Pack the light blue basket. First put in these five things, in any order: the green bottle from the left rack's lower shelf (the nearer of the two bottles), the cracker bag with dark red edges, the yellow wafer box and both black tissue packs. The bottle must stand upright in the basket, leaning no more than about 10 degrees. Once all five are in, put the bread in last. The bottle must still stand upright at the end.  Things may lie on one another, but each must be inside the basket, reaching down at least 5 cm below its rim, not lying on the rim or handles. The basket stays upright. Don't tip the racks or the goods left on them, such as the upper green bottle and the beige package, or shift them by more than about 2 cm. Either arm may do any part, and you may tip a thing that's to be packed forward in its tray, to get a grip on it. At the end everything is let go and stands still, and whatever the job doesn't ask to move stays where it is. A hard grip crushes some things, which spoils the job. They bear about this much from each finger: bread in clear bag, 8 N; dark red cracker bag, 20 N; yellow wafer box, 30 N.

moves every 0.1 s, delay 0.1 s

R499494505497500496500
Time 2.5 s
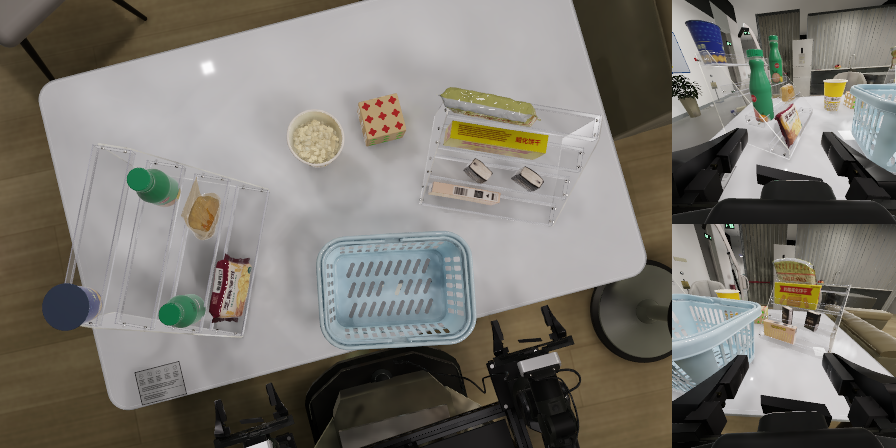C586 R593868231474518595596492528089 L452865193470505595595512529090

R498488510494500492500
R497477521491499486500
R495463529491498483500
R494461537492497483500
R495465540492496483500
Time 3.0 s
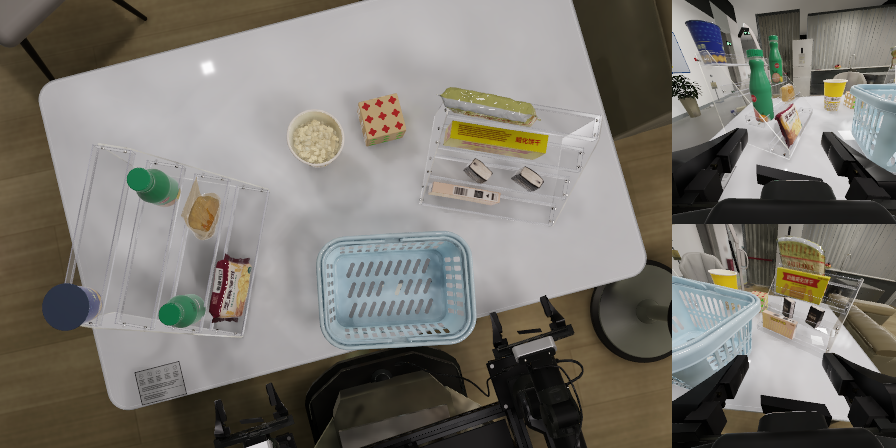C586 R592864237475534591593483532089 L452865193470504595595512529090

R496473535494496486500
R496475535495494487500
R495474536495493488500
R493472538496492489500
R492472540497491490494
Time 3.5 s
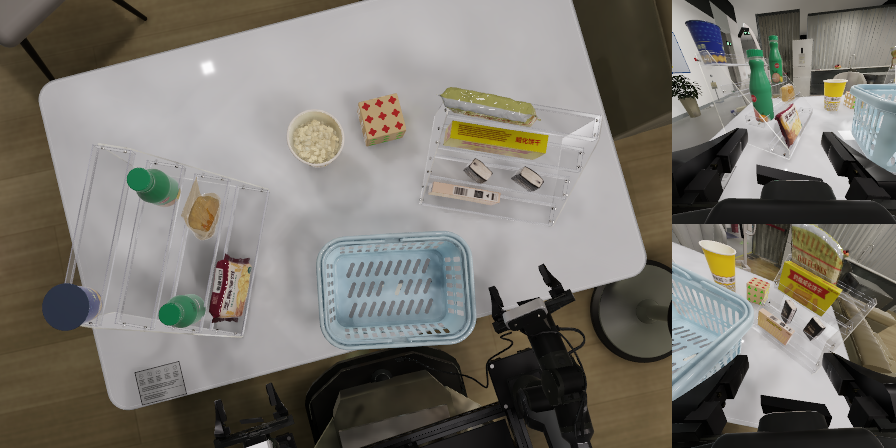C586 R590855251477550584585468542089 L452865193470504595595512529090

R492474540497490490494
R492474541497490490500
R494479528498492494500
R494478527499492495492
R493477530499490495492
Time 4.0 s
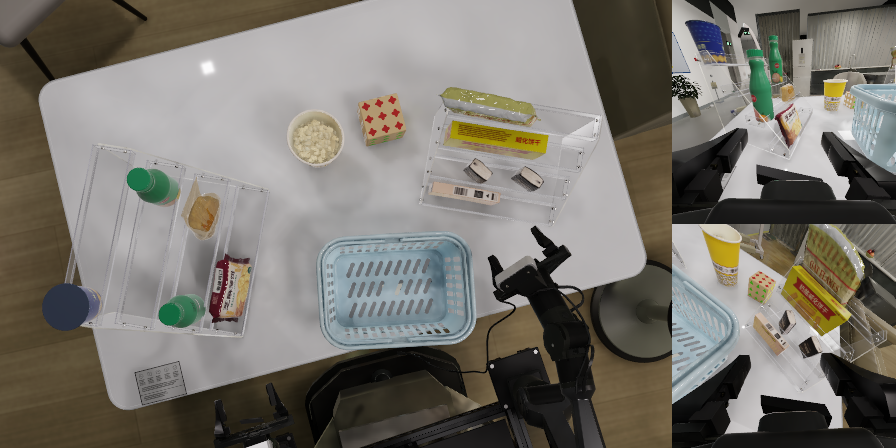C586 R587850268475559577574460555082 L452865193470504595595512529090

R491474536499488494500
R492477525500490496500
R492476525501489496492
R492474528502487496492
R491470534502485496500
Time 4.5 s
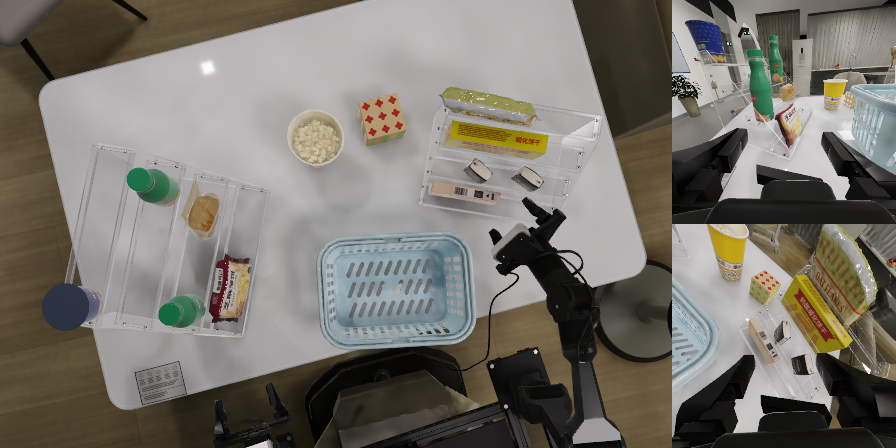C586 R585847282470565570561456566071 L452865193470504595595512529090

R490469534503483496492
R489469531503482496492
R490469526504483497495
R491471513503487499500
R492471507504488501495
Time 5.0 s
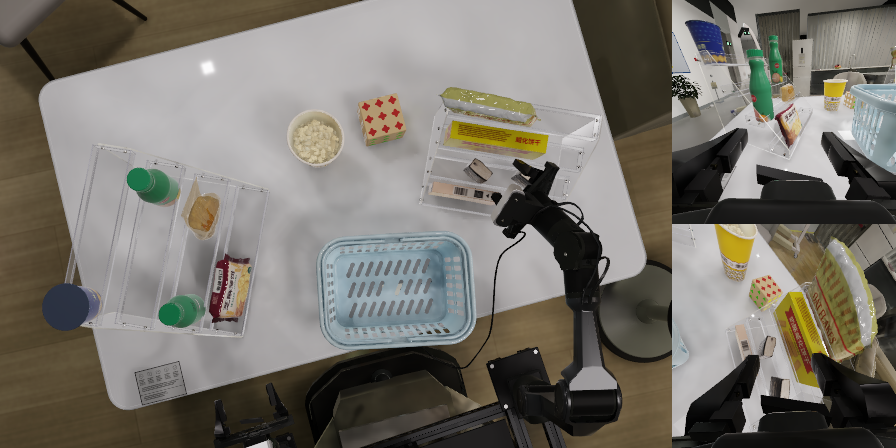C586 R583844299463568563542452577061 L452865193470504595595512529090

R492471505504488501495
R492470501504490502500
R492470499504490502500
R492469497504491502500
R492468497505491502500
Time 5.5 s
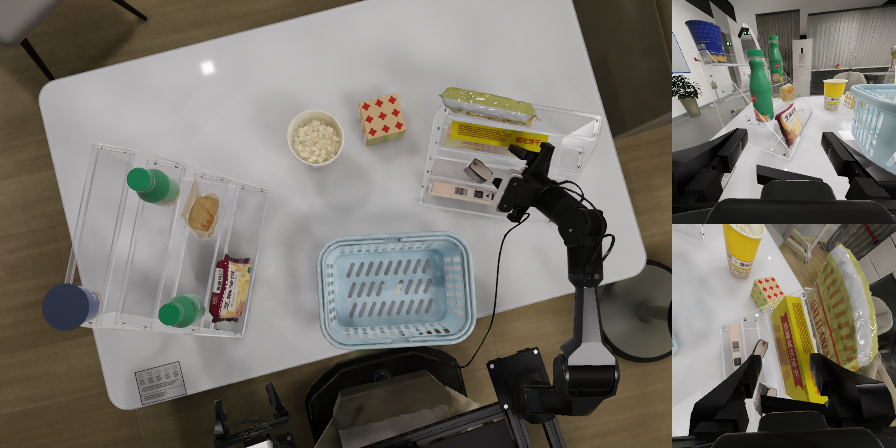C586 R582845306458570558531451581056 L452865193470504595595512529090

R492467495505491503500
R492467494504490503500
R492467494504488502500
R491467493504486502500
R491468490504488502500
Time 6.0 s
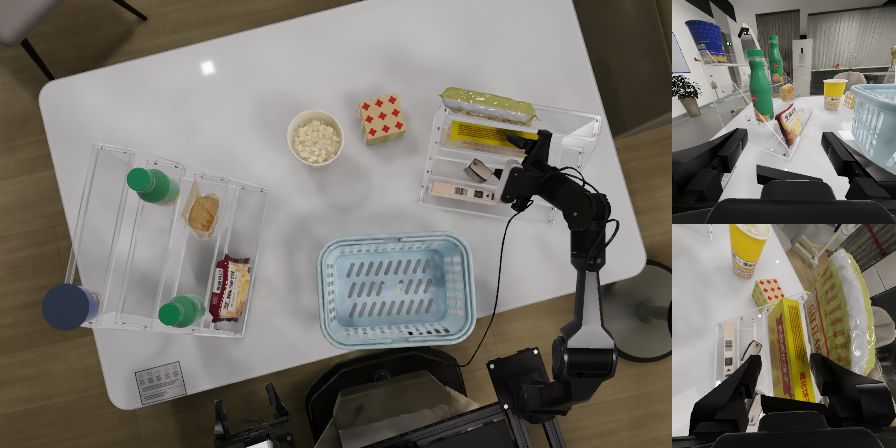C586 R582845311454570554522450584056 L452865193470504595595512529090

R491467486504492503500
R492466484504495504500
R492465483504496504500
R492465483504496504500
R492465483504496505500
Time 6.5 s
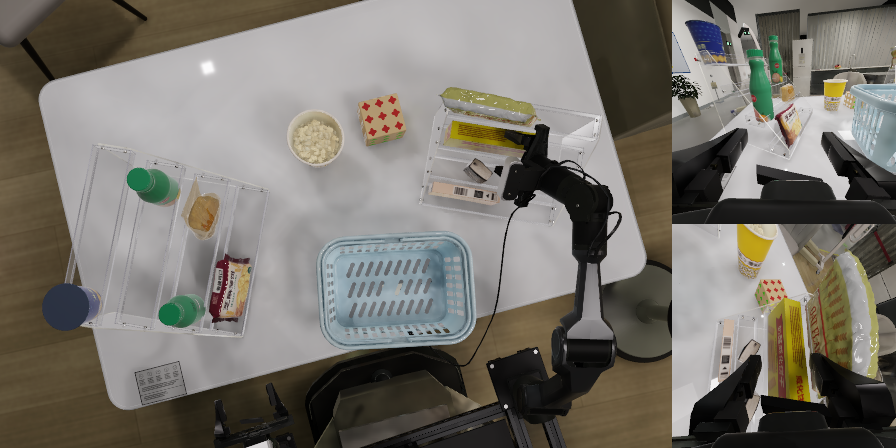C586 R582845312452571551516450585056 L452865193470504595595512529090

R493469485504497504500
R495476489503498503500
R498488494
R500497498
hold
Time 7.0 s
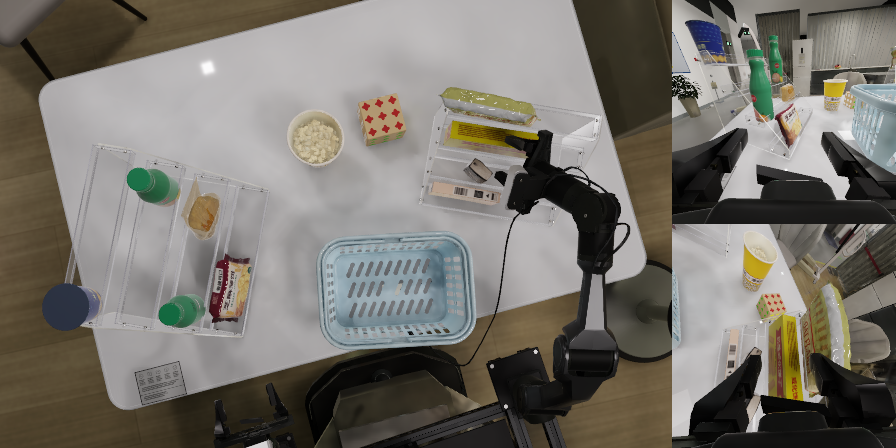C586 R580836308447567552516448584056 L452865193470504595595512529090

R500502501
R500502501
R500502501
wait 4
R502511503499501496500
R504520505498502492500
R505531512498503493500
R506539517499503495500
R503538514500502497500
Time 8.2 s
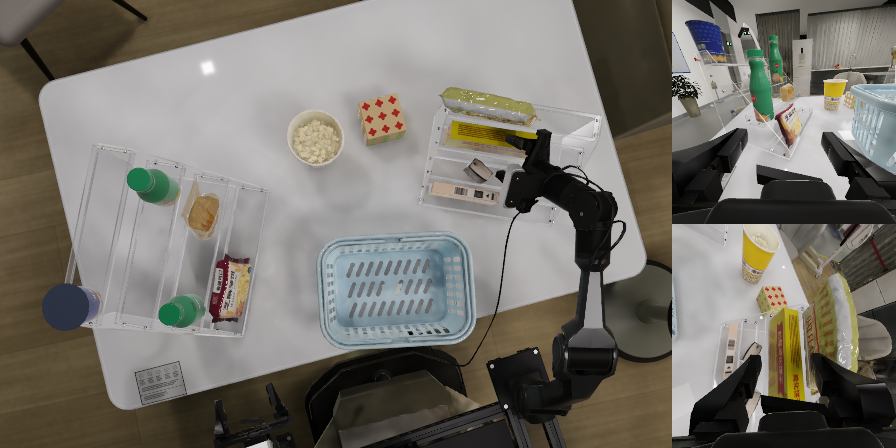C586 R581841309451570552515448584056 L452865193470504595595512529090

R502533509
R499525504
R497521501500500500500
R496515493
R495512485
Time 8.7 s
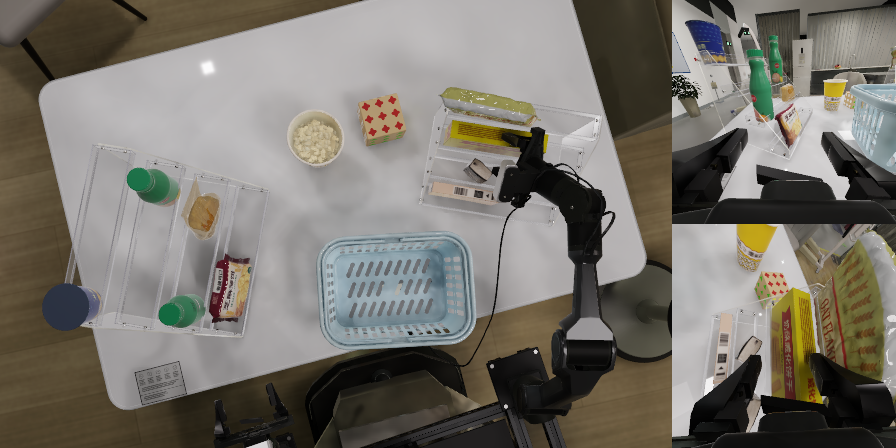C586 R582852312453570554516447583056 L452865193470504595595512529090

R494512480
R493513477496499499500
R493514476496498499500
R493515475496498499500
R493516475496498499500
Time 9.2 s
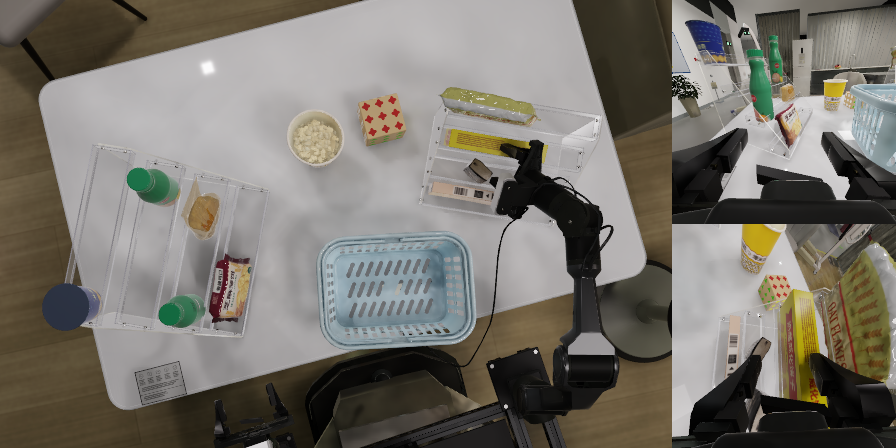C586 R581852306453569555517445582056 L452865193470504595595512529090

R493516476495499499500
R496502483496499499500
R498488489497499498500
R498481504498500495500
R499477517499501492500
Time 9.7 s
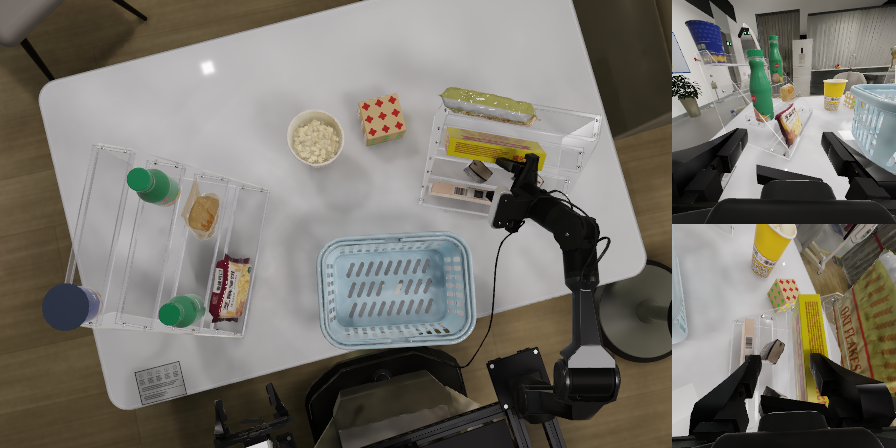C586 R579851300453570553516448584056 L452865193470504595595512529090

R499485520499502492500
R499497515498502494500
R500502510498501495500
R501501509499501496500
R501500509499501496500
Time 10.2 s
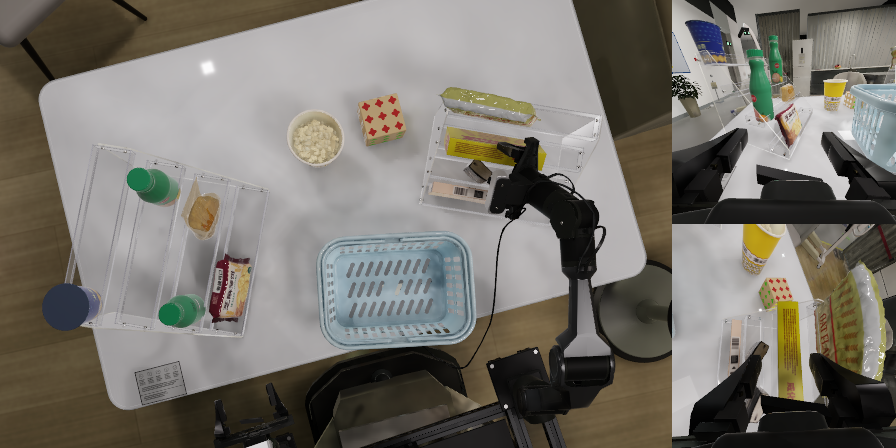C586 R578845307458573554514447583056 L452865193470504595595512529090

R500499509499501496500
R500499508500501495500
R501500506500501496500
R502500503500501496500
R502501502
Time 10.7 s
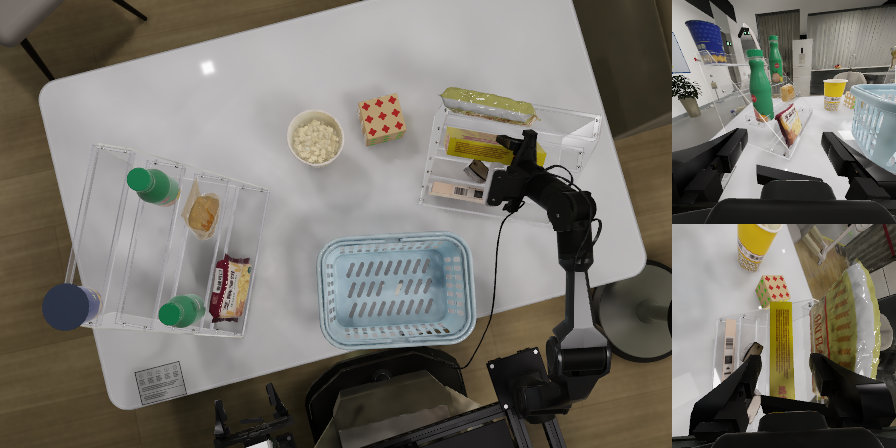C586 R578844310460574554514447584056 L452865193470504595595512529090

R502501501
hold
R502501501
hold
hold
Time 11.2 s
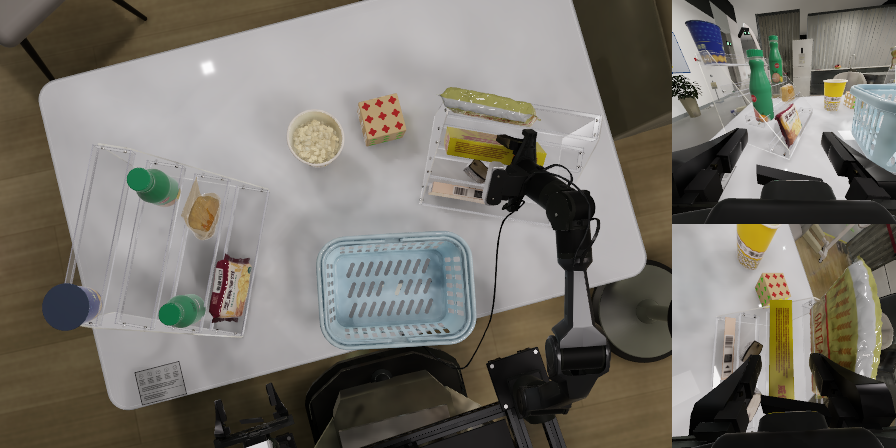C586 R578844310462575554513447584056 L452865193470504595595512529090

hold
hold
hold
R497509502498499503500
R494518505496499506500
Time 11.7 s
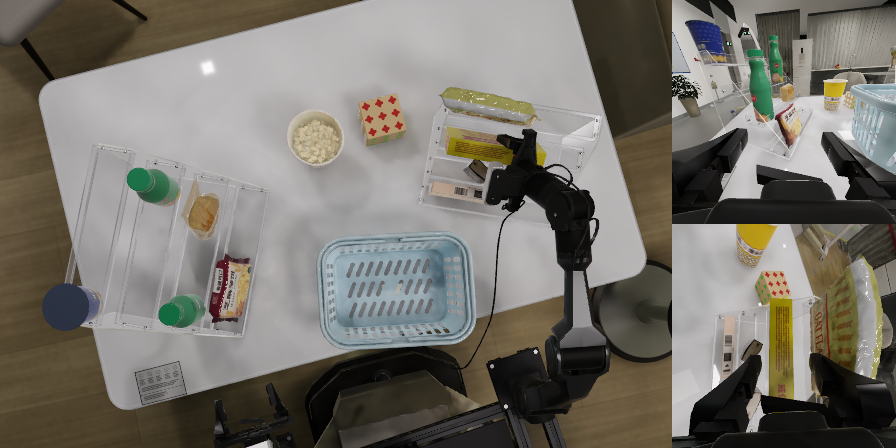C586 R578845310463576554513447584056 L452865193470504595595512529090

R496524508497499505500
R499526511498499504500
R502517509
R503508505
R502502502501501501495
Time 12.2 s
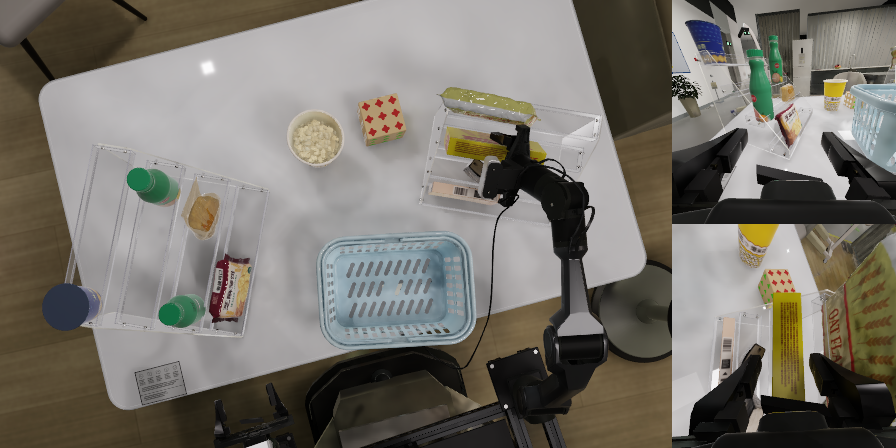C586 R577853313459576550513451586056 L452865193470504595595512529090

R501500500501501501495
R501500500501501502490
R501499499501500501490
R501498499501500501490
R501496499501500501490
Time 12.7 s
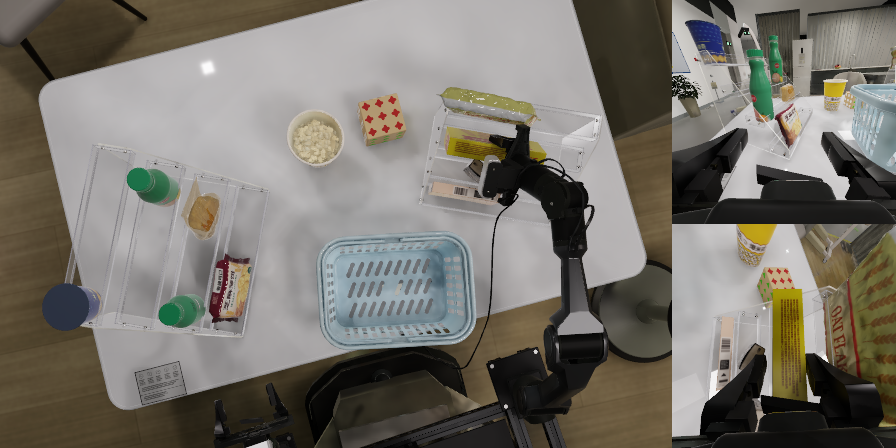C586 R577854313459576551514450586042 L452865193470504595595512529090

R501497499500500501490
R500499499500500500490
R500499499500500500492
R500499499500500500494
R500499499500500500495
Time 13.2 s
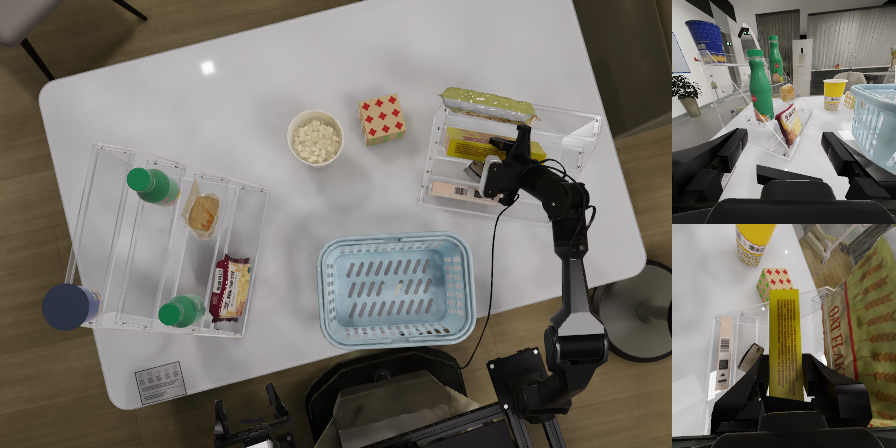C586 R577853313458575551514450585032 L452865193470504595595512529090

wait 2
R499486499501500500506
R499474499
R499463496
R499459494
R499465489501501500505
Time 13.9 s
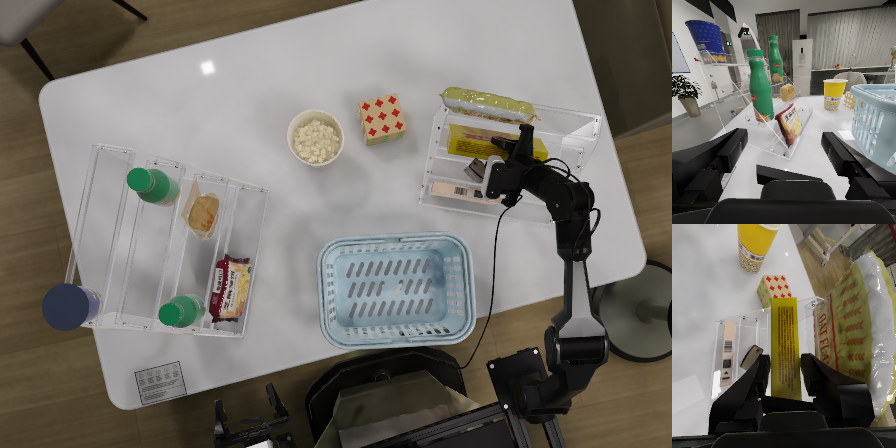C586 R577846312457575551514450585033 L452865193470504595595512529090

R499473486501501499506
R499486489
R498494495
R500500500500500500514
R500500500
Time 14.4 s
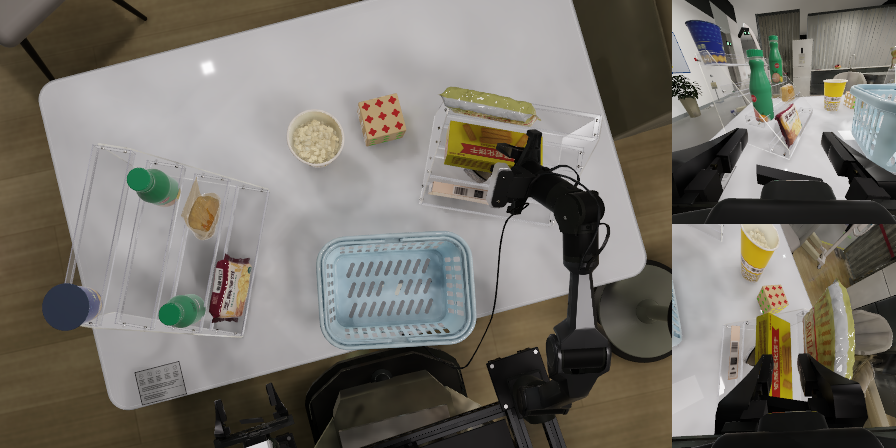C586 R577836308457574552515449585030 L452865193470504595595512529090

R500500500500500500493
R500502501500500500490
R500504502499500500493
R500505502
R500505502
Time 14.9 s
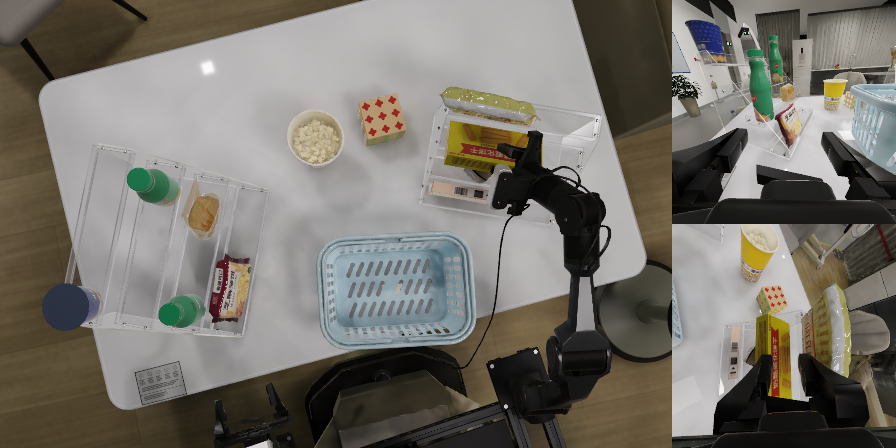C586 R577835307457573553515448584028 L452865193470504595595512529090

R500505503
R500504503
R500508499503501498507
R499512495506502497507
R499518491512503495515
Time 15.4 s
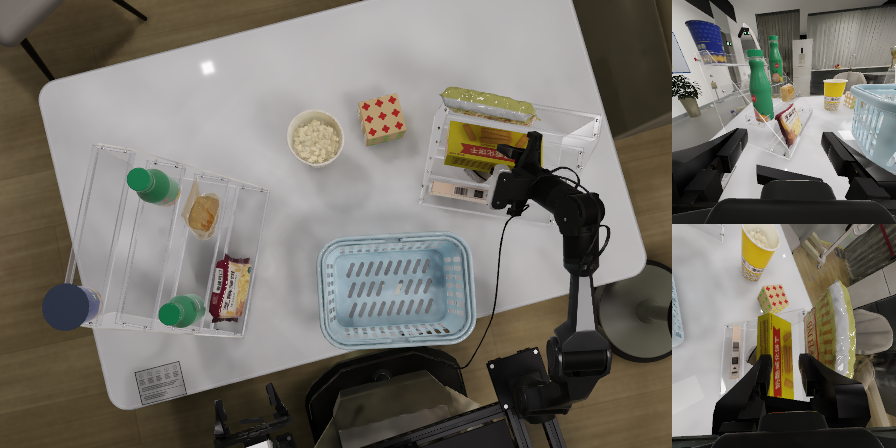C586 R577837307458574553516449584032 L452865193470504595595512529090

R499518491517503493511
R499512495515502494506
R500511499514502494523
R502511501512502495523
R502512502511503495512
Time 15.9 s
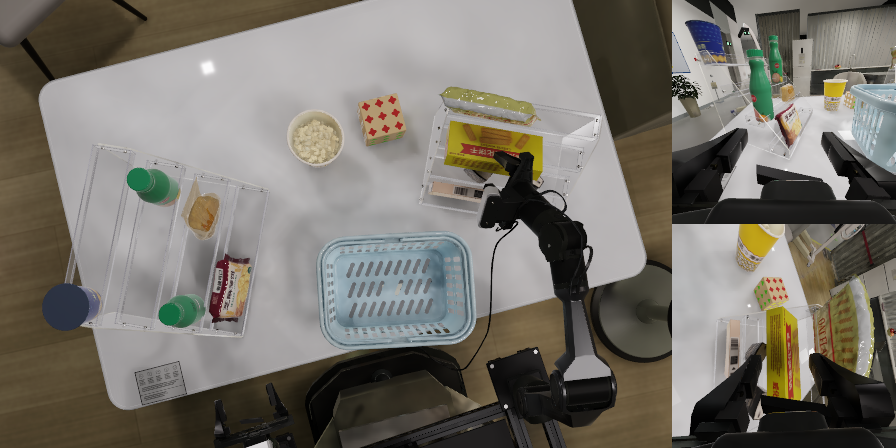C586 R576845302463568564514436576061 L452865193470504595595512529090

R501510502510502495500
R500507503509502496500
R501505504509501496500
R501505505509502496500
R502505505509502496500
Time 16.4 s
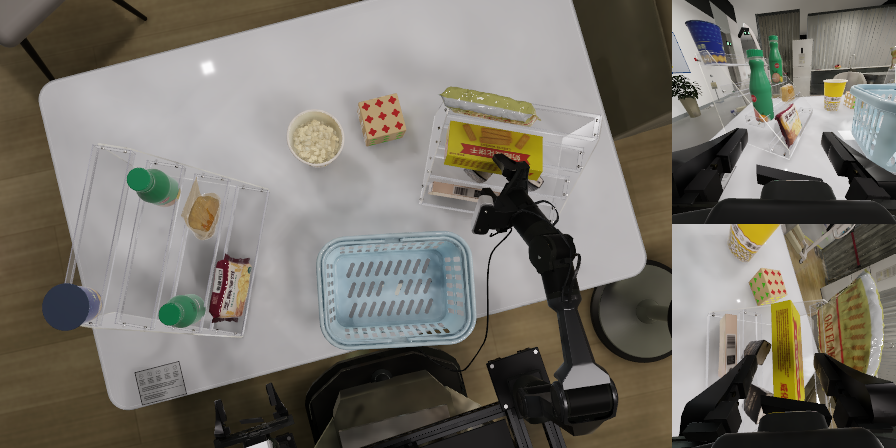C586 R577850302468563571513429569067 L452865193470504595595512529090

R501504506509502497500
R500501505507501497500
R500498504505500497500
R500496504504500498500
R500496504503500498500
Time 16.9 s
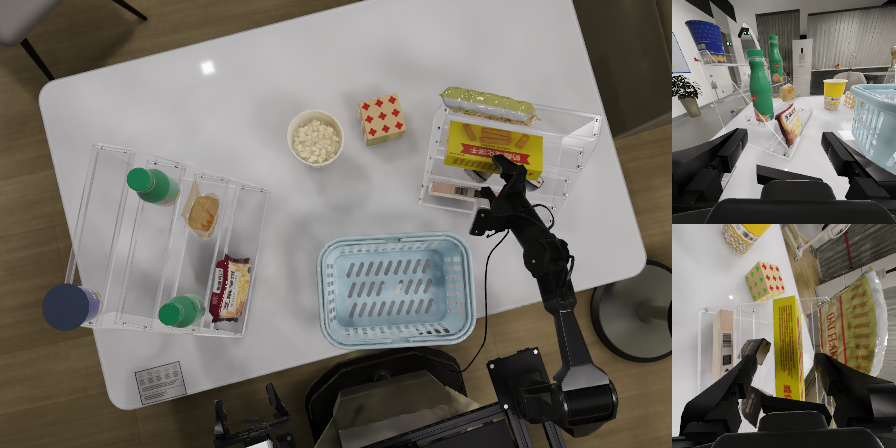C586 R577852302470560574513425565067 L452865193470504595595512529090

R500496504503500498500
R500496504503500498500
R500497503503500498500
R500497503
R500498502
hold
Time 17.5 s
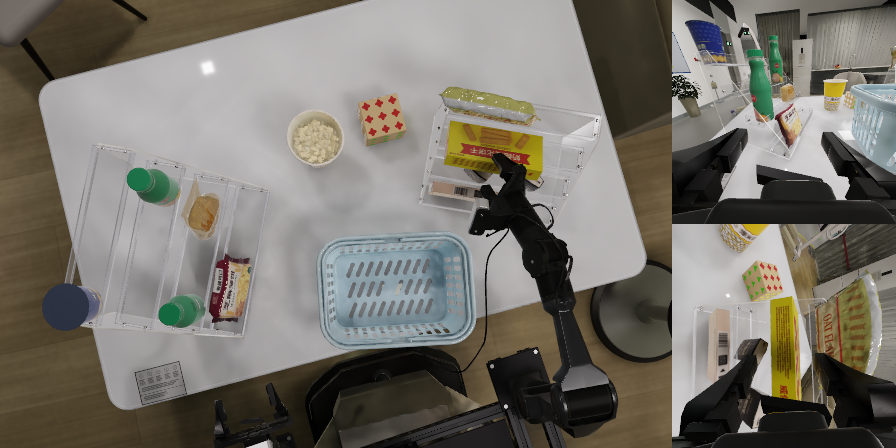C586 R577851303471558576512423563067 L452865193470504595595512529090

hold
hold
R502505509501500501507
R504511517501500502507
R505514523
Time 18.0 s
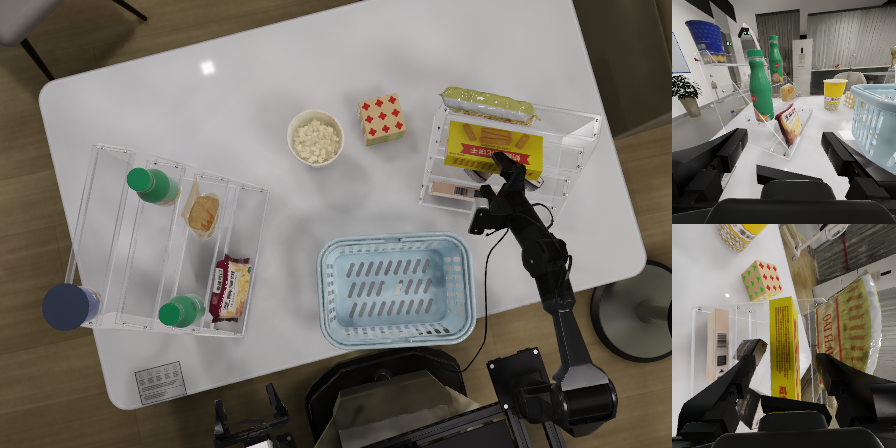C586 R577852304470557576512423563072 L452865193470504595595512529090

R507516524
R505510516
R504504508
R502500502499500501495
R502499501499500501495
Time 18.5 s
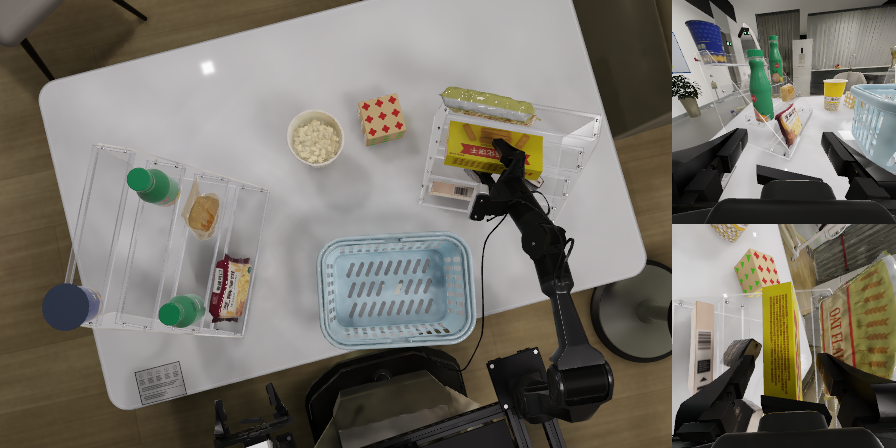C586 R578856310470557577512422562073 L452865193470504595595512529090

R502500500499500501490
R502502499499500501490
R501502499499500501490
R499502499499500500490
R499503499499500500490
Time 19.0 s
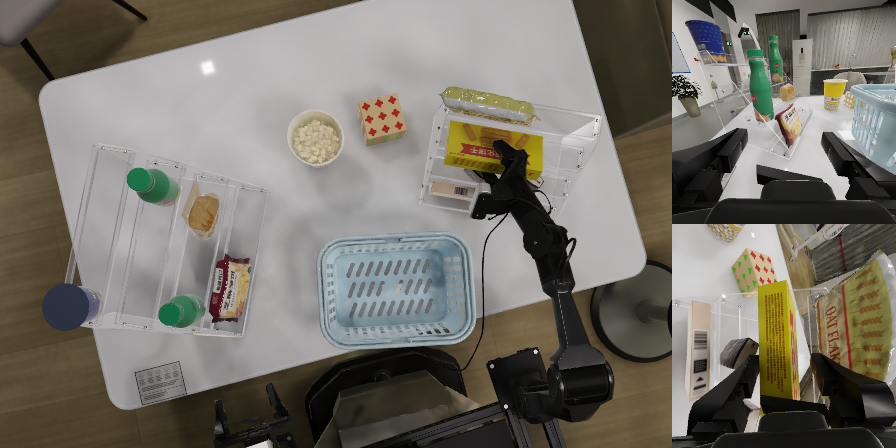C586 R578856311470556577513422562057 L452865193470504595595512529090

R500501499499500500490
R500500500500500500490
R500500500500500500490
R501499500500500500490
R501499500500500500490
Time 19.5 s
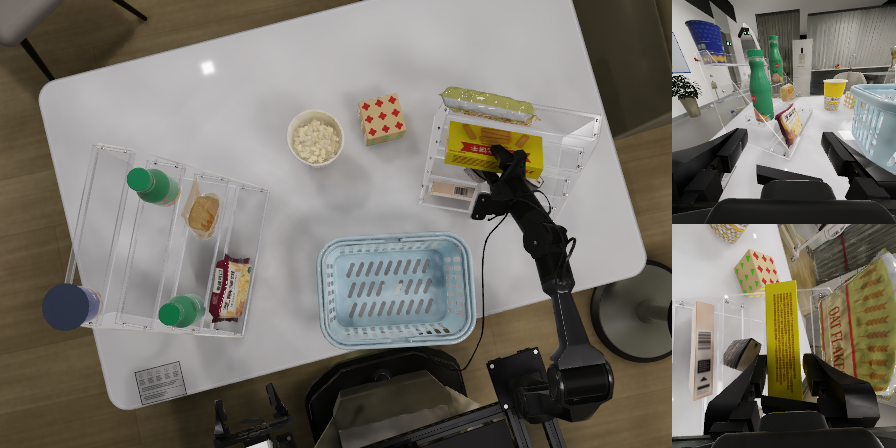C586 R578856310469557576513423563038 L452865193470504595595512529090

R500499500500500500490
R501499500501500500492
R501499500500500500494
R500499500500500500495
R500500500500500500495
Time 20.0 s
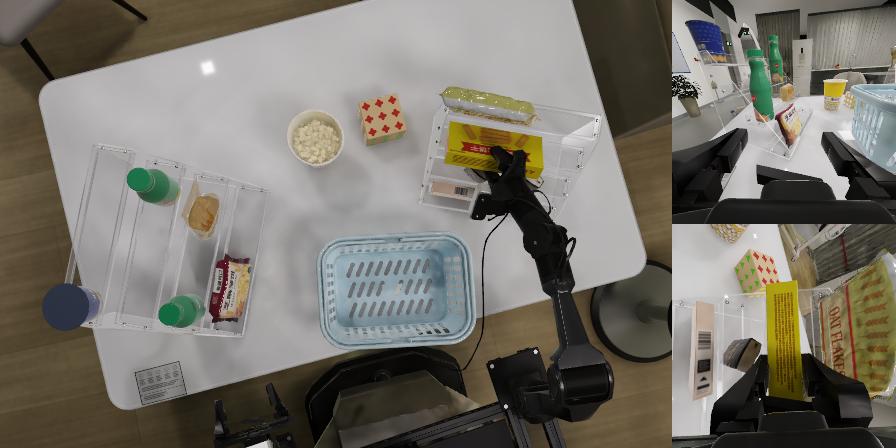C586 R578856310469557576512423563033 L452865193470504595595512529090

R500488494501501500505
R499476488502501500500
R497467481502500499500
R494461476503499499500
R493461474503499499500
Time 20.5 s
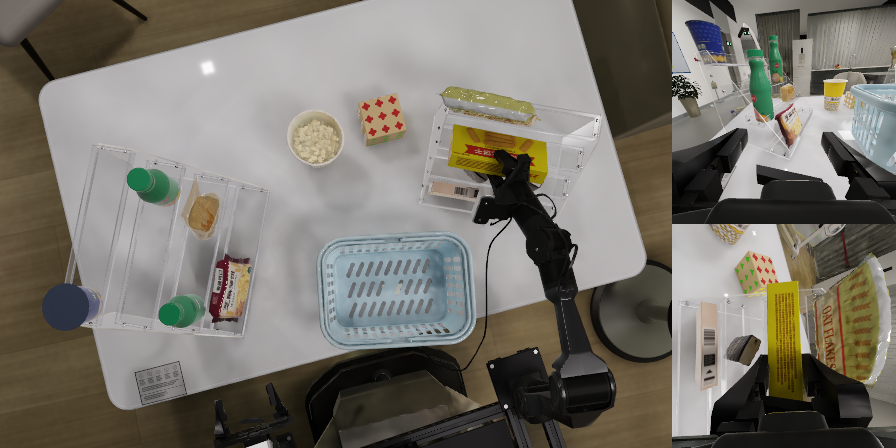C586 R579852307471558576513424563032 L452865193470504595595512529090

R492462475504499499500
R494473484503499499500
R496483492503499499500
R498489499503500499500
R498490501504500500500
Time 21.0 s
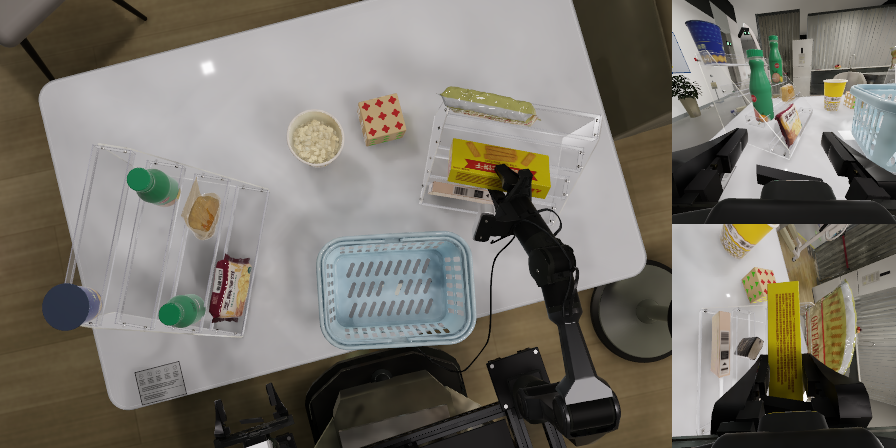C586 R578843299471559576511424564032 L452865193470504595595512529090

R497489502504500500500
R497489502504499500500
R498490502504500500500
R499492502503500500500
R499494502
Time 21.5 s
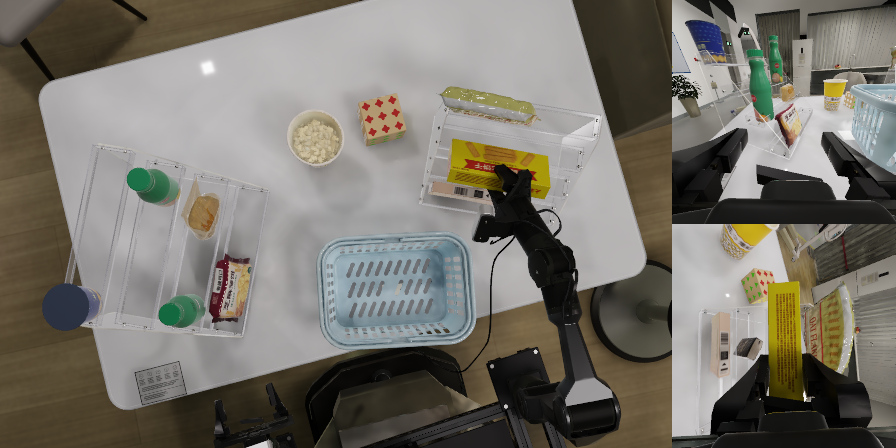C586 R577842299471558576511423563032 L452865193470504595595512529090

R500496502
R500498501
hold
hold
hold
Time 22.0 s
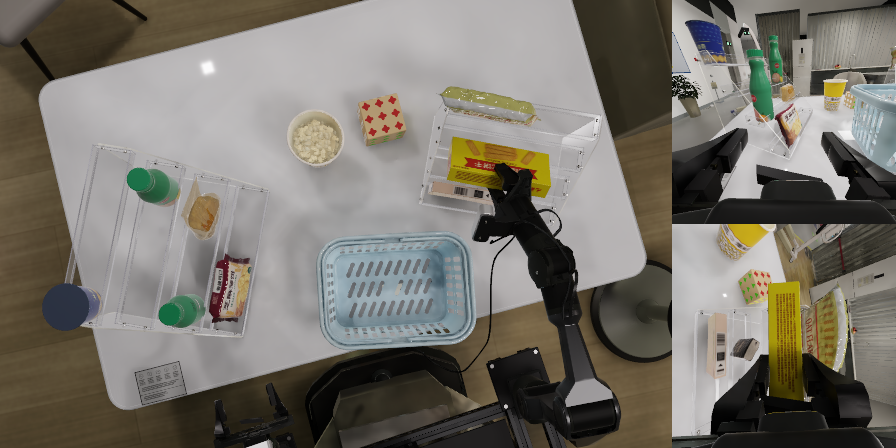C586 R577841300471556577511422561032 L452865193470504595595512529090

R490499489497496500500
R479498478494493501500
R481499479494493501500
R477500474492492501500
R475500470490491501500
R471500465488489502500
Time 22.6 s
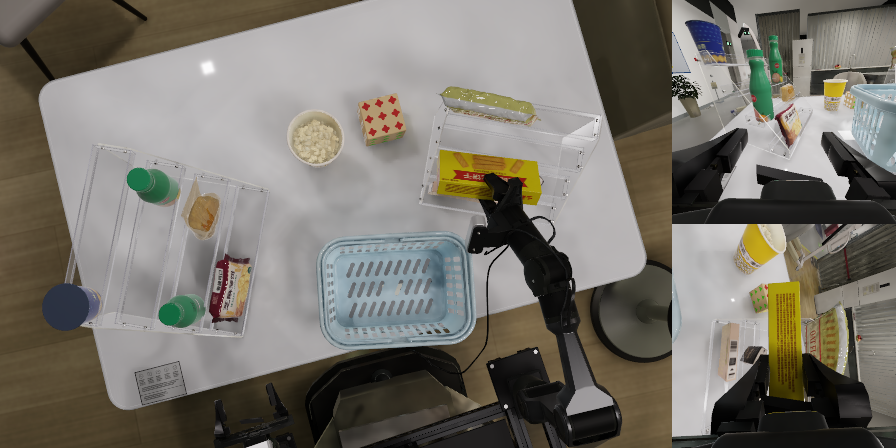C586 R571839293465559573507424565032 L452865193470504595595512529090

R476501470490491501500
R476502469490490502500
R475502466489490502500
R471502462487488502500
R476503468489490501500
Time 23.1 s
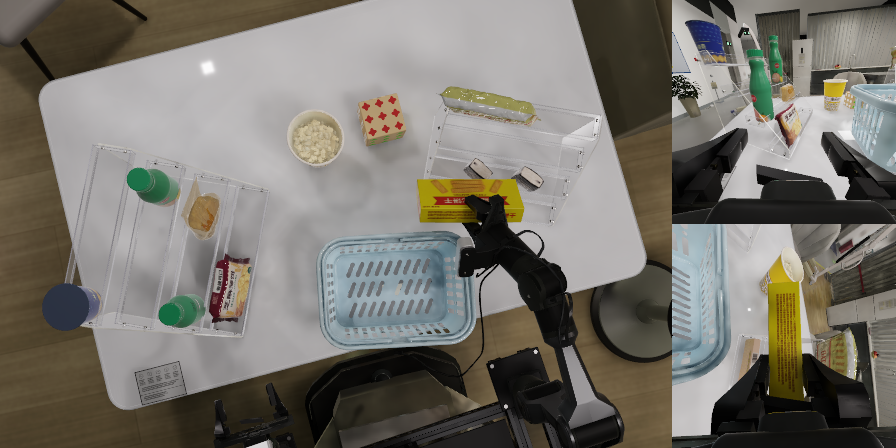C586 R561836282456565562499431572032 L452865193470504595595512529090

R476504466488490502500
R475505463487489502500
R472505459486488501500
R476506465487490501500
R478509466487490501500
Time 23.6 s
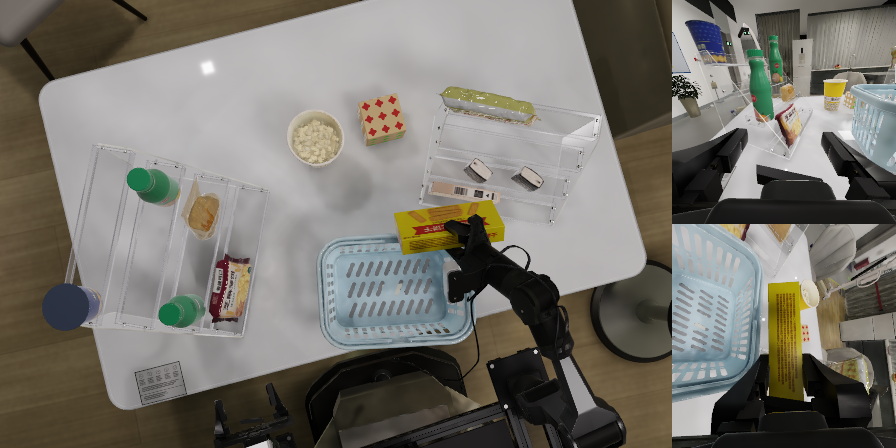C586 R550833268447570547488439578032 L452865193470504595595512529090

R479511465487490500500
R477512462486489500500
R476512460485488500500
R478516462484489499500
R480521463483489498500
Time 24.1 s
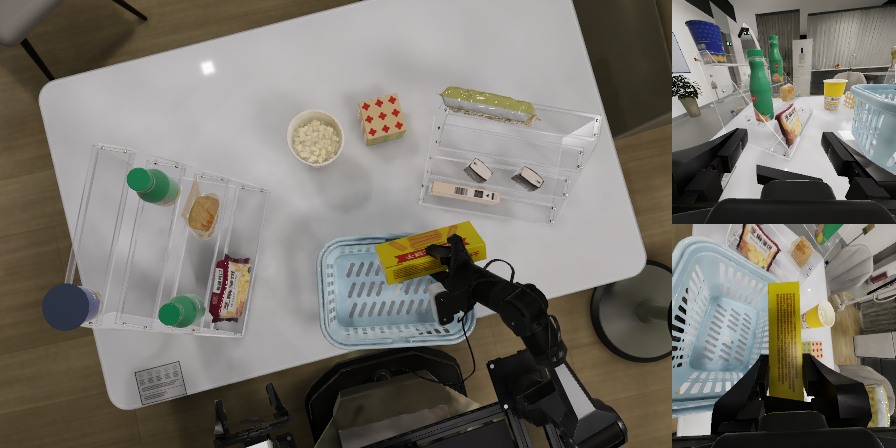C586 R543834258442574535480445581032 L452865193470504595595512529090

R482525464482489497500
R483528465482489497500
R484535468481489495500
R487542471480490494500
R489548473479489492500
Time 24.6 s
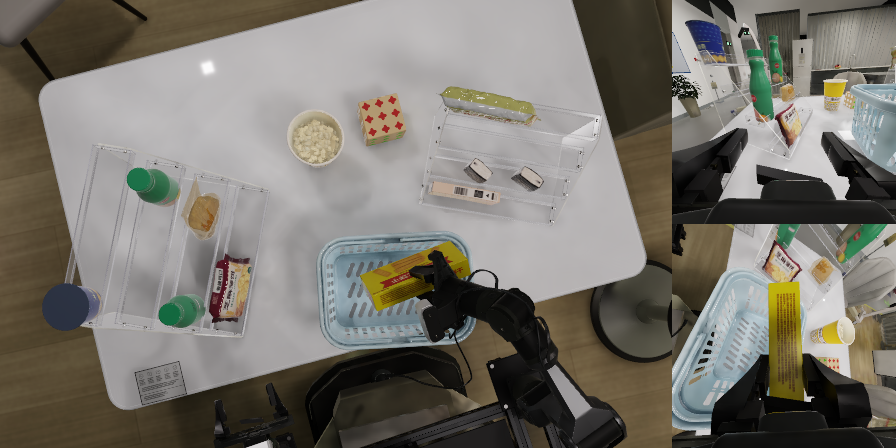C586 R537838249440577520470455584032 L452865193470504595595512529090

R490549472479489492500
R492553473479489491500
R494557474479488490500
R495560474479488489500
R498547476482490492500
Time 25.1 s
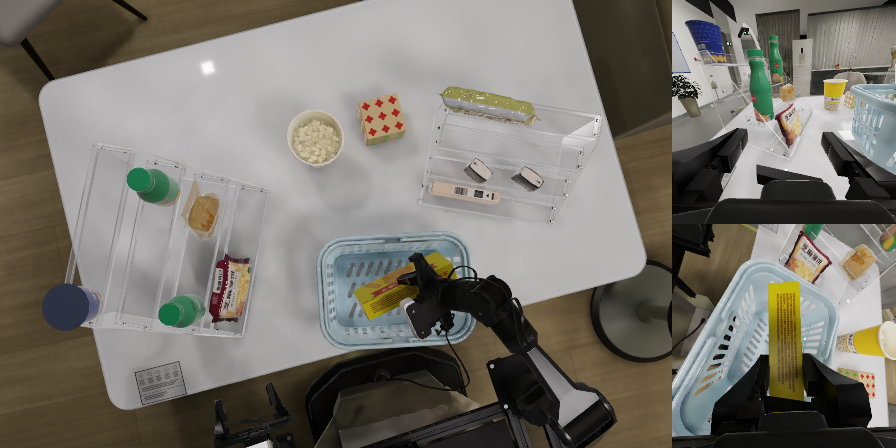C586 R533853245445584504460470586032 L452865193470504595595512529090

R501546476482491492500
R502548476482491491500
R503554476480490490500
R505545476482492491500
R507544474482492491500
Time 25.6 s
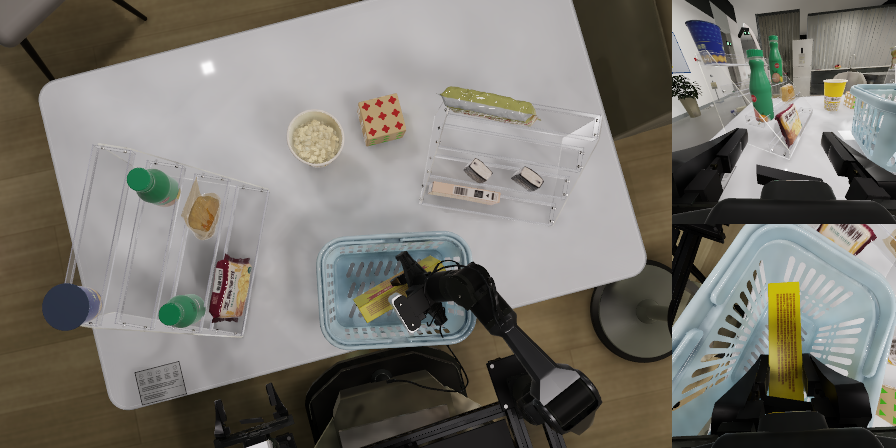C586 R532868244453588491451483585032 L452865193470504595595512529090

R509546473481492491500
R509541472482492491500
R509538472483493493500
R508532472485495495500
R508525473486495496500
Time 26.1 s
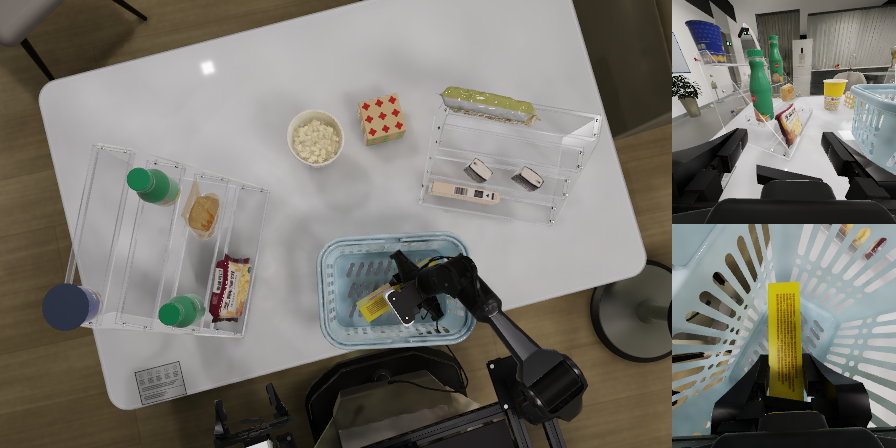C586 R532881243460590484447491584031 L452865193470504595595512529090

R508520472486496496500
R508515472486496496500
R508514471486496496500
R508513471486496497519
R509513471486496497519
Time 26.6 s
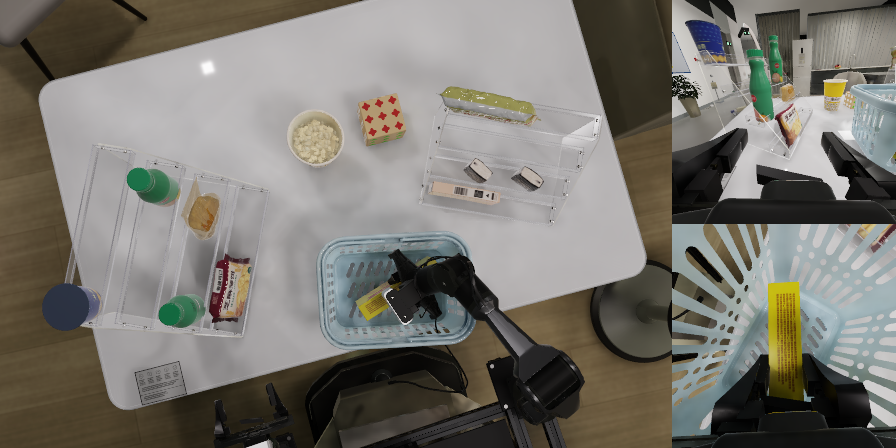C586 R532885244460590485447491584035 L452865193470504595595512529090

R509511471485495496511
R510509470485495496500
R511498471485495495500
R512488472486495495500
R513473473488495497500
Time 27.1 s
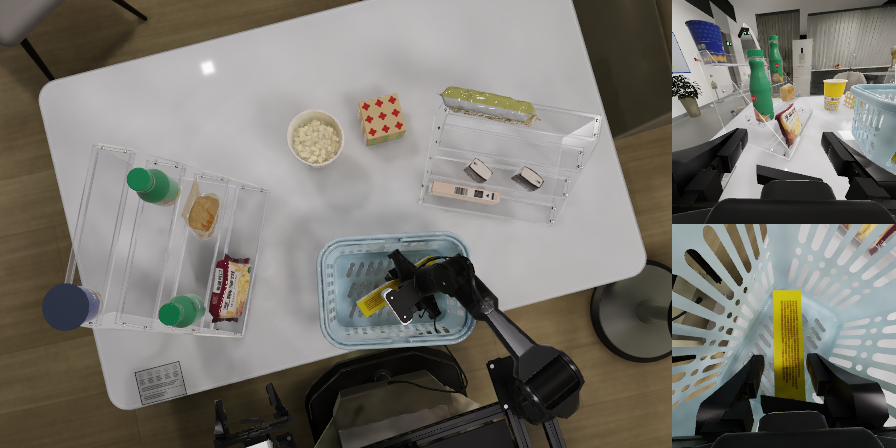C586 R531884244459590485446490584049 L452865193470504595595512529090

R515463474491496498500
R514456477494499502500
R513454480496501505500
R511457482497504508500
R508460483497505511500
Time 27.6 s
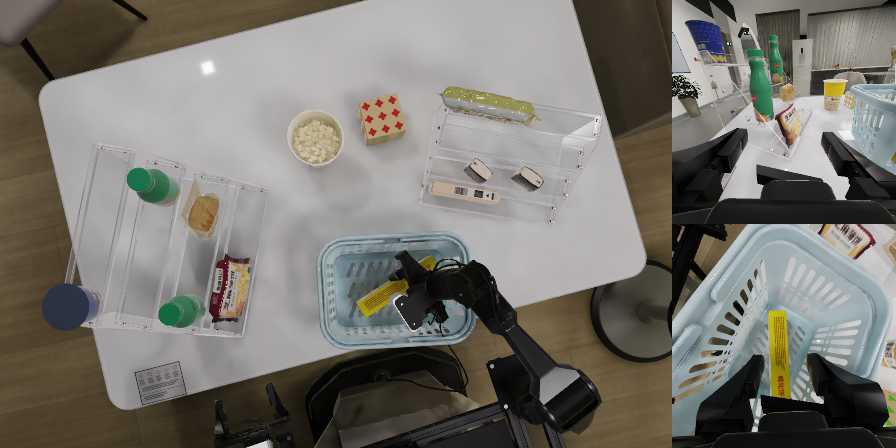C586 R532864245451587494450477584049 L452865193470504595595512529090

R506469483496504510500
R504478484495504509500
R503494484492501504500
R502507484489499501500
R502515484488498498500
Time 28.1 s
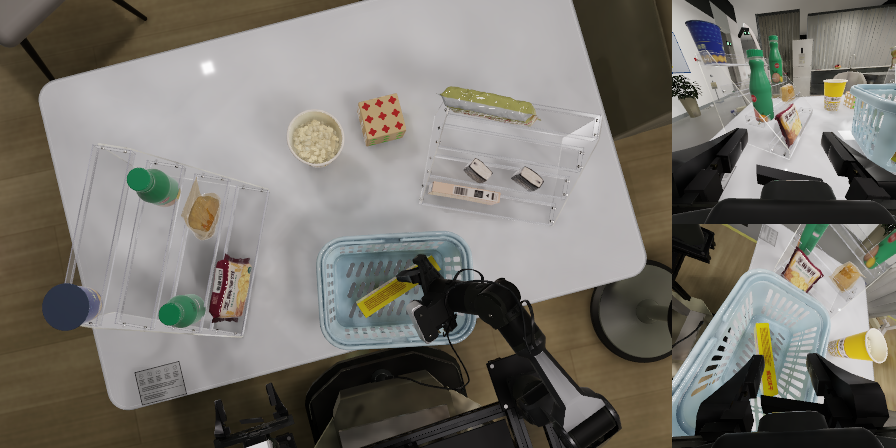C586 R533847245438578507461462584049 L452865193470504595595512529090

R502517484488498497500
R502517484488497497500
R502517484488497497500
R502515485489497497500
R502513489492497497500
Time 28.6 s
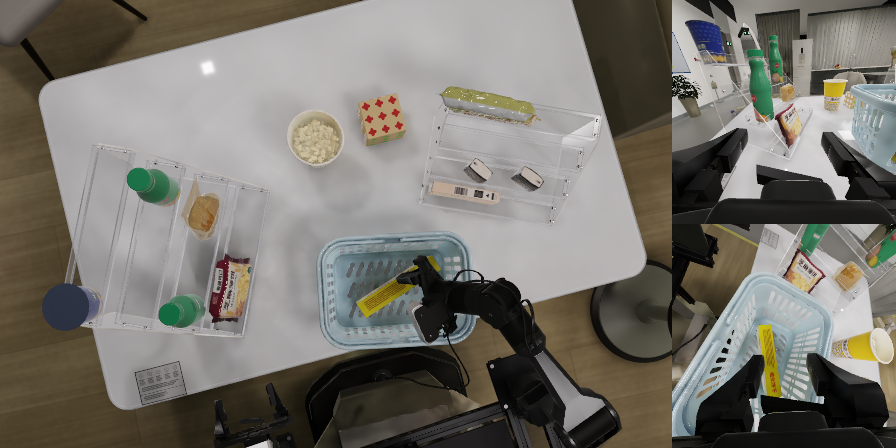C586 R533848243438578503461466586049 L452865193470504595595512529090

R501509493495498498500
R501504496497499499500
R501502498
hold
hold
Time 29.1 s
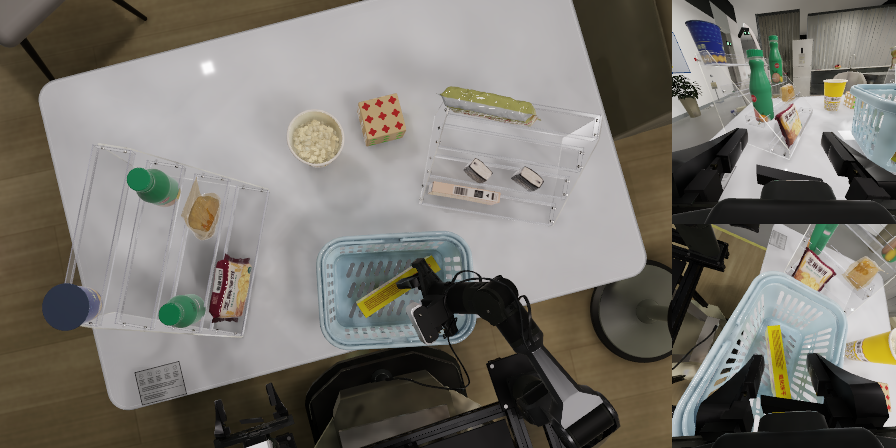C586 R534851241439580498459472587049 L452865193470504595595512529090

hold
R504499506500505500500
R508499511500511500500
R514497519500518500500
R519494526502523500500
R522492530503526500500
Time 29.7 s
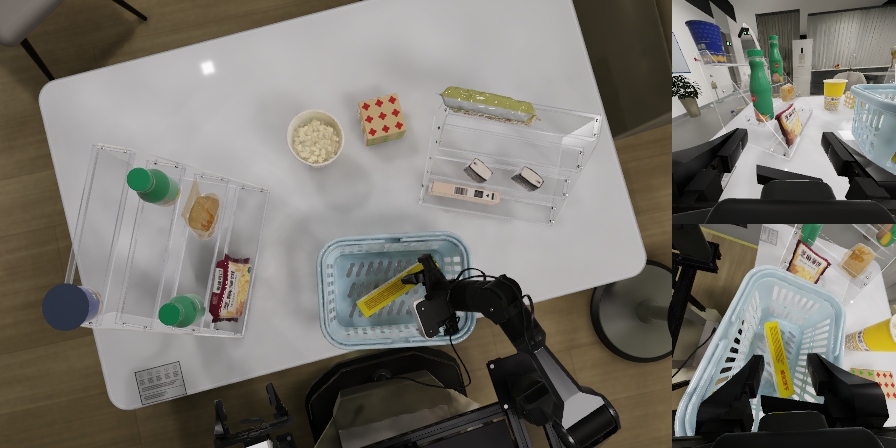C586 R537852243440580502469475592049 L452865193470504595595512529090

R523492531503526500500
R524492531504527500500
R525491531504527501500
R525490532505527501500
R526490533505527502500
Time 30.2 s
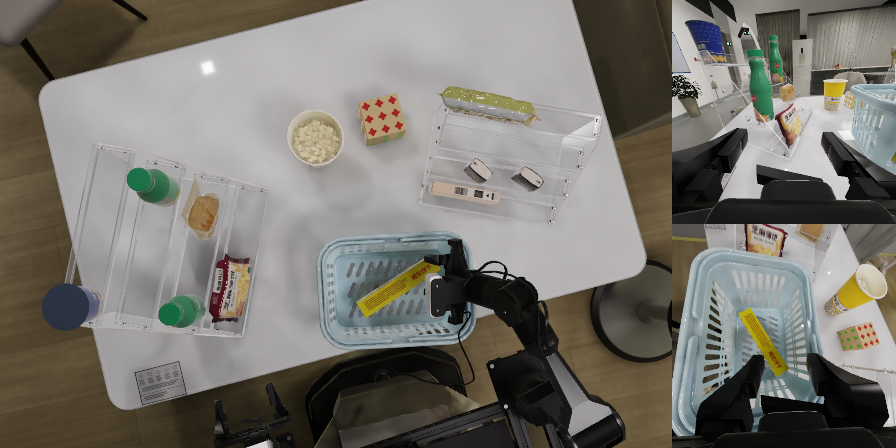C586 R546851253445581521502476597049 L452865193470504595595512529090

R527490533506527502500
R528489533506526502500
R528488534507526502500
R529487534507526503500
R530487534508526503500
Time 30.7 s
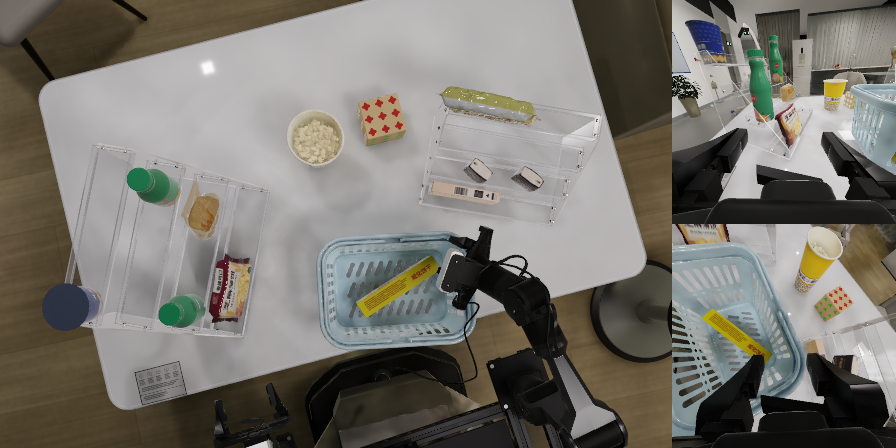C586 R555850263454580538536478591049 L452865193470504595595512529090

R531487534508526503500
R531487533509526503500
R532487534509526503500
R532488534510525503507
R533488534510525502507
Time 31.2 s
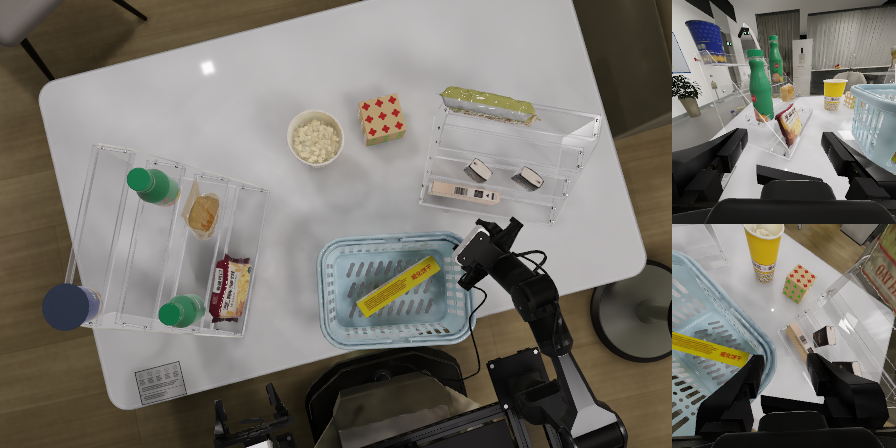C586 R566850272467579552566480572051 L452865193470504595595512529090

R533491534510524502507
R534493535509524502500
R534495535509523502505
R534495534510523502500
R534496533510523502500
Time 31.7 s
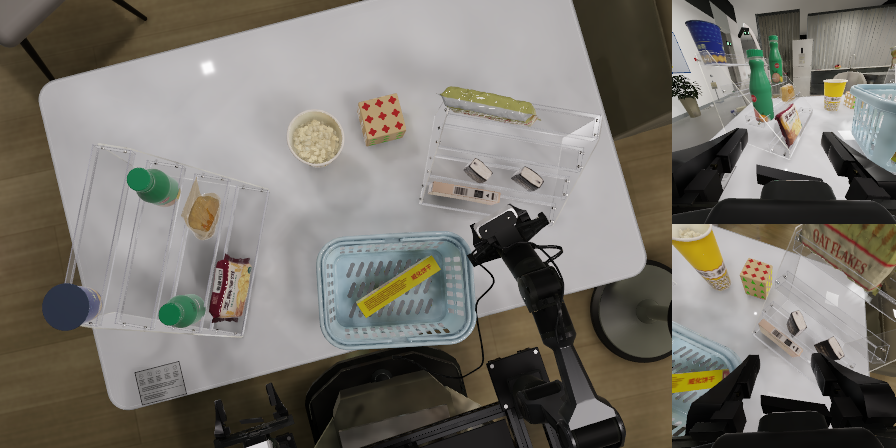C586 R578852280483578560588484545061 L452865193470504595595512529090

R534496533510522502500
R533497533510521502506
R533497532511521502506
R532497531511520502506
R529496529511518502500
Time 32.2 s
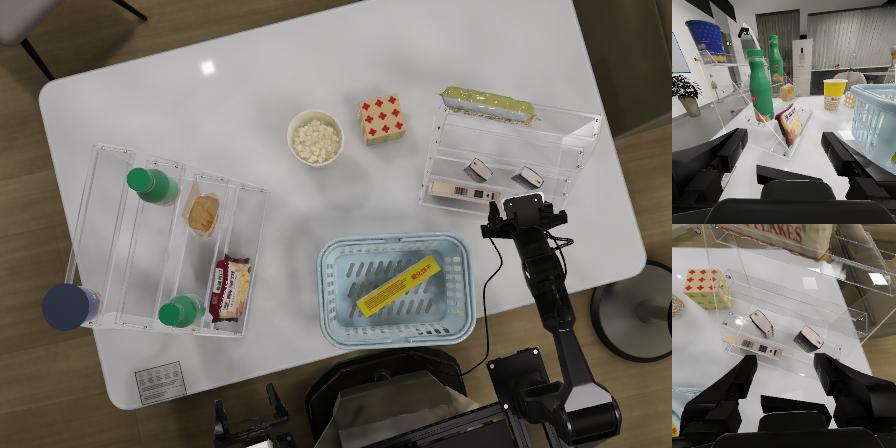C586 R591858288500577563599490511068 L452865193470504595595512529090

R521492524510512500500
R517491522510509499500
R514490521510508499500
R514489521511507499500
R512487520511505498500
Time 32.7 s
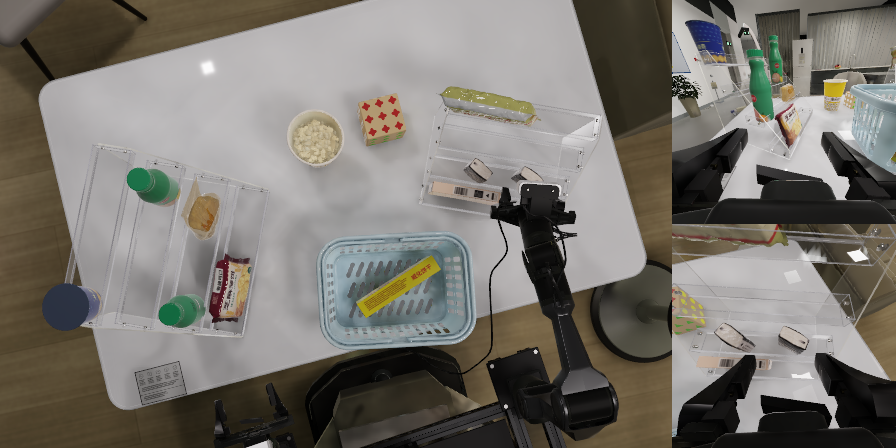C586 R598864293510578562599496488070 L452865193470504595595512529090

R509484518510502497500
R507484517510501496500
R506485517510501496500
R506484517510501497500
R505484517510501497500
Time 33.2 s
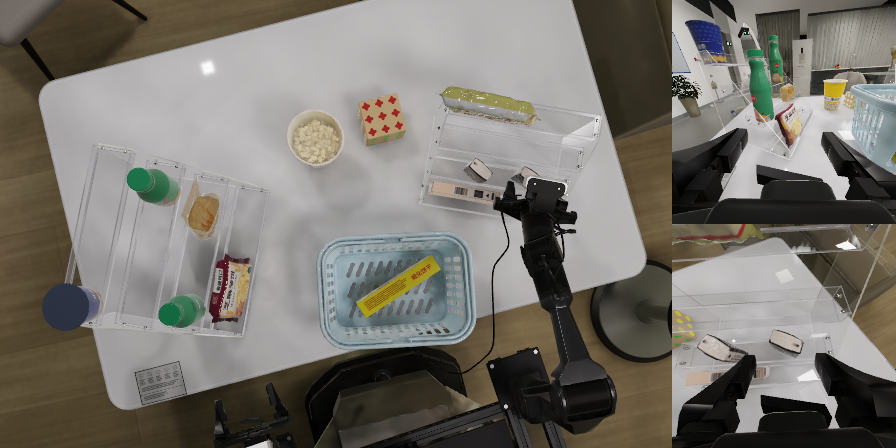C586 R601867295515578561597500477070 L452865193470504595595512529090

R504483516509500497500
R504481515510498496500
R503478515510496495500
R503477514510495494500
R502477513509495494500
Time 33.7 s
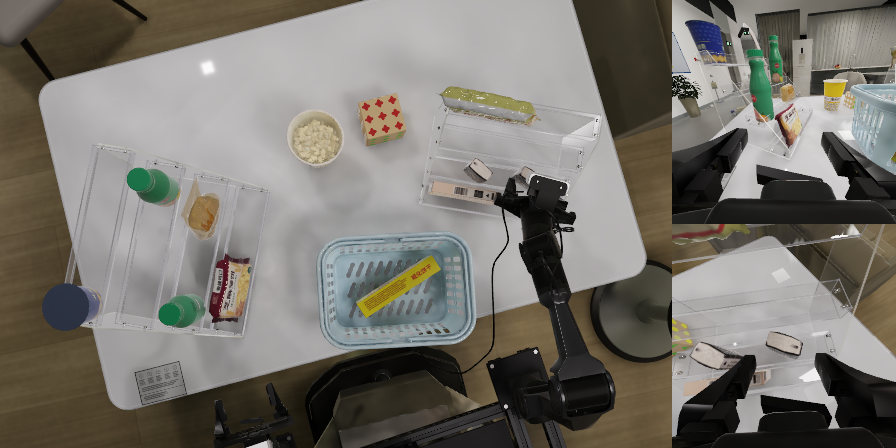C586 R601869296516578560596503471070 L452865193470504595595512529090

R502477513509495494500
R502477513509495494500
R502480511508495494500
R502484507506496495500
R502489504504498497500
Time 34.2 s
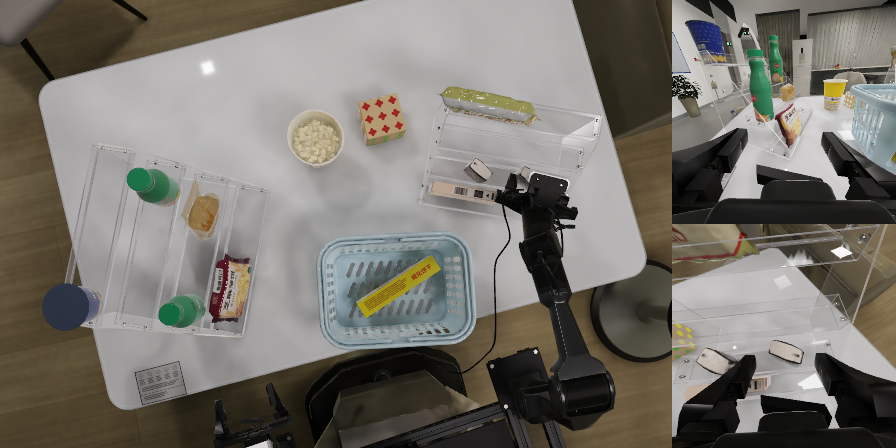C586 R601866298516574565597501475070 L452865193470504595595512529090

R501493502503499498500
R501496501
hold
hold
hold
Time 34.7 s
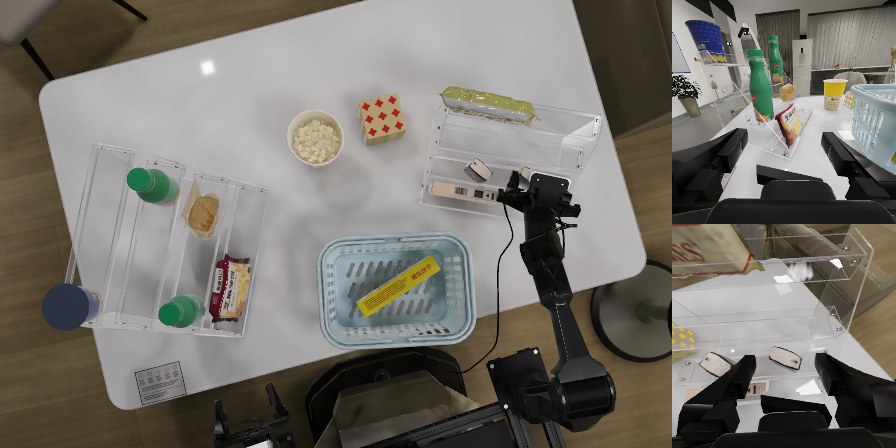C586 R602864299517572568597499476070 L452865193470504595595512529090

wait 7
R500510502499498500500
R500518505499497501500
R502526507499496500500
R503531509498497500500
R503531509498498499500
R503529509
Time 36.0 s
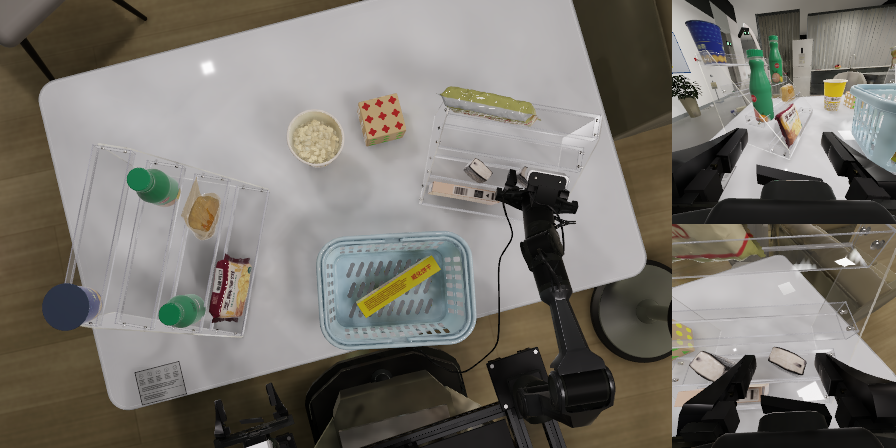C586 R602870302514571569598500480070 L452865193470504595595512529090

R503520506
R503513502
R503507500499501500495
R503506499498501500495
R503506499498501500492
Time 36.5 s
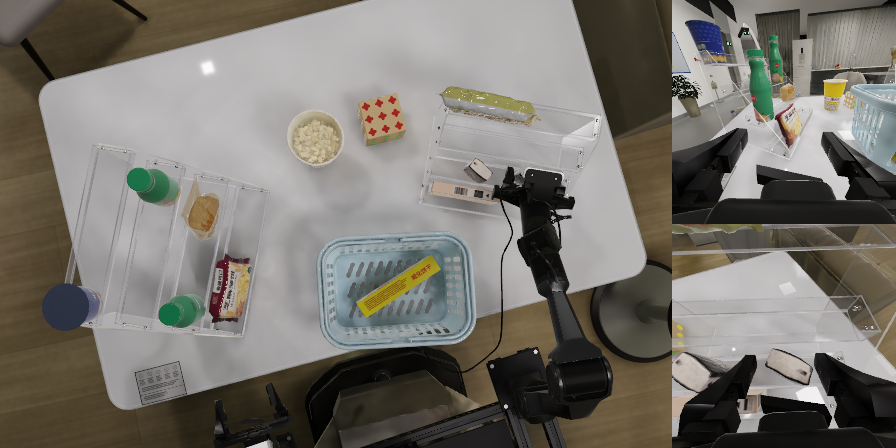C586 R602874304514571569598499481067 L452865193470504595595512529090

R503506499498501500492
R502505499498501500492
R501503499499500500492
R501502499499500500492
R501501499499500500492
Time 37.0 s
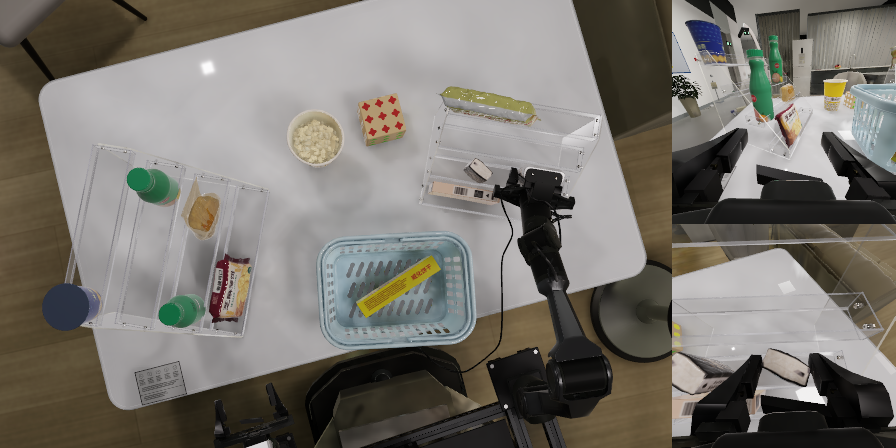C586 R603875304514572568598499481053 L452865193470504595595512529090

R501501499499500500492
R501501499500500500492
R501501499500501500492
R501501499500501500495
R501501499500500500495
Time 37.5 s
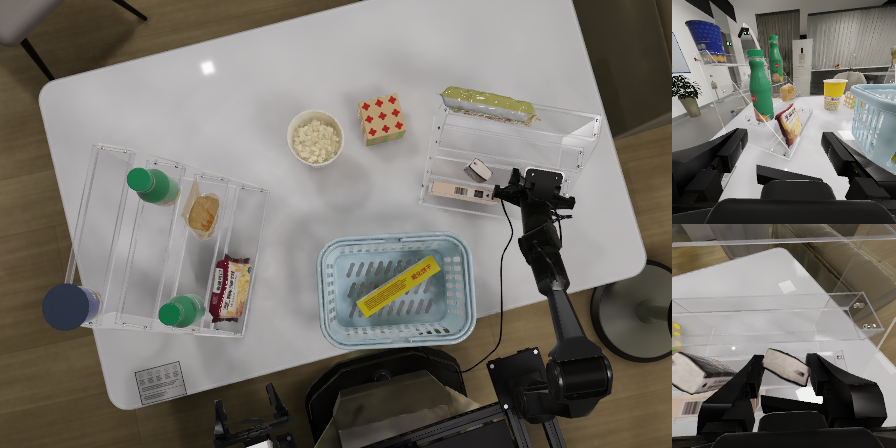C586 R603875304514572568598499481047 L452865193470504595595512529090

R500488499500500500506
R499476499
R498464497501501501500
R496454497502500502500
R494455490502500502500
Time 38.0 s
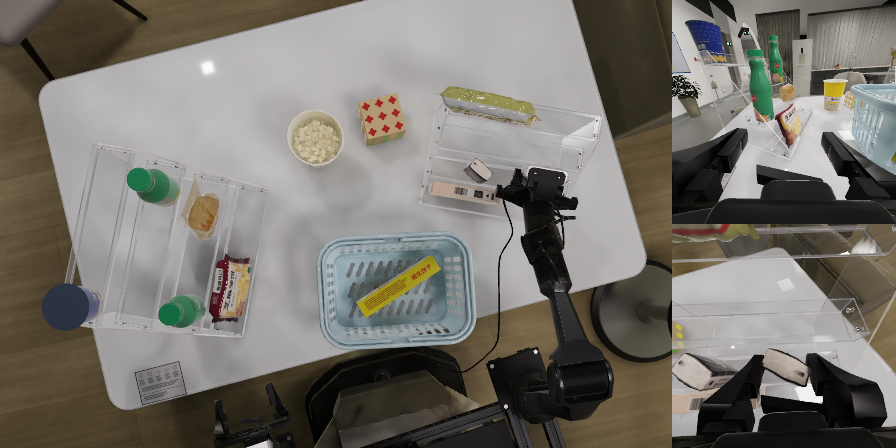C586 R603871303515573567598499480048 L452865193470504595595512529090

R493461484
R493472488
R493481495503498501500
R493488501503498501500
R494490503503498501500
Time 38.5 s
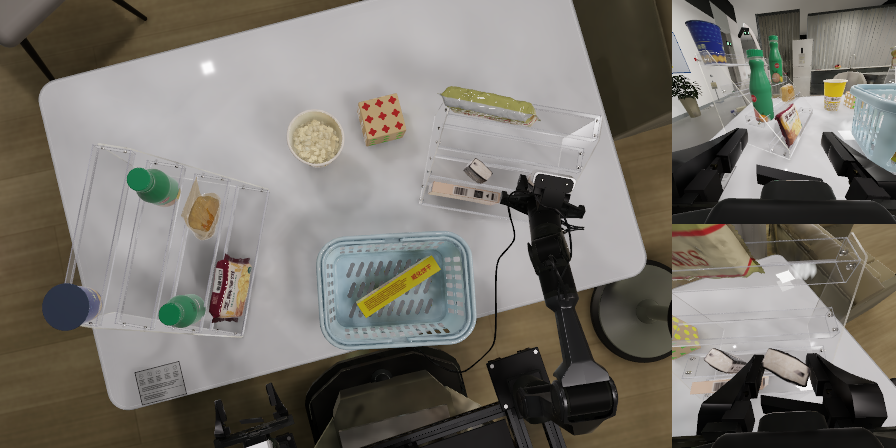C586 R603861298515574566598500479048 L452865193470504595595512529090

R495491503503498501500
R495491503503499501500
R495492503503499501500
R496493503
R498495503
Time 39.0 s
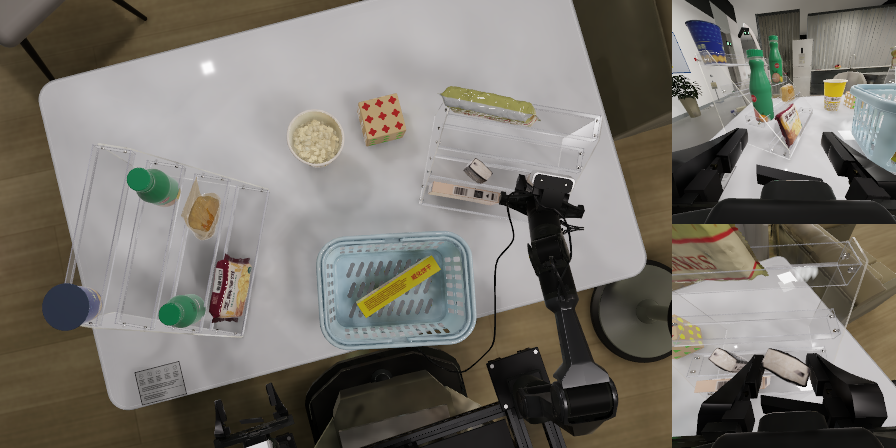C586 R601860298513573567598501480048 L452865193470504595595512529090

R499497502
R499498502
hold
hold
hold
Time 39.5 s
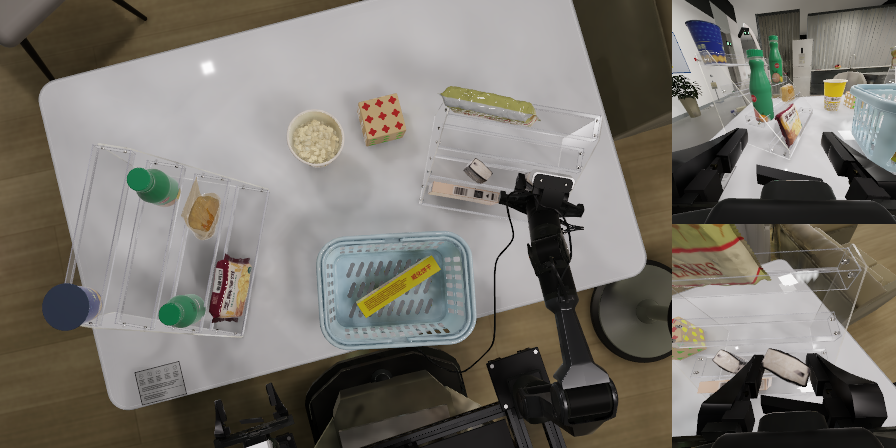C586 R601859298513572568598501480048 L452865193470504595595512529090

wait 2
R487495495498496500500
R473490491497491500500
R475491490497492499500
R472490487496490499500
R470489485495488499500
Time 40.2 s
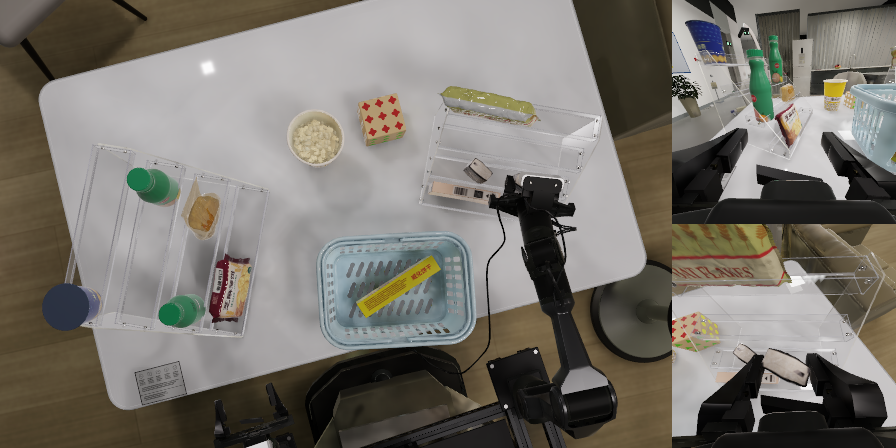C586 R594856297507573568599502488048 L452865193470504595595512529090

R465487483495486499500
R473491486496489499500
R472492485496488500500
R469491484495487500500
R464489482495485500500
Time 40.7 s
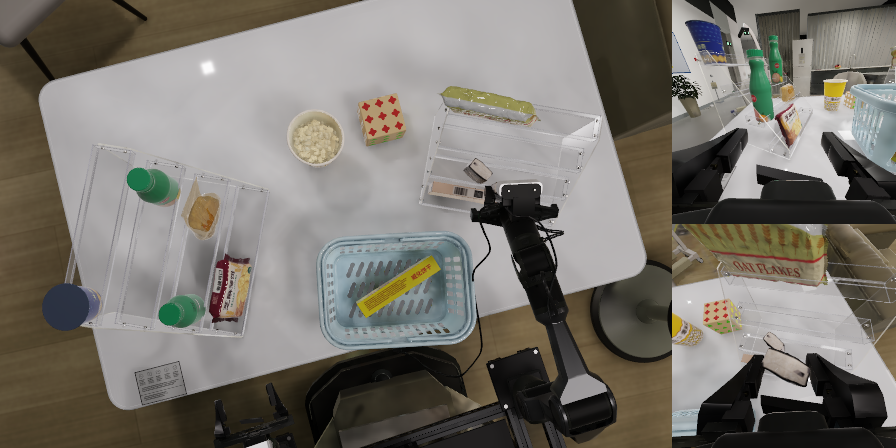C586 R582850293496575566600501504048 L452865193470504595595512529090

R461488480495483500500
R461489478496482500500
R463490479496483500500
R463491477496482501500
R462492476496482501500
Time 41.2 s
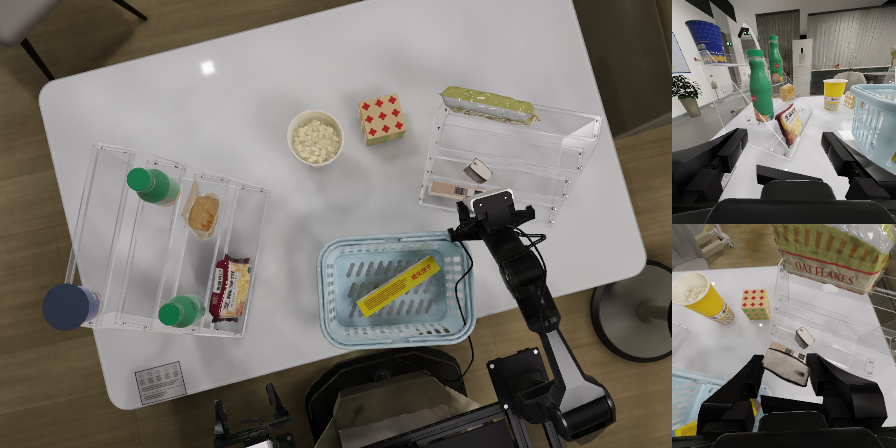C586 R566844286481577561596502527048 L452865193470504595595512529090

R464494477496483502500
R463495476496482502500
R462496473495481502500
R465498475495483502500
R464501473495482502500
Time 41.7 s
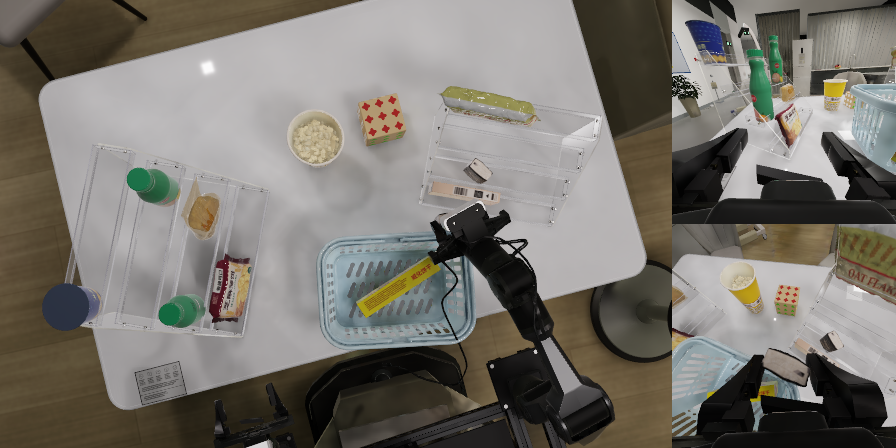C586 R553840278467578553587504548048 L452865193470504595595512529090

R462504472495481502500
R465505474495483502500
R465509473494482502500
R463512471494481502500
R466514473494483501500
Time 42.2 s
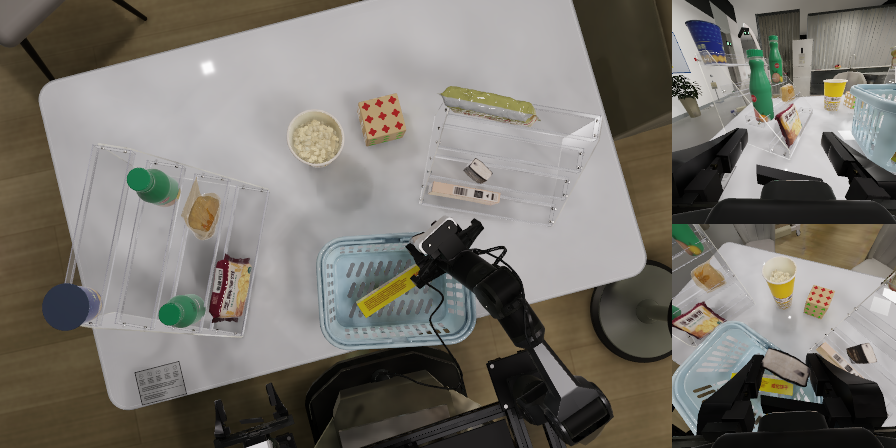C586 R540838269454578543574507567048 L452865193470504595595512529090

R465517473493483501500
R463521472493482501500
R465522472493482502500
R465525472493482502500
R465529473494483502500
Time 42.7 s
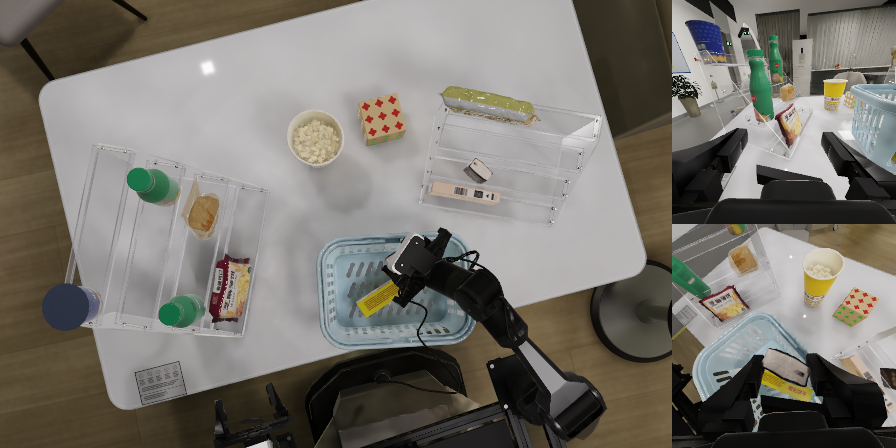C586 R527843260445579529556509582048 L452865193470504595595512529090

R464532473494483502500
R465535474494484502500
R466536473494484502500
R467537473494485502500
R476527479494489502500
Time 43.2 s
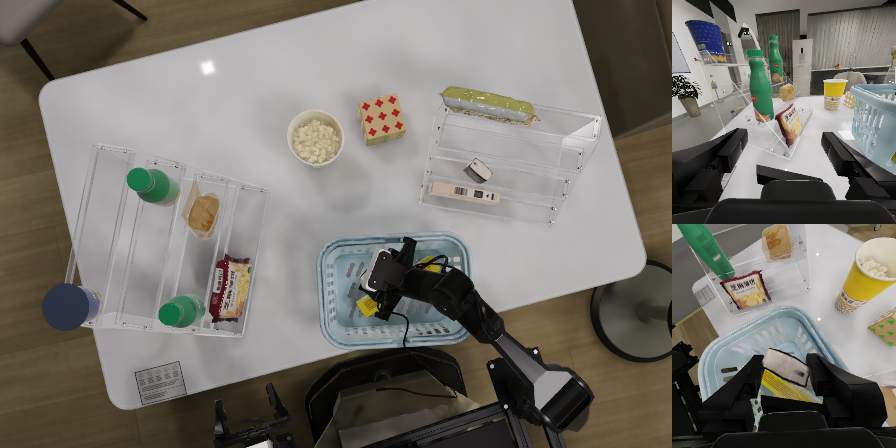C586 R515853252440579515537510592048 L452865193470504595595512529090

R479529479495490502500
R479532478495490502500
R477538476495489501500
R479543475494489500500
R482545476494489500500
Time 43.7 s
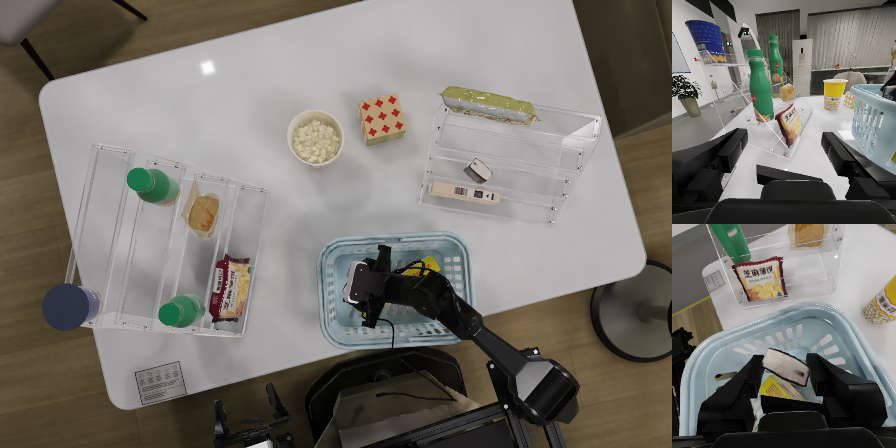C586 R506865247438578507523510597048 L452865193470504595595512529090

R487539479494491500500
R491538482494493499500
R494538484494494499500
R496535485493496500500
R498531486493498500500
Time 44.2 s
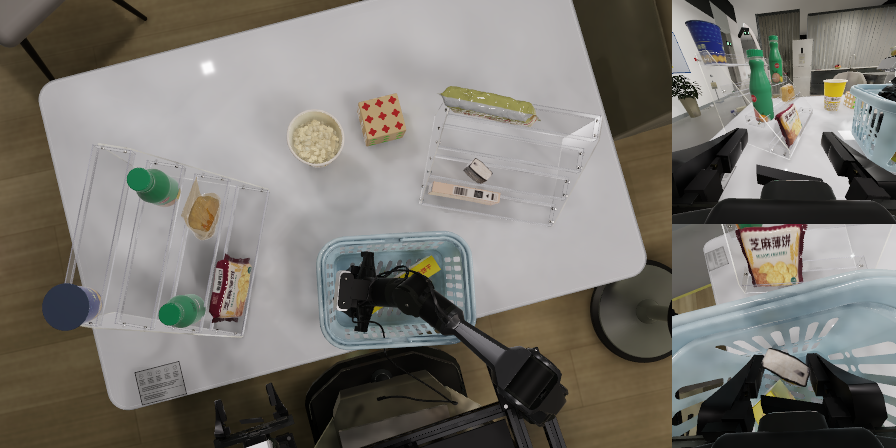C586 R502880243439579500512509599048 L452865193470504595595512529090

R499520487493499500500
R500513488493500500500
R501509487493500501500
R501508486493500501500
R501508486492499500517
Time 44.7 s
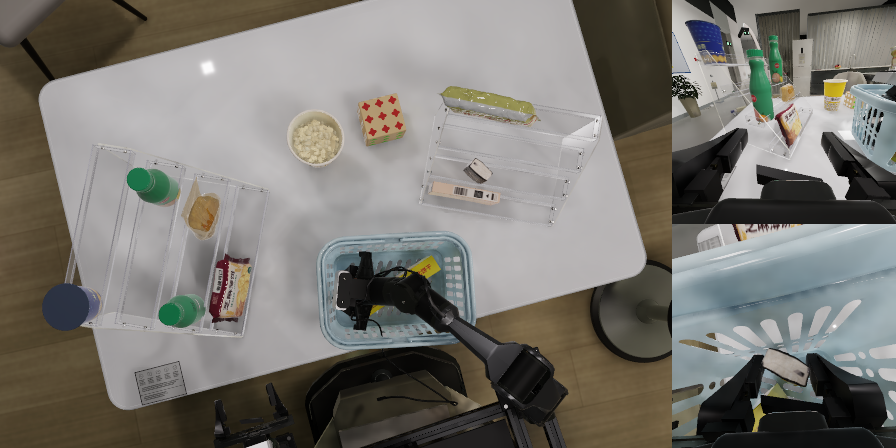C586 R501886243439579500511508599048 L452865193470504595595512529090

R501508487492499500517
R501505487492499500510
R501502486492499500500
R502490486492499500500
R504479485492499500500
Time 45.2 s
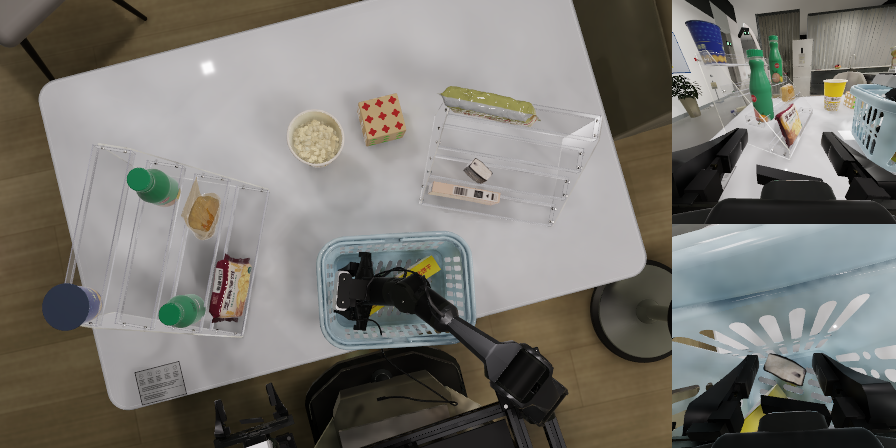C586 R501887243439579500511508599063 L452865193470504595595512529090

R506465486492499501500
R507454487493498502500
R511446488493498502500
R515442488492497502500
R521440487492498500500
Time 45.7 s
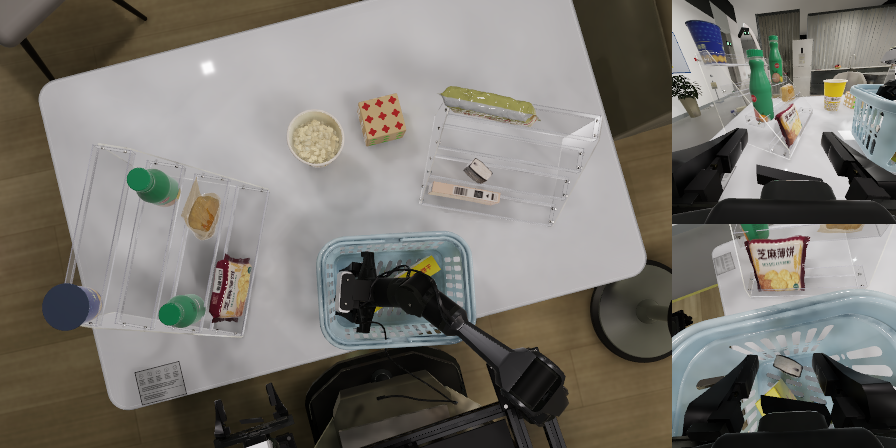C586 R502872243438578499509509599063 L452865193470504595595512529090

R524440486492498499500
R525450485493499499500
R523459485493499498500
R515477486493498499500
R508491487493498499500
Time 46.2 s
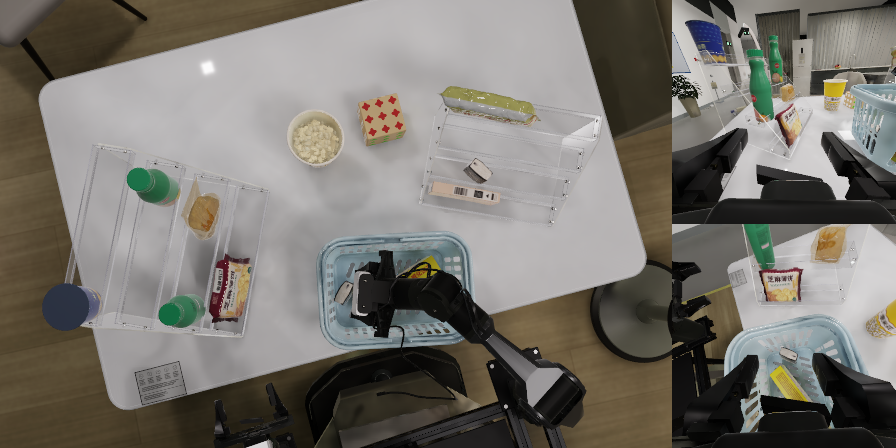C586 R510850243438578499510509599063 L452865193470504595595512529090

R504499488493498500500
R502501489493499500500
R502501489493499500500
R502501489493499500500
R501501490494499500500
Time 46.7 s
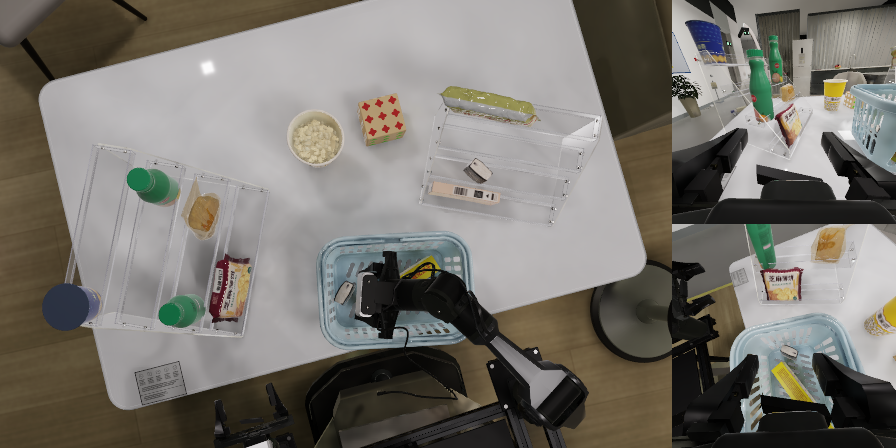C586 R512849242439579498509510599063 L452865193470504595595512529090

R500501492495499501500
R500501495496499500500
R500502497
hold
hold
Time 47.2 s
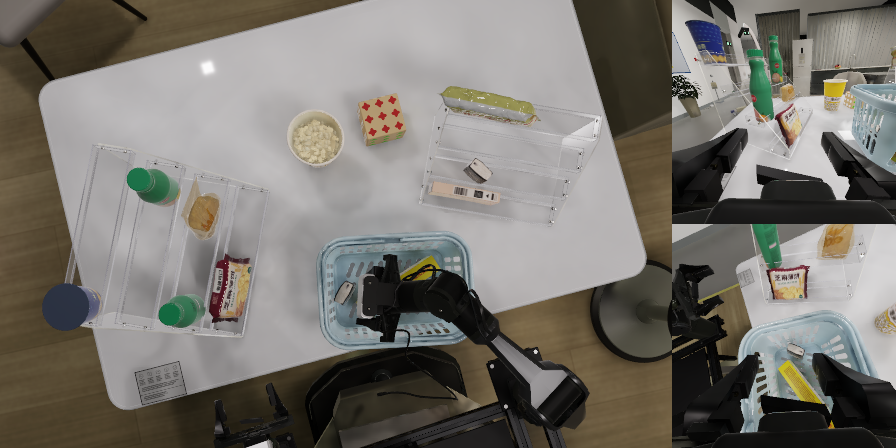C586 R512849240439579493508515599063 L452865193470504595595512529090

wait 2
R505501509501505499500
R511500517502511498500
R519500529503518497500
R525498537506523496500
R528497541507526496500
R529497542507526497500
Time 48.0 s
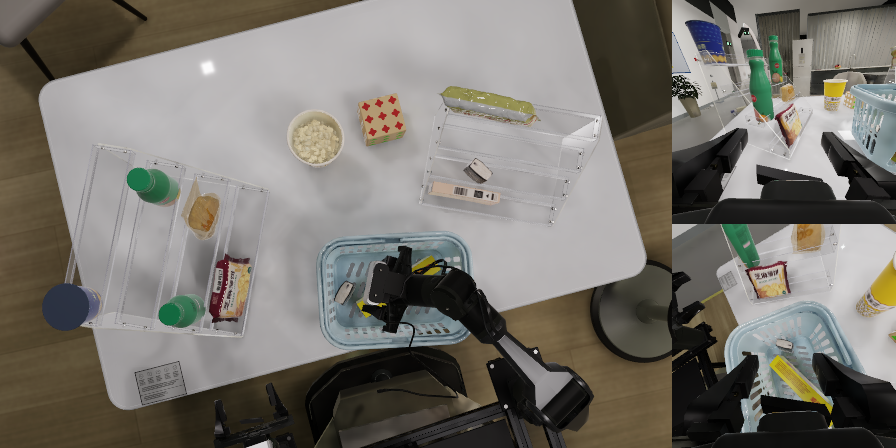C586 R518849247442581505527514595063 L452865193470504595595512529090

R530496543507526497500
R531496543508526498500
R532496543509526498500
R532496543509527498500
R533496544509526498500
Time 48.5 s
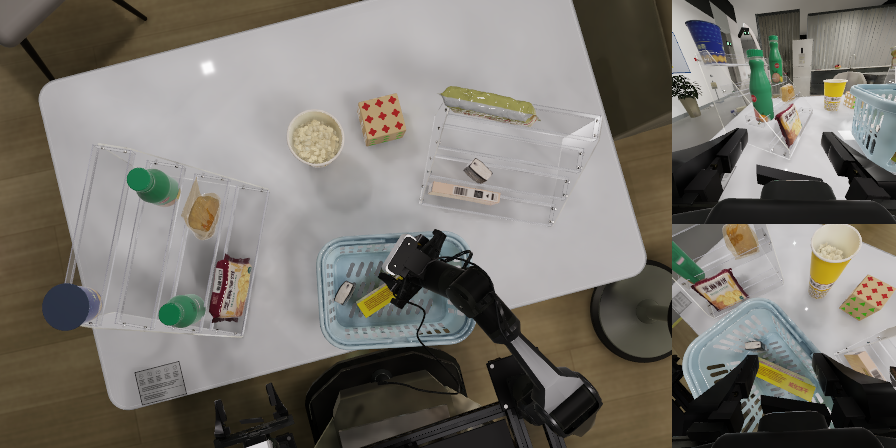C586 R529849260451583527559508580063 L452865193470504595595512529090

R534496544510526498500
R536496544510525498500
R537496543511525498500
R527495533510517498500
R527496533510517498500
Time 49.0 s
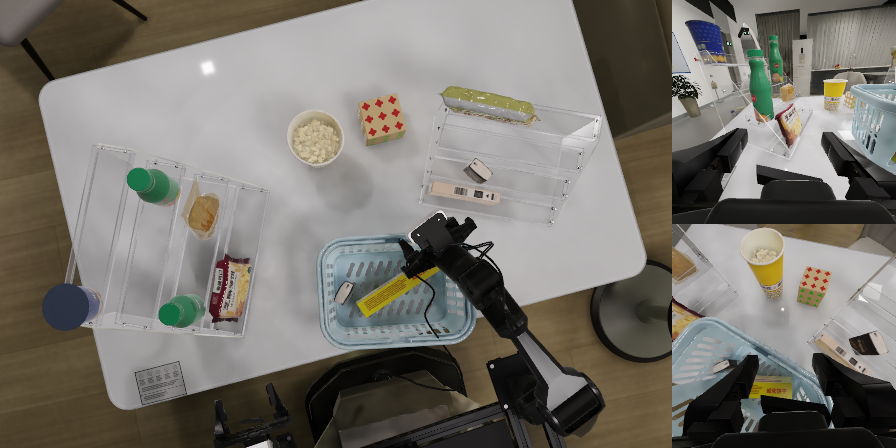C586 R542850273466583545583504555063 L452865193470504595595512529090

R529497535511518497500
R525496531510514497500
R527499533510515496500
R530502535510517496500
R525501530510514496500
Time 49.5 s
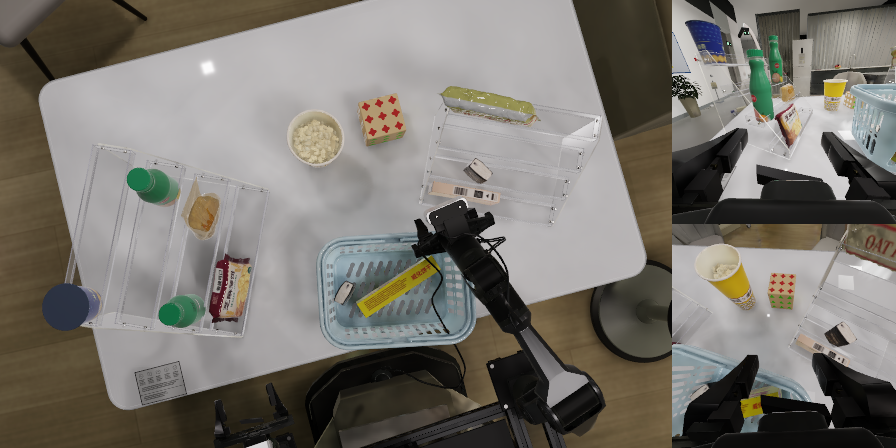C586 R551851281478581555594502534063 L452865193470504595595512529090

R529502532510515496506
R532503534510516495506
R526501530510512495500
R529503531510514495500
R530503531510514495500
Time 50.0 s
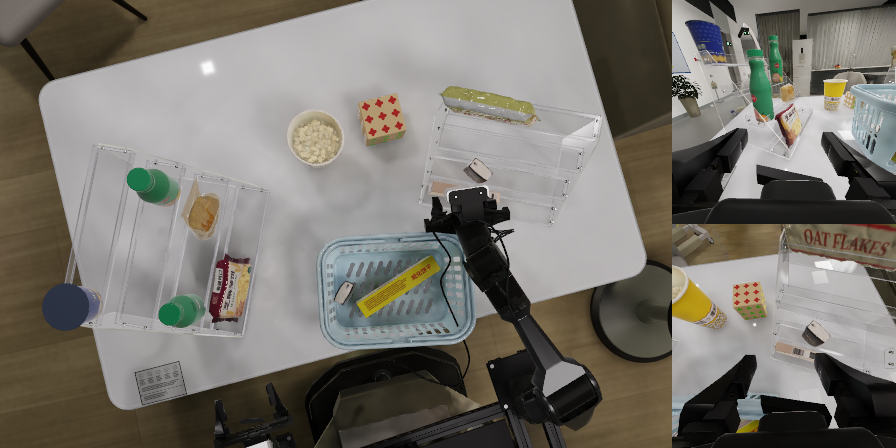C586 R561855290493579561599501510069 L452865193470504595595512529090

R527502528510512495500
R525502527509511495500
R522502525509510495500
R521501524509509494500
R519499522509508494500
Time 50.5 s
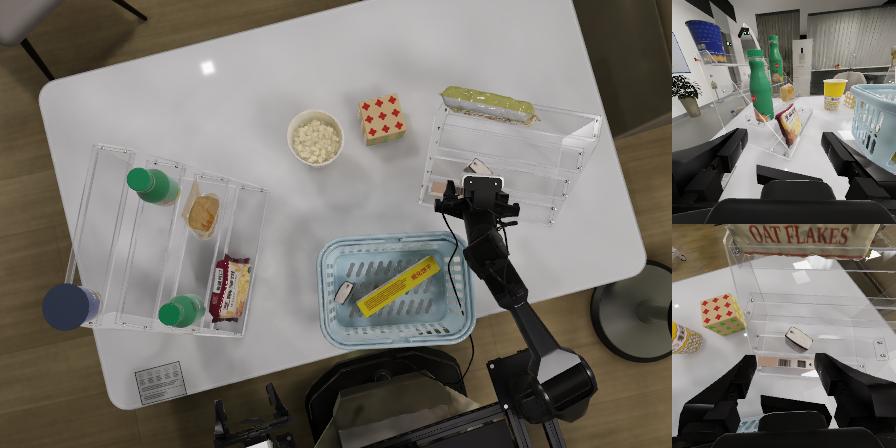C586 R569860296506578563599501489069 L452865193470504595595512529090

R515495518509504494500
R512494516508502494500
R510494515508501494500
R510496515507501493500
R510496515507502493500
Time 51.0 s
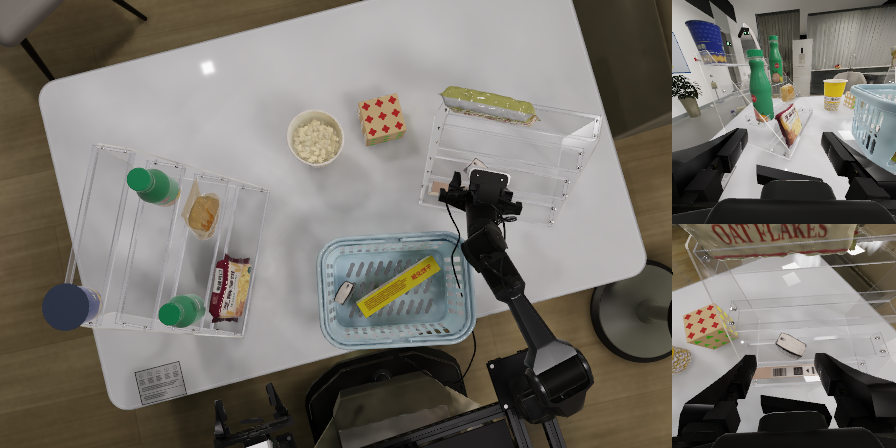C586 R572863299512576564598502479069 L452865193470504595595512529090

R511496515507502493500
R511495515508502493500
R510491514508500493500
R508488512507498493500
R507488510507497493500
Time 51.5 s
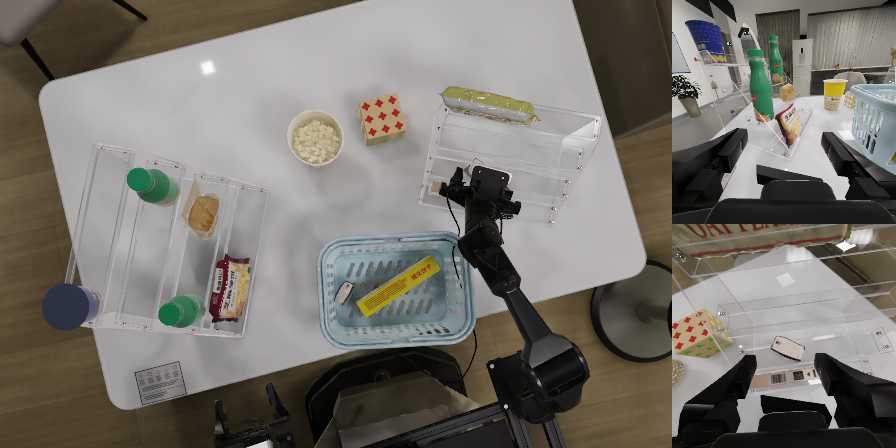C586 R574867301516576563596503472069 L452865193470504595595512529090

R507487510506496492500
R506487510506496492500
R507487510506496492500
R506488509506496493500
R505490508505497494500
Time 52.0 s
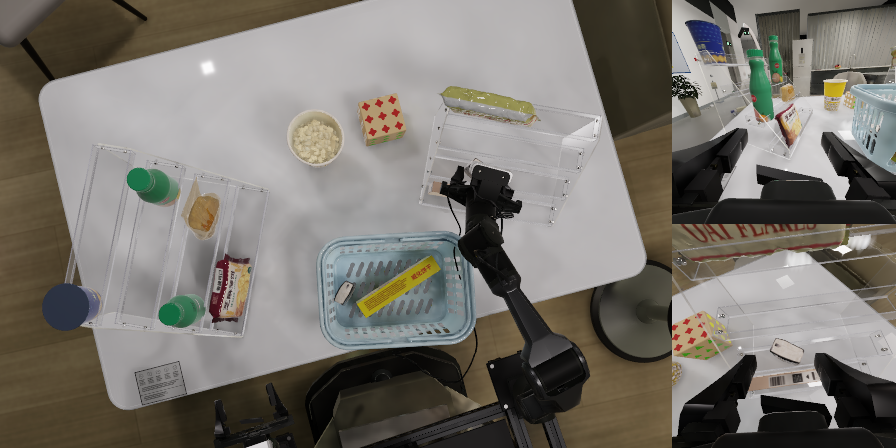C586 R574866302517574565596502473069 L452865193470504595595512529090

R504492505504498495500
R503495502502499497500
R501497501
R500498500
hold
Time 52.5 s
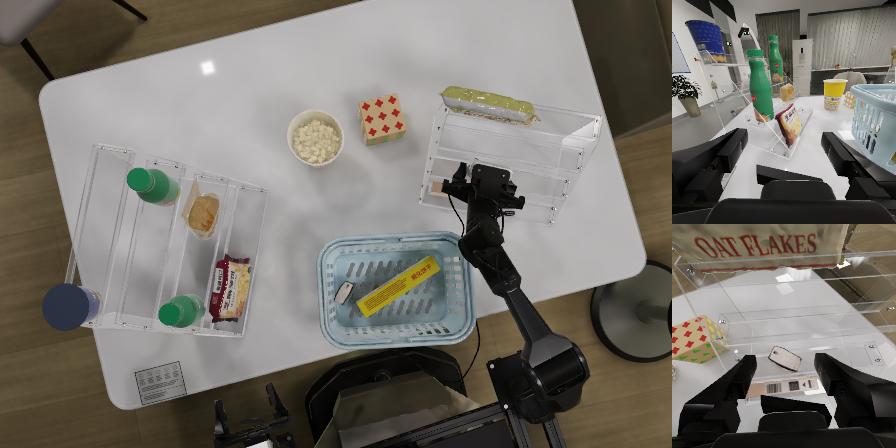C586 R575864304519571568597499475069 L452865193470504595595512529090

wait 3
R501507502500501501500
R501516504499502501500
R502523506499503501500
R504531507498503500500
R504532506498502500500
R505530506
R504522503
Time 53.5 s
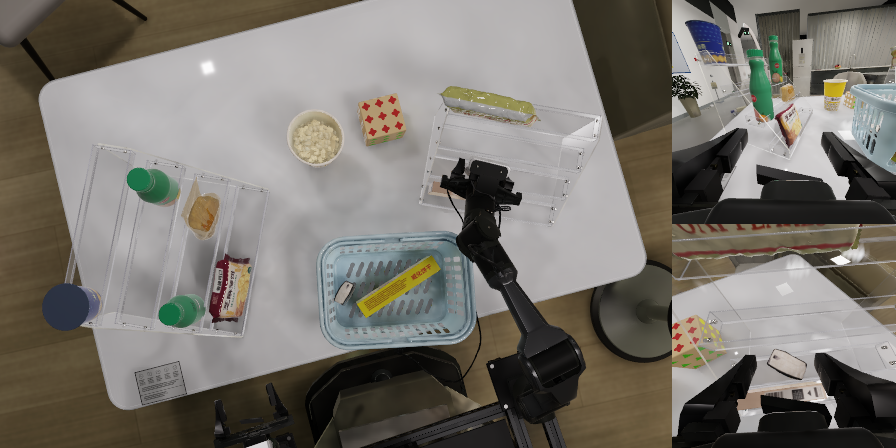C586 R576870307519571568596499474069 L452865193470504595595512529090

R503514501
R503510498498502500495
R503508497498502499495
R503507498498502499492
R503508497498501499492
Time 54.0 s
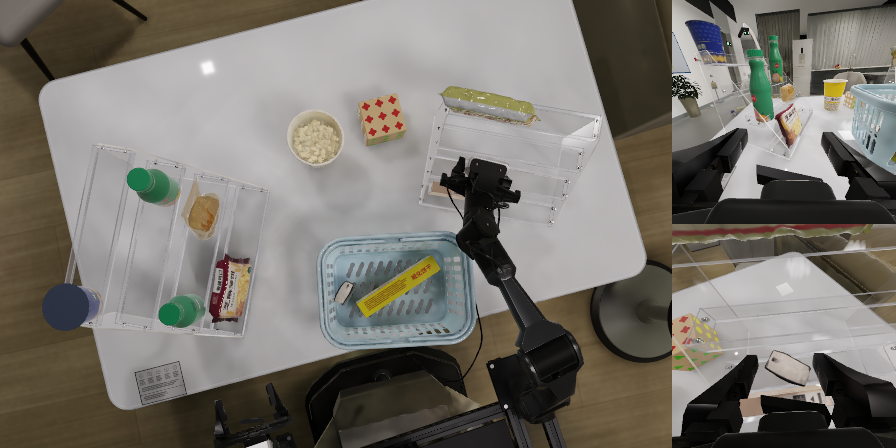C586 R576873308519571568596500474064 L452865193470504595595512529090

R503507497498501500492
R502505497499501500492
R502502499499501500492
R501501499499501500492
R501501499499500500492
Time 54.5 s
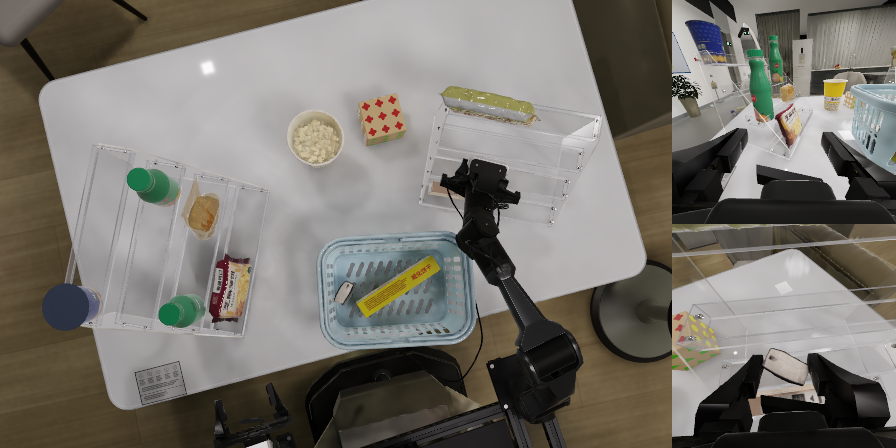C586 R576875308520571567596499473050 L452865193470504595595512529090

R501501499500501500492
R501501499500501500495
R501501499500501500495
R500489499500500500506
R499477499
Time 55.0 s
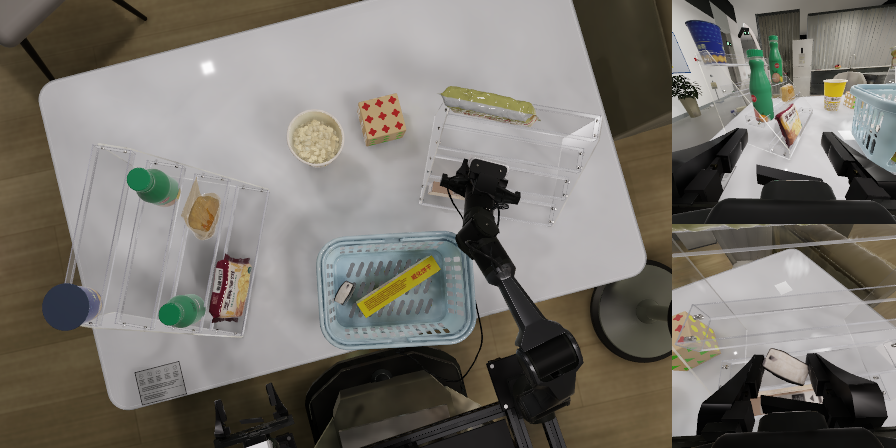C586 R576875308520571567596499472048 L452865193470504595595512529090

R498465497
R497455495501500502500
R495456487
R492460481
R492473486
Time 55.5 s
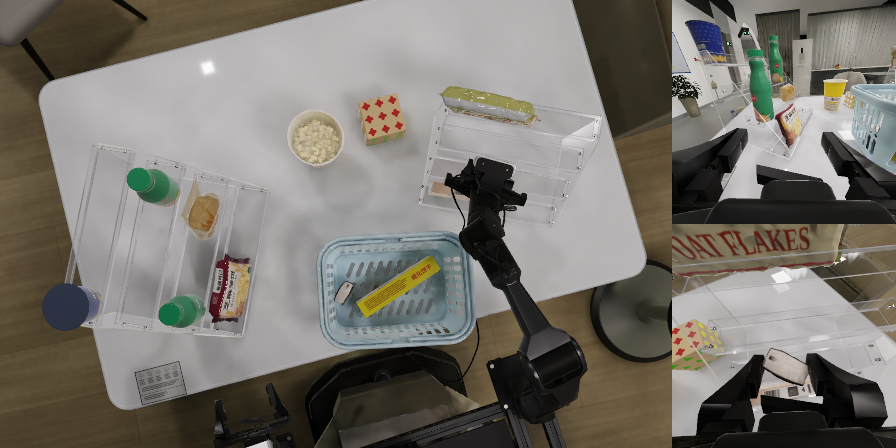C586 R577863304522573565595499470048 L452865193470504595595512529090

R492482494502497501500
R493488500502497501500
R495490502502498501500
R495490502503498501500
R495490502503498501500
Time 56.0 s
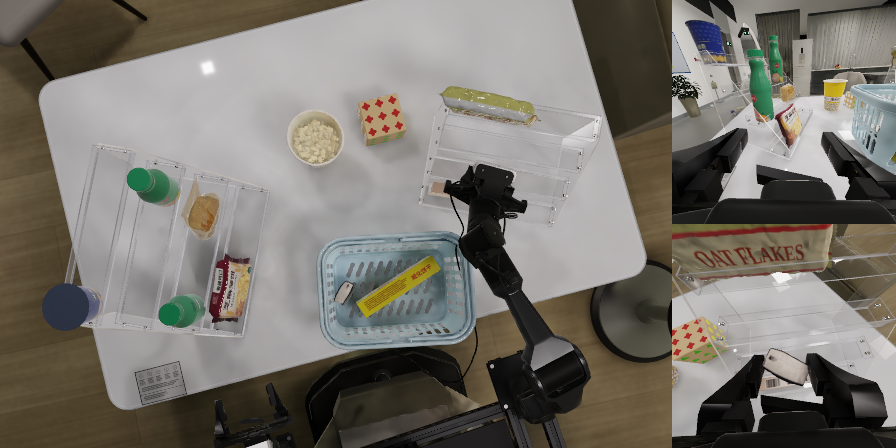C586 R576861302521573565596499471048 L452865193470504595595512529090

R495492502503498501500
R496493502502498501500
R497496502
R497497502
R498499501
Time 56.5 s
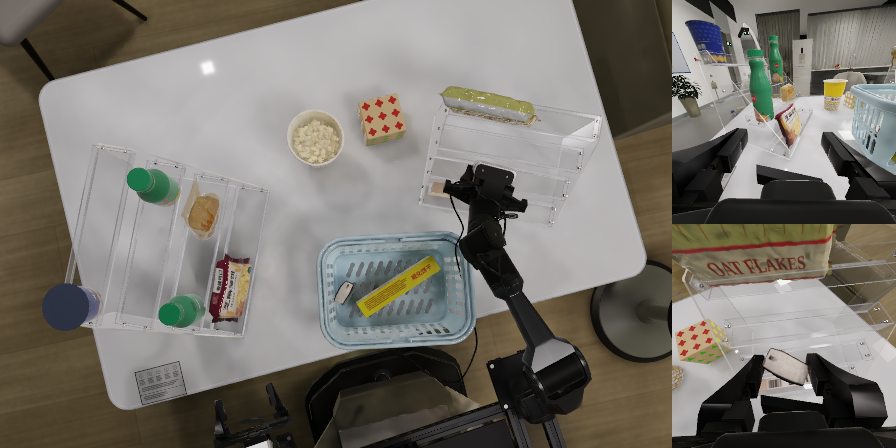C586 R575859302520572566596499472048 L452865193470504595595512529090

hold
hold
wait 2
R490493491501498501500
R481485482501496501500
R474480475502495501500
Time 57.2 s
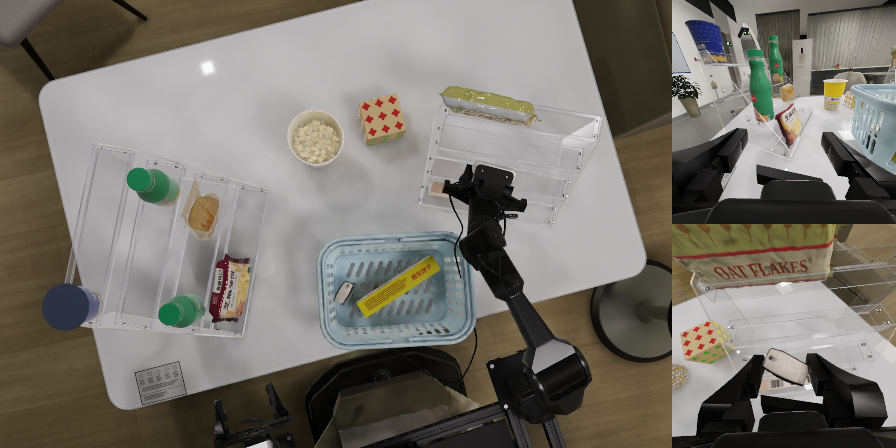C586 R574857302518571568596501474048 L452865193470504595595512529090

R474481471501495501500
R476483470500495501500
R485491478499497500500
R486493478499497500500
R483493475499497500500
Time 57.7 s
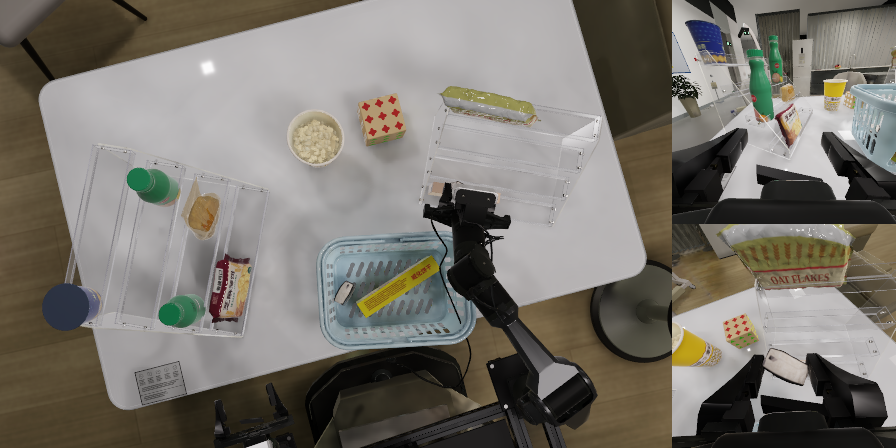C586 R562847292508569572599505484048 L452865193470504595595512529090

R478490471499496500500
R484494478499497500500
R484497477498497500500
R482497475498496500500
R477497469498495501500
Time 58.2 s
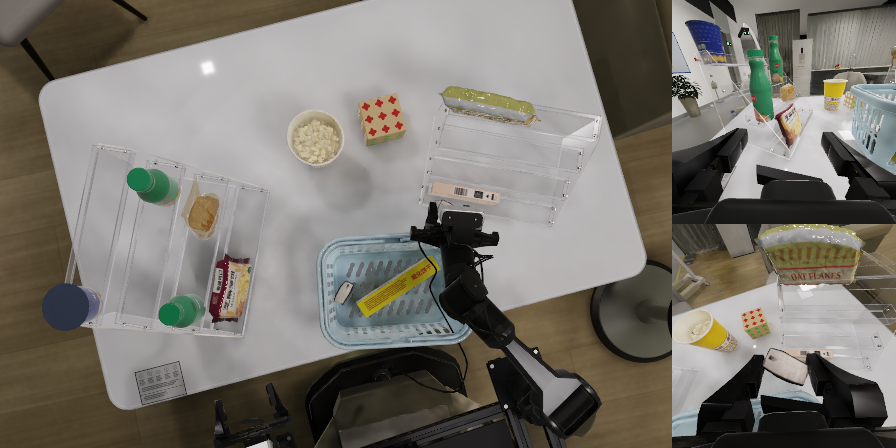C586 R553841282501568573599507491048 L452865193470504595595512529090

R483500477498496500500
R482506476497497500500
R481512474496496499500
R476515469495495499500
R482514476496496499500
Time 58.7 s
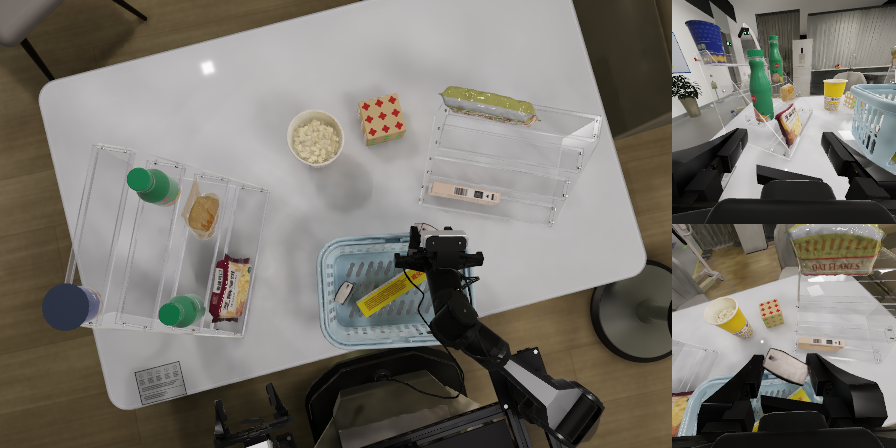C586 R543839271493569572599510500048 L452865193470504595595512529090

R483520478496497498500
R481526479495497497500
R477532476495496496500
R483528483496498496500
R482535489496498495500
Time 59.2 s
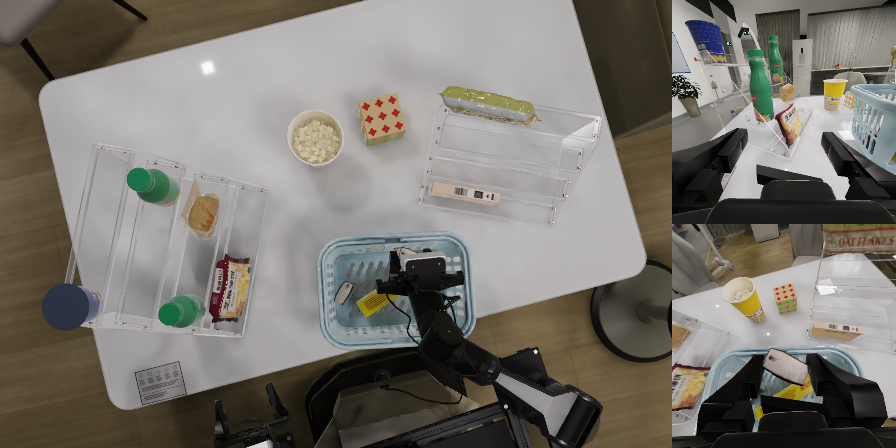C586 R534843260486572568599512508048 L452865193470504595595512529090

R480540493497498495500
R476546493497497494500
R483536495498498494500
R484537499499498494500
R484540501500498494500
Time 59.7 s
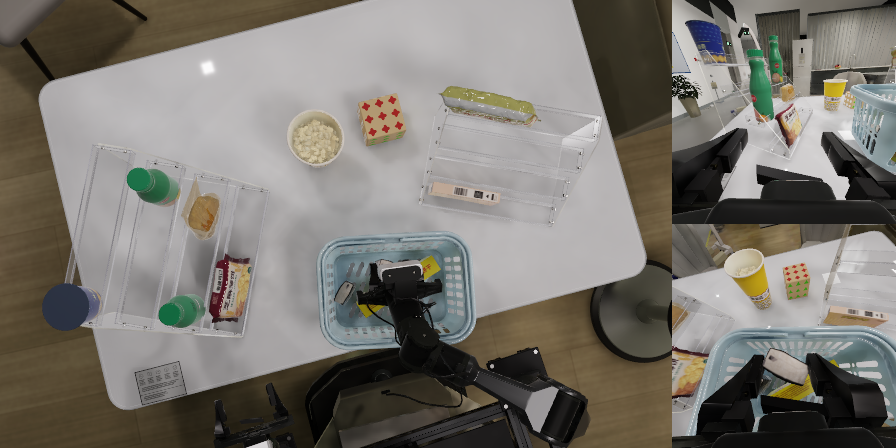C586 R525854256484575565599511512048 L452865193470504595595512529090

R481547502500498493500
R482552504499498493500
R484552505499497493500
R487552507500497493500
R492552508500498492500
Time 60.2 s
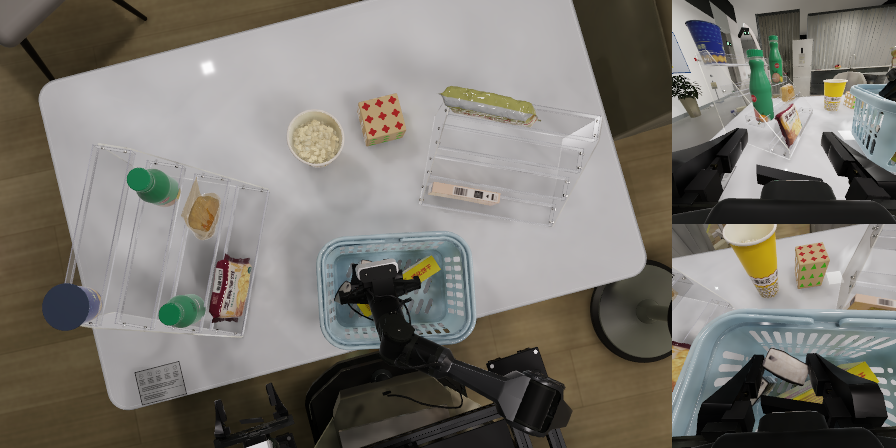C586 R517869257484576563598507517048 L452865193470504595595512529090

R496552509500498492500
R501539507500499493500
R506532505501501494500
R509527505501502495500
R510522504501503496500
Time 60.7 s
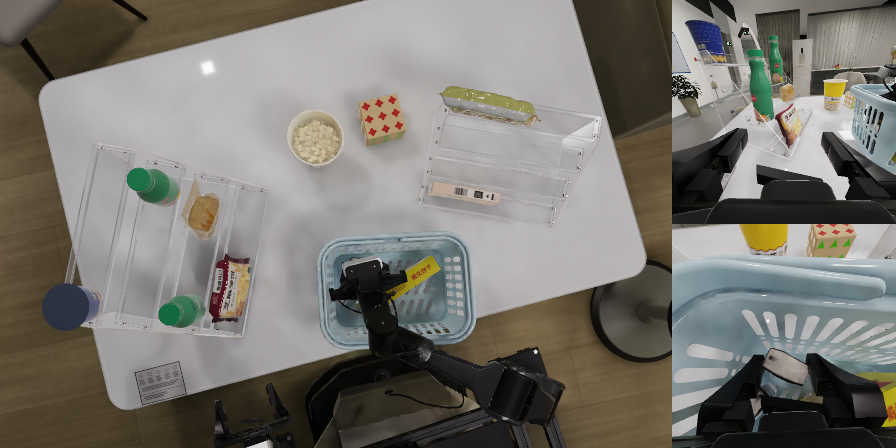C586 R513884258484577562598503521048 L452865193470504595595512529090

R511518503500503496500
R511514503500503496500
R512513503500503495500
R512513504500503495516
R512513503500503495516
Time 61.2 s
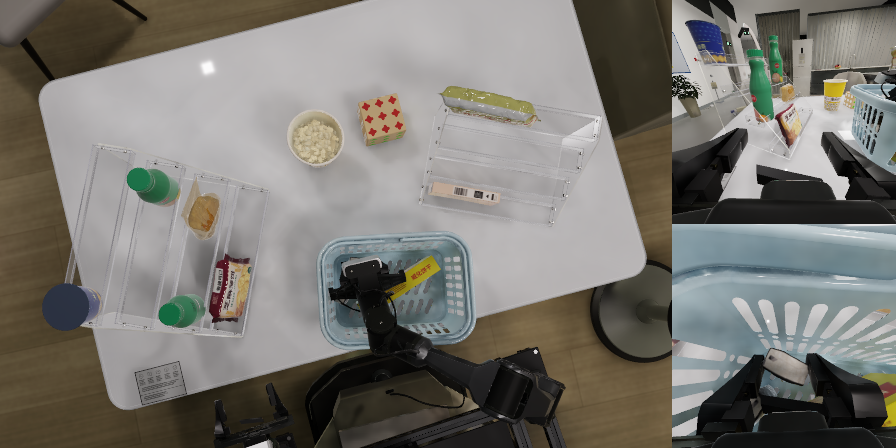C586 R512887258484576563598503521051 L452865193470504595595512529090

R512510503500503495510
R512508503500503495500
R511496501500502495500
R511485500500503496500
R514471496500502498500
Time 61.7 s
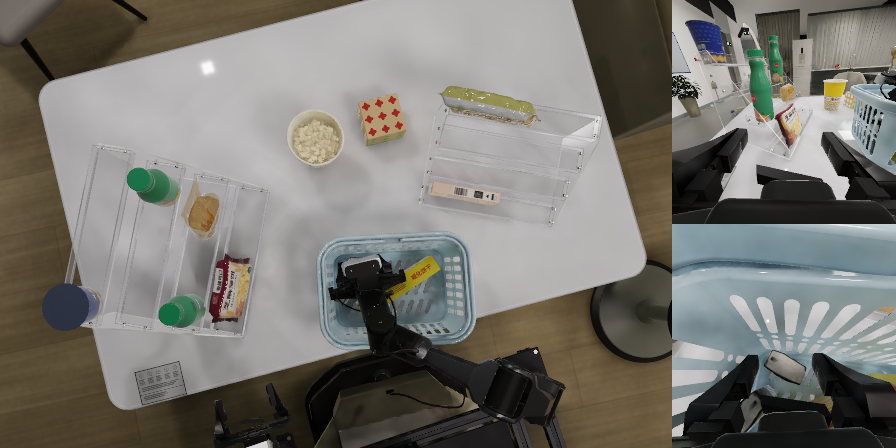C586 R512887258484577562598503522063 L452865193470504595595512529090

R517460492500503500500
R520452489501503499500
R520449487501503498500
R517447486502501498500
R515446487502500499500
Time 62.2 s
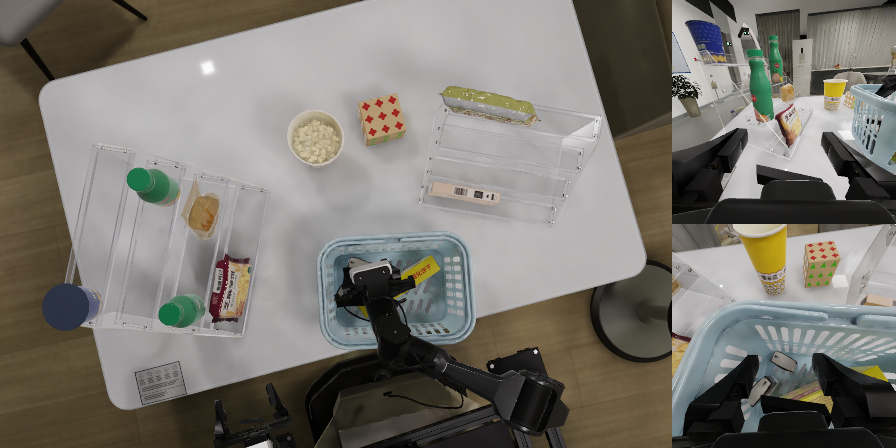C586 R515868255481575564597506521063 L452865193470504595595512529090

R512454490502499499500
R511463492501499499500
R509481495
R507495498500501496500
R505504500499501496500
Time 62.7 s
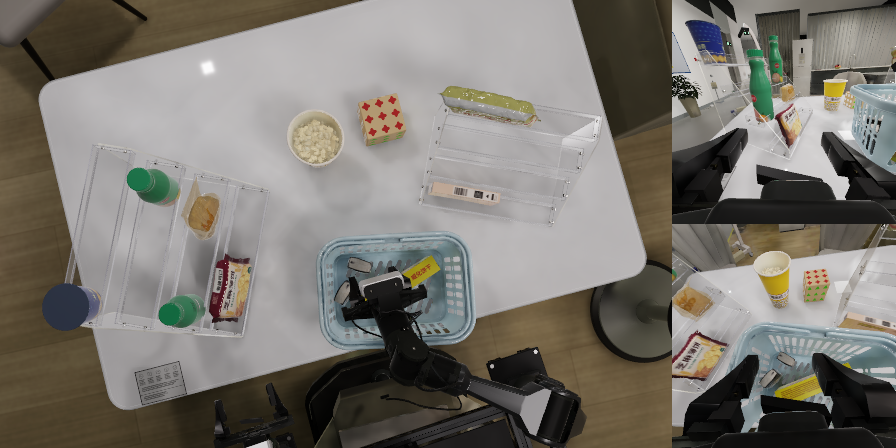C586 R517849251477572565597509524063 L452865193470504595595512529090

R504507501499501496500
R503506501500501497500
R503506501500501497500
R503506501500501497500
R503505501
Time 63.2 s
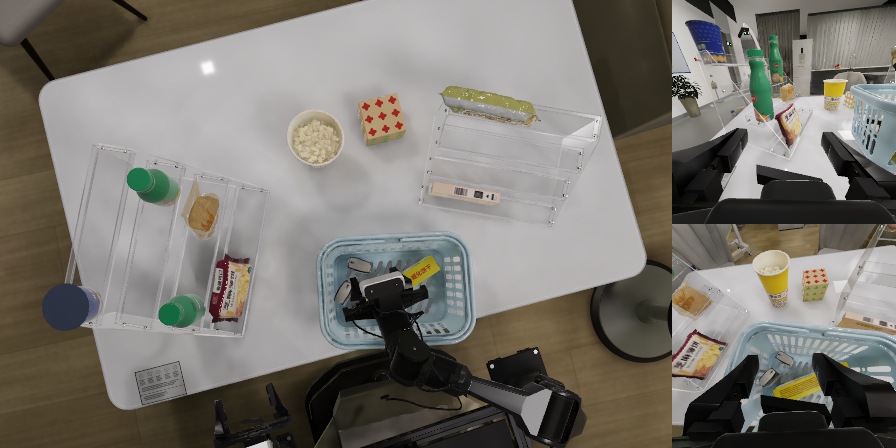C586 R518849251478573565597508524063 L452865193470504595595512529090

R502505501
R501504501
R500503501
R500502501
R501502500
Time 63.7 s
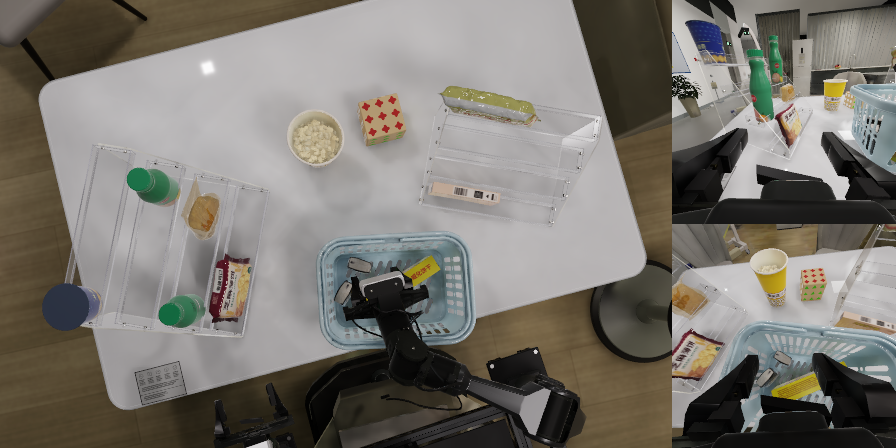C586 R518850251479573565597507524063 L452865193470504595595512529090

hold
hold
hold
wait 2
R511496500498497500500 L497493503496498498500
R521494500497494500500 L494486505492497496500
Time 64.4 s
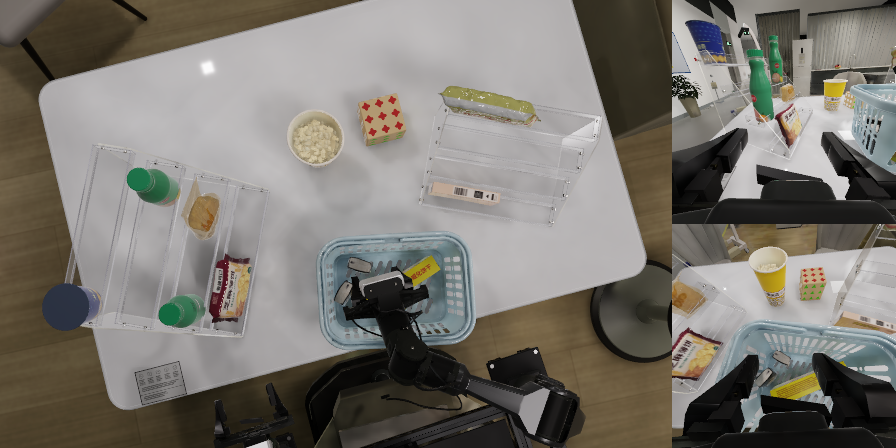C586 R519851251480573565597506524063 L452865193470505595595512529090

R532491500496491501500 L490475511488495495500
R537488501496490503500 L487463515488495494500
R532490500497490503500 L487464515490495495500
R532490499498490503505 L485465518490495494500
R532491498499489504505 L484466521489495493500
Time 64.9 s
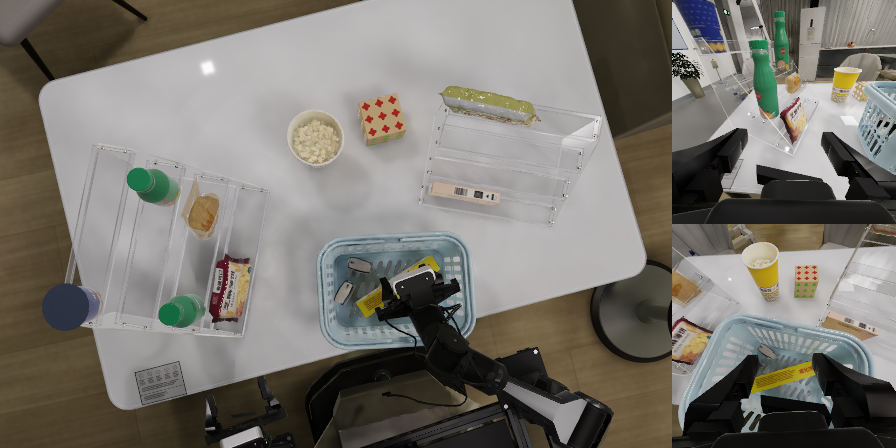C586 R534847252475576559594506533064 L448859197466525591594511533090

R529491499500490504500 L484467522490495493500
R527491498501491505510 L483466523491495493494
R527491498503492505510 L482464525491495492494
R527491499503492506505 L481463525491495493500
R527490499505493506511 L479463526491495493492
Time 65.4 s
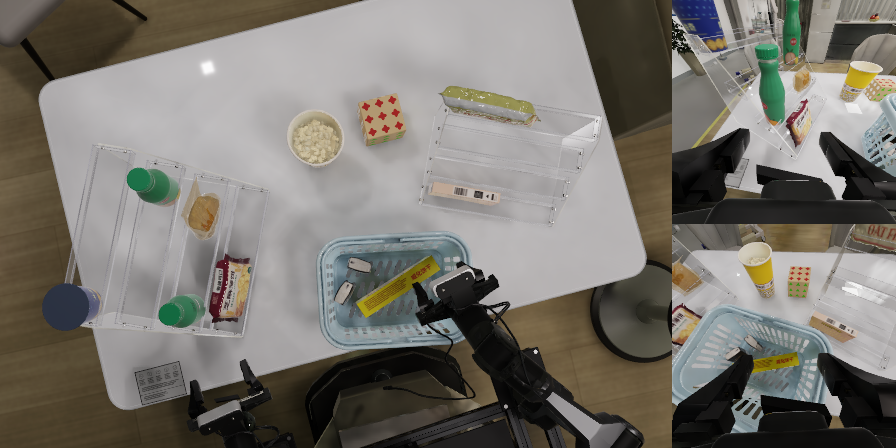C586 R551844251469576557590505542077 L441848206463544582592507537085

R527490499506494507511 L479464526491496493493
R525490499507494507506 L479465525491496494500
R518490500507496507500 L482467523492497493492
R510491501506497507500 L485471520493498494492
R504492503505498507500 L488474516495498495500
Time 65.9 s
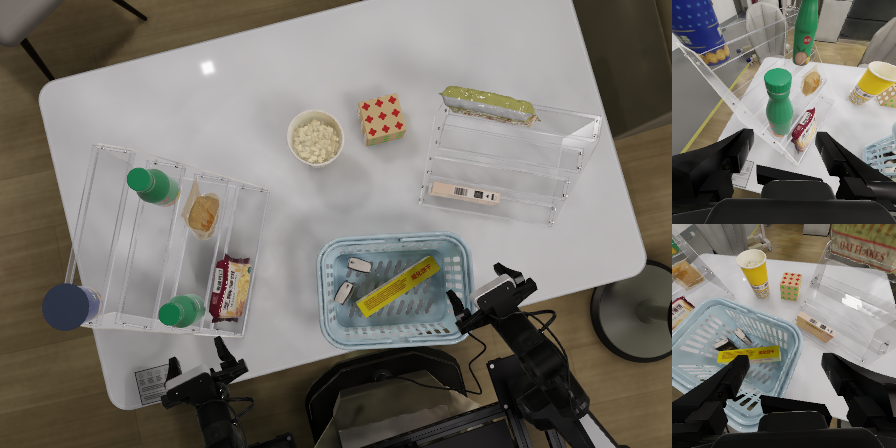C586 R566841249464571561587503549087 L432839218464560571591505542073

R500493504504498507500 L492476512497498496500
R497493505503499507500 L494477509498499497500
R494493506502499507500 L496478505499499498500
R491494507502499508500 L497481503499499498500
R489495507501500508500 L499482502499499497500
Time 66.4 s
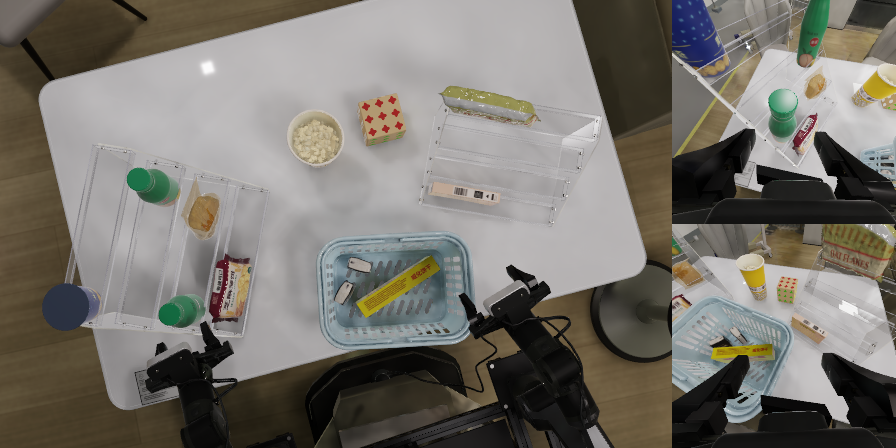C586 R571840248464568563586500550087 L427836224466568565590503543071

R488496507500500508500 L499483502499499497500
R488495508500500508500 L499483502499499497500
R487495508500500508500 L500483502499499497500
R487495508500500508500 L501483500
R489496507500500507500 L503483497
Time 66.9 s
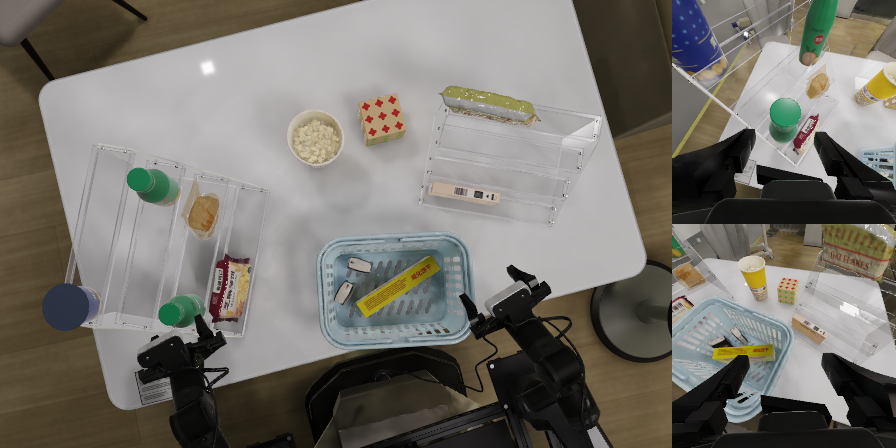C586 R571840248462567563586501551087 L425835227469573561590502544071

R492498505500500504500 L504483495
R495498503 L505483494
R498499502 L505483494503500500500
R498498500 L505483494503500500500
R498498500 L505485495
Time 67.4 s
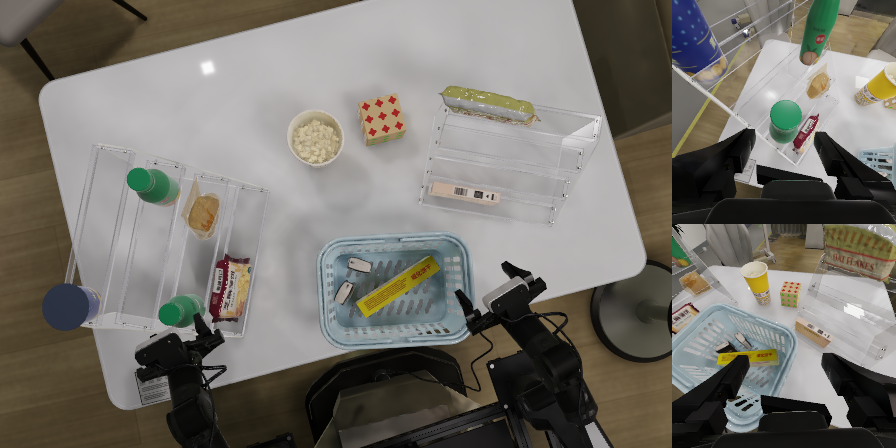C586 R569840249459566563586505550087 L425835228469574560590501544071

R499498500 L504488495
L503492497
L501496498
hold
hold
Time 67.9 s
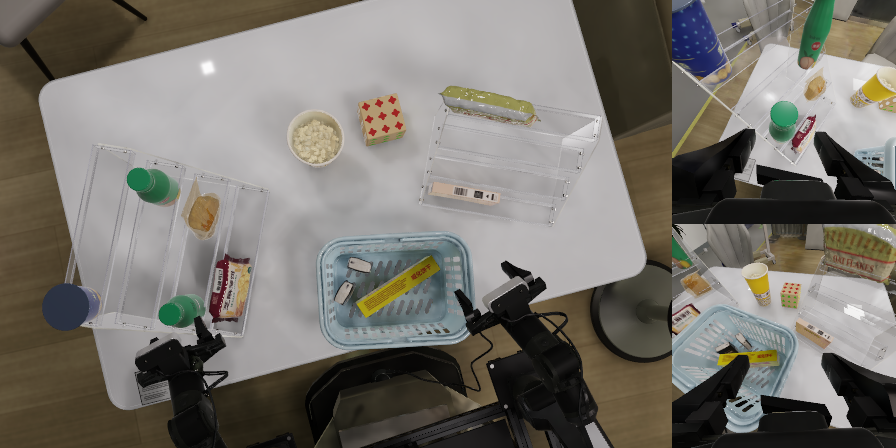C586 R569839249459565564586505551087 L426831226469572562590501544071

hold
L496505507
L492511514
L489516519
L487520524
L488521524500500500500
L489521523
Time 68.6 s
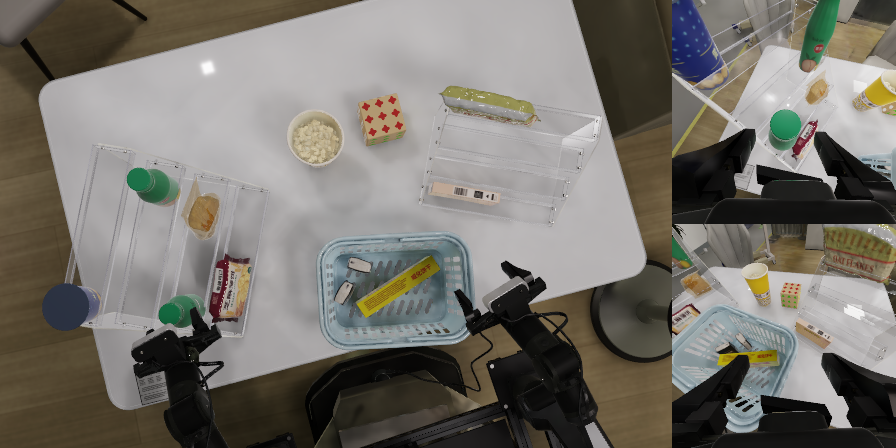C586 R569839249459565564586505551087 L423834231469572562589500545071

L492516516
L496511509
L499507505500500500460
L500506503500500500460
L500506503500500500473
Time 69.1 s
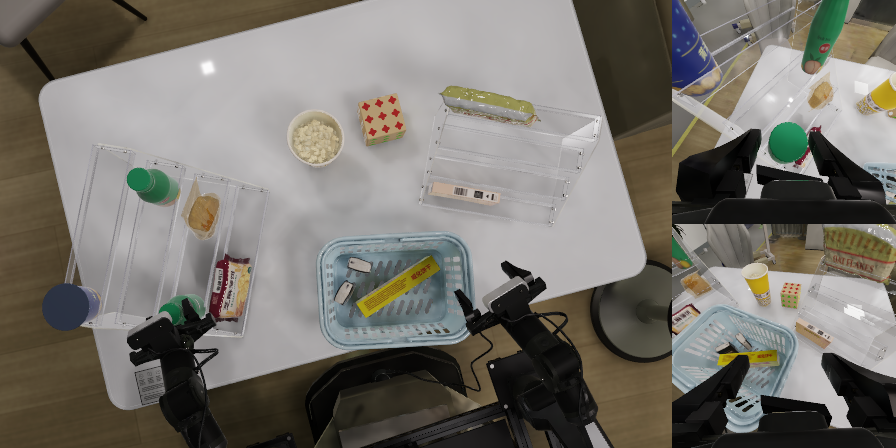C586 R569839249459565564586505551087 L420838235468572562589500545049

L500506502499500500489
L500506502499500500489
L500506502499500500489
L498487504503500502490
L497467507507500504490
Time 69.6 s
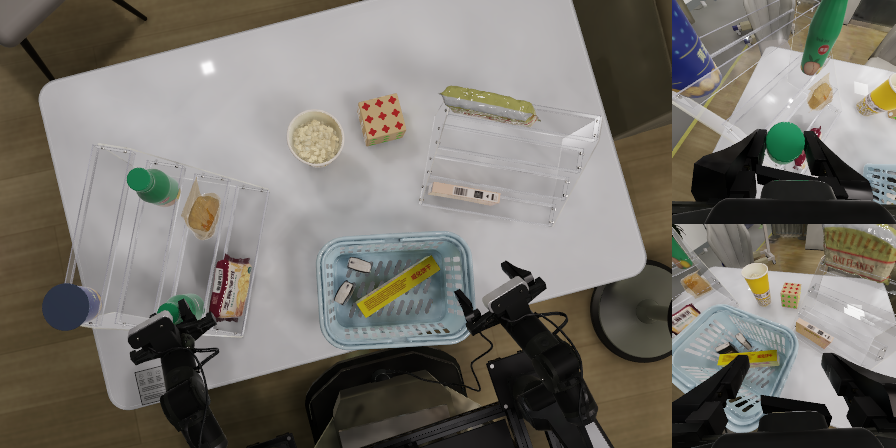C586 R569839249459565564586505551087 L420838236468571563589501545041

L498458505507500503490
L501449503506500503490
L507445499507500504490
L512446496507500505490
L510457496507500505490
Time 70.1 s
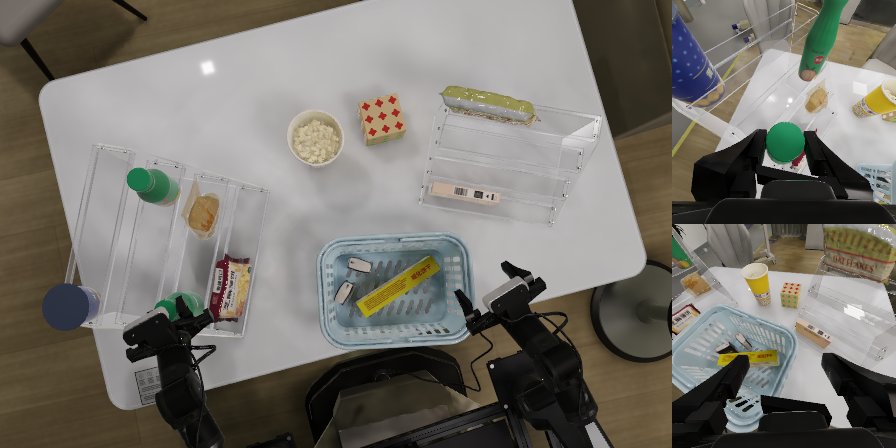C586 R569839249459565564586505551087 L421830237469572562589500545041

L506466496506500505490
L502470496507500505490
L500470497507500505490
L500469497508500505490
L500469497508500505490
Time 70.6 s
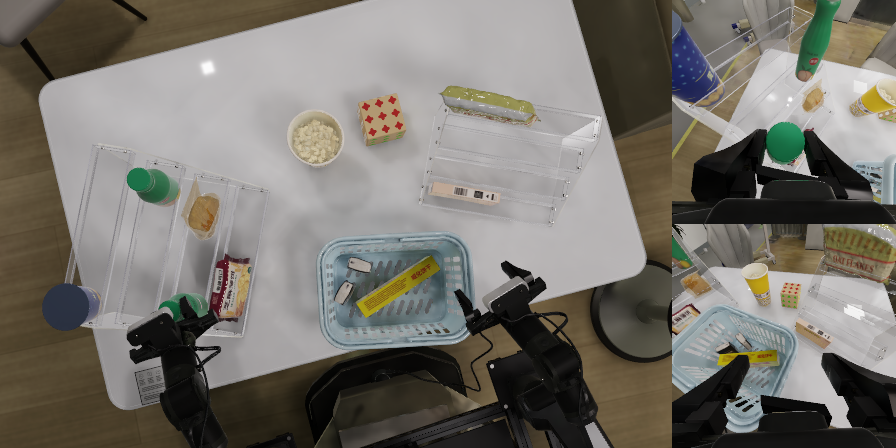C586 R569839249459565564586505551087 L423828237469572561589500545041

L500474497507500505490
L499481498505500504490
L499490499503500502490
L499496501
L499499502
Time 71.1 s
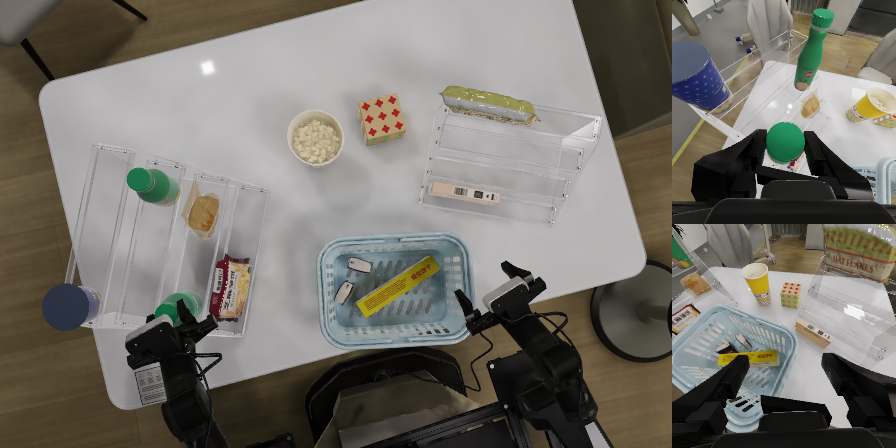C586 R569839249459565564586505551087 L423822236466568566589501545041

hold
hold
hold
hold
hold
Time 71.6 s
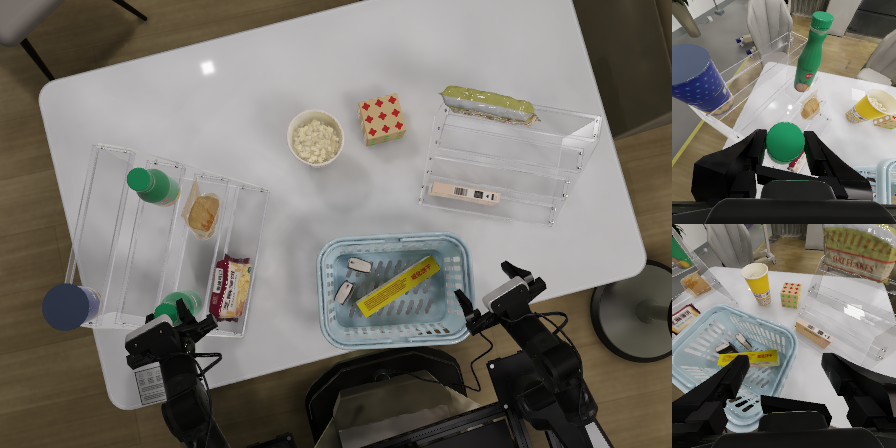C586 R569839249459565564586505551087 L423821237466567566589501545041

hold
L515499502499504500490
L530497505499508499490
L529497504499508499490
L534496502499509499490
L538495501499510499490
L544494502500512499490
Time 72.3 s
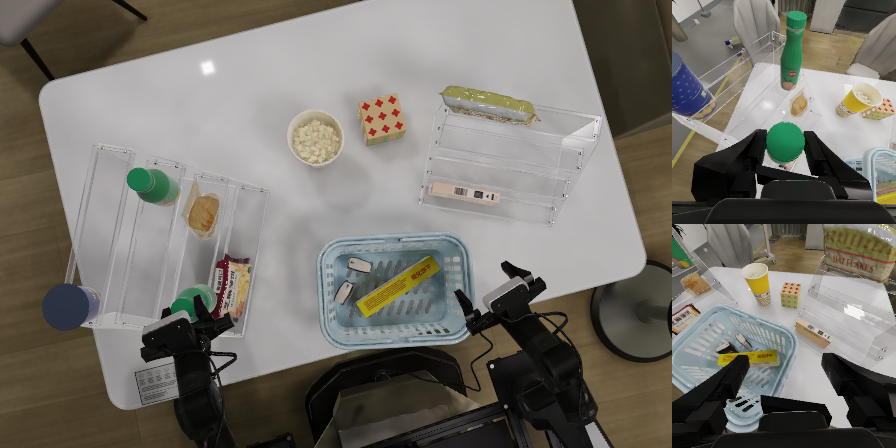C586 R569839249459565564586505551087 L434820239473567569594501535041

L535495501500509499490
L534495501500509499490
L537495501500510499490
L543493502501512500490
L534495500500509500490
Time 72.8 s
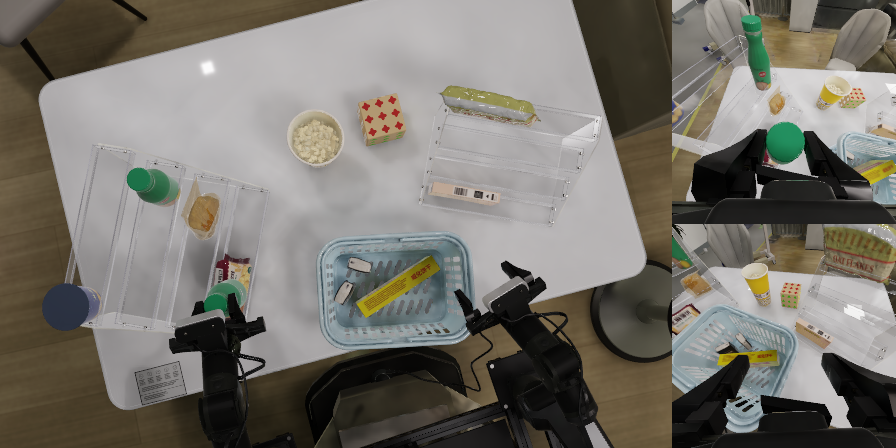C586 R569839249459565564586505551087 L448817241484566574598500521041

L533494500501509500490
L536493500501510500490
L541491500502512500490
L532493499502509500490
L533493498502509499490
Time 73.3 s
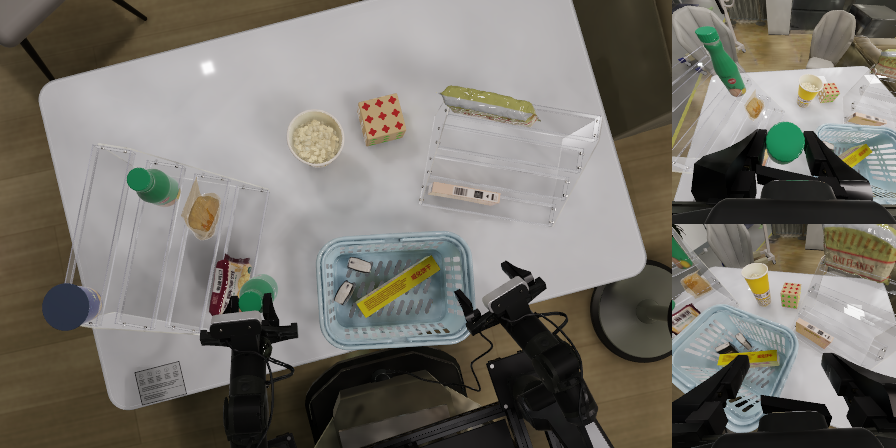C586 R569839249459565564586505551087 L463814242495563577600500506041

L536492499502510499490
L542490499502512499490
L532492499502509499490
L532495499501509500490
L536498499500510500490
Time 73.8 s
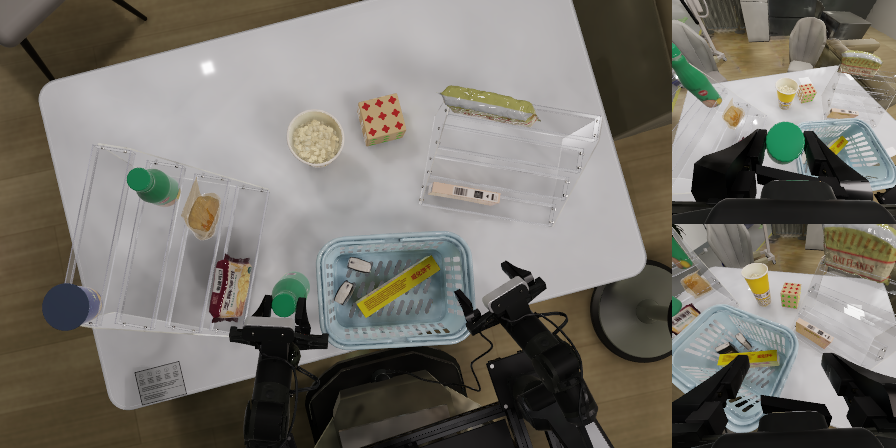C586 R569839249459565564586505551087 L478810241507560580600499491041

L543498499500512499490
L533501501499509499490
L533506501498508500490
L537510501497509500490
L544512499496511500490
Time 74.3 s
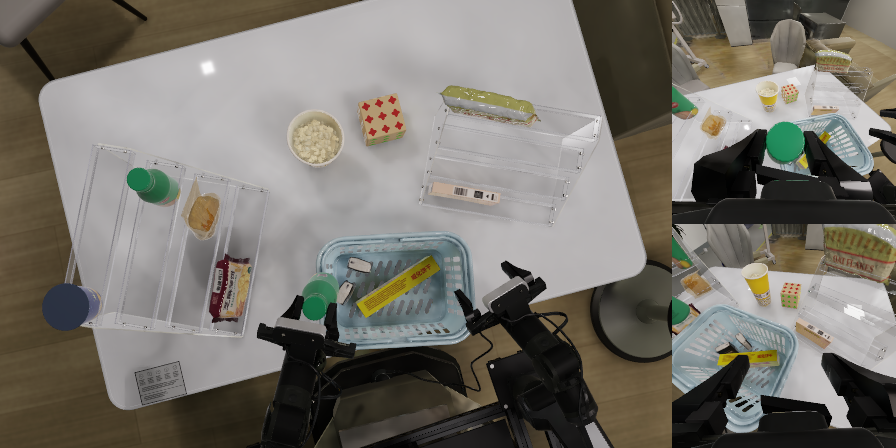C586 R569839249459565564586505551087 L492808240519559579597499477041

L533510500497508500490
L532513500496508501490
L535516499496508502490
L541519498495510502490
L531516498496507501490
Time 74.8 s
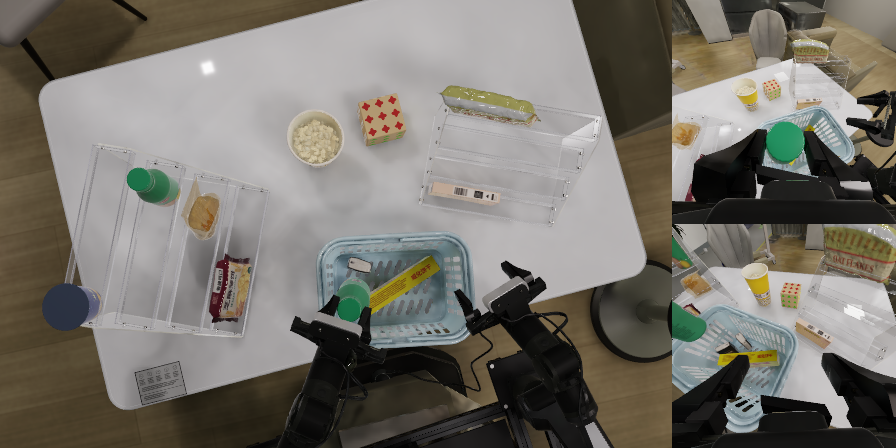C586 R569839249459565564586505551087 L507812239529562573593498464041

L529516498496507501490
L532517497497507501490
L539520497497509501490
L530516498497506501490
L529519498497506501490
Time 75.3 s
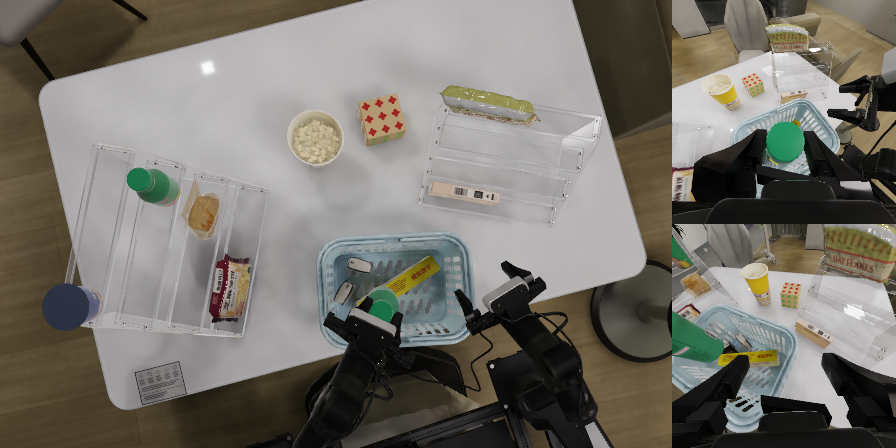C586 R569839249459565564586505551087 L521818237537565566589497454041

L531521497497506501490
L537523496498508500490
L528519496498506500490
L526523497498505501490
L528526497499505501490
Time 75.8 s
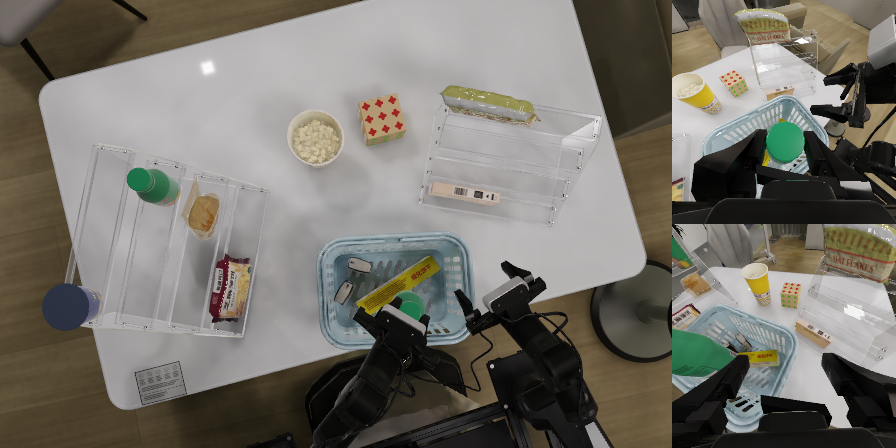C586 R569839249459565564586505551087 L533825236542567561584496446041

L533529497499506501490
L524523498499505501490
L519526500500504502490
L517530501501504503490
L520535502501505503490
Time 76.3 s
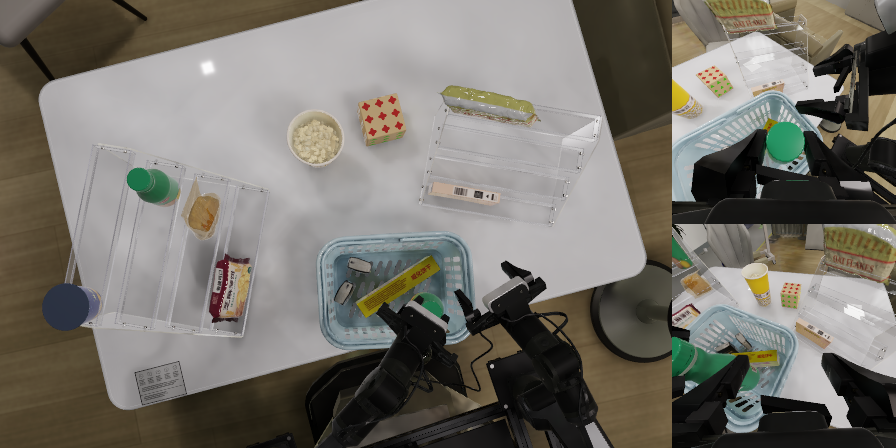C586 R569839249459565564586505551087 L544835236546568557580496440041

L514527500501504503490
L509530499500504504490
L505533498500504505490
L505538498500504505490
L503536497500503505490
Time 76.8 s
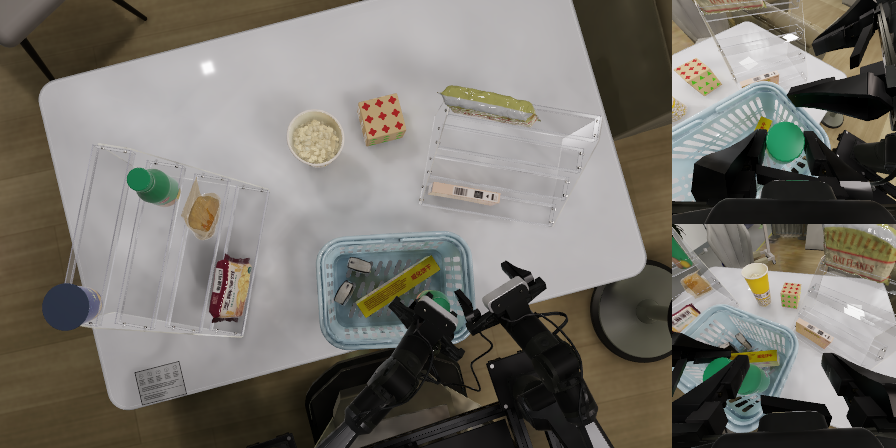C586 R569839249459565564586505551087 L549849237546570554577499437041

L501531497500502504490
L499518496
L498508497
L497502497
L497503496
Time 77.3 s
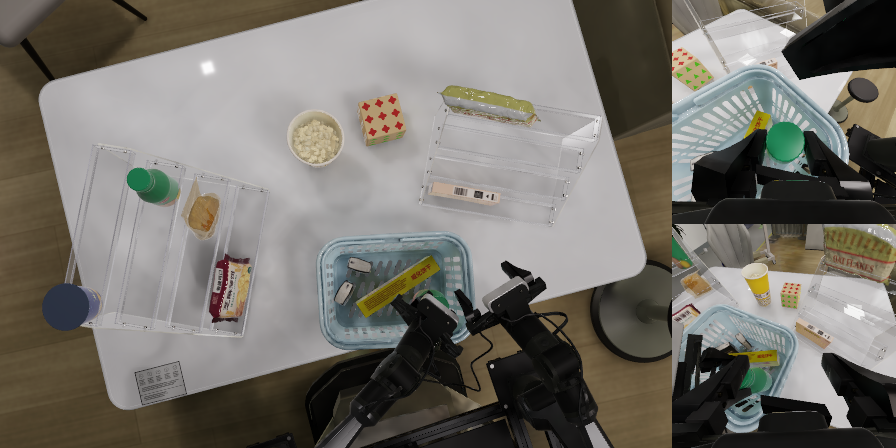C586 R569839249459565564586505551087 L551860237545572553576501435041

L496504495500500501523
L496505495500500501523
L495504494499500502516
L492509492497500504500
L488508487493500507500
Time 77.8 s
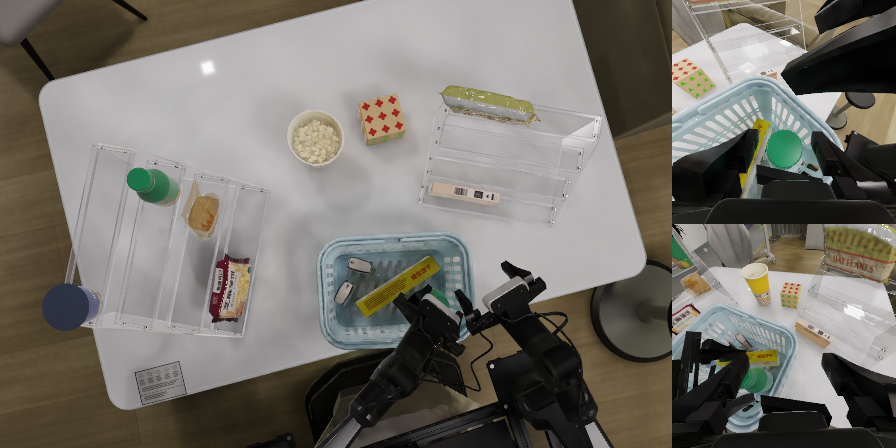C586 R569839249459565564586505551087 L552857238548567556576501435063

L484505484490500510500
L482493483491500509500
L482483483494500507500
L478474483497500505500
L475470483498500504500
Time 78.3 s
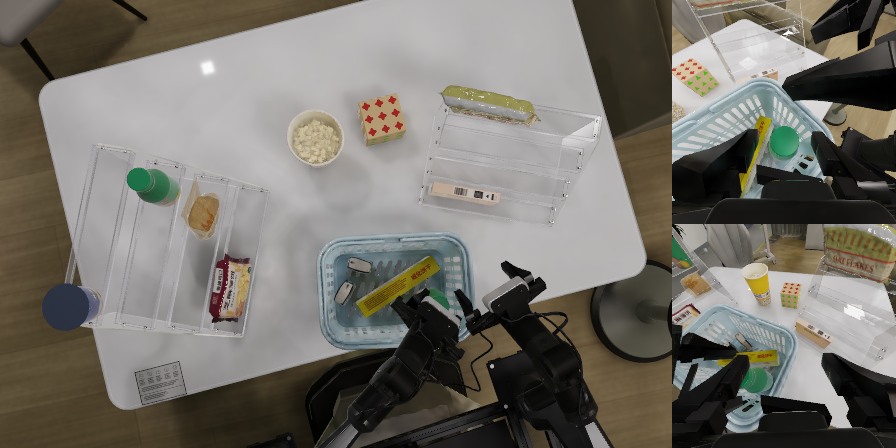C586 R569839249459565564586505551087 L550850236546570555576501435063

L476486485496500505500
L479504489493500506500
L482519492491500506500
L483524492490500507500
L484524492491500507500
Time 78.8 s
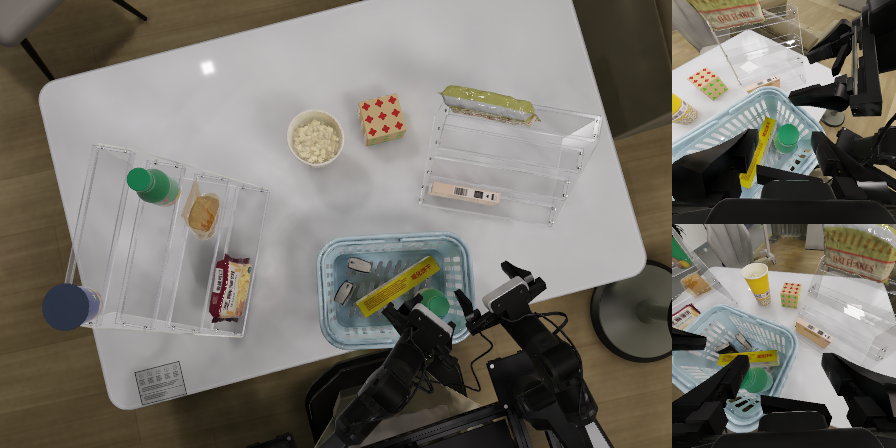C586 R569839249459565564586505551087 L545840234547569556576501435063

L485524491491500507500
L487523491492500507500
L489521490492500506500
L490521490492500506500
L490520490493500506500
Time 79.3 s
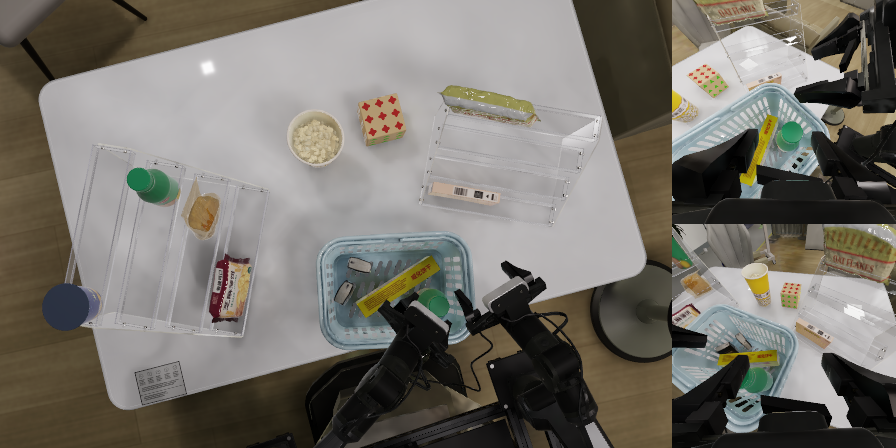C586 R569839249459565564586505551087 L543841235546570554576501435063

L490520490493500506500
L492517492494500505500
L495510495496500503500
L498505497
L499502499
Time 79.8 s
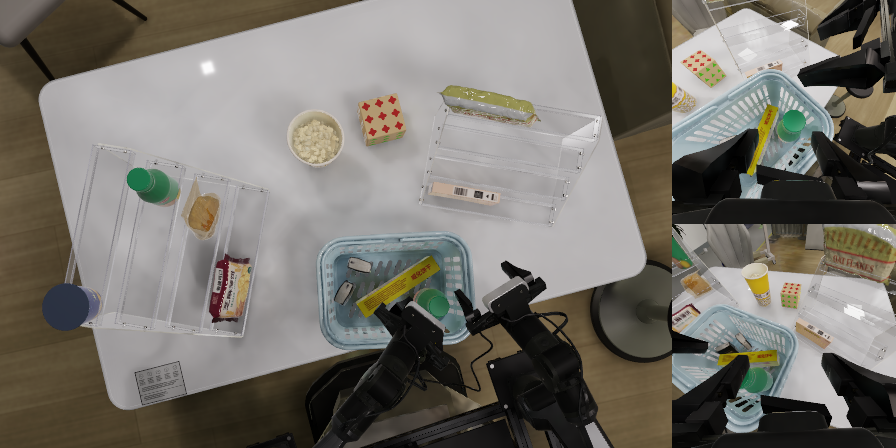C586 R569839249459565564586505551087 L541846233543575550576500435063

hold
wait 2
L486501502499498501500
L471502505498496501500
L460503507498494501500
L457503507498494501500
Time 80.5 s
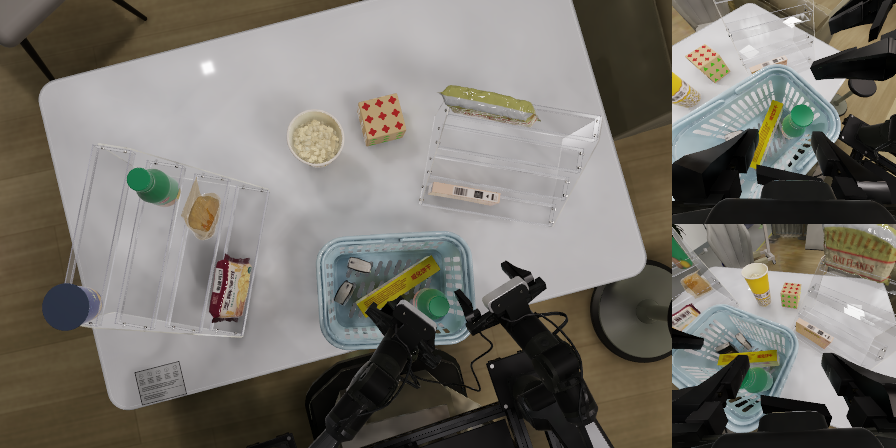C586 R569839249459565564586505551087 L535846233541576550578500437063

L457504506498494502500
L457505506498494502500
L457505506498494502500
L457506505498494501500
L472505503498496501500
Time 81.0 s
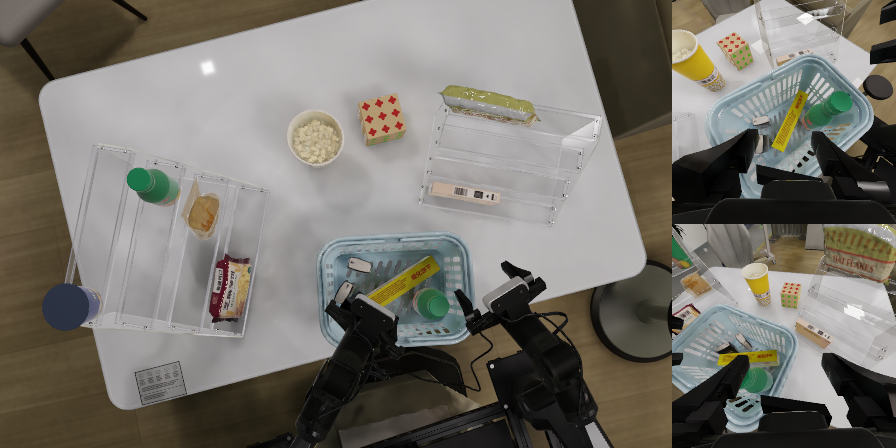C586 R569839249459565564586505551087 L516847236534578553583501445063

L473506503498496501500
L469507504498495501500
L461508504498494501500
L472507503498496501500
L472508503498496501493
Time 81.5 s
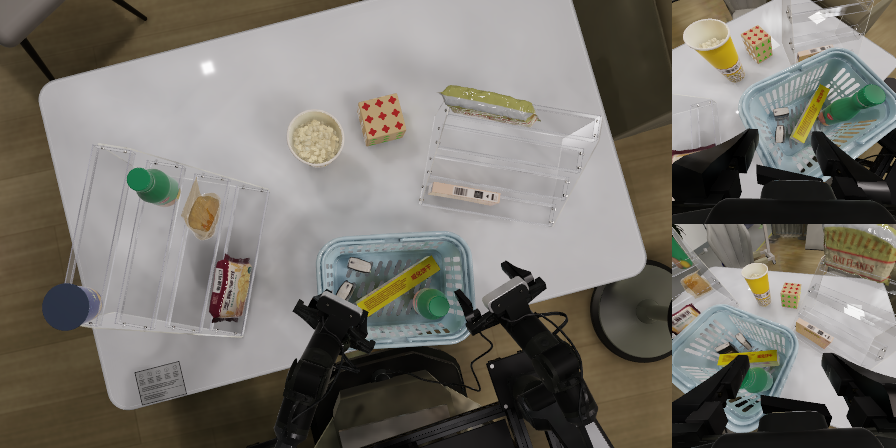C586 R569839249459565564586505551087 L502847238528579555587502452063

L468509503498494501493
L461511503498493501500
L473509503498495501500
L473510503498495500489
L469512503498494500489
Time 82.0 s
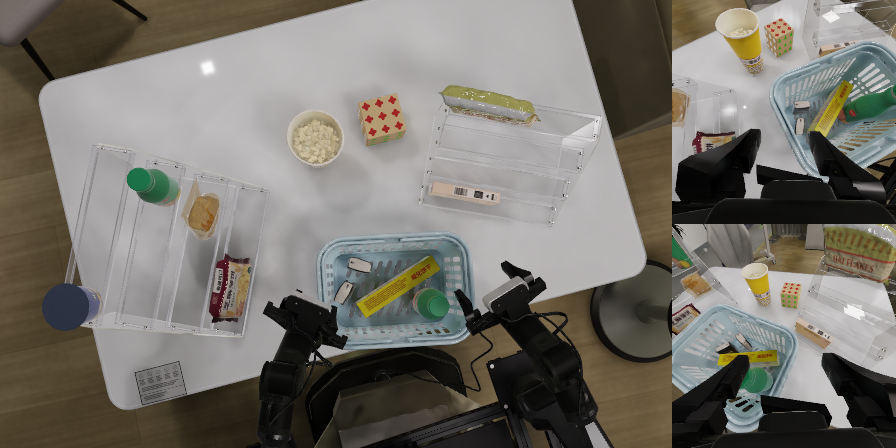C586 R569839249459565564586505551087 L488849239522579557591504459055

L461514504498493501494
L473511504499495501500
L473511504499495500488
L469513504499494500488
L462516504499493501494
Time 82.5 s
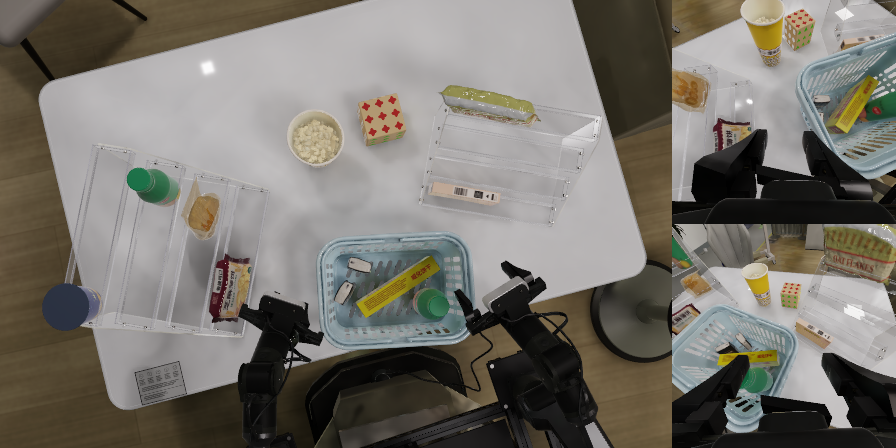C586 R569839249459565564586505551087 L475852239516580557594506466038

L473513504499495500500
L473514504499495500488
L469516504499494500488
L462520504498493500493
L473518504498495499500
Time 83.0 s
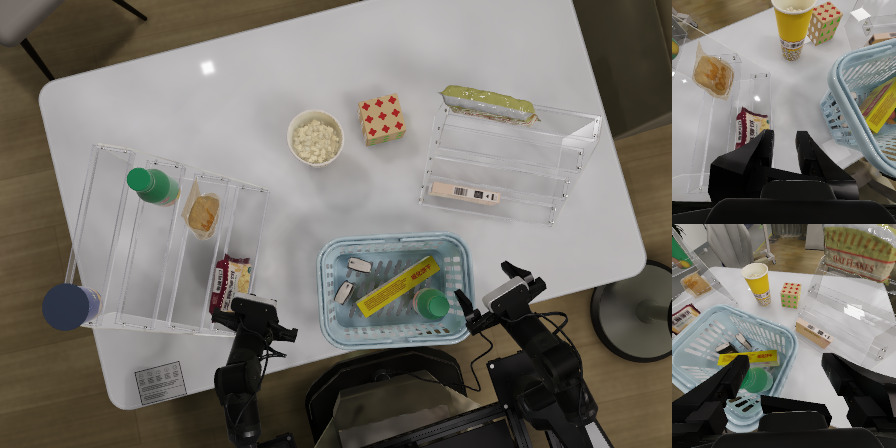C586 R569839249459565564586505551087 L461855239508580559596509474024

L473520504498495499487
L472522504498494499488
L470522503498494499494
L473521503498494499500
L483518504498496498500
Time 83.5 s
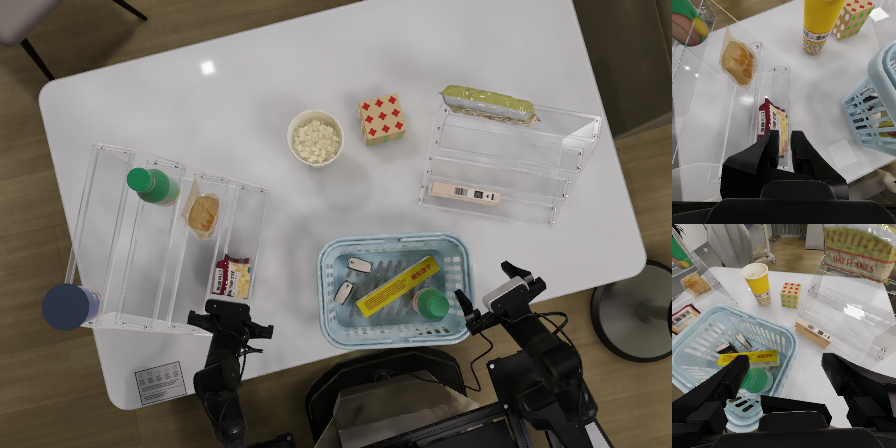C586 R569839249459565564586505551087 L448859239502580560597512481012

L487518504498497497500
L490518503498497497500
L490518503498497497500
L492517503498497497500
L493516503498497496500
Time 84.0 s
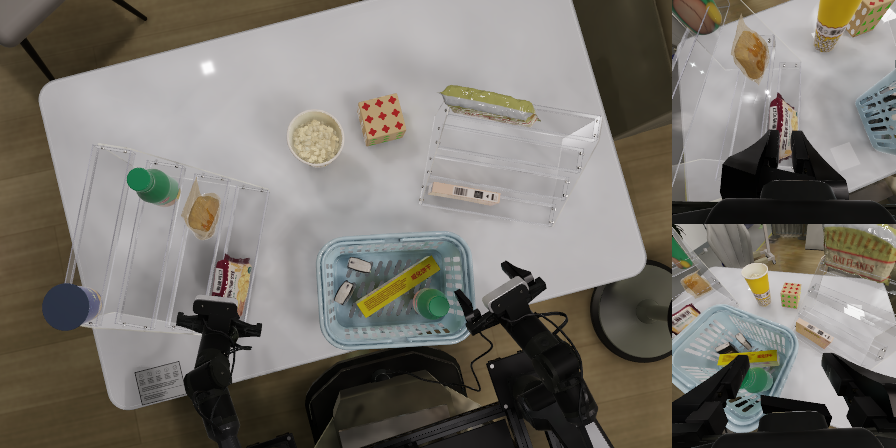C586 R569839249459565564586505551087 L442862239499580560598513485012

L494516503498498496500
L494516503498498496500
L494516503498498497500
L497514503498498497500
L499512502498498497500
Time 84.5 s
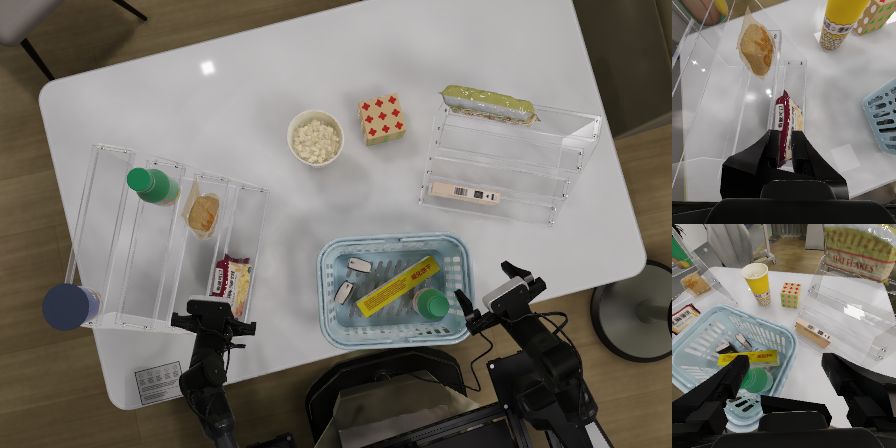C586 R569839249459565564586505551087 L439865239498580560598513487012

L501511502498499496500
L501511502498499496500
L501510502498499497500
L502510502498499497500
L501508502498499497500
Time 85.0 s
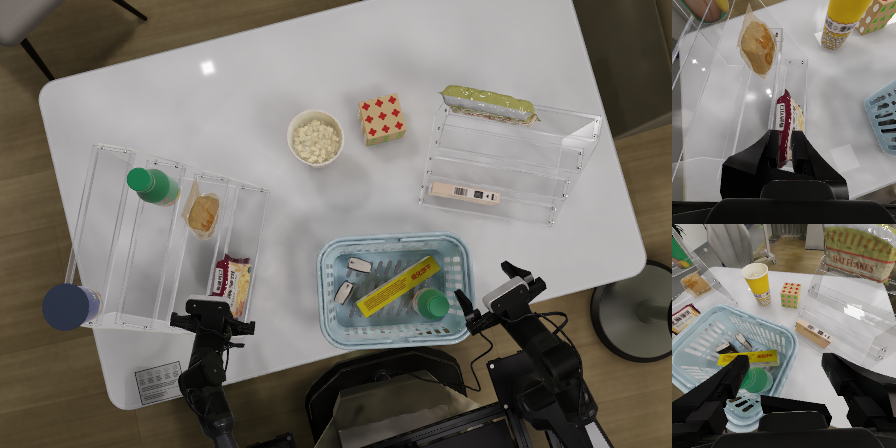C586 R569839249459565564586505551087 L439866239498580560598512488012

L502505502
L502502501
hold
hold
hold
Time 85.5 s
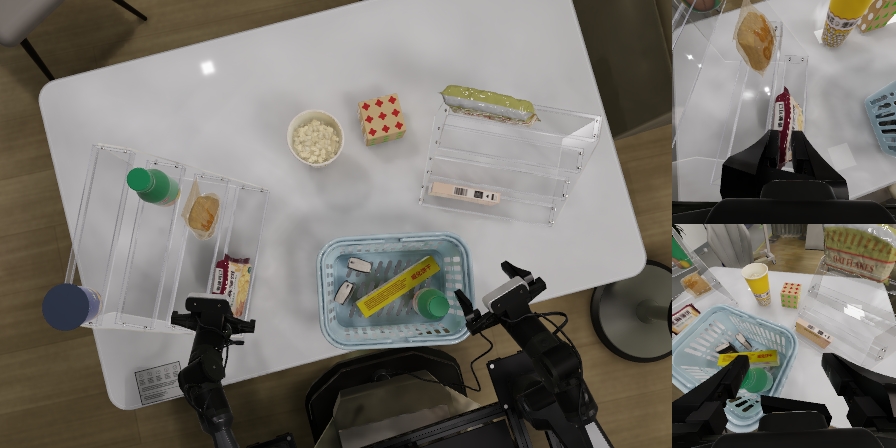C586 R569839249459565564586505551087 L439868240499581559599510488012

L499510501501499501500
L497521502501497503500
L497527502501497503500
L499527502
L502522501
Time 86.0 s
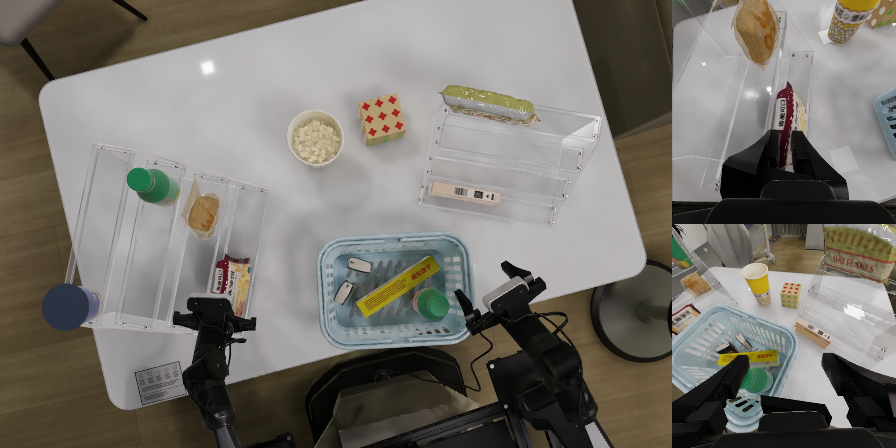C586 R569839249459565564586505551087 L438875240496580559599511492012

L504518500
L510512499
L515508497
L521508494498502501500
L524508492497503501500
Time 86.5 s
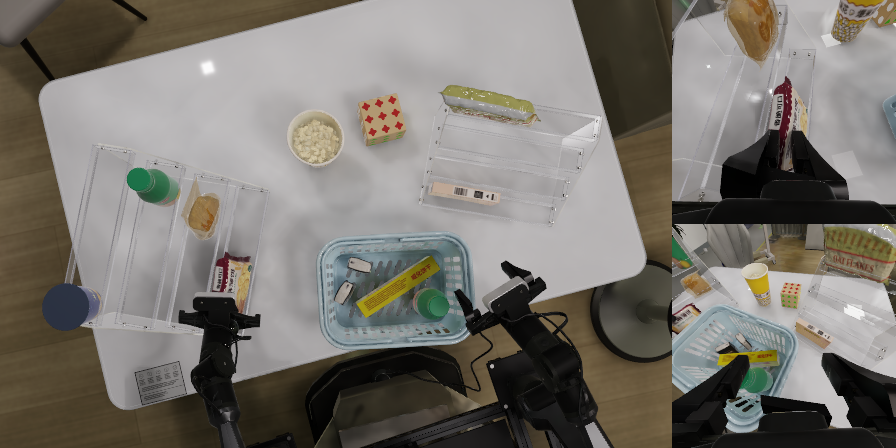C586 R569839249459565564586505551087 L440877241494578562599513494012

L526509490497503500500
L526511489496503500500
L525512488496503500500
L524513488495503500500
L520506488495502501500
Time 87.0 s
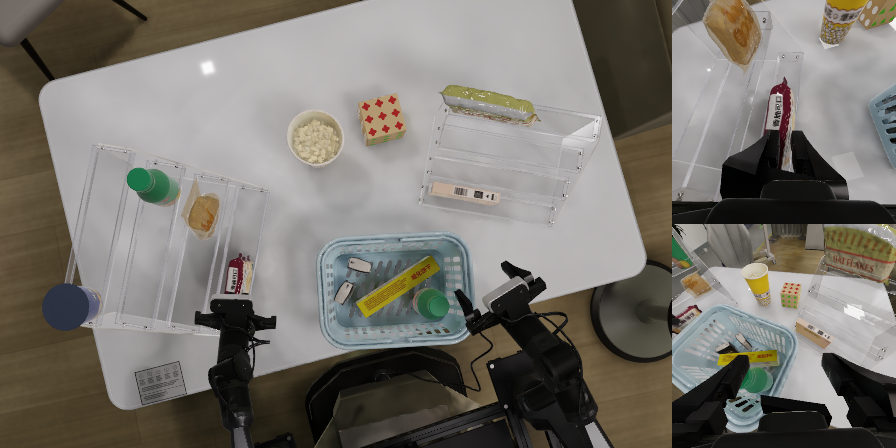C586 R569839249459565564586505551087 L448877240494577563599514492012

L516498489496502501500
L503491490494501499514
L491484492493501497514
L485486496494501497533
L484489500496501498527
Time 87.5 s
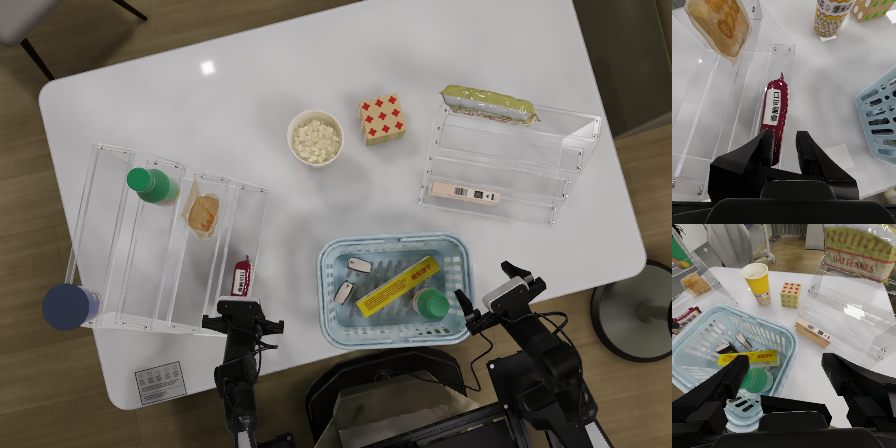C586 R569839249459565564586505551087 L451875238497582558599509492031

L487496500497501498514
L489500500496501498500
L490500500497501498500
L490499500497501498500
L491499500497502499500
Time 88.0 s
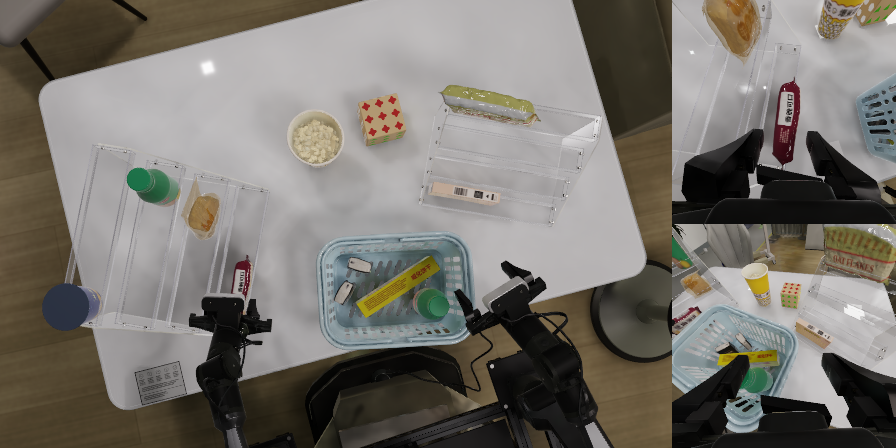C586 R569839249459565564586505551087 L446873238501584555600504492051

L494500500
L497500499
hold
hold
hold
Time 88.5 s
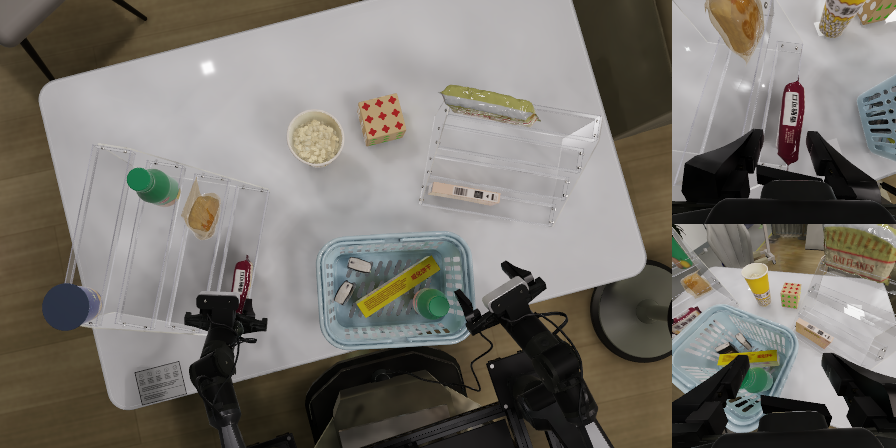C586 R569839249459565564586505551087 L445873238502585553600503492051

hold
hold
hold
hold
hold
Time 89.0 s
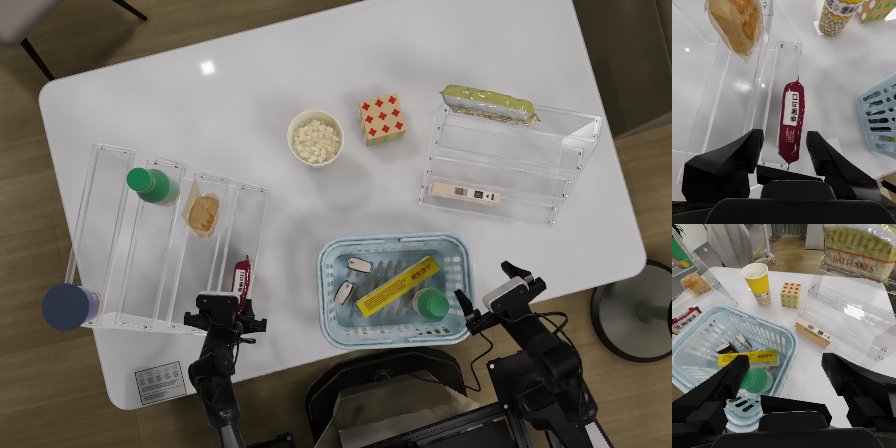C586 R569839249459565564586505551087 L445873238502585553599503491051

L503511500501501500500
L507522501503503500500
L506531501502503500500
L503533501
L501522501
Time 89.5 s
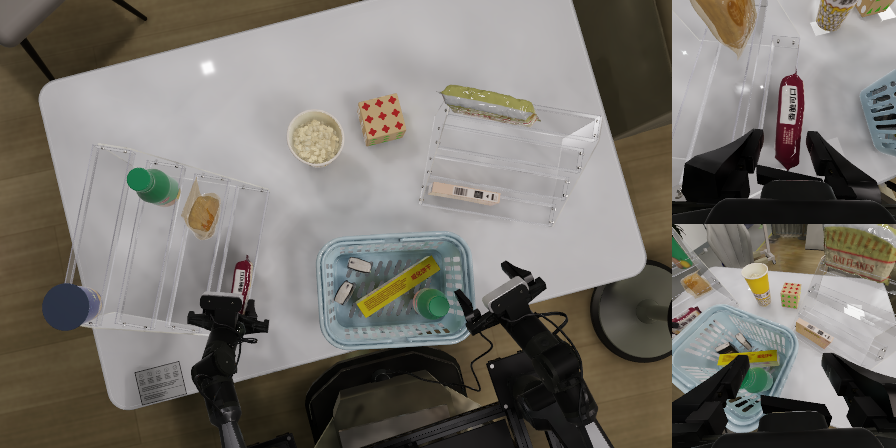C586 R569839249459565564586505551087 L446879238504584554599503488051

L501511500
L502504500501499500495
L502503499501499499495
L502503499500500499494
L502502498500500499494
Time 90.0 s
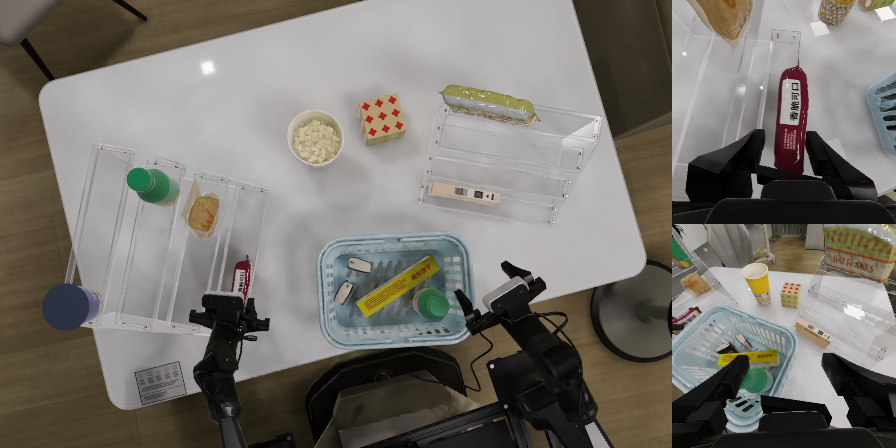C586 R569839249459565564586505551087 L446883238504584555599503488046

L502502499500500500494
L501502499500500500494
L500500500500500500494
L501499500500500500494
L501499500500500500494
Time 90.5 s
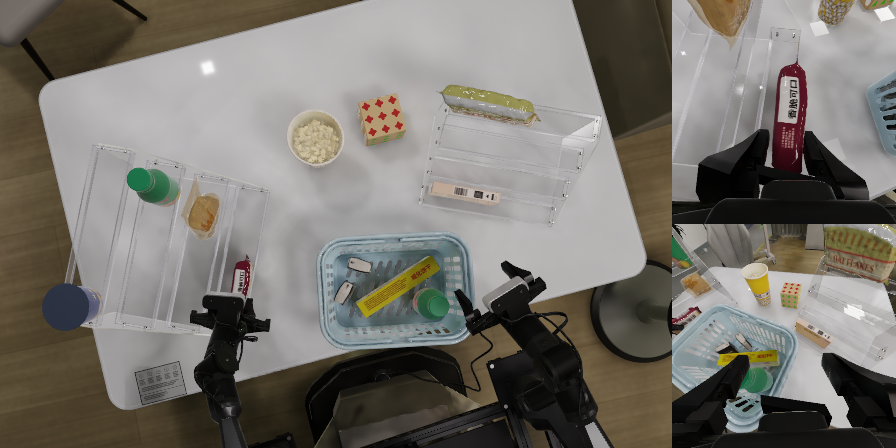C586 R569839249459565564586505551087 L446883238504584555599503488036

L501499500500500500494
L500499500500500500494
L500499500500500500494
L500499500500500500494
L500500500500500500495
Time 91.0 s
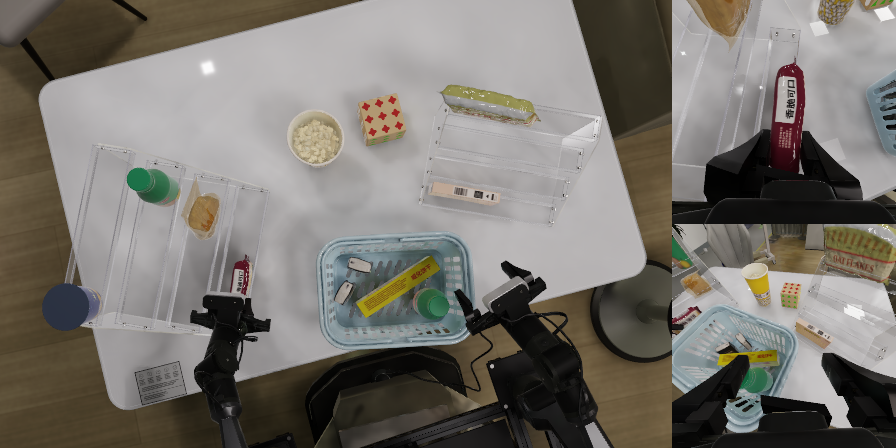C586 R569839249459565564586505551087 L446883238504584555599503488028

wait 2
L500500500500500500507
L498486501
L495473502501500501500
L494461502
L493453502
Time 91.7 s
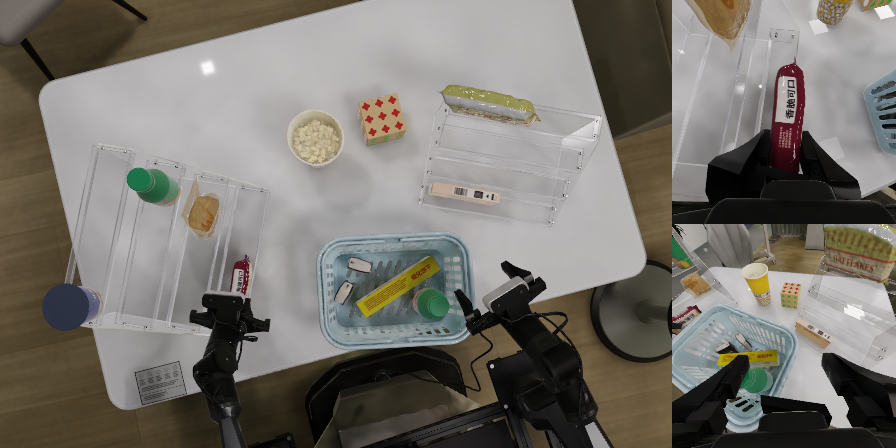C586 R569839249459565564586505551087 L446880238505584553599503487027

L491452501
L491454500
L493468500
L495480500
L496489501
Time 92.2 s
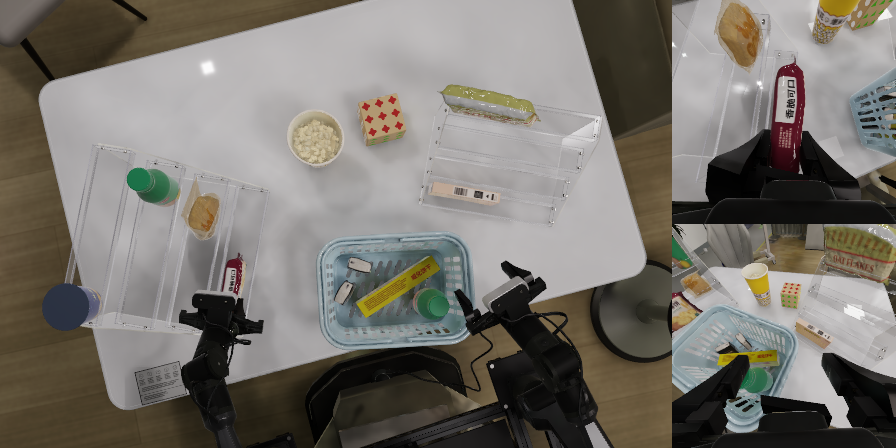C586 R569839249459565564586505551087 L444866239505584553599503487027

L496491501
L496491502503499501500
L496491502503499501500
L497492502503499501500
L498494502
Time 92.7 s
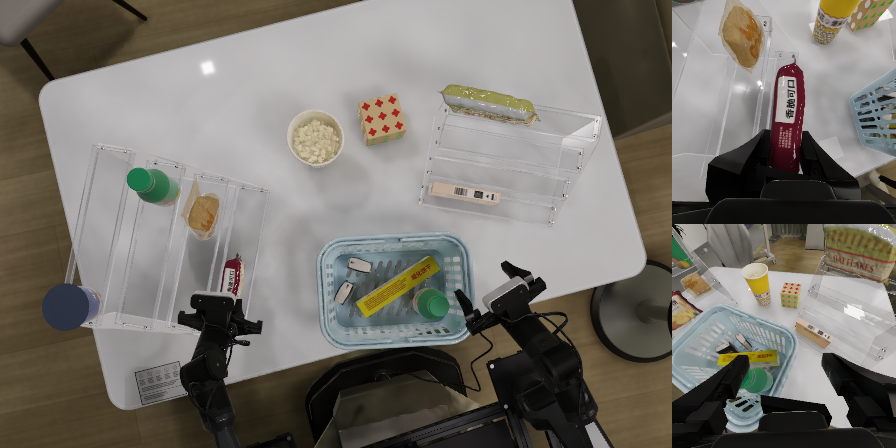C586 R569839249459565564586505551087 L444865238504584554599503487027

L499497501
L499499502
hold
hold
hold
hold
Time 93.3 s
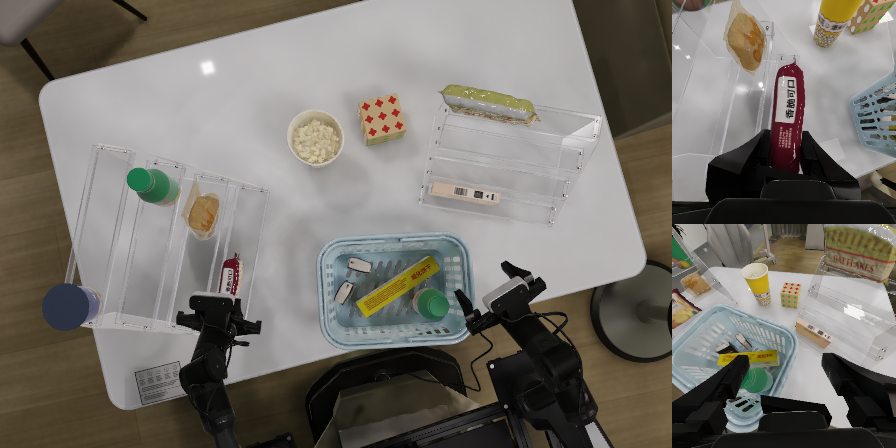C586 R569839249459565564586505551087 L443864239503584555599504488027

hold
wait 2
L500486500
L500471500500501500500
L499451498501500501500
L498440495501500502500
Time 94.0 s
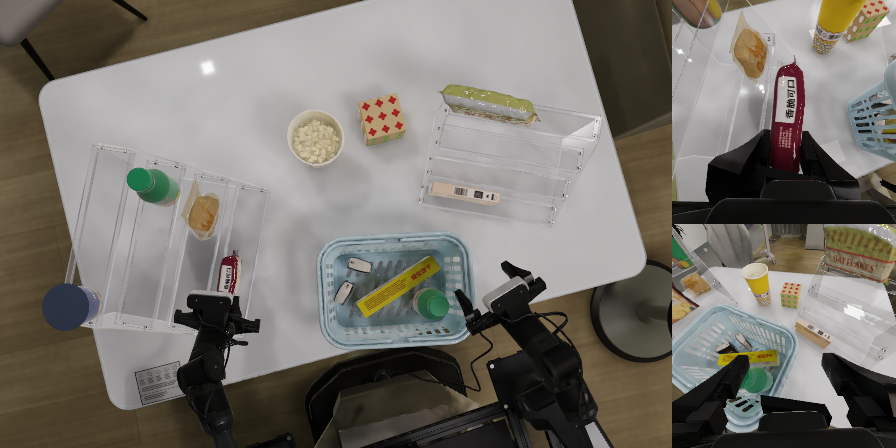C586 R569839249459565564586505551087 L443858240504582557599504487027

L501434495506499503500
L505432496511498503500
L516449503511502503500
L527465510508507503500
L534478516506511503500
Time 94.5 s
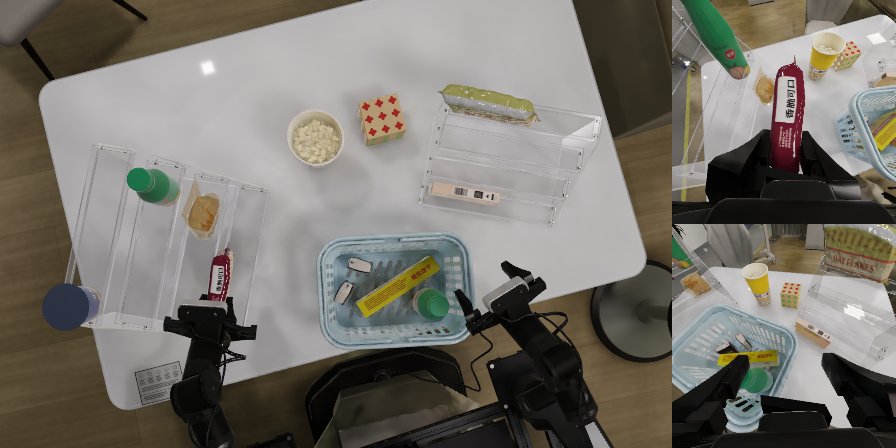C586 R569839249459565564586505551087 L445832241501575567599510488027

L526488512503508502500
L527495514501508502500
L531501516500510502500
L538503519499512502500
L528503514499509502500
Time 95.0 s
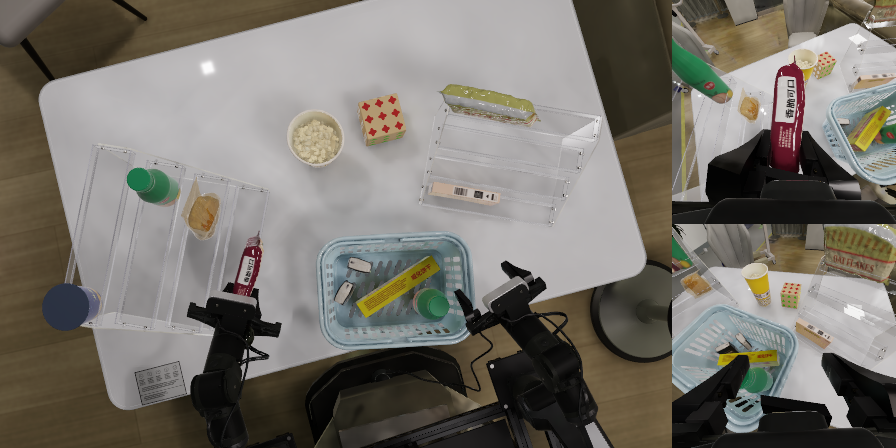C586 R569839249459565564586505551087 L458827246509571569596513475027

L529502513500509502500
L533501512500510502500
L541501514501512502500
L530501511501509502500
L531501509501508502500
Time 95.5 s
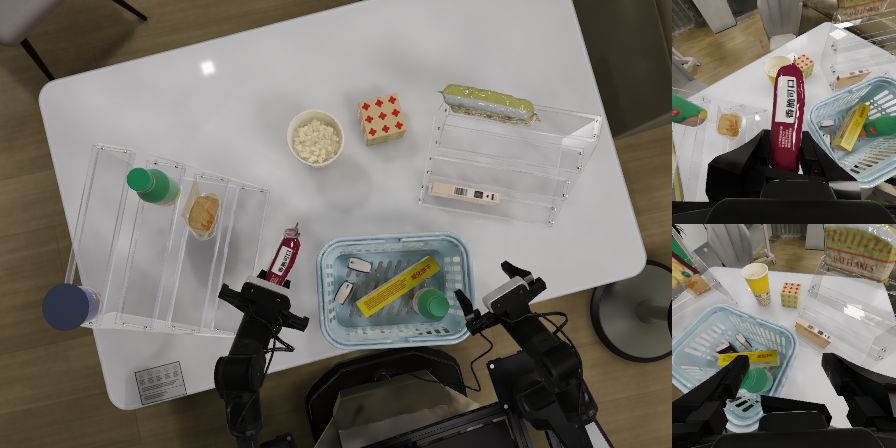C586 R569839249459565564586505551087 L472827251519572567591514460027

L534499509501509502500
L541498509502511502500
L531499507502508502500
L531500505502508502500
L535498504502509502500
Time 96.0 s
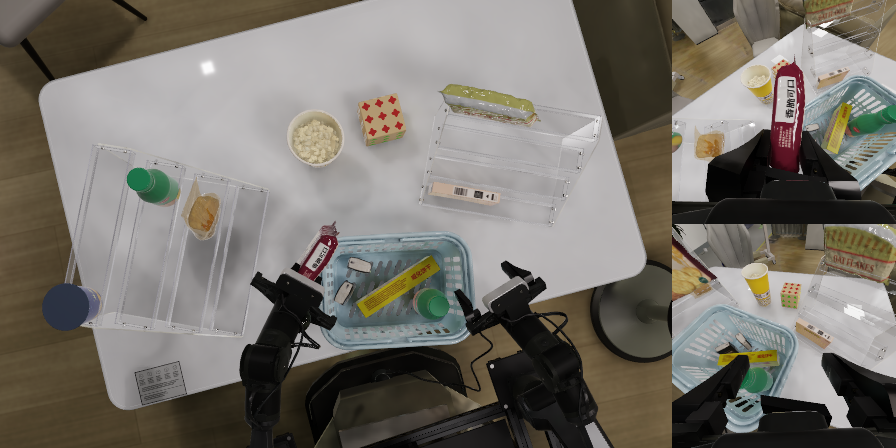C586 R569839249459565564586505551087 L486828253527572565584515448027

L542497504503511502500
L531497503502508501500
L531497501502508501500
L535497500503509501500
L543497499503511502500
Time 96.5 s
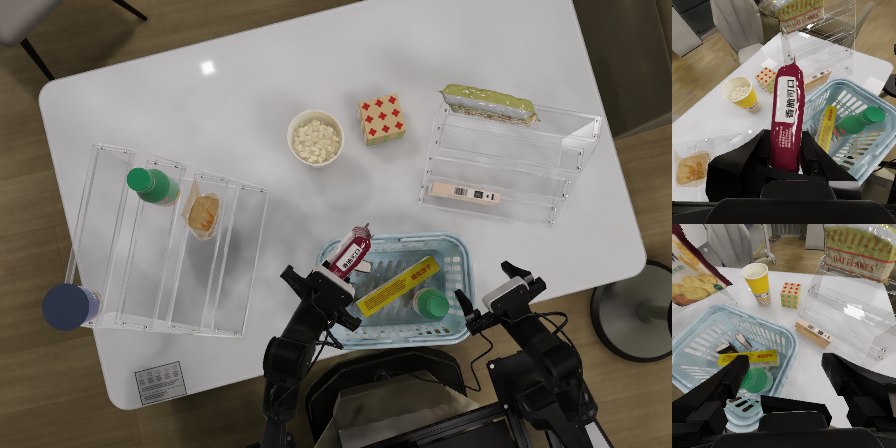C586 R569839249459565564586505551087 L500827253534571561577516438027

L532498499503508501500
L531502498502507502500
L533505497501508502500
L540507497501510503500
L536517494498510503500
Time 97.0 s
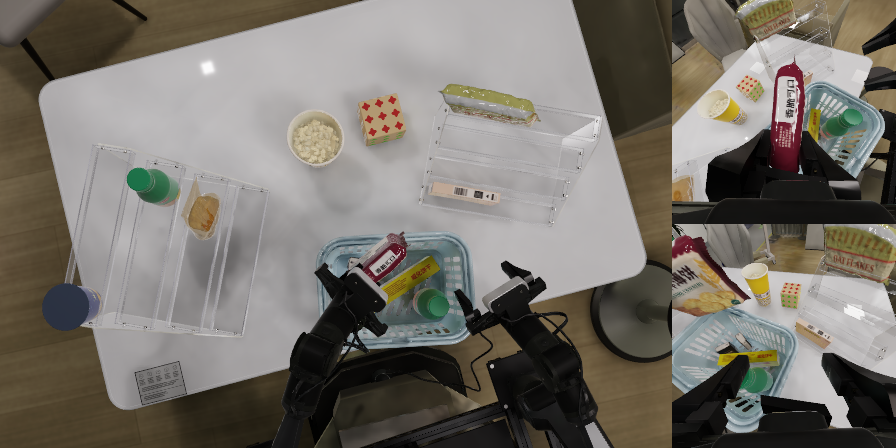C586 R569839249459565564586505551087 L516830251542572555567517427027

L528526492496509504500
L520530491495507504500
L511537494494505505500
L506540497493504506500
L502539499493503505500
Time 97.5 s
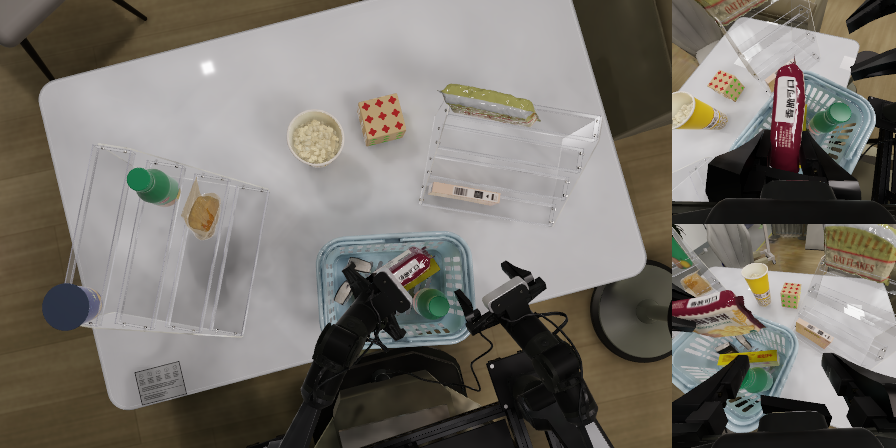C586 R569839249459565564586505551087 L524841248543578545560513421027

L499540502493502506500
L496541504493502506500
L495530503495501505500
L495529501495501505500
L495530500495501505500
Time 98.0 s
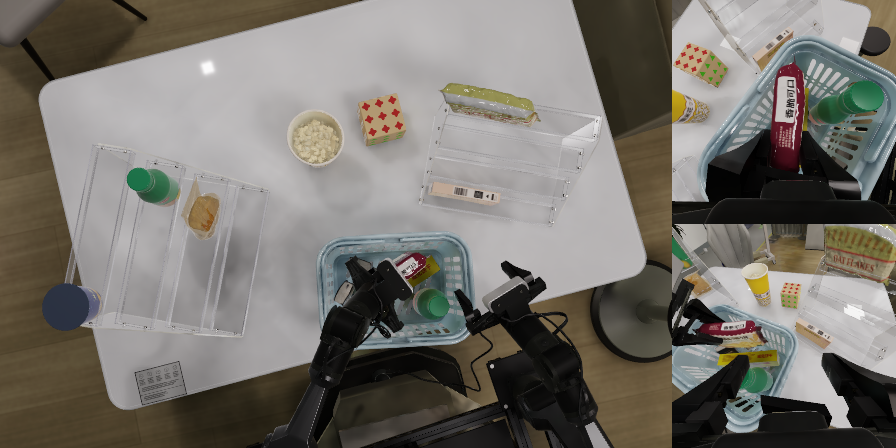C586 R569839249459565564586505551087 L523857249538586535557508418027

L496532500495501505500
L498534499494502505500
L499530499496502504500
L499526498498502503500
L499522498
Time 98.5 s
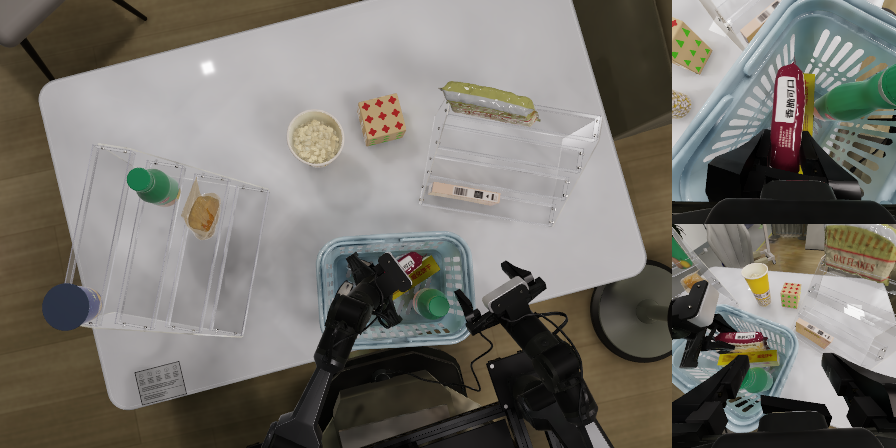C586 R569839249459565564586505551087 L523869249534590528556505417027

L499520497
L499514496
L500509496
L500505496
L500503496
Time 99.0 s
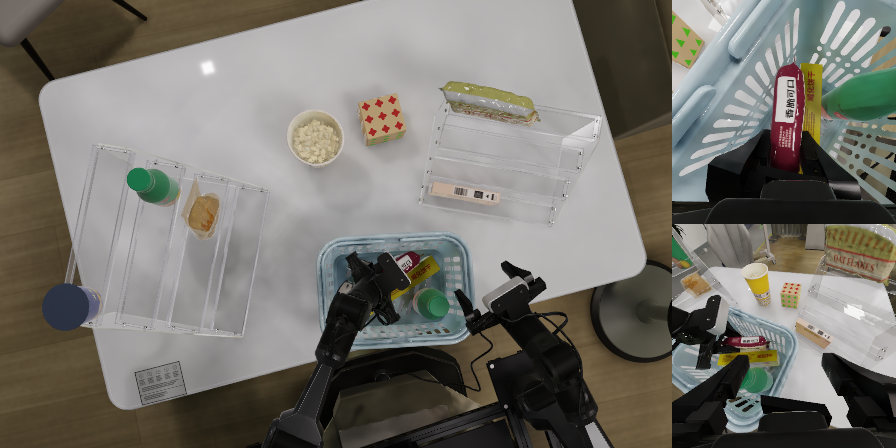C586 R569839249459565564586505551087 L523876250534590529556505417027

L499504495499501501519
L499504494499501501519
L499502494499501501511
L498501493
L497489492498502502500
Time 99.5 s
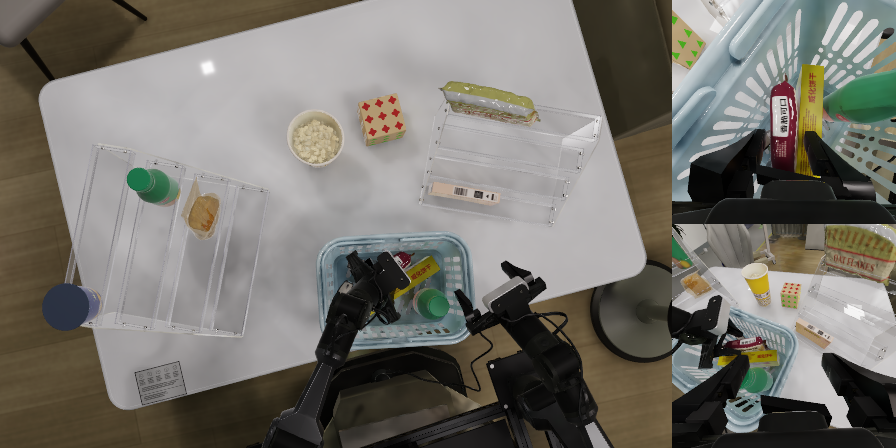C586 R569839249459565564586505551087 L523877251534589529556506418045

L495478490498502502500
L495460488501501500500
L494448487504500498500
L494436488510498495500
L494431488514497493500
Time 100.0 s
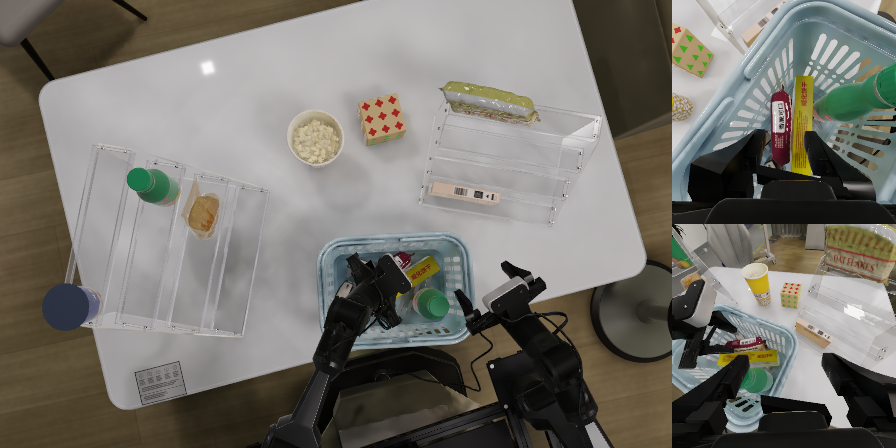C586 R569839249459565564586505551087 L524865249537587532556506417045

L495437489515496493500
L496445492514496493500
L497467495509498496500
L497486496504499499500
L498496497
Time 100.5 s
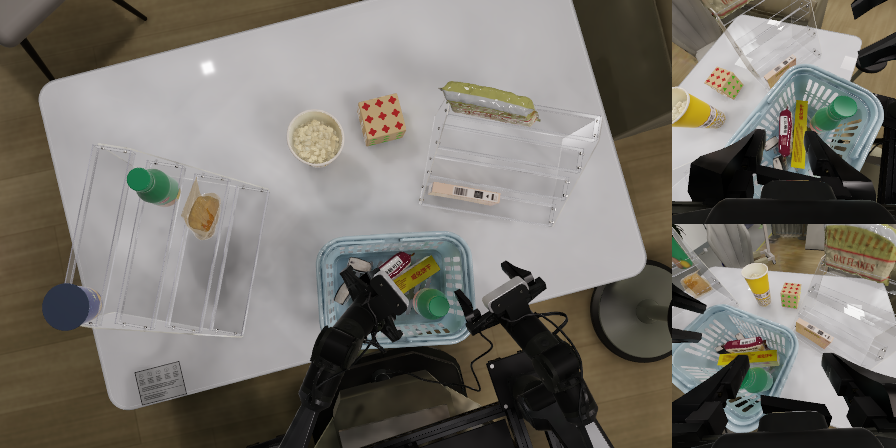C586 R569839249459565564586505551087 L523844247543577547560514421045

L498499498
L498499498
L498498498
L498499498
L498500499
L499501499
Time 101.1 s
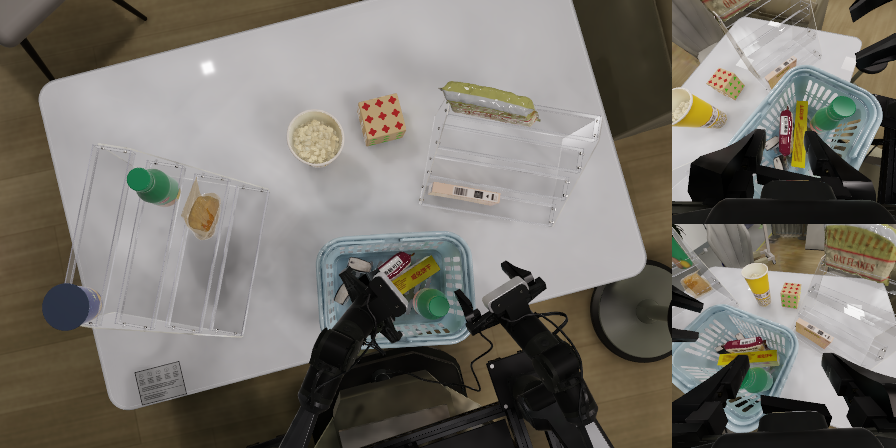C586 R569839249459565564586505551087 L522843247543576548560515422045

hold
hold
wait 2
L492500505500495500500
L483500510500490501500
L472500516500483501500
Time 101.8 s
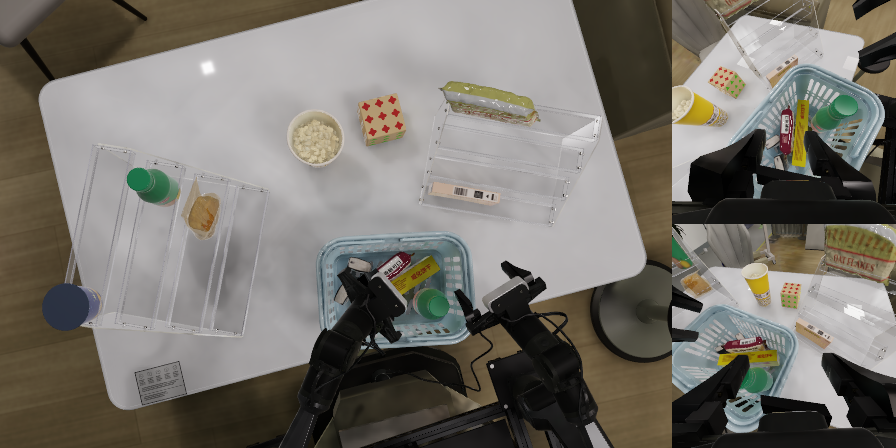C586 R569839249459565564586505551087 L521843247542577549562515423045

L464501520500478501500
L459500523500475500500
L457500523501474500500
L457501523501474500500
L457501523501474500500
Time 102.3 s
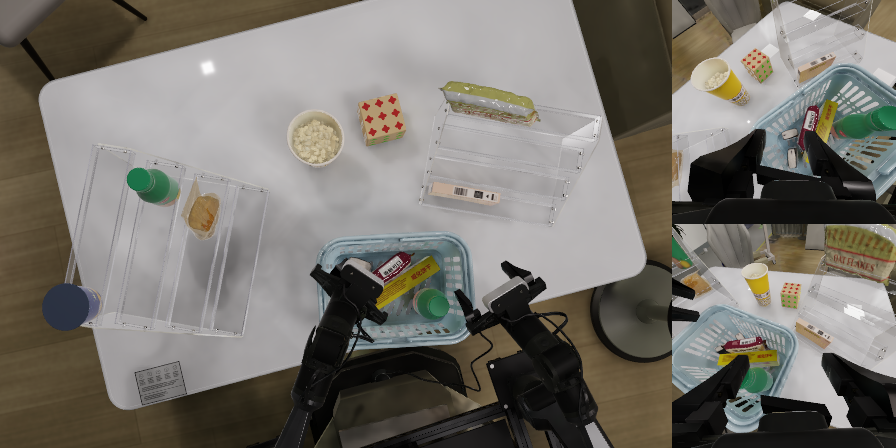C586 R569839249459565564586505551087 L508844254525577558582515445045

L456502522501474500500
L456503523502474500500
L455505522502474500500
L455505522502474501500
L454504522503474501509
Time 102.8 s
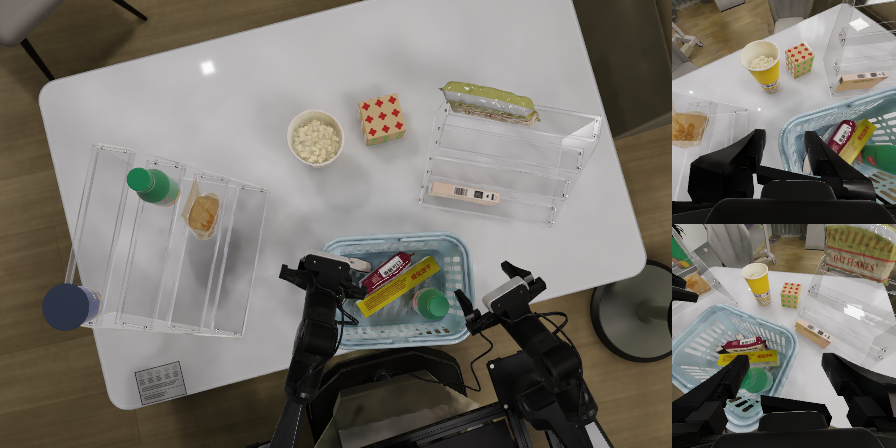C586 R569839249459565564586505551087 L493844261505576564596513477045

L454504521503474501509
L452505519503474502511
L452505517503474502507
L451506515503474502511
L450506513503474502508
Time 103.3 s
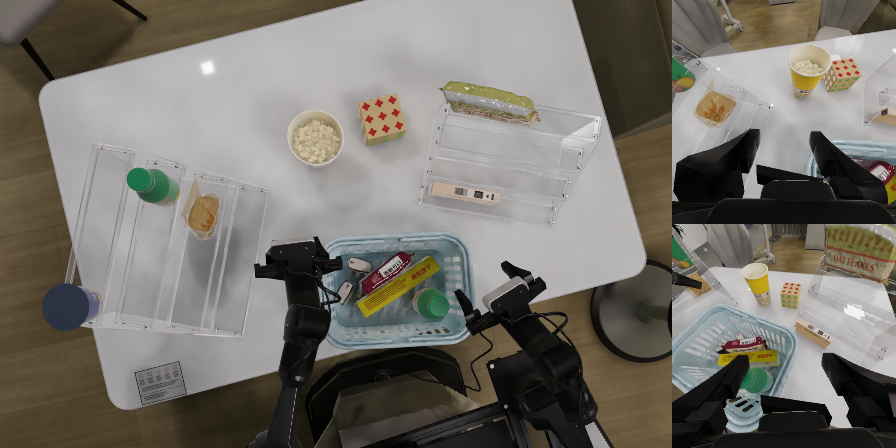C586 R569839249459565564586505551087 L478846268484574565599510512061

L449507512503474503511
L448507511503473503507
L448506510504473504510
L448506509504473504507
L448505507505473504511
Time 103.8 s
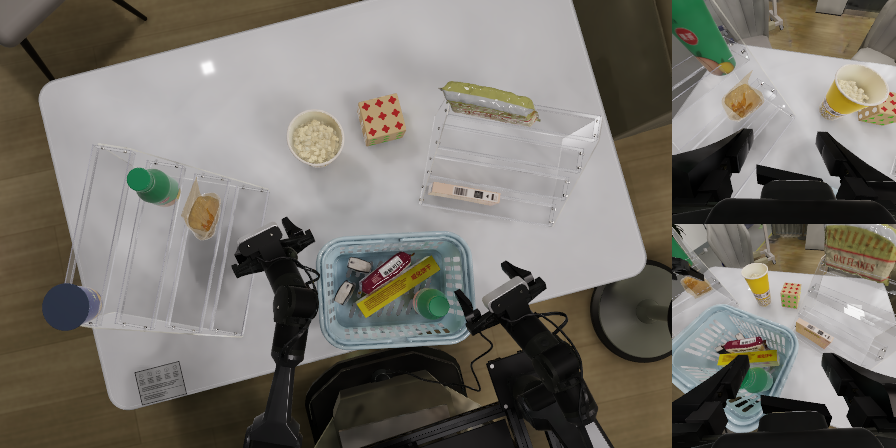C586 R569839249459565564586505551087 L462850274465572560589506545077

L450505506505475505508
L460502502503481506500
L464501501503483506500
L467499500503484506500
L468499500503485506500
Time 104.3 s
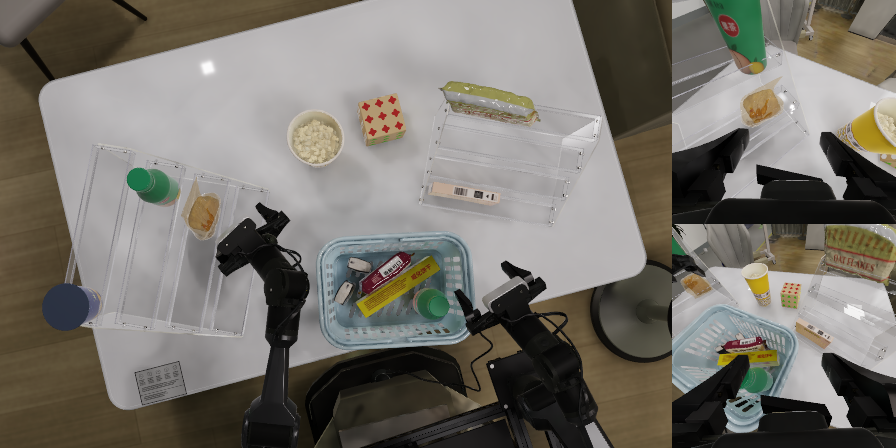C586 R569839249459565564586505551087 L451855278451569554574500567086

L469498499502486507500
L474496497500489507500
L475495496500491507500
L476495496500491507500
L476495496501490507500
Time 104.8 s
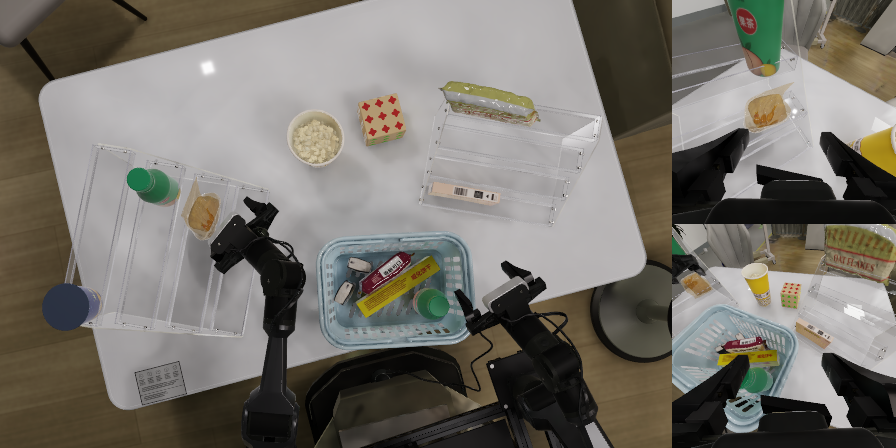C586 R569839249459565564586505551087 L446857279446567550565496576086

L476495496501490507500
L475495496500490508500
L477493495499492508500
L480492494499494508500
L482491492498495508500
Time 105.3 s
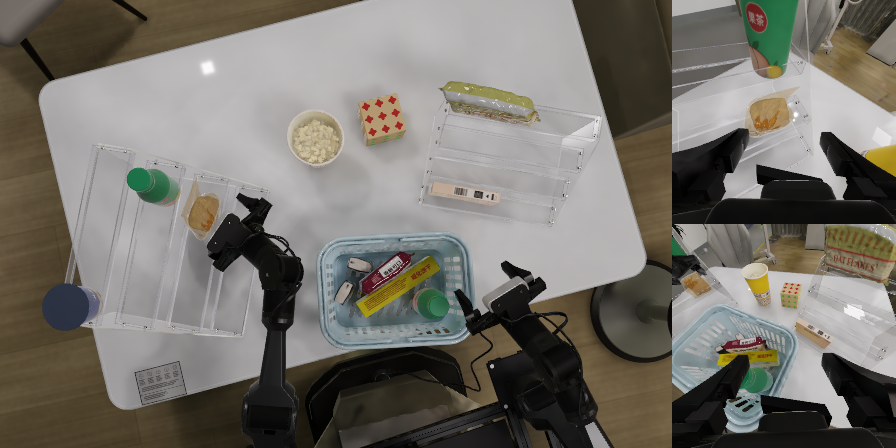C586 R569839249459565564586505551087 L443859281442566548560494580086

L483490492498495508500
L483490492498496508500
L483490492498496508500
L485491494498497507500
L490493496499498505500
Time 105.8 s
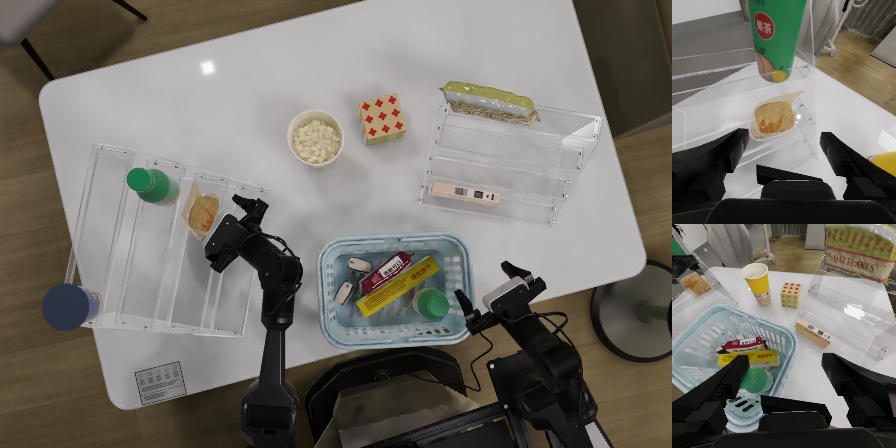C586 R569839249459565564586505551087 L441858280439564546558497581086

L495495498500499503500
L498498499
hold
hold
hold
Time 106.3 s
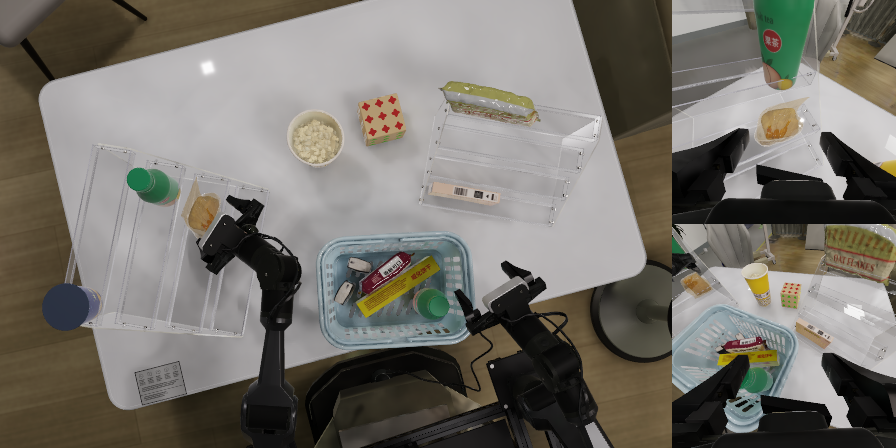C586 R569839249459565564586505551087 L439856279436562545557499582086

L493510503
L486520506499499500500
L480526511
L477529514
L479528516
L480524517
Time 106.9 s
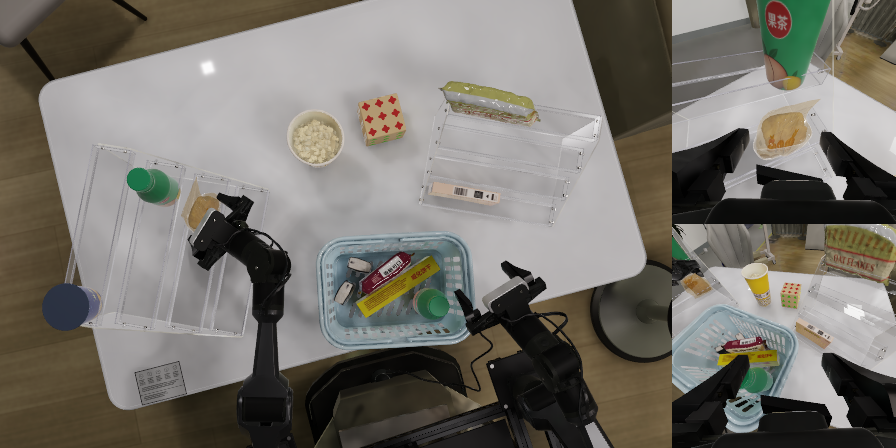C586 R569839249459565564586505551087 L432864281435563543555500583086

L488514513
L495504508
L500498505502501499495
L501496504502501499495
L501497504502501500495
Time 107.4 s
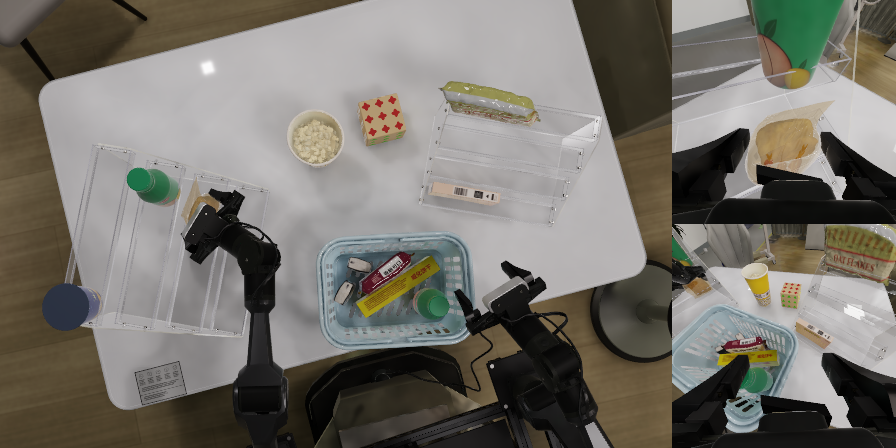C586 R569839249459565564586505551087 L428869284435563542555500584084

L501498503502501500495
L501498503501501499495
L501499502501501500495
L500499500500500500495
L500501500500500499495
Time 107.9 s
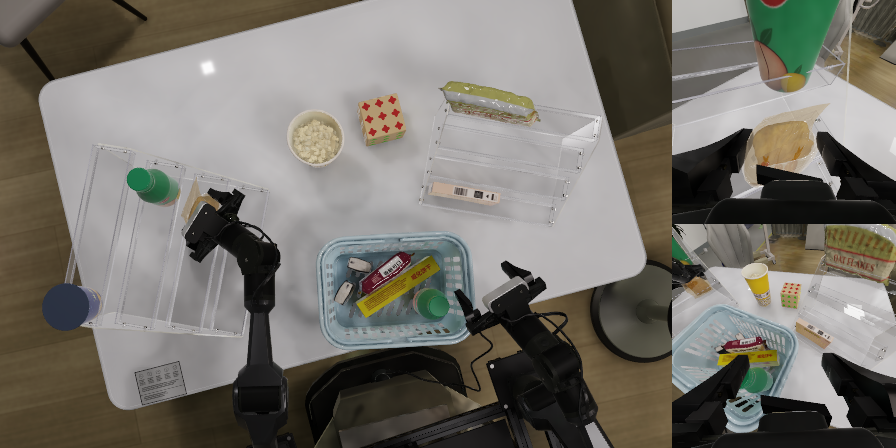C586 R569839249459565564586505551087 L428869285436563544556499583075

L500500499500500500495
L500501499500500500495
L501500500500500500495
L501500500500500500495
L500501499
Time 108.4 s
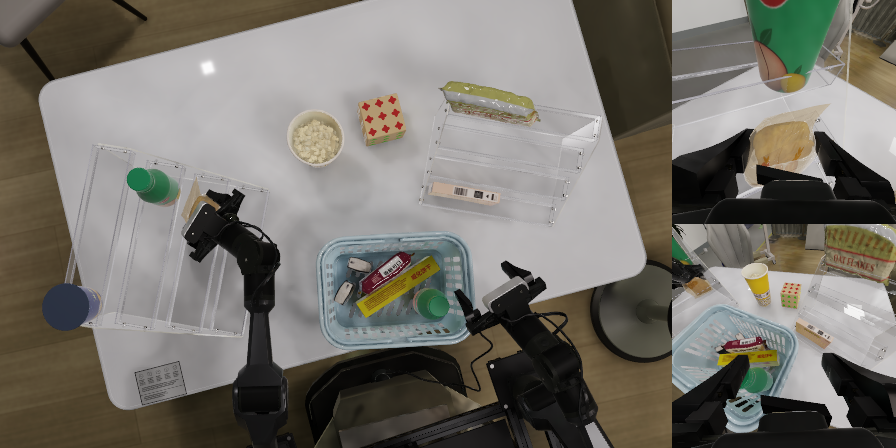C586 R569839249459565564586505551087 L428869285436563544556499583067

L500500499
L501500500
hold
L501489500
L502478500
L506468499501501500500
L510464497
L516467496502502500500
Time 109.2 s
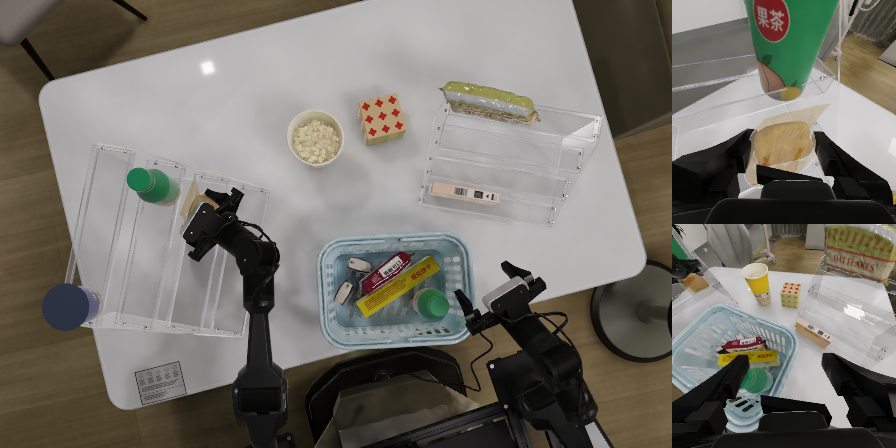C586 R569839249459565564586505551087 L428864285436563544556499583065

L521467496503502500500
L517475498503502500500
L511484499
L505490500
L503492500
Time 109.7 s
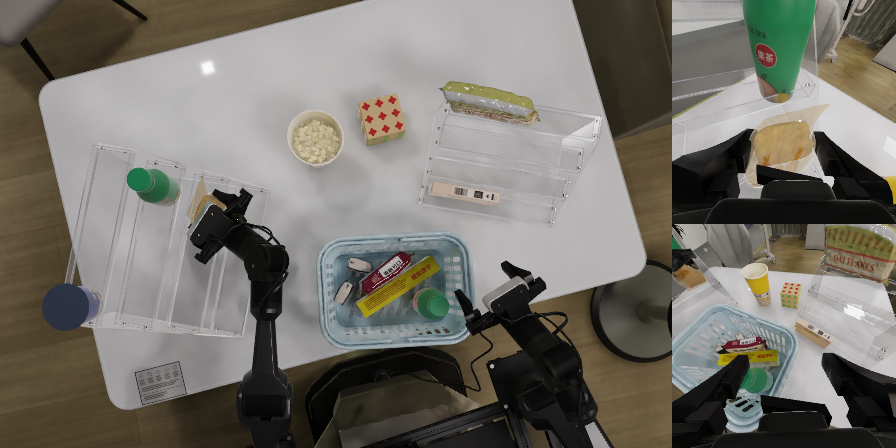C586 R569839249459565564586505551087 L434856284436562546557498582065

L502492500
L502493500
L502493500
L501494500
L501497500
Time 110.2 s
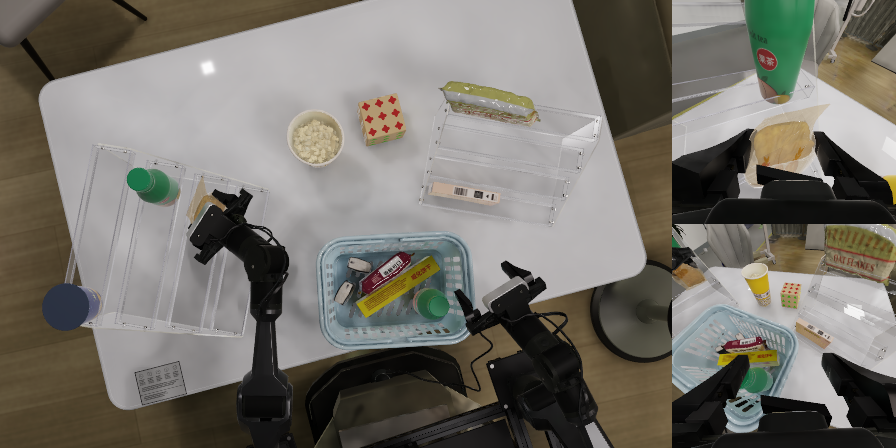C586 R569839249459565564586505551087 L434855284436562547557497582065

hold
hold
hold
L514501495497504496500
L527501488495508493500
L538500483494512492500
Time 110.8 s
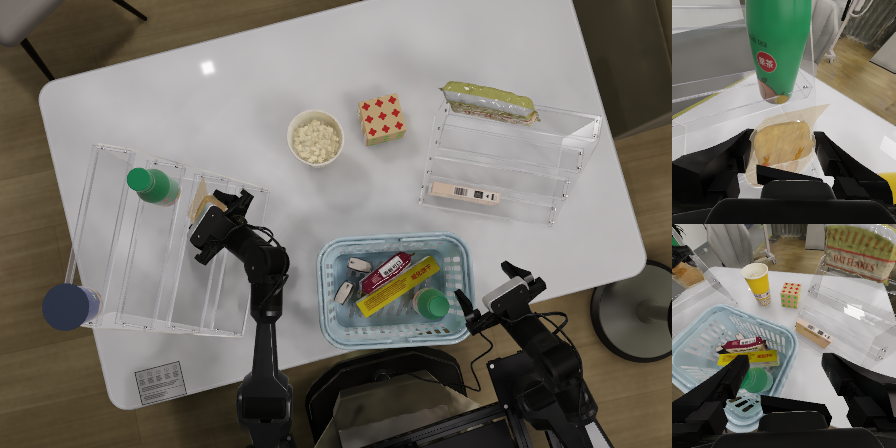C586 R569839249459565564586505551087 L436854283439563547559496581065

L542501481493513492500
L543501482494514493500
L531503488495510495500
L531502488496510496500
L533501487496511496500
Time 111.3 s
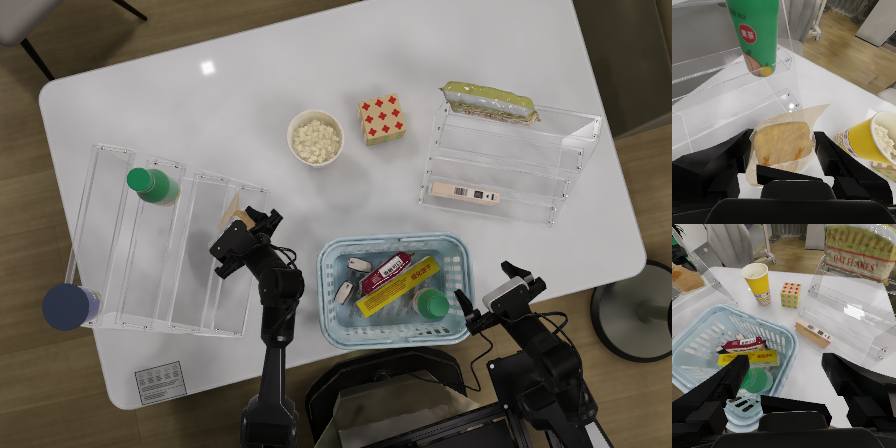C586 R569839249459565564586505551088 L450850276453571552570495571065

L539501483496513496500
L530502489497510496500
L531502489497510497500
L534501488498511498500
L539500484497513498500
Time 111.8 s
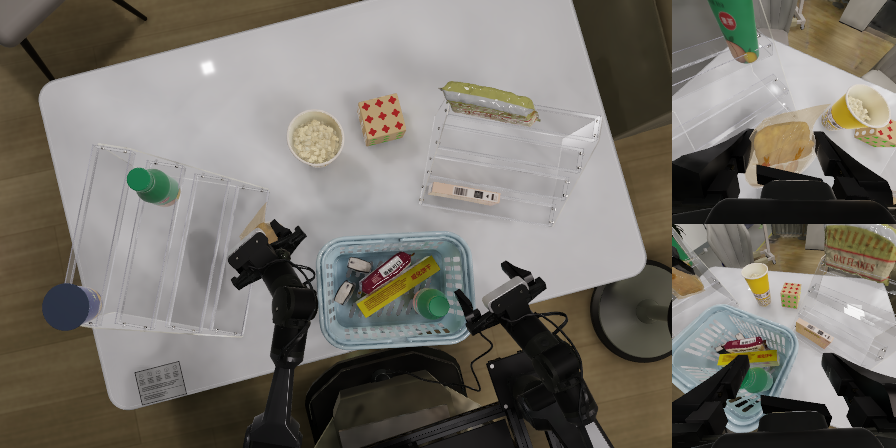C586 R569839249459565564586505551088 L464846269463574556580495560065

L531502490498510498500
L531502490498510498500
L534503488498510498500
L540502485498512499500
L532505490498509499500
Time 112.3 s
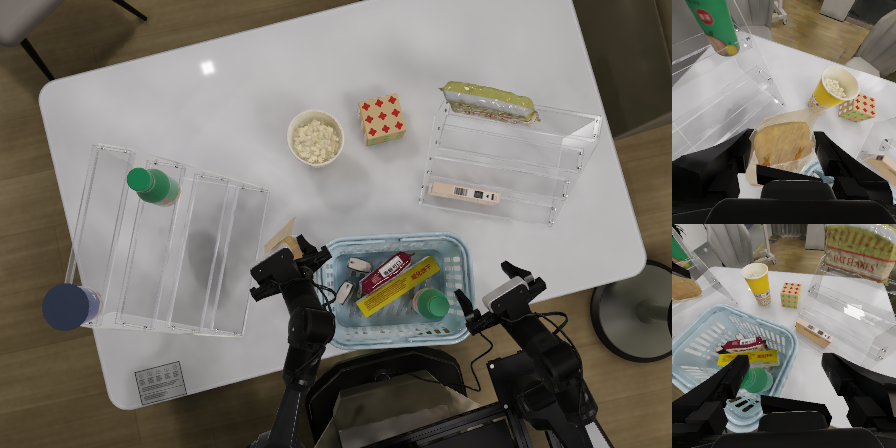C586 R569839249459565564586505551088 L475842263472574561587493549065

L532507489498509499500
L535509488498510499500
L541509485498512499500
L533509490498509499500
L533512490498509499500
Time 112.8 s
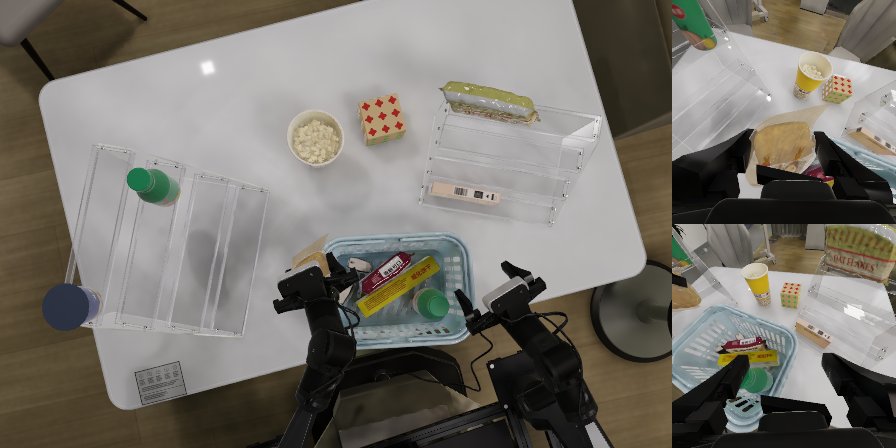C586 R569839249459565564586505551088 L488839256480574564593493536065

L536515488497509499500
L542517485497510499500
L533515491498508499500
L531520491497507500500
L533526489497507500500
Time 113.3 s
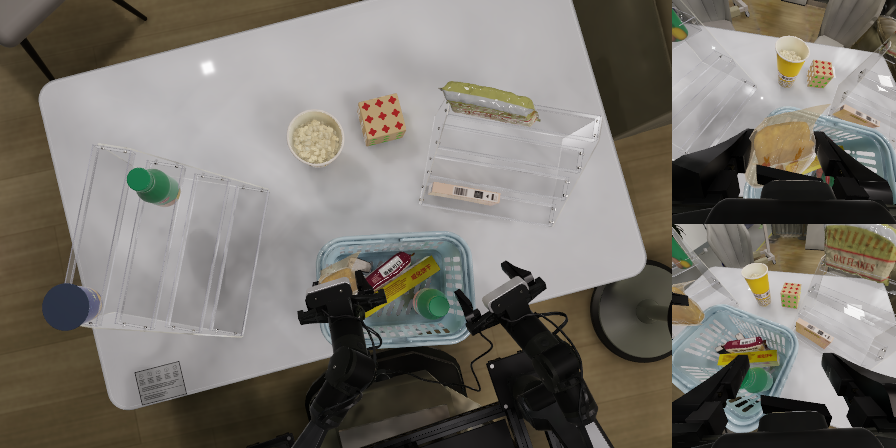C586 R569839249459565564586505551088 L501840249489575565597493525065

L538530487496507500500
L530526492497505500500
L526530493497505500500
L525538492496505501500
L529545489496506501500
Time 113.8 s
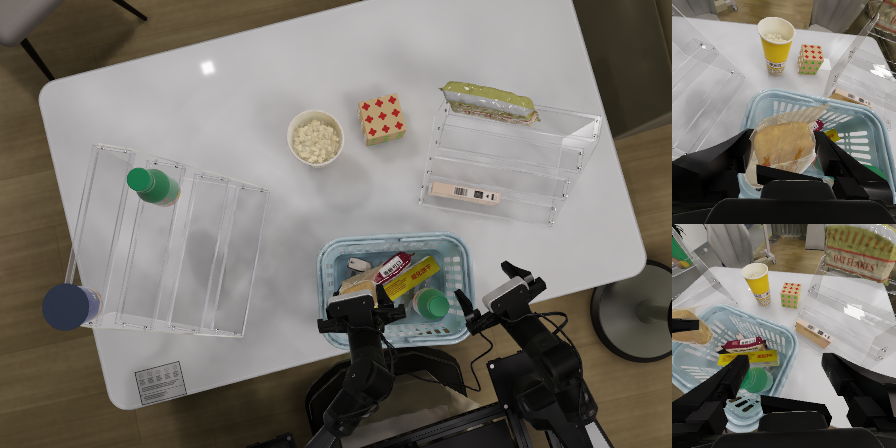C586 R569839249459565564586505551088 L511846243493576564598494517065

L523536493497504501500
L518540495496504501500
L514546496495503502500
L511544497495502503500
L509543499496501503500
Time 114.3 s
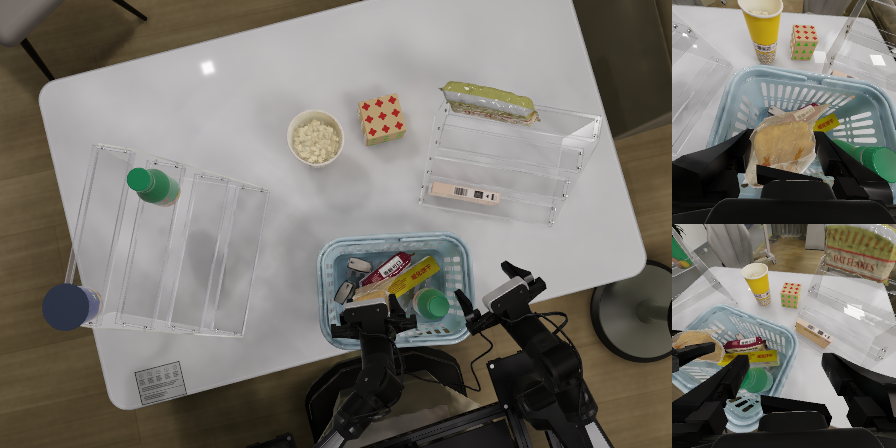C586 R569839249459565564586505551088 L517857239497578563599495511065

L506542501496501503500
L504543501496500502500
L503543501496500502500
L503536501496500502500
L502530501496500502500
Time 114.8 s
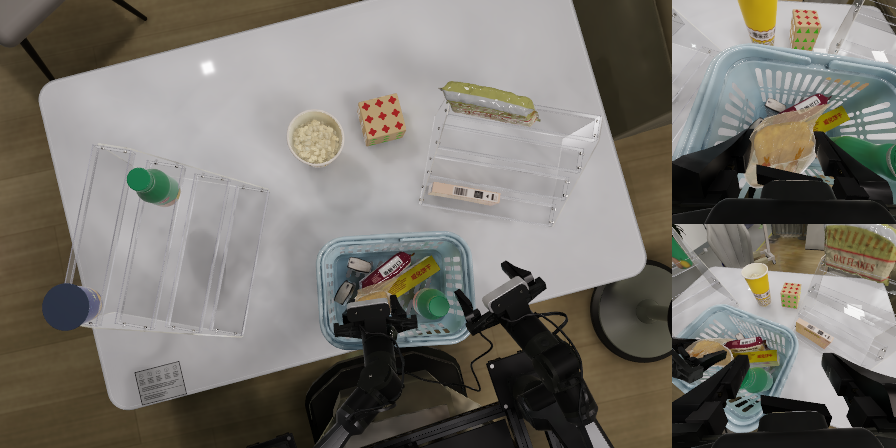C586 R569839249459565564586505551088 L518866238496578563599496510065

L502526500496499502500
L501525500496499502500
L501525500496499502516
L501525500496500502516
L501523499496499502509
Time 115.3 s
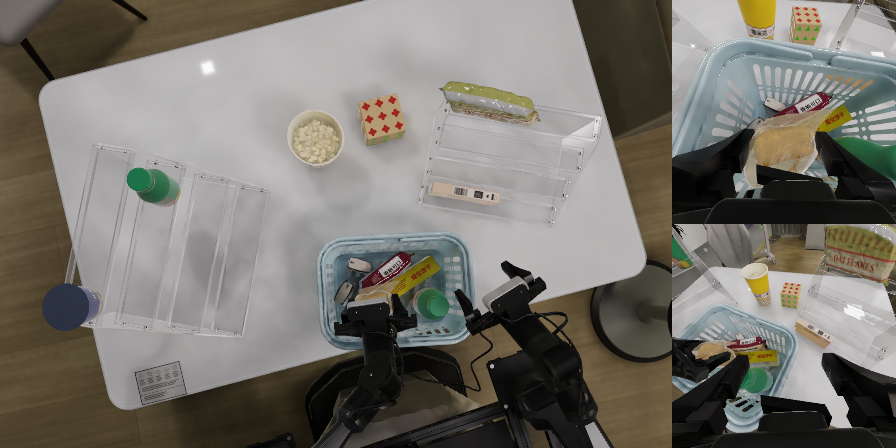C586 R569839249459565564586505551088 L518868239497577563599496510076

L501521499495499503500
L501510498495499502500
L502500497495499502500
L503488495496500501500
L503480492497500501500
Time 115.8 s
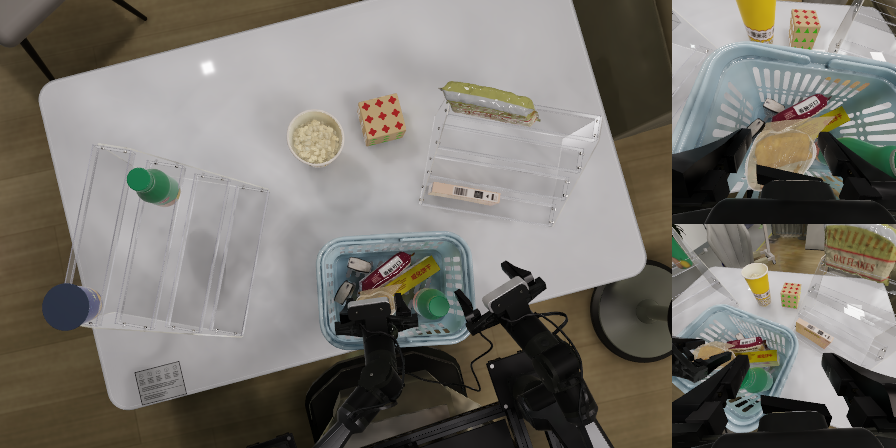C586 R569839249459565564586505551088 L518865239497577563599496510080

L504470491500501499500
L505465491502502498500
L510471493501503498500
L515479496500504499500
L514495498498503501500
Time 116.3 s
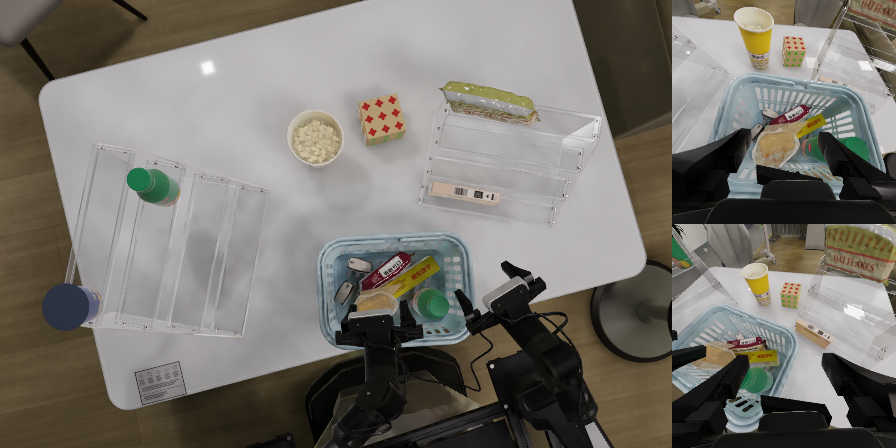C586 R569839249459565564586505551088 L520848236502574568599491507080

L510506500497502502500
L507513501496500502500
L506516502496500502500
L507517502496500501500
L507517502496501501500
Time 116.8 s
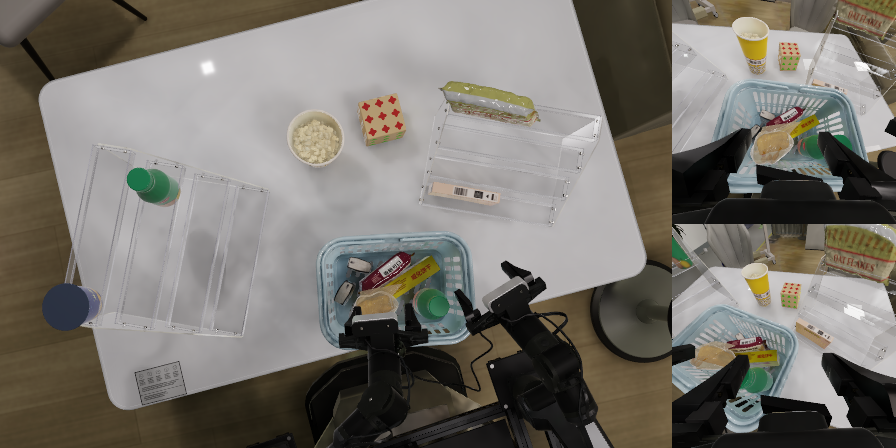C586 R569839249459565564586505551088 L521843236503573568599491506080

L506515502496501501500
L505511502
L503506502
L501501502
hold
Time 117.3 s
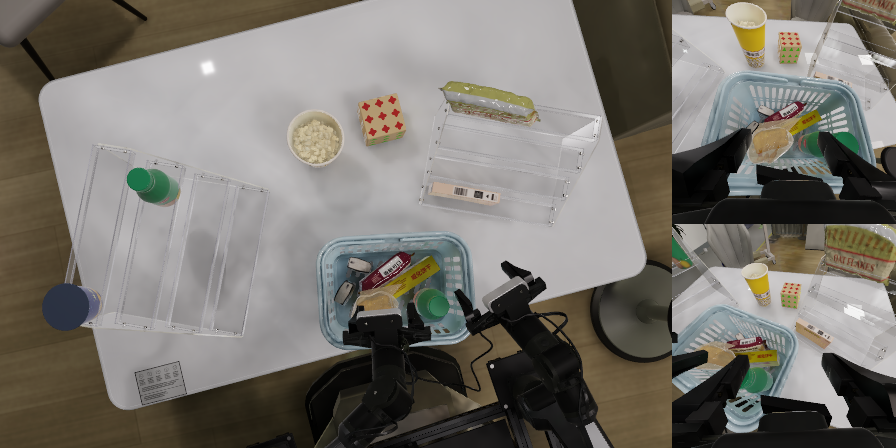C586 R569839249459565564586505551088 L523848236502576565600493505080

hold
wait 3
L485498497499501500500
L471497494497502499500
L459495491497503499500
L456493489498503498500
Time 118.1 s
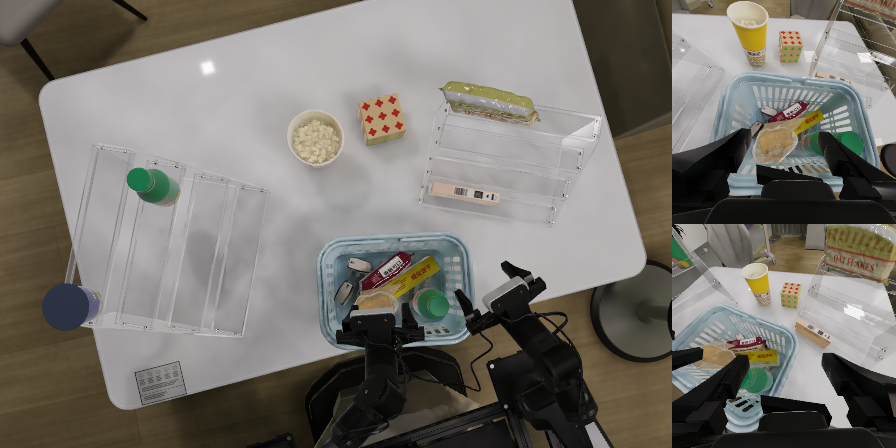C586 R569839249459565564586505551088 L518847235504577564600492504080

L456494489499504498500
L471497492500503499500
L472497492
L470497491501502499500
L462496489501502498500
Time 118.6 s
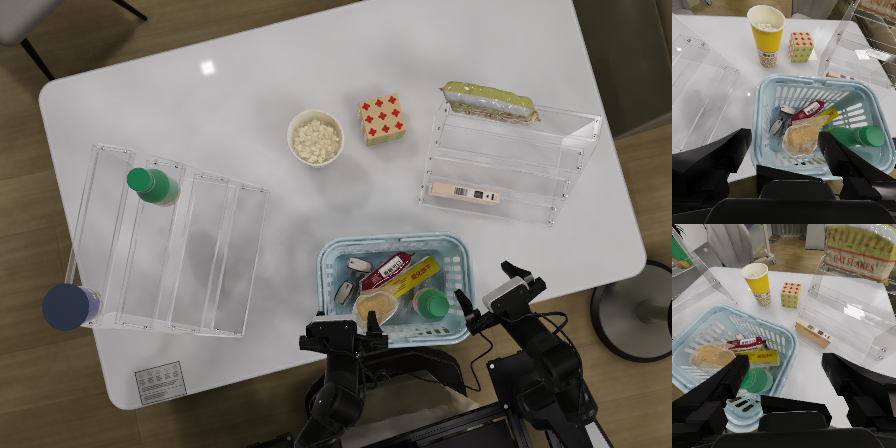C586 R569839249459565564586505551088 L502844232506577563600491501080

L473498492501502498500
L474498492502502499505
L471498491503501499505
L465497490504501499500
L475498493504501498500
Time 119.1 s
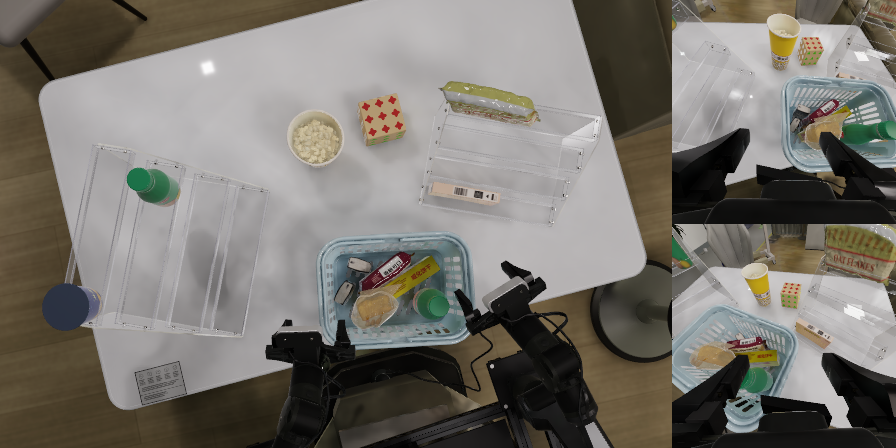C586 R569839249459565564586505551088 L485842228506575566600492500085

L475499493505500499500
L474499493505499499500
L472498493505499499500
L476498494505499499500
L487499498504500498500
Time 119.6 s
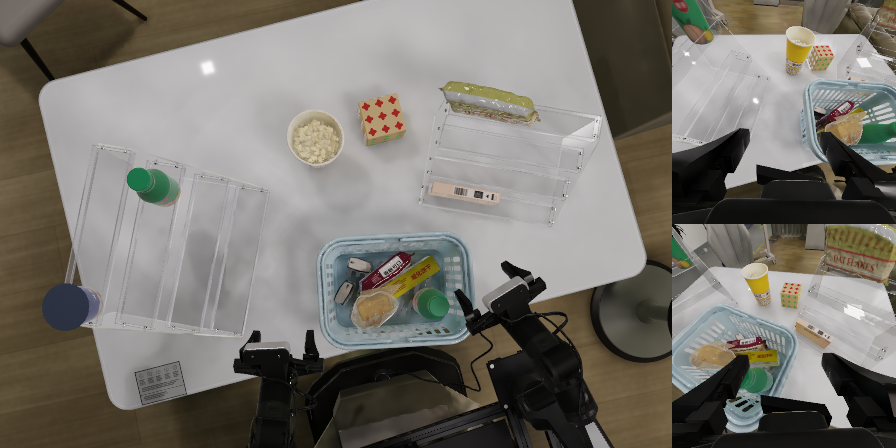C586 R569839249459565564586505551088 L473840224503572570600495501085

L491500500504499498500
L492500501504499498500
L492500501504498497500
L494500502503499497500
L496501503503499497500
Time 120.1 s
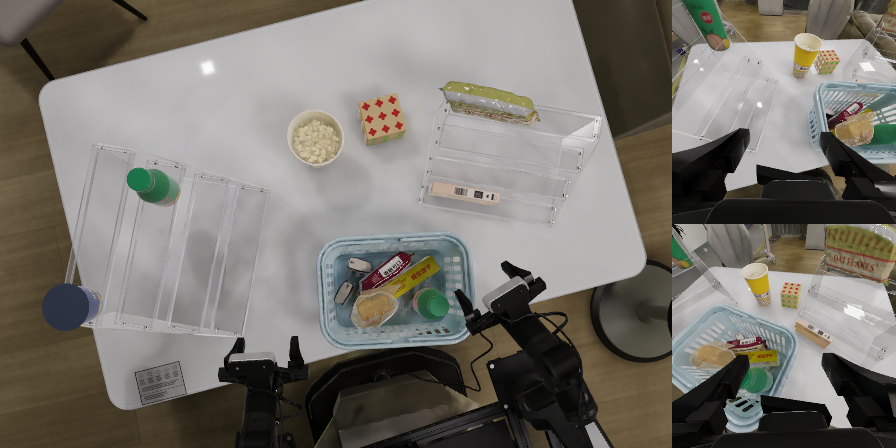C586 R569839249459565564586505551088 L466839221500569573600497503085

L497501503503499497500
L497501503503499497500
L497500504503499496500
L498501504503499496500
L501501506503499496500
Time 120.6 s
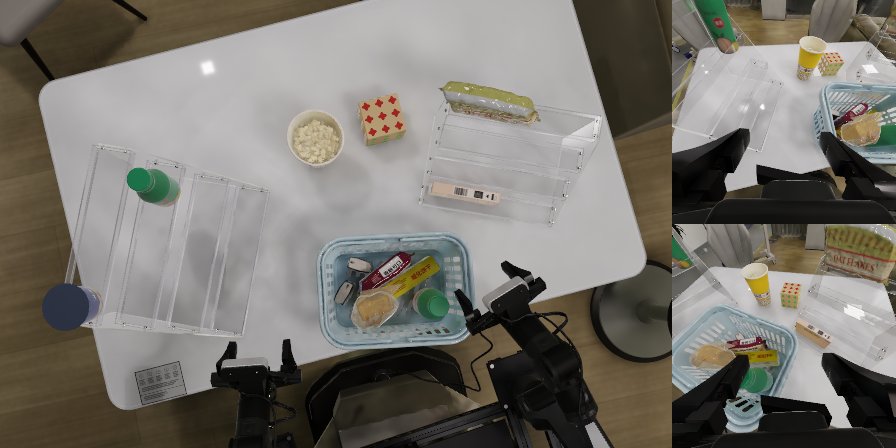C586 R569839249459565564586505551088 L463839220498567574600499504085

L503501506502500496500
L504501507502500495500
L504502507502500495500
L505502507501500495500
L505502507501500495500
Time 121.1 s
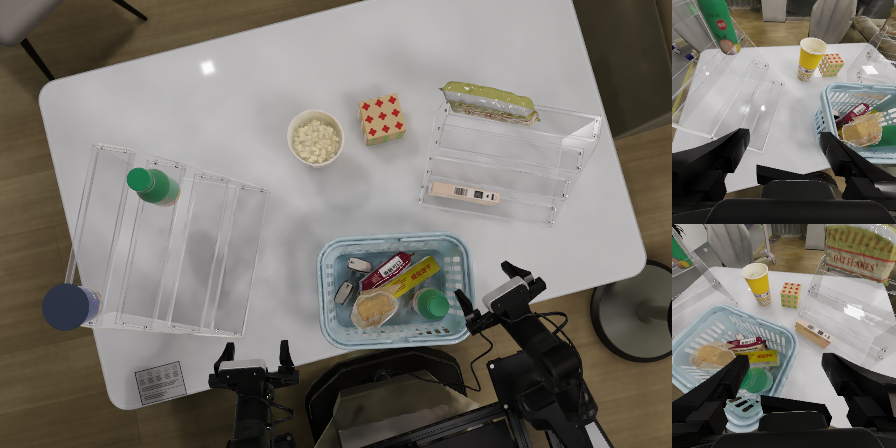C586 R569839249459565564586505551088 L462839219498567575600499504085

L504502506501500496500
L503502505
L501503504
L500503502
L500502501
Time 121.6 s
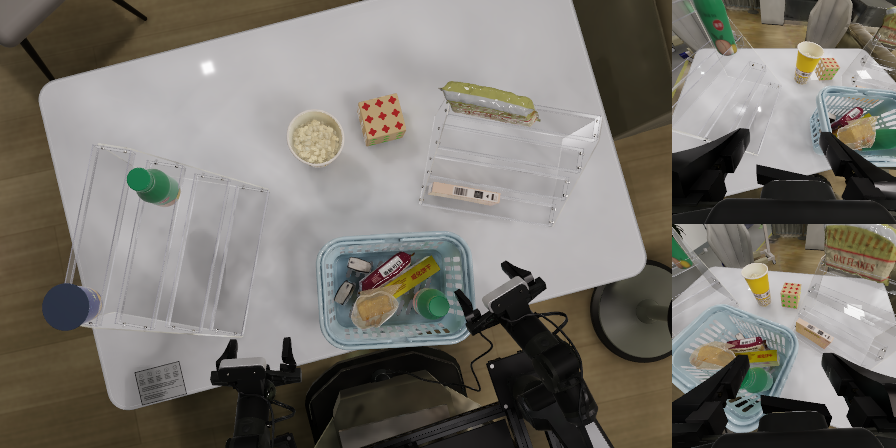C586 R569839249459565564586505551088 L463839221500565576600495504085

hold
hold
hold
hold
hold
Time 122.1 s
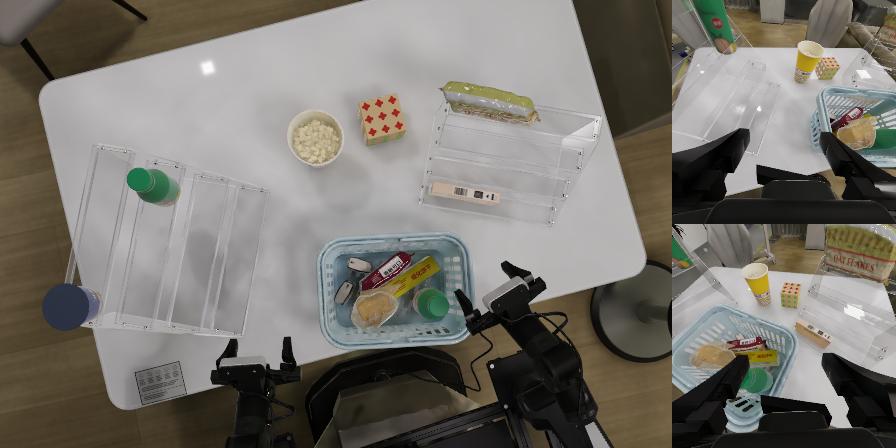C586 R569839249459565564586505551088 L463839221501566575600495504085

hold
hold
hold
hold
hold
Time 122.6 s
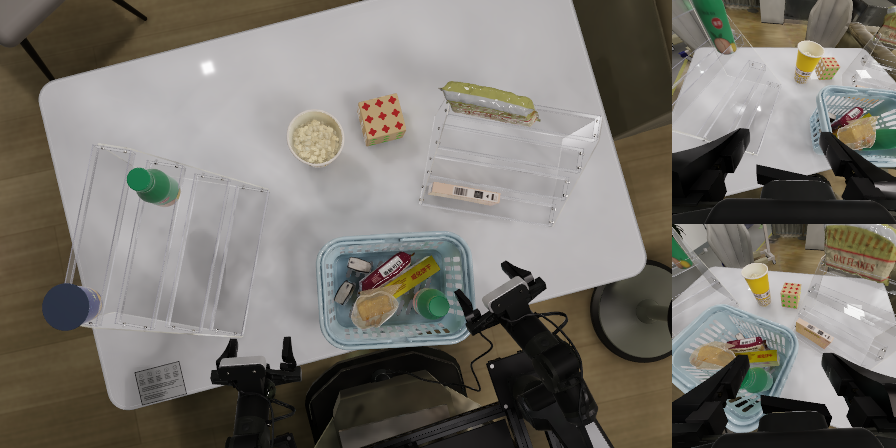C586 R569839249459565564586505551088 L463839221501566575600495504085

hold
hold
hold
hold
hold
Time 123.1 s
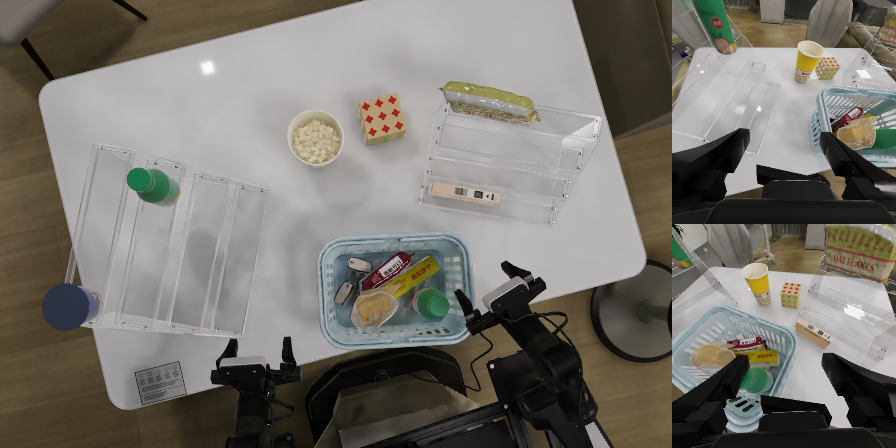C586 R569839249459565564586505551088 L463839221501566575600495504085

done
